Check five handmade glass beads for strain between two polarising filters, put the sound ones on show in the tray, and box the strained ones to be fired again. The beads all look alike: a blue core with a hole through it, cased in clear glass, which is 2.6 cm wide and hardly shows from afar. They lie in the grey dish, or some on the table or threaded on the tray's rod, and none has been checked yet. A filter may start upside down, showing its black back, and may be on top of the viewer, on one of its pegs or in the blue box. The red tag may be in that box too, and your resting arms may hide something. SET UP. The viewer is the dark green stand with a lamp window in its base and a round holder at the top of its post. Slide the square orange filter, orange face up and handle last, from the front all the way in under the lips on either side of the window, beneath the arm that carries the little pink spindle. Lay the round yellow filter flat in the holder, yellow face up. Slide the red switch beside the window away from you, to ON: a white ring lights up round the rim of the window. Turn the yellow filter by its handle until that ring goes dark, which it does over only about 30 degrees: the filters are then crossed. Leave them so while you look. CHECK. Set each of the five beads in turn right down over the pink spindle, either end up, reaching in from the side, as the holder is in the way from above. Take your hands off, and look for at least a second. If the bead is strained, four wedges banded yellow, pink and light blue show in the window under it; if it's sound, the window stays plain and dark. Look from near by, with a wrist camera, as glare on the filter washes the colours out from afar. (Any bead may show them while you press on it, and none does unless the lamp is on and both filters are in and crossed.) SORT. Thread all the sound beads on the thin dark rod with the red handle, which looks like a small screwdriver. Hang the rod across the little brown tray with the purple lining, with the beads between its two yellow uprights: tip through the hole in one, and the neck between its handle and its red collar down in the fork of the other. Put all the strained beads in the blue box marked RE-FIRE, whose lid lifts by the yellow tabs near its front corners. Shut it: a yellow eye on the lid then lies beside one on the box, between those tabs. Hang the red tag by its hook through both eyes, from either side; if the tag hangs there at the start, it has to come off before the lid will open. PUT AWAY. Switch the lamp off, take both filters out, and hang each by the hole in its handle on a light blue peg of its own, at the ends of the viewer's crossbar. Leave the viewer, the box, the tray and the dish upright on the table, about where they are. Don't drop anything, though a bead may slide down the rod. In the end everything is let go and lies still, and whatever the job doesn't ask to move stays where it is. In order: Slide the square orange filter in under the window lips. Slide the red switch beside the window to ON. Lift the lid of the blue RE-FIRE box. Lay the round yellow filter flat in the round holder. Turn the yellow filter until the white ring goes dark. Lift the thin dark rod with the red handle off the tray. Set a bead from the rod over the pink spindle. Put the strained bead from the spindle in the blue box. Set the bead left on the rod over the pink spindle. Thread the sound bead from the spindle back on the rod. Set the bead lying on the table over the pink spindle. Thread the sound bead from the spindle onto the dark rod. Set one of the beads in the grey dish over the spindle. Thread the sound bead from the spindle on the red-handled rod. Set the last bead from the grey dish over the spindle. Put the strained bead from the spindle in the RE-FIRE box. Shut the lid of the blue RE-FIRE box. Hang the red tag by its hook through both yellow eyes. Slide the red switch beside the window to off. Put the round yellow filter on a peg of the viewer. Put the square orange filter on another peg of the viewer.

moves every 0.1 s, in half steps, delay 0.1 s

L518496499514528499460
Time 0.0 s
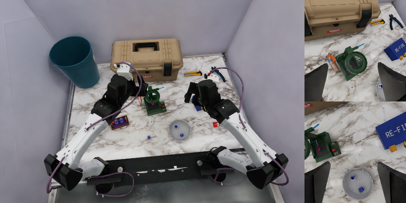C562 R552694361489564576596525493086 L482672367535533588592472474086

L538492501528558498460
L528524504544588504466
L514536505560608507494
L493566509561614511500
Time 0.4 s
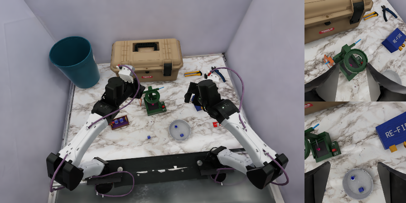C562 R552694361489564576596525493086 L482682369556529578583475450042

L487586509559616515500
L485604515553610514500
L479616516547604512500
L477602516538586507500
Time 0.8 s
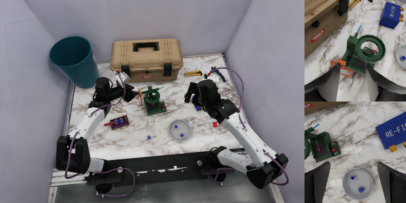C562 R552694361489564576596525493086 L475703374584524549553488416042

L476584518530570504500
L484532525526548502500
L490506525520532500500
L497492510512520497500
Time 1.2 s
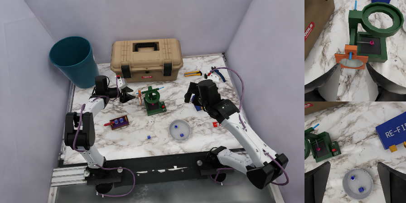C562 R552694361489564576596525493086 L470717380592524530531498405042

L500490500506514497500
L500490494502510496500
L500486496500508496500
L498486498500506496500
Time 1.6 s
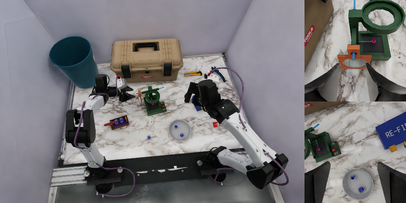C562 R552694361489564576596525493086 L471717380593524527528500404042

L500486500500506496500
L498490500
L500494498
hold
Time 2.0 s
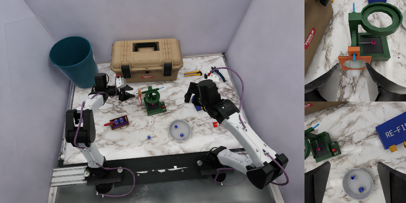C562 R552694361489564576596525493086 L470715380594522525525500403042

hold
hold
hold
hold
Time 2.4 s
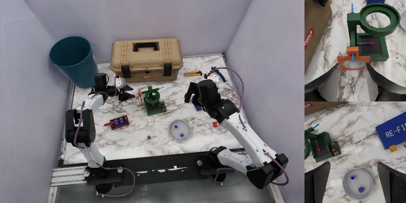C562 R552694361489564576596525493086 L470715379595522524525500403042

L515506509502498498500
L533510517504498498500
L541520515
L541528509500498500500
L536532505
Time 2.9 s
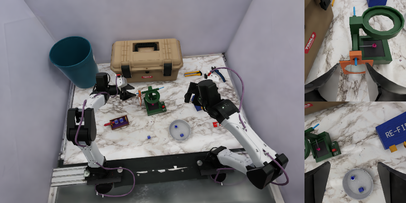C562 R552694361489564576596525493086 L474716381595520523523502403042

L526532506496494504500
L518530505496492504500
L516528503494492503500
L512524503496492504500
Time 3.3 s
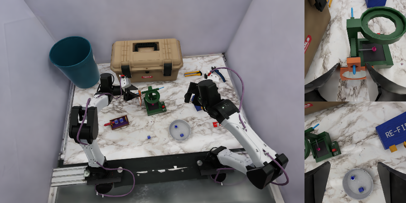C562 R552694361489564576596525493086 L477718382595520523523501403042

L510522503496492504500
L506520500496494504500
L504520500496494504500
L504520498496494504500
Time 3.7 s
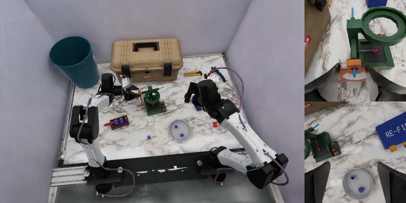C562 R552694361489564576596525493086 L478719382595520523523501403042

L504518498496494504500
L504516498496494502500
L502510500
L500504502
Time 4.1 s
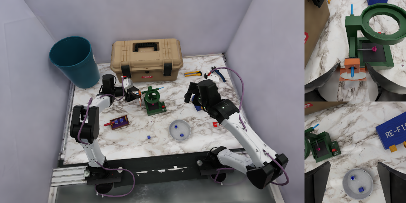C562 R552694361489564576596525493086 L479721382594522525526499403042

hold
hold
hold
hold
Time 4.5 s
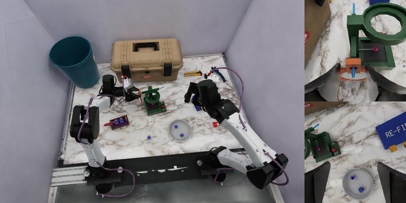C562 R552694361489564576596525493086 L479721382594522526527499404042

hold
L500500500500500500460
L500500500500500500460
L500500500500500500470
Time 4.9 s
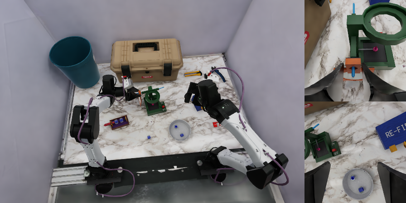C562 R552694361489564576596525493086 L479721382594522526527499404027

L498500502500500500477
L498500502500500500477
L500500502500500500477
L490496497
L479494492498500500490
L467492487
L459490481
L450490476494502501490
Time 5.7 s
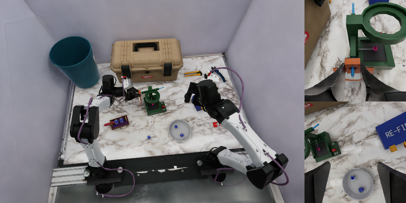C562 R552694361489564576596525493086 L478721382595521525525500403024

L444490473492502501490
L441490463488500503490
L442490455482500502490
L457472438479502516490
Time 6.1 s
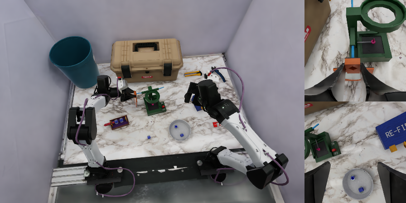C562 R552694361489564576596525493086 L469722379594523525527496404024

L476440428482508529490
L492414409496520554490
L491412393506526575490
L496446377507528589490
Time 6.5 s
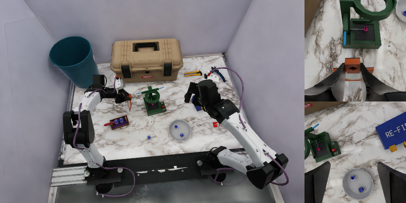C562 R552694361489564576596525493086 L466714372589542521525496403024

L493480371504526595490
L490510377504522597490
L487520387508520595490
L489530389508518591490
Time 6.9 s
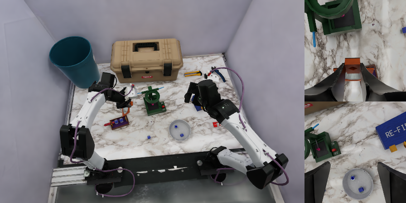C562 R552694361489564576596525493086 L470713355565575511508507401024

L489540387507514587490
L487552391505512581490
L487558395504508577490
L490564399504506571490
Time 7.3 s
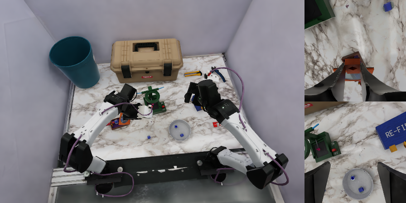C562 R552694361489564576596525493086 L474722337533594505489509401024

L494568405504506567490
L501578416503506558490
L506592426502508550490
L502592450503504536490
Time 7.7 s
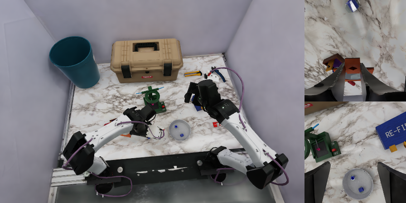C562 R552694361489564576596525493086 L477734320504600501476502403024

L500582470504504524490
L497558492505498512490
L494544503505496506490
L492532505504496504490
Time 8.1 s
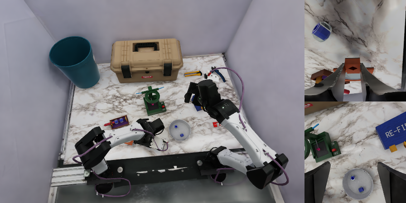C562 R552694361489564576596525493086 L478747315495600501473499404024

L490526501
L490520501
L488518499501498506490
L488514499501498506490
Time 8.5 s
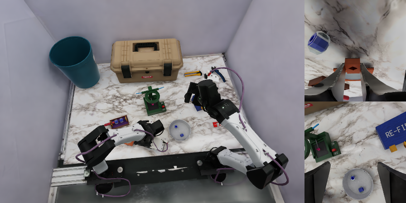C562 R552694361489564576596525493086 L478751315495600501474500403024

L488512501501500506490
L488508501501500506490
L488504499
L490504499
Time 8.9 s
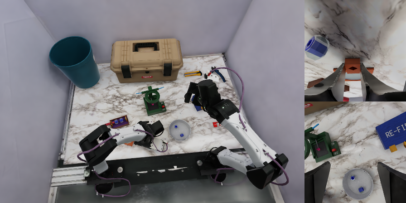C562 R552694361489564576596525493086 L477752316494600502474500403024

L490502499
L490502499
L490502499
L492502497
L492502497
L492502497
L492502497
L492502497
L496500498500500502519
L500500500500500500519
L500500500500500500518
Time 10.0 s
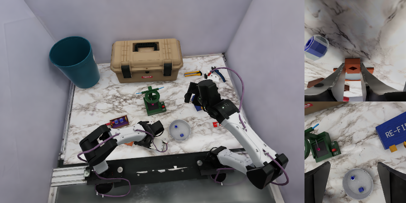C562 R552694361489564576596525493086 L477753316493600502474500403040

L502496502
L504496502
L504496502
L504496502
L504496502
L504496502
L504496502
L506482497500500500500
R500498502 L509468493498500502500
R478502496506490500460 L508458497500492498500
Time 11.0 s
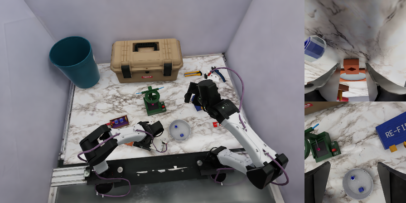C562 R552694361489564576596525493086 L476753315492600502474500403041

R457506490512480501460 L512450505505486492500
R416526471520460502466 L498438520514468477500
R381534456528442500493 L483428533521452466500
R362538444532432503500 L462416543530436454500
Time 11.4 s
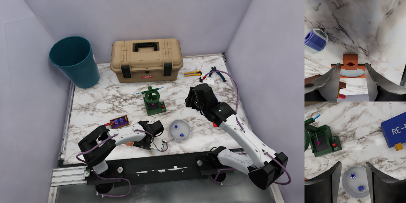C562 R544701355479564574597523507042 L476748316496600505484504401041

R354536444534428503500 L442416547532426450500
R350534443534428505500 L438418549532422449500
R346534441534426507500 L442418551535422447500
R345536437533426509500 L445418554535422445500
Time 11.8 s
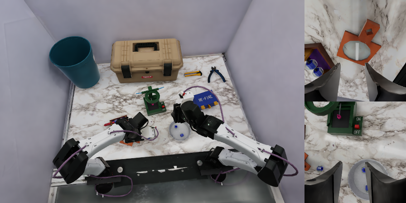C562 R524713343454559566587518545042 L464737323513596523525520405041

R343542433531424509500 L448418552535424443500
R345542429529422508500 L449416554535424441500
R344540425529422508500 L449414556537424439500
R350544423527424508500 L449412558539424439500
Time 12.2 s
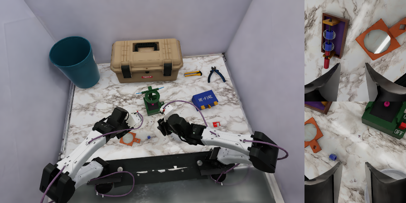C562 R506725332436557551568512572042 L454728329520588544561524424041

R354550420526424506500 L447410560541424439500
R375546429520434506500 L447408560541428441500
R391536441516444505500 L445408560543430441500
R407502462513460511500 L454416552538442451500
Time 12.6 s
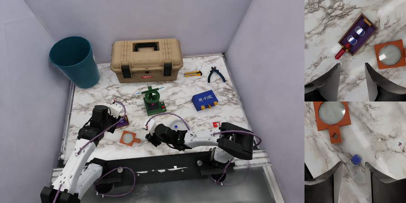C562 R490744319427563527538503593042 L441717337516572567593513464041

R418478477511472517500 L460424545536452459500
R441472485509482515500 L477438534531468470500
R458470493507488515500 L484444529526478480500
R462466497507492515500 L494452524523490488500
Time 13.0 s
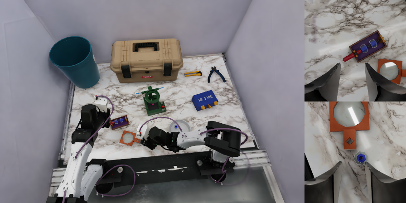C562 R484746316424562522529502596042 L434712341508564577599502487041

R464464499505494514500 L500460520519496492500
R466466499505494514500 L502462518518498496500
R466466499505494514500 L505464516516500495500
R470470498505494512500 L503464514516500495500
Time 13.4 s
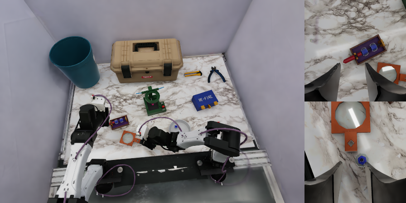C562 R482744317422559521528501596042 L434711341508562578599501490041

R480480498503496508500 L503466514516500497500
R490492497 L503468512514500497500
L503476510510500499500
R502504500 L501484508506502499500
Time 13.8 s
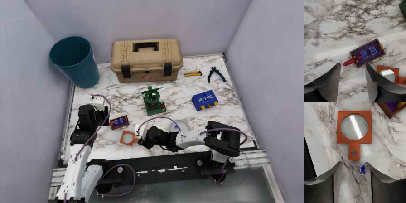C562 R479741316420556521526501597042 L434708343508558581600500490041

R502504500 L502490504
L502492502
L500494502
L500494502
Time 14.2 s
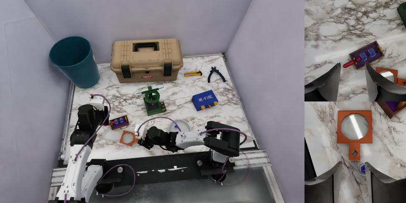C562 R479741316420556521526501597042 L435708343509557582599499489041

L500494502
L498494502
hold
hold
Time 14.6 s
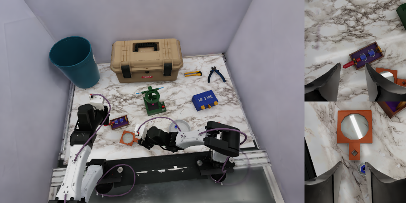C562 R479741316420556521526501597042 L435707343509556582599499489041

hold
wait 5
R491510507500502500500
R481520512500504502500
R475528514
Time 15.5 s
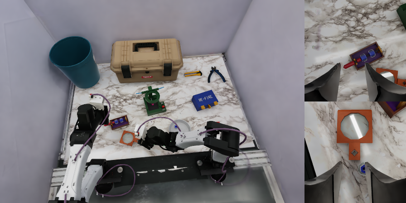C562 R479743316420557521526501597042 L434707343509556582599500489041

R473524514
R473512514500502506500
R481516510
R487516509
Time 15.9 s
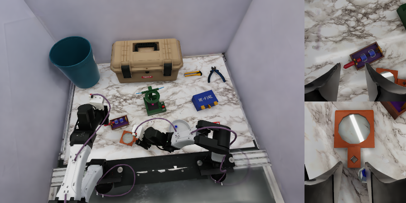C562 R475747317420556521526501597042 L434707343509556582599500489041

R491512509
R493508507
R495506508
R498504506
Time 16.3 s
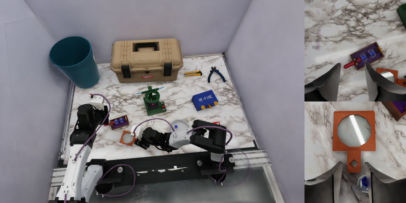C562 R474749318420556521526501597042 L434707343509556582599500489041

R500502506
R501502506
R501502506
R501502506
R501500506
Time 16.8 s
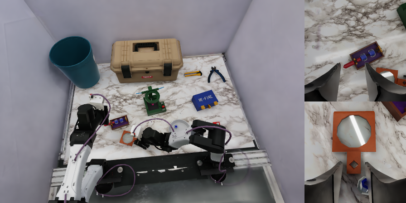C562 R473749318420556521526501597042 L434707343509557582599500489041

hold
hold
R500500500500500500460
R500500500500500500460
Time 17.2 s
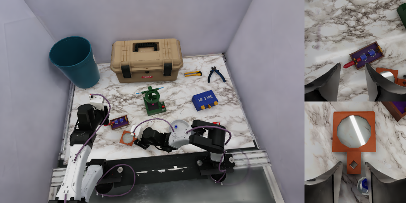C562 R473749318420556521526501597029 L434707343509557582599500489041

R500500500500500500471
R500500500500500500476
R500500500500500500476
R500500500500500500476
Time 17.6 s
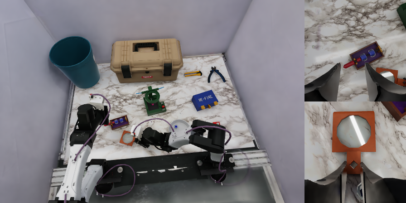C562 R473749318420556521526501597024 L434707343509557582599500489041

R506492497498500496490
R512482495497500492490
R520460504499510492490
R529438510499522492490
R548426526500544496490
R561418543502562502490
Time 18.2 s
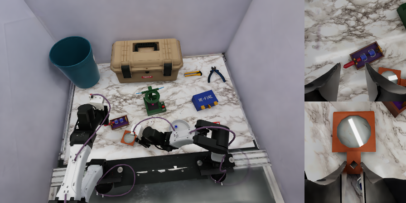C562 R477745319423559525532502595024 L434707343509557582599500489041

R576432548504576502490
R591452546502580500490
R605478541500582496490
R617494540499584492490
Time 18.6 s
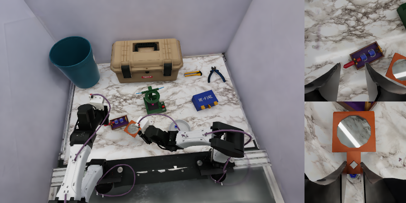C562 R484734325433556549561504579024 L434707343509557582599500489041

R615500536499580492490
R608502531501574492490
R602504533500570494490
R599506534502568496490
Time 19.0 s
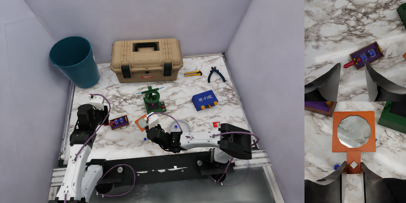C562 R496734330453558566584505555024 L434707343509557582599500489041

R590512534502562496490
R580512533504558498490
R564516525506542497490
R551522518507528491490
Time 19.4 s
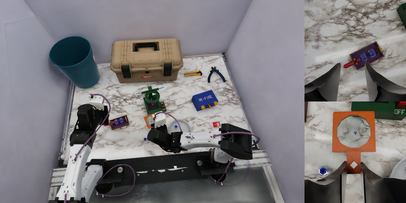C562 R503736332469559574594507533024 L434707343509557582599500489041

R541520515507518489490
R537518511507512487490
R535510509507510489490
R535506509507510489490
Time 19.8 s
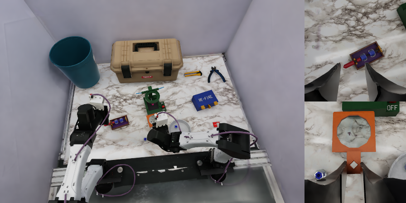C562 R504737333472559575595507529024 L434707343509557582599500489041

R533506509507508487490
R535506509507508487490
R532506507507506487490
R526506504505506490490
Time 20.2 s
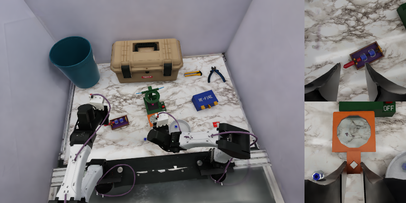C562 R507738334476559577596504527024 L434707343509557582599500489041

R516504503502504494490
R506500500
hold
hold
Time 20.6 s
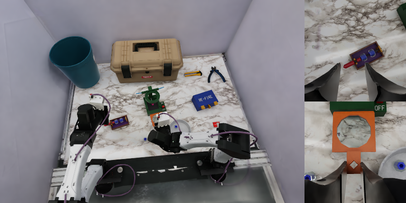C562 R509738334479558578597501525024 L434707343509557582599500489041

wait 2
R493504511
R488508521500498500490
R486508521
R478510520
R473506516500492502490
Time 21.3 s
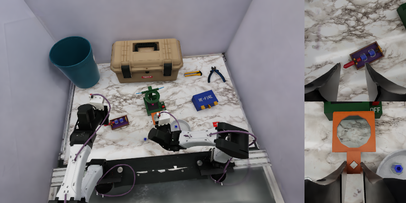C562 R510740337482558579597499523024 L434707343509557582599500489041

R470502518502492504490
R468500517500492506490
R468502517500492504490
R468502517500490504490
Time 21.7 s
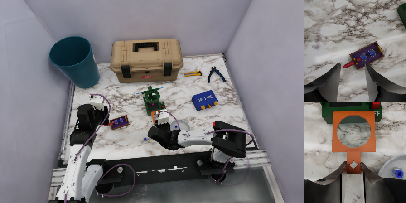C562 R510740340482557580597499522024 L434707343509557582599500489041

R469502513500490504490
R471500510498490504490
R472500504498490504490
R474500500496490504490
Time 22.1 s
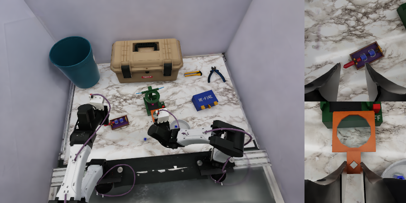C562 R509741342482556581597499522024 L434707343509557582599500489041

R474500498496490504490
R474500498496490504490
R474500498496490504490
R476500498496492504490
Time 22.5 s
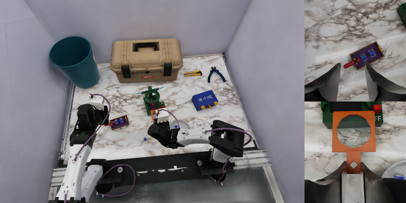C562 R508741342481556580597499523024 L434707343509557582599500489041

R480500496498492502490
R486500497
R494500498
hold
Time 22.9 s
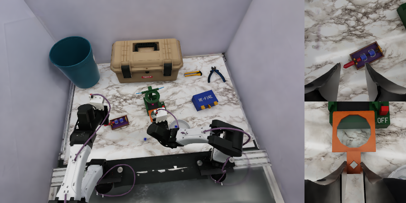C562 R506741342478557579596501526024 L434707343509557582599500489041

hold
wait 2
R500500504
R499500510
R497500514
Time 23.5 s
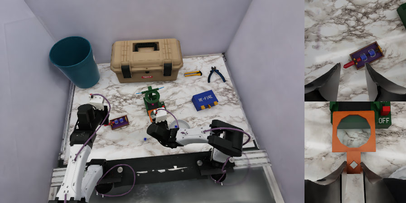C562 R505741342477557579596501527024 L434707343509557582599500489041

R497500518
R499500518
R499500518
R497500518
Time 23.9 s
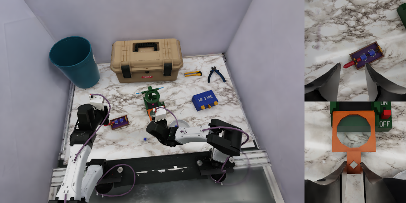C562 R505741344478557579596500527024 L434707343509557582599500489041

R497498518
R495498518
R495498518
R495498516
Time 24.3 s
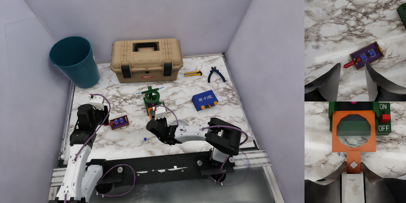C562 R505741346478558579596500527024 L434707343509557582599500489041

R495498518
R494498520
R495498518
R495500518
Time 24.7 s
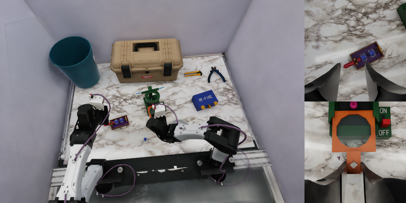C562 R504741349478558579596500527024 L434707343509557582599500489041

R495498518502502502490
R495498518
R495498518
R494498520
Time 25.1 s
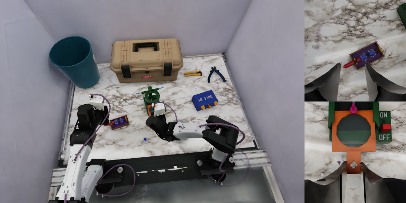C562 R503741351478558579596501526024 L434707343509557582599500489041

R495498518
R495498518
R495498518
R495498518
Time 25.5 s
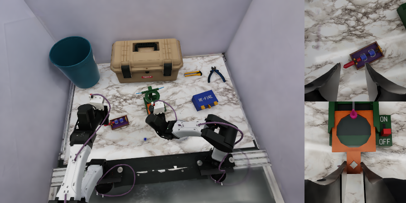C562 R503741353478558579597500526024 L434707343509557582599500489041

R494498520
R494500520
R495498518
R495500518504500500490
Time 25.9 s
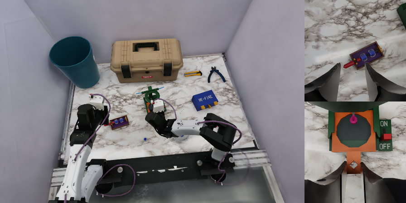C562 R502741356478558579597501526024 L434707343509557582599500489041

R495500518
R497500518
R494498520
R494500520
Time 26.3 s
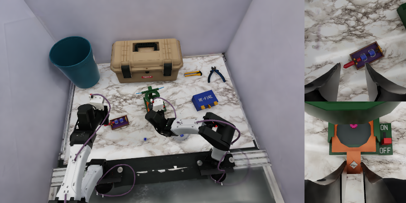C562 R501741358478557579596501526024 L434707343509557582599500489041

R495500516
R497500510
R497500508
R497500508
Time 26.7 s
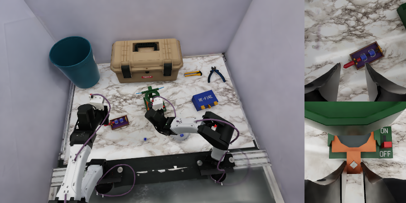C562 R501741359478557579596500526024 L434707343509557582599500489041

R497500508
R497498508
R498500506
R498500506
R500500502502500500518
R500500500500500500518
R500500500500500500518
R500496500
R502492502
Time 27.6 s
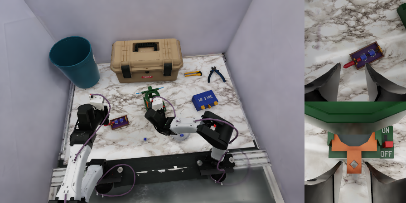C562 R501742359478558578596500527041 L434707343509557582599500489041

R502492502
R502492502
R502492502
R502492502
R502492502
R502492502
R502492502
R502494502
R502494502
R502494502
R502494502
R500494502
R500494500
hold
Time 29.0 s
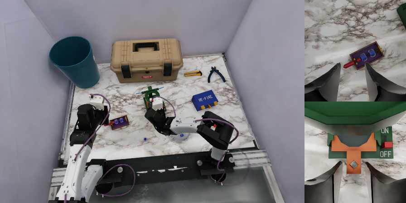C562 R501741359478557579596500527041 L434707343509557582599500489041

hold
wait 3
R505488486498500498500
R510474471498500496500
R504450472504498502500
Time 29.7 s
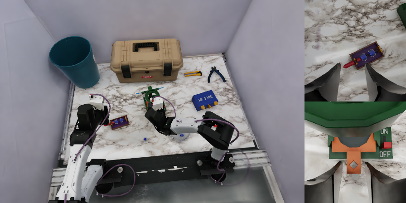C562 R502740359479557579597500526041 L434707343509557582599500489041

R494432477511498511500
R517432507532498521460
R549440534550500524460
R581496539547502516471
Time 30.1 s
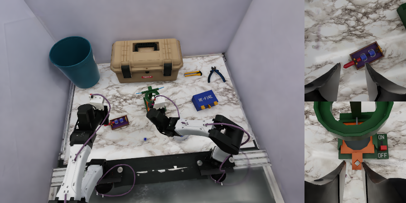C562 R503729357473546585596507527000 L434707343509557582599500489041

R585530539541504509500
R560554523522500500500
R538572503507498489500
R514554495501494488500
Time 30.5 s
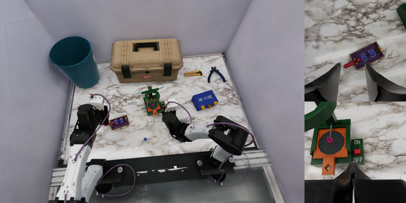C562 R517735362477535591597505523000 L434707343509557582599500489041

R505536492499494490500
R502522494500494494500
R502520494499494494500
R505522492499494492500
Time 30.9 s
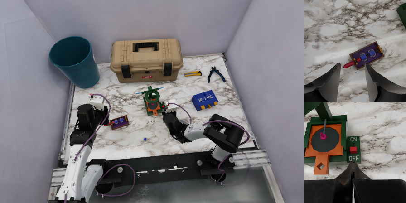C562 R517737362477534591597505523000 L434707343509557582599500489041

R505524492499494492500
R503524492497494492500
R500520494497496494500
R498510496
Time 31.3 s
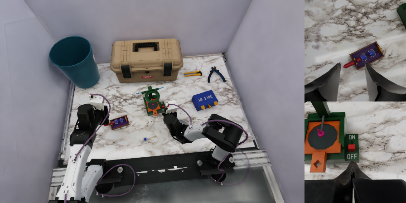C562 R518739362477535591597501524000 L434707343509557582599500489041

R496504498
R498502498
hold
hold
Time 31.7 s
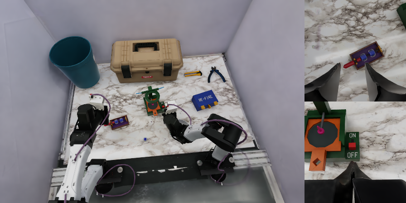C562 R517740361476536590597501525000 L434707343509557582599500489041

hold
hold
R495506514500498502500
R488510529
R485514535
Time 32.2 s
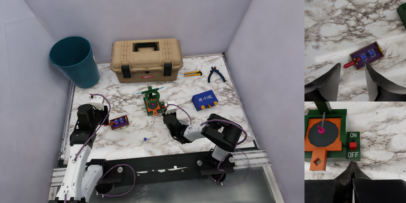C562 R517741361475537589596501527000 L434707343509557582599500489041

R483508539
R477490534505498506500
R475480530507498509500
R478478524507498509500
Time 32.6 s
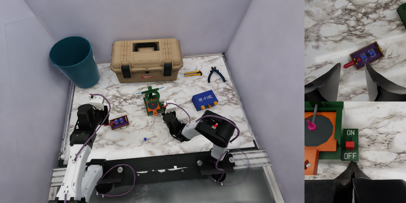C562 R517746365476539589596499527000 L434707343509557582599500489041

R480478518507498507500
R483478517505500506500
R483478517505500506500
R485478515505500506500
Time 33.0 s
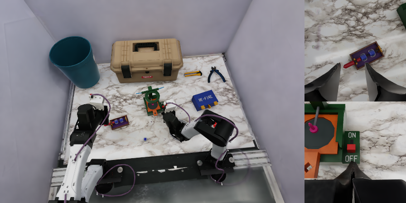C562 R517745365475538589596500528000 L434707343509557582599500489041

R485480515505500506500
R487482513504500504500
R493488509
R498496504
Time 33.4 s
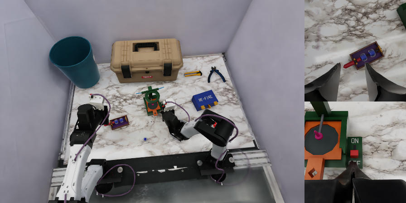C562 R514743367474536590596502528000 L434707343509557582599500489041

hold
R502504498
R502504498
R502504498
R502504498
R502504498
R502504498
R502502498
R502504498
R502502498
R502502498
R502502498
R502502498
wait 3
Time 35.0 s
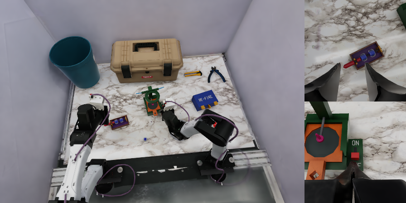C562 R515743367474536589596501528000 L434707343509557582599500489041

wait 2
R500498504
R497498510
R495498514
R492498519
R491498517
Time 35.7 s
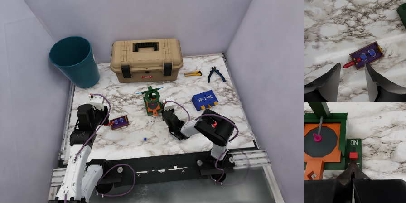C562 R515743368474536589596501527000 L434707343509557582599500489041

R490498519
R490500519
R491500517
R488500519
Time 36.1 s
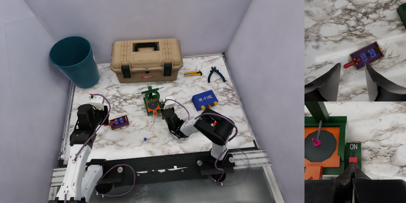C562 R515743370474537589596501527000 L434707343509557582599500489041

R488498519
R488496519
R488494521
R488494521
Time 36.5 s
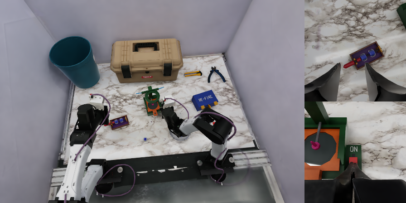C562 R514743371474537589596501528000 L434707343509557582599500489041

R488494519
R491494515
R491496511
R493496509
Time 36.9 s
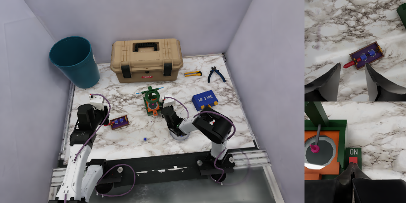C562 R514744373474538589596500528000 L434707343509557582599500489041

R491494509
R493494509
R493494509
R493494507
R496494504
R496494502
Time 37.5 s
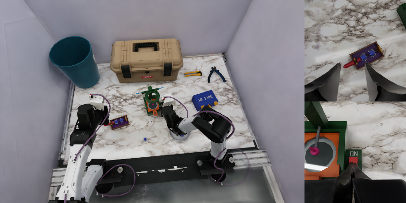C562 R513744374474537589596500528000 L434707343509557582599500489042

R496494502
R496494502
R496494502
R496494502
R496494502
R496494502
R496494502
R496494502
R498494502
R498494502
R498494502
R498494502
R498494502
R498494502
R498494502
R503492482502502502500
R511490465
R519486445500504504500
R532484430496508504500
R558488431481514516540
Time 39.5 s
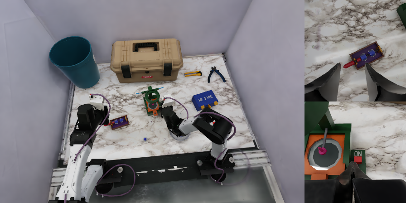C562 R512739370471533590595504529000 L434707343509557582599500489042

R579494442470518528540
R617506442452524544537
R638518435441526557507
R651534426432524565500
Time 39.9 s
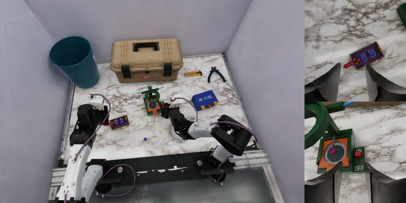C562 R522727365470531590593532520043 L434707343509557582599500489042

R643544418428520568500
R630556414426514572500
R618564411424508574500
R611564419427504576500
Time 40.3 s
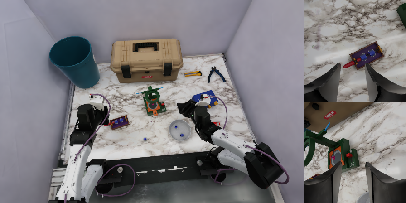C562 R546719362469531590572569501043 L434707343509557582599500489042

R604560426433502581500
R603568440437506579500
R598572452443510578500
R581586471448512568500
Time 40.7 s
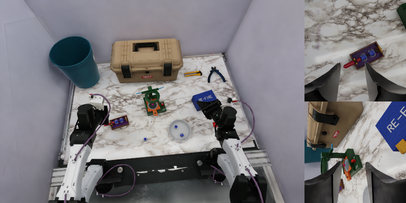C562 R571717361473532591543589481043 L434707343509557582599500489042

R565592485455514558500
R523590490462506545500
R499578490471504532500
R483550487482498519500
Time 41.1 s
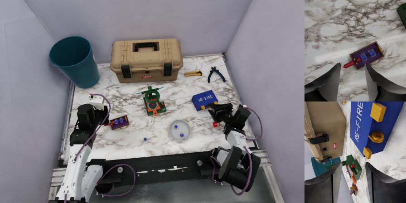C562 R582728361474543586520590462043 L434707343509557582599500489042

R479534482487498513500
R478534478487498511500
R478536474485496513500
R478538472483498513500
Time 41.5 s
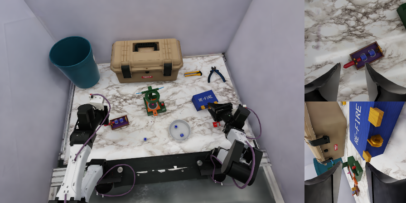C562 R582728363473541587519591463043 L434707343509557582599500489042

R478542470481498512500
R480538472481498512500
R484530479485498509500
R489520485489498507500
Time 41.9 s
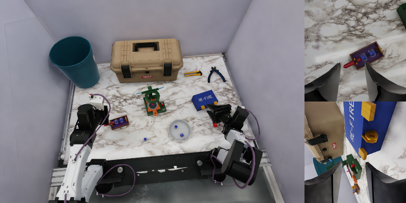C562 R581732361471544585516590459043 L434707343509557582599500489042

R493512491494498503500
R496506496
hold
hold
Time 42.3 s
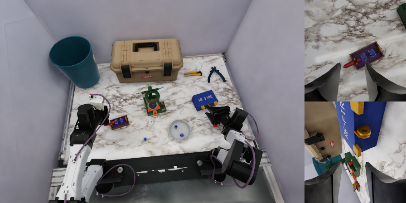C562 R579733359470547583514588456043 L434707343509557582599500489042

hold
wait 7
R498498522506502499500
R497498542510502497500
R492506549508502499500
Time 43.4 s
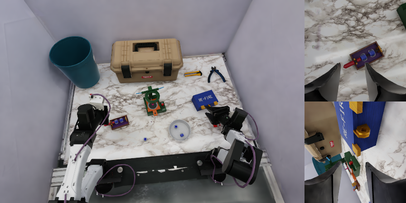C562 R578735360467547582515588455043 L434707343509557582599500489042

R498506550508506497500
R504496547508508497500
R508490545508508497500
R513486541510510497500
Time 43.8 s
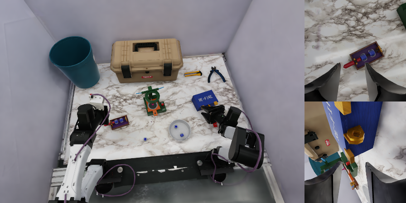C562 R574740363465549580514587453043 L434707343509557582599500489042

R515484537508510497500
R516484529508510497500
R516482525508508497500
R516482523508508497500
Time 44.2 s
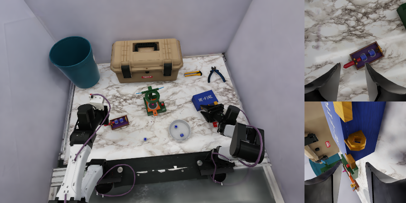C562 R574740365465549580514587453043 L434707343509557582599500489042

R516482523508508497500
R514482521508508497500
R514484519508506497500
R509490513504504496500
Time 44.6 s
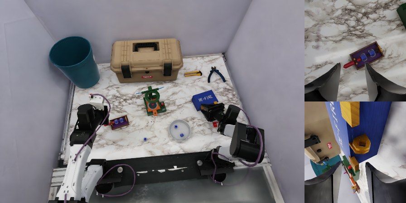C562 R575738367468547582514588455043 L434707343509557582599500489042

R505496506
hold
hold
hold
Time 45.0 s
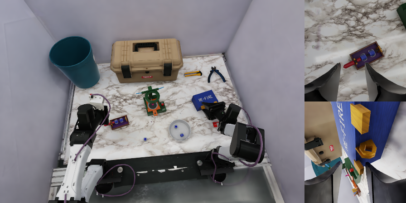C562 R576738368469546583514589456043 L434707343509557582599500489042

hold
hold
hold
hold
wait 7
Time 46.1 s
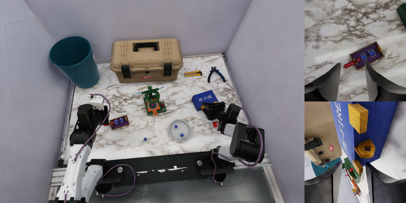C562 R576738368469547583514588455043 L434707343509557582599500489042

hold
R497498494494500501500
R493500485486500505500
R493486491480502502500
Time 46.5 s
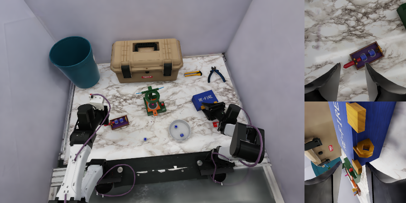C562 R576738367469548582513587453043 L434707343509557582599500489042

R492476497478502500500
R491462513476502496500
R490456521474504496500
R489448533476504494500
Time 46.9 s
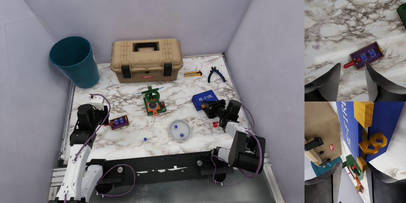C562 R574731369469555578515584447043 L434707343509557582599500489042

R491442539477506492500
R490446547479506492500
R487452555477506492500
R485470563476508494500
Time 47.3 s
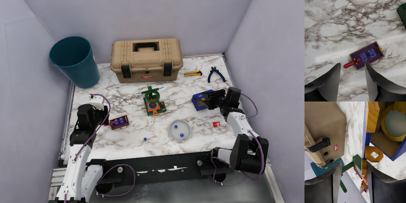C562 R572718378470560575520580444043 L434707343509557582599500489042

R482482569474508494500
R480494571476508494500
R480498575480506496500
R485504561484506497500
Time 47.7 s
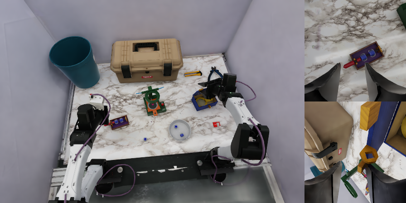C562 R568714388472566570523575438043 L434707343509557582599500489042

R490508547488506499500
R498510524492506499500
R501508512494506500500
R503508506496506500500
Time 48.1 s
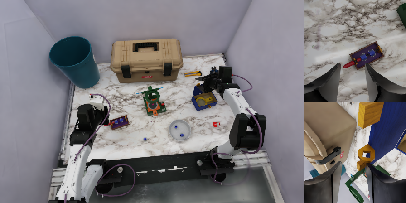C562 R566714395472569567524572435043 L434707343509557582599500489042

R503508506496506500500
R501508506496506500500
R501508506496506500500
R502508504
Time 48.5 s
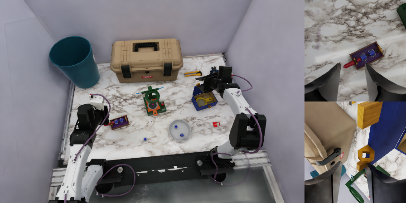C562 R566714395473570567523572434043 L434707343509557582599500489042

R502506502
R502504500
hold
hold
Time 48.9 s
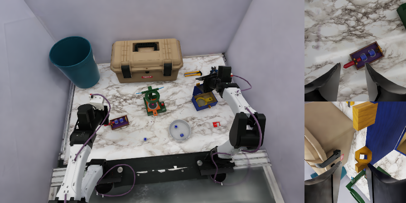C562 R566715396475570566522571433043 L434707343509557582599500489042

hold
R505490484498498500500
R513480467496500502500
R516468457498496496500
R518452453505490492500
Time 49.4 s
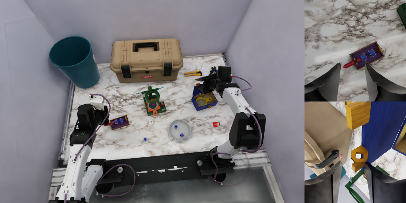C562 R566715393475573564522568430043 L434707343509557582599500489042

R524458456513476469526
R525474460518462449526
R529490460520448429519
R538498459519442415500
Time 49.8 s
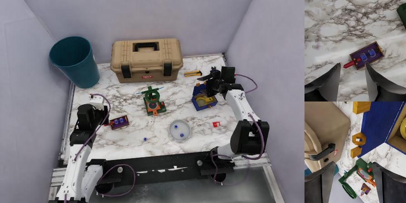C562 R569711388478573565540568438069 L434707343509557582599500489042

R540500455520438409500
R538500451520436407500
R538504453520436407500
R540512451520438407500
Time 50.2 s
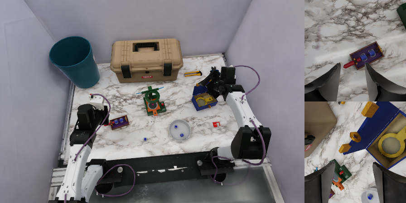C562 R574709383488572568578549462069 L434707343509557582599500489042

R536524455518442409500
R533526461519446413500
R528526472522454430500
R524528480521462444500
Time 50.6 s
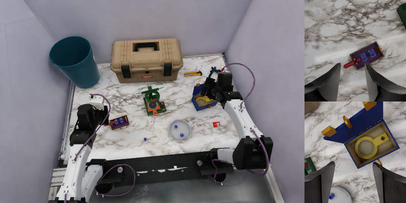C562 R576713375496572569598517488069 L434707343509557582599500489042

R519530488515476461500
R513532491510486475500
R510520499509492485500
R508508501509496491500
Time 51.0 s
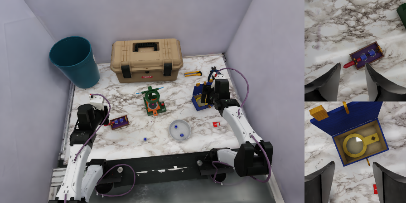C562 R578719372499571570600504498069 L434707343509557582599500489042

R506498504510498495500
R506496504510498495500
R504496502508498497500
R504498500508498497500
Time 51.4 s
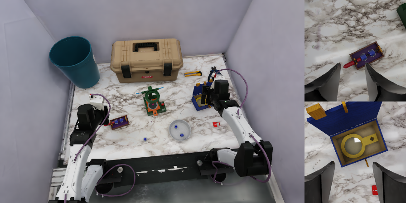C562 R579719373500570571600502498069 L434707343509557582599500489042

R504498500506498497500
hold
hold
hold
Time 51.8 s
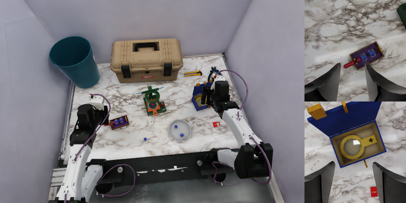C562 R579718373500568574600501499069 L434707343509557582599500489042

hold
R500504498
R500504498
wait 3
R506508499496516506462
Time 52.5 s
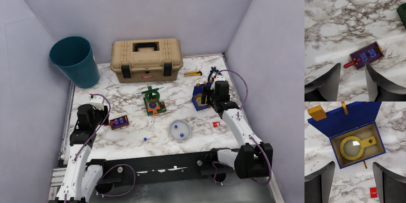C562 R579718373500568574600501500069 L434707343509557582599500489042

R514514499491532511462
R522524504482558519473
R528536506472576524500
R529536510468586527500
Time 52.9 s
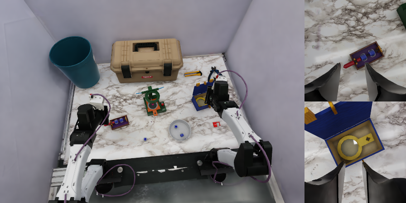C562 R582722374510572568598505481032 L434707343509557582599500489042

R533528513468592527500
R531528509468594527500
R532528505466594525500
R532530503466592523500
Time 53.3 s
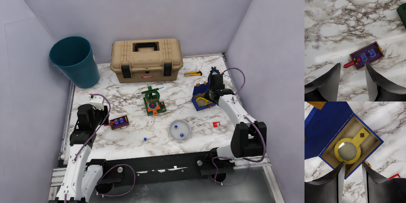C562 R584727378523583550582511444032 L434707343509557582599500489042

R536530501464592521500
R536526501466584519500
R532522501468576517500
R528518498473564514500
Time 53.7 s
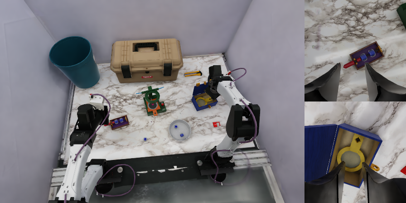C562 R588731383530591529554509416032 L434707343509557582599500489042

R524514498475554510500
R518510496481538508500
R514506495483526507500
R509502487488518505500
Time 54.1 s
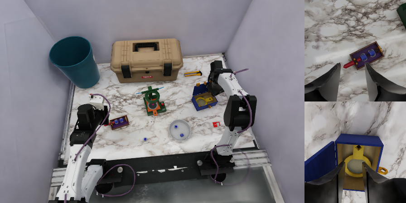C562 R591734386530594517537505407032 L434707343509557582599500489042

R505500486490512503500
R501500484490508503500
R501500484490506503500
R501500484490506503500
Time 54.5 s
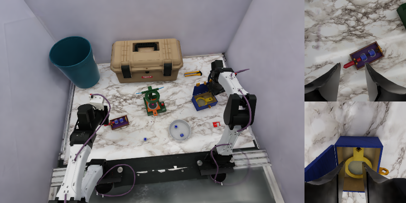C562 R591734386531594516534505406032 L434707343509557582599500489042

R501500484490506503500
R501500486492504501500
R499500486492504501500
R499502490494502501500
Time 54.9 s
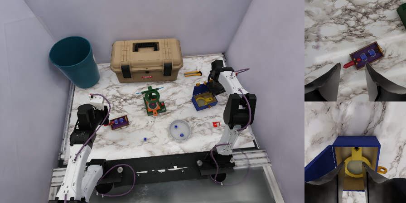C562 R592733385530594513532503405032 L434707343509557582599500489042

R499500494
hold
hold
hold
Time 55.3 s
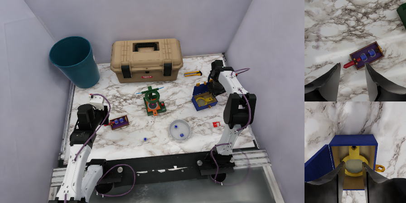C562 R591733384530595511531501405032 L434707343509557582599500489042

R501522510504500500500
R503544516508500499500
R501560510504500498500
R500570502
R498564500500498500500
R496554502
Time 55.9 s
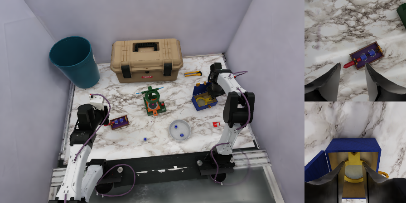C562 R592741384530595510531500405032 L434707343509557582599500489042

R496542504
R496538502502498500500
R496532500
R496528500
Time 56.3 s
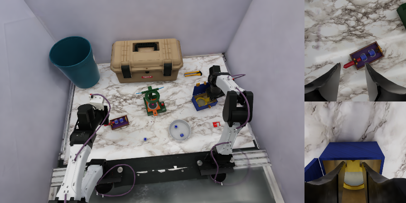C562 R591745384530595511531501405032 L434707343509557582599500489042

R496522498
R496518498
R498516498
R498516496
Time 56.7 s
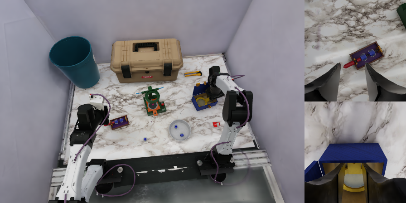C562 R591746385530595511531501405032 L434707343509557582599500489042

R498516496
R496514496
R498508498
hold
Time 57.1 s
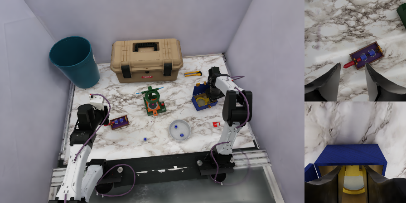C562 R591748384530595511531501405032 L434707343509557582599500489042

hold
hold
hold
hold
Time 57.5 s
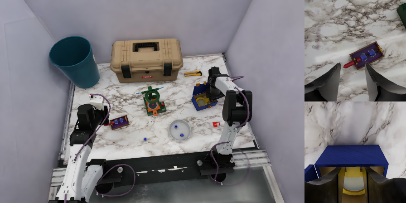C562 R591748384530595511531501405032 L434707343509557582599500489042

hold
R500500498500500500468
R500500498500500500468
R500500498500500500477
R500500498500500500476
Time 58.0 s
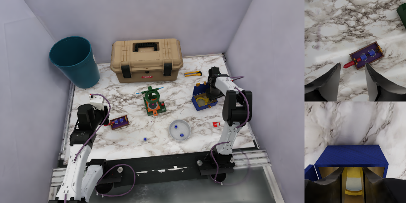C562 R591748384530595511531502405024 L434707343509557582599500489042

R500500498500500500476
hold
R501488492496500500490
R499474488494500500490
R499452484492500499490
R499430484494500500490
R501408490
R501394490
R499386490
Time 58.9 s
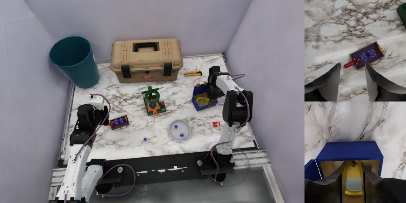C562 R591743383529595508531499405024 L434707343509557582599500489042

R499386490
R495386465500502500490
R489384443500506498490
R462384421502512500490
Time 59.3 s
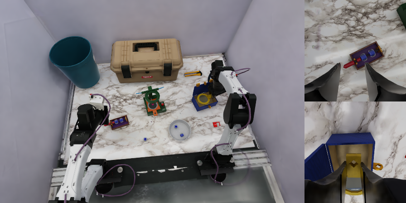C562 R591731381529595507530498405024 L434707343509557582599500489042

R439384417506520500490
R401416434510522501490
R380450452510526503490
R376498472506526500490
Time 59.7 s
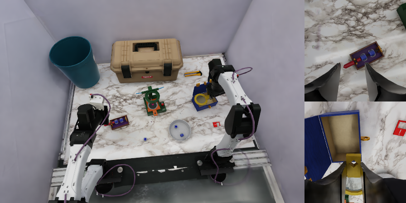C562 R578717372528595511526504403024 L434707343509557582599500489042

R383530484504524500490
R406558500504522498490
R423582510502518496490
R450596520504514496490
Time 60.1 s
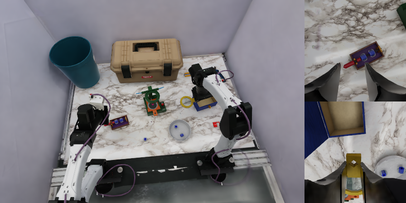C562 R560724369528596508520503402024 L434707343509557582599500489042

R466600527508510497490
R492586523508508497490
R506572521506506497490
R508554519506504495490
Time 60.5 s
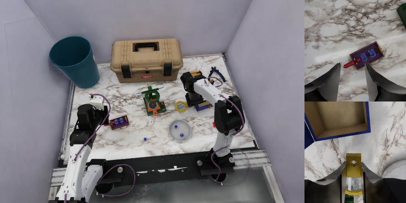C562 R557740369529596506517501402024 L434707343509557582599500489042

R509542515504504494490
R507534513504502494490
R507528509502502494490
R509524509502502494490
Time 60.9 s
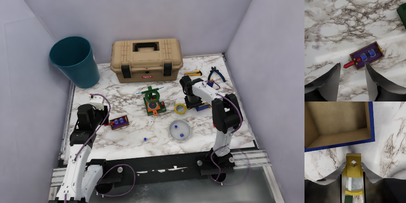C562 R557746369529596507517502401024 L434707343509557582599500489042

R507520509502502494490
R509518509502502494490
R507514507502502494490
R507510507502502494490
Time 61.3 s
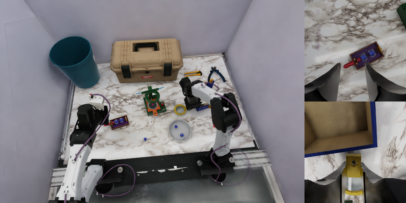C562 R556749369529596507517502401024 L434707343509557582599500489042

R507508507502502494490
R509504507500502494490
R509502507500502494490
R510502505500502494490
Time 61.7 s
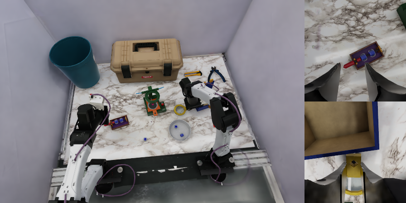C562 R556750369529596507517502402024 L434707343509557582599500489042

R508500505500502494490
R508500505500502494490
R508500505500502494490
R508500505500502494490
R508500505
R506500502
R504502500
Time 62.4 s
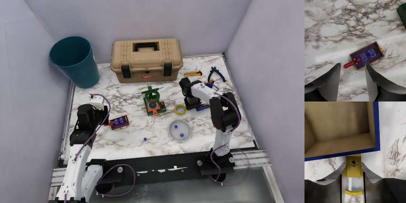C562 R557750370530595507516502401024 L434707343509557582599500489042

hold
hold
R502500500500500500518
R500500500500500500518
R500500500500500500518
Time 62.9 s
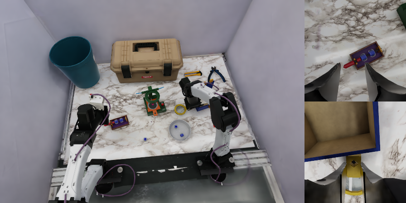C562 R558750370533594507516502401039 L434707343509557582599500489042

R492496499
R488490499501498508500
R486490499501498508500
R486490499501498508500
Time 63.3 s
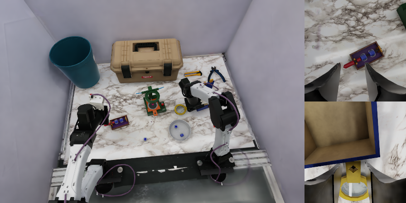C562 R559751370534594507516501401041 L434707343509557582599500489042

R488490499501498508500
R488492499501500508500
R490492499501500508500
R492490499501500506500
R496492502
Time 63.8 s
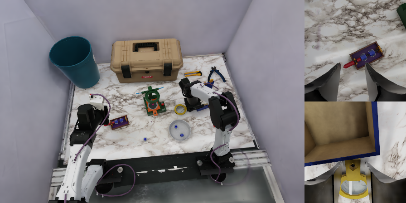C562 R558751370532594506516501401041 L434707343509557582599500489042

R498496500
hold
hold
hold
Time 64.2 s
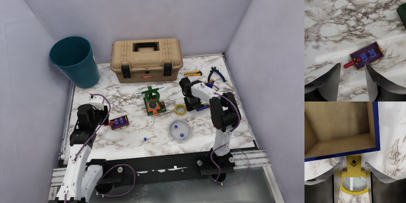C562 R557750370530595507516502401041 L434707343509557582599500489042

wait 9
R507482487494500498500
R510460475488500495500
R497424464482488497500
R481386460480476500500
R465366465477448510500
R453366458471424516500
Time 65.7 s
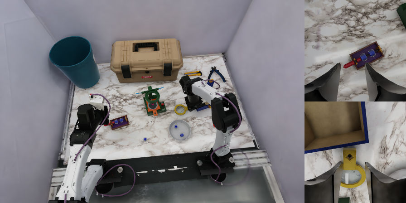C562 R556739368530595504522497403041 L434707343509557582599500489042

R462392451466406519500
R472414452464396521500
R484436453466392521500
R487442461470390524500
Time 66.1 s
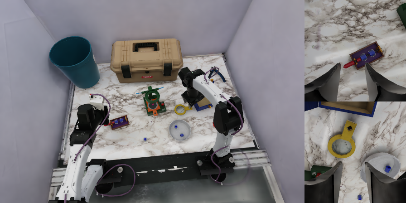C562 R551726364520598502562489422041 L434707343509557582599500489042

R495450467476390524500
R499454470480388526500
R506460476484388527500
R507462483488388529500
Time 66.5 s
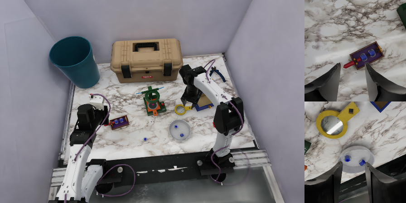C562 R551722360509600497592490463041 L434707343509557582599500489042

R509468491493388532500
R508472497497388532500
R508478503501388532500
R505484506505390535500
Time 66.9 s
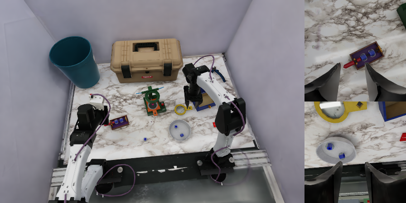C562 R554720359499600494599501511041 L434707343509557582599500489042

R503492514509390535500
R503500516511390535500
R500508522517388536500
R498512528521388538500
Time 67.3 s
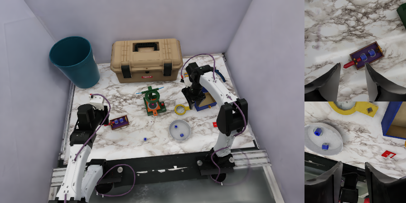C562 R556721360489599491581514557041 L434707343509557582599500489042

R493516536525390538500
R489516541529390541500
R482520545535392541500
R478524546537392541500
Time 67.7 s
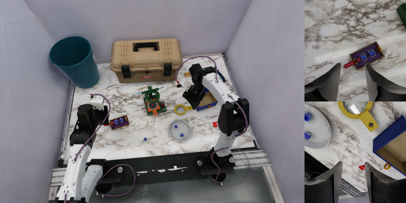C562 R558725364479597491543518589041 L434707343509557582599500489042

R474528548541398540500
R472532552543404540500
R474540544537422533500
R477544538532438529500
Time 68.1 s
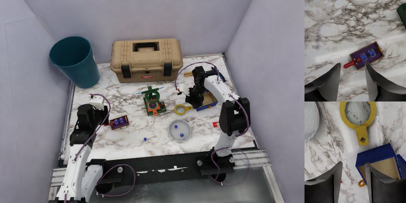C562 R558732368469595492500509600041 L434707343509557582599500489042

R478540524520462524500
R479536512508480519500
R479522508503490516500
R479512506501494514500
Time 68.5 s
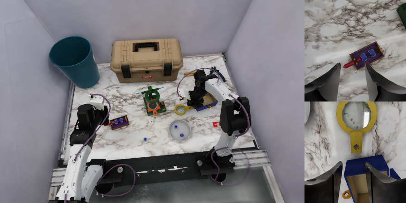C562 R558738369465593494485501599041 L434707343509557582599500489042

R479508506499496512500
R482508502499498512500
R482510501497498512500
R484510501497498512500
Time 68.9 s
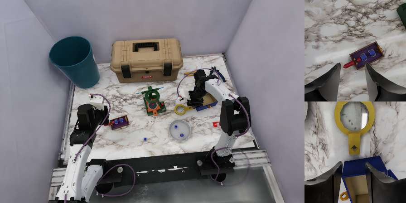C562 R557738370464593494484500599041 L434707343509557582599500489042

R486506501497498510500
R490504501498500506500
R494502501
hold
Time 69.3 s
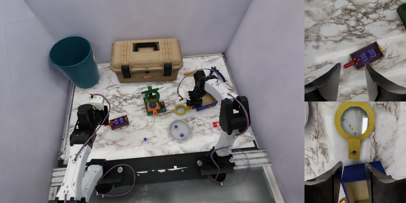C562 R555739370460591493484501599041 L434707343509557582599500489042

hold
hold
hold
R500514506502504500500
R499530510504510500500
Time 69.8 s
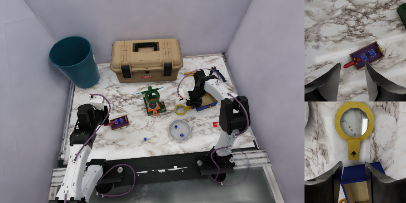C562 R555739370460591493484500599041 L434707343509557582599500489042

R498540506502508500500
R496544496498506500500
R496538496
R496532496
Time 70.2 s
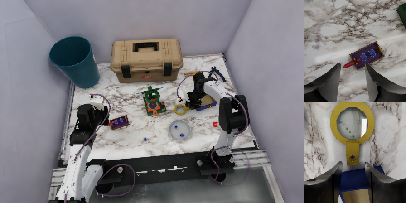C562 R555745370460591494486500599041 L434707343509557582599500489042

R498526498
R498522498
R498516498
R498512496
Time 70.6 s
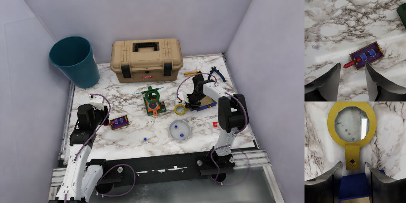C562 R555748370459591495486499599041 L434707343509557582599500489042

R498508496
R498506496
R499506494
R499506492
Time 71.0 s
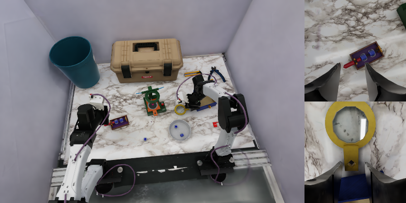C562 R555748371459591496486499599041 L434707343509557582599500489042

R499504492
R499502494
hold
hold
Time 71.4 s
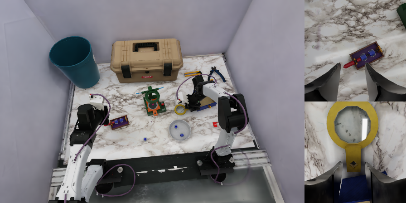C562 R555749370459591495488500599041 L434707343509557582599500489042

hold
hold
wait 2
R502500500500500500460
R502500500500500500460
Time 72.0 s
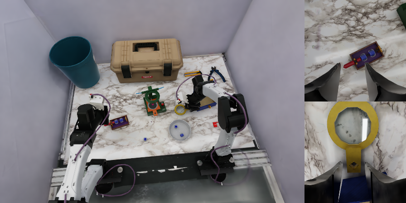C562 R555749370459591495488500599030 L434707343509557582599500489042

R502500500500500500470
R502500500500500500476
R502500500500500500476
R502500500500500500476
R502484494496502500490
R503466486494502498490
R499438490492516497490
R497412494492530497490
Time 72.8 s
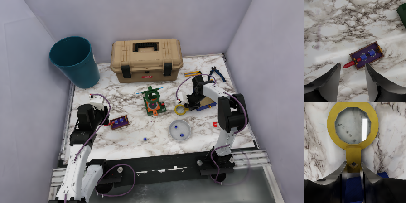C562 R555749368460591493489503599024 L434707343509557582599500489042

R484388499496552498490
R476374502500570498490
R468372495500588496490
R466374495499600494490
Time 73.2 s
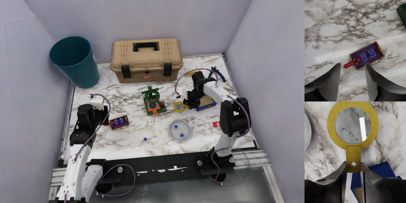C562 R551735367459591500514506599024 L434707343509557582599500489042

R460376497500610494490
R456376500504616496490
R454384500508612497490
R454390500510606497490
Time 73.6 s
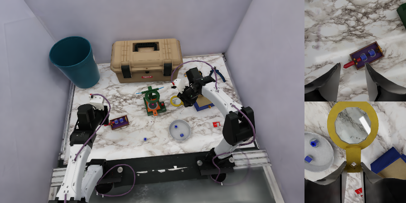C562 R543721365466593516556506583024 L434707343509557582599500489042

R456400500510602497490
R458408501508602497490
R454416498508602497490
R450424496508604497490
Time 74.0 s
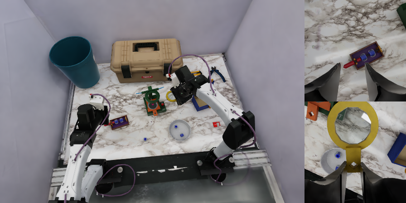C562 R533709362476593529584505554024 L434707343509557582599500489042

R434444497508602497490
R422458496508600495490
R406474500508584497490
R395486505512570499490
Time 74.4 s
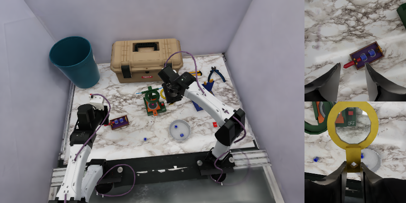C562 R517703359490593534598504519024 L434707343509557582599500489042

R403504508512550499490
R411514509512532497490
R443510513514520495490
R464502519514514495490
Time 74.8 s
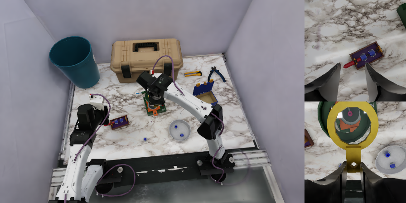C562 R499708357495594534600504504024 L434707343509557582599500489042

R492490521516510495490
R502480524516510497490
R506480523516508497490
R506480523514506497490
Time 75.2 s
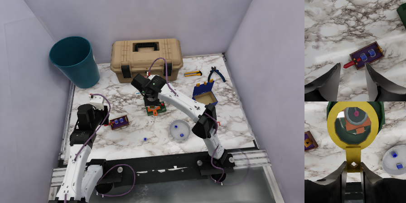C562 R497709357496594534600503502024 L434707343509557582599500489042

R506480523514506497490
R506480521514506495490
R506482521514506497490
R507488515510504497490
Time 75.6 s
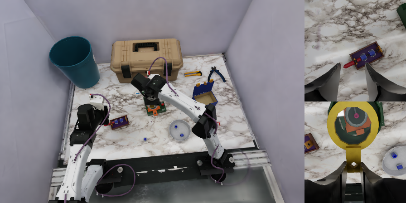C562 R497708358497593537600503501024 L434707343509557582599500489042

R507496509506502497490
R504498504
hold
hold
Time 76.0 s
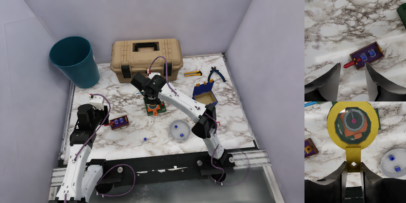C562 R498707360499591541600501500024 L434707343509557582599500489042

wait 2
R496510496
R494520496496498500490
R494524496
R494524498
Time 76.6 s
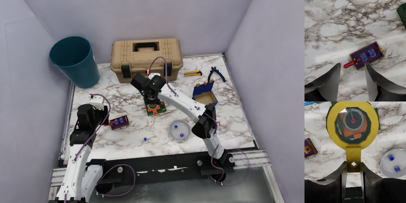C562 R498708359500592540600500500024 L434707343509557582599500489042

R494524500
R492522499
R492516499
R492514499
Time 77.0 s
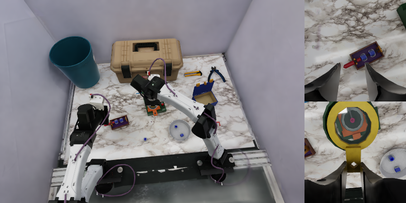C562 R498710359500592540600500500024 L434707343509557582599500489042

R494512500
R496508498
R498506498
R498506498
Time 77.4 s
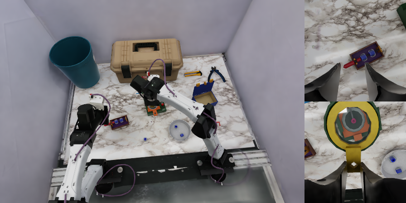C562 R498711359500592540600500500024 L434707343509557582599500489042

R498506498
R498504498
R498502498
R498502498
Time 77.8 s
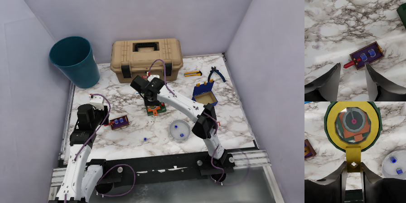C562 R498712359500592540600500500024 L434707343509557582599500489042

R498502498
R498502496
R500502496
hold
hold
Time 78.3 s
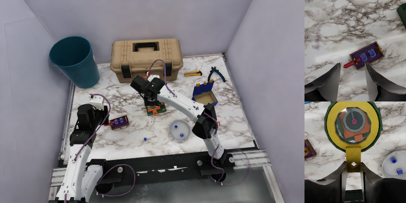C562 R498712359499592540600501500024 L434707343509557582599500489042

hold
hold
R500502500498500500514
R500500500500500500500
R502500502
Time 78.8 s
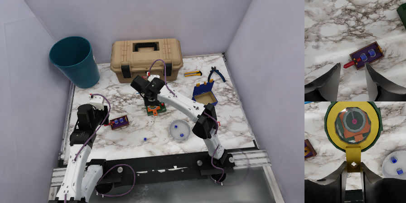C562 R497712359498592539600502500035 L434707343509557582599500489042

R507498507500502498492
R505496508502502498491
R505494508502502498493
R503494506
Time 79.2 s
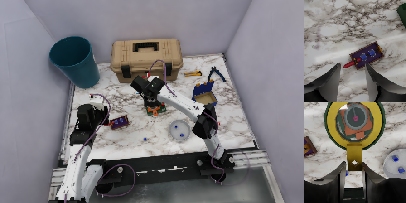C562 R497713358498593537600502501028 L434707343509557582599500489042

R503494506
R503494506
R503494506
R503494508
R503496508
R503500506
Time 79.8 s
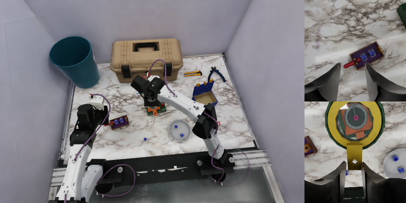C562 R497711358497593538600503501028 L434707343509557582599500489042

R503504506
R504504504
R502504504
hold
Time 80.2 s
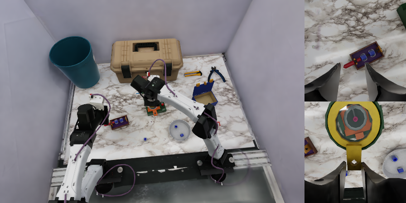C562 R497712359499592538600501500028 L434707343509557582599500489042

hold
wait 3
R504500500500490500500
R508500501502480500500
R514500501502468500500
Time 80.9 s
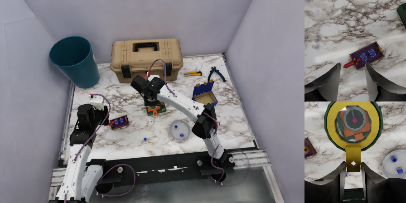C562 R498712359499592539600500502028 L434707343509557582599500489042

R516496499502460502500
R508482497503464508500
R502472498503460512500
R500472498503456512500
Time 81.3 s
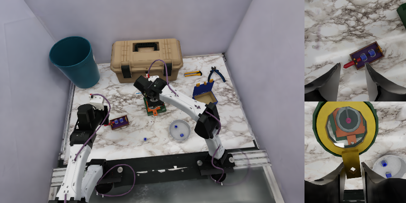C562 R502714360497593538599496516028 L434707343509557582599500489042

R498480498501462510500
R498484496501466510500
R494484496501472510500
R493484491501478512500
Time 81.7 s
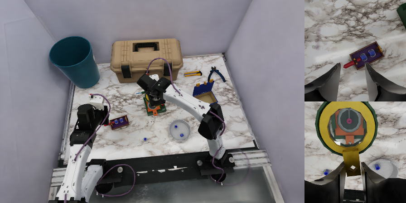C562 R503714361492593536595496530028 L434707343509557582599500489042

R491482493503484512500
R491482491503488512500
R491482491501490512500
R491482491501492512500
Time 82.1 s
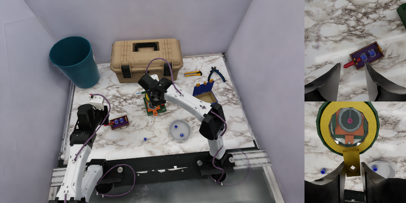C562 R503714361490593536594497534028 L434707343509557582599500489042

R491482493501494510500
R492488497501498508500
R494496500
R498506500
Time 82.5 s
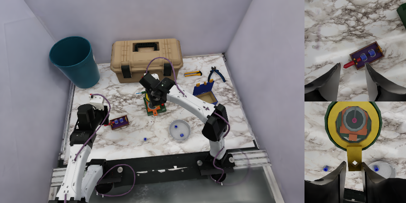C562 R502711360484592537593501537028 L434707343509557582599500489042

R500508500
R500506500
hold
hold
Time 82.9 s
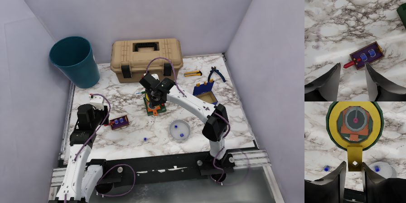C562 R502712360484592536593502537028 L434707343509557582599500489042

R504502502500492498500
R508502505500482498500
R513502507500470498500
R517502507502462498500
R514494505502464500500
R509488507504462502500
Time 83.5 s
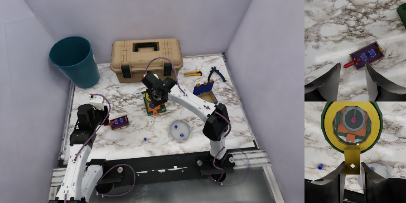C562 R505714361481593533588501548028 L434707343509557582599500489042

R507486509504458502500
R505490506504464502500
R506492504504470500500
R504492502504474502500
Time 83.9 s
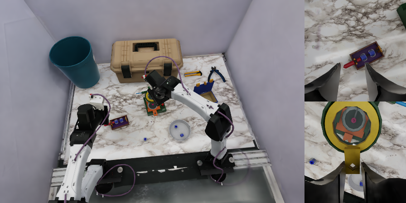C562 R506713363476592530579500561028 L434707343509557582599500489042

R500492500502480502500
R502492500502488502500
R500490500502492502500
R498490498
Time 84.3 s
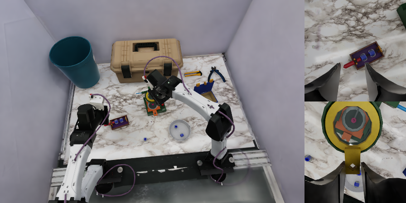C562 R507713363474592529575500566028 L434707343509557582599500489042

R498490498
R498490498
R498492498
R498492500
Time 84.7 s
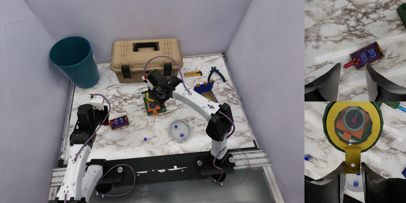C562 R507712363474592529574500567028 L434707343509557582599500489042

hold
hold
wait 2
R504502504500492500500
R505502506500482500500
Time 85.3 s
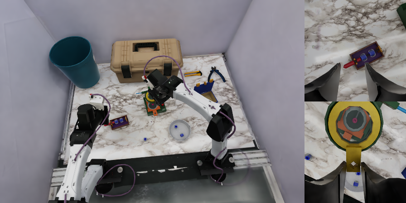C562 R506712362473592529574501568028 L434707343509557582599500489042

R509502511500470500500
R511502513502464498500
R509502511502466498500
R507502511502464498500
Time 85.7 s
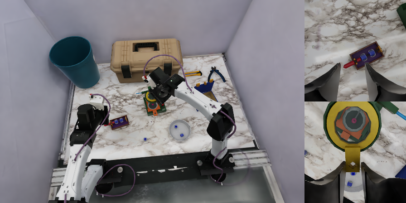C562 R508712364469592525564501577028 L434707343509557582599500489042

R505502510500460498500
R505502508500466500500
R503502508498472498500
R502504504498476498500
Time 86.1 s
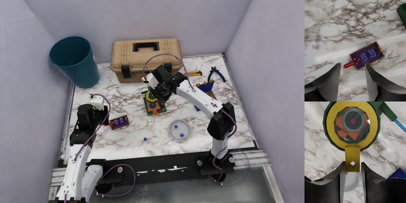C562 R509711366465591522552500585028 L434707343509557582599500489042

R498504502496482498500
R500508500494488498500
R500510498494494498500
R500514496494496496500
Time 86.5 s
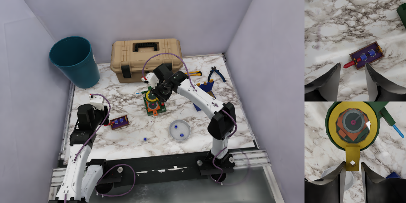C562 R509710367462590521546499589028 L434707343509557582599500489042

R500514496492498495500
R500514496492498495500
R500514496492500495500
R500512496494500498500
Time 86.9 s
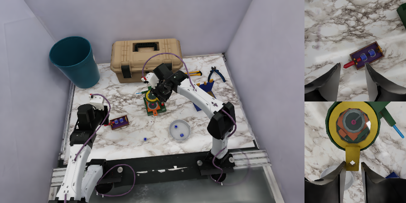C562 R509711367463591519545500589028 L434707343509557582599500489042

R500508496
R500504498
hold
hold
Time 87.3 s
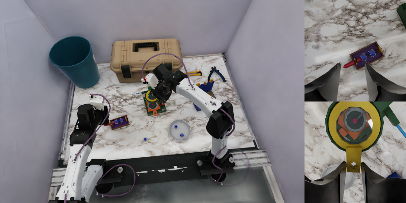C562 R509712366464592517545501589028 L434707343509557582599500489042

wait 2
R502500504500492500500
R503500508500482500500
R505500514502470498500
R507500517502462498500
R505498512502464498500
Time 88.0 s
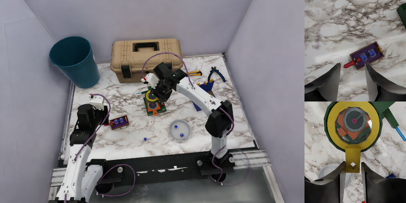C562 R510712368463592514537501593028 L434707343509557582599500489042

R505498510502462500500
R503498510502458500500
R501498506502464500500
R502500504502470500500
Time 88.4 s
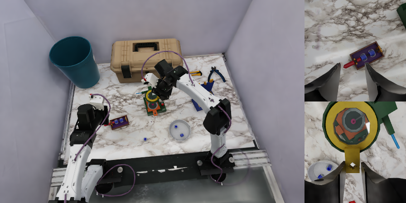C562 R510712371460591508522500598028 L434707343509557582599500489042

R502500500500474498500
R500498498500480500500
R500498500500486500500
R502500496498492500500
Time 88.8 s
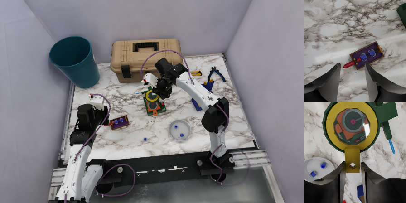C562 R510712372460592505512500599028 L434707343509557582599500489042

R500500494
R500500496
hold
hold
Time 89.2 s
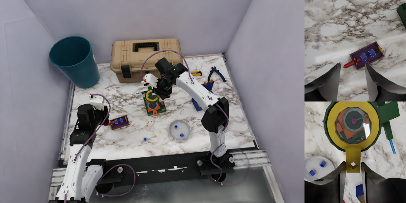C562 R511712371460592504511500599028 L434707343509557582599500489042

hold
hold
hold
R500500504502494500500
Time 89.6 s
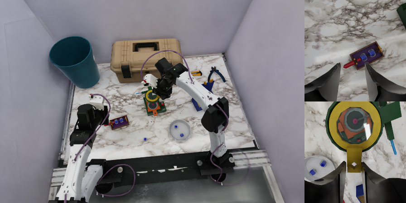C562 R510712371460592503510501599028 L434707343509557582599500489042

R501500508502488500500
R501500512502478500500
R501502514500468500500
R501502512500462498500
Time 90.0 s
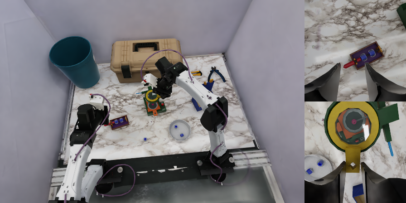C562 R510711373459591501503500600028 L434707343509557582599500489042

R501502508500460498500
R502502500498466498500
R504502496498474498500
R505502492498484498500
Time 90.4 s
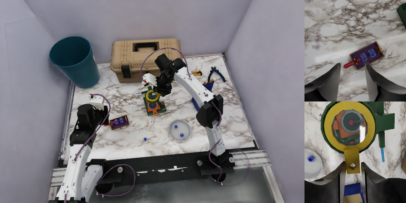C562 R510712376460591495487499599028 L434707343509557582599500489042

R505502492498490498500
R505502492498494498500
R502500494
R502502494
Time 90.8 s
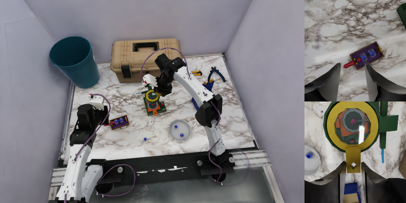C562 R510712375460592494482499598028 L434707343509557582599500489042

R500502496
hold
hold
hold
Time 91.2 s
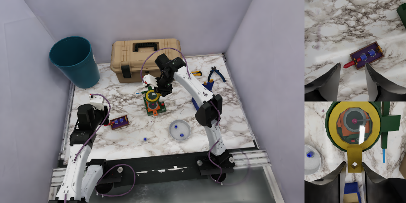C562 R510712375461592493482500598028 L434707343509557582599500489042

hold
R499500494500510500500
R497500488500520500500
R499500482500534500500
R502492480502548502500
R495472484510554505500
R491462487514560505500
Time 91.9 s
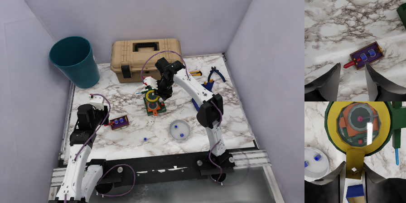C562 R512716371462592493498507600028 L434707343509557582599500489042

R489464491514562505500
R489474491512564503500
R491480491512564503500
R489480493512566503500
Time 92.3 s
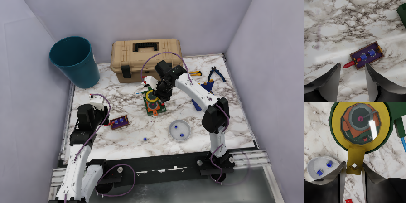C562 R511715367463593503523506597028 L434707343509557582599500489042

R489478493512566503500
R486476495514566505500
R486478495514568505500
R486478495512568505500
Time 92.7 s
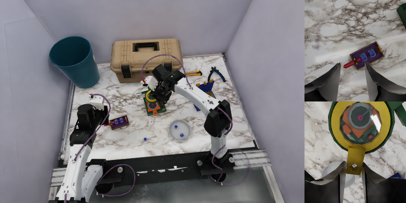C562 R509715363467593513547505588028 L434707343509557582599500489042

R484476499512568505500
R484476499514568505500
R484478499514568505500
R482478499514568505500
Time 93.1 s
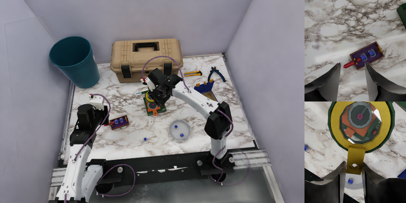C562 R506715361473594521569504573028 L434707343509557582599500489042

R482478501514568505500
R482478504514568503500
R481478506514568503500
R481480508512570503500
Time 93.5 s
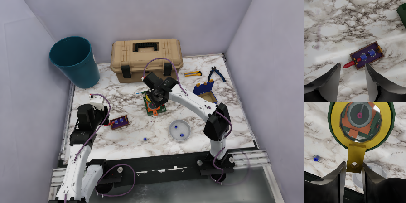C562 R503713358479593529585503552028 L434707343509557582599500489042

R483490509510568501500
R487496509508564497500
R493496509508554497500
R493494509508550497500
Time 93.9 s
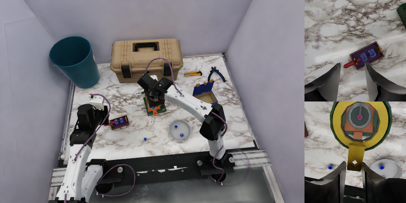C562 R499713358486593533596504529028 L434707343509557582599500489042

R495492510510550497500
R495490512510546497500
R497494510510540495500
R501494508510536495500
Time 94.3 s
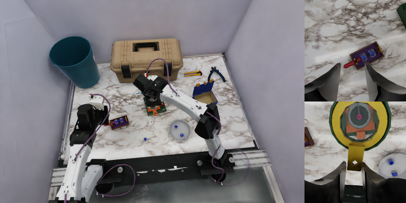C562 R497712358493594534599504512028 L434707343509557582599500489042

R505494510510526495500
R507494511510520495500
R507494511512514495500
R507492513512510495500
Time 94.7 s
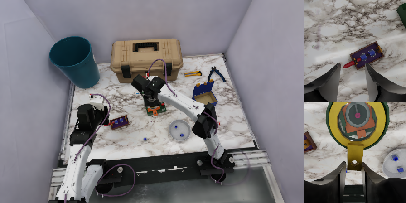C562 R497713357496594534600503504028 L434707343509557582599500489042

R507492513512508495500
R507492513512508495500
R505492512512506495500
R505494510510504497500
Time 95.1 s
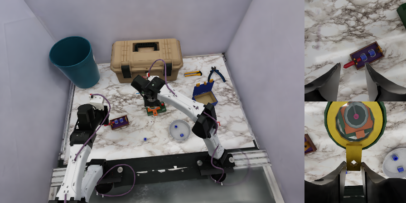C562 R497712358498593536600502501028 L434707343509557582599500489042

R503494508506502499500
R503496506
R502498504
hold
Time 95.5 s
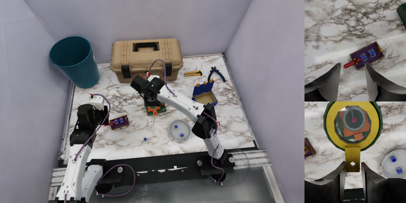C562 R498712359500592539600500501028 L434707343509557582599500489042

hold
R500500500500500500514
R500500498500500500514
R502500496498500500510 L498500500
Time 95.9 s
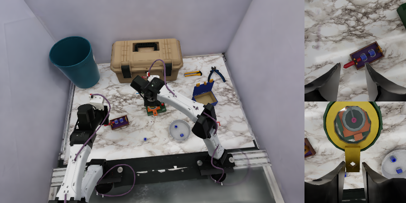C562 R498712359500592539600500500041 L434707343509557582599500489042

R504502494498500498500 L498500500500498502500
R509484491496500496500 L500488502500488500500
R513466487495500494500 L502474504502480500500
R504448494500498500500 L543462514506474499500
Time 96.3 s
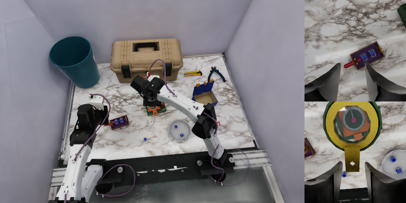C562 R498710359500592539600500500041 L435707343507557582600500491042

R494446501504496504500 L581450521510470497500
R519464512516490505500 L622458526512476495500
R544476522527482508500 L634466527513476493500
R601484514536476505500 L636478529513476493500
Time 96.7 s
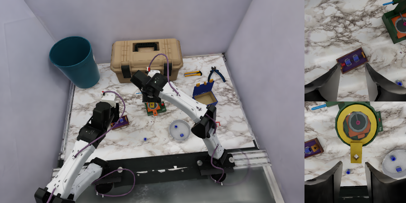C562 R499705359497590543600502503041 L455702345508555583599501490042

R633458515547470510500 L640480532515476491500
R647440518555468515500 L642476534517480489500
R645446514555466515500 L644476534517482489500
R636468507551460510500 L626480531515486491500
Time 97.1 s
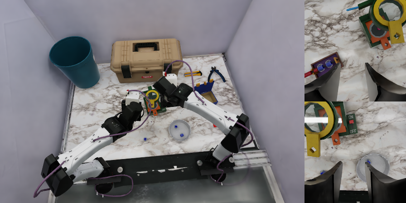C562 R526701356489581557599503514041 L480704348507555583600502490042

R630488503546456506500 L610484525513488493500
R622500500544454506500 L573484518510490495500
R617500498544454508500 L547482516510490495500
R598508500538462507500 L519482510508490495500
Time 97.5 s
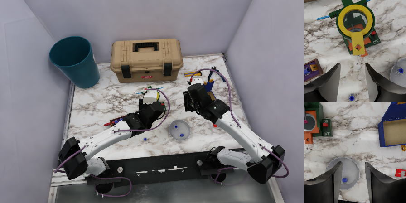C562 R549701355482571569597502523041 L495705350508553584600501490042

R582516501534470507500 L505482508508490497500
R546526506522478504500 L501482506506492497500
R522534506512484503500 L501482506506492499500
R493520509508484503500 L501484506506492499500
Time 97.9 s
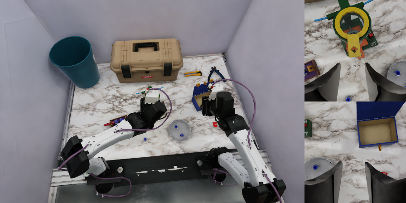C562 R569706353481562577597500524041 L497704351507552585600500492042

R483506511508484505500 L500486506506494499500
R481498512508486505500 L498492504504494500500
R483498511508488505500 L496496502
R483500511508488503500
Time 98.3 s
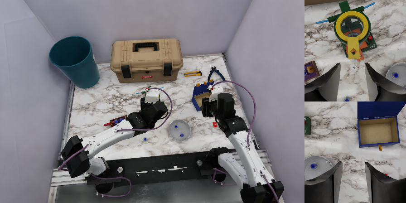C562 R568707354479561576596500526041 L497703352505550586600499495042

R485500509506488502500
R487500507506490502500
R490498505504494502500
R494500503
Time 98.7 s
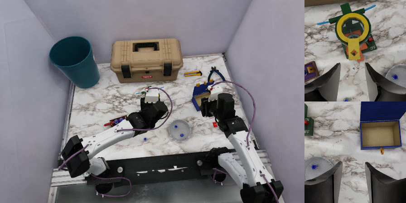C562 R567707355475559577595501531041 L497702352505549587600499495042

hold
hold
hold
hold
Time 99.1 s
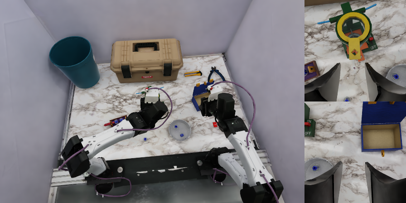C562 R566706355474558577595501531041 L497703352504550587600500495042

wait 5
L505510512
L506520525502500496500
L507528531500498496500
L507532531
L502534528
L500536522498502500500
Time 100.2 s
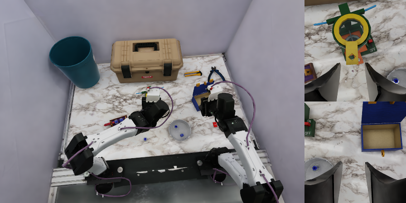C562 R566706355474558577595501531041 L498706356503549587600498497042

L499534516
L497534514
L497530510
L495526508
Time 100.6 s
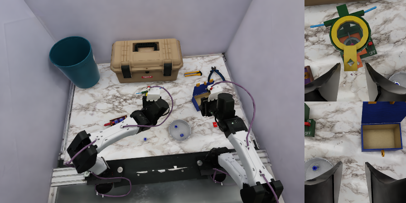C562 R566706355474558577595501531041 L499708358504550587600498497042

L496522504
L494520501
L492520501
L492522501
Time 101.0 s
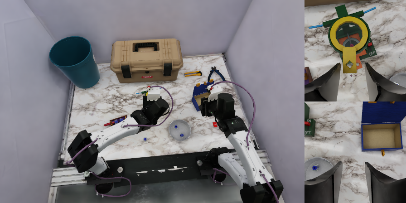C562 R566707355474558577595501531041 L499709358504549587600498497042

L494518501
L498508502
hold
hold
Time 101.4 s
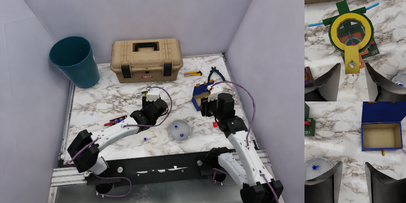C562 R566707355474559577595501531041 L498711358504550586600499496042

hold
hold
hold
L498500500500498502486
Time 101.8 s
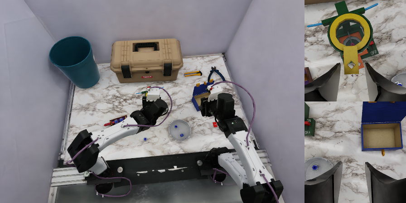C562 R566707355474559577595501531041 L498711358505550586600498495042

L498502498500498502486
L498502500500498502489
L498500500
hold
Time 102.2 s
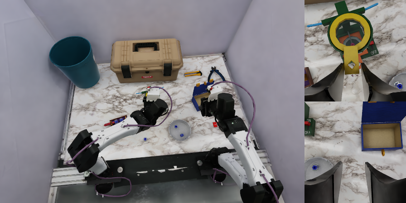C562 R566707355474559577595501531041 L498711358505551586600499495028

hold
L496498500
L498498500
L498496500
L498496500
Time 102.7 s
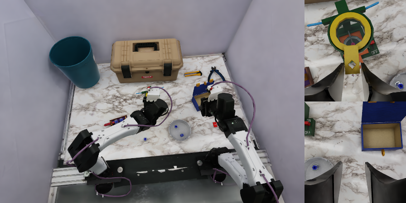C562 R566707355474559577595501531041 L498712358504551586600500496028

L500496500
L502496500
L502496500
L502496500
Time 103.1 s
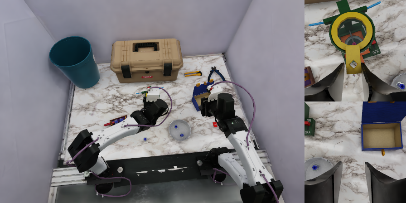C562 R566707355474559577595501531041 L497712358503551586600500496028

L502496500
L502496500
L502496500
L502496502
L502496500
L502496500
L502496500
L502496502
L500496502
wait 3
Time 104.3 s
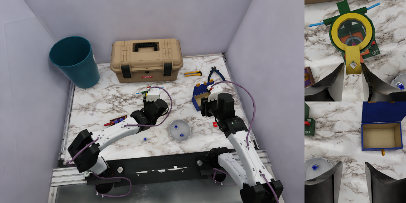C562 R566707355474559577595501531041 L498711358503551586600500496028

L498498500500510500500
L494498500500518500500
L488498501502532498500
L482498501502540498500
L488496499502538498500
L498492500502542498500
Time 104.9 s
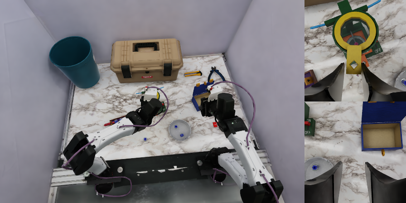C562 R566707355474559577595501531041 L494711359512551585599500486028

L504496498502546498500
L500504498502542498500
L500502496502538498500
L504498496502534498500
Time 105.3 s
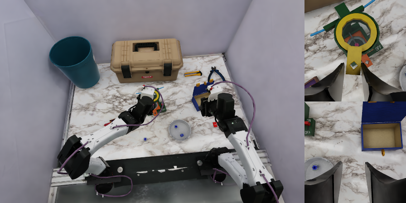C562 R566707355474559577595501531041 L492711360524551582596499472028

L508498495502528498500
L509498493502520498500
L509500493504516498500
L507500493504512498500
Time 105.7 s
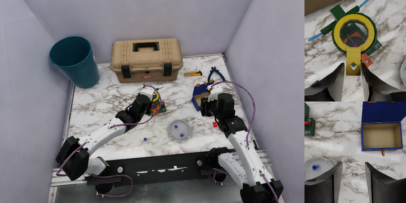C562 R566707355474559577595501531041 L493711360530552580594499465028

L505500492504510496500
L502498494502508496500
L502496498
L502496502
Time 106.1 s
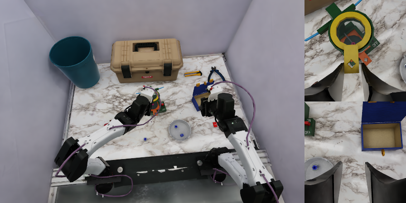C562 R566707355474559577595501531041 L493711359535550579592499461028

hold
hold
L498504500
L498504500
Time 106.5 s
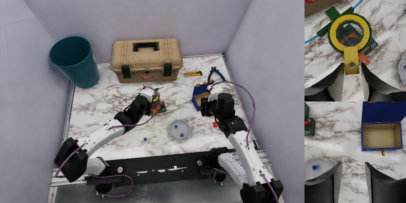C562 R566707355474559577595501531041 L493710359535549579592498460028

L498504500
L498504500
L498504500
L498504500
L498504500
L498504500
hold
L498504500
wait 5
L496502500500506502500
L494502501500512502500
L492502501500514502500
L496500500500518502500
L504494496502516500500
L508490497502512498500
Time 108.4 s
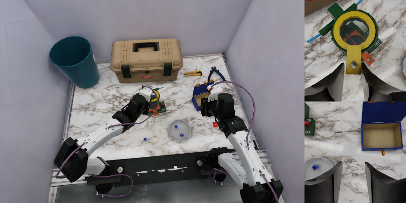C562 R566707355474559577595501531041 L491712360537552577590499457028

L510488495504510498500
L508486497504508496500
L508486497504506496500
L506486499504506496500
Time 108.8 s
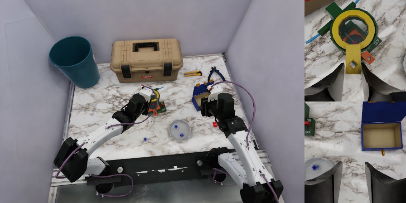C562 R566707355474559577595501531041 L491713359539552576589500455028

L506486500504502496500
L504490502
L502494502
hold
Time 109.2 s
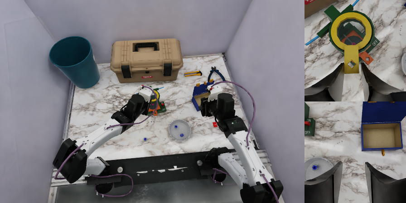C562 R566707355474559577595501531041 L492711359541550576589499454028

hold
hold
hold
L500500500500500500514
L500502498500500500514
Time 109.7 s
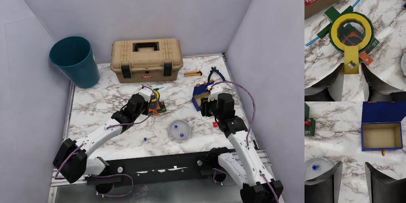C562 R566707355474559577595501531041 L492711360541550576589499454031

L500504498498500502511
L498506496
L494494481496500504500
L487482467494500505500
L484468456494508505500
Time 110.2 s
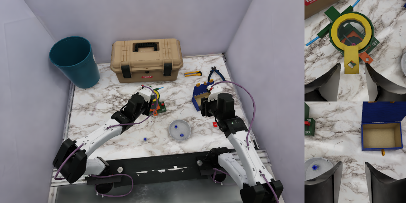C562 R566707355474559577595501531041 L491710359541550576589499454041

L484460454494512505500
L472476452491534509494
L458496448489554515494
L422526443488570519495
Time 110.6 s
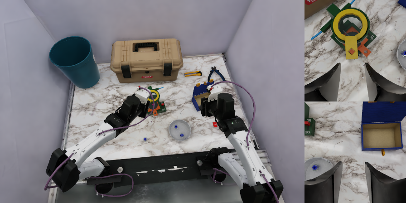C562 R566707355474559577595501531041 L487704352548551572583499445036

L391556439488576525500
L376588427486578529500
L374604423483580531500
L376606425482578529500
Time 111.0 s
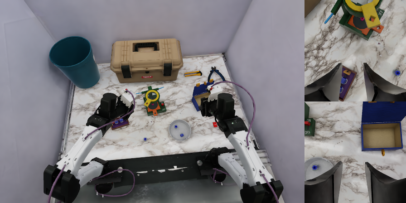C562 R566707355474559577595501531041 L464711349556559558568507427036

L378606426482578527500
L381606430478572522500
L387598436476568518500
L405570454481556510500
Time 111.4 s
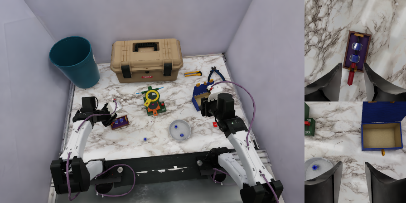C562 R566707355474559577595501531041 L442725343557572540550508414036

L420550467484544505500
L452532474486528497500
L472522478484514495500
L494510479487508493500
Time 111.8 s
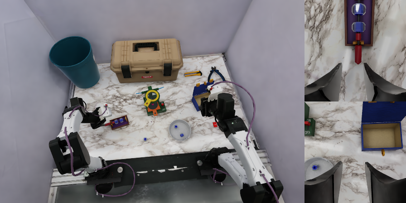C562 R566707355474559577595501531041 L426735341557578527535507407036

L505502482487506493500
L507500483487504491500
L507500483485502491500
L508502481485500491500
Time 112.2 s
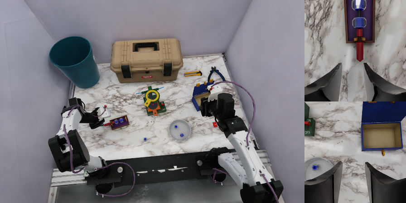C562 R566707355474559577595501531041 L426735341557578526532508406036

L510500481485500491500
L509500483487500491500
L509498485489500493500
L509498487493500493500
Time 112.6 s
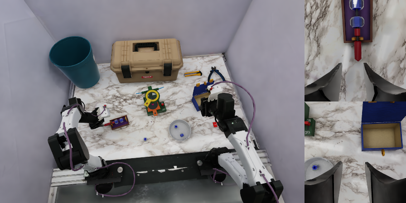C562 R566707355474559577595501531041 L426735340559578523532503405036

L507498491496500496500
L506498497
L504498500
L504498502
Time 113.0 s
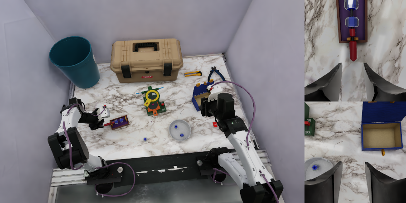C562 R566707355474559577595501531041 L426735338560578520532500405036

L504498502
hold
hold
hold
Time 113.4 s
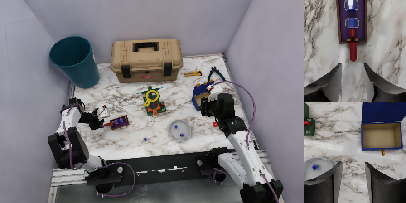C562 R566707355474559577595501531041 L427735339560577520533500405036

hold
L509516509504500500500
L517532517508502501500
L521540514504502498500
L521544508
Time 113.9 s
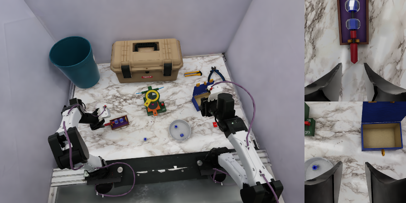C562 R566707355474559577595501531041 L428737339561577522532502405036

L518538505
L514538501496498498500
L512534499494498498500
L510530499494498498500
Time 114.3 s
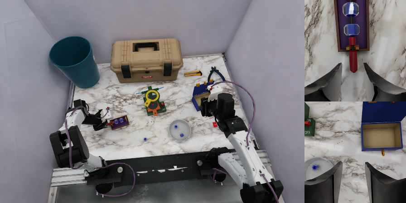C562 R566707355474559577595501531041 L430741340561576522531502405036

L510526495494498498500
L508520495
L508516495
L506514495
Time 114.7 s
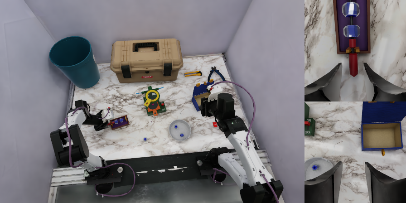C562 R566707355474559577595501531041 L430743340561576522532502405036

L506514495494500500500
L507514493494500500500
L507514493494500500500
L505512492494498500500
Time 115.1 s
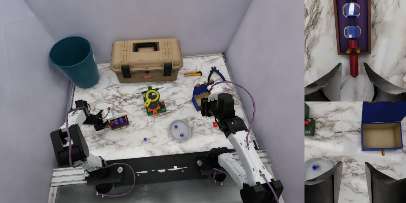C562 R566707355474559577595501531041 L431744340561576521531501405036

L500508496
L498504498
hold
hold
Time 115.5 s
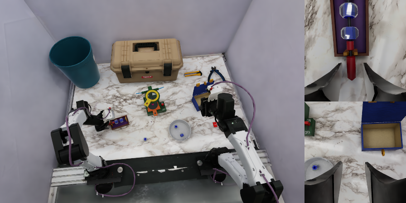C562 R566707355474559577595501531041 L431745340562576521532499405036

hold
L500500500500500500464
L500500500500500500464
L500500500500500500476
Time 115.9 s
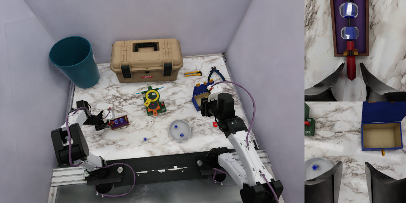C562 R566707355474559577595501531041 L431745340562576521532500405013

L500500500500500500487
L500500500500500500487
L500500500500500500487
R472490502501488508500 L496496498495498510490
R446482503502478518500 L492494495493496517490
R397460507505460533500 L490486495490496525490
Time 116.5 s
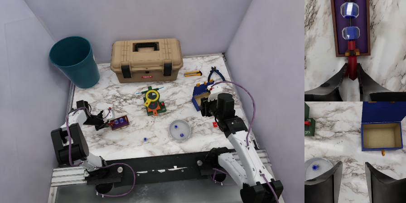C562 R565707354472559576595502532041 L432745340561576521533499406013

R353434512512444545500 L486478495489498531490
R326414516516432553500 L486472497489500535490
R318398519519430558500 L486468497489500535490
R320390517521430558500 L482470495492500529490
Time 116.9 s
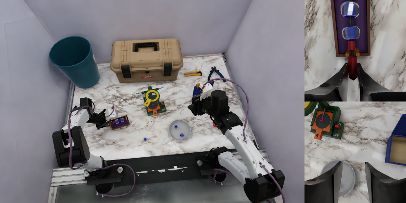C562 R545704356443552564581520555041 L433742340552583517532499405014

R322384511523428560500 L479470490492498523490
R325382508523428560500 L469472483495500516490
R329382504523428560500 L462470479495502510490
R331384500521428560500 L461454485502500496490
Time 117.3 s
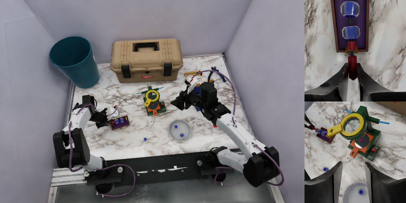C562 R520696359416532544554535576041 L432740339548587514531498405014

R334384494521426560500 L462438495509498485490
R342392495519430556500 L484428519524488476490
R350400492518432552500 L515422539535482469490
R372416493514442543500 L547408560549470460490
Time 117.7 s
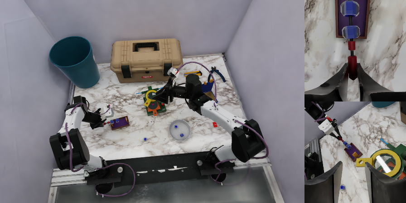C562 R495688362402510516519543588041 L426735338552583519537498407014

R392430493511452537500 L566396574560460449490
R424446492510466527500 L576378579571450440490
R447460492508476519500 L579358583578444432490
R471466490507484511500 L580334581588442429490
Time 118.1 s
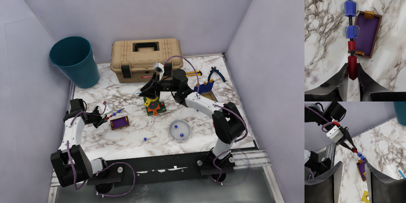C562 R481684363400497499497543590041 L436725344559563551559510420014

R485468489507488509500 L576316577594440426490
R491474489508492505500 L567306568603436422490
R493478491506494504500 L557296557611428417490
R493480493506494504500 L555300543611424415490
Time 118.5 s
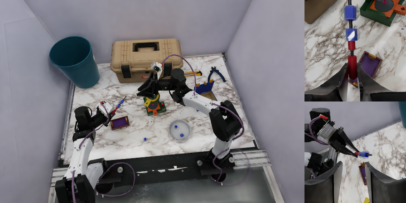C562 R480683363400495496494543590041 L448714349557530576577513437013

R493480493506496504500 L554296531614422409490
R493482493506496502500 L558320521601432414490
R495492494 L561344513587442419490
R498498498 L553386508564458435490
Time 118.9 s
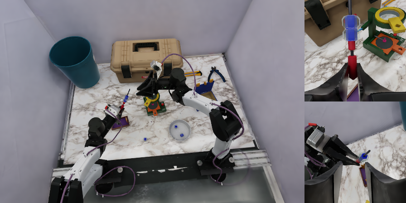C562 R479680362400493494492540591041 L459707352549503587587512451013

L546424506544470451490
R502504502 L512426505535474461490
R500504502 L477408510535474469490
R500504504 L465402511534478473490
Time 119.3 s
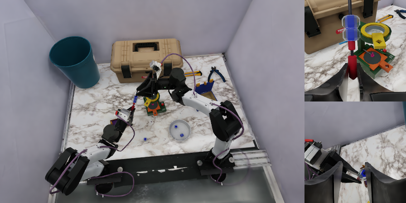C562 R479680361401493492490540591041 L471707353541488590591504459013

R500504504 L471418506528484478490
R500504504 L476432504524488482490
R500502502 L482438502521490484490
L484442503519492486490
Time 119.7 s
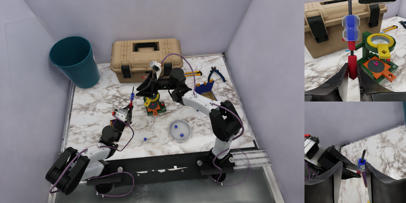C562 R479680361401494492490540591041 L469703353537482591593502463014

L488452501515494489490
L492464501511496493490
L496478502508498497490
L500492504
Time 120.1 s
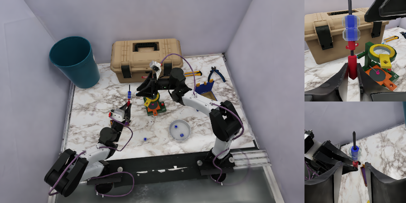C562 R479680362400494492491540591041 L467697353533474591594500466014

L504500504
L504506504
L504506504
L504504502
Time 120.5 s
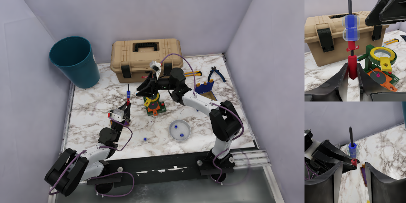C562 R479680362400494493491540591041 L467696353533473590594499466014

L504504502
L504506502
L502506500
hold
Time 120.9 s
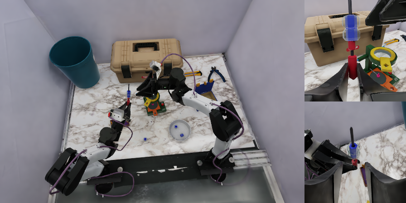C562 R479680362400494493491540591041 L467697354533473591594500466014

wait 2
R486498501
R470498501500502500500
R460500499
R454510498
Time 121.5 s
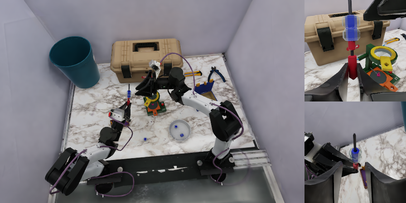C562 R476678361401492493491538592041 L467697354533474591594500466014

R460520501496502498500
R467520505
R473518506
R478514504
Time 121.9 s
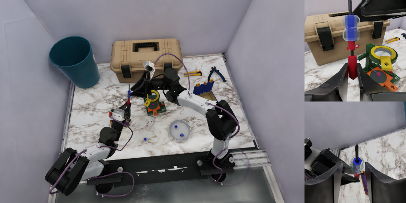C562 R471679361401493493491539592041 L467697354533474591594500466014

R484512505
R488512503
R492514503
R494516503
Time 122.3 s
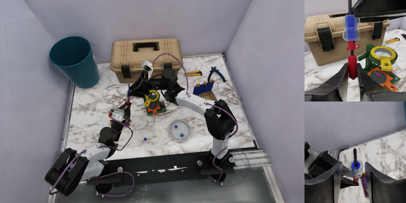C562 R469678361400492494491539592041 L467697354533473591594500466014

R494516503
R494516503
R496514502
R498508500
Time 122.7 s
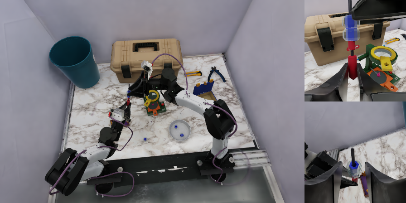C562 R468680361400493494492540591041 L467697354533473591594500466014

hold
hold
hold
R500500500500500500460
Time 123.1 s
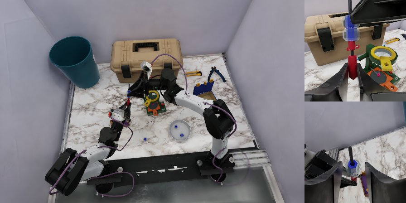C562 R468680361400494494492540591041 L467697354533473591594500466014

R500500500500500500460
R500500500500500500472
R502500502500500500473
R502500502500500500473
R502500502500500500473
R505492506
R507486509
R509474515
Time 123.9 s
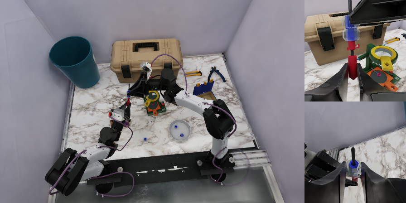C562 R468680361400494494492540591027 L467697354532474591594500467014

R509462517
R511454517
R512450519
R514452519 L502504500
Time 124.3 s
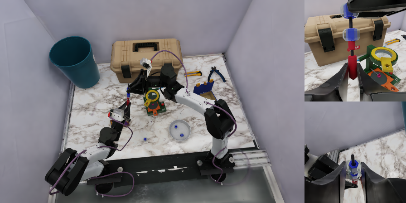C562 R468674364400493494492539592027 L467696354532473591594500467014

R514454519 L502504500
R514458519500498498490 L504504500
R513462517 L504504500
R509472513 L502504500
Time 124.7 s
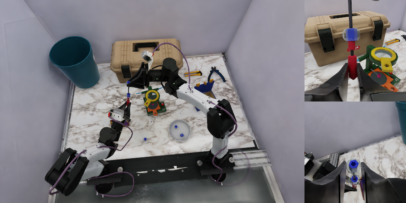C562 R469667367400492495492538592027 L467696354532473591594500467013

R507480511496496496490 L500504502
R505496506496496496490 L500504502
R506504504496496496490 L500504502
R506508500496496496490 L498504502
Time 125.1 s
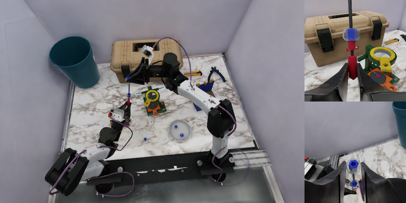C562 R470662369400493495493538592027 L468696353533473590594500466014

R506506500 L498504502
R506504500
R506502500
R504500500
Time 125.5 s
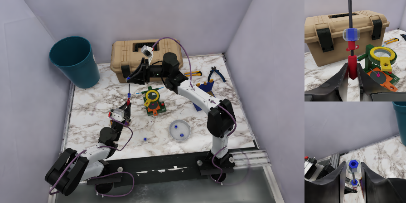C562 R470663369400494495493540591027 L468697353533473590594500466014

hold
hold
hold
hold
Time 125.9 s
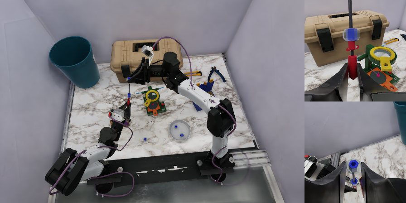C562 R471663369400494493492540591027 L468697353533473590594500466014

hold
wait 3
R520500498502498502490
R538500497
R566502499504498502490
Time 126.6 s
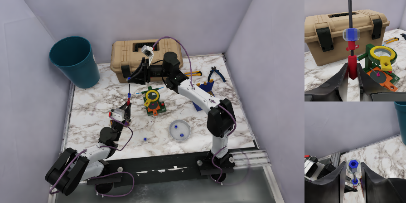C562 R472664369400494493491540591028 L468697354533474591594500466014

R589498497508500505490
R611500495517514509490
R621502492529524512490
R617536488537544509490
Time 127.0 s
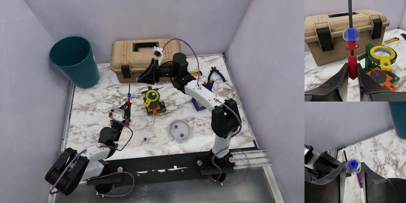C562 R486671372400496500498540591028 L468697354533474591594500466014

R609564493546560506490
R596592486546568500490
R590604483545572494490
R590598479545576492490
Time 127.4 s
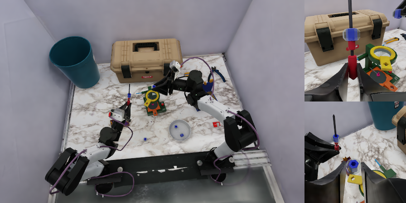C562 R503688368403499525523528593028 L468697354533474591594500466014

R594590478547576490490
R580578477547572490490
R568572482545566492490
R526574504537552493490
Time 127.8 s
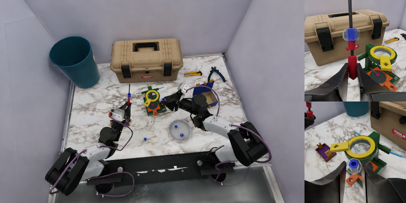C562 R514708361415504552552511585028 L468697354533474591594500466014

R494582520526538496490
R467584537514524495490
R457578539508514497490
R463528537512510503490
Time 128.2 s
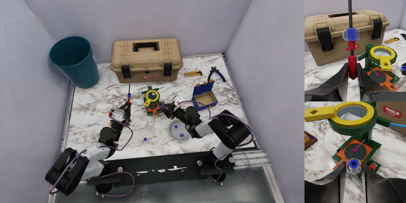C562 R511731362422514561562504579028 L468697354533474591594500466014

R465488537515506509490
R482468523515506511490
R491464511513504511490
R496470502511504509490
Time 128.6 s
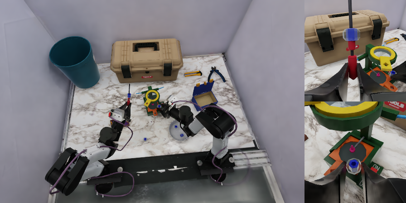C562 R507733367423512562563502578027 L468697354533473591594500466014

R496474500509502509490
R496476500509502507490
R498476500509502507490
R498480500507502507490
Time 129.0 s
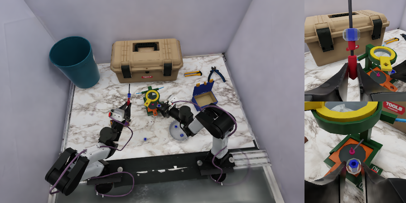C562 R506732367423510563563501577028 L468697354533473590594500466014

R500484498506502504490
R502492498
hold
R504504496
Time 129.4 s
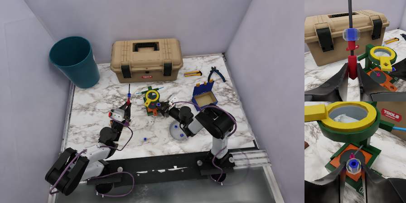C562 R506729368423506564564500577028 L468697354533473590594500466014

R502506496
R502506496
R502506496
R502506496
R502504496
hold
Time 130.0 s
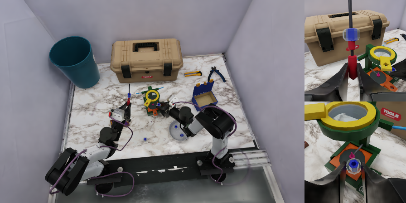C562 R506730367423507564564500577028 L468697354533473590594500466014

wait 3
R485502509
R472504518498498500490
R464502525
R457504533
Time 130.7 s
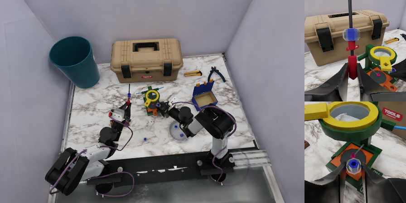C562 R504729368423506563563500577028 L468697354533473590594500466014

R463510529
R468516525496500500490
R474518522
R478516522
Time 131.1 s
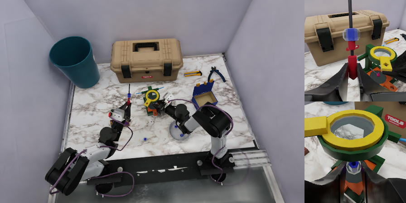C562 R499729371422505563563500578028 L468697354533473590594500466014

R482510519
R485504517
R487506513
R489510509
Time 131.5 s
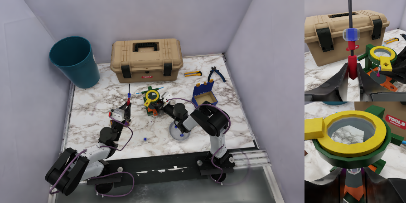C562 R498729372422505563563500578028 L468697354533473590594500466014

R491510509
R491510509
R493510509
R493508509
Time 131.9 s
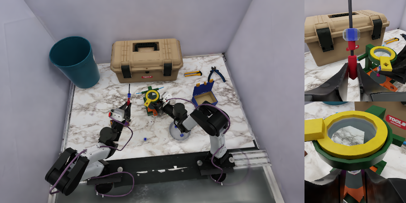C562 R497730373422505563563500578028 L468697354533473590594500466014

R498508504
hold
hold
hold
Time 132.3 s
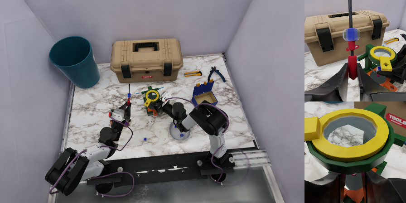C562 R497731373423506563563501578028 L468697354533473590594500466014

hold
R500508500
R500518502
R498520502
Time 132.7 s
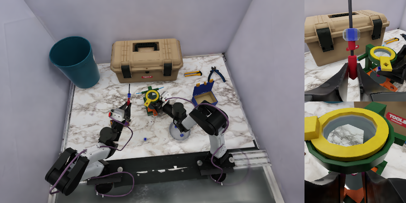C562 R497733373423508563563501578028 L468697354533473590594500466014

R498512502
R500502502
R500494500
R502492500
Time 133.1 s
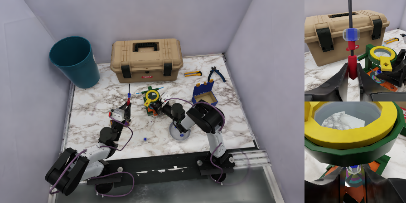C562 R497736373423509563563502578028 L468697354533473590594500466014

R502490500
R502490500
R502490500
R502490500
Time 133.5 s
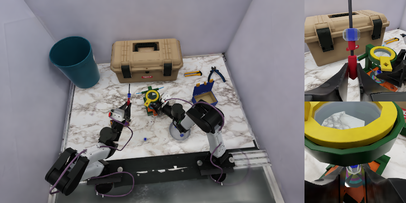C562 R497736374423508563563502578028 L468697354533473590594500466014

R502492500
R502494500
R502496500
R502496500
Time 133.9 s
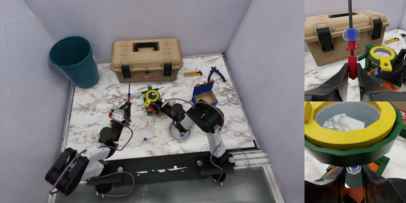C562 R497735374423507563563502578028 L468697354533473590594500466014

R502496500
R502496500
R502496500
hold
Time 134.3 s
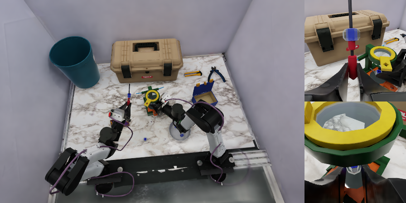C562 R497735374422507563563502578028 L468697354533473590594500466014

hold
hold
hold
hold
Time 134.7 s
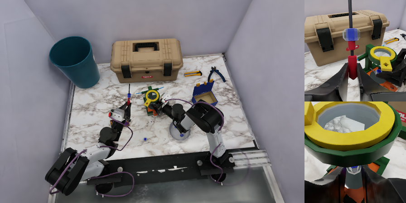C562 R497734374422506563563501578028 L468697354533473590594500466014

R500502500498500500529
R498504500498500500529
R498504500498500500527
R498506500
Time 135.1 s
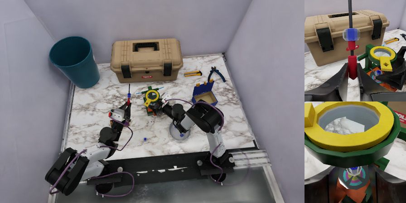C562 R497734374422505563563501578055 L468697354533473590594500466014

R500508500
R500510500
R500510500
R500512500
R502512500
R502514500
R502514500
R502514498
R500512498
R500512498
R502512498
R502510500
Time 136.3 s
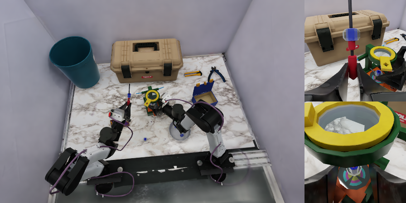C562 R497734374422505563563501578055 L468697354533473590594500466014

R502506500
hold
hold
hold
R500500500500500498460
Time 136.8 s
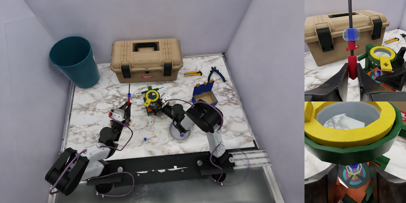C562 R497735374422506563563502578055 L468697354533473590594500466014

R500500500500500500460
R500494500500500500460
R500488502500500500473
R500478502500500500473
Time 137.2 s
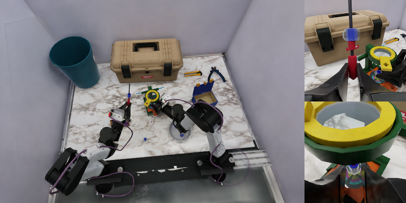C562 R497735373422506563563502578027 L468697354533473590594500466014

R500470500500500500473
R498466500
R498462500
R498466502
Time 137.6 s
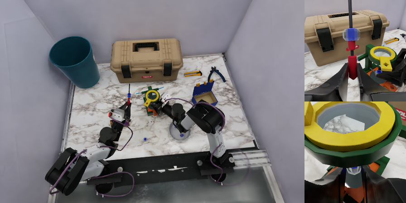C562 R497734373423508563563502578027 L468697354533473590594500466014

R500470502
R498470504506500504490
R498470504506500504490
R498470502506500504490
R498470502506500504490
R498470502506500504490
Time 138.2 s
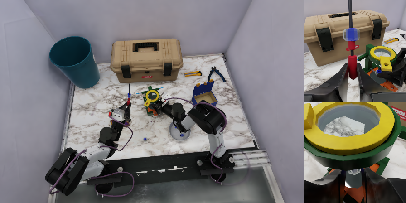C562 R497734373423509563563502578027 L468697354533473590594500466014

R498472504506500504490
R498484502
hold
hold
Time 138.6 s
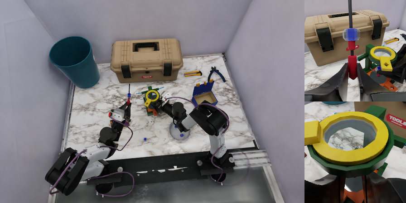C562 R497730374422506563563502578027 L468697354533473590594500466014

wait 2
R517498491
R534494479502500502490
R551496462500500500490
R558490453
R565504463491502493490
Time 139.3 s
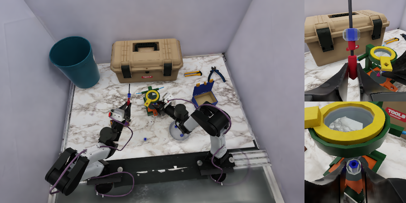C562 R503732369424509564564502577027 L468697354533473590594500466014

R568520474481504486490
R602526484468510477490
R634536485454516470490
R660536485449520468490
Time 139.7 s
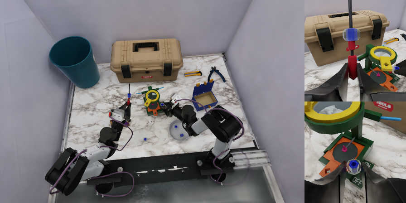C562 R518730369430518569571504571027 L468697354533473590594500466014

R664534484447520467490
R660540483446518469490
R656546483446516469490
R651534498450518472490
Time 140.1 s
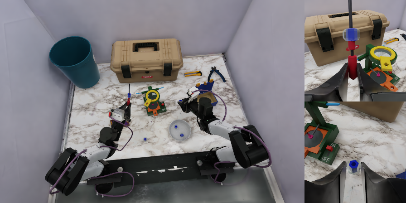C562 R546727372447536577584507555027 L468697354533473590594500466014

R648516510458518472490
R642508526466518475490
R638506536470518479490
R613522542473516484490
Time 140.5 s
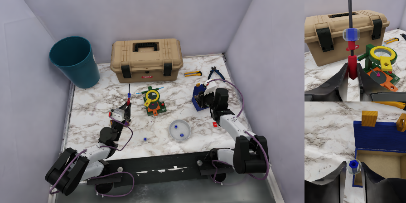C562 R572724379467550580593502537027 L468697354533473590594500466014

R589540545477512488490
R544550532481504492490
R514548523486498495490
R499528514492496497490
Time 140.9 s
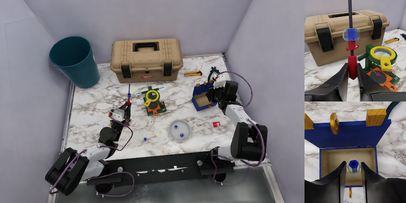C562 R584729385475559577596502530027 L468697354533473591594500466014

R497512512
R495500512
R495498512
R495498510
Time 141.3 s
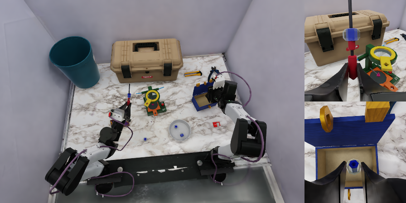C562 R584731385475561576596502529027 L468697354533473591594500466014

R495500510
R495500508
R496502506
R496502502
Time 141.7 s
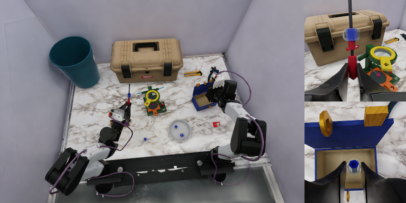C562 R584731387475560576595501530027 L468697354533473591594500466014

hold
hold
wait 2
R497508512510498501490
R494516526518496501490
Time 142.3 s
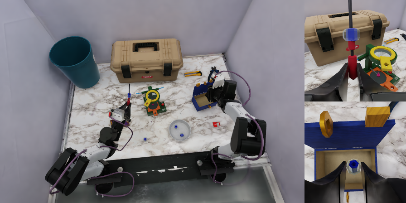C562 R584731387475560576595501531027 L468697354533473591594500466014

R492534523518496503490
R491554509512496505490
R490558495505496506490
R491550493503498506490
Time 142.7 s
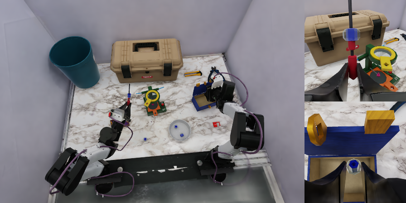C562 R583737390473556578595500533027 L468697354533473591594500466014

R491540493503498506490
R493536489501500506490
R493530487500500506490
R493526485498500506490
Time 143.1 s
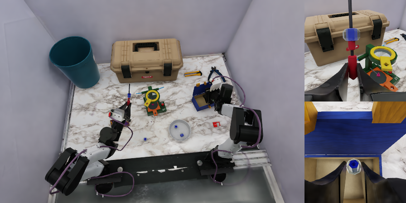C562 R583741391472555579594500534027 L468697354533473591594500466014

R493520485498500506490
R493518485498500506490
R493518483496500506514
R493518483496500506508
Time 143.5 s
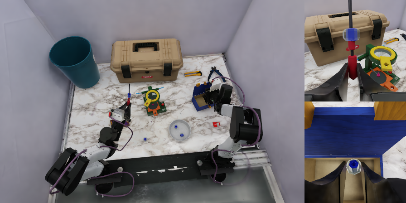C562 R583742391472554579594499534027 L468697354533473591594500466014

R493516483496500506508
R495518484496502506500
R495518484496502506500
R497514488496502504500
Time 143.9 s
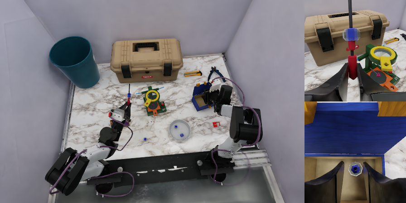C562 R582743390471554579594501534035 L468697354533473591594500466014

R499506494
hold
hold
hold
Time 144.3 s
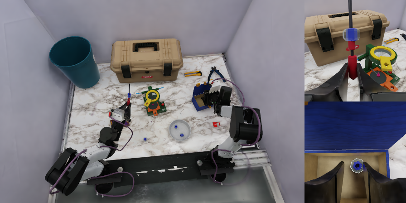C562 R582744389471555578594503533035 L468697354533473591594500466014

hold
R503490488494500500500
R504482474486500501500
R507452468486500501500
R509418469490500501500
R490398471498492504508
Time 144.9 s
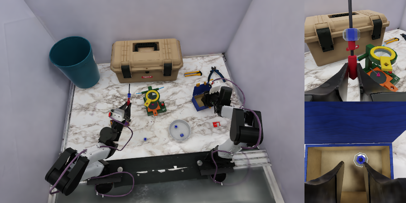C562 R581741385470559575594505533035 L468697354533473591594500466014

R475396468501486508508
R436404455501474518507
R402408446498464528500
R374404449499458532500
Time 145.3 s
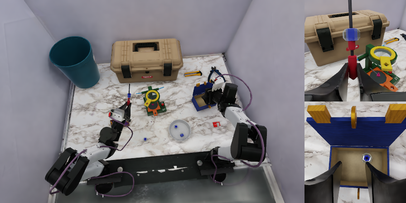C562 R576726381461553575591509541043 L468697354533473591594500466014

R355400454501454536500
R351404458501452538500
R353408460501454538500
R353410464501454538500
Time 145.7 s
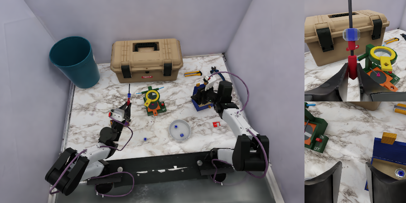C562 R556715376439545565578520559043 L468697354533473591594500466014

R350404467505454539500
R350396473511452539500
R349394479513452541500
R349400479511452541500
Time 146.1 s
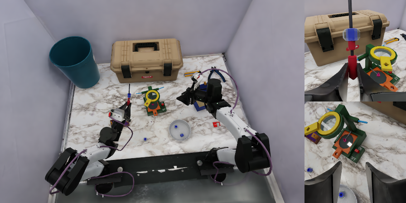C562 R529704369416530545553534578043 L468697354533473591594500466014

R349402477511452541500
R351400478511452541500
R352400476513452541500
R355406478511454539500
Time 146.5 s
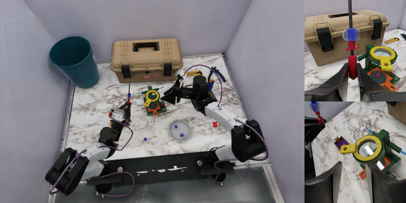C562 R506695364403514522525541588043 L468697354533473591594500466014

R359414476509456537500
R379428482507462531500
R397438487508468527500
R430452494506478519500
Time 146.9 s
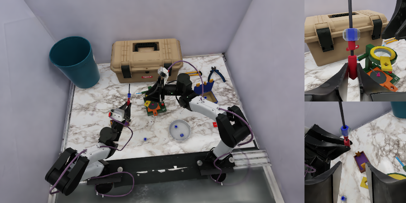C562 R485689360400500500500542591043 L468697354533473591594500466014

R452462500505486514500
R476468502505494508500
R488472505505498506500
R492476505506500504500
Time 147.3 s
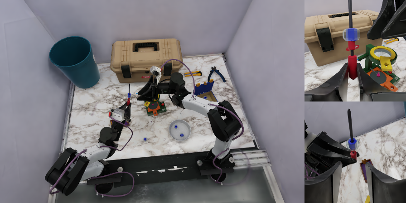C562 R479687360400495493492542591043 L468697354533473591594500466014

R493478507504502504500
R493478507
R493480507
R495482508
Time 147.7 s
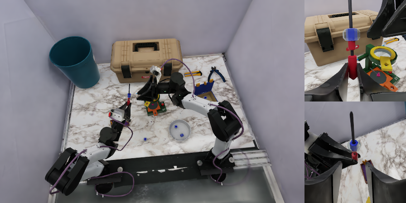C562 R479685360400494493491541591043 L468697354533473591594500466014

R496490506
R498498504
R500502504
R500504504
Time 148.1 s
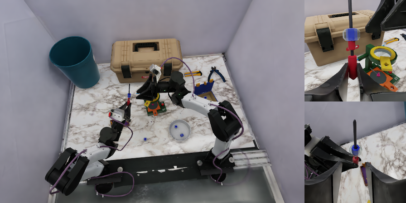C562 R478684360401493492490539591043 L468697354533473591594500466014

R500504504
R500504504
R500502504
hold
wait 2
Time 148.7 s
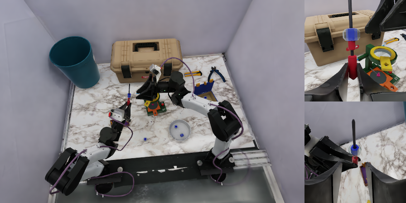C562 R478684360400493493491540591043 L468697354533473591594500466014

hold
R486502501
R470502500
R460502499
R456506494
R464506497
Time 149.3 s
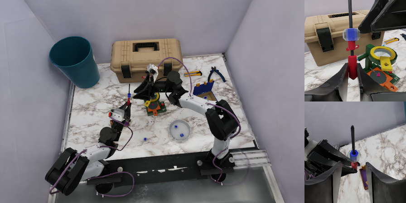C562 R473684360401493493490539591043 L468697354533473591594500466014

R470506500
R478506502
R482506501
R486506501
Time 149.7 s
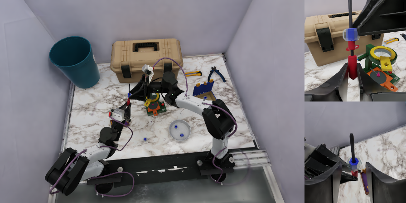C562 R469684360401493493491540591043 L468697354533473591594500466014

R490506501
R494506500
R498506500
R498506500
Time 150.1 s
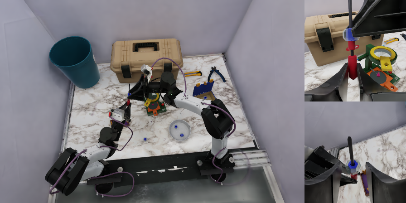C562 R468684360400493494491541591043 L468697354533473591594500466014

R498506498
R498506498
R498504498
hold
hold
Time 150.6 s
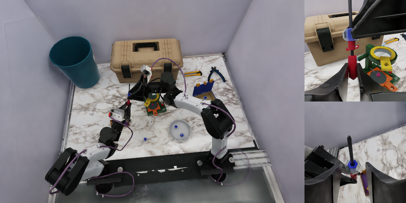C562 R468685360400494493491540591043 L468697354533473591594500466014

hold
hold
hold
R500498500498500500460
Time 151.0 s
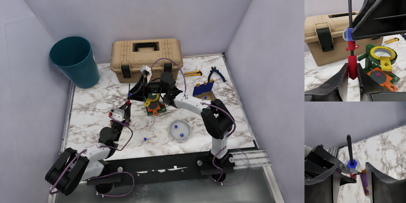C562 R468685360400494493492540591043 L468697354533473591594500466014

R500500500500500500460
R500500500500500500468
R502500504500500500473
R502500504500500500473
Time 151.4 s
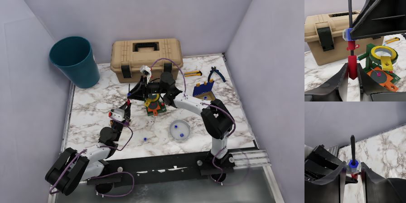C562 R467685359400494493491540591027 L467697354533474591594500466014

R502500504500500500473
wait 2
R505492506
R507486509
R507474513
R509466513
R511458517
R512454519
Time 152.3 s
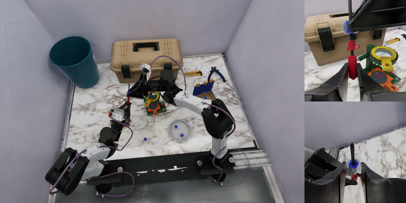C562 R467682361400494493491540591027 L467697354532473591594500467014

R514450519
R514450519
R514452519
R515452517
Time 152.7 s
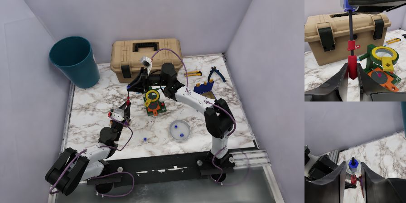C562 R469673365400493493491538592027 L467697354532473591594500467014

R513458517494500498490
R513464515492498497490
R511474511492498497490
R507480509492498495490
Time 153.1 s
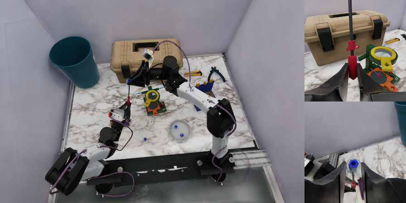C562 R470665369400492494492537593027 L468697354533473590594500466013

R506494502490496495490
R502502498492496495490
R502508496492496497490
R502510496492496497490
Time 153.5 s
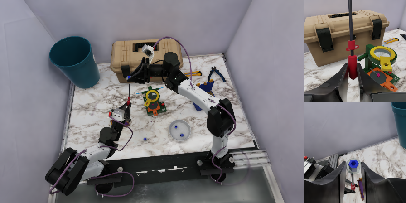C562 R470663370400493495493538592027 L468697353533473590594500466014

R502506494494496498490
R504504494494496498490
R504504494
R502502496
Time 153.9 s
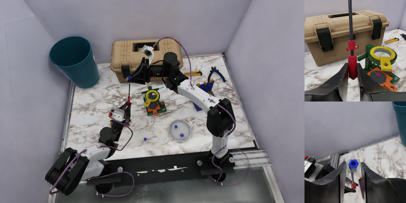C562 R471664369400494494492540591027 L468697353533473590594500466014

hold
hold
hold
hold
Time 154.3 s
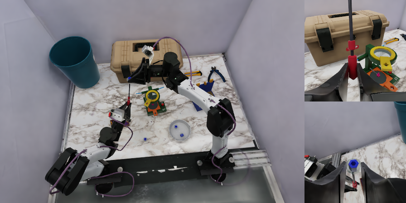C562 R471664369400494493491541591027 L468697353533473590594500466014

hold
R520500500502498502490
R538500497504498502490
R566500499506500502490
R587496497510502505490
R607492497523514510490
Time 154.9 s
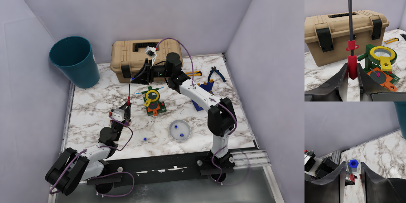C562 R478670372400497494494545589027 L468697353533473590594500466014

R619496496535524513490
R617532494545544510490
R609564497552560506490
R593590490552568498490
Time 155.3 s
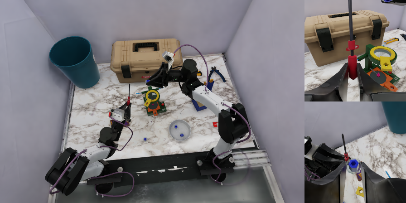C562 R497678371401496510508538592027 L468697353533473590594500466014

R585598487553574492490
R588594485553576488490
R590586481555578487490
R576576482553572486490
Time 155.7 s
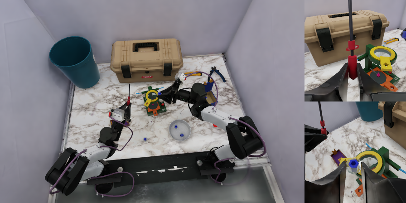C562 R510700364408502540539523589027 L468697353533473590594500466014

R561568489551566488490
R521570512543550490490
R490576529533538493490
R462582545519524492490
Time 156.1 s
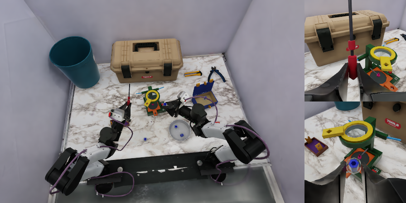C562 R513719361419506558559507581027 L468697354533473590594500466014

R450578546513514493490
R443524553516510499490
R437482559521506508490
R448462548521506510490
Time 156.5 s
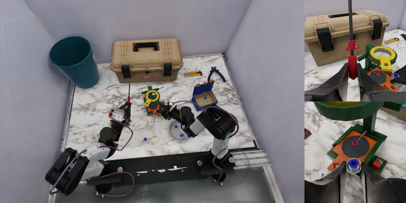C562 R505735366422515561562505578027 L468697354533473590594500466014

R459464537519504508490
R470474528516504505490
R472478524514504503490
R476480518512504503490
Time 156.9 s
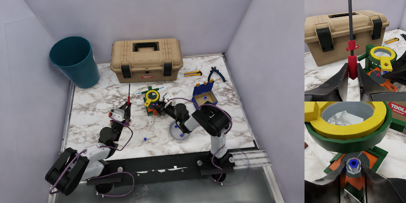C562 R500733371422511562562504578027 L468697354533473590594500466014

R479482514510504503490
R485486511508502501490
R489490509508502501490
R493492507506502500490
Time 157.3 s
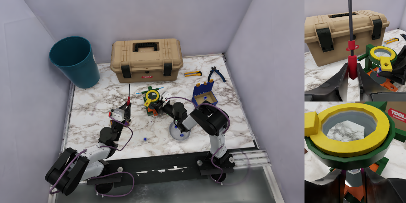C562 R497732373422509562562503578027 L468697354533473590594500466014

R496494506506502499490
R496492504506502499490
R496490504508502501490
R496488504508502501490
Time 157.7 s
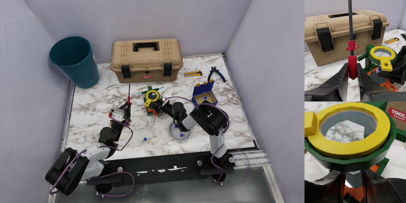C562 R497732373422509562562503578027 L468697354533473590594500466014

R496488504508502501490
R498488502506502502490
R498490502506502502490
R500490502
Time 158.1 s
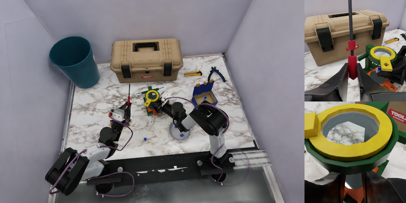C562 R497732373423509563563501578027 L468697354533473590594500466014

R500492502
R500494500
hold
hold
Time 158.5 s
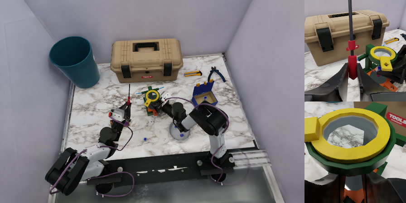C562 R497731374423507563563501577027 L468697354533473590594500466014

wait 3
R502512500
R504522502
R504526502
R504526502
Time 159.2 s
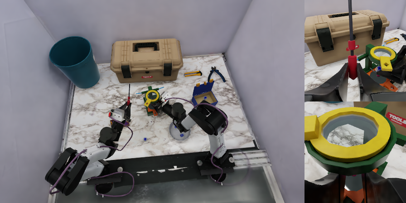C562 R497733374423507563563501577027 L468697354533473590594500466014

R504514502
R504504502
R504500502
R504498502
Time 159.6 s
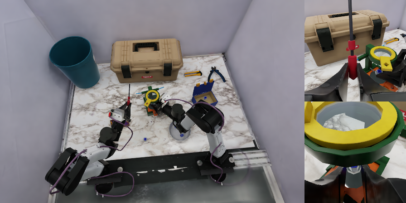C562 R497735373423507563563501577027 L468697354533473590594500466014

R504500502
R504500502
R504500502
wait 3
R500500500498500500529
R500500500500500500529
R500502500498500500527
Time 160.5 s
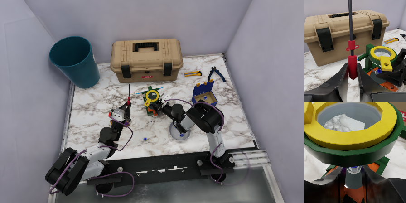C562 R497735373423507563563501577052 L468697354533473590594500466014

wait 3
R500504498
R502506498
R502508498
R502510498
R500510498
R500510498
R500508498
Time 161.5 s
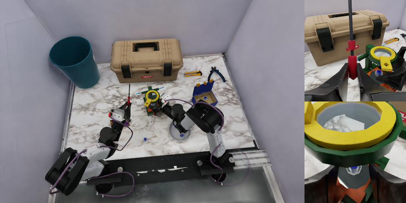C562 R497735374423507563563501577055 L468697354533473590594500466014

R500506498
R500504498
R500504498
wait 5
R500500500500500500460
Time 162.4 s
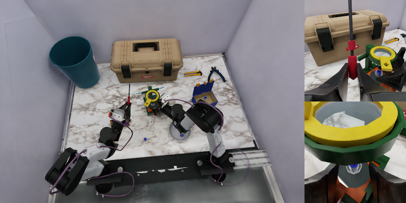C562 R497736373423507563563501577055 L468697354533473590594500466014

R500500500500500500460
R500494500500500500460
R500488500500500500473
R500480500500500500473
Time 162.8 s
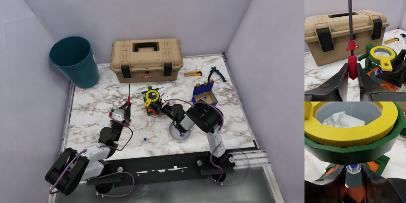C562 R497736373423507563563501577027 L468697354533473590594500466014

R502472500500500500473
R500468500
R500464500
R500470500
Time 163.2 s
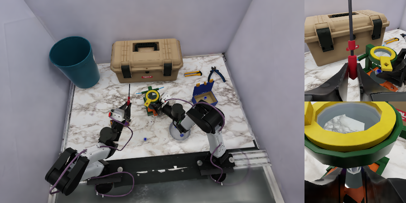C562 R497734373423507563563501577027 L468697354533473591594500466014

R502478500
R502482500
R500484500
R500482500
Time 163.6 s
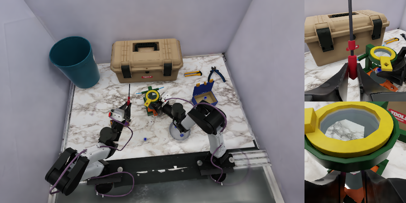C562 R497733373423508563563501577027 L468697354533473591594500466014

R500482500
R500482500
R500488500
hold
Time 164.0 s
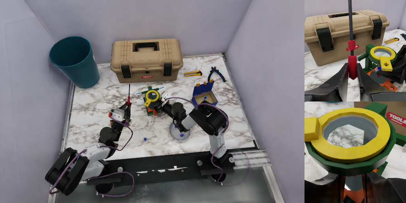C562 R497730374423507563563501577027 L468697354533473591594500466014

R502506500
R500504500
hold
hold
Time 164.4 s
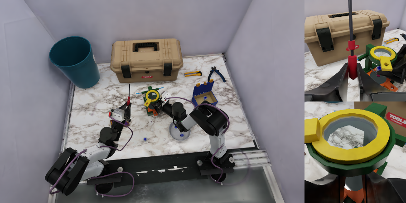C562 R497731373423508563563501577027 L468697354533473591594500466014

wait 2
R515498489
R530494476
R552496456498498498490
R563490443498496498490
R568470425494490500490
R572456412486484499490
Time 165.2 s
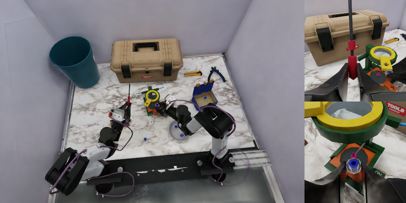C562 R507731366423512563563502577027 L468697354533473591594500466014

R551422418481472508490
R530404428474462518490
R489394461468450523490
R457398484460440525490
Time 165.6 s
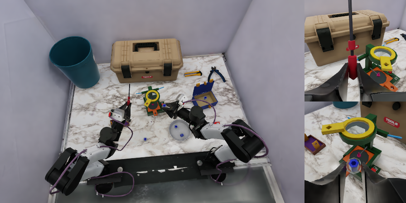C562 R514713358417504556556507582027 L468697354533473591594500466014

R427386514458436523490
R418380525460434523490
R416390525456434516490
R420400525455436510490
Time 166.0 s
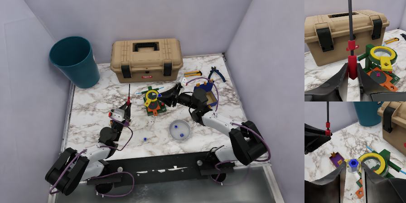C562 R503687364405494529527525593027 L468697354533473591594500466014

R414400523457440504490
R410394523462442501490
R401412514470454500490
R395434507478464496490
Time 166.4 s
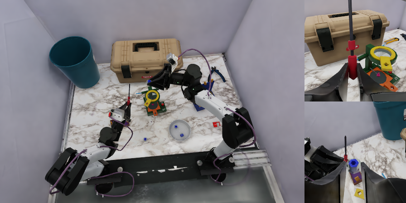C562 R491665372401489505501534594027 L468697354533473591594500466014

R402476494482476495490
R414500495486486495490
R440518501488494495490
R453524506490500495490
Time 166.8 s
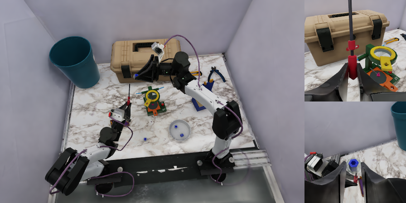C562 R478659369401489493490537592027 L468697354533473591594500466014

R463522511490502495490
R467516511492504497490
R469514511494504498490
R471516512494504498490
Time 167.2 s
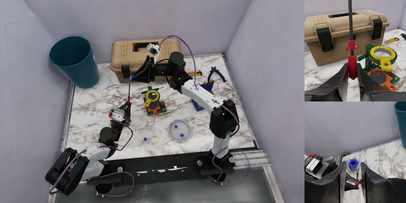C562 R475660369401490493489538592027 L468697354533473591594500466014

R473516512494504498490
R477516512494504498490
R481516512494504498490
R483516513494504498490
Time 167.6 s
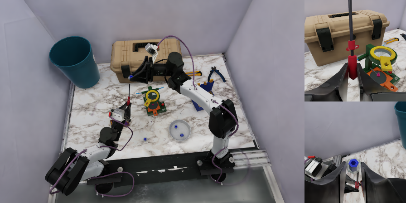C562 R474660368401490493490538592027 L468697354533473591594500466014

R483516513496504498490
R485516511
R489512507
R496504504
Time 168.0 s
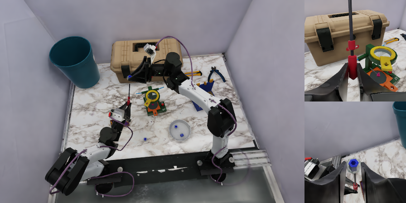C562 R471662370401491495491541591027 L468697354533473591594500466014

R500496502
R502494498
R502496498
R502496498
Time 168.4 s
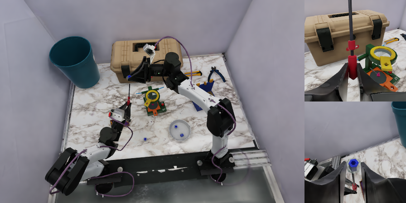C562 R471662370401491495492541591027 L468697354533473591594500466014

R502496498
R502496498
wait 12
R502500496
R504504494500500502490
R505506492
R505510490
R505510490
R505506488
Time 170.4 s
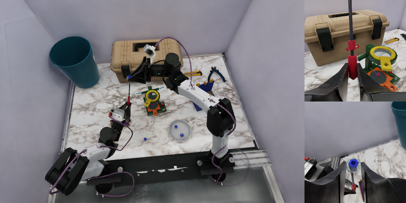C562 R471663370401490495492540591027 L468697354533473591594500466014

R505500488
R505500488
R505500490
R505502490
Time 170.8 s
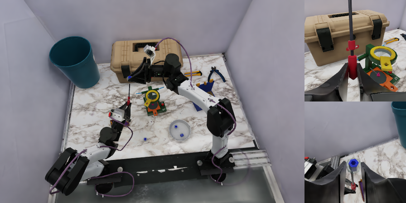C562 R471663370401490495492540591027 L468697354533473591594500466014

R505500490
R502498494
R500498496
hold
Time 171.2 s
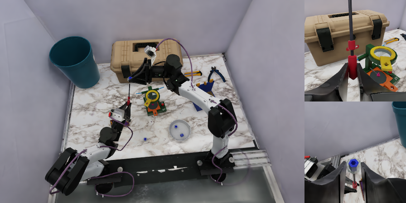C562 R472663369401490495492540591027 L468697354533473591594500466014

R498504500
R498504500
R498504500
R498504500
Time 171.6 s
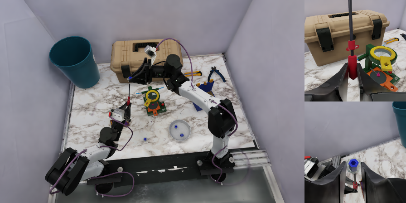C562 R472663369401490495492540591027 L468697354533473591594500466014

R498504500
R498504500
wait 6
R498508500
R498512498
R496514498
R496512496
R496508496
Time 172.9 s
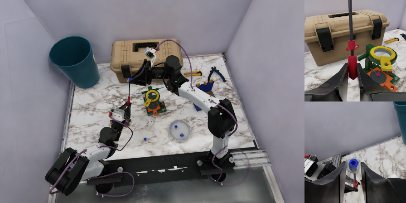C562 R472665368401491495491542591027 L468697354533473591594500466014

R498508498
R498506498
R498502500
hold
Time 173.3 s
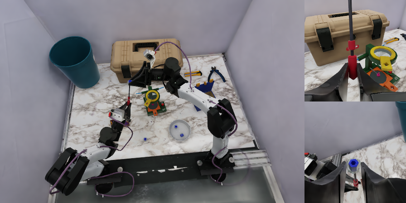C562 R471667367401491494491542590027 L468697354533474591594500466014

hold
hold
hold
R498506498
R498512496
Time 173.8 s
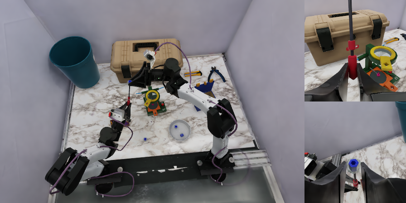C562 R471668367401490494491541591027 L468697354533474591594500466014

R499518492
R499512494
R498506496
R500498498506502504490
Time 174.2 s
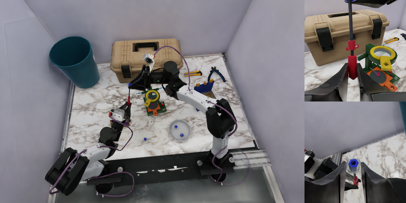C562 R470672365401492494491543590027 L468697354533474591594500466014

R500498498506502504490
R500502496506504504490
R500502498504504502490
hold
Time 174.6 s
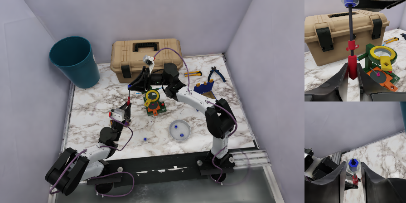C562 R470675364401491494491543590027 L468697354533474591594500466014

R502488502506502502490
R504486504506502502490
R504486504506502502490
R504486504506502502490
R504486504506502502490
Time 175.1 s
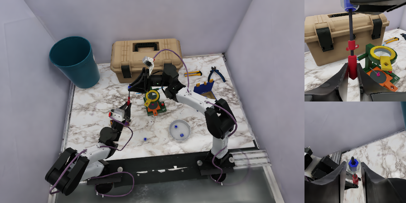C562 R470675364401491494491542590027 L468697354533474591594500466014

R502488504
R502492504
R502494504
R502494502
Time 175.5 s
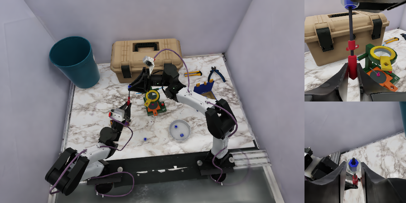C562 R470674364401491495491541591027 L468697354533474591594500466014

R500494502
R500494502
R500494502
R500494502
R500496500
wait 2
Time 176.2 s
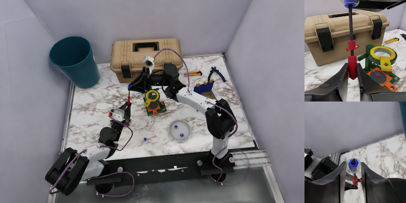C562 R470673364401490495491540591027 L468697354533473590594500466014

hold
R500500500500500500515
R500500500500500500515
R500500500500500500514
hold
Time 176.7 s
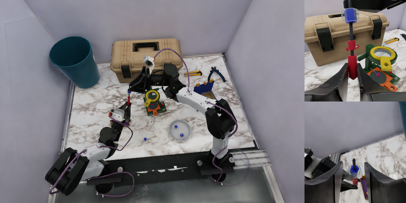C562 R470673364401490495491540591041 L468697354533473591594500466014

hold
hold
R522502500
R544506502502498502500
R560512499
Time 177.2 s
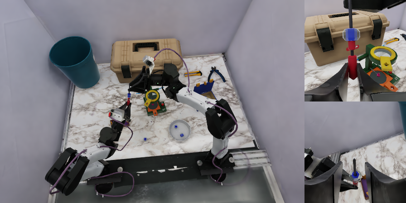C562 R471672365401489495491539592041 L468697354533473591594500466014

R570528498500498498500
R551556468509494491493
R531578440519490486492
R526606408530484480494
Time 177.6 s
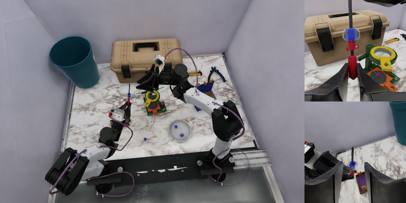C562 R482673365401489498494533594035 L468697354533473591594500466014

R526628386538480477500
R528648376536480475500
R530658376534480473500
R528664384530484472500
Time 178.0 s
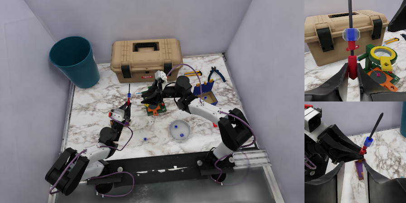C562 R486687348401498490490514598034 L468697354533473591594500466014

R527668390526484472500
R524668400526488478500
R524666410526490482500
R521664421521492486500
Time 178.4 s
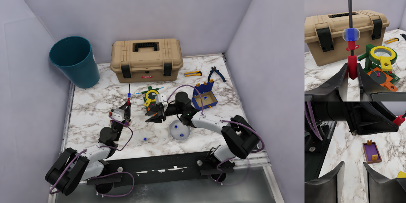C562 R490708331402510482483502598034 L468697354533473591594500466014

R516658431521492492500
R512656449511494489500
R513656459503496488500
R514624471497498486500
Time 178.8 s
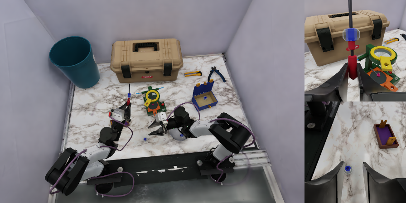C562 R492730323403517481480497598034 L468697354533473591594500466014

R516600473493498487500
R514562477493498489500
R514542477495496492500
R514536475493496491500
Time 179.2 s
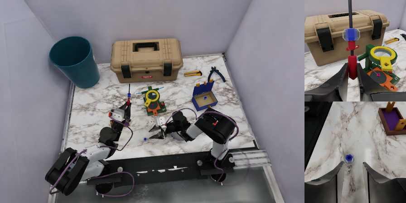C562 R492738323404519482481497598034 L468697354533473591594500466014

R514536473493496491500
R514536473491496491500
R516538473491496491500
R516536477491496491500
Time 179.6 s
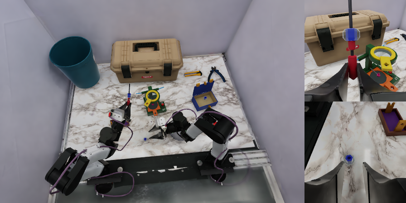C562 R493739322404520481480497598034 L468697354533473591594500466014

R511524485493496493500
R505508490
R500500494
R500498494
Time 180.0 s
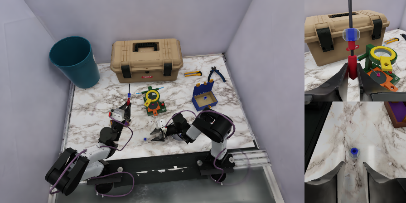C562 R494742320405522480480500598034 L468697354533473591594500466014

R500500494
R500500496
hold
hold
hold
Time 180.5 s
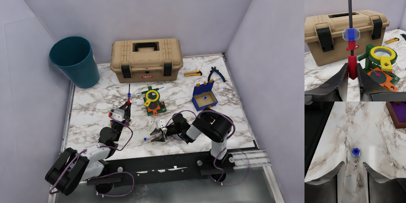C562 R494742320405522479478501598034 L468697354533473591594500466014

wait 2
R484508503
R467516505500504500500
R458522502
R453514508502504502500
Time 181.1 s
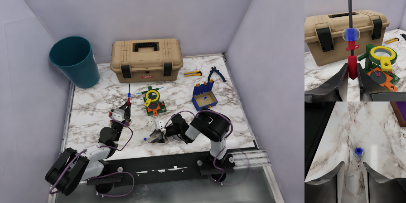C562 R493745318406523477476503597034 L468697354533473591594500466014

R459502515504506504500
R462496519505508506500
R466496517505508506500
R471498516503508506500
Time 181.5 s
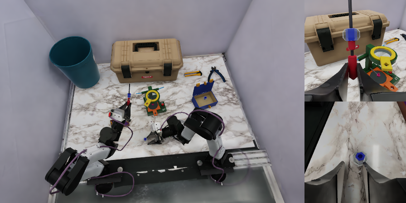C562 R488749317406524475475503597034 L468697354533473591594500466014

R475494516503508506500
R478490518503510506500
R482490519504508504500
R485490517502508504500
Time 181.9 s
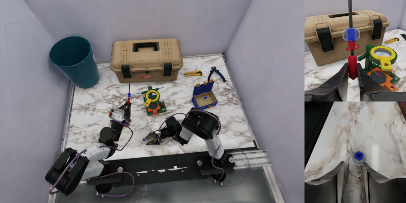C562 R487749317406524476476502597034 L468697354533473591594500466014

R487490517502508504500
R487490517502508504500
R489490515502506504500
R491492511
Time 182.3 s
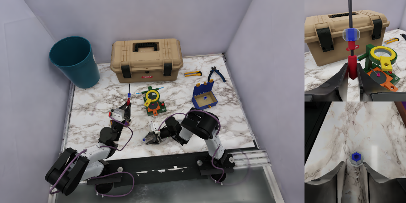C562 R486749318405523478478502598034 L468697354533473591594500466014

R496494506
hold
hold
hold
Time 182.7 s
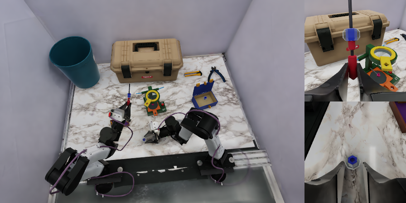C562 R485748319405522479479501598034 L468697354533473591594500466014

hold
R500500500500500500466
R500500500500500500466
R500500500500500500478
R500502500500500500479
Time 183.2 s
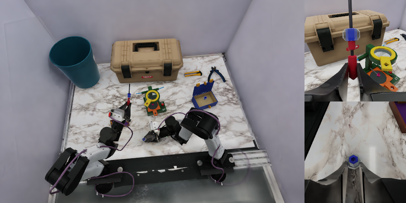C562 R485748319405522479479501598022 L468697354533473591594500466014

R500500500500500500479
hold
R502490498496500496490
R506480495495500492490
R511456515497512494490
R517432538498522496490
R535420581500548500490
R557426615498568500490
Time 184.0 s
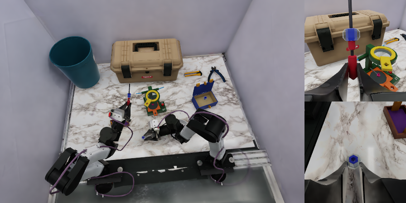C562 R484737322403520485485499599022 L468697354533473591594500466014

R579448639494584498490
R588462648492590497490
R592478646492590497490
R594486644492590499490
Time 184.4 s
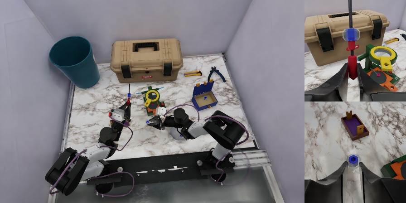C562 R494727344405517525525498597022 L468697354533473591594500466014

R586494630494580501490
R577498615496570504490
R555510583498552504490
R537522561498536504490
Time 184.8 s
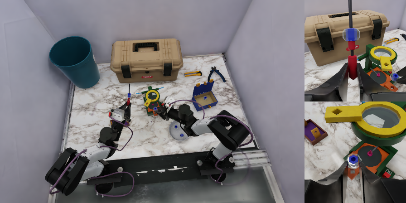C562 R505727361419518555556500583021 L468697354533473591594500466014

R506522545498522504490
R485510539500512504490
R469488538505506506490
R467476537507506507490
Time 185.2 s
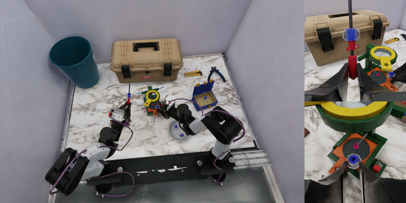C562 R505733367423521561562502578021 L468697354533473591594500466014

R469480530508504505490
R472486522504502504490
R480492518
R485494517
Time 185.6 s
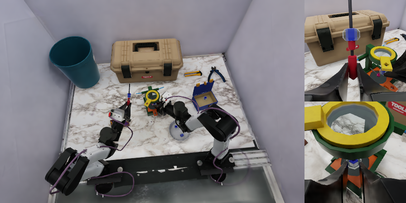C562 R500731370423518561563501578021 L468697354533473591594500466014

R489496511
R489496509
R494496505
R496496506
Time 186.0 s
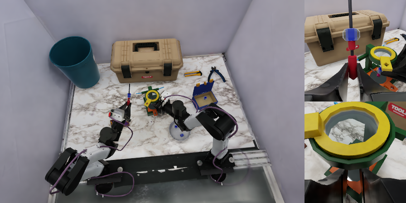C562 R499731371423518562563501578021 L468697354533473591594500466014

R498498504
R500498504
R500498504
R500498504
R500498504
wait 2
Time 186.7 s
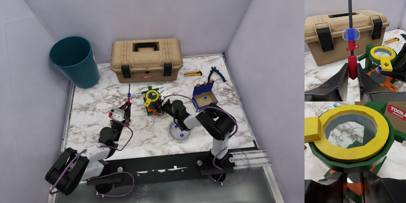C562 R499731372424517562563501577021 L468697354533473591594500466014

hold
hold
hold
hold
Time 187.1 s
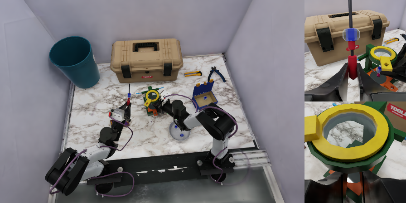C562 R499731372424518562563501577021 L468697354533473591594500466014

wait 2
R498506500
R498514500502500502490
R498522500
R498520500502502502490
R500510500
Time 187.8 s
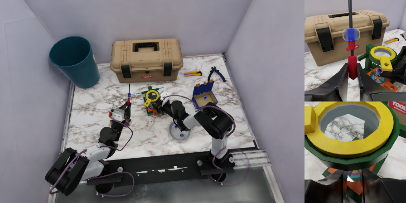C562 R499735372424519562563501577021 L468697354533473591594500466014

hold
hold
hold
hold
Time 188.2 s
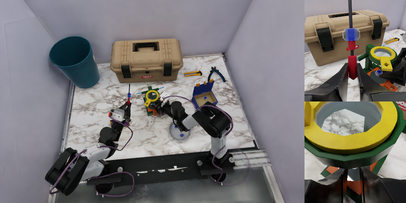C562 R499735372424519563564501577021 L468697354533473591594500466014

hold
hold
hold
hold
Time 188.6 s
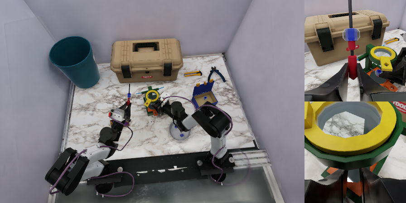C562 R498735372424518563564501577021 L468697354533473591594500466014

hold
R502504498
R502504498
R502506498
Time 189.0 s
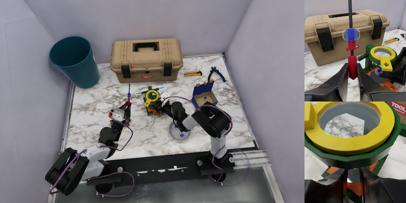C562 R498734372424516563564501577021 L468697354533473591594500466014

R502506498
R502506498
R500506500
R500504500
R500504500
R500504500
R500504500
R500504500
R500504500
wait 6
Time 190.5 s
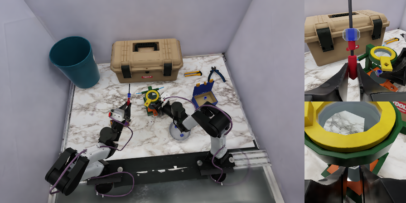C562 R499735372424517563564501577021 L468697354533473591594500466014

hold
R500500500500500500535
R500498500500500500535
R500498500500500500532
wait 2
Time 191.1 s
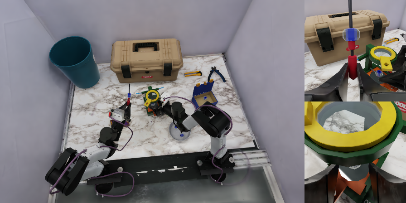C562 R499735372424518563564501577055 L468697354533473591594500466014

R500496500
R496496502
R494498503
R490498505500498500500
R487498509
R485498511
R485498511
R487500507
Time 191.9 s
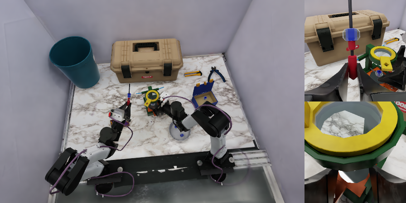C562 R498736373424518563564501577055 L468697354533473591594500466014

R490498505
R492496503
R492494503
R492492503
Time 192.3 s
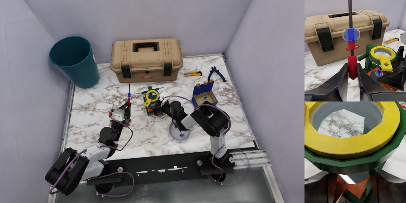C562 R498736373424519563564502577055 L468697354533473591594500466014

R492492503
R492494501
R494498500
hold
hold
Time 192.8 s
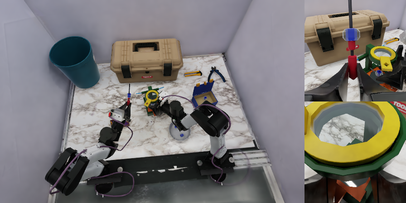C562 R497736373424518563564501577055 L468697354533473591594500466014

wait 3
R504498502505500506500
R506500504511502511500
R506498504513502515500
R508492503515500517500
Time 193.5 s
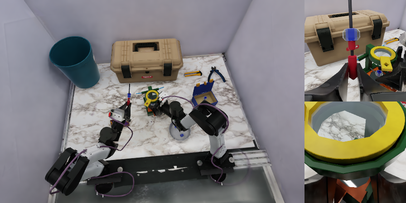C562 R496738374424516563564501577055 L468697354533473591594500466014

R510482501513500515500
R510478499511500513500
R510484495505500508500
R511492493503500506500
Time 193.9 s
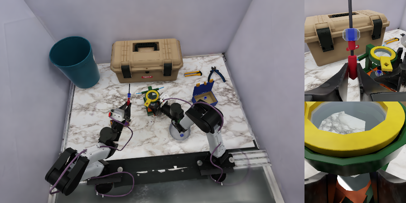C562 R496736375423509564564500577055 L468697354533473591594500466014

R513498493
R515502493
R510502495
R504500496
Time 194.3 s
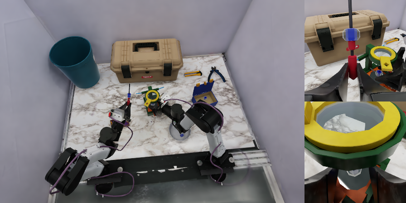C562 R497736373423507564564501577055 L468697354533473591594500466014

hold
hold
hold
hold
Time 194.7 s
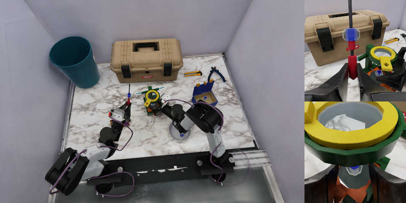C562 R497735373423506563564501577055 L468697354533473591594500466014

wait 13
R500502500500500500460
R500500500500500500460
R500494500500500500460
R500486500500500500473
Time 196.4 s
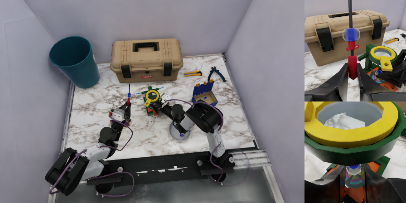C562 R497735373423507563564501577027 L468697354533473591594500466014

R500478500500500500473
R500470500500500500473
R500464500
R498462500
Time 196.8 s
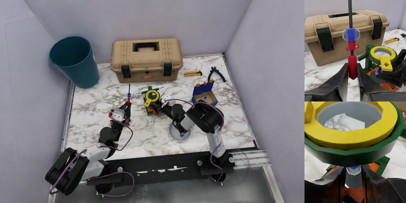C562 R497735373423508563564501577027 L468697354533473591594500466014

R498464500
R498464502
R498464502506500504490
R498464502506500504490
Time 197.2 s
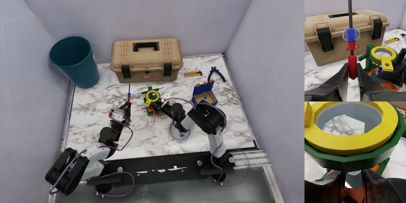C562 R497735373423510563564502577027 L468697354533473591594500466014

R498464502506500504490
R498464502506500504490
R496466502505500506490
R496472502506500504490
R498484502
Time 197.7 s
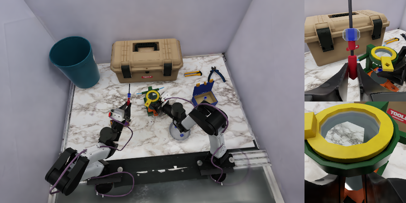C562 R497732373423508563564501577027 L468697354533473591594500466014

R498490502
R500494502
hold
hold
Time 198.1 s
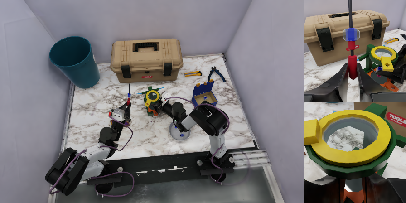C562 R497731373423507563564501577027 L468697354533473591594500466014

hold
R513496489
R528492478502500502490
R548494458500500500490
R561494447500498500490
R568478433494494500490
R569464421488488497490
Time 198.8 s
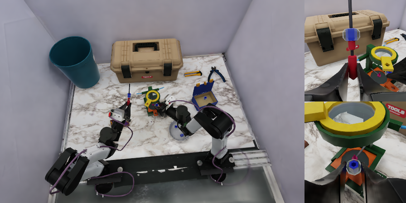C562 R506731366423511563564502577027 L468697354533473591594500466014

R546428426484480505490
R524414432477472512490
R483406458470462518490
R454412478464454519490
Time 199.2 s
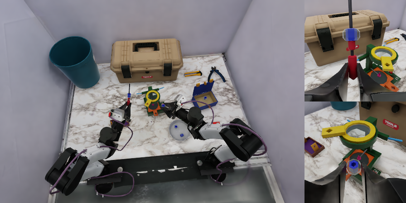C562 R513710357418502557557506582027 L468697354533473591594500466014

R421404505462450519490
R406394516464448519490
R402400522463446515490
R404412524461444511490
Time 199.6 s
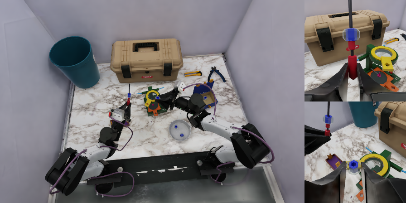C562 R500688361407494537536520591027 L468697354533473591594500466014

R409416527459442507490
R414412525459442505490
R426414522466444503490
R434420521470448500490
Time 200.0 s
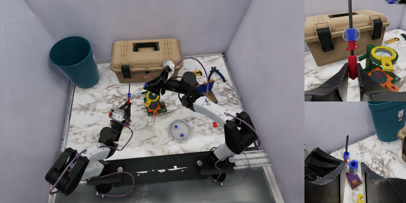C562 R487667367402489514510531595027 L468697354533473591594500466014

R450452520476460498490
R460480523480470496490
R461516515481480492490
R457532510483488493490
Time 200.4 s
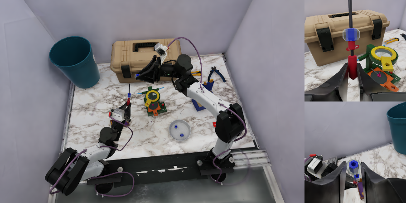C562 R480656369401486497492534594027 L468697354533473591594500466014

R457536506485494493490
R459532505489496493490
R459526505490498495490
R461522509492500495490
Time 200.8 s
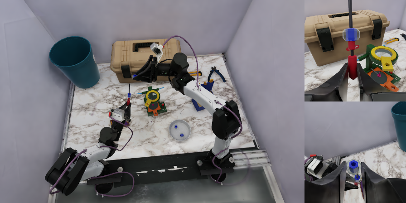C562 R477658368401487494490537592027 L468697354533473591594500466014

R467524513492502495490
R469526515490502495490
R473526516492504495490
R475526516492504495490
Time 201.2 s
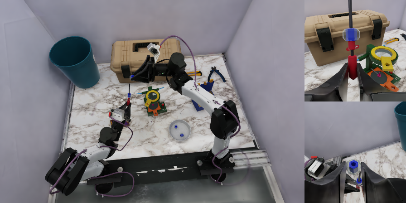C562 R475658368401488493489537592027 L468697354533473591594500466014

R477524516492504495490
R478524518494504498490
R480524518494504498490
R480524518494504498490
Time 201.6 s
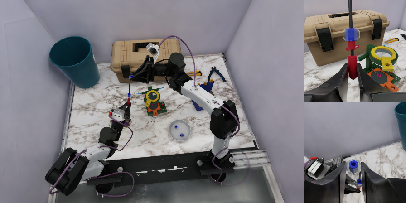C562 R474658368401488494490538592027 L468697354533473591594500466014

R481524516494504498490
R483520515494502498490
R489512509
R496500504
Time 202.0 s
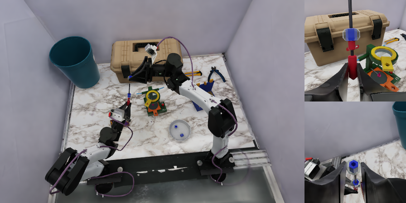C562 R472662370401489495491541591027 L468697354533473591594500466014

R502494498
R502494496
R502498496
R502498496
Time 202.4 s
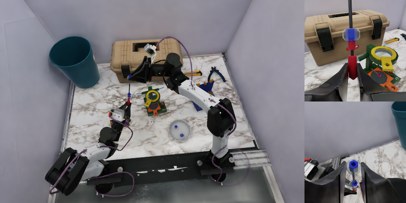C562 R472662370401489496491541591027 L468697354533473591594500466014

R502498496
R502498496
R502498496
R502498496
R502498496
R502498496
R502498498
hold
R502498498
hold
R502498498
hold
R502498498
R498504496
R497510492
R495516488
R495522486502500500490
R495516488
R495508490506502502490
R497502494508502505490
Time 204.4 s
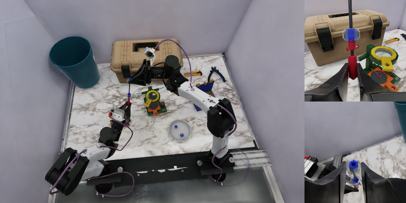C562 R471666368401491495491544590027 L468697354533473591594500466014

R497502494510502505490
R497504494510504505490
R496506496510504505490
R496506496510504505490
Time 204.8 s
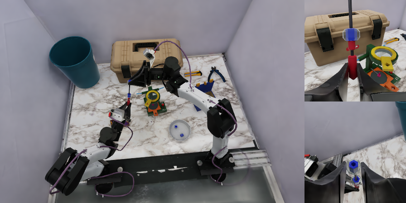C562 R471667367401491495491543590027 L468697353533473590594500466014

R496504496510502505490
R498502496508502503490
R498500498508502503490
R498498498508502503490
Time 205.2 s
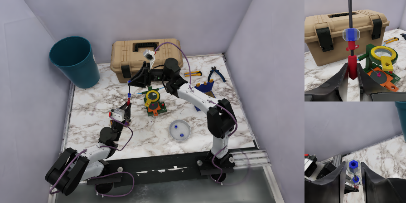C562 R471667367401490495492543590027 L468697353533474590594500466014

R498498498508502503490
R496506496510502503490
R497512494510502505490
R495516492510502505490
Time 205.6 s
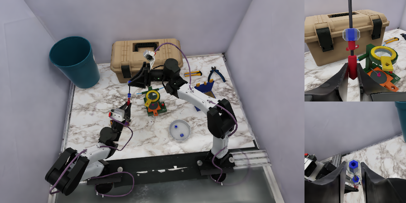C562 R471668367401490495492541591027 L468697353533474590594500465014

R495516492508502505490
R495512494508502505490
R496506498508502505490
R496504498510502505490
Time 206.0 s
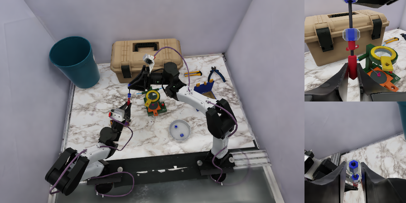C562 R470672365401490495491541591027 L468697353533474590594500465014

R496506498510502505490
R496508496508502505490
R496506498506502504490
R498500500506502504490
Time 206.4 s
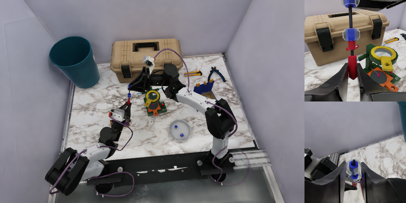C562 R470674364401490495491539592027 L468697354533474591594500466014

R498496502506502504490
R498496502
R498496502
hold
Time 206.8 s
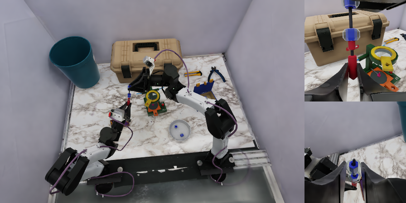C562 R470673364401489495491538592027 L468697353533473590594500466014

hold
hold
hold
hold
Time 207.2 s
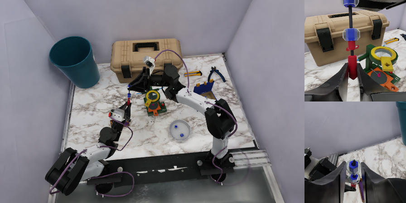C562 R470673364401488495491536593027 L468697353533473590594500466014

hold
R498504500
R498504500498500498515
R500504500498500498515
R500504500498500498514
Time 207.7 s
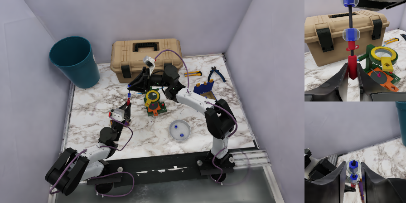C562 R469672364401487495491536593039 L468697354533473591594500466014

R500504502
R502504502
R502504502
R502504502
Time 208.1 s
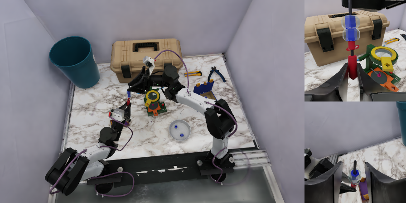C562 R469673364401488495491535593041 L468697354533473591594500466014

R502504502
R502504502
hold
hold
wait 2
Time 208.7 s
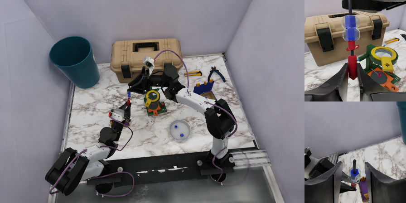C562 R469673364401488495491537593041 L468697354533473591594500466014

hold
hold
R522500500502500502500
R542500499506500502500
R558516497506498499500
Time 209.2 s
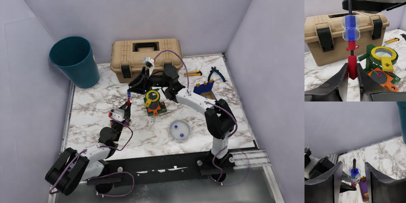C562 R471675364401490496492538592041 L468697354533473591594500466014

R566520497508496495500
R568560476514486473493
R568602451518478449493
R590630413524464428494
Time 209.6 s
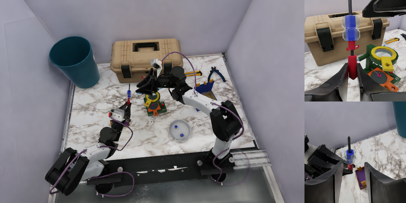C562 R481681364400499496496534594035 L468697354533473591594500466014

R616644383527454412500
R626640384532452404500
R632630391541452399500
R636622405549454394500
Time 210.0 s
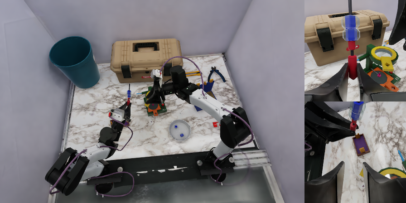C562 R492696354406533486494525597034 L468697354533473591594500466014

R641620415555458388500
R637620417555460388500
R628616428551464392500
R619614440544470399500
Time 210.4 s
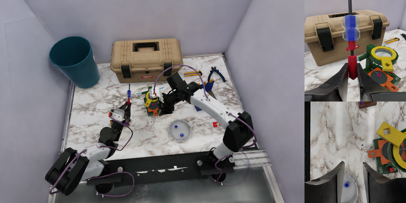C562 R509711343436575487484503599034 L468697354533473591594500466014

R617620442540476401500
R612620437536478405500
R606612435536478411500
R589594439528480426500
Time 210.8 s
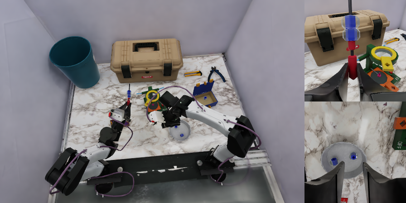C562 R524729331478597496467496594034 L468697354533473591594500466014

R573580444523484438500
R549558460514492457500
R533546469506498470500
R517532483501504482500
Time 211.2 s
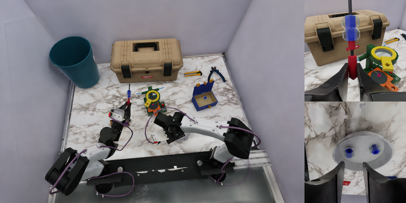C562 R533738323502600504455497589034 L468697354533473591594500466014

R513524489499506488500
R507518493499506492500
R505516492497504492500
R505516490497504492500
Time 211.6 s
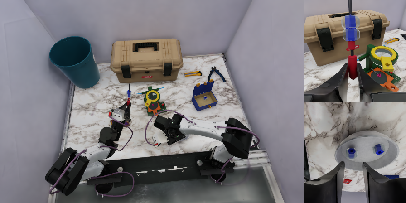C562 R533738323504600506456497590034 L468697354533473591594500466014

R505516490497504494500
R505514490497504494500
R504510494
R502506496
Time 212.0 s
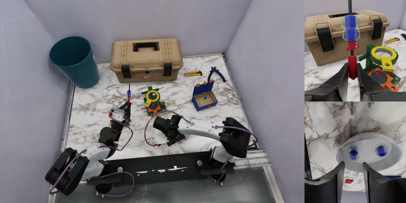C562 R534740322507600504457499590034 L468697354533473591594500466014

hold
hold
hold
hold
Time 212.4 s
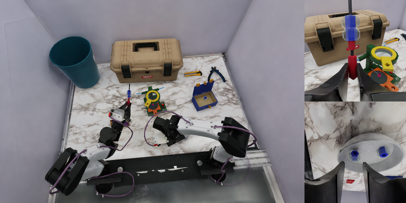C562 R534741322507600504458499591034 L468697354533473591594500466014

R507512509498506502500
R515526517498512504500
R519534518498512502500
R517534517498508502500
R509530513
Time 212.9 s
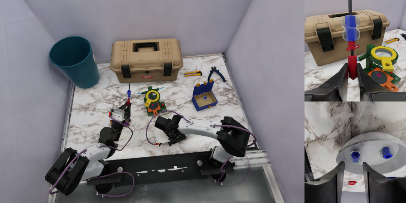C562 R538745323509600503463501593034 L468697354533473591594500466014

R507524511
R505520508
R503516508500498502500
R499512508
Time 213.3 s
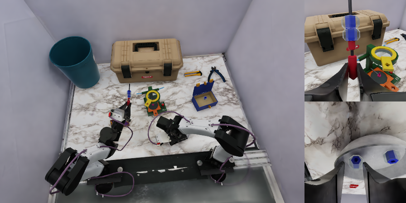C562 R539748323508600503464500593034 L468697354533473591594500466014

R499508508
R499506508
R500502506
R500502506
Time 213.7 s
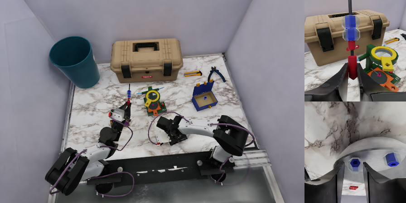C562 R539749324508600503464500593034 L468697354533473591594500466014

R500500506
R501500506
R500500504
hold
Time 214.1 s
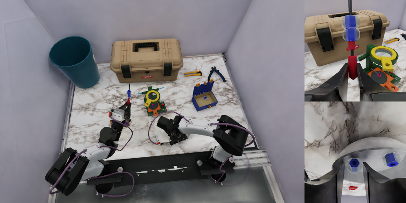C562 R539749324508600503463500593034 L468697354533473591594500466014

hold
hold
R500500500498500500466
R500500498500500500466
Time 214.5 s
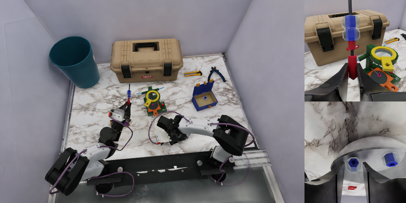C562 R539749324508600503462500593025 L468697354533473591594500466014

R500500498500500500475
R500500498500500500475
R500500500500500500475
R502500500
R508480495498500496490
R517462489495498492490
R510442495496500496490
R500420502500500502490
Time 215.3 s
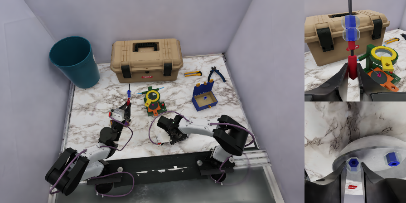C562 R541748323511599501462503592025 L468697354533473591594500466014

R477426512504504518490
R466440519505508531490
R453452534508518553490
R438452551510528575490
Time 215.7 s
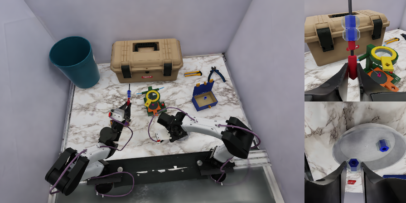C562 R538740326501600503465498594025 L468697354533473591594500466014

R426446566514536592490
R424444570516540600490
R420440574518540602490
R415436577517542604490
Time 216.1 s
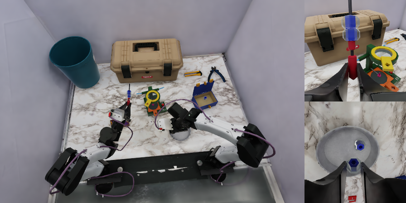C562 R532735335464592513490482598025 L468697354533473591594500466014

R415424583521542606490
R414410591525542610490
R416394595529542615490
R416380597532540619490
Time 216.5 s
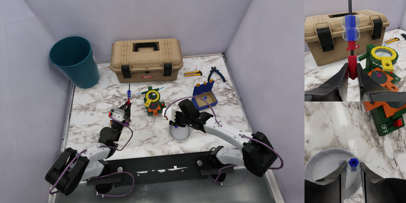C562 R525732345435569531522478595025 L468697354533473591594500466014

R420370596534540621490
R426362592536538623490
R429388586530538617490
R433412583527538613490
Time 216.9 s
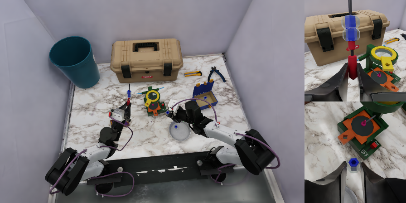C562 R517727355420537548546484588025 L468697354533473591594500466014

R433460581519536590490
R431500579510534571490
R428506566508524551490
R431492558509516537490
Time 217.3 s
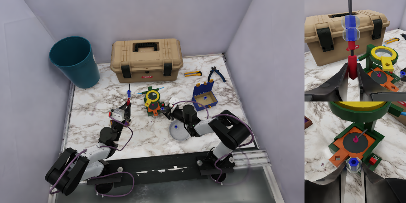C562 R509741362422526557559499581026 L468697354533473591594500466014

R439426561519512534490
R447426558518510526490
R453426558518512524490
R455426554520510522490
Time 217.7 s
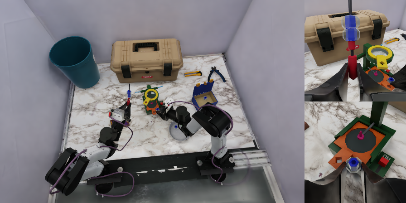C562 R503741365421521557559503581026 L468697354533473591594500466014

R460428549518510520490
R464428547518510520490
R468428544518510520490
R472428542518510520490
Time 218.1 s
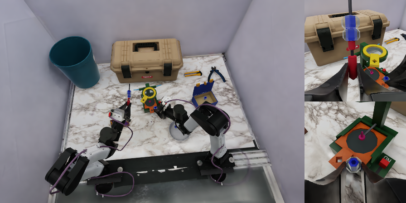C562 R500741367421521557559503581026 L468697354533473591594500466014

R477428538520510520490
R477428538520510520490
R479428536520510520490
R479428536520510520490
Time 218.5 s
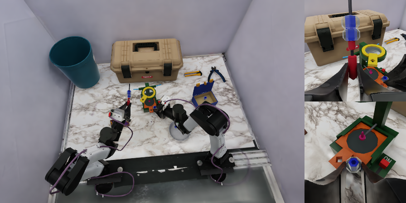C562 R499740368421521558559503580026 L468697354533473591594500466014

R481430535518510520490
R486434529518508520490
R493458511511504513490
R500484496503500506490
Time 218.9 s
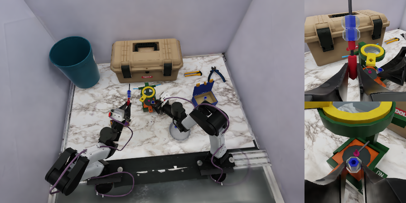C562 R497732374423509563563500577026 L468697354533473591594500466014

R501500492
R501506490
R501508490
R501510490
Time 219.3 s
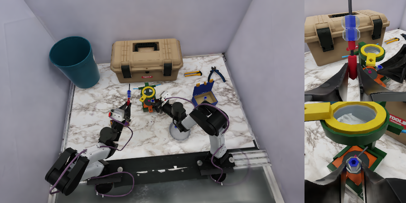C562 R497730374423507563564501577026 L468697354533473591594500466014

R503510490
R503510492
R502506496
hold
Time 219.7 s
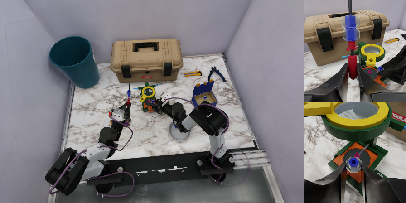C562 R497732373423508563563501577026 L468697354533473591594500466014

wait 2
R506500502498508498490
R511498507498516498490
R512496503498518500490
R510496503498516500490
R510500503498512500490
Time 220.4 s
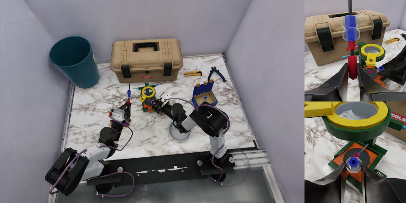C562 R497731372425508566566501575026 L468697354533473591594500466014

R509500507498510498490
R508502505498508498490
R506502504
R504502502
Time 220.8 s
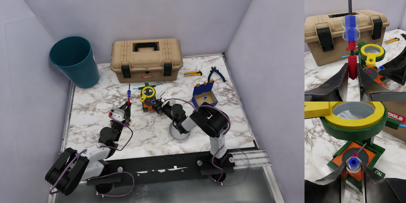C562 R498731373427509568568501573026 L468697354533473591594500466014

R504504502
hold
hold
hold
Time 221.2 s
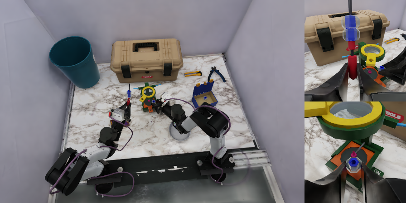C562 R499731373429510569570501572026 L468697354533473591594500466014

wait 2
R487500509
R476500518502498502490
R468500527
R461500535
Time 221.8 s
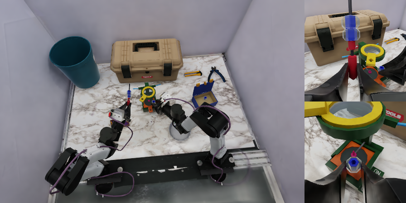C562 R498731374429509569570501572026 L468697354533473591594500466014

R463512531
R468520525
R472522520
R474518520
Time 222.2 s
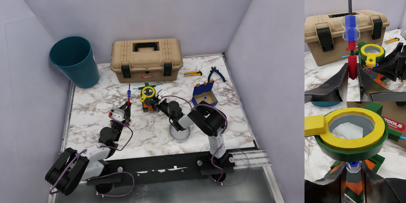C562 R493729378428507569569501572026 L468697354533473591594500466014

R481518516
R485518515
R487518511
R489518511
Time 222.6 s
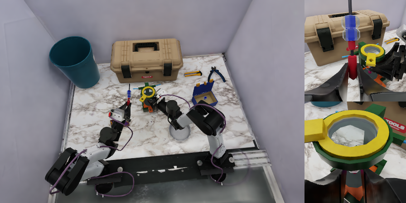C562 R492730379428508569569501572026 L468697354533473591594500466014

R489516509
R489514509
R491514507
R496508504
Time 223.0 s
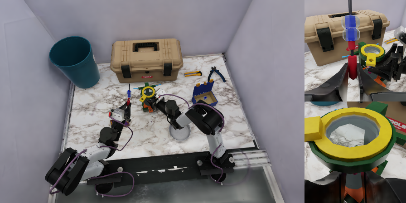C562 R491732380428509569569501572026 L468697354533473591594500466014

hold
hold
hold
R500496500
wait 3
R498506500
R498514500
R498518500
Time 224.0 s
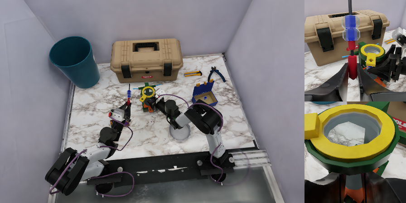C562 R491733380428509569569501572026 L468697354533473591594500466014

R500518500
R498504500
R498498500
R498494500
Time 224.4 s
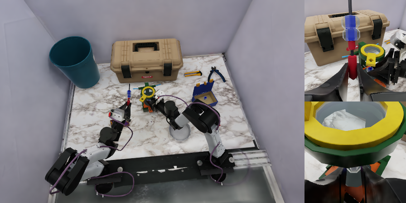C562 R491736380428511569569501572026 L468697354533473591594500466014

R498494500
R498490500
R498492500
R498490500
R498490500
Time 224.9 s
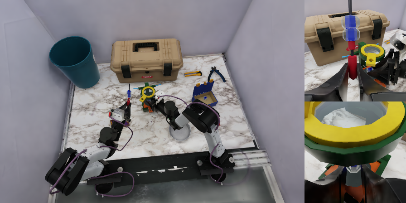C562 R491737380428511569569501572026 L468697354533473591594500466014

R498492500
R498494500
hold
hold
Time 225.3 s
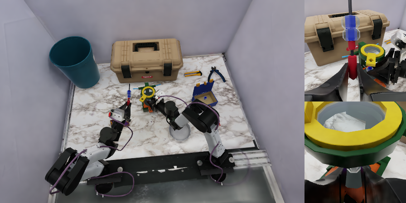C562 R491736380428509569569501572026 L468697354533473591594500466014

hold
R500500498500500500531
R500500498500500500531
R500500498500500500529
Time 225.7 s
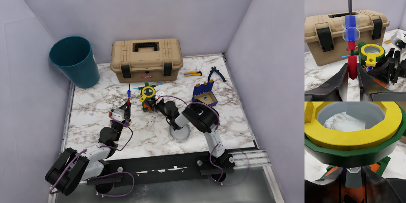C562 R490735380428508569569501572053 L468697354533473591594500466014

hold
R502506500
R502506500
R502506500
R502508500
R502510500
R504510500
R502508500
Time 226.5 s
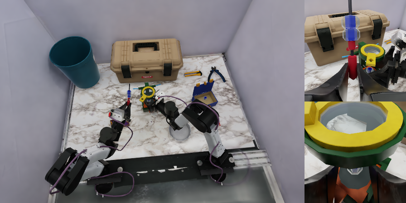C562 R490736380428508569569501572055 L468697354533473591594500466014

R502504500
R502504502
R502504500
hold
hold
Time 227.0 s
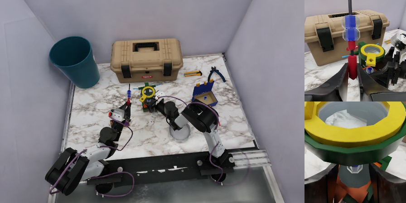C562 R490736380428509569569501572055 L468697354533473591594500466014

hold
hold
R500498500500500500460
R500500500500500500460
R500494500500500500460
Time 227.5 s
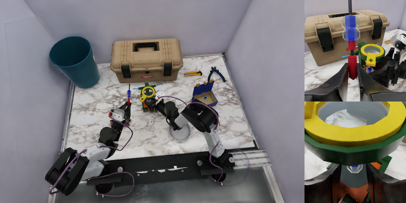C562 R491736380429509570570501571026 L468697354533473591594500466014

R498488498500498500474
R498480498500498500475
R498472498500498500475
R498468498
R498462498
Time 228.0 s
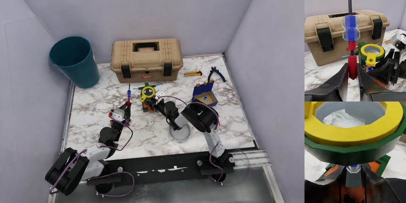C562 R491736380429509570570501571026 L468697354533473591594500466014

R498466498
R498472498
R498478498
R498480498
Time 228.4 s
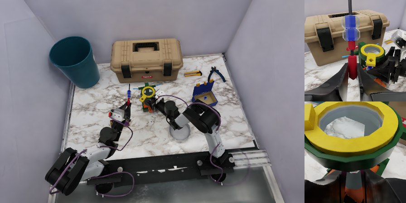C562 R491734380429509570570501571026 L468697354533473591594500466014

R498478498
R498478498
R498486498
hold
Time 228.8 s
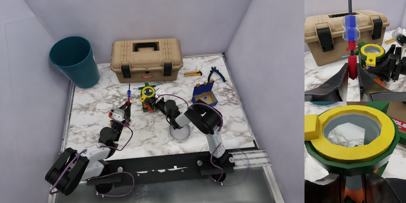C562 R490731380428508569570501572026 L468697354533473591594500466014

R500506498
R500508500
R500506500
hold
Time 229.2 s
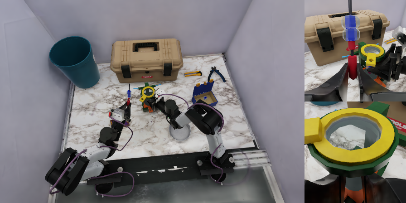C562 R490731380428509569569501572026 L468697354533473591594500466014

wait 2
R513498487
R526492476502500502490
R546496456
R559486445502500502490
R558478429494486503490
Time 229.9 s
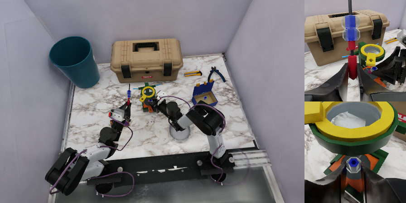C562 R496734374428513568569501572026 L468697354533473591594500466014

R551472416486472503490
R537432417475454512490
R531412422461442513490
R515380443458436519490
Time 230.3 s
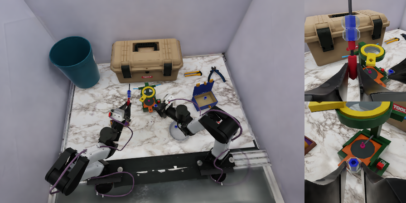C562 R503723364418512556558509581026 L468697354533473591594500466014

R500368456458432519490
R478358476460432521490
R467358487460434519490
R458364495462438517490
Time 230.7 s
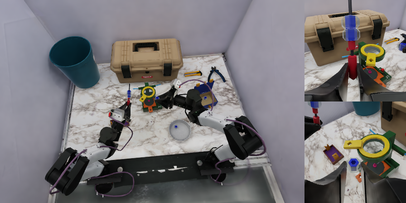C562 R502696364405503531531524592026 L468697354533473591594500466014

R452364504465440515490
R433382512465448513490
R420396521467454509490
R410424519473464506490
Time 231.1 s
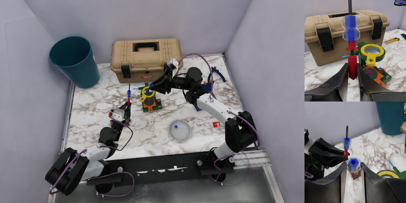C562 R493670368400493507504533594026 L468697354533473591594500466014

R403442514482474504490
R410476501486482501490
R424498500488492497490
R446512503488498495490
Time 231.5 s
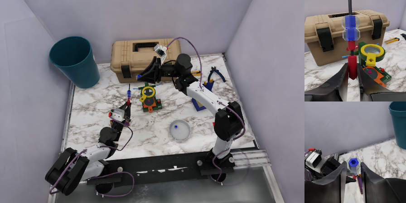C562 R480660368401489493490536593026 L468697354533473591594500466014

R459516509490502495490
R467516513492506497490
R469516515492506497490
R471516516492506497490
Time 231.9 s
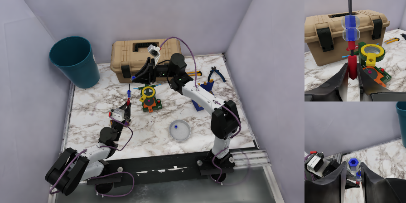C562 R476661367401490492488537592026 L468697354533473591594500466014

R472514518494506498490
R479514516494508498490
R481514516494508498490
R485514517494506498490
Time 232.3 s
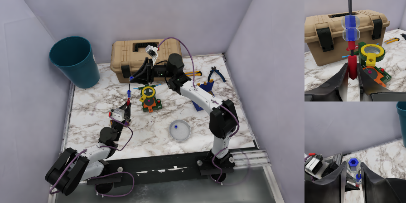C562 R474661367401490492489538592026 L468697354533473591594500466014

R485514517494506498490
R487514517494506498490
R487514515494506498490
R487514515494506498490
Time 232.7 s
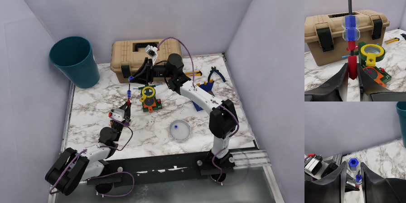C562 R474661367401490492489538592026 L468697354533473591594500466014

R487514515494506498490
R489512513496506498490
R493510509
R498502504
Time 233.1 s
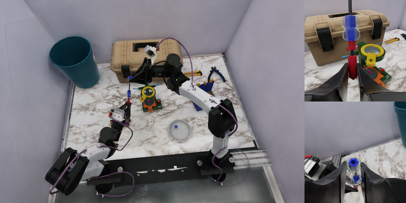C562 R472663369401491495491540591026 L468697354533473591594500466014

hold
R500496500
R500496498
hold
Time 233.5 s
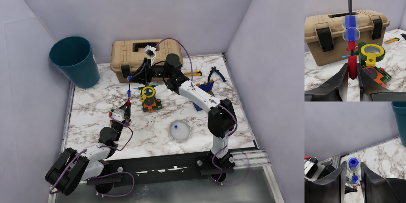C562 R472663369401491496492541591026 L468697354533473591594500466014

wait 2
R500504496
R499510494
R497516492
R497522490504498500490
R499524490
R501526492
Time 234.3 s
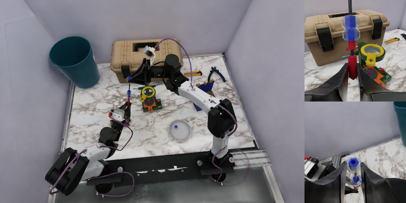C562 R471664368401491495491540591026 L468697354533473591594500466014

R500524494
R501522492
R501522492
R501522492
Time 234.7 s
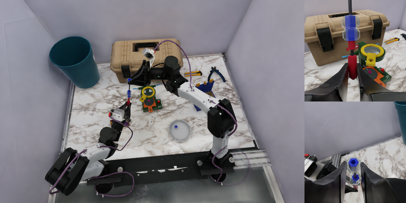C562 R471666367401491494491540591026 L468697354533473591594500466014

R502520494
R502514494
R504510496
R504508496
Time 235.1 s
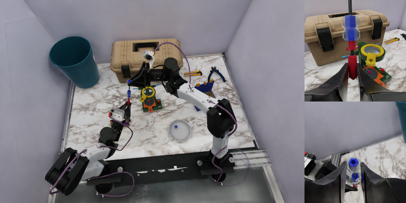C562 R470668367401491494491540591026 L468697354533473591594500466014

R504508496
R504508496
R504506496
R504496498
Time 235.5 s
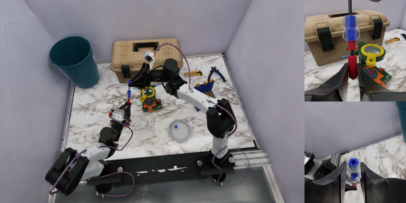C562 R470670367401492494491540591026 L468697354533474591594500466014

R504492498
R504490500
R504492498
R504492500
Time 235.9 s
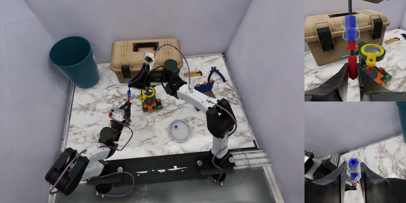C562 R470670367401491494491540591026 L468697354533474591594500466014

R504492498
R502492500
R502494500
hold
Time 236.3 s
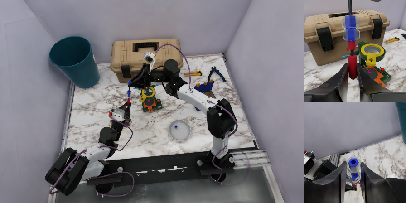C562 R471669366401491495491539592026 L468697354533474591594500466014

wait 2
R500506496
R499514494
R497520492
R495524490
R495524490
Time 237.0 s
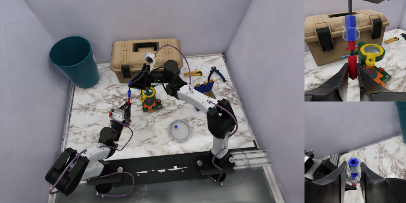C562 R471670366401491495492539592026 L468697353533474590594500465014

R493520489
R493520489
R493520491
R493520491
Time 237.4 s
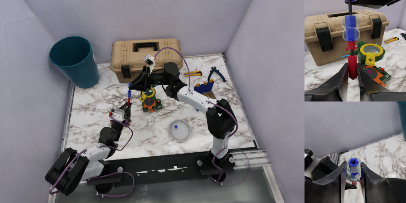C562 R471673365401491495491539592026 L468697353534474590594501465014

R495516494
R494510496
R494508496
R494508496
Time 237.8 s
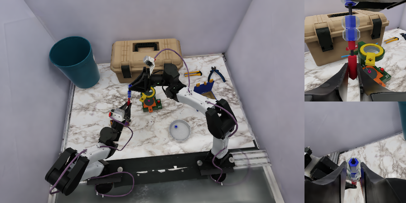C562 R470674364401491495491539592026 L468697353534474590594501465014

R494508496
R496508496
R496506498
R498504500
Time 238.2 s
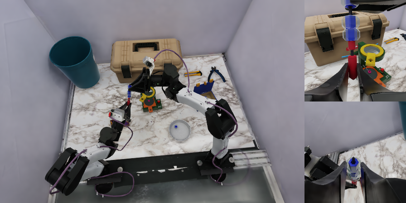C562 R470674364401491494491539592026 L468697353533473590594500466014

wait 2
R500502500500500500517
R500500500500500500517
R500500500500500500516
hold
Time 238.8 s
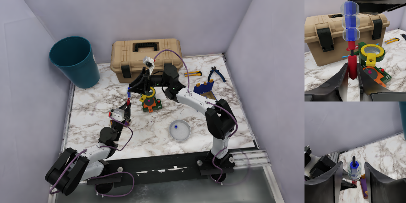C562 R470674364401491494491539592042 L468697354533473591594500466014

hold
hold
R520502500
R540504501502498500500
R560508503
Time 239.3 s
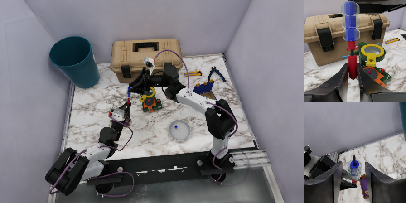C562 R471676363401491495492540591042 L467697354533473591594500466014

R572502504504500500500
R570516502506508495492
R561532493509514487492
R570566478510524475494
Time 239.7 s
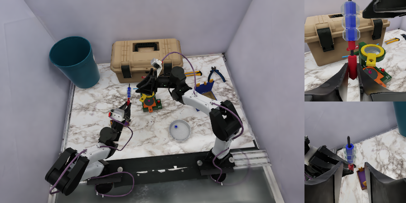C562 R481679365400493500497538592034 L467697354533473591594500466014

R585598469509532463500
R603620468506542456500
R607624469506544454500
R609628471506546454500
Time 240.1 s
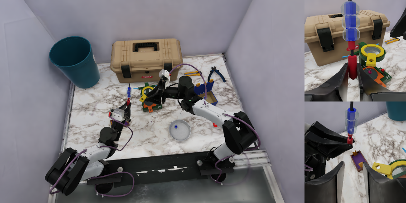C562 R494692356401508514516532593034 L467697354533473591594500466014

R609632471504546454500
R611634471502548454500
R613634471502548454500
R615630471502550454500
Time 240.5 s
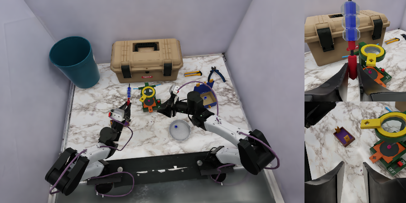C562 R511709349410526536542523588034 L467697354533473591594500466014

R613630467500550454500
R607626463500546456500
R606622461499542458500
R589608463499534464500
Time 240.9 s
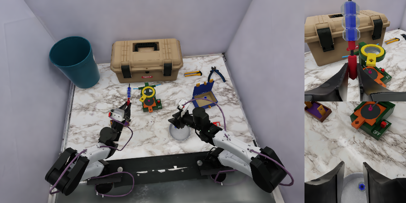C562 R526726342426540554562510578034 L467697354533473591594500466014

R575594464497526468500
R550570472496518476500
R534554477494510481500
R521538486493506487500
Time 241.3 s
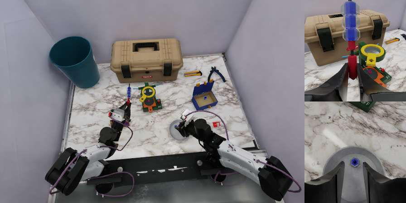C562 R535736336436547561569501572034 L467697354533473591594500466014

R515528491493504491500
R510522495493502493500
R506518495492502495500
R506518495492500495500
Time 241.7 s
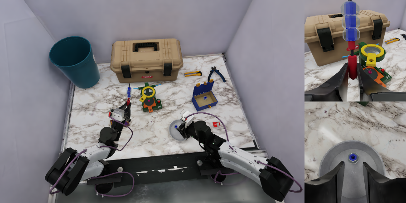C562 R536737336438548562571500571034 L467697354533473591594500466014

R506518495492500495500
R504516494492500495500
R504512494494500496500
R502508496
R500504498
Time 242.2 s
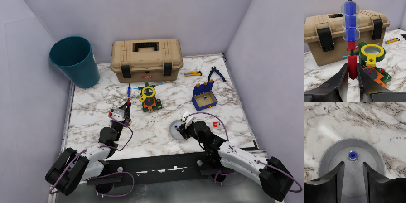C562 R536739335439550561570500571034 L467697354533473591594500466014

hold
hold
hold
R498496502
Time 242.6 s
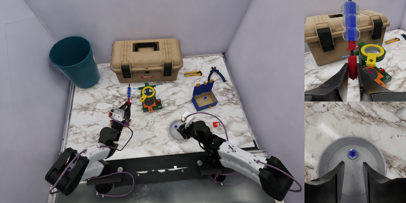C562 R537739335439551561570500571034 L467697354533473591594500466014

R498496502
R498496502
R498496502
R498496502
R498496502
R498496502
R498496502
R498496502
R498496502
R498496502
R498496502
R485492513505500508500
R470490526513500515500
R468502527511500513500
R474516522507500509500
R481516514505500506500
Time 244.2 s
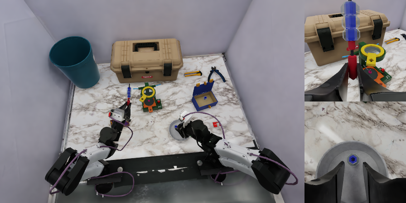C562 R534743337439552560570501571034 L467697354533473591594500466014

R485510513505500506500
R487510509504500504500
R492514505
R496512502502500502500
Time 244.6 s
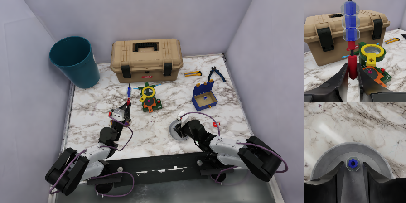C562 R532746339439552560570501571034 L467697354533473591594500466014

R498508500502500502500
hold
hold
hold
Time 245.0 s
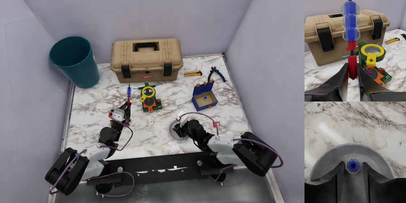C562 R532747339439551560570501571034 L467697354533473591594500466014

R502502496
R502504496
R502502496
hold
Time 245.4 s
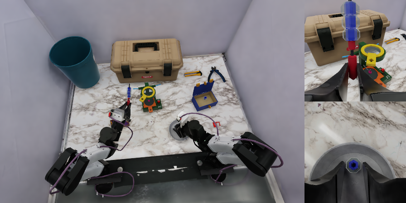C562 R532747339438551560570501571034 L467697354533473591594500466014

hold
hold
hold
R500498500500500500465
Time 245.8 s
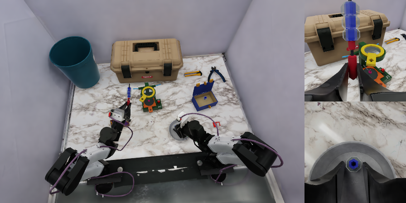C562 R532748339439551560570501571034 L467697354533473591594500466014

R500498500500500500465
R500500500500500500475
R500500500500500500475
R500502500500500500475
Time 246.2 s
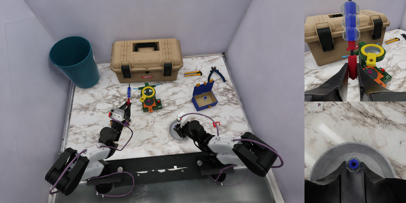C562 R532747339438551560570501571025 L467697354533473591594500466014

hold
R513502489491500491490
R524502478483500483490
R515464487489500489490
R500428504498502498490
R483424537504506504490
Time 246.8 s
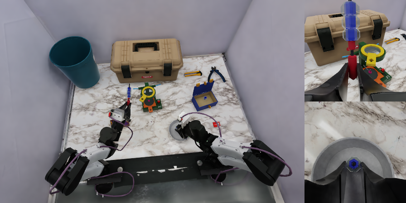C562 R533742338439552560570501571025 L467697354533473591594500466014

R475434560505508506490
R467462602502516502490
R460474637502520502490
R454478667505522506490
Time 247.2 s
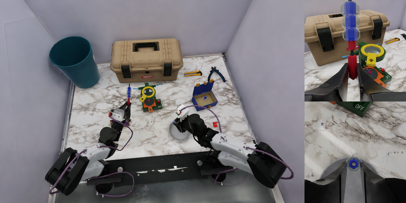C562 R530737348443553563575501566025 L467697354533473591594500466014

R455480681511522509490
R463486674515520511490
R473504660513518509490
R483512627511514507490
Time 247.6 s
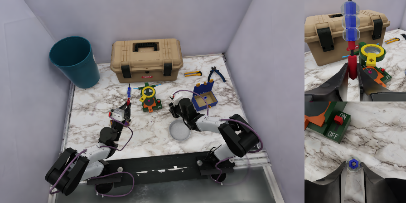C562 R525742372452554569582501557025 L467697354533473591594500466014

R487510603509510507490
R490502571511506507490
R490500551511502507490
R491502533509500507490
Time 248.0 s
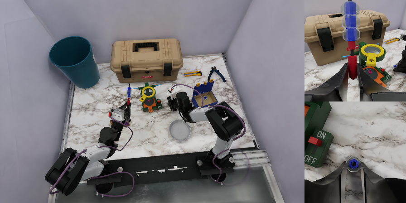C562 R525748381455554571585501553025 L467697354533473591594500466014

R494504526508500505490
R496500524508500505490
R496500522506500502490
R499500518
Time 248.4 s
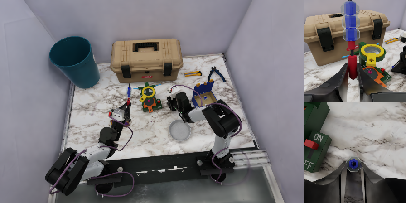C562 R524749383455552572585501553025 L467697354533473591594500466014

R499502516
R501502514
R501502514
R501502514
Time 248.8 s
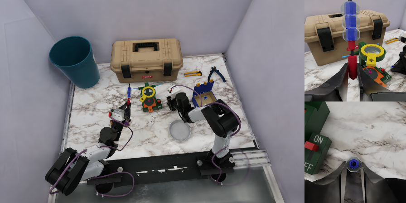C562 R524749383454551573585501553025 L467697354533473591594500466014

R501502514
R501502512
R501502508
hold
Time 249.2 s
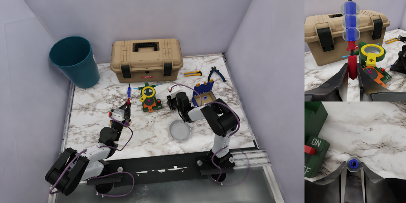C562 R524749385455551574586501552026 L467697354533473591594500466014

hold
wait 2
R500500500500500500531
R500498500500500500531
R493460513515500509529
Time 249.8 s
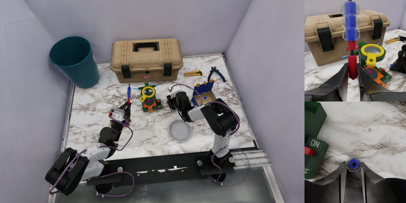C562 R524749385455551573586501552052 L467697354533473591594500466014

R484420527531500519500
R486398521557500535500
R493382511582500549500
R503432492565498540500
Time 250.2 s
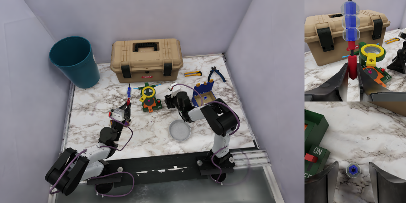C562 R523742388451535580586501552055 L467697354533473591594500466014

R507486485538498523500
R505496488523498514500
R501490492517498511500
R500494494513498509500
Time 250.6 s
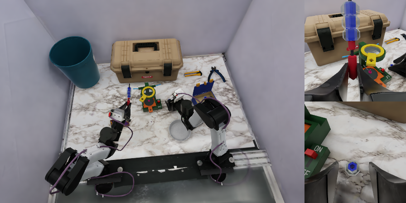C562 R524746386449523583586501552055 L467697354533473591594500466014

R501510492508498505500
R503512490
R501506490
R501490492506498504500
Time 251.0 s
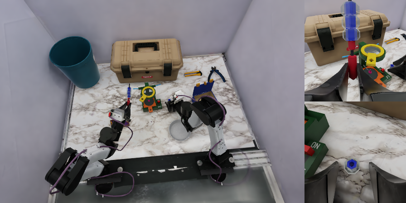C562 R525750386449522583585501552055 L467697354533473591594500466014

R501488492506498504500
R501488492504498504500
R501488492506500504500
R499488492
R501488492
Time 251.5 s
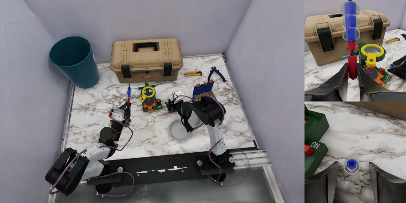C562 R525749386449521583585501552055 L467697354533473591594500466014

R501490492
R502492494
R500494498
R500496500
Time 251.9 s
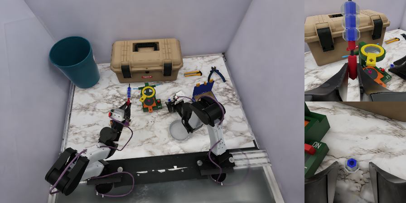C562 R525748385449519584585501552055 L467697354533473591594500466014

hold
hold
hold
hold
R500500500498500500460
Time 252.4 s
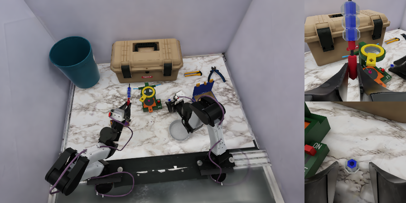C562 R525748385449518584585501552055 L467697354533473591594500466014

R500500500500500500460
R500500500500500500460
R500500500500500500475
R500500500500500500475
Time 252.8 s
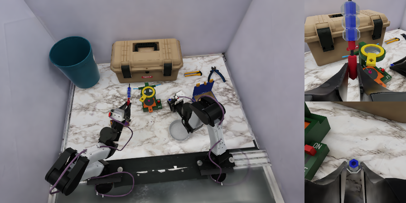C562 R525748385449518584585501552025 L467697354533473591594500466014

R500500500500500500475
R502496496494500496490
R505492492489500493490
R491452487491496493490
R475414486496492498490
R436396475506482504490
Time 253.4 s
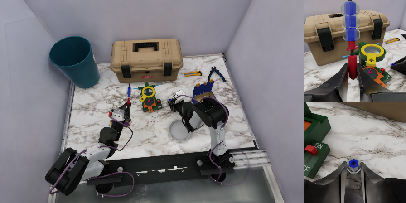C562 R525742385448520583585501553025 L467697354533473591594500466014

R405402462511474509490
R386444448511468507490
R380468446511466509490
R401484456509472507490
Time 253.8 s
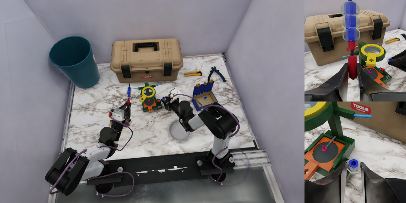C562 R510730377436513576577501564025 L467697354533473591594500466014

R419494465507478507490
R436496493506486504490
R443488515507492507490
R447478532507496507490
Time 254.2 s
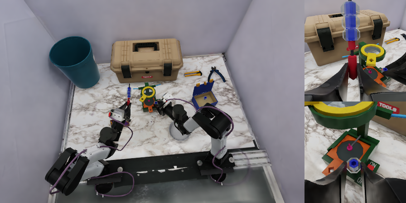C562 R500733373430513570571501570025 L467697354533473591594500466014

R451480534507498507490
R458486527506498504490
R462494523
R466500517
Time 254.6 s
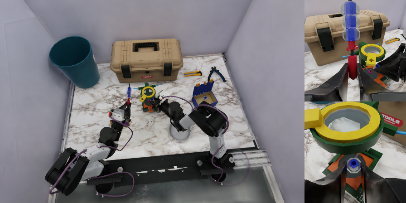C562 R495730377429509570570501571025 L467697354533473591594500466014

R471500516
R475500512
R479502508
R483502507
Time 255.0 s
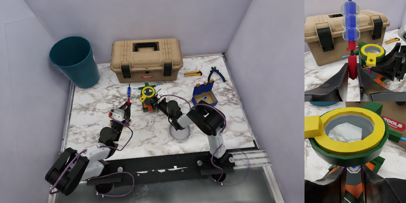C562 R493730379429508570570501571025 L467697354533473591594500466014

R486502505
R486502505
R486502505
R486502505
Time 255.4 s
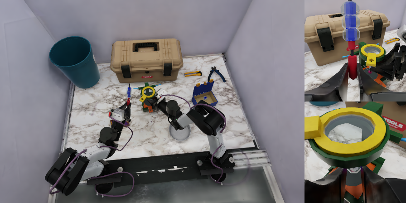C562 R492730379429508570570501571025 L467697354533473591594500466014

R490502503
R494502501
hold
hold
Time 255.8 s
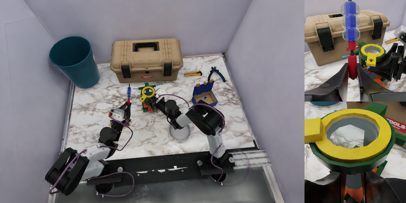C562 R491731379428509569570501572025 L467697354533473591594500466014

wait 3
R504508502
R504518504
R504522504498500502490
R504514504
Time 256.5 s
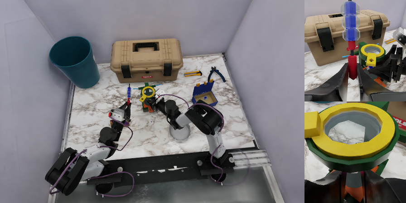C562 R491733379429510569570501572025 L467697354533473591594500466014

R504504504
R504498504
R506496504
R506492502
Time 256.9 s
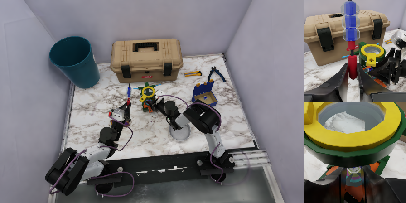C562 R491735379429511569570501572025 L467697354533473591594500466014

R506492502
R506492502
R506492502
R504494502
R502496500
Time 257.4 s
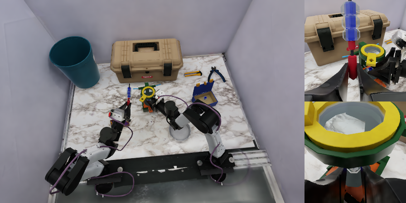C562 R491735379429510569570501572025 L467697354533473591594500466014

hold
hold
hold
hold
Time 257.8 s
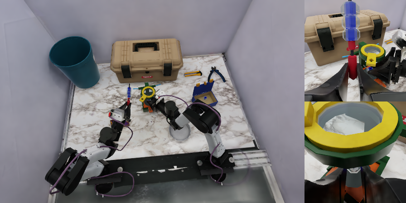C562 R491735380429510569570502571025 L467697354533473591594500466014

hold
hold
hold
hold
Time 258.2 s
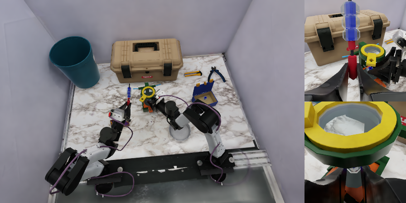C562 R491734380428509569570502572025 L467697354533473591594500466014

hold
hold
R500502498500500498531
R500502500500500500531
R500502500500500500529
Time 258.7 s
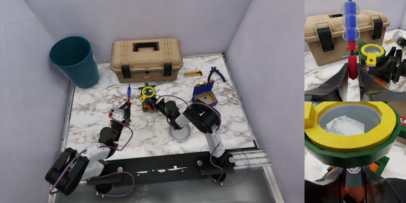C562 R491734380428508569570502572052 L467697354533473591594500466014

hold
R502506500
R502506500
R500508498
R498510496498500496500
R498512496
R500514496
R502514498
R504512498
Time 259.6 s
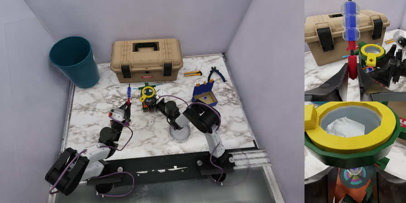C562 R491734379428508569569502572055 L467697354533473591594500466014

R502508500
R502504500
hold
R502504502
R502504502
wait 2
R500502500500500498460
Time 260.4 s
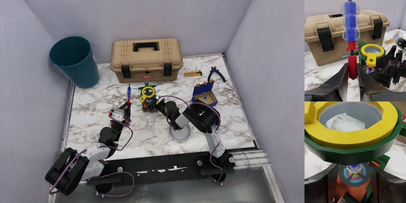C562 R491735379428508569569502572055 L467697354533473591594500466014

R500500500500500500460
R500494500500500500460
R500488500500500500475
R500480500500500500475
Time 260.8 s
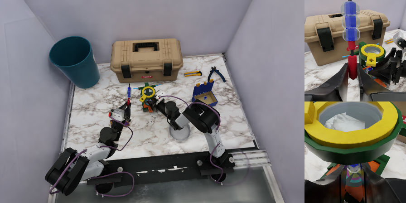C562 R491735379428508569569502572025 L467697354533473591594500466014

R500472500500500500475
R500466500
R500462500
R498464500
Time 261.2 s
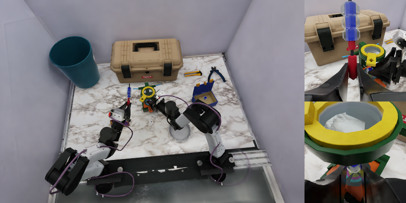C562 R491735379428510569570502572025 L467697354533473591594500466014

R498466500
R498468502
R498468500
R498468502
R498468502
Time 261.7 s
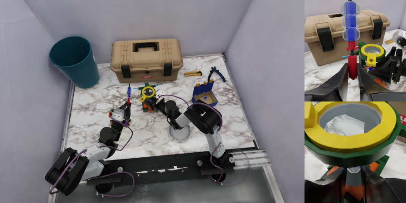C562 R491734379429511569570502572025 L467697354533473591594500466014

R498468500
R496470502504500504490
R498480502
hold
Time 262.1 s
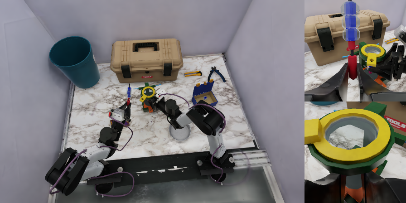C562 R491729379428508569570502572025 L467697354533473591594500466014

R498508500
R498508500
R498508500
R498508500
R498508500
R498508500
R498506500
R498506500
R498506500
R498506500
hold
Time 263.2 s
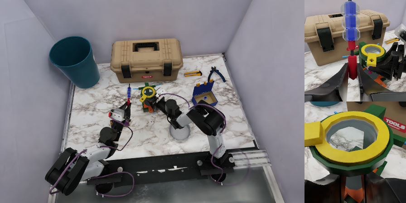C562 R491730379428509569570502572025 L467697354533473591594500466014

hold
R498496502
R498496502
R500496502
R511492487502498502490
R524488474
R546490458
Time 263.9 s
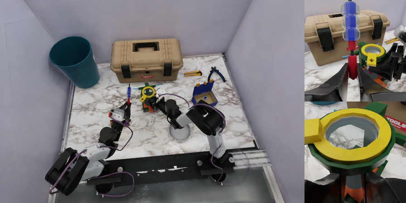C562 R492731379428510569570502572025 L467697354533473591594500466014

R560484449504500502490
R574496456494504496490
R577496472489506491490
R608494485479512486490
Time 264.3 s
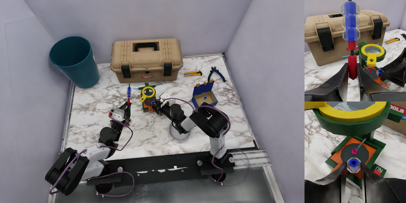C562 R500733371429514569570502571025 L467697354533473591594500466014

R644504488468518479490
R670512484460520477490
R674520478456520476490
R669526474454516476490
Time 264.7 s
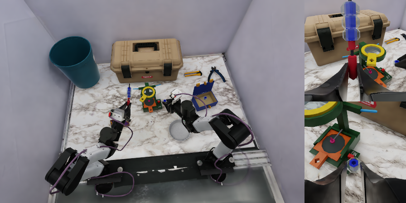C562 R523726374441525577579503561025 L467697354533473591594500466014

R665536470454514476490
R665538472456514476490
R660534477458514476490
R655522497466516479490
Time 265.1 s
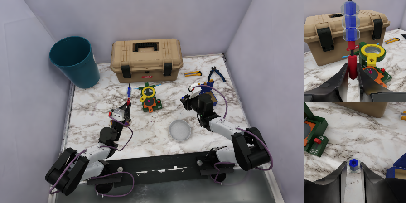C562 R550726375456541580588505547025 L467697354533473591594500466014

R647504518475518482490
R620510530483514487490
R596524534485512491490
R552542526487504493490
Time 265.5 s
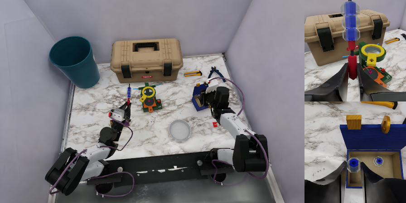C562 R574725382472551582595502532025 L467697354533473591594500466014

R521542516488498497490
R503522508496496498490
R501500506
R501488508506496499490
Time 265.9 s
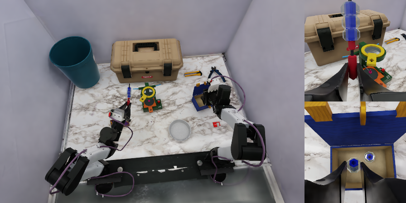C562 R576732382474557578595503530025 L467697354533473591594500466014

R499486508506496499490
R499486508506496500490
R500486506506496500490
R500488506506496500490
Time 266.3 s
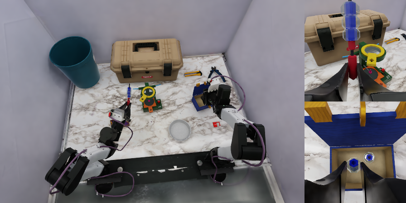C562 R576732383473557578595502531025 L467697354533473591594500466014

R500492504
R498492504
R498494502
hold
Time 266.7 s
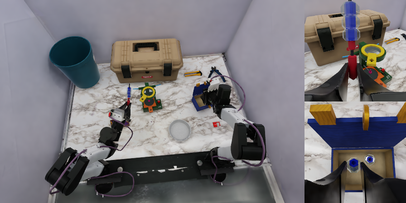C562 R576731383472555578594502533025 L467697354533473591594500466014

hold
hold
hold
R499510508504500500490
R494520520510500499490
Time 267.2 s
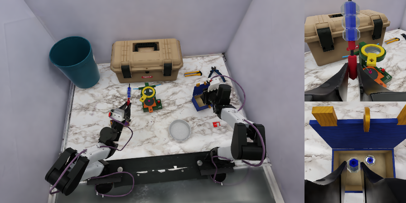C562 R575730384471555579594502533025 L467697354533473591594500466014

R495538518508500501490
R495562508500500500490
R499574494492500501490
R497570490492500501490
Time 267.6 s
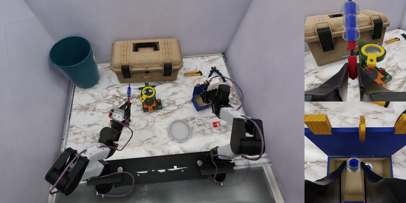C562 R576734388471551581594500533025 L467697354533473591594500466014

R497560488492500501490
R495554486492500501490
R497544484492500501490
R497540484492500501490
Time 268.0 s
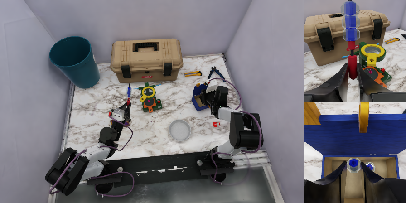C562 R576739388471552581594500533025 L467697354533473591594500466014

R496534482492500501490
R496532482492500501490
R496530482492500501514
R498530482492500501510
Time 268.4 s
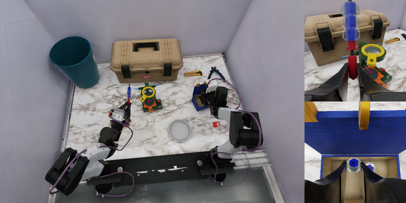C562 R576739388471551581594500533025 L467697354533473591594500466014

R498530482492500501509
R496530482490500501500
R497524486492502501500
R497512492
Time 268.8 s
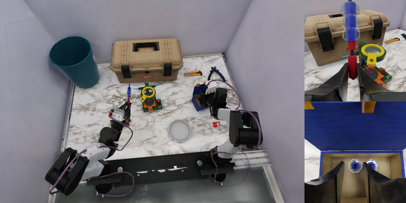C562 R576742386471553580594501533035 L467697354533473591594500466014

R498506496
hold
hold
hold
hold
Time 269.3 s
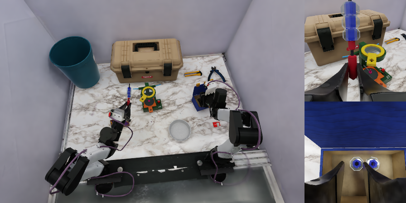C562 R575743386471554579594502534035 L467697354533473591594500466014

hold
hold
R503490486492500499500 L511558485474522518490
R504478472486500499500 L523618470449544536490
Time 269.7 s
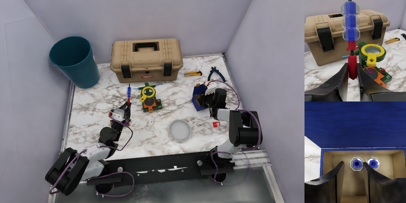C562 R575743386471554579594502533035 L468697354534475591594501465014

R506446474490500499500 L501646442429562552490
R509408487500500498500 L479664416419576559490
R500408500510506499500 L453648412422574564490
R488426501512512499500 L443624413429572562490
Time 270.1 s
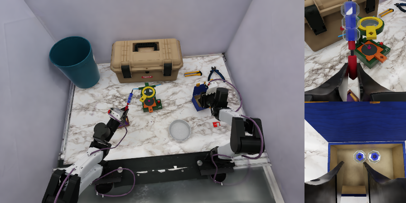C562 R575734383471555579594502533035 L460711349552507585584511447014

R450460478512518501500 L435604418432568565490
R411478458514520505500 L430592420437566563490
R385484438515518507500 L430584428439562559490
R383476440521520508500 L429578434439558557490
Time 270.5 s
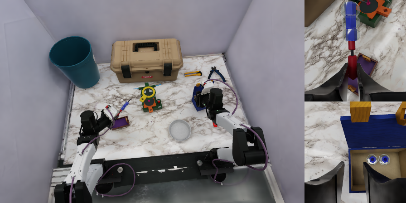C562 R560732376472552580595501532035 L446721345559545567568518429013

R384468448525522510500 L437570443444552550490
R384466450525522510500 L446560445451544540490
R382472450523522512500 L450554448457538539490
R382476450523522512500 L448552452457532537490
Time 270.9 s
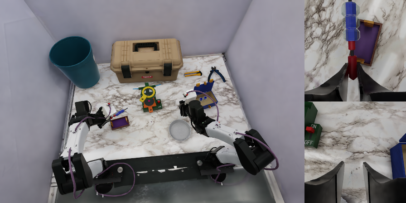C562 R536730365469544584594500535035 L435730343555572542548514413013

R380484448519520510500 L451548458457530535490
R376478452521518512500 L455544462457528531490
R365462459523518516500 L469534467466520521490
R359458458525516518500 L482524470473514512490
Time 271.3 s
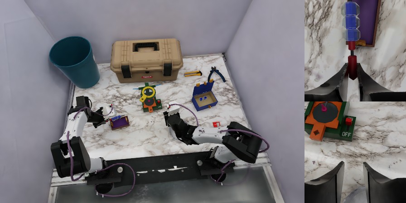C562 R514733352467540586593497537035 L427736341545586523535507407013

R357464454523514516500 L496512472480508504490
R359470452521514514500 L504504476484506499490
R360476450519514512500 L508500477486504497490
R360480448517512511500 L508500475486502495490
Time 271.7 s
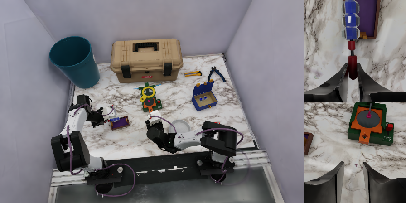C562 R492732343465532588593498538035 L426738341542589520533506406013

R364486447517512509500 L510500475486502495490
R368494445515510507500 L510500475486502495490
R386504452514508505500 L510502477488502495490
R403510460510506503500 L508502481490500495490
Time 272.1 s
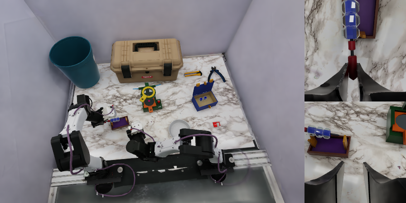C562 R464733331462523590592502539035 L426737340542589518532504405013

R442514477508506499500 L505502486492500495490
R465510491506508499500 L507502489494500496490
R488502503506508497500 L504502494
R497494508504508496500 L504500500
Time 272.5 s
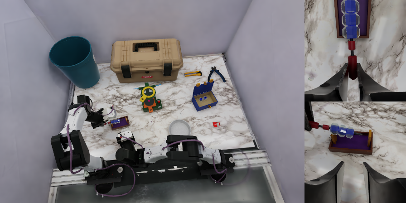C562 R456737327462521590592502539035 L426738338543589514532500405013

R501488508504506498500
R501486506504506498500 L504500502
R500486506504506498500 L504500502
R500486506504506498500
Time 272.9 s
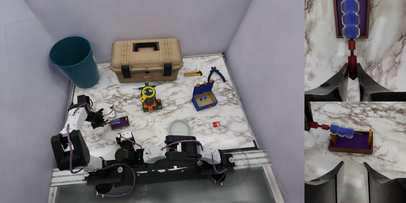C562 R456737327463520591593502538035 L426738338544589514532500405014

R500488506
R502496504
R504502502
R504504500
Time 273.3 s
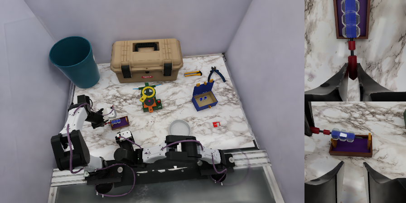C562 R455735328464518592593502536035 L427738338544589514532500405014

R502504500
R502506500
R500504500
hold
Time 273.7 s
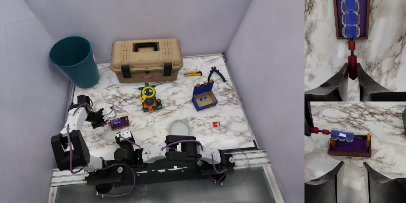C562 R456735328465519592593501536035 L427738338544588514532500405014

hold
hold
hold
L504500500500502498490
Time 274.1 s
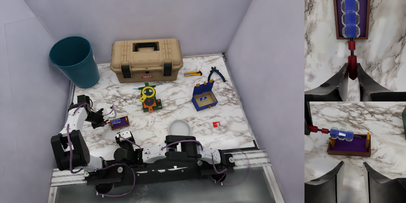C562 R456736328465519592593500536035 L427738338544588514532500405014

L508500503500506496490
L510500505500506496490
L510502505500508496490
L505500506502506496490
L505498508502506498490
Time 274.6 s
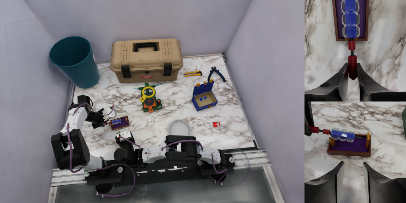C562 R456736328465519592593500536035 L428738338546588513530499405014

L503496508
L501496508
L501496508
L501494508
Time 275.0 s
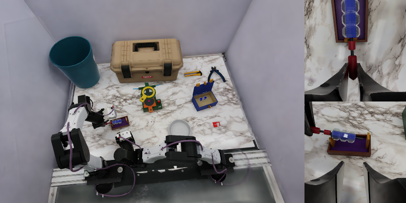C562 R456736328465519592593500536035 L428738338547587513529499404014

L501494508
L499494508
L500496506
hold
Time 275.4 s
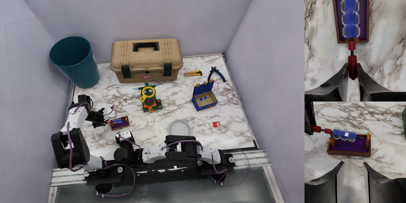C562 R456736328465519592593500536035 L428738339547587514528500404014

hold
hold
L500500496
L500500496
L500500494
L502500494
L500500496
L500500496
L500500496
L500500496
L500500496
L500500496
L500500496
L500500496
L500500496
L500500496
L500500496
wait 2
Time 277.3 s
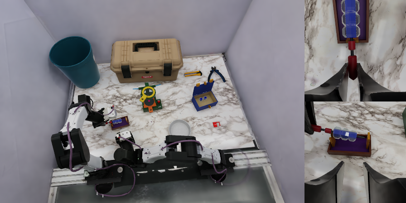C562 R456736328465519592593500536035 L428738339547587513528500404014

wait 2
L502502500
L506502502
L510504505
L511504507
L511504507
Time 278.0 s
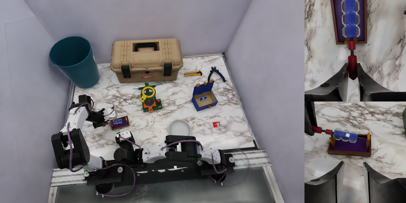C562 R456736328465519592593500536035 L429738338547587512527499404014

L509504507500498498490
L507502509
L505502510
L503502510
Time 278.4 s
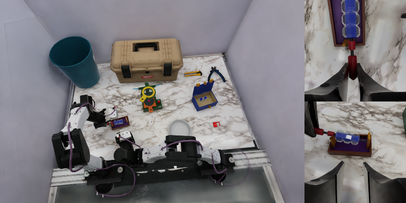C562 R456736328465519592593500536035 L430738338548587511527498404014

L503502510
L503502510
L503502510
L503502508
L503502508
L501502506
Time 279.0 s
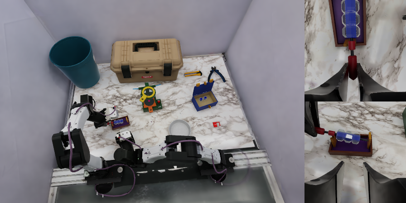C562 R456736328465519592593500536035 L430738339547587512527499404014

hold
hold
hold
hold
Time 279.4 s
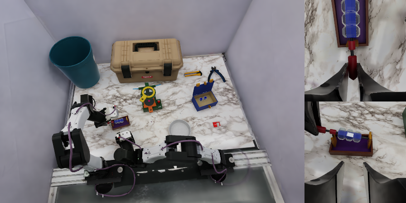C562 R456736328465519592593500536035 L431738340548587513527500404014

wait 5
L502502498
L504502500500498498490
L508504503
L512506501
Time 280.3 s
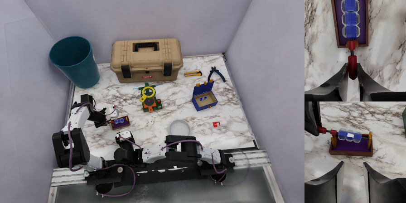C562 R456736328465519592593500536035 L431739340548587513528499404014

L512510499500496494490
L510512499501496492490
L508514499503496490490
L504512498503498488490
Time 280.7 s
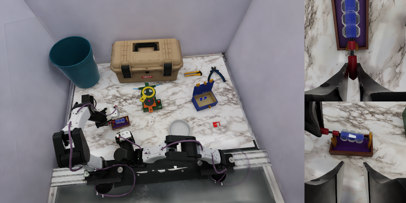C562 R456736328465519592593500536035 L433740340550585514528499404014

L504512498503498488490
L500512498503498490490
L498510498503500492490
L498506500504502496490
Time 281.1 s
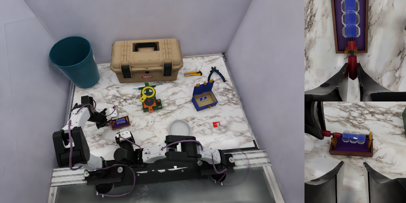C562 R456736328465519592593500536035 L433741340554583515530497405014

L498504500
L498504500
L498504500
L498504498
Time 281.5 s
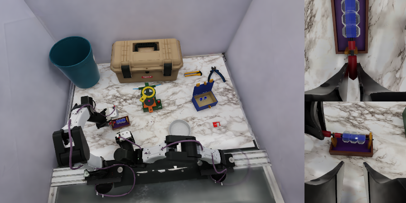C562 R456736328465519592593500536035 L433741340554583515529498404014

hold
hold
hold
hold
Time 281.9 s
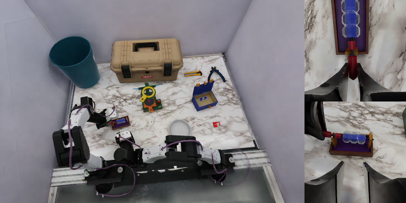C562 R456736328465519592593500536035 L433742340555582516529499404014

hold
L498502498498500500490
L498502500500500498490
L498504500500500496490
L498506502501500492490
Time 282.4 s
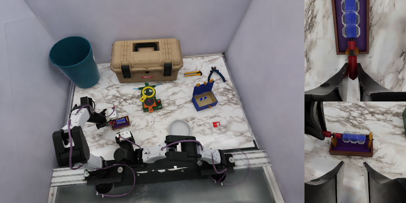C562 R456736328465519592593500536035 L433742340556582516529500404014

L500508502501500490490
L502510502501502490490
L504510502501502490490
L504508502503502490490
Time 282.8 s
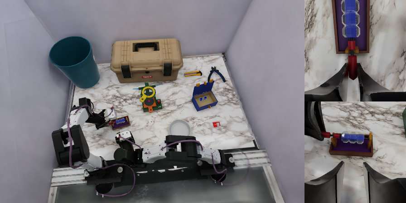C562 R456736328465519592593500536035 L432743340558580517529499404014

L504506502501502492490
L504504502
L504504504
L504502504
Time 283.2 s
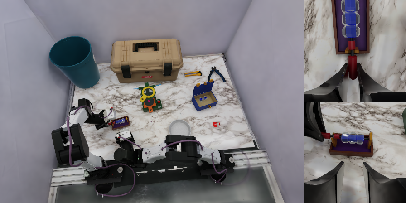C562 R456736328465519592593500536035 L432743340560578517528500404014

L504502502
hold
hold
hold
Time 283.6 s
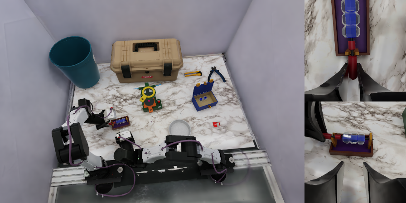C562 R456736328465519592593500536035 L433744340561577517528499404013

L500498500500500502517
L498500500500500500517
L498500500500500500516
hold
hold
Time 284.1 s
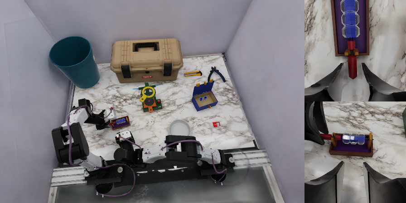C562 R456736328465519592593500536035 L433744340561577516528499404029

hold
hold
R517502511494496496465 L499488492496500500500
R532504525487494491465 L497478484494500500500
R572494546477492486477 L491462487
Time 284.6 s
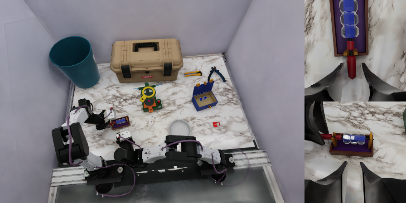C562 R456737328463520591593500538000 L433743339562577515527497404029

R609478565469492481500 L485450491
R634458579465494483500 L482452501504500502500
R636450578463494485500 L484458503508500505500
R639462570461492483500 L490472499506500504500
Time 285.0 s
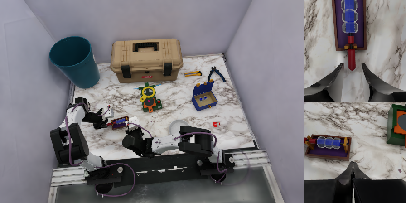C562 R473729341465534587593500537000 L431738339562577515528496404029

R641482562460488477500 L494482498
R646494558460486475500 L494486500
R646496554458486472500 L494488501
R646494552458484472500 L494488503504500504500
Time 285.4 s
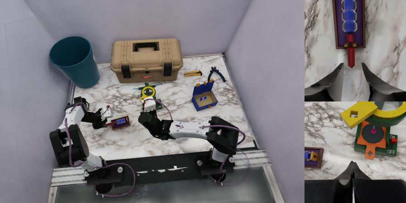C562 R494721356467549581593503536000 L431737339562577515528496404029

R643490548458482472500 L494488503506500504500
R641486548458482474500 L494490503504500504500
R632476549460482477500 L496494502
R628464551461482481500
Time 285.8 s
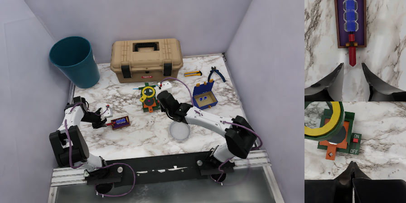C562 R517717369473565571594501534000 L430735339561577516528498404029

R628464551461482483500
R630466549461482483500
R628476549459482483500
R624490550457484482500
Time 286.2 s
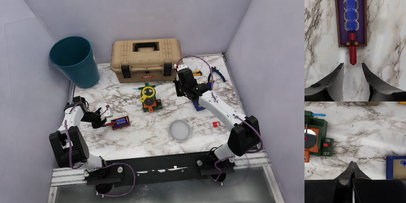C562 R539706384478574564595501532000 L430736339561578516528498404029

R622498552457486484500
R606500551465490487500
R590500550473494492500
R556510529480494494500
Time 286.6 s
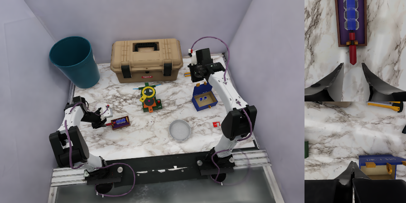C562 R559703399484582554596499529000 L430736339561578516528498404029

R529518514486492499500
R506520497488490501500
R499514490490492501500
R495508492494492501500
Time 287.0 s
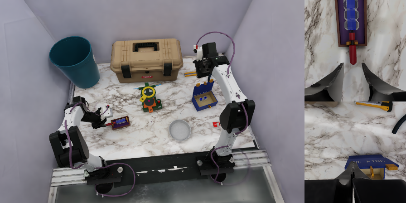C562 R563704401484585551595499531000 L430736339561578516528498404029

R495506492494494501500
R495506492494494501500
R495506492496494502500
R497506494496496502500
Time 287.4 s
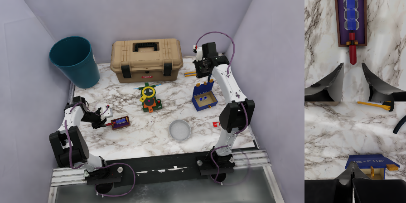C562 R563704401483585550595500532000 L430736339561578516528498404029

R498506496
R500506496
R500504498
hold
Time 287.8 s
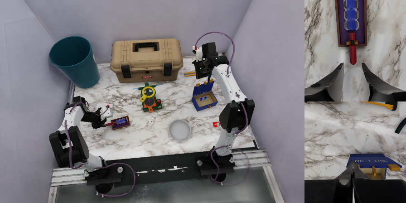C562 R562705400482586548594501533000 L430736339561578516528498404029

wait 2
R499514508502500500500
R497528516504500500500
R495542516
R493552513502500498500
R493548511
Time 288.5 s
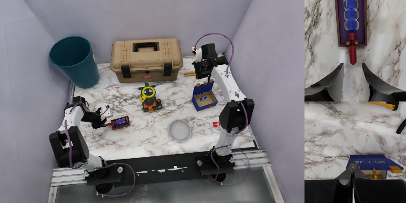C562 R562709400482586548594501533000 L430736339561578516528498404029

R495538512502500498500
R499526512
R499520510
R499516508
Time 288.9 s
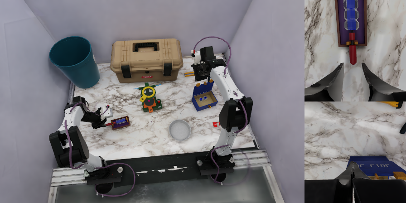C562 R562713401482586547594501533000 L430736339561578516528498404029

R499512508
R504504502508502501500
R508498497512502501500
R516490473520502504500
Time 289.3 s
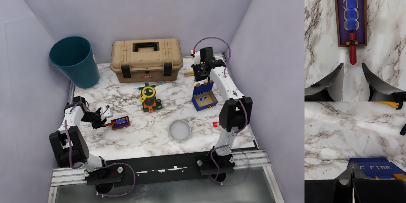C562 R562716401482587547594501533000 L430736339561578516528498404029

R522464454530500506500
R527448440539500509500
R527446438543498512500
R523468442543498512500
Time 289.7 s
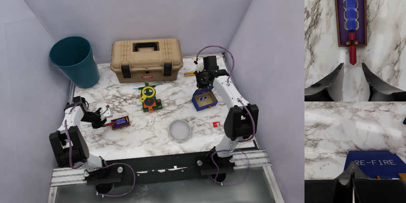C562 R566715390481582554595501532000 L430736339561578516528498404029

R521490446539496511500
R518508451539496509500
R516514457539496509500
R513520467543496510500
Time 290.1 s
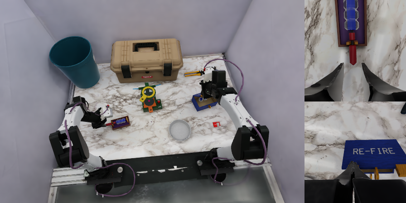C562 R571719378478573564595501532000 L430736339561578516528498404029

R512520477547496510500
R511532483543496510500
R509542487540496507500
R503542488526496506500
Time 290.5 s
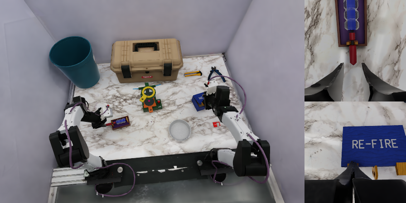C562 R574730370475564572595501532000 L430736339561578516528498404029

R499538488516496505500
R496510500514496503500
R495494508514496503500
R496496504508498501500
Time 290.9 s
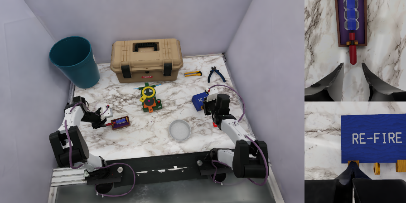C562 R574735368474561575595501533000 L430736339561578516528498404029

R496496504506498500500
R496496502506498500500
R498496502506498500500
R498496502
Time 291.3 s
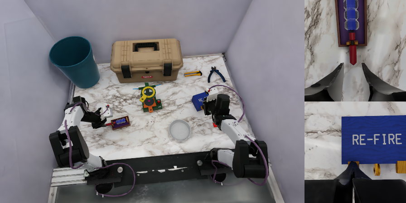C562 R574735368473560575594501533000 L430736339561578516528498404029

R498496502
R498496500
hold
hold
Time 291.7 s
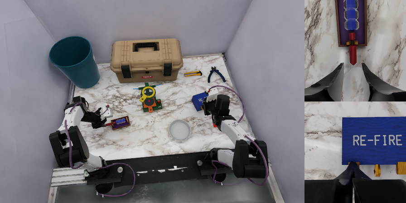C562 R574735368473559576594501533000 L430736339561578516528498404029

hold
hold
hold
hold
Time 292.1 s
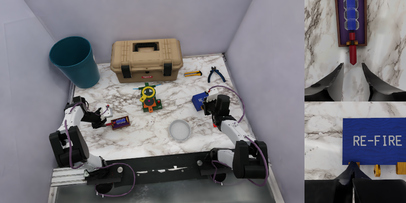C562 R574735368472559576594501534000 L430736339561578516528498404029

hold
R503496482494500500500
R507490464488500499500
R510476457488502501500
R512468457488506503500
R519480463479524510540
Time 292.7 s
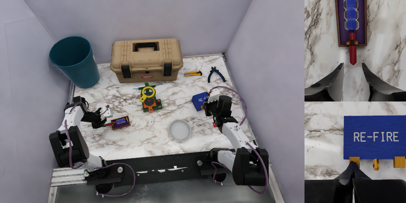C562 R575731364473559576594500533000 L430736339561578516528498404029

R525494470470544518540
R535506467458566525540
R546516460449584530511
R550514456447592532507
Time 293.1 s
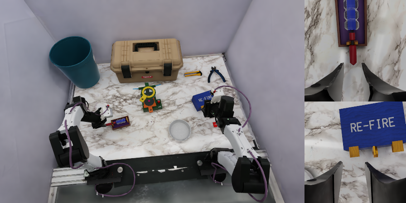C562 R577730361480565574598510518043 L430736339561578516528498404029

R550514456447594532500
R548516454447594532500
R546516452447594532500
R544516451447592532500
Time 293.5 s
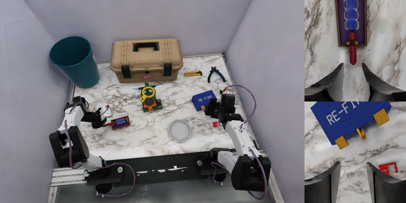C562 R583731355497579561592525471047 L430736339561578516528498404029

R544514451447592530500
R544516451447590530500
R544516451446590528500
R542518451446590528500
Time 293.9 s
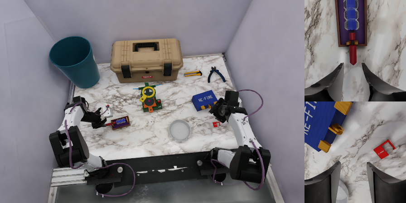C562 R589733351505591542569527433047 L430736339561578516528498404029

R542518453448588526500
R542520455450584524500
R542522457452580524500
R535526461456568520500
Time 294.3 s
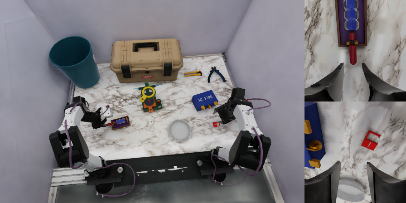C562 R595737347504598520534518408047 L430736339561578516528498404029

R529528464462556519500
R515526469469540513500
R508522475475528510500
R501512482481516506500
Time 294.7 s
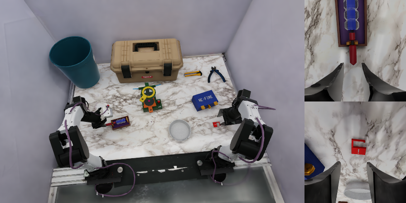C562 R599742344500600507512507401047 L430736339561578516528498404029

R501504484486512505500
R499498486488508503500
R501498486488508503500
R499498486488506501500
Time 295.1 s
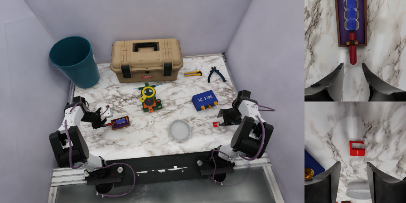C562 R599742344499600506510506401047 L430736339561578516528498404029

R499498486488506501500
R499498486490506501500
R501498488492504501500
R501498488492502499500
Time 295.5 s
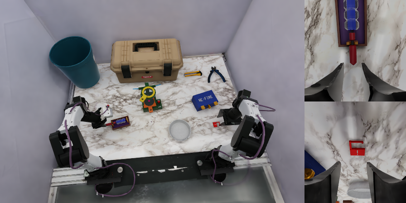C562 R599742344498600504508504400047 L430736339561578516528498404029

R503500492
R502500494
hold
hold
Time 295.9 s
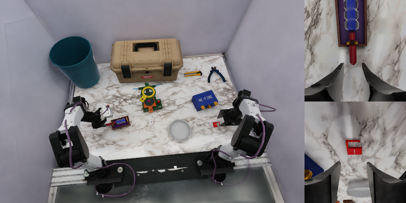C562 R599742342498600501507501400047 L430736339561578516528498404029

hold
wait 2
R495516508504498498500
R489532513506498499500
R485540509
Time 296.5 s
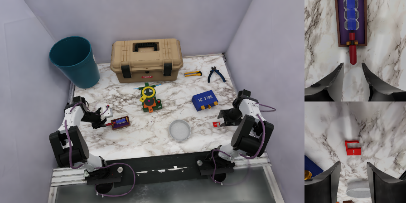C562 R599742343499600502507502400047 L430736339561578516528498404029

R480548500502498500500
R480544496
R484540499500500502500
R486534499
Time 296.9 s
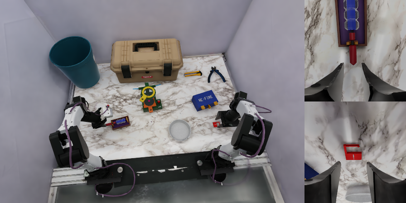C562 R597748342498600501508501400047 L430736339561578516528498404029

R488530499
R488524499
R488520499
R490516499
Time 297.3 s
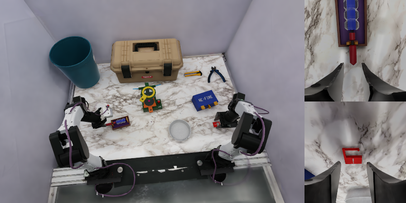C562 R596750342498600501507501400047 L430736339561578516528498404029

R490516497
R492514495
R490514495
R492512495
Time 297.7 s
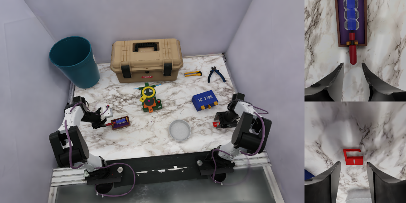C562 R596751342498600501507501400047 L430736339561578516528498404029

R494506500
hold
hold
hold
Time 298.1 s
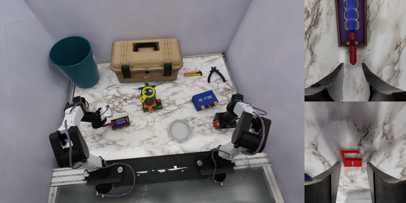C562 R596752342498600501507501400047 L430736339561578516528498404029

hold
hold
R498502500
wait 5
R500502500
hold
R500504500
R500506500
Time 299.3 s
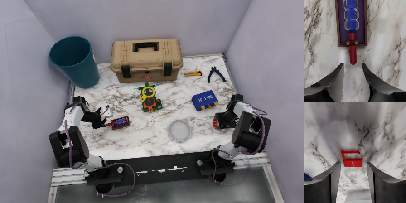C562 R595752342498600501507501400047 L430736339561578516528498404029

R500504500
hold
hold
hold
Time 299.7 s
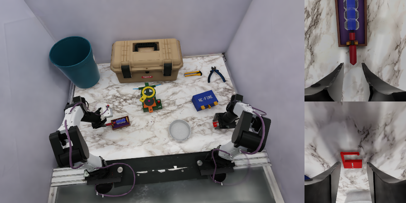C562 R595753342498600501507501400047 L430736339561578516528498404029

hold
R500498500
R500498500500500500460
R500498500500500500460
R500498500500500500463
R500498500500500500469
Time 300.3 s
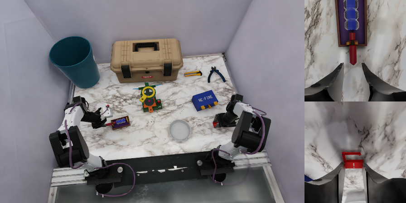C562 R595753342498600501507501400031 L430736339561578516528498404029

R500498500500500500469
R500498500500500500469
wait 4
R498482496498500500490
R497464492496500502490
R500456496502492498490
R503448506509484493490
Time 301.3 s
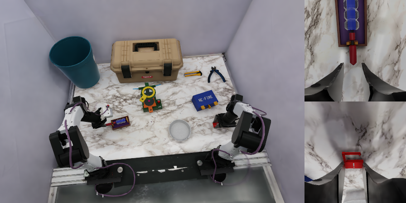C562 R595751341497600499507500400031 L430736339561578516528498404029

R504456518523466484490
R504464524532448477490
R502470522539436471490
R503478516539430467490
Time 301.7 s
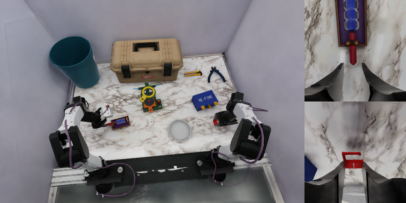C562 R593745343502599513525512404031 L430736339561578516528498404029

R502482518541426463490
R504482524543424461490
R503480530549420460490
R501476536552418458490
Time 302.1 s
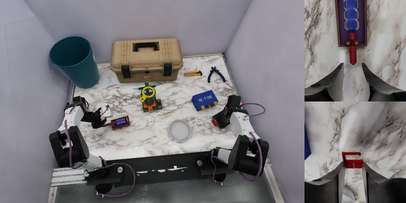C562 R591743343507594532557523421031 L430736339561578516528498404029

R495472542558414459490
R486468547562408459490
R484468547564408459490
R482466549564408457490
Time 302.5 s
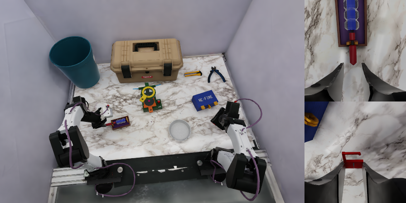C562 R590742345503583556586526456031 L430736339561578516528498404029

R482468551564414459490
R484470551561420463490
R486470551557430465490
R490468551555436466490
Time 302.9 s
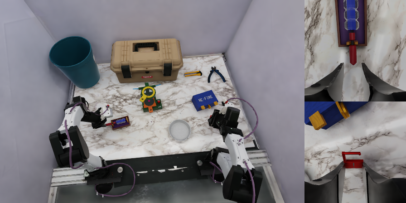C562 R586742347490569571598520495031 L430736339561578516528498404029

R491462559559442467490
R493458566563444465490
R490474567557452469490
R488490569550458472490
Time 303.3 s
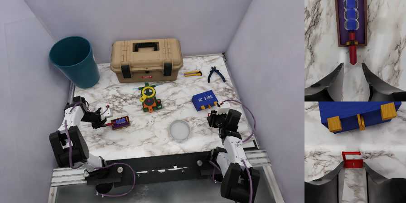C562 R584741353478556580597507522031 L430736339561578516528498404029

R489504563534470483490
R489506559523480490490
R489490555519486492490
R494476554521490494490
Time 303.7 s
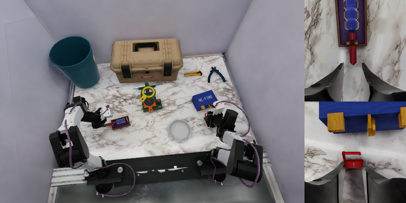C562 R582749356471557577595505531031 L430736339561578516528498404029

R500472548517494493490
R504472545517498493490
R505472541514498495490
R507472537514500495490
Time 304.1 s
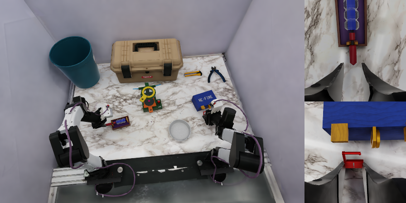C562 R580749359469556577594505534031 L430736339561578516528498404029

R509472535514500495490
R509472533514500495490
R509472531514500495490
R509472531514500495490
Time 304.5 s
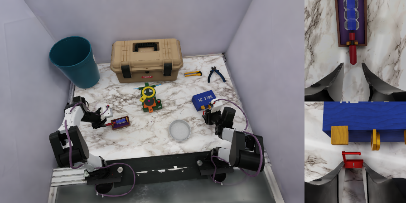C562 R580749359469556577594505534031 L430736339561578516528498404029

R509472531514500495490
R508474529514500495490
R506478523512500495490
R505486512508500497490
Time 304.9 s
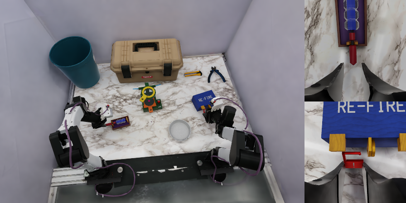C562 R581746363470553580594502534031 L430736339561578516528498404029

R502494504
hold
hold
hold
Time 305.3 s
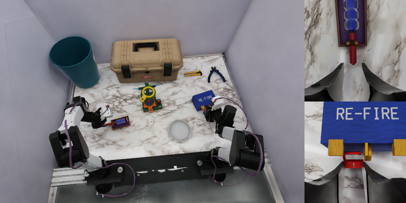C562 R582746363470551581594501534031 L430736339561578516528498404029

hold
R504500500
R508500501
R510498501
R512500501
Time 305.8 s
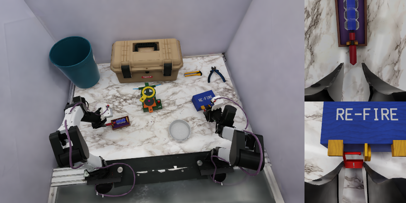C562 R582745364471551581594499534031 L430736339561578516528498404029

R510502499
R508504497498496504490
R506506497496496504490
R504504498
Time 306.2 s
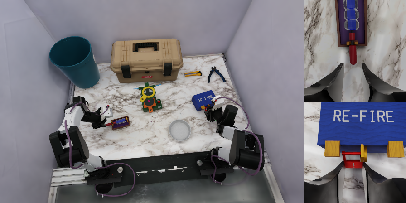C562 R583745364470550581594499535031 L430736339561578516528498404029

R504504498
R504504496
R504504496
R504504496
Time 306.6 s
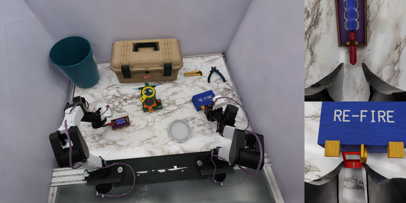C562 R583745364469551580593500536031 L430736339561578516528498404029

R504504498
R504504498
R504504498
R504504498
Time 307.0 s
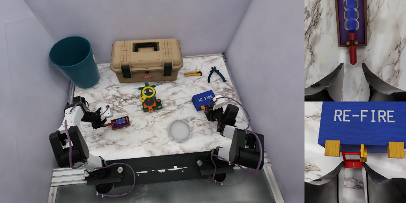C562 R583745364468551580593501537031 L430736339561578516528498404029

R504504498
R504504498
R504504498
R502504498
hold
R498500498
R494500500
R492500497
R490500497
R494500498
R494500498
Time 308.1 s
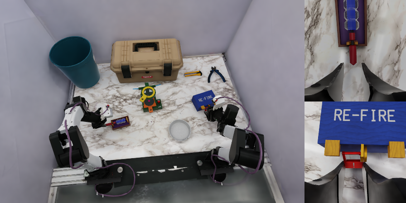C562 R583745364468551580593501537031 L430736339561578516528498404029

R494498498
R494498498
R494498498
R494498498
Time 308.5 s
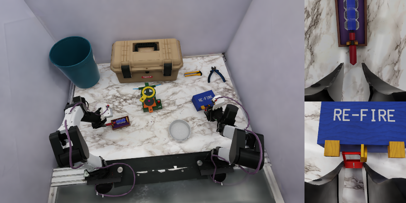C562 R583745364469552580593500536031 L430736339561578516528498404029

R496500496
R496502496
R496502496
R496502496
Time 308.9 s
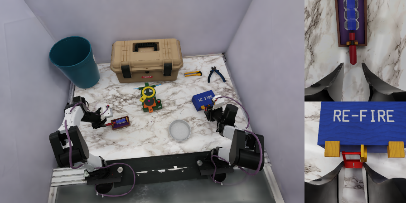C562 R583745364470552580594500535031 L430736339561578516528498404029

R496502498
hold
hold
hold
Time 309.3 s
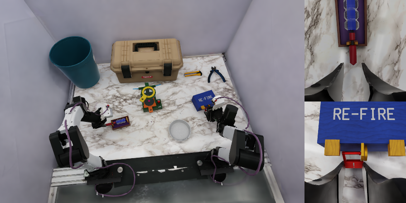C562 R583745364470552580594500535031 L430736339561578516528498404029

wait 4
R496500498
R494500498
R492500497
R492500497
R494500498
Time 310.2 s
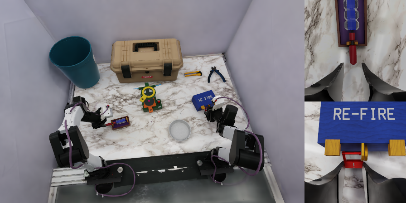C562 R582745364470552580594501535031 L430736339561578516528498404029

R496498500
hold
R498496500
R498498500
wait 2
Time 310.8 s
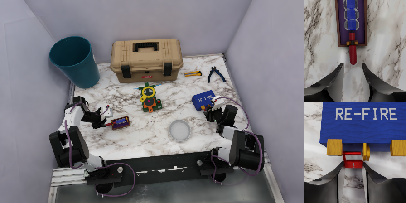C562 R582745364470552580594501535031 L430736339561578516528498404029

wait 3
R504500500
R506500502
R510500503500500502490
R512500503
R512500505
R512502505500500504490
R510502505
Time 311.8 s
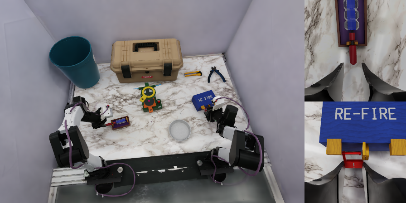C562 R583745363469551580594502535031 L430736339561578516528498404029

R507500507
R505496506
R503496508
R505496508
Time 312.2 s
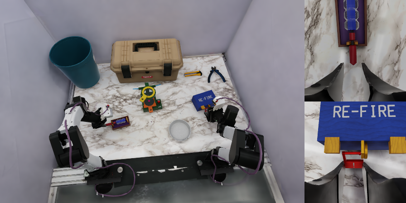C562 R583746363469551580594503535031 L430736339561578516528498404029

R505496508
R505496508
R505494508
R505492508
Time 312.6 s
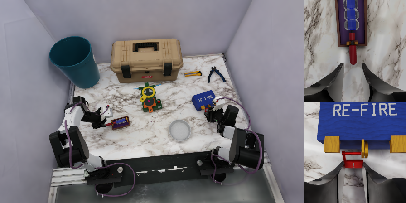C562 R583746363468551579593504535031 L430736339561578516528498404029

R505492508
R502496504
hold
hold
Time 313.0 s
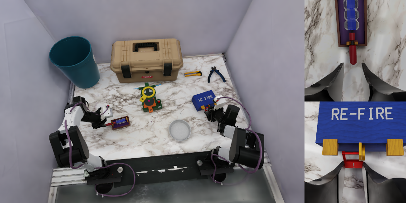C562 R584745364468551580593503535031 L430736339561578516528498404029

hold
R504500500
R508500503
R514498503
R518498505
R518498505
R516498505500502500490
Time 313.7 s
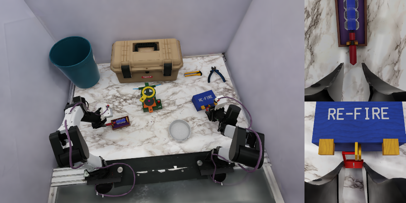C562 R586745365469551580594503535031 L430736339561578516528498404029

R508498503
hold
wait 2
R500500500500500500515
R500500500500500500515
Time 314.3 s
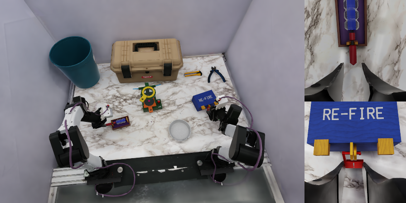C562 R587745365469551581594503534031 L430736339561578516528498404029

R498500500500500500515
hold
R496504498
R496504498
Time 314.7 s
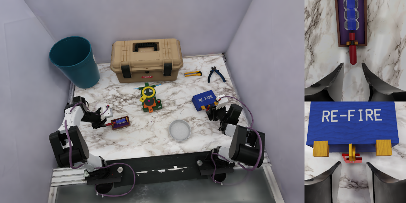C562 R587745365469550581594502534045 L430736339561578516528498404029

R496504498
R496504498
R498504498
R500504496
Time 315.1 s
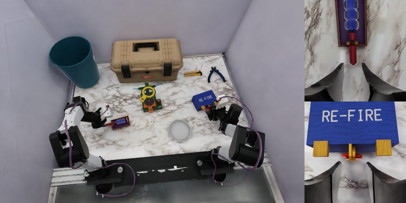C562 R587745365470550581594502534045 L430736339561578516528498404029

R500504496
R498504496
R498504496
R498504496
R500504496
R500504496
R500504496
R498504496
R498504496
R498504498
R500504498
R498502498
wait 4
R496502472490498503500
R491504445479494508500
R490478425479492510500
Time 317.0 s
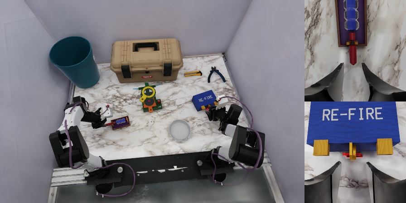C562 R587745364469552580594503534045 L430736339561578516528498404029

R487456413481486510500
R474432432493476507460
R462412455503466506460
R423418488509446507466
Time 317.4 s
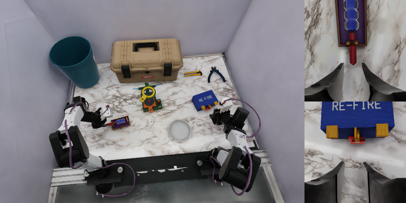C562 R588735355467552579593503536004 L430736339561578516528498404029

R391428509511432507495
R357454530511418507500
R342466545515412507500
R341486551513414509500
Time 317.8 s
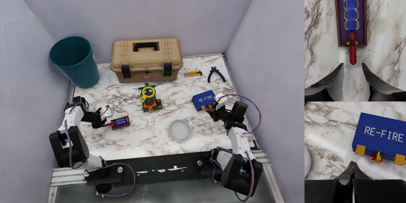C562 R570728358440548564575504567000 L430736339561578516528498404029

R347488557515416509500
R348486564519418510500
R350486570523416512500
R352498562519418514500
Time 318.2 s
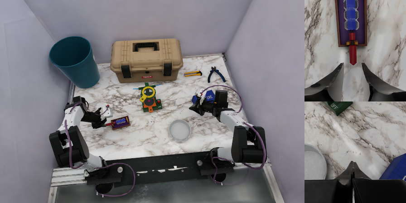C562 R547733366418546535542507590000 L430736339561578516528498404029

R355508550511418515500
R362512543507422515500
R367514535501426514500
R385512531499438512500
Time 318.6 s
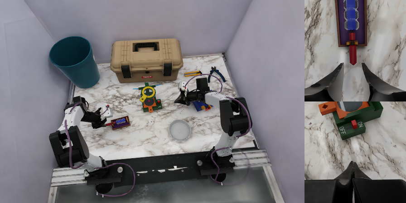C562 R526737379409542505506502600000 L430736339561578516528498404029

R402508524495446510500
R429498514497462510500
R447488510497472512500
R471486490493482511500
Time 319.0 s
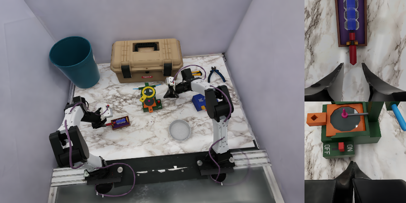C562 R513741387409541488486498599000 L430736339561578516528498404029

R481482486491488509500
R488482481491492509500
R488482479491492507500
R488482481491492509500
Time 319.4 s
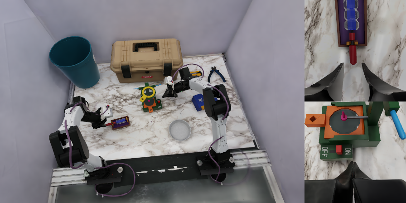C562 R512741387409540486484498599000 L430736339561578516528498404029

R488482481491492507500
R489484485493494507500
R493488489494496505500
R497496492
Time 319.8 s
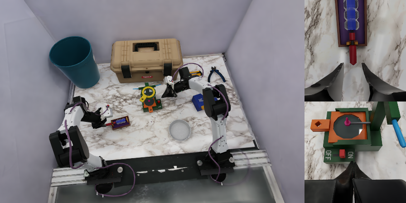C562 R511738385408537483482500598000 L430736339561578516528498404029

hold
hold
hold
R502502504
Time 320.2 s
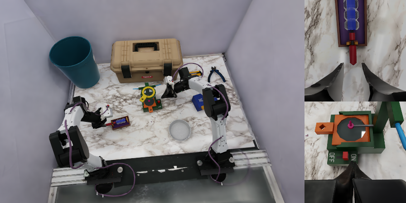C562 R511738385408535482481502598000 L430736339561578516528498404029

R502502504
R502502504
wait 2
R484510505504502498500
R467518505
R462526499
R465536491500502496500
R479538488497502494500
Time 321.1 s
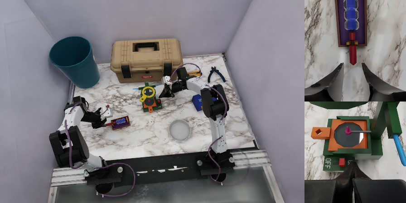C562 R505739384408534481479499598000 L430736339561578516528498404029

R493534493495504494500
R500528498497506494500
R504522500499506494500
R504520498499504494500
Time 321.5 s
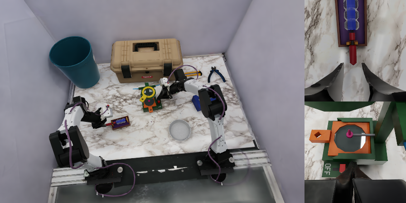C562 R504741384408534480479500598000 L430736339561578516528498404029

R504518498499504492500
R504518496499504492500
R504518496499504494500
R504514496
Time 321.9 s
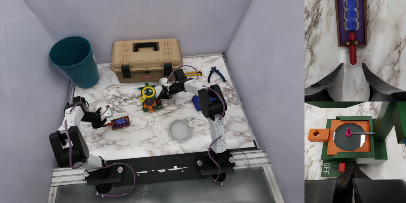C562 R504742383408536481480501598000 L430736339561578516528498404029

R502506500
R500498504
R500496502
R500496502
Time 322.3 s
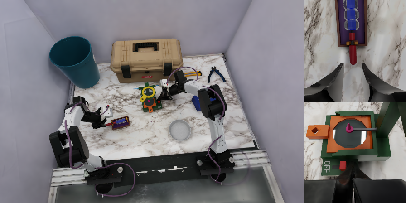C562 R504744383409537482481502598000 L430736339561578516528498404029

R500496500
R500496500
R500496500
R500496500
R500496500
R498496500
R500496500
R500496500
R500496500
R500496500
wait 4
R500498494
R501500490
R503500484
R504496480
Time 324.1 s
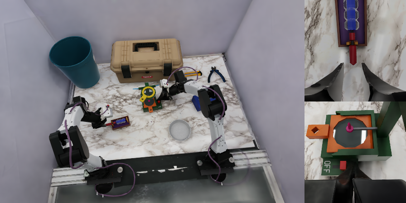C562 R505744383409537482481502598000 L430736339561578516528498404029

R500500500
R500500500
R498500504
R498500504
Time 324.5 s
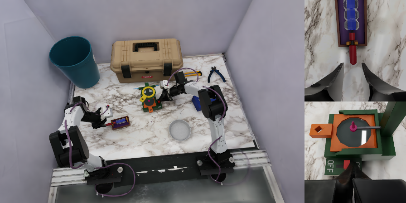C562 R505744382409536482481502598000 L430736339561578516528498404029

R498498500
R498498496
R501496492
R501496486
R501494482
R502492478
R500492476
R500490474
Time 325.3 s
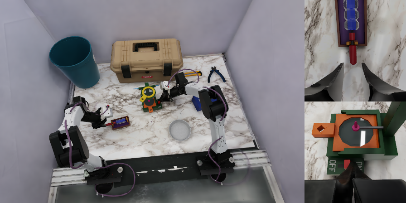C562 R505744380408536482481500598000 L430736339561578516528498404029

R500488476
R498488478
R497488484
R497488490
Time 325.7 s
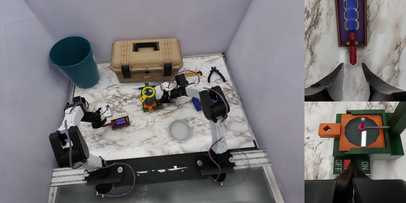C562 R506744378408536482481501598000 L430736339561578516528498404029

R497490492
R497490492
R497490492
R497490492
R497494492
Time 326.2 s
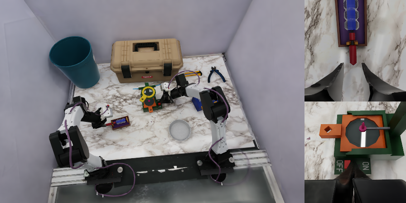C562 R506743378409537483481500598000 L430736339561578516528498404029

R499500494
R499504494
R499504494
R499504494
R500504494
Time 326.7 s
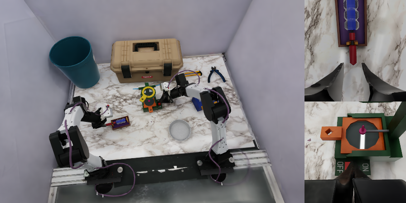C562 R505742377409537483482500598000 L430736339561578516528498404029

R500504494
R500504494
R500504494
R500504494
R500504494
R500504496
R500504496
R500504496
R498502496
R498502496
R498502496
R500502498
R498502496
R501500508498500502540
R504496520498500502540
R522486520496500502540
R537482517496500500540
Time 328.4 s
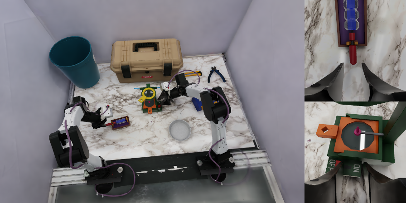C562 R505742378409536482481500598040 L430736339561578516528498404029

R545480516498500502540
R546482508494500501531
R539484495488500499510
R527480516
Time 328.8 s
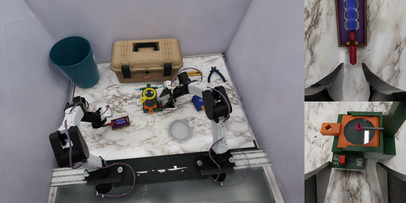C562 R510741375409535478480508598083 L430736339561578516528498404029

R518482530512502503500
R509484537518502503500
R504488543522502504500
R504492545522504504500
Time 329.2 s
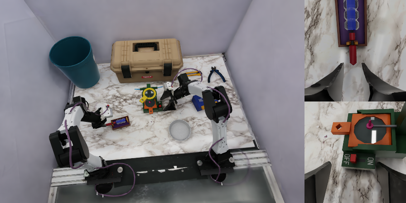C562 R511741373410535476479512597083 L430736339561578516528498404029

R504496545522504504500
R504500545522504504500
R504504543522504504500
R505506541520504502500
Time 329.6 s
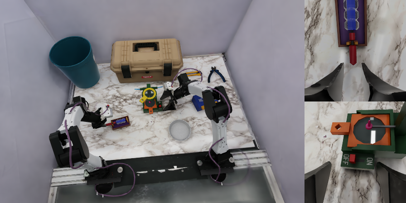C562 R511741373409535476479511597083 L430736339561578516528498404029

R505506539518504501500
R505506539518504501500
R505506539518504501500
R505506539518504501500
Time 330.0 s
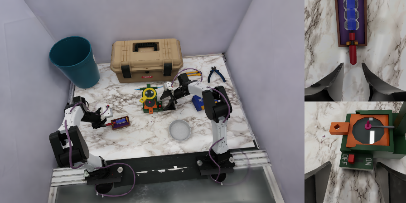C562 R510741374409535477479510597083 L430736339561578516528498404029

R505506537516504501500
R505506535516504501500
R506504529512504499500
R506500523510504499500
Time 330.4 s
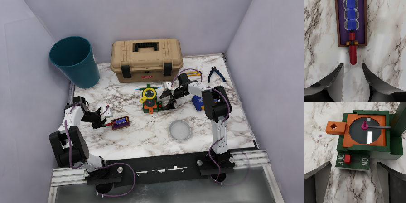C562 R510742375409535478479506598083 L430736339561578516528498404029

R505498516508504499500
R505500512504502498500
R503500506
hold
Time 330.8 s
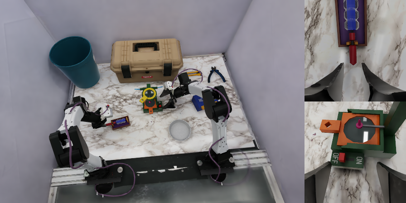C562 R510742378408535480480502598083 L430736339561578516528498404029

hold
hold
hold
hold
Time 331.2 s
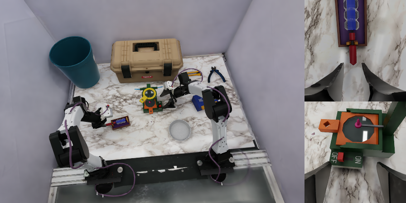C562 R510742378409536481480502598083 L430736339561578516528498404029

hold
hold
hold
hold
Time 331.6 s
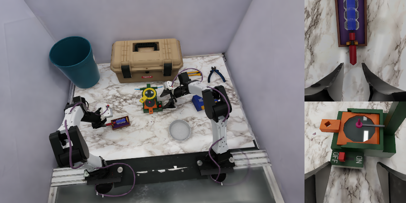C562 R511742378409536480480503598083 L430736339561578516528498404029

hold
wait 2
R487502509506508504500
R475506516511516507500
R472516504510518505500
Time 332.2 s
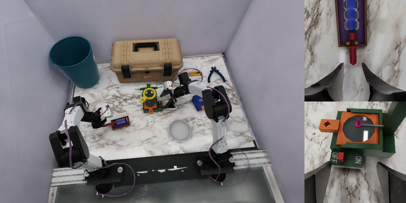C562 R510743379408535482482502598083 L430736339561578516528498404029

R475516490506516502500
R473498488508512503500
R473494484508508503500
R473488482508504503500
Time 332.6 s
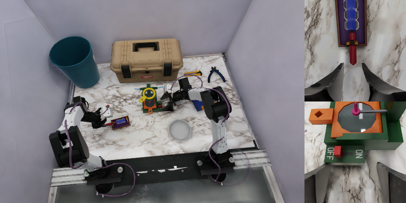C562 R510749377407536489490504599083 L430736339561578516528498404029

R476488480
R477488482
R479488482
R479488484
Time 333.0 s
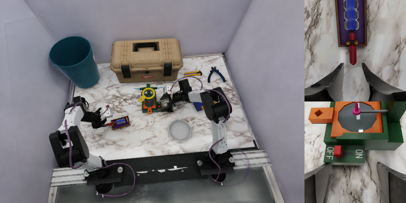C562 R509750376407536491491503600083 L430736339561578516528498404029

R481488484
R481488484
R481488484
R481488484
R481488484
R495488492502500500500
R504490498502504500500
R512490503
R516484499502508500500
R518480496502508500500
R517478487502508500500
R515478485502508500500
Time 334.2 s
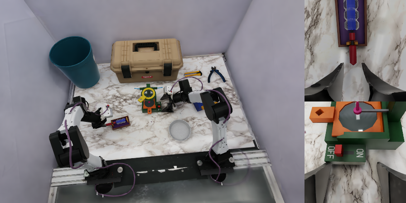C562 R511750376407536492493503600083 L430736339561578516528498404029

R507478485504506500500
R501478484
R499480488506502500500
R500478494506502500500
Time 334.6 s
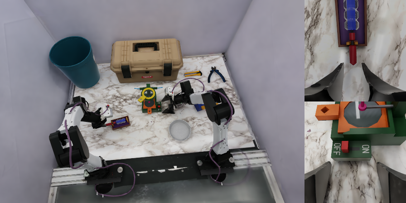C562 R512749373407537493494505600083 L430736339561578516528498404029

R500478498506502500500
R500478498506502502500
R500478498506502502500
R500478498506502502500
R500480500506502502500
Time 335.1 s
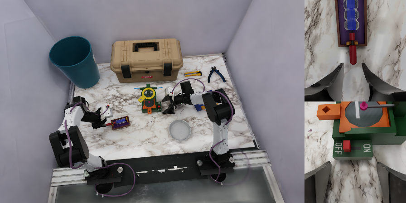C562 R512749373407537493494504600083 L430736339561578516528498404029

R498486502
R500496502
hold
R500506498
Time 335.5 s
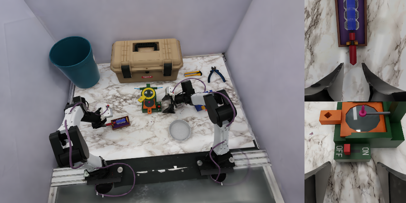C562 R512746373407536495495501600083 L430736339561578516528498404029

R500504498
R500504498
R500504498
R500504498
R500504498
R500504498
R500504498
R500504498
R500504498
R500504498
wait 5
R496502500
R492502501
R486502501
R482502501
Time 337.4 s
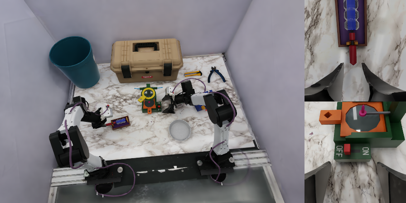C562 R512746373407536495495502600083 L430736339561578516528498404029

R478504502
R478504504
R479504506
R479504506
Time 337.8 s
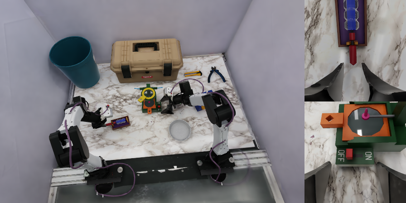C562 R509747372407536494494503600083 L430736339561578516528498404029

R479502506
R477502506
R479502506
R481502506
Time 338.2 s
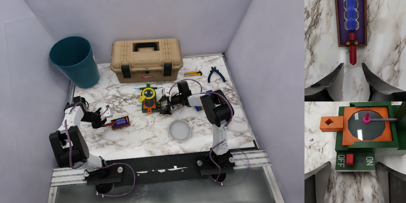C562 R507747372407536494494502600083 L430736339561578516528498404029

R485502509
R489500509
R493500509
R493498509
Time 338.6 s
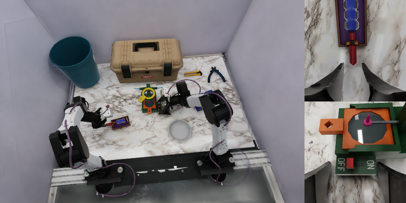C562 R506748372407536494495503600083 L430736339561578516528498404029

R493498509
R493498509
R495498508
R495496508
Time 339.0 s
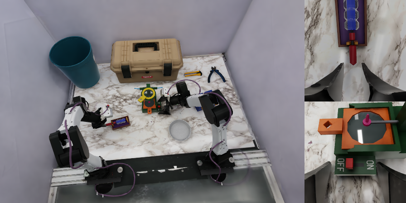C562 R505748372407537494495503600083 L430736339561578516528498404029

R495494508
R497494508
R498494506
R500496504
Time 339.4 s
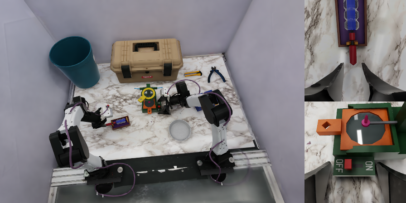C562 R505748373407536495495502600083 L430736339561578516528498404029

hold
hold
hold
R500500500500500500460
R500500500500500500460
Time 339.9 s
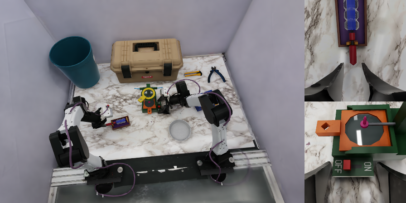C562 R505748373407536495495502600072 L430736339561578516528498404029

R500500500500500500460
R500500502500500500460
R500500502500500500460
R500500502500500500460
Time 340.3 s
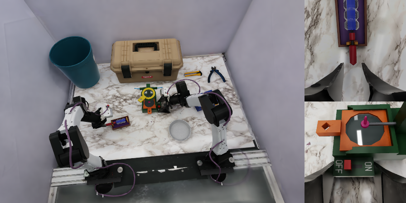C562 R505748373407536495495502600066 L430736339561578516528498404029

R504500504500498500490
R508498505500496500490
R508498505500494500490
R510498505498492500490
R510498503498490502490
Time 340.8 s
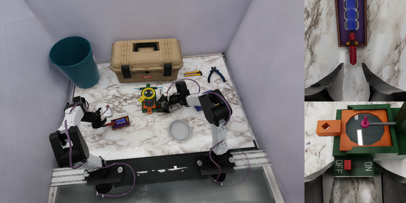C562 R505748373407537493494502600066 L430736339561578516528498404029

R510498501498488502490
R512498499498488502490
R512498497498488502490
R514498495498488502490
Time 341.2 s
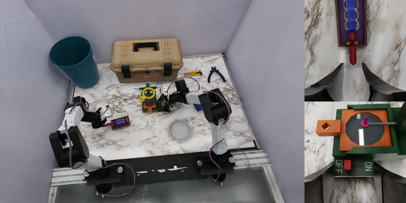C562 R505748374408538490489502599066 L430736339561578516528498404029

R514498495498486504490
R517498493498486504490
R517498493498486504490
R517498491498486504490
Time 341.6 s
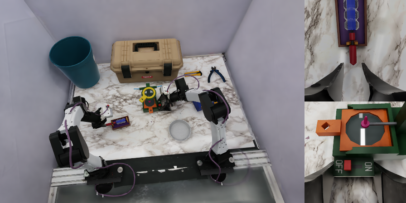C562 R506748375409538486485502599066 L430736339561578516528498404029

R517498489498486504490
R517498489498486506490
R517498487498486506490
R517498485496490506490
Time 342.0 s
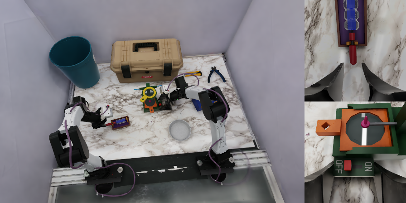C562 R506748376410539482481502598066 L430736339561578516528498404029

R515498485496492506490
R513498483496494506490
R513498483496494506490
R513498483496494506490
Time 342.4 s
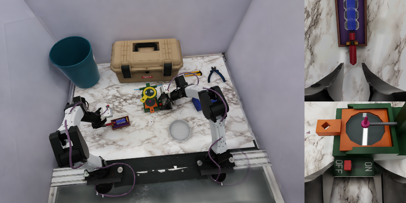C562 R507748376410539481479501598066 L430736339561578516528498404029

R511498485496496506490
R509498487496496506490
R507498487496496506490
R507498487496496506490
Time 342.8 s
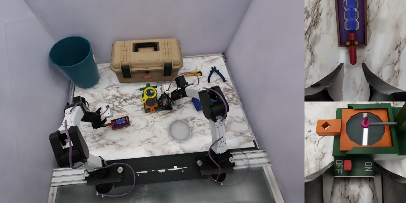C562 R508748376410538480479501598066 L430736339561578516528498404029

R505498486496496506490
R505498488496498506490
R505498488496498506490
R505498484496498504490
R506498480496498504490
R504498474496496504490
R502498470496496504490
R503498468496496504490
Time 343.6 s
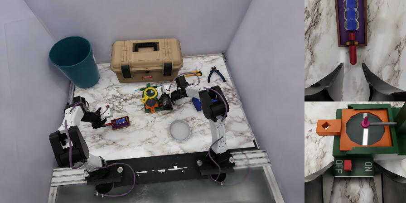C562 R508748375410538480478501598066 L430736339561578516528498404029

R500498470496496504490
R500498472496496502490
R502498474
R502498474
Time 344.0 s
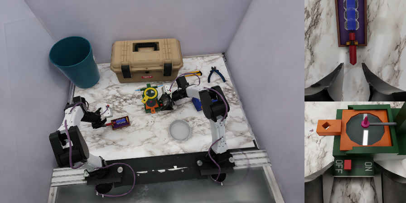C562 R508748375409536479478501598066 L430736339561578516528498404029

R502498474
R502498474
R502498474
R502498474
R502498480496498500518
R501498486498498500518
R501500492498500500517
R498498500
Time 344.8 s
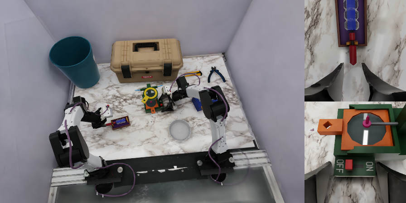C562 R508748375409536479477500597083 L430736339561578516528498404029

R496498504
R496498502
R496498502
R496498502
R496498502
R496498502
R496498502
R496498500
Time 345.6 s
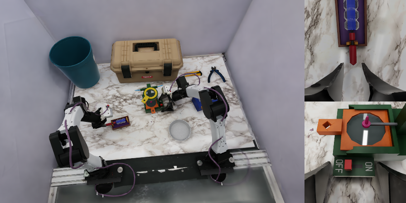C562 R508748375409536479477500597083 L430736339561578516528498404029

hold
hold
hold
hold
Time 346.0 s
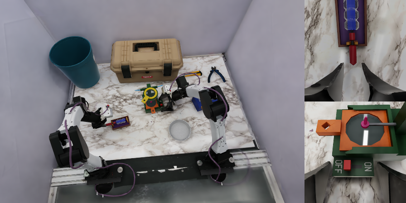C562 R508748375409536479478501598083 L430736339561578516528498404029

R500500502502500500460
R500500502502500500460
R500500498502500500460
R502498496502500500460
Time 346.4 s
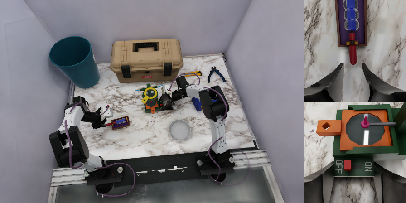C562 R508748375409536479478502598066 L430736339561578516528498404029

R503498490502500500460
R505498486502500500460
R505498482
R508498481
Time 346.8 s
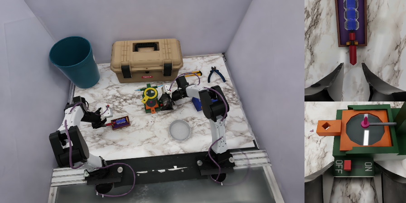C562 R508748375409536479478502598066 L430736339561578516528498404029

R508498481
R510498481
R510498481
R510498481
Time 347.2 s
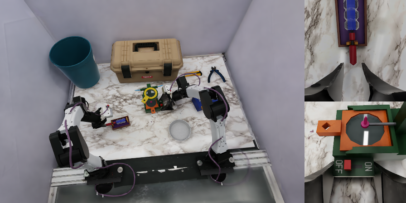C562 R508748375409535480479502598066 L430736339561578516528498404029

R508498481
R510498481
R507498485
R507498487
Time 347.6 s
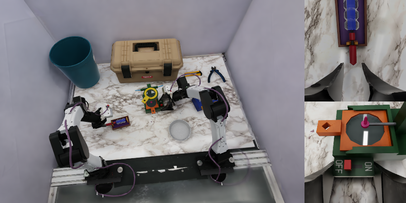C562 R509748375409535480479501598066 L430736339561578516528498404029

R505498486
R505498486
R503498488
R503498488
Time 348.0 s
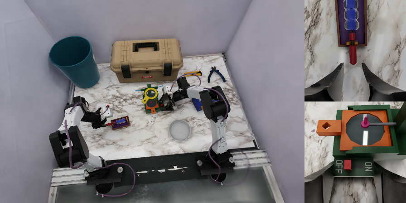C562 R509748374409535480479501598066 L430736339561578516528498404029

R500498494500500498518
R498500500500500500518
R498500504498500500517
R495496508
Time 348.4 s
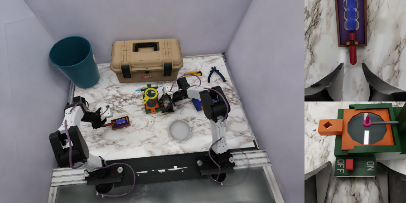C562 R509748374409536480479503598083 L430736339561578516528498404029

R495496508
R495496510
R495496512
R493496511
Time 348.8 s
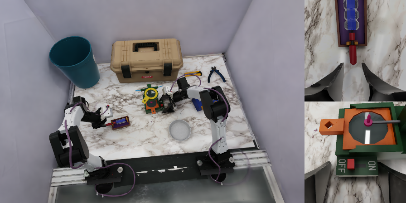C562 R509748373409536479479504598083 L430736339561578516528498404029

R493494511
R495496512
R495498510
R498502504
R498504500
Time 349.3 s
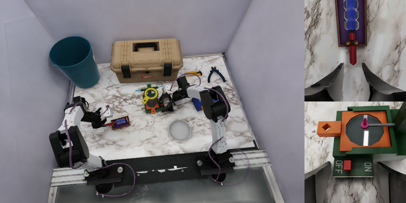C562 R509747375409535480479502598083 L430736339561578516528498404029

R498506498
R498504500
hold
hold
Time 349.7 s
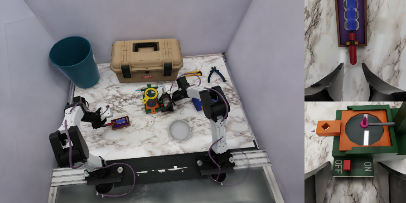C562 R509748374409536480479503598083 L430736339561578516528498404029

hold
hold
hold
R512496499498500500500 L515488507496486498512
R524492496496498500500 L531478517490470495512
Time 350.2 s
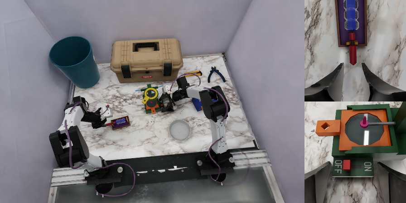C562 R509748375409535480479503598083 L430736339561578516529497404032

R536486497 L559452533490452495510
R547482496 L584426547494440498500
R553480492494498498500 L598410554498434500500
R555478487492498497500 L599406558500430502500
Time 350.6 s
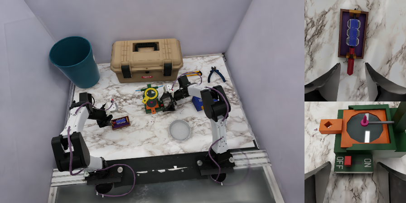C562 R513746375409535479479504598083 L443728342558578523545493411042

R556454483490496497500 L595408562502430502500
R562436481490496497500 L592406572506428504500
R563418489494498500500 L594400578512430503500
R563410495 L598396582516430503500
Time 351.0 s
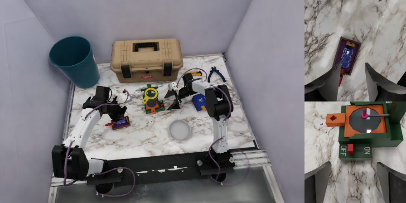C562 R520740377409536478478506597083 L460717347549581533564492423042

R550418500500500502500 L599402585518436499500
R538428503506500502500 L601414583516440499500
R522452496 L588438572514450499500
R515466491 L577450561514460499500
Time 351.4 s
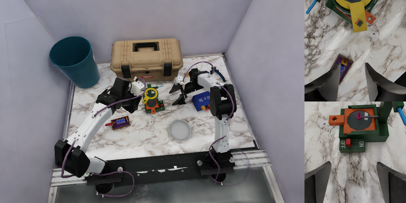C562 R526733380409535479479504598083 L479704356540579546578497437042

R509468491 L549474544512472499500
R509470493 L529488535510480499500
R509472491 L512492529510486499500
R509474493 L506488529512488499500
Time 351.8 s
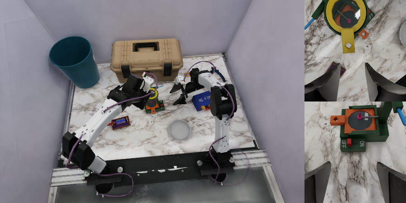C562 R526733379409535479479504598083 L486704358537580548582497443042

R509474493 L504482528512490497500
R506474495 L506482529512492497500
R506476497 L506482529512494497500
R504484500 L506482529512494497500
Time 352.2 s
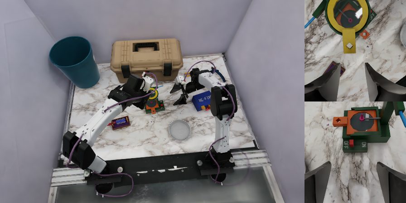C562 R526730378409535479478504598083 L486704358536580549583497444042

R502496500 L506482527512494497500
R500504500 L506482523512496497500
R500508500 L505486514508498499500
R500506500 L503492506
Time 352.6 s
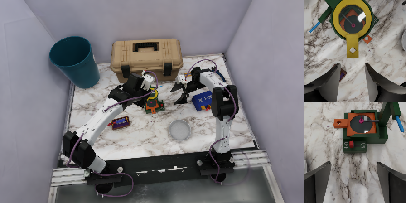C562 R527728379409535479479502598083 L486702361535577553584499446042

R500508500 L502496500
R500506500
R500506500 L498504496
R500506500 L498504496
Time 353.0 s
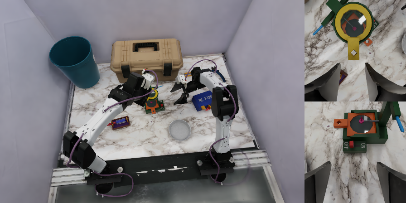C562 R527728379409535479479503598083 L486701362535576554584499446042

R500506500 L498504496
R500506500 L498504496
R500506500 L498504496
R500506500 L498504496
R500506500 L498504496
R500506500 L498504496
R500506500 L498504496
R500506500 L498504498
R500506500 L498504498
R500504500 L498504498
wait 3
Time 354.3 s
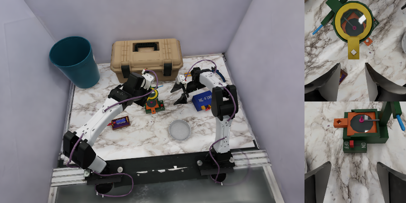C562 R527729379409535479479503598083 L486702362535576554584499446042

hold
L505514508500502498500
L511528517500506498500
L511538517500506498500
L513544515500506498500
L511538511
L511528513
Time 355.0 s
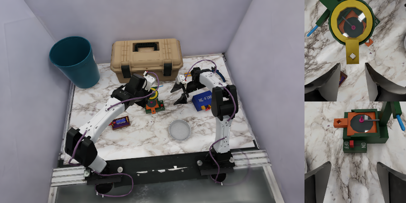C562 R527729379409535479479503598083 L487708362535578552583499445042

L511520513
L511518513
L509514511
L507510509
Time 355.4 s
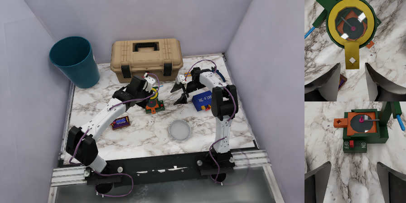C562 R527729379409535479479503598083 L488711363535578552583499444042

L507506507
L505504506
L506504504
L506506504
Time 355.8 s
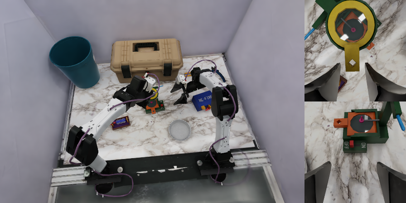C562 R527729379409535479479503598083 L488711364536577553583499444042

L504504504
L502502504
L500500502
hold
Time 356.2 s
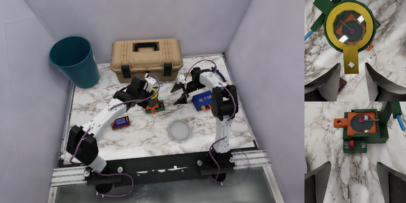C562 R527729379409535479479503598083 L489712364538576553582499443042

hold
hold
hold
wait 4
L500500500500500502460
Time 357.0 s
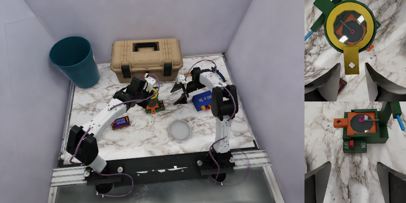C562 R527729379409535479479503598083 L489712364537576553582499443042

L502500498500500500460
L502500498500500500471
L502500498500500500477
L502500498500500500477
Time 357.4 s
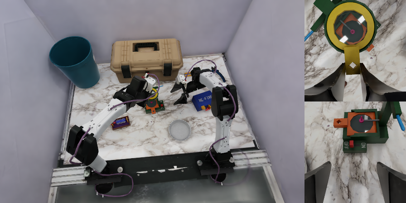C562 R527729379409535479479503598083 L489712364537576553582499443024

L502500498500500500477
L497488494496500502490
L491476487494500505490
L489460485486492501490
L487446485482484497490
L479446488469468485490
L472454496458452474490
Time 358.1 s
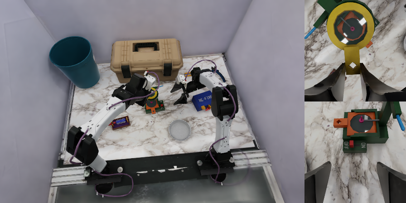C562 R527729379409535479479503598083 L488705363536579550585495447024

L466466503450442470490
L463474505447436467490
L468480501449438468490
L472480500449440466490
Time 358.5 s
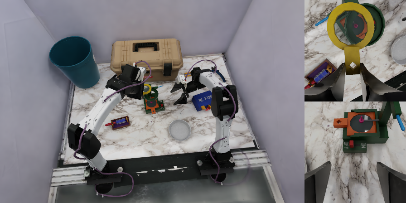C562 R527729379409535479479503598083 L481701367533584544594476476024

L474480500451442466490
L476480504451442466490
L476484504453442466490
L478486504453442466490
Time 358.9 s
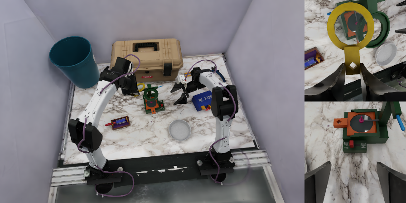C562 R527729379409535479479503598083 L476699370534587536591461510024

L478488502453442466490
L479486506453442464490
L479488508453442464490
L481488508453442464490
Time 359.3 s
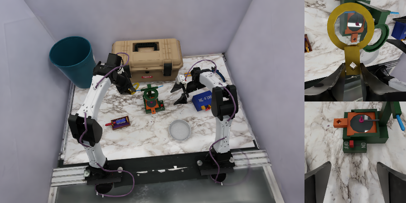C562 R527729379409535479479503598083 L470700373537588528578454542024

L481492508451442464490
L483492511451442462490
L483494511451440462490
L483496513449438460490
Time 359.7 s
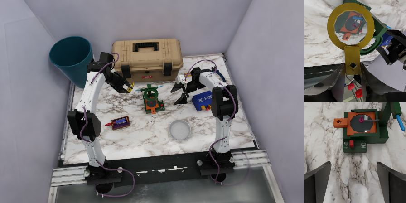C562 R527729379409535479479503598083 L465701377543588522555456571024

L485498513447434459490
L487502515443432457490
L486516523442430455490
L486530527440428453490
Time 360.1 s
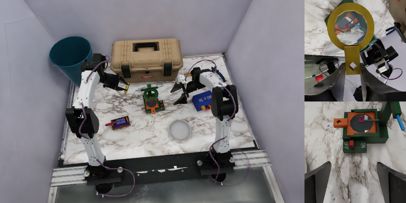C562 R527729379409535479479503598083 L460702381550584519523466591024

L489552531446430453490
L495562538453434458490
L515574531463450465490
L532576527472464472490
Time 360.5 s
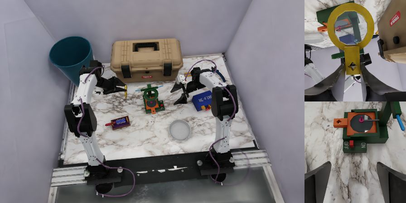C562 R527729379409535479479503598083 L457713384558580516488488599024

L543562514480480478490
L548548504483490485490
L550522498489498489490
L547506496493500489490
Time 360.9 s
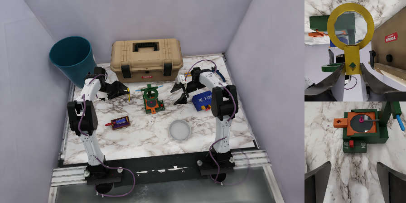C562 R527729379409535479479503598083 L461723385560578516480496598024

L537502495493500489490
L529502494491498491490
L523498494491498491490
L521498494491498491490
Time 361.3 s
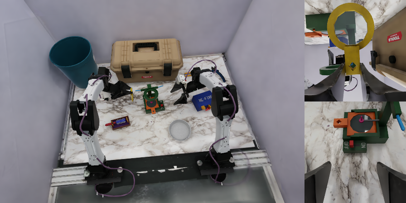C562 R527729379409535479479503598083 L464724386561578516480495598024

L519500492491500491490
L515500491491500491490
L515500489491500493490
L515500489491500493490
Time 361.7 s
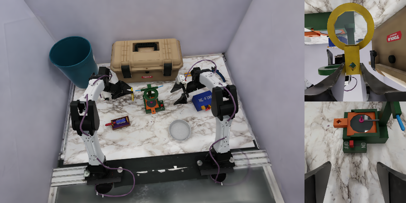C562 R527729379409535479479503598083 L465723386561578516480495598024

L513500489491500493490
L511500491492500495490
L505502492492500495490
L500500494
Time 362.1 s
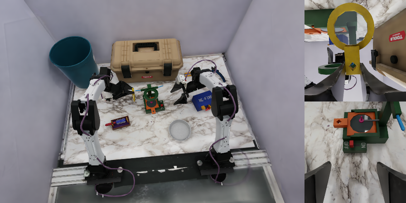C562 R527729379409535479479503598083 L467724386563576514480498598024

hold
hold
L498496502
L498496504
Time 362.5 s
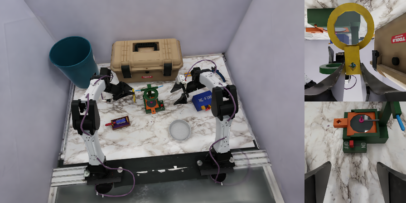C562 R527729379409535479479503598083 L467724384564576512480501598024

L498496504
L498496504
L500496504
L500496502
L500496504
L500496504
L500496504
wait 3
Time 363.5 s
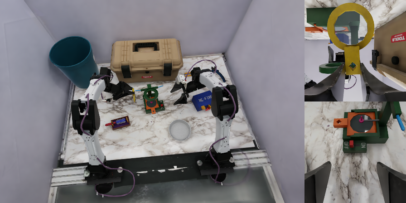C562 R527729379409535479479503598083 L467723385564576513479501598024

hold
L502498502502500500490
L504496502502498500490
L504496504
L504494504504498500490
L504494504
L504494504
L504494502
L504496502
L502496502
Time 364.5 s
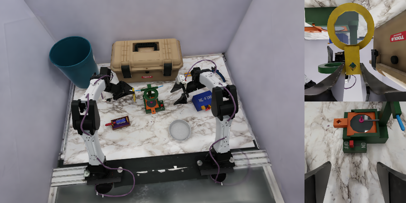C562 R527729379409535479479503598083 L467723386564576514479500598024

hold
hold
L498498498
L498498496
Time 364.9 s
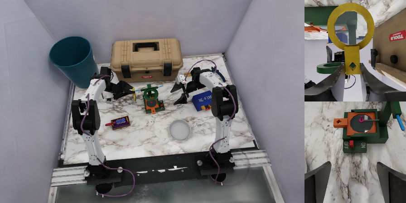C562 R527729379409535479479503598083 L467723386564576514479499598024

L498498496
L498498496
L498496498
L498494498
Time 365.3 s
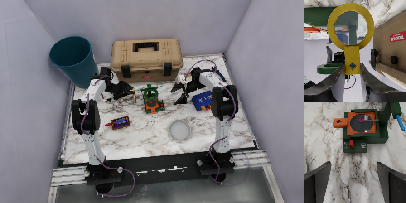C562 R527729379409535479479503598083 L467723386564576514479500598024

hold
hold
hold
L498504500
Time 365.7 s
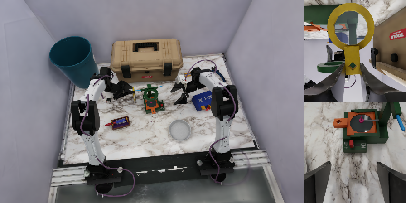C562 R527729379409535479479503598083 L467723386563576515479499598024

L498504500
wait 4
L504502500
L506502500
L510504503
L514506503
L520506504
L522506506
L519508508
L517510509
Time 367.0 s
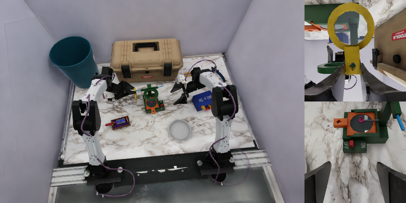C562 R527729379409535479479503598083 L470723385563576514479499598024

L519510510
L521510508
L521512508
L522514506
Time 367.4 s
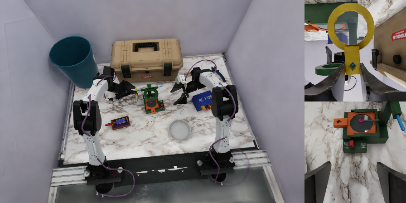C562 R527729379409535479479503598083 L471723386563576515479498598024

L518512505
L516512505
L512512505
L510510505
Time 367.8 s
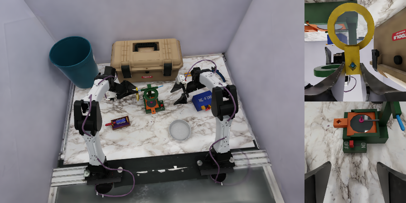C562 R527729379409535479479503598083 L472723386562577515478498598024

L510510505
L510510505
L510510505
L510510505
L506508502
L500506502
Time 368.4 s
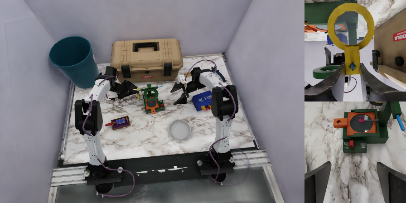C562 R527729379409535479479503598083 L474724387563576515479498598024

hold
hold
hold
hold
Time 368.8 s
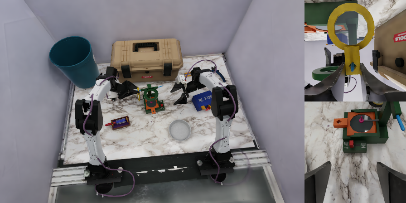C562 R527729379409535479479503598083 L474724387563576515479499598024

hold
hold
L500502498500500502519
L502502498500500502519
L500502498500500502518
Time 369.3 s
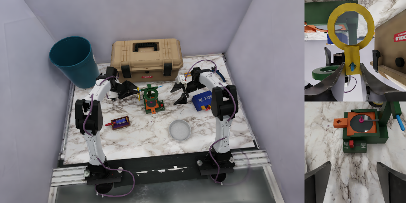C562 R527729379409535479479503598083 L474724387564576515479499598040

hold
L498502500
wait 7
L498502500
L498502500
hold
hold
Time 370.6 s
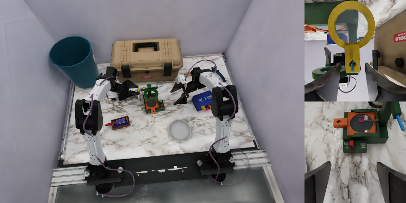C562 R527729379409535479479503598083 L474725387563576515479499598042

hold
R483490539508526501460 L486494495
R467480580516550501460 L477488490498502500500
R455454564515586509469 L463480487
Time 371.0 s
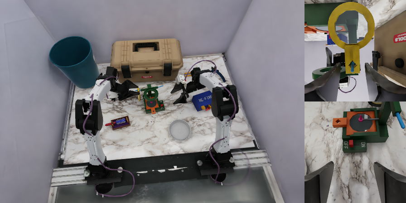C562 R527732378408535484486507599045 L474725387563576514479499598042

R447418558517614515500 L453470486
R446442520509634511500 L454466492502500498500
R451468484500656506500 L466460497506502497500
R455480464498674506500 L486458501508504497500
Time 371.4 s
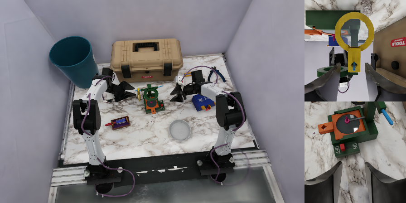C562 R523732378409541507510505599042 L467726385562578512477503597042

R463484457501688506500 L498458500510504497500
R469470463511692511500 L502458502510504495500
R478458480519690514500 L502458504510504495500
R478464472521682514500 L502458504510504495500
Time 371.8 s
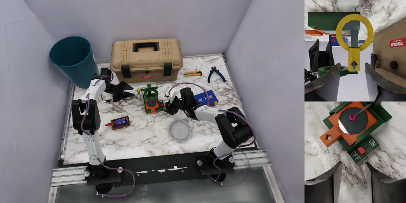C562 R514737367428552546556504583042 L466726385562578512477503597042

R472472448521672510500 L502458504510504495500
R463472441521652510500 L502460504510504495500
R455470440521632508500 L500468502508502497500
R451468456519606510500 L500480502
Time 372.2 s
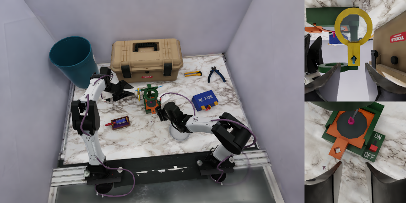C562 R506737358455553572585501552042 L467721385563576514479499598042

R452464474519580510500 L500496500
R488468499519560508500 L500504500
R522476524516544505500 L500508500
R533482533514536503500 L500508500
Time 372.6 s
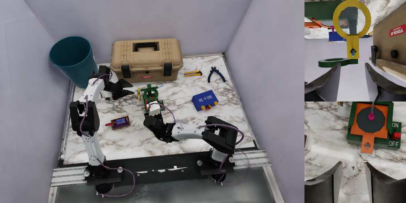C562 R497735351472550582595501532042 L467719385563576515479498598042

R522482528514526503500 L500508500
R514480523514520503500 L500508500
R512480523512518501500 L500508500
R508480521512516501500 L500508500
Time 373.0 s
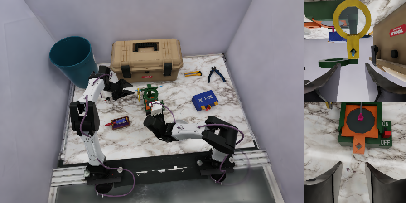C562 R499735352476549584596501527042 L467719385563576515479498598042

R507484517510512501500 L500508500
R507488513508510501500 L500508500
R505494506504506500500 L500506500
R502496504 L500506500
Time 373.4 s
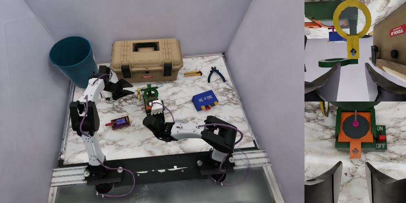C562 R500733355481545587598500521042 L467719385563576515479498598042

L500506500
R496498500 L500506500
R496498500 L500506500
R496498500 L500506500
R496498500 L500506500
L500506500
L500506500
L500506500
L500506500
L500506500
L500506500
L500506500
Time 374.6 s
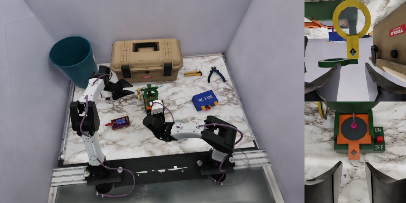C562 R500733355482545588598500520042 L467720385563576515479498598042

hold
hold
hold
hold
R493506515505500506500
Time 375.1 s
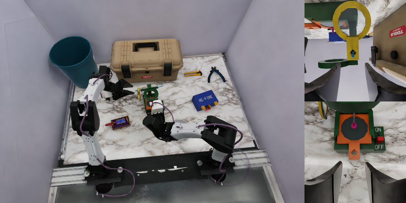C562 R500733355481545587598500521042 L467720385563576515479499598042

R487512533511500513500
R491526535509500509500
R502542528504500498500
R507544515499498492500
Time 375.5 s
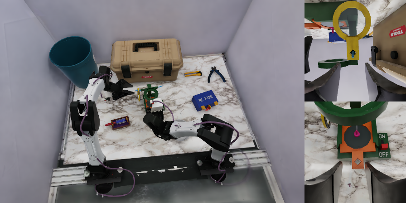C562 R497734361480540589598507519042 L467720385563576515479499598042

R509542509499496490500
R509536507499496490500
R507530507499496492500
R508524503499496492500
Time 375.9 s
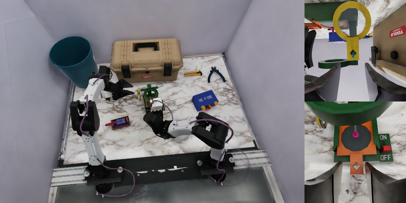C562 R497738362481541589598506519042 L467720385563576515479499598042

R508520501499498492500
R508516497499498492500
R508516497499498492500
R508514497501498492500
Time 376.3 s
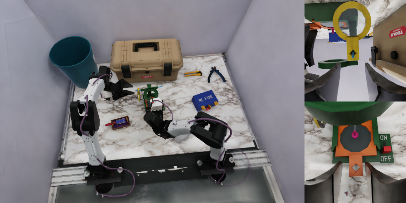C562 R497739363480541589598505519042 L467720385563576515479499598042

R508514497501498492500
R508514497499498494500
R508512495
R508510495
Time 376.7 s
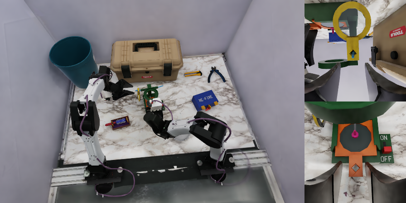C562 R497739363480541589598504520042 L467720385563576515479499598042

R508508497
R506506497
R502502498
hold
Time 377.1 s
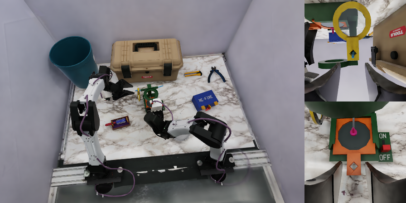C562 R498740363481542589598503520042 L467720385563576515479499598042

hold
hold
R500500500500500500460
R500500500500500500460
R500500500500500500471
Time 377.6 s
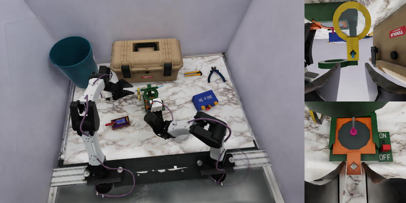C562 R498740363481542589598503520024 L467720385563576515479499598042

R500500500500500500476
R500500500500500500476
R500500500500500500476
R499500492
R499500484
R502500472
R509500465
R512500453
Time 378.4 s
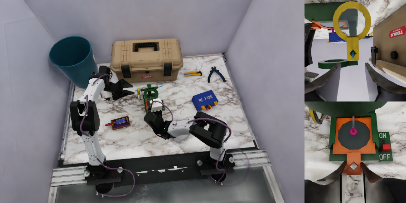C562 R499741361481542589598503520024 L467720385563576515479499598042

R512500447
R514500447
R514500447
R515500445
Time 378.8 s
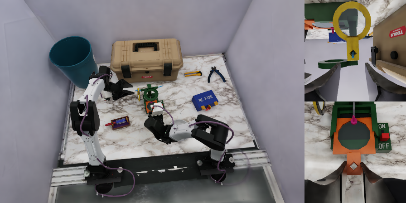C562 R500741355480541589598502520024 L467720385563576515479499598042

R517500445
R519502445496504498490
R523504446496506496490
R531498438495506494490
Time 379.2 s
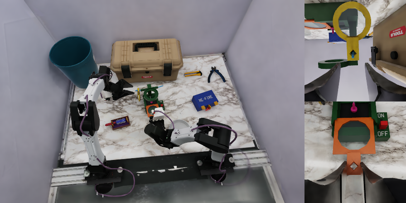C562 R501741348481542589598502520024 L467720385563576515479499598042

R540494429493506491490
R554480430487512491490
R563468437483518493490
R569450464467532505490
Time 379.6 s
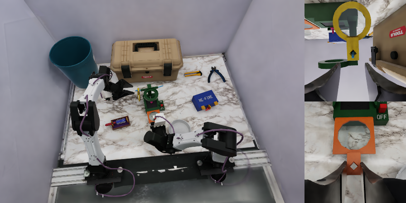C562 R505740337482549585598500520024 L467720385563576515479499598042

R563430485452544520490
R549418510441554535490
R548420524434558543490
R548434530430556540490
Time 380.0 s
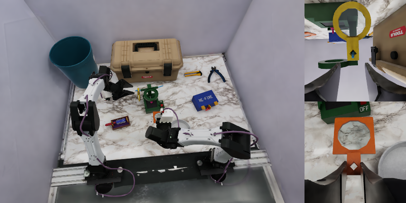C562 R511729339491565576598518496024 L467720385563576515479499598042

R544444528428552540490
R538446529428550542490
R533444533428550544490
R529448537430548542490
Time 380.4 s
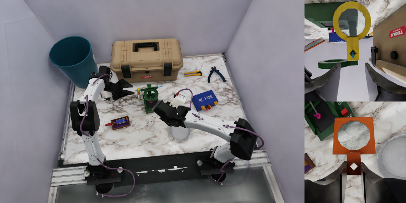C562 R518720349494584554586531461024 L467720385563576515479499598042

R527454540428548542490
R522466544428546540490
R522470546428548540490
R518474548431546538490
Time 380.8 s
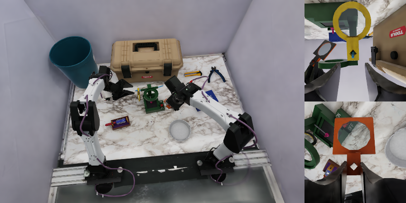C562 R524714361487595530564531430024 L467720385563576515479499598042

R514474549433546539490
R511482555433546539490
R509486563433546539490
R504504579437544535490
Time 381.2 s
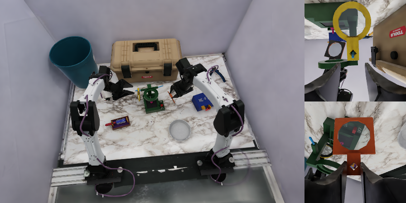C562 R528712376475596508540518410024 L467720385563576515479499598042

R497520590443542533490
R485538585458532525490
R475546578470522518490
R463532539481512510490
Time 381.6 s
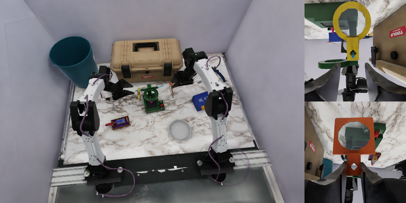C562 R529720395464593497521505402024 L467720385563576515479499598042

R453514510485506509490
R455498480487502507490
R454484476490502505490
R462486479492502505490
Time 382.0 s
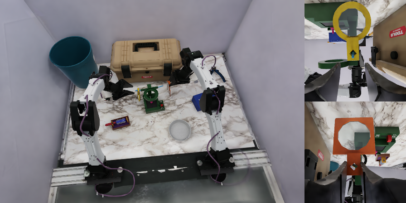C562 R524724398463593496519503402024 L467720385563576515479499598042

R469488481492502505490
R479492484492502503490
R483494485492502501490
R483494485494502501490
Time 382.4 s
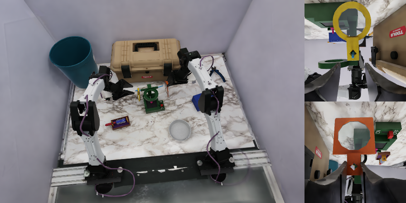C562 R522723398462592496519503402024 L467720385563576515479499598042

R483494485494502501490
R485494487494502501490
R489494485492502501490
R489494485492502501490
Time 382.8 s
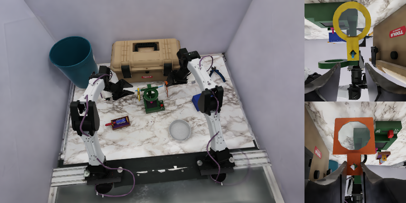C562 R521723398462592495519503402024 L467720385563576515479499598042

R489494485492502501490
R489494487494500501490
R491494489
R495496494
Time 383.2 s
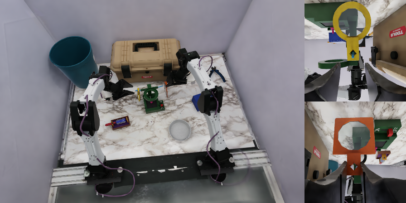C562 R520723397462592494518501402024 L467720385563576515479499598042

hold
hold
hold
hold
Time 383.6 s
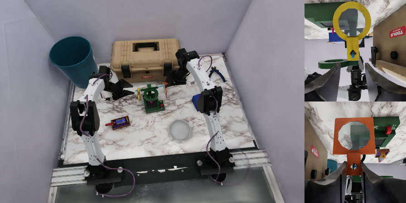C562 R520723396462592492518499402024 L467720385563576515479499598042

hold
R502498502
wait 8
R496498500
R490498497504500500490
R490498495
R491498493
R490486497
R490476499508502503490
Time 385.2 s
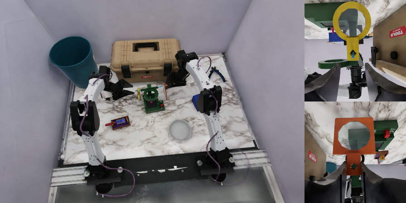C562 R520726395462592490518497402024 L467720385563576515479499598042

R492474499508502503490
R494474498506502502490
R494472498506500502490
R494480500
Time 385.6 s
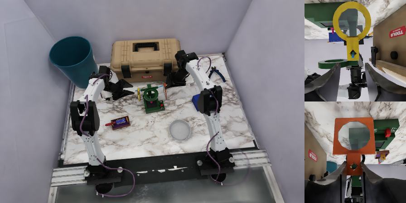C562 R519724395462592493518500402024 L467720385563576515479499598042

R496492500
hold
hold
R502504502
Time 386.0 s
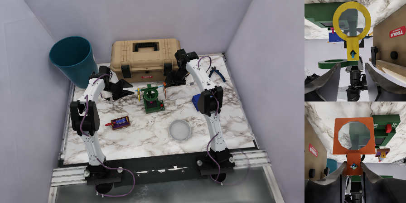C562 R518722395461592494518501402024 L467720385563576515479499598042

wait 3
R500504500
R502506500
R502506500
R502506498
R502506500
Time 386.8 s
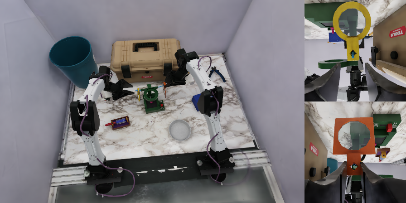C562 R518722395461592495518502402024 L467720385563576515479499598042

R500508500
R500508500
R500508500
R502508500
R500508500
R500506500
R500504500
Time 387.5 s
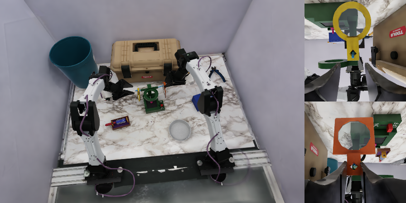C562 R518722395461592494518501402024 L467720385563576515479499598042

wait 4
R496498498
R492496497
R488500497
R484500497
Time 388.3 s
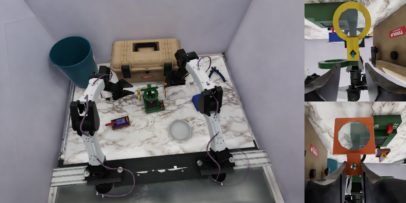C562 R518723396461592494518501402024 L467720385563576515479499598042

R480502494
R477504492
R477506492
R476506494
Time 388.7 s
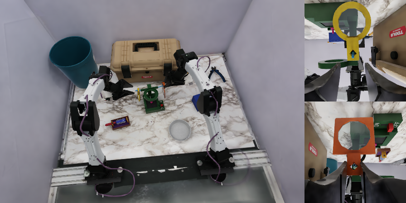C562 R517723395461592494518501402024 L467720385563576515479499598042

R474506494
R474506494
R474506494
R476504496
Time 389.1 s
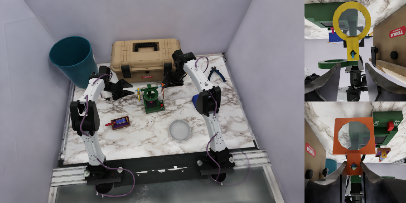C562 R515723394461592493518500402024 L467720385563576515479499598042

R480502498
R484502497
R486502497
R488502499
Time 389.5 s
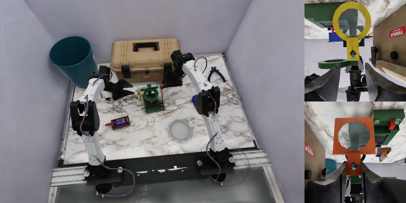C562 R514724394461592493518500402024 L467720385563576515479499598042

R488502499
R490502499
R490502499
R494502500
R496502498
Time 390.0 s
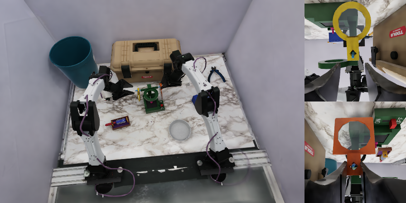C562 R512724394461592494518501402024 L467720385563576515479499598042

hold
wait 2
R500500500500500500518
R500500500500500500518
R500500500500500500517
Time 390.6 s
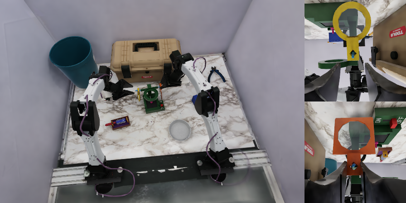C562 R512724394461592494518501402039 L467720385563576515479499598042

hold
R506500502
R506500502
R506500502
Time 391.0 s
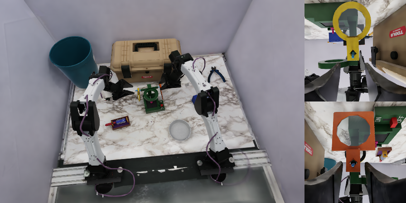C562 R511724393461592493519501402041 L467720385563576515479499598042

R506500502
R504500502
R504500502
hold
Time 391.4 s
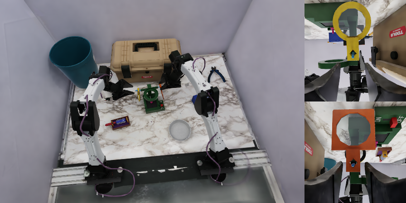C562 R511724393461592493519501402041 L467720385563576515479499598042

hold
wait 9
R512488503
R524476506
R535460509
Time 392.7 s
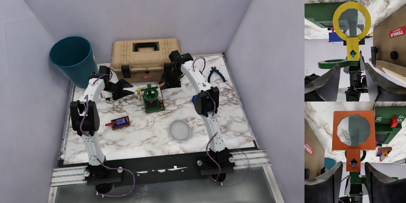C562 R512722394461592494518502402041 L467720385563576515479499598042

R546450506
R537458495
R524470482492496497500
R514490471488494497500
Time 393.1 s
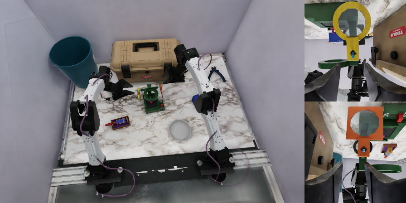C562 R517715399459591499515506401041 L467720385563576515479499598042

R506496474490494497500
R503494482494494500500
R503494486496494500500
R501494486496494500500
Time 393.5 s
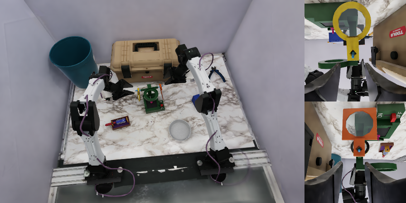C562 R518715397460591496515503401041 L467720385563576515479499598042

R501494488496494498500
R503494488496496498500
R503494490
R503496490
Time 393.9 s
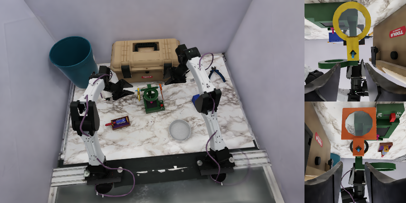C562 R518715397459591496516503401041 L467720385563576515479499598042

R503496490
R503496490
R503496490
R503496490
R503496490
R503496490
R503496490
R503496490
R503496490
R503496490
R503496490
R503496490
R503496490
R503496490
R503496490
R503496490
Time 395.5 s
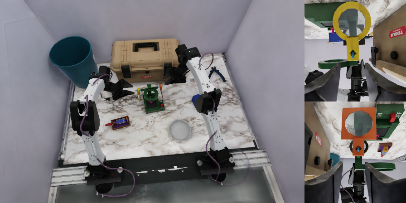C562 R518715397459591496517504401041 L467720385563576515479499598042

R503498490
R503502490494498498500
R505504492494498498500
R505504492494498498500
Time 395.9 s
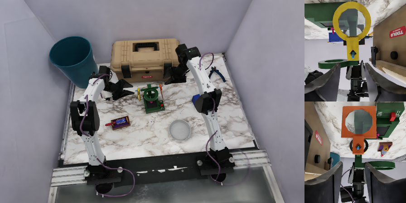C562 R518714397459591497517504402041 L467720385563576515479499598042

R505504492494498498500
R505504492494498498500
R505504492494498498500
R505504492494498498500
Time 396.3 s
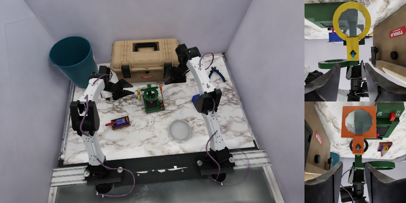C562 R518714397459591497517504402041 L467720385563576515479499598042

R505504492494498498500
R505504492494498498500
R505504492494500498500
R505504492494500498500
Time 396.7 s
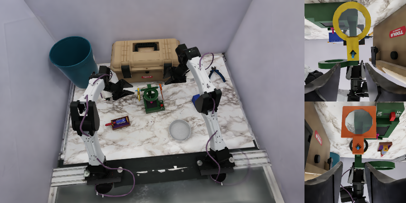C562 R518714397459591497517504402041 L467720385563576515479499598042

R505504492494500498500
R505504492494500498500
R505504492494500498500
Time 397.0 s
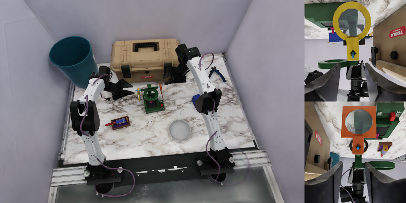C562 R518714397459591497517504402041 L467720385563576515479499598042

done
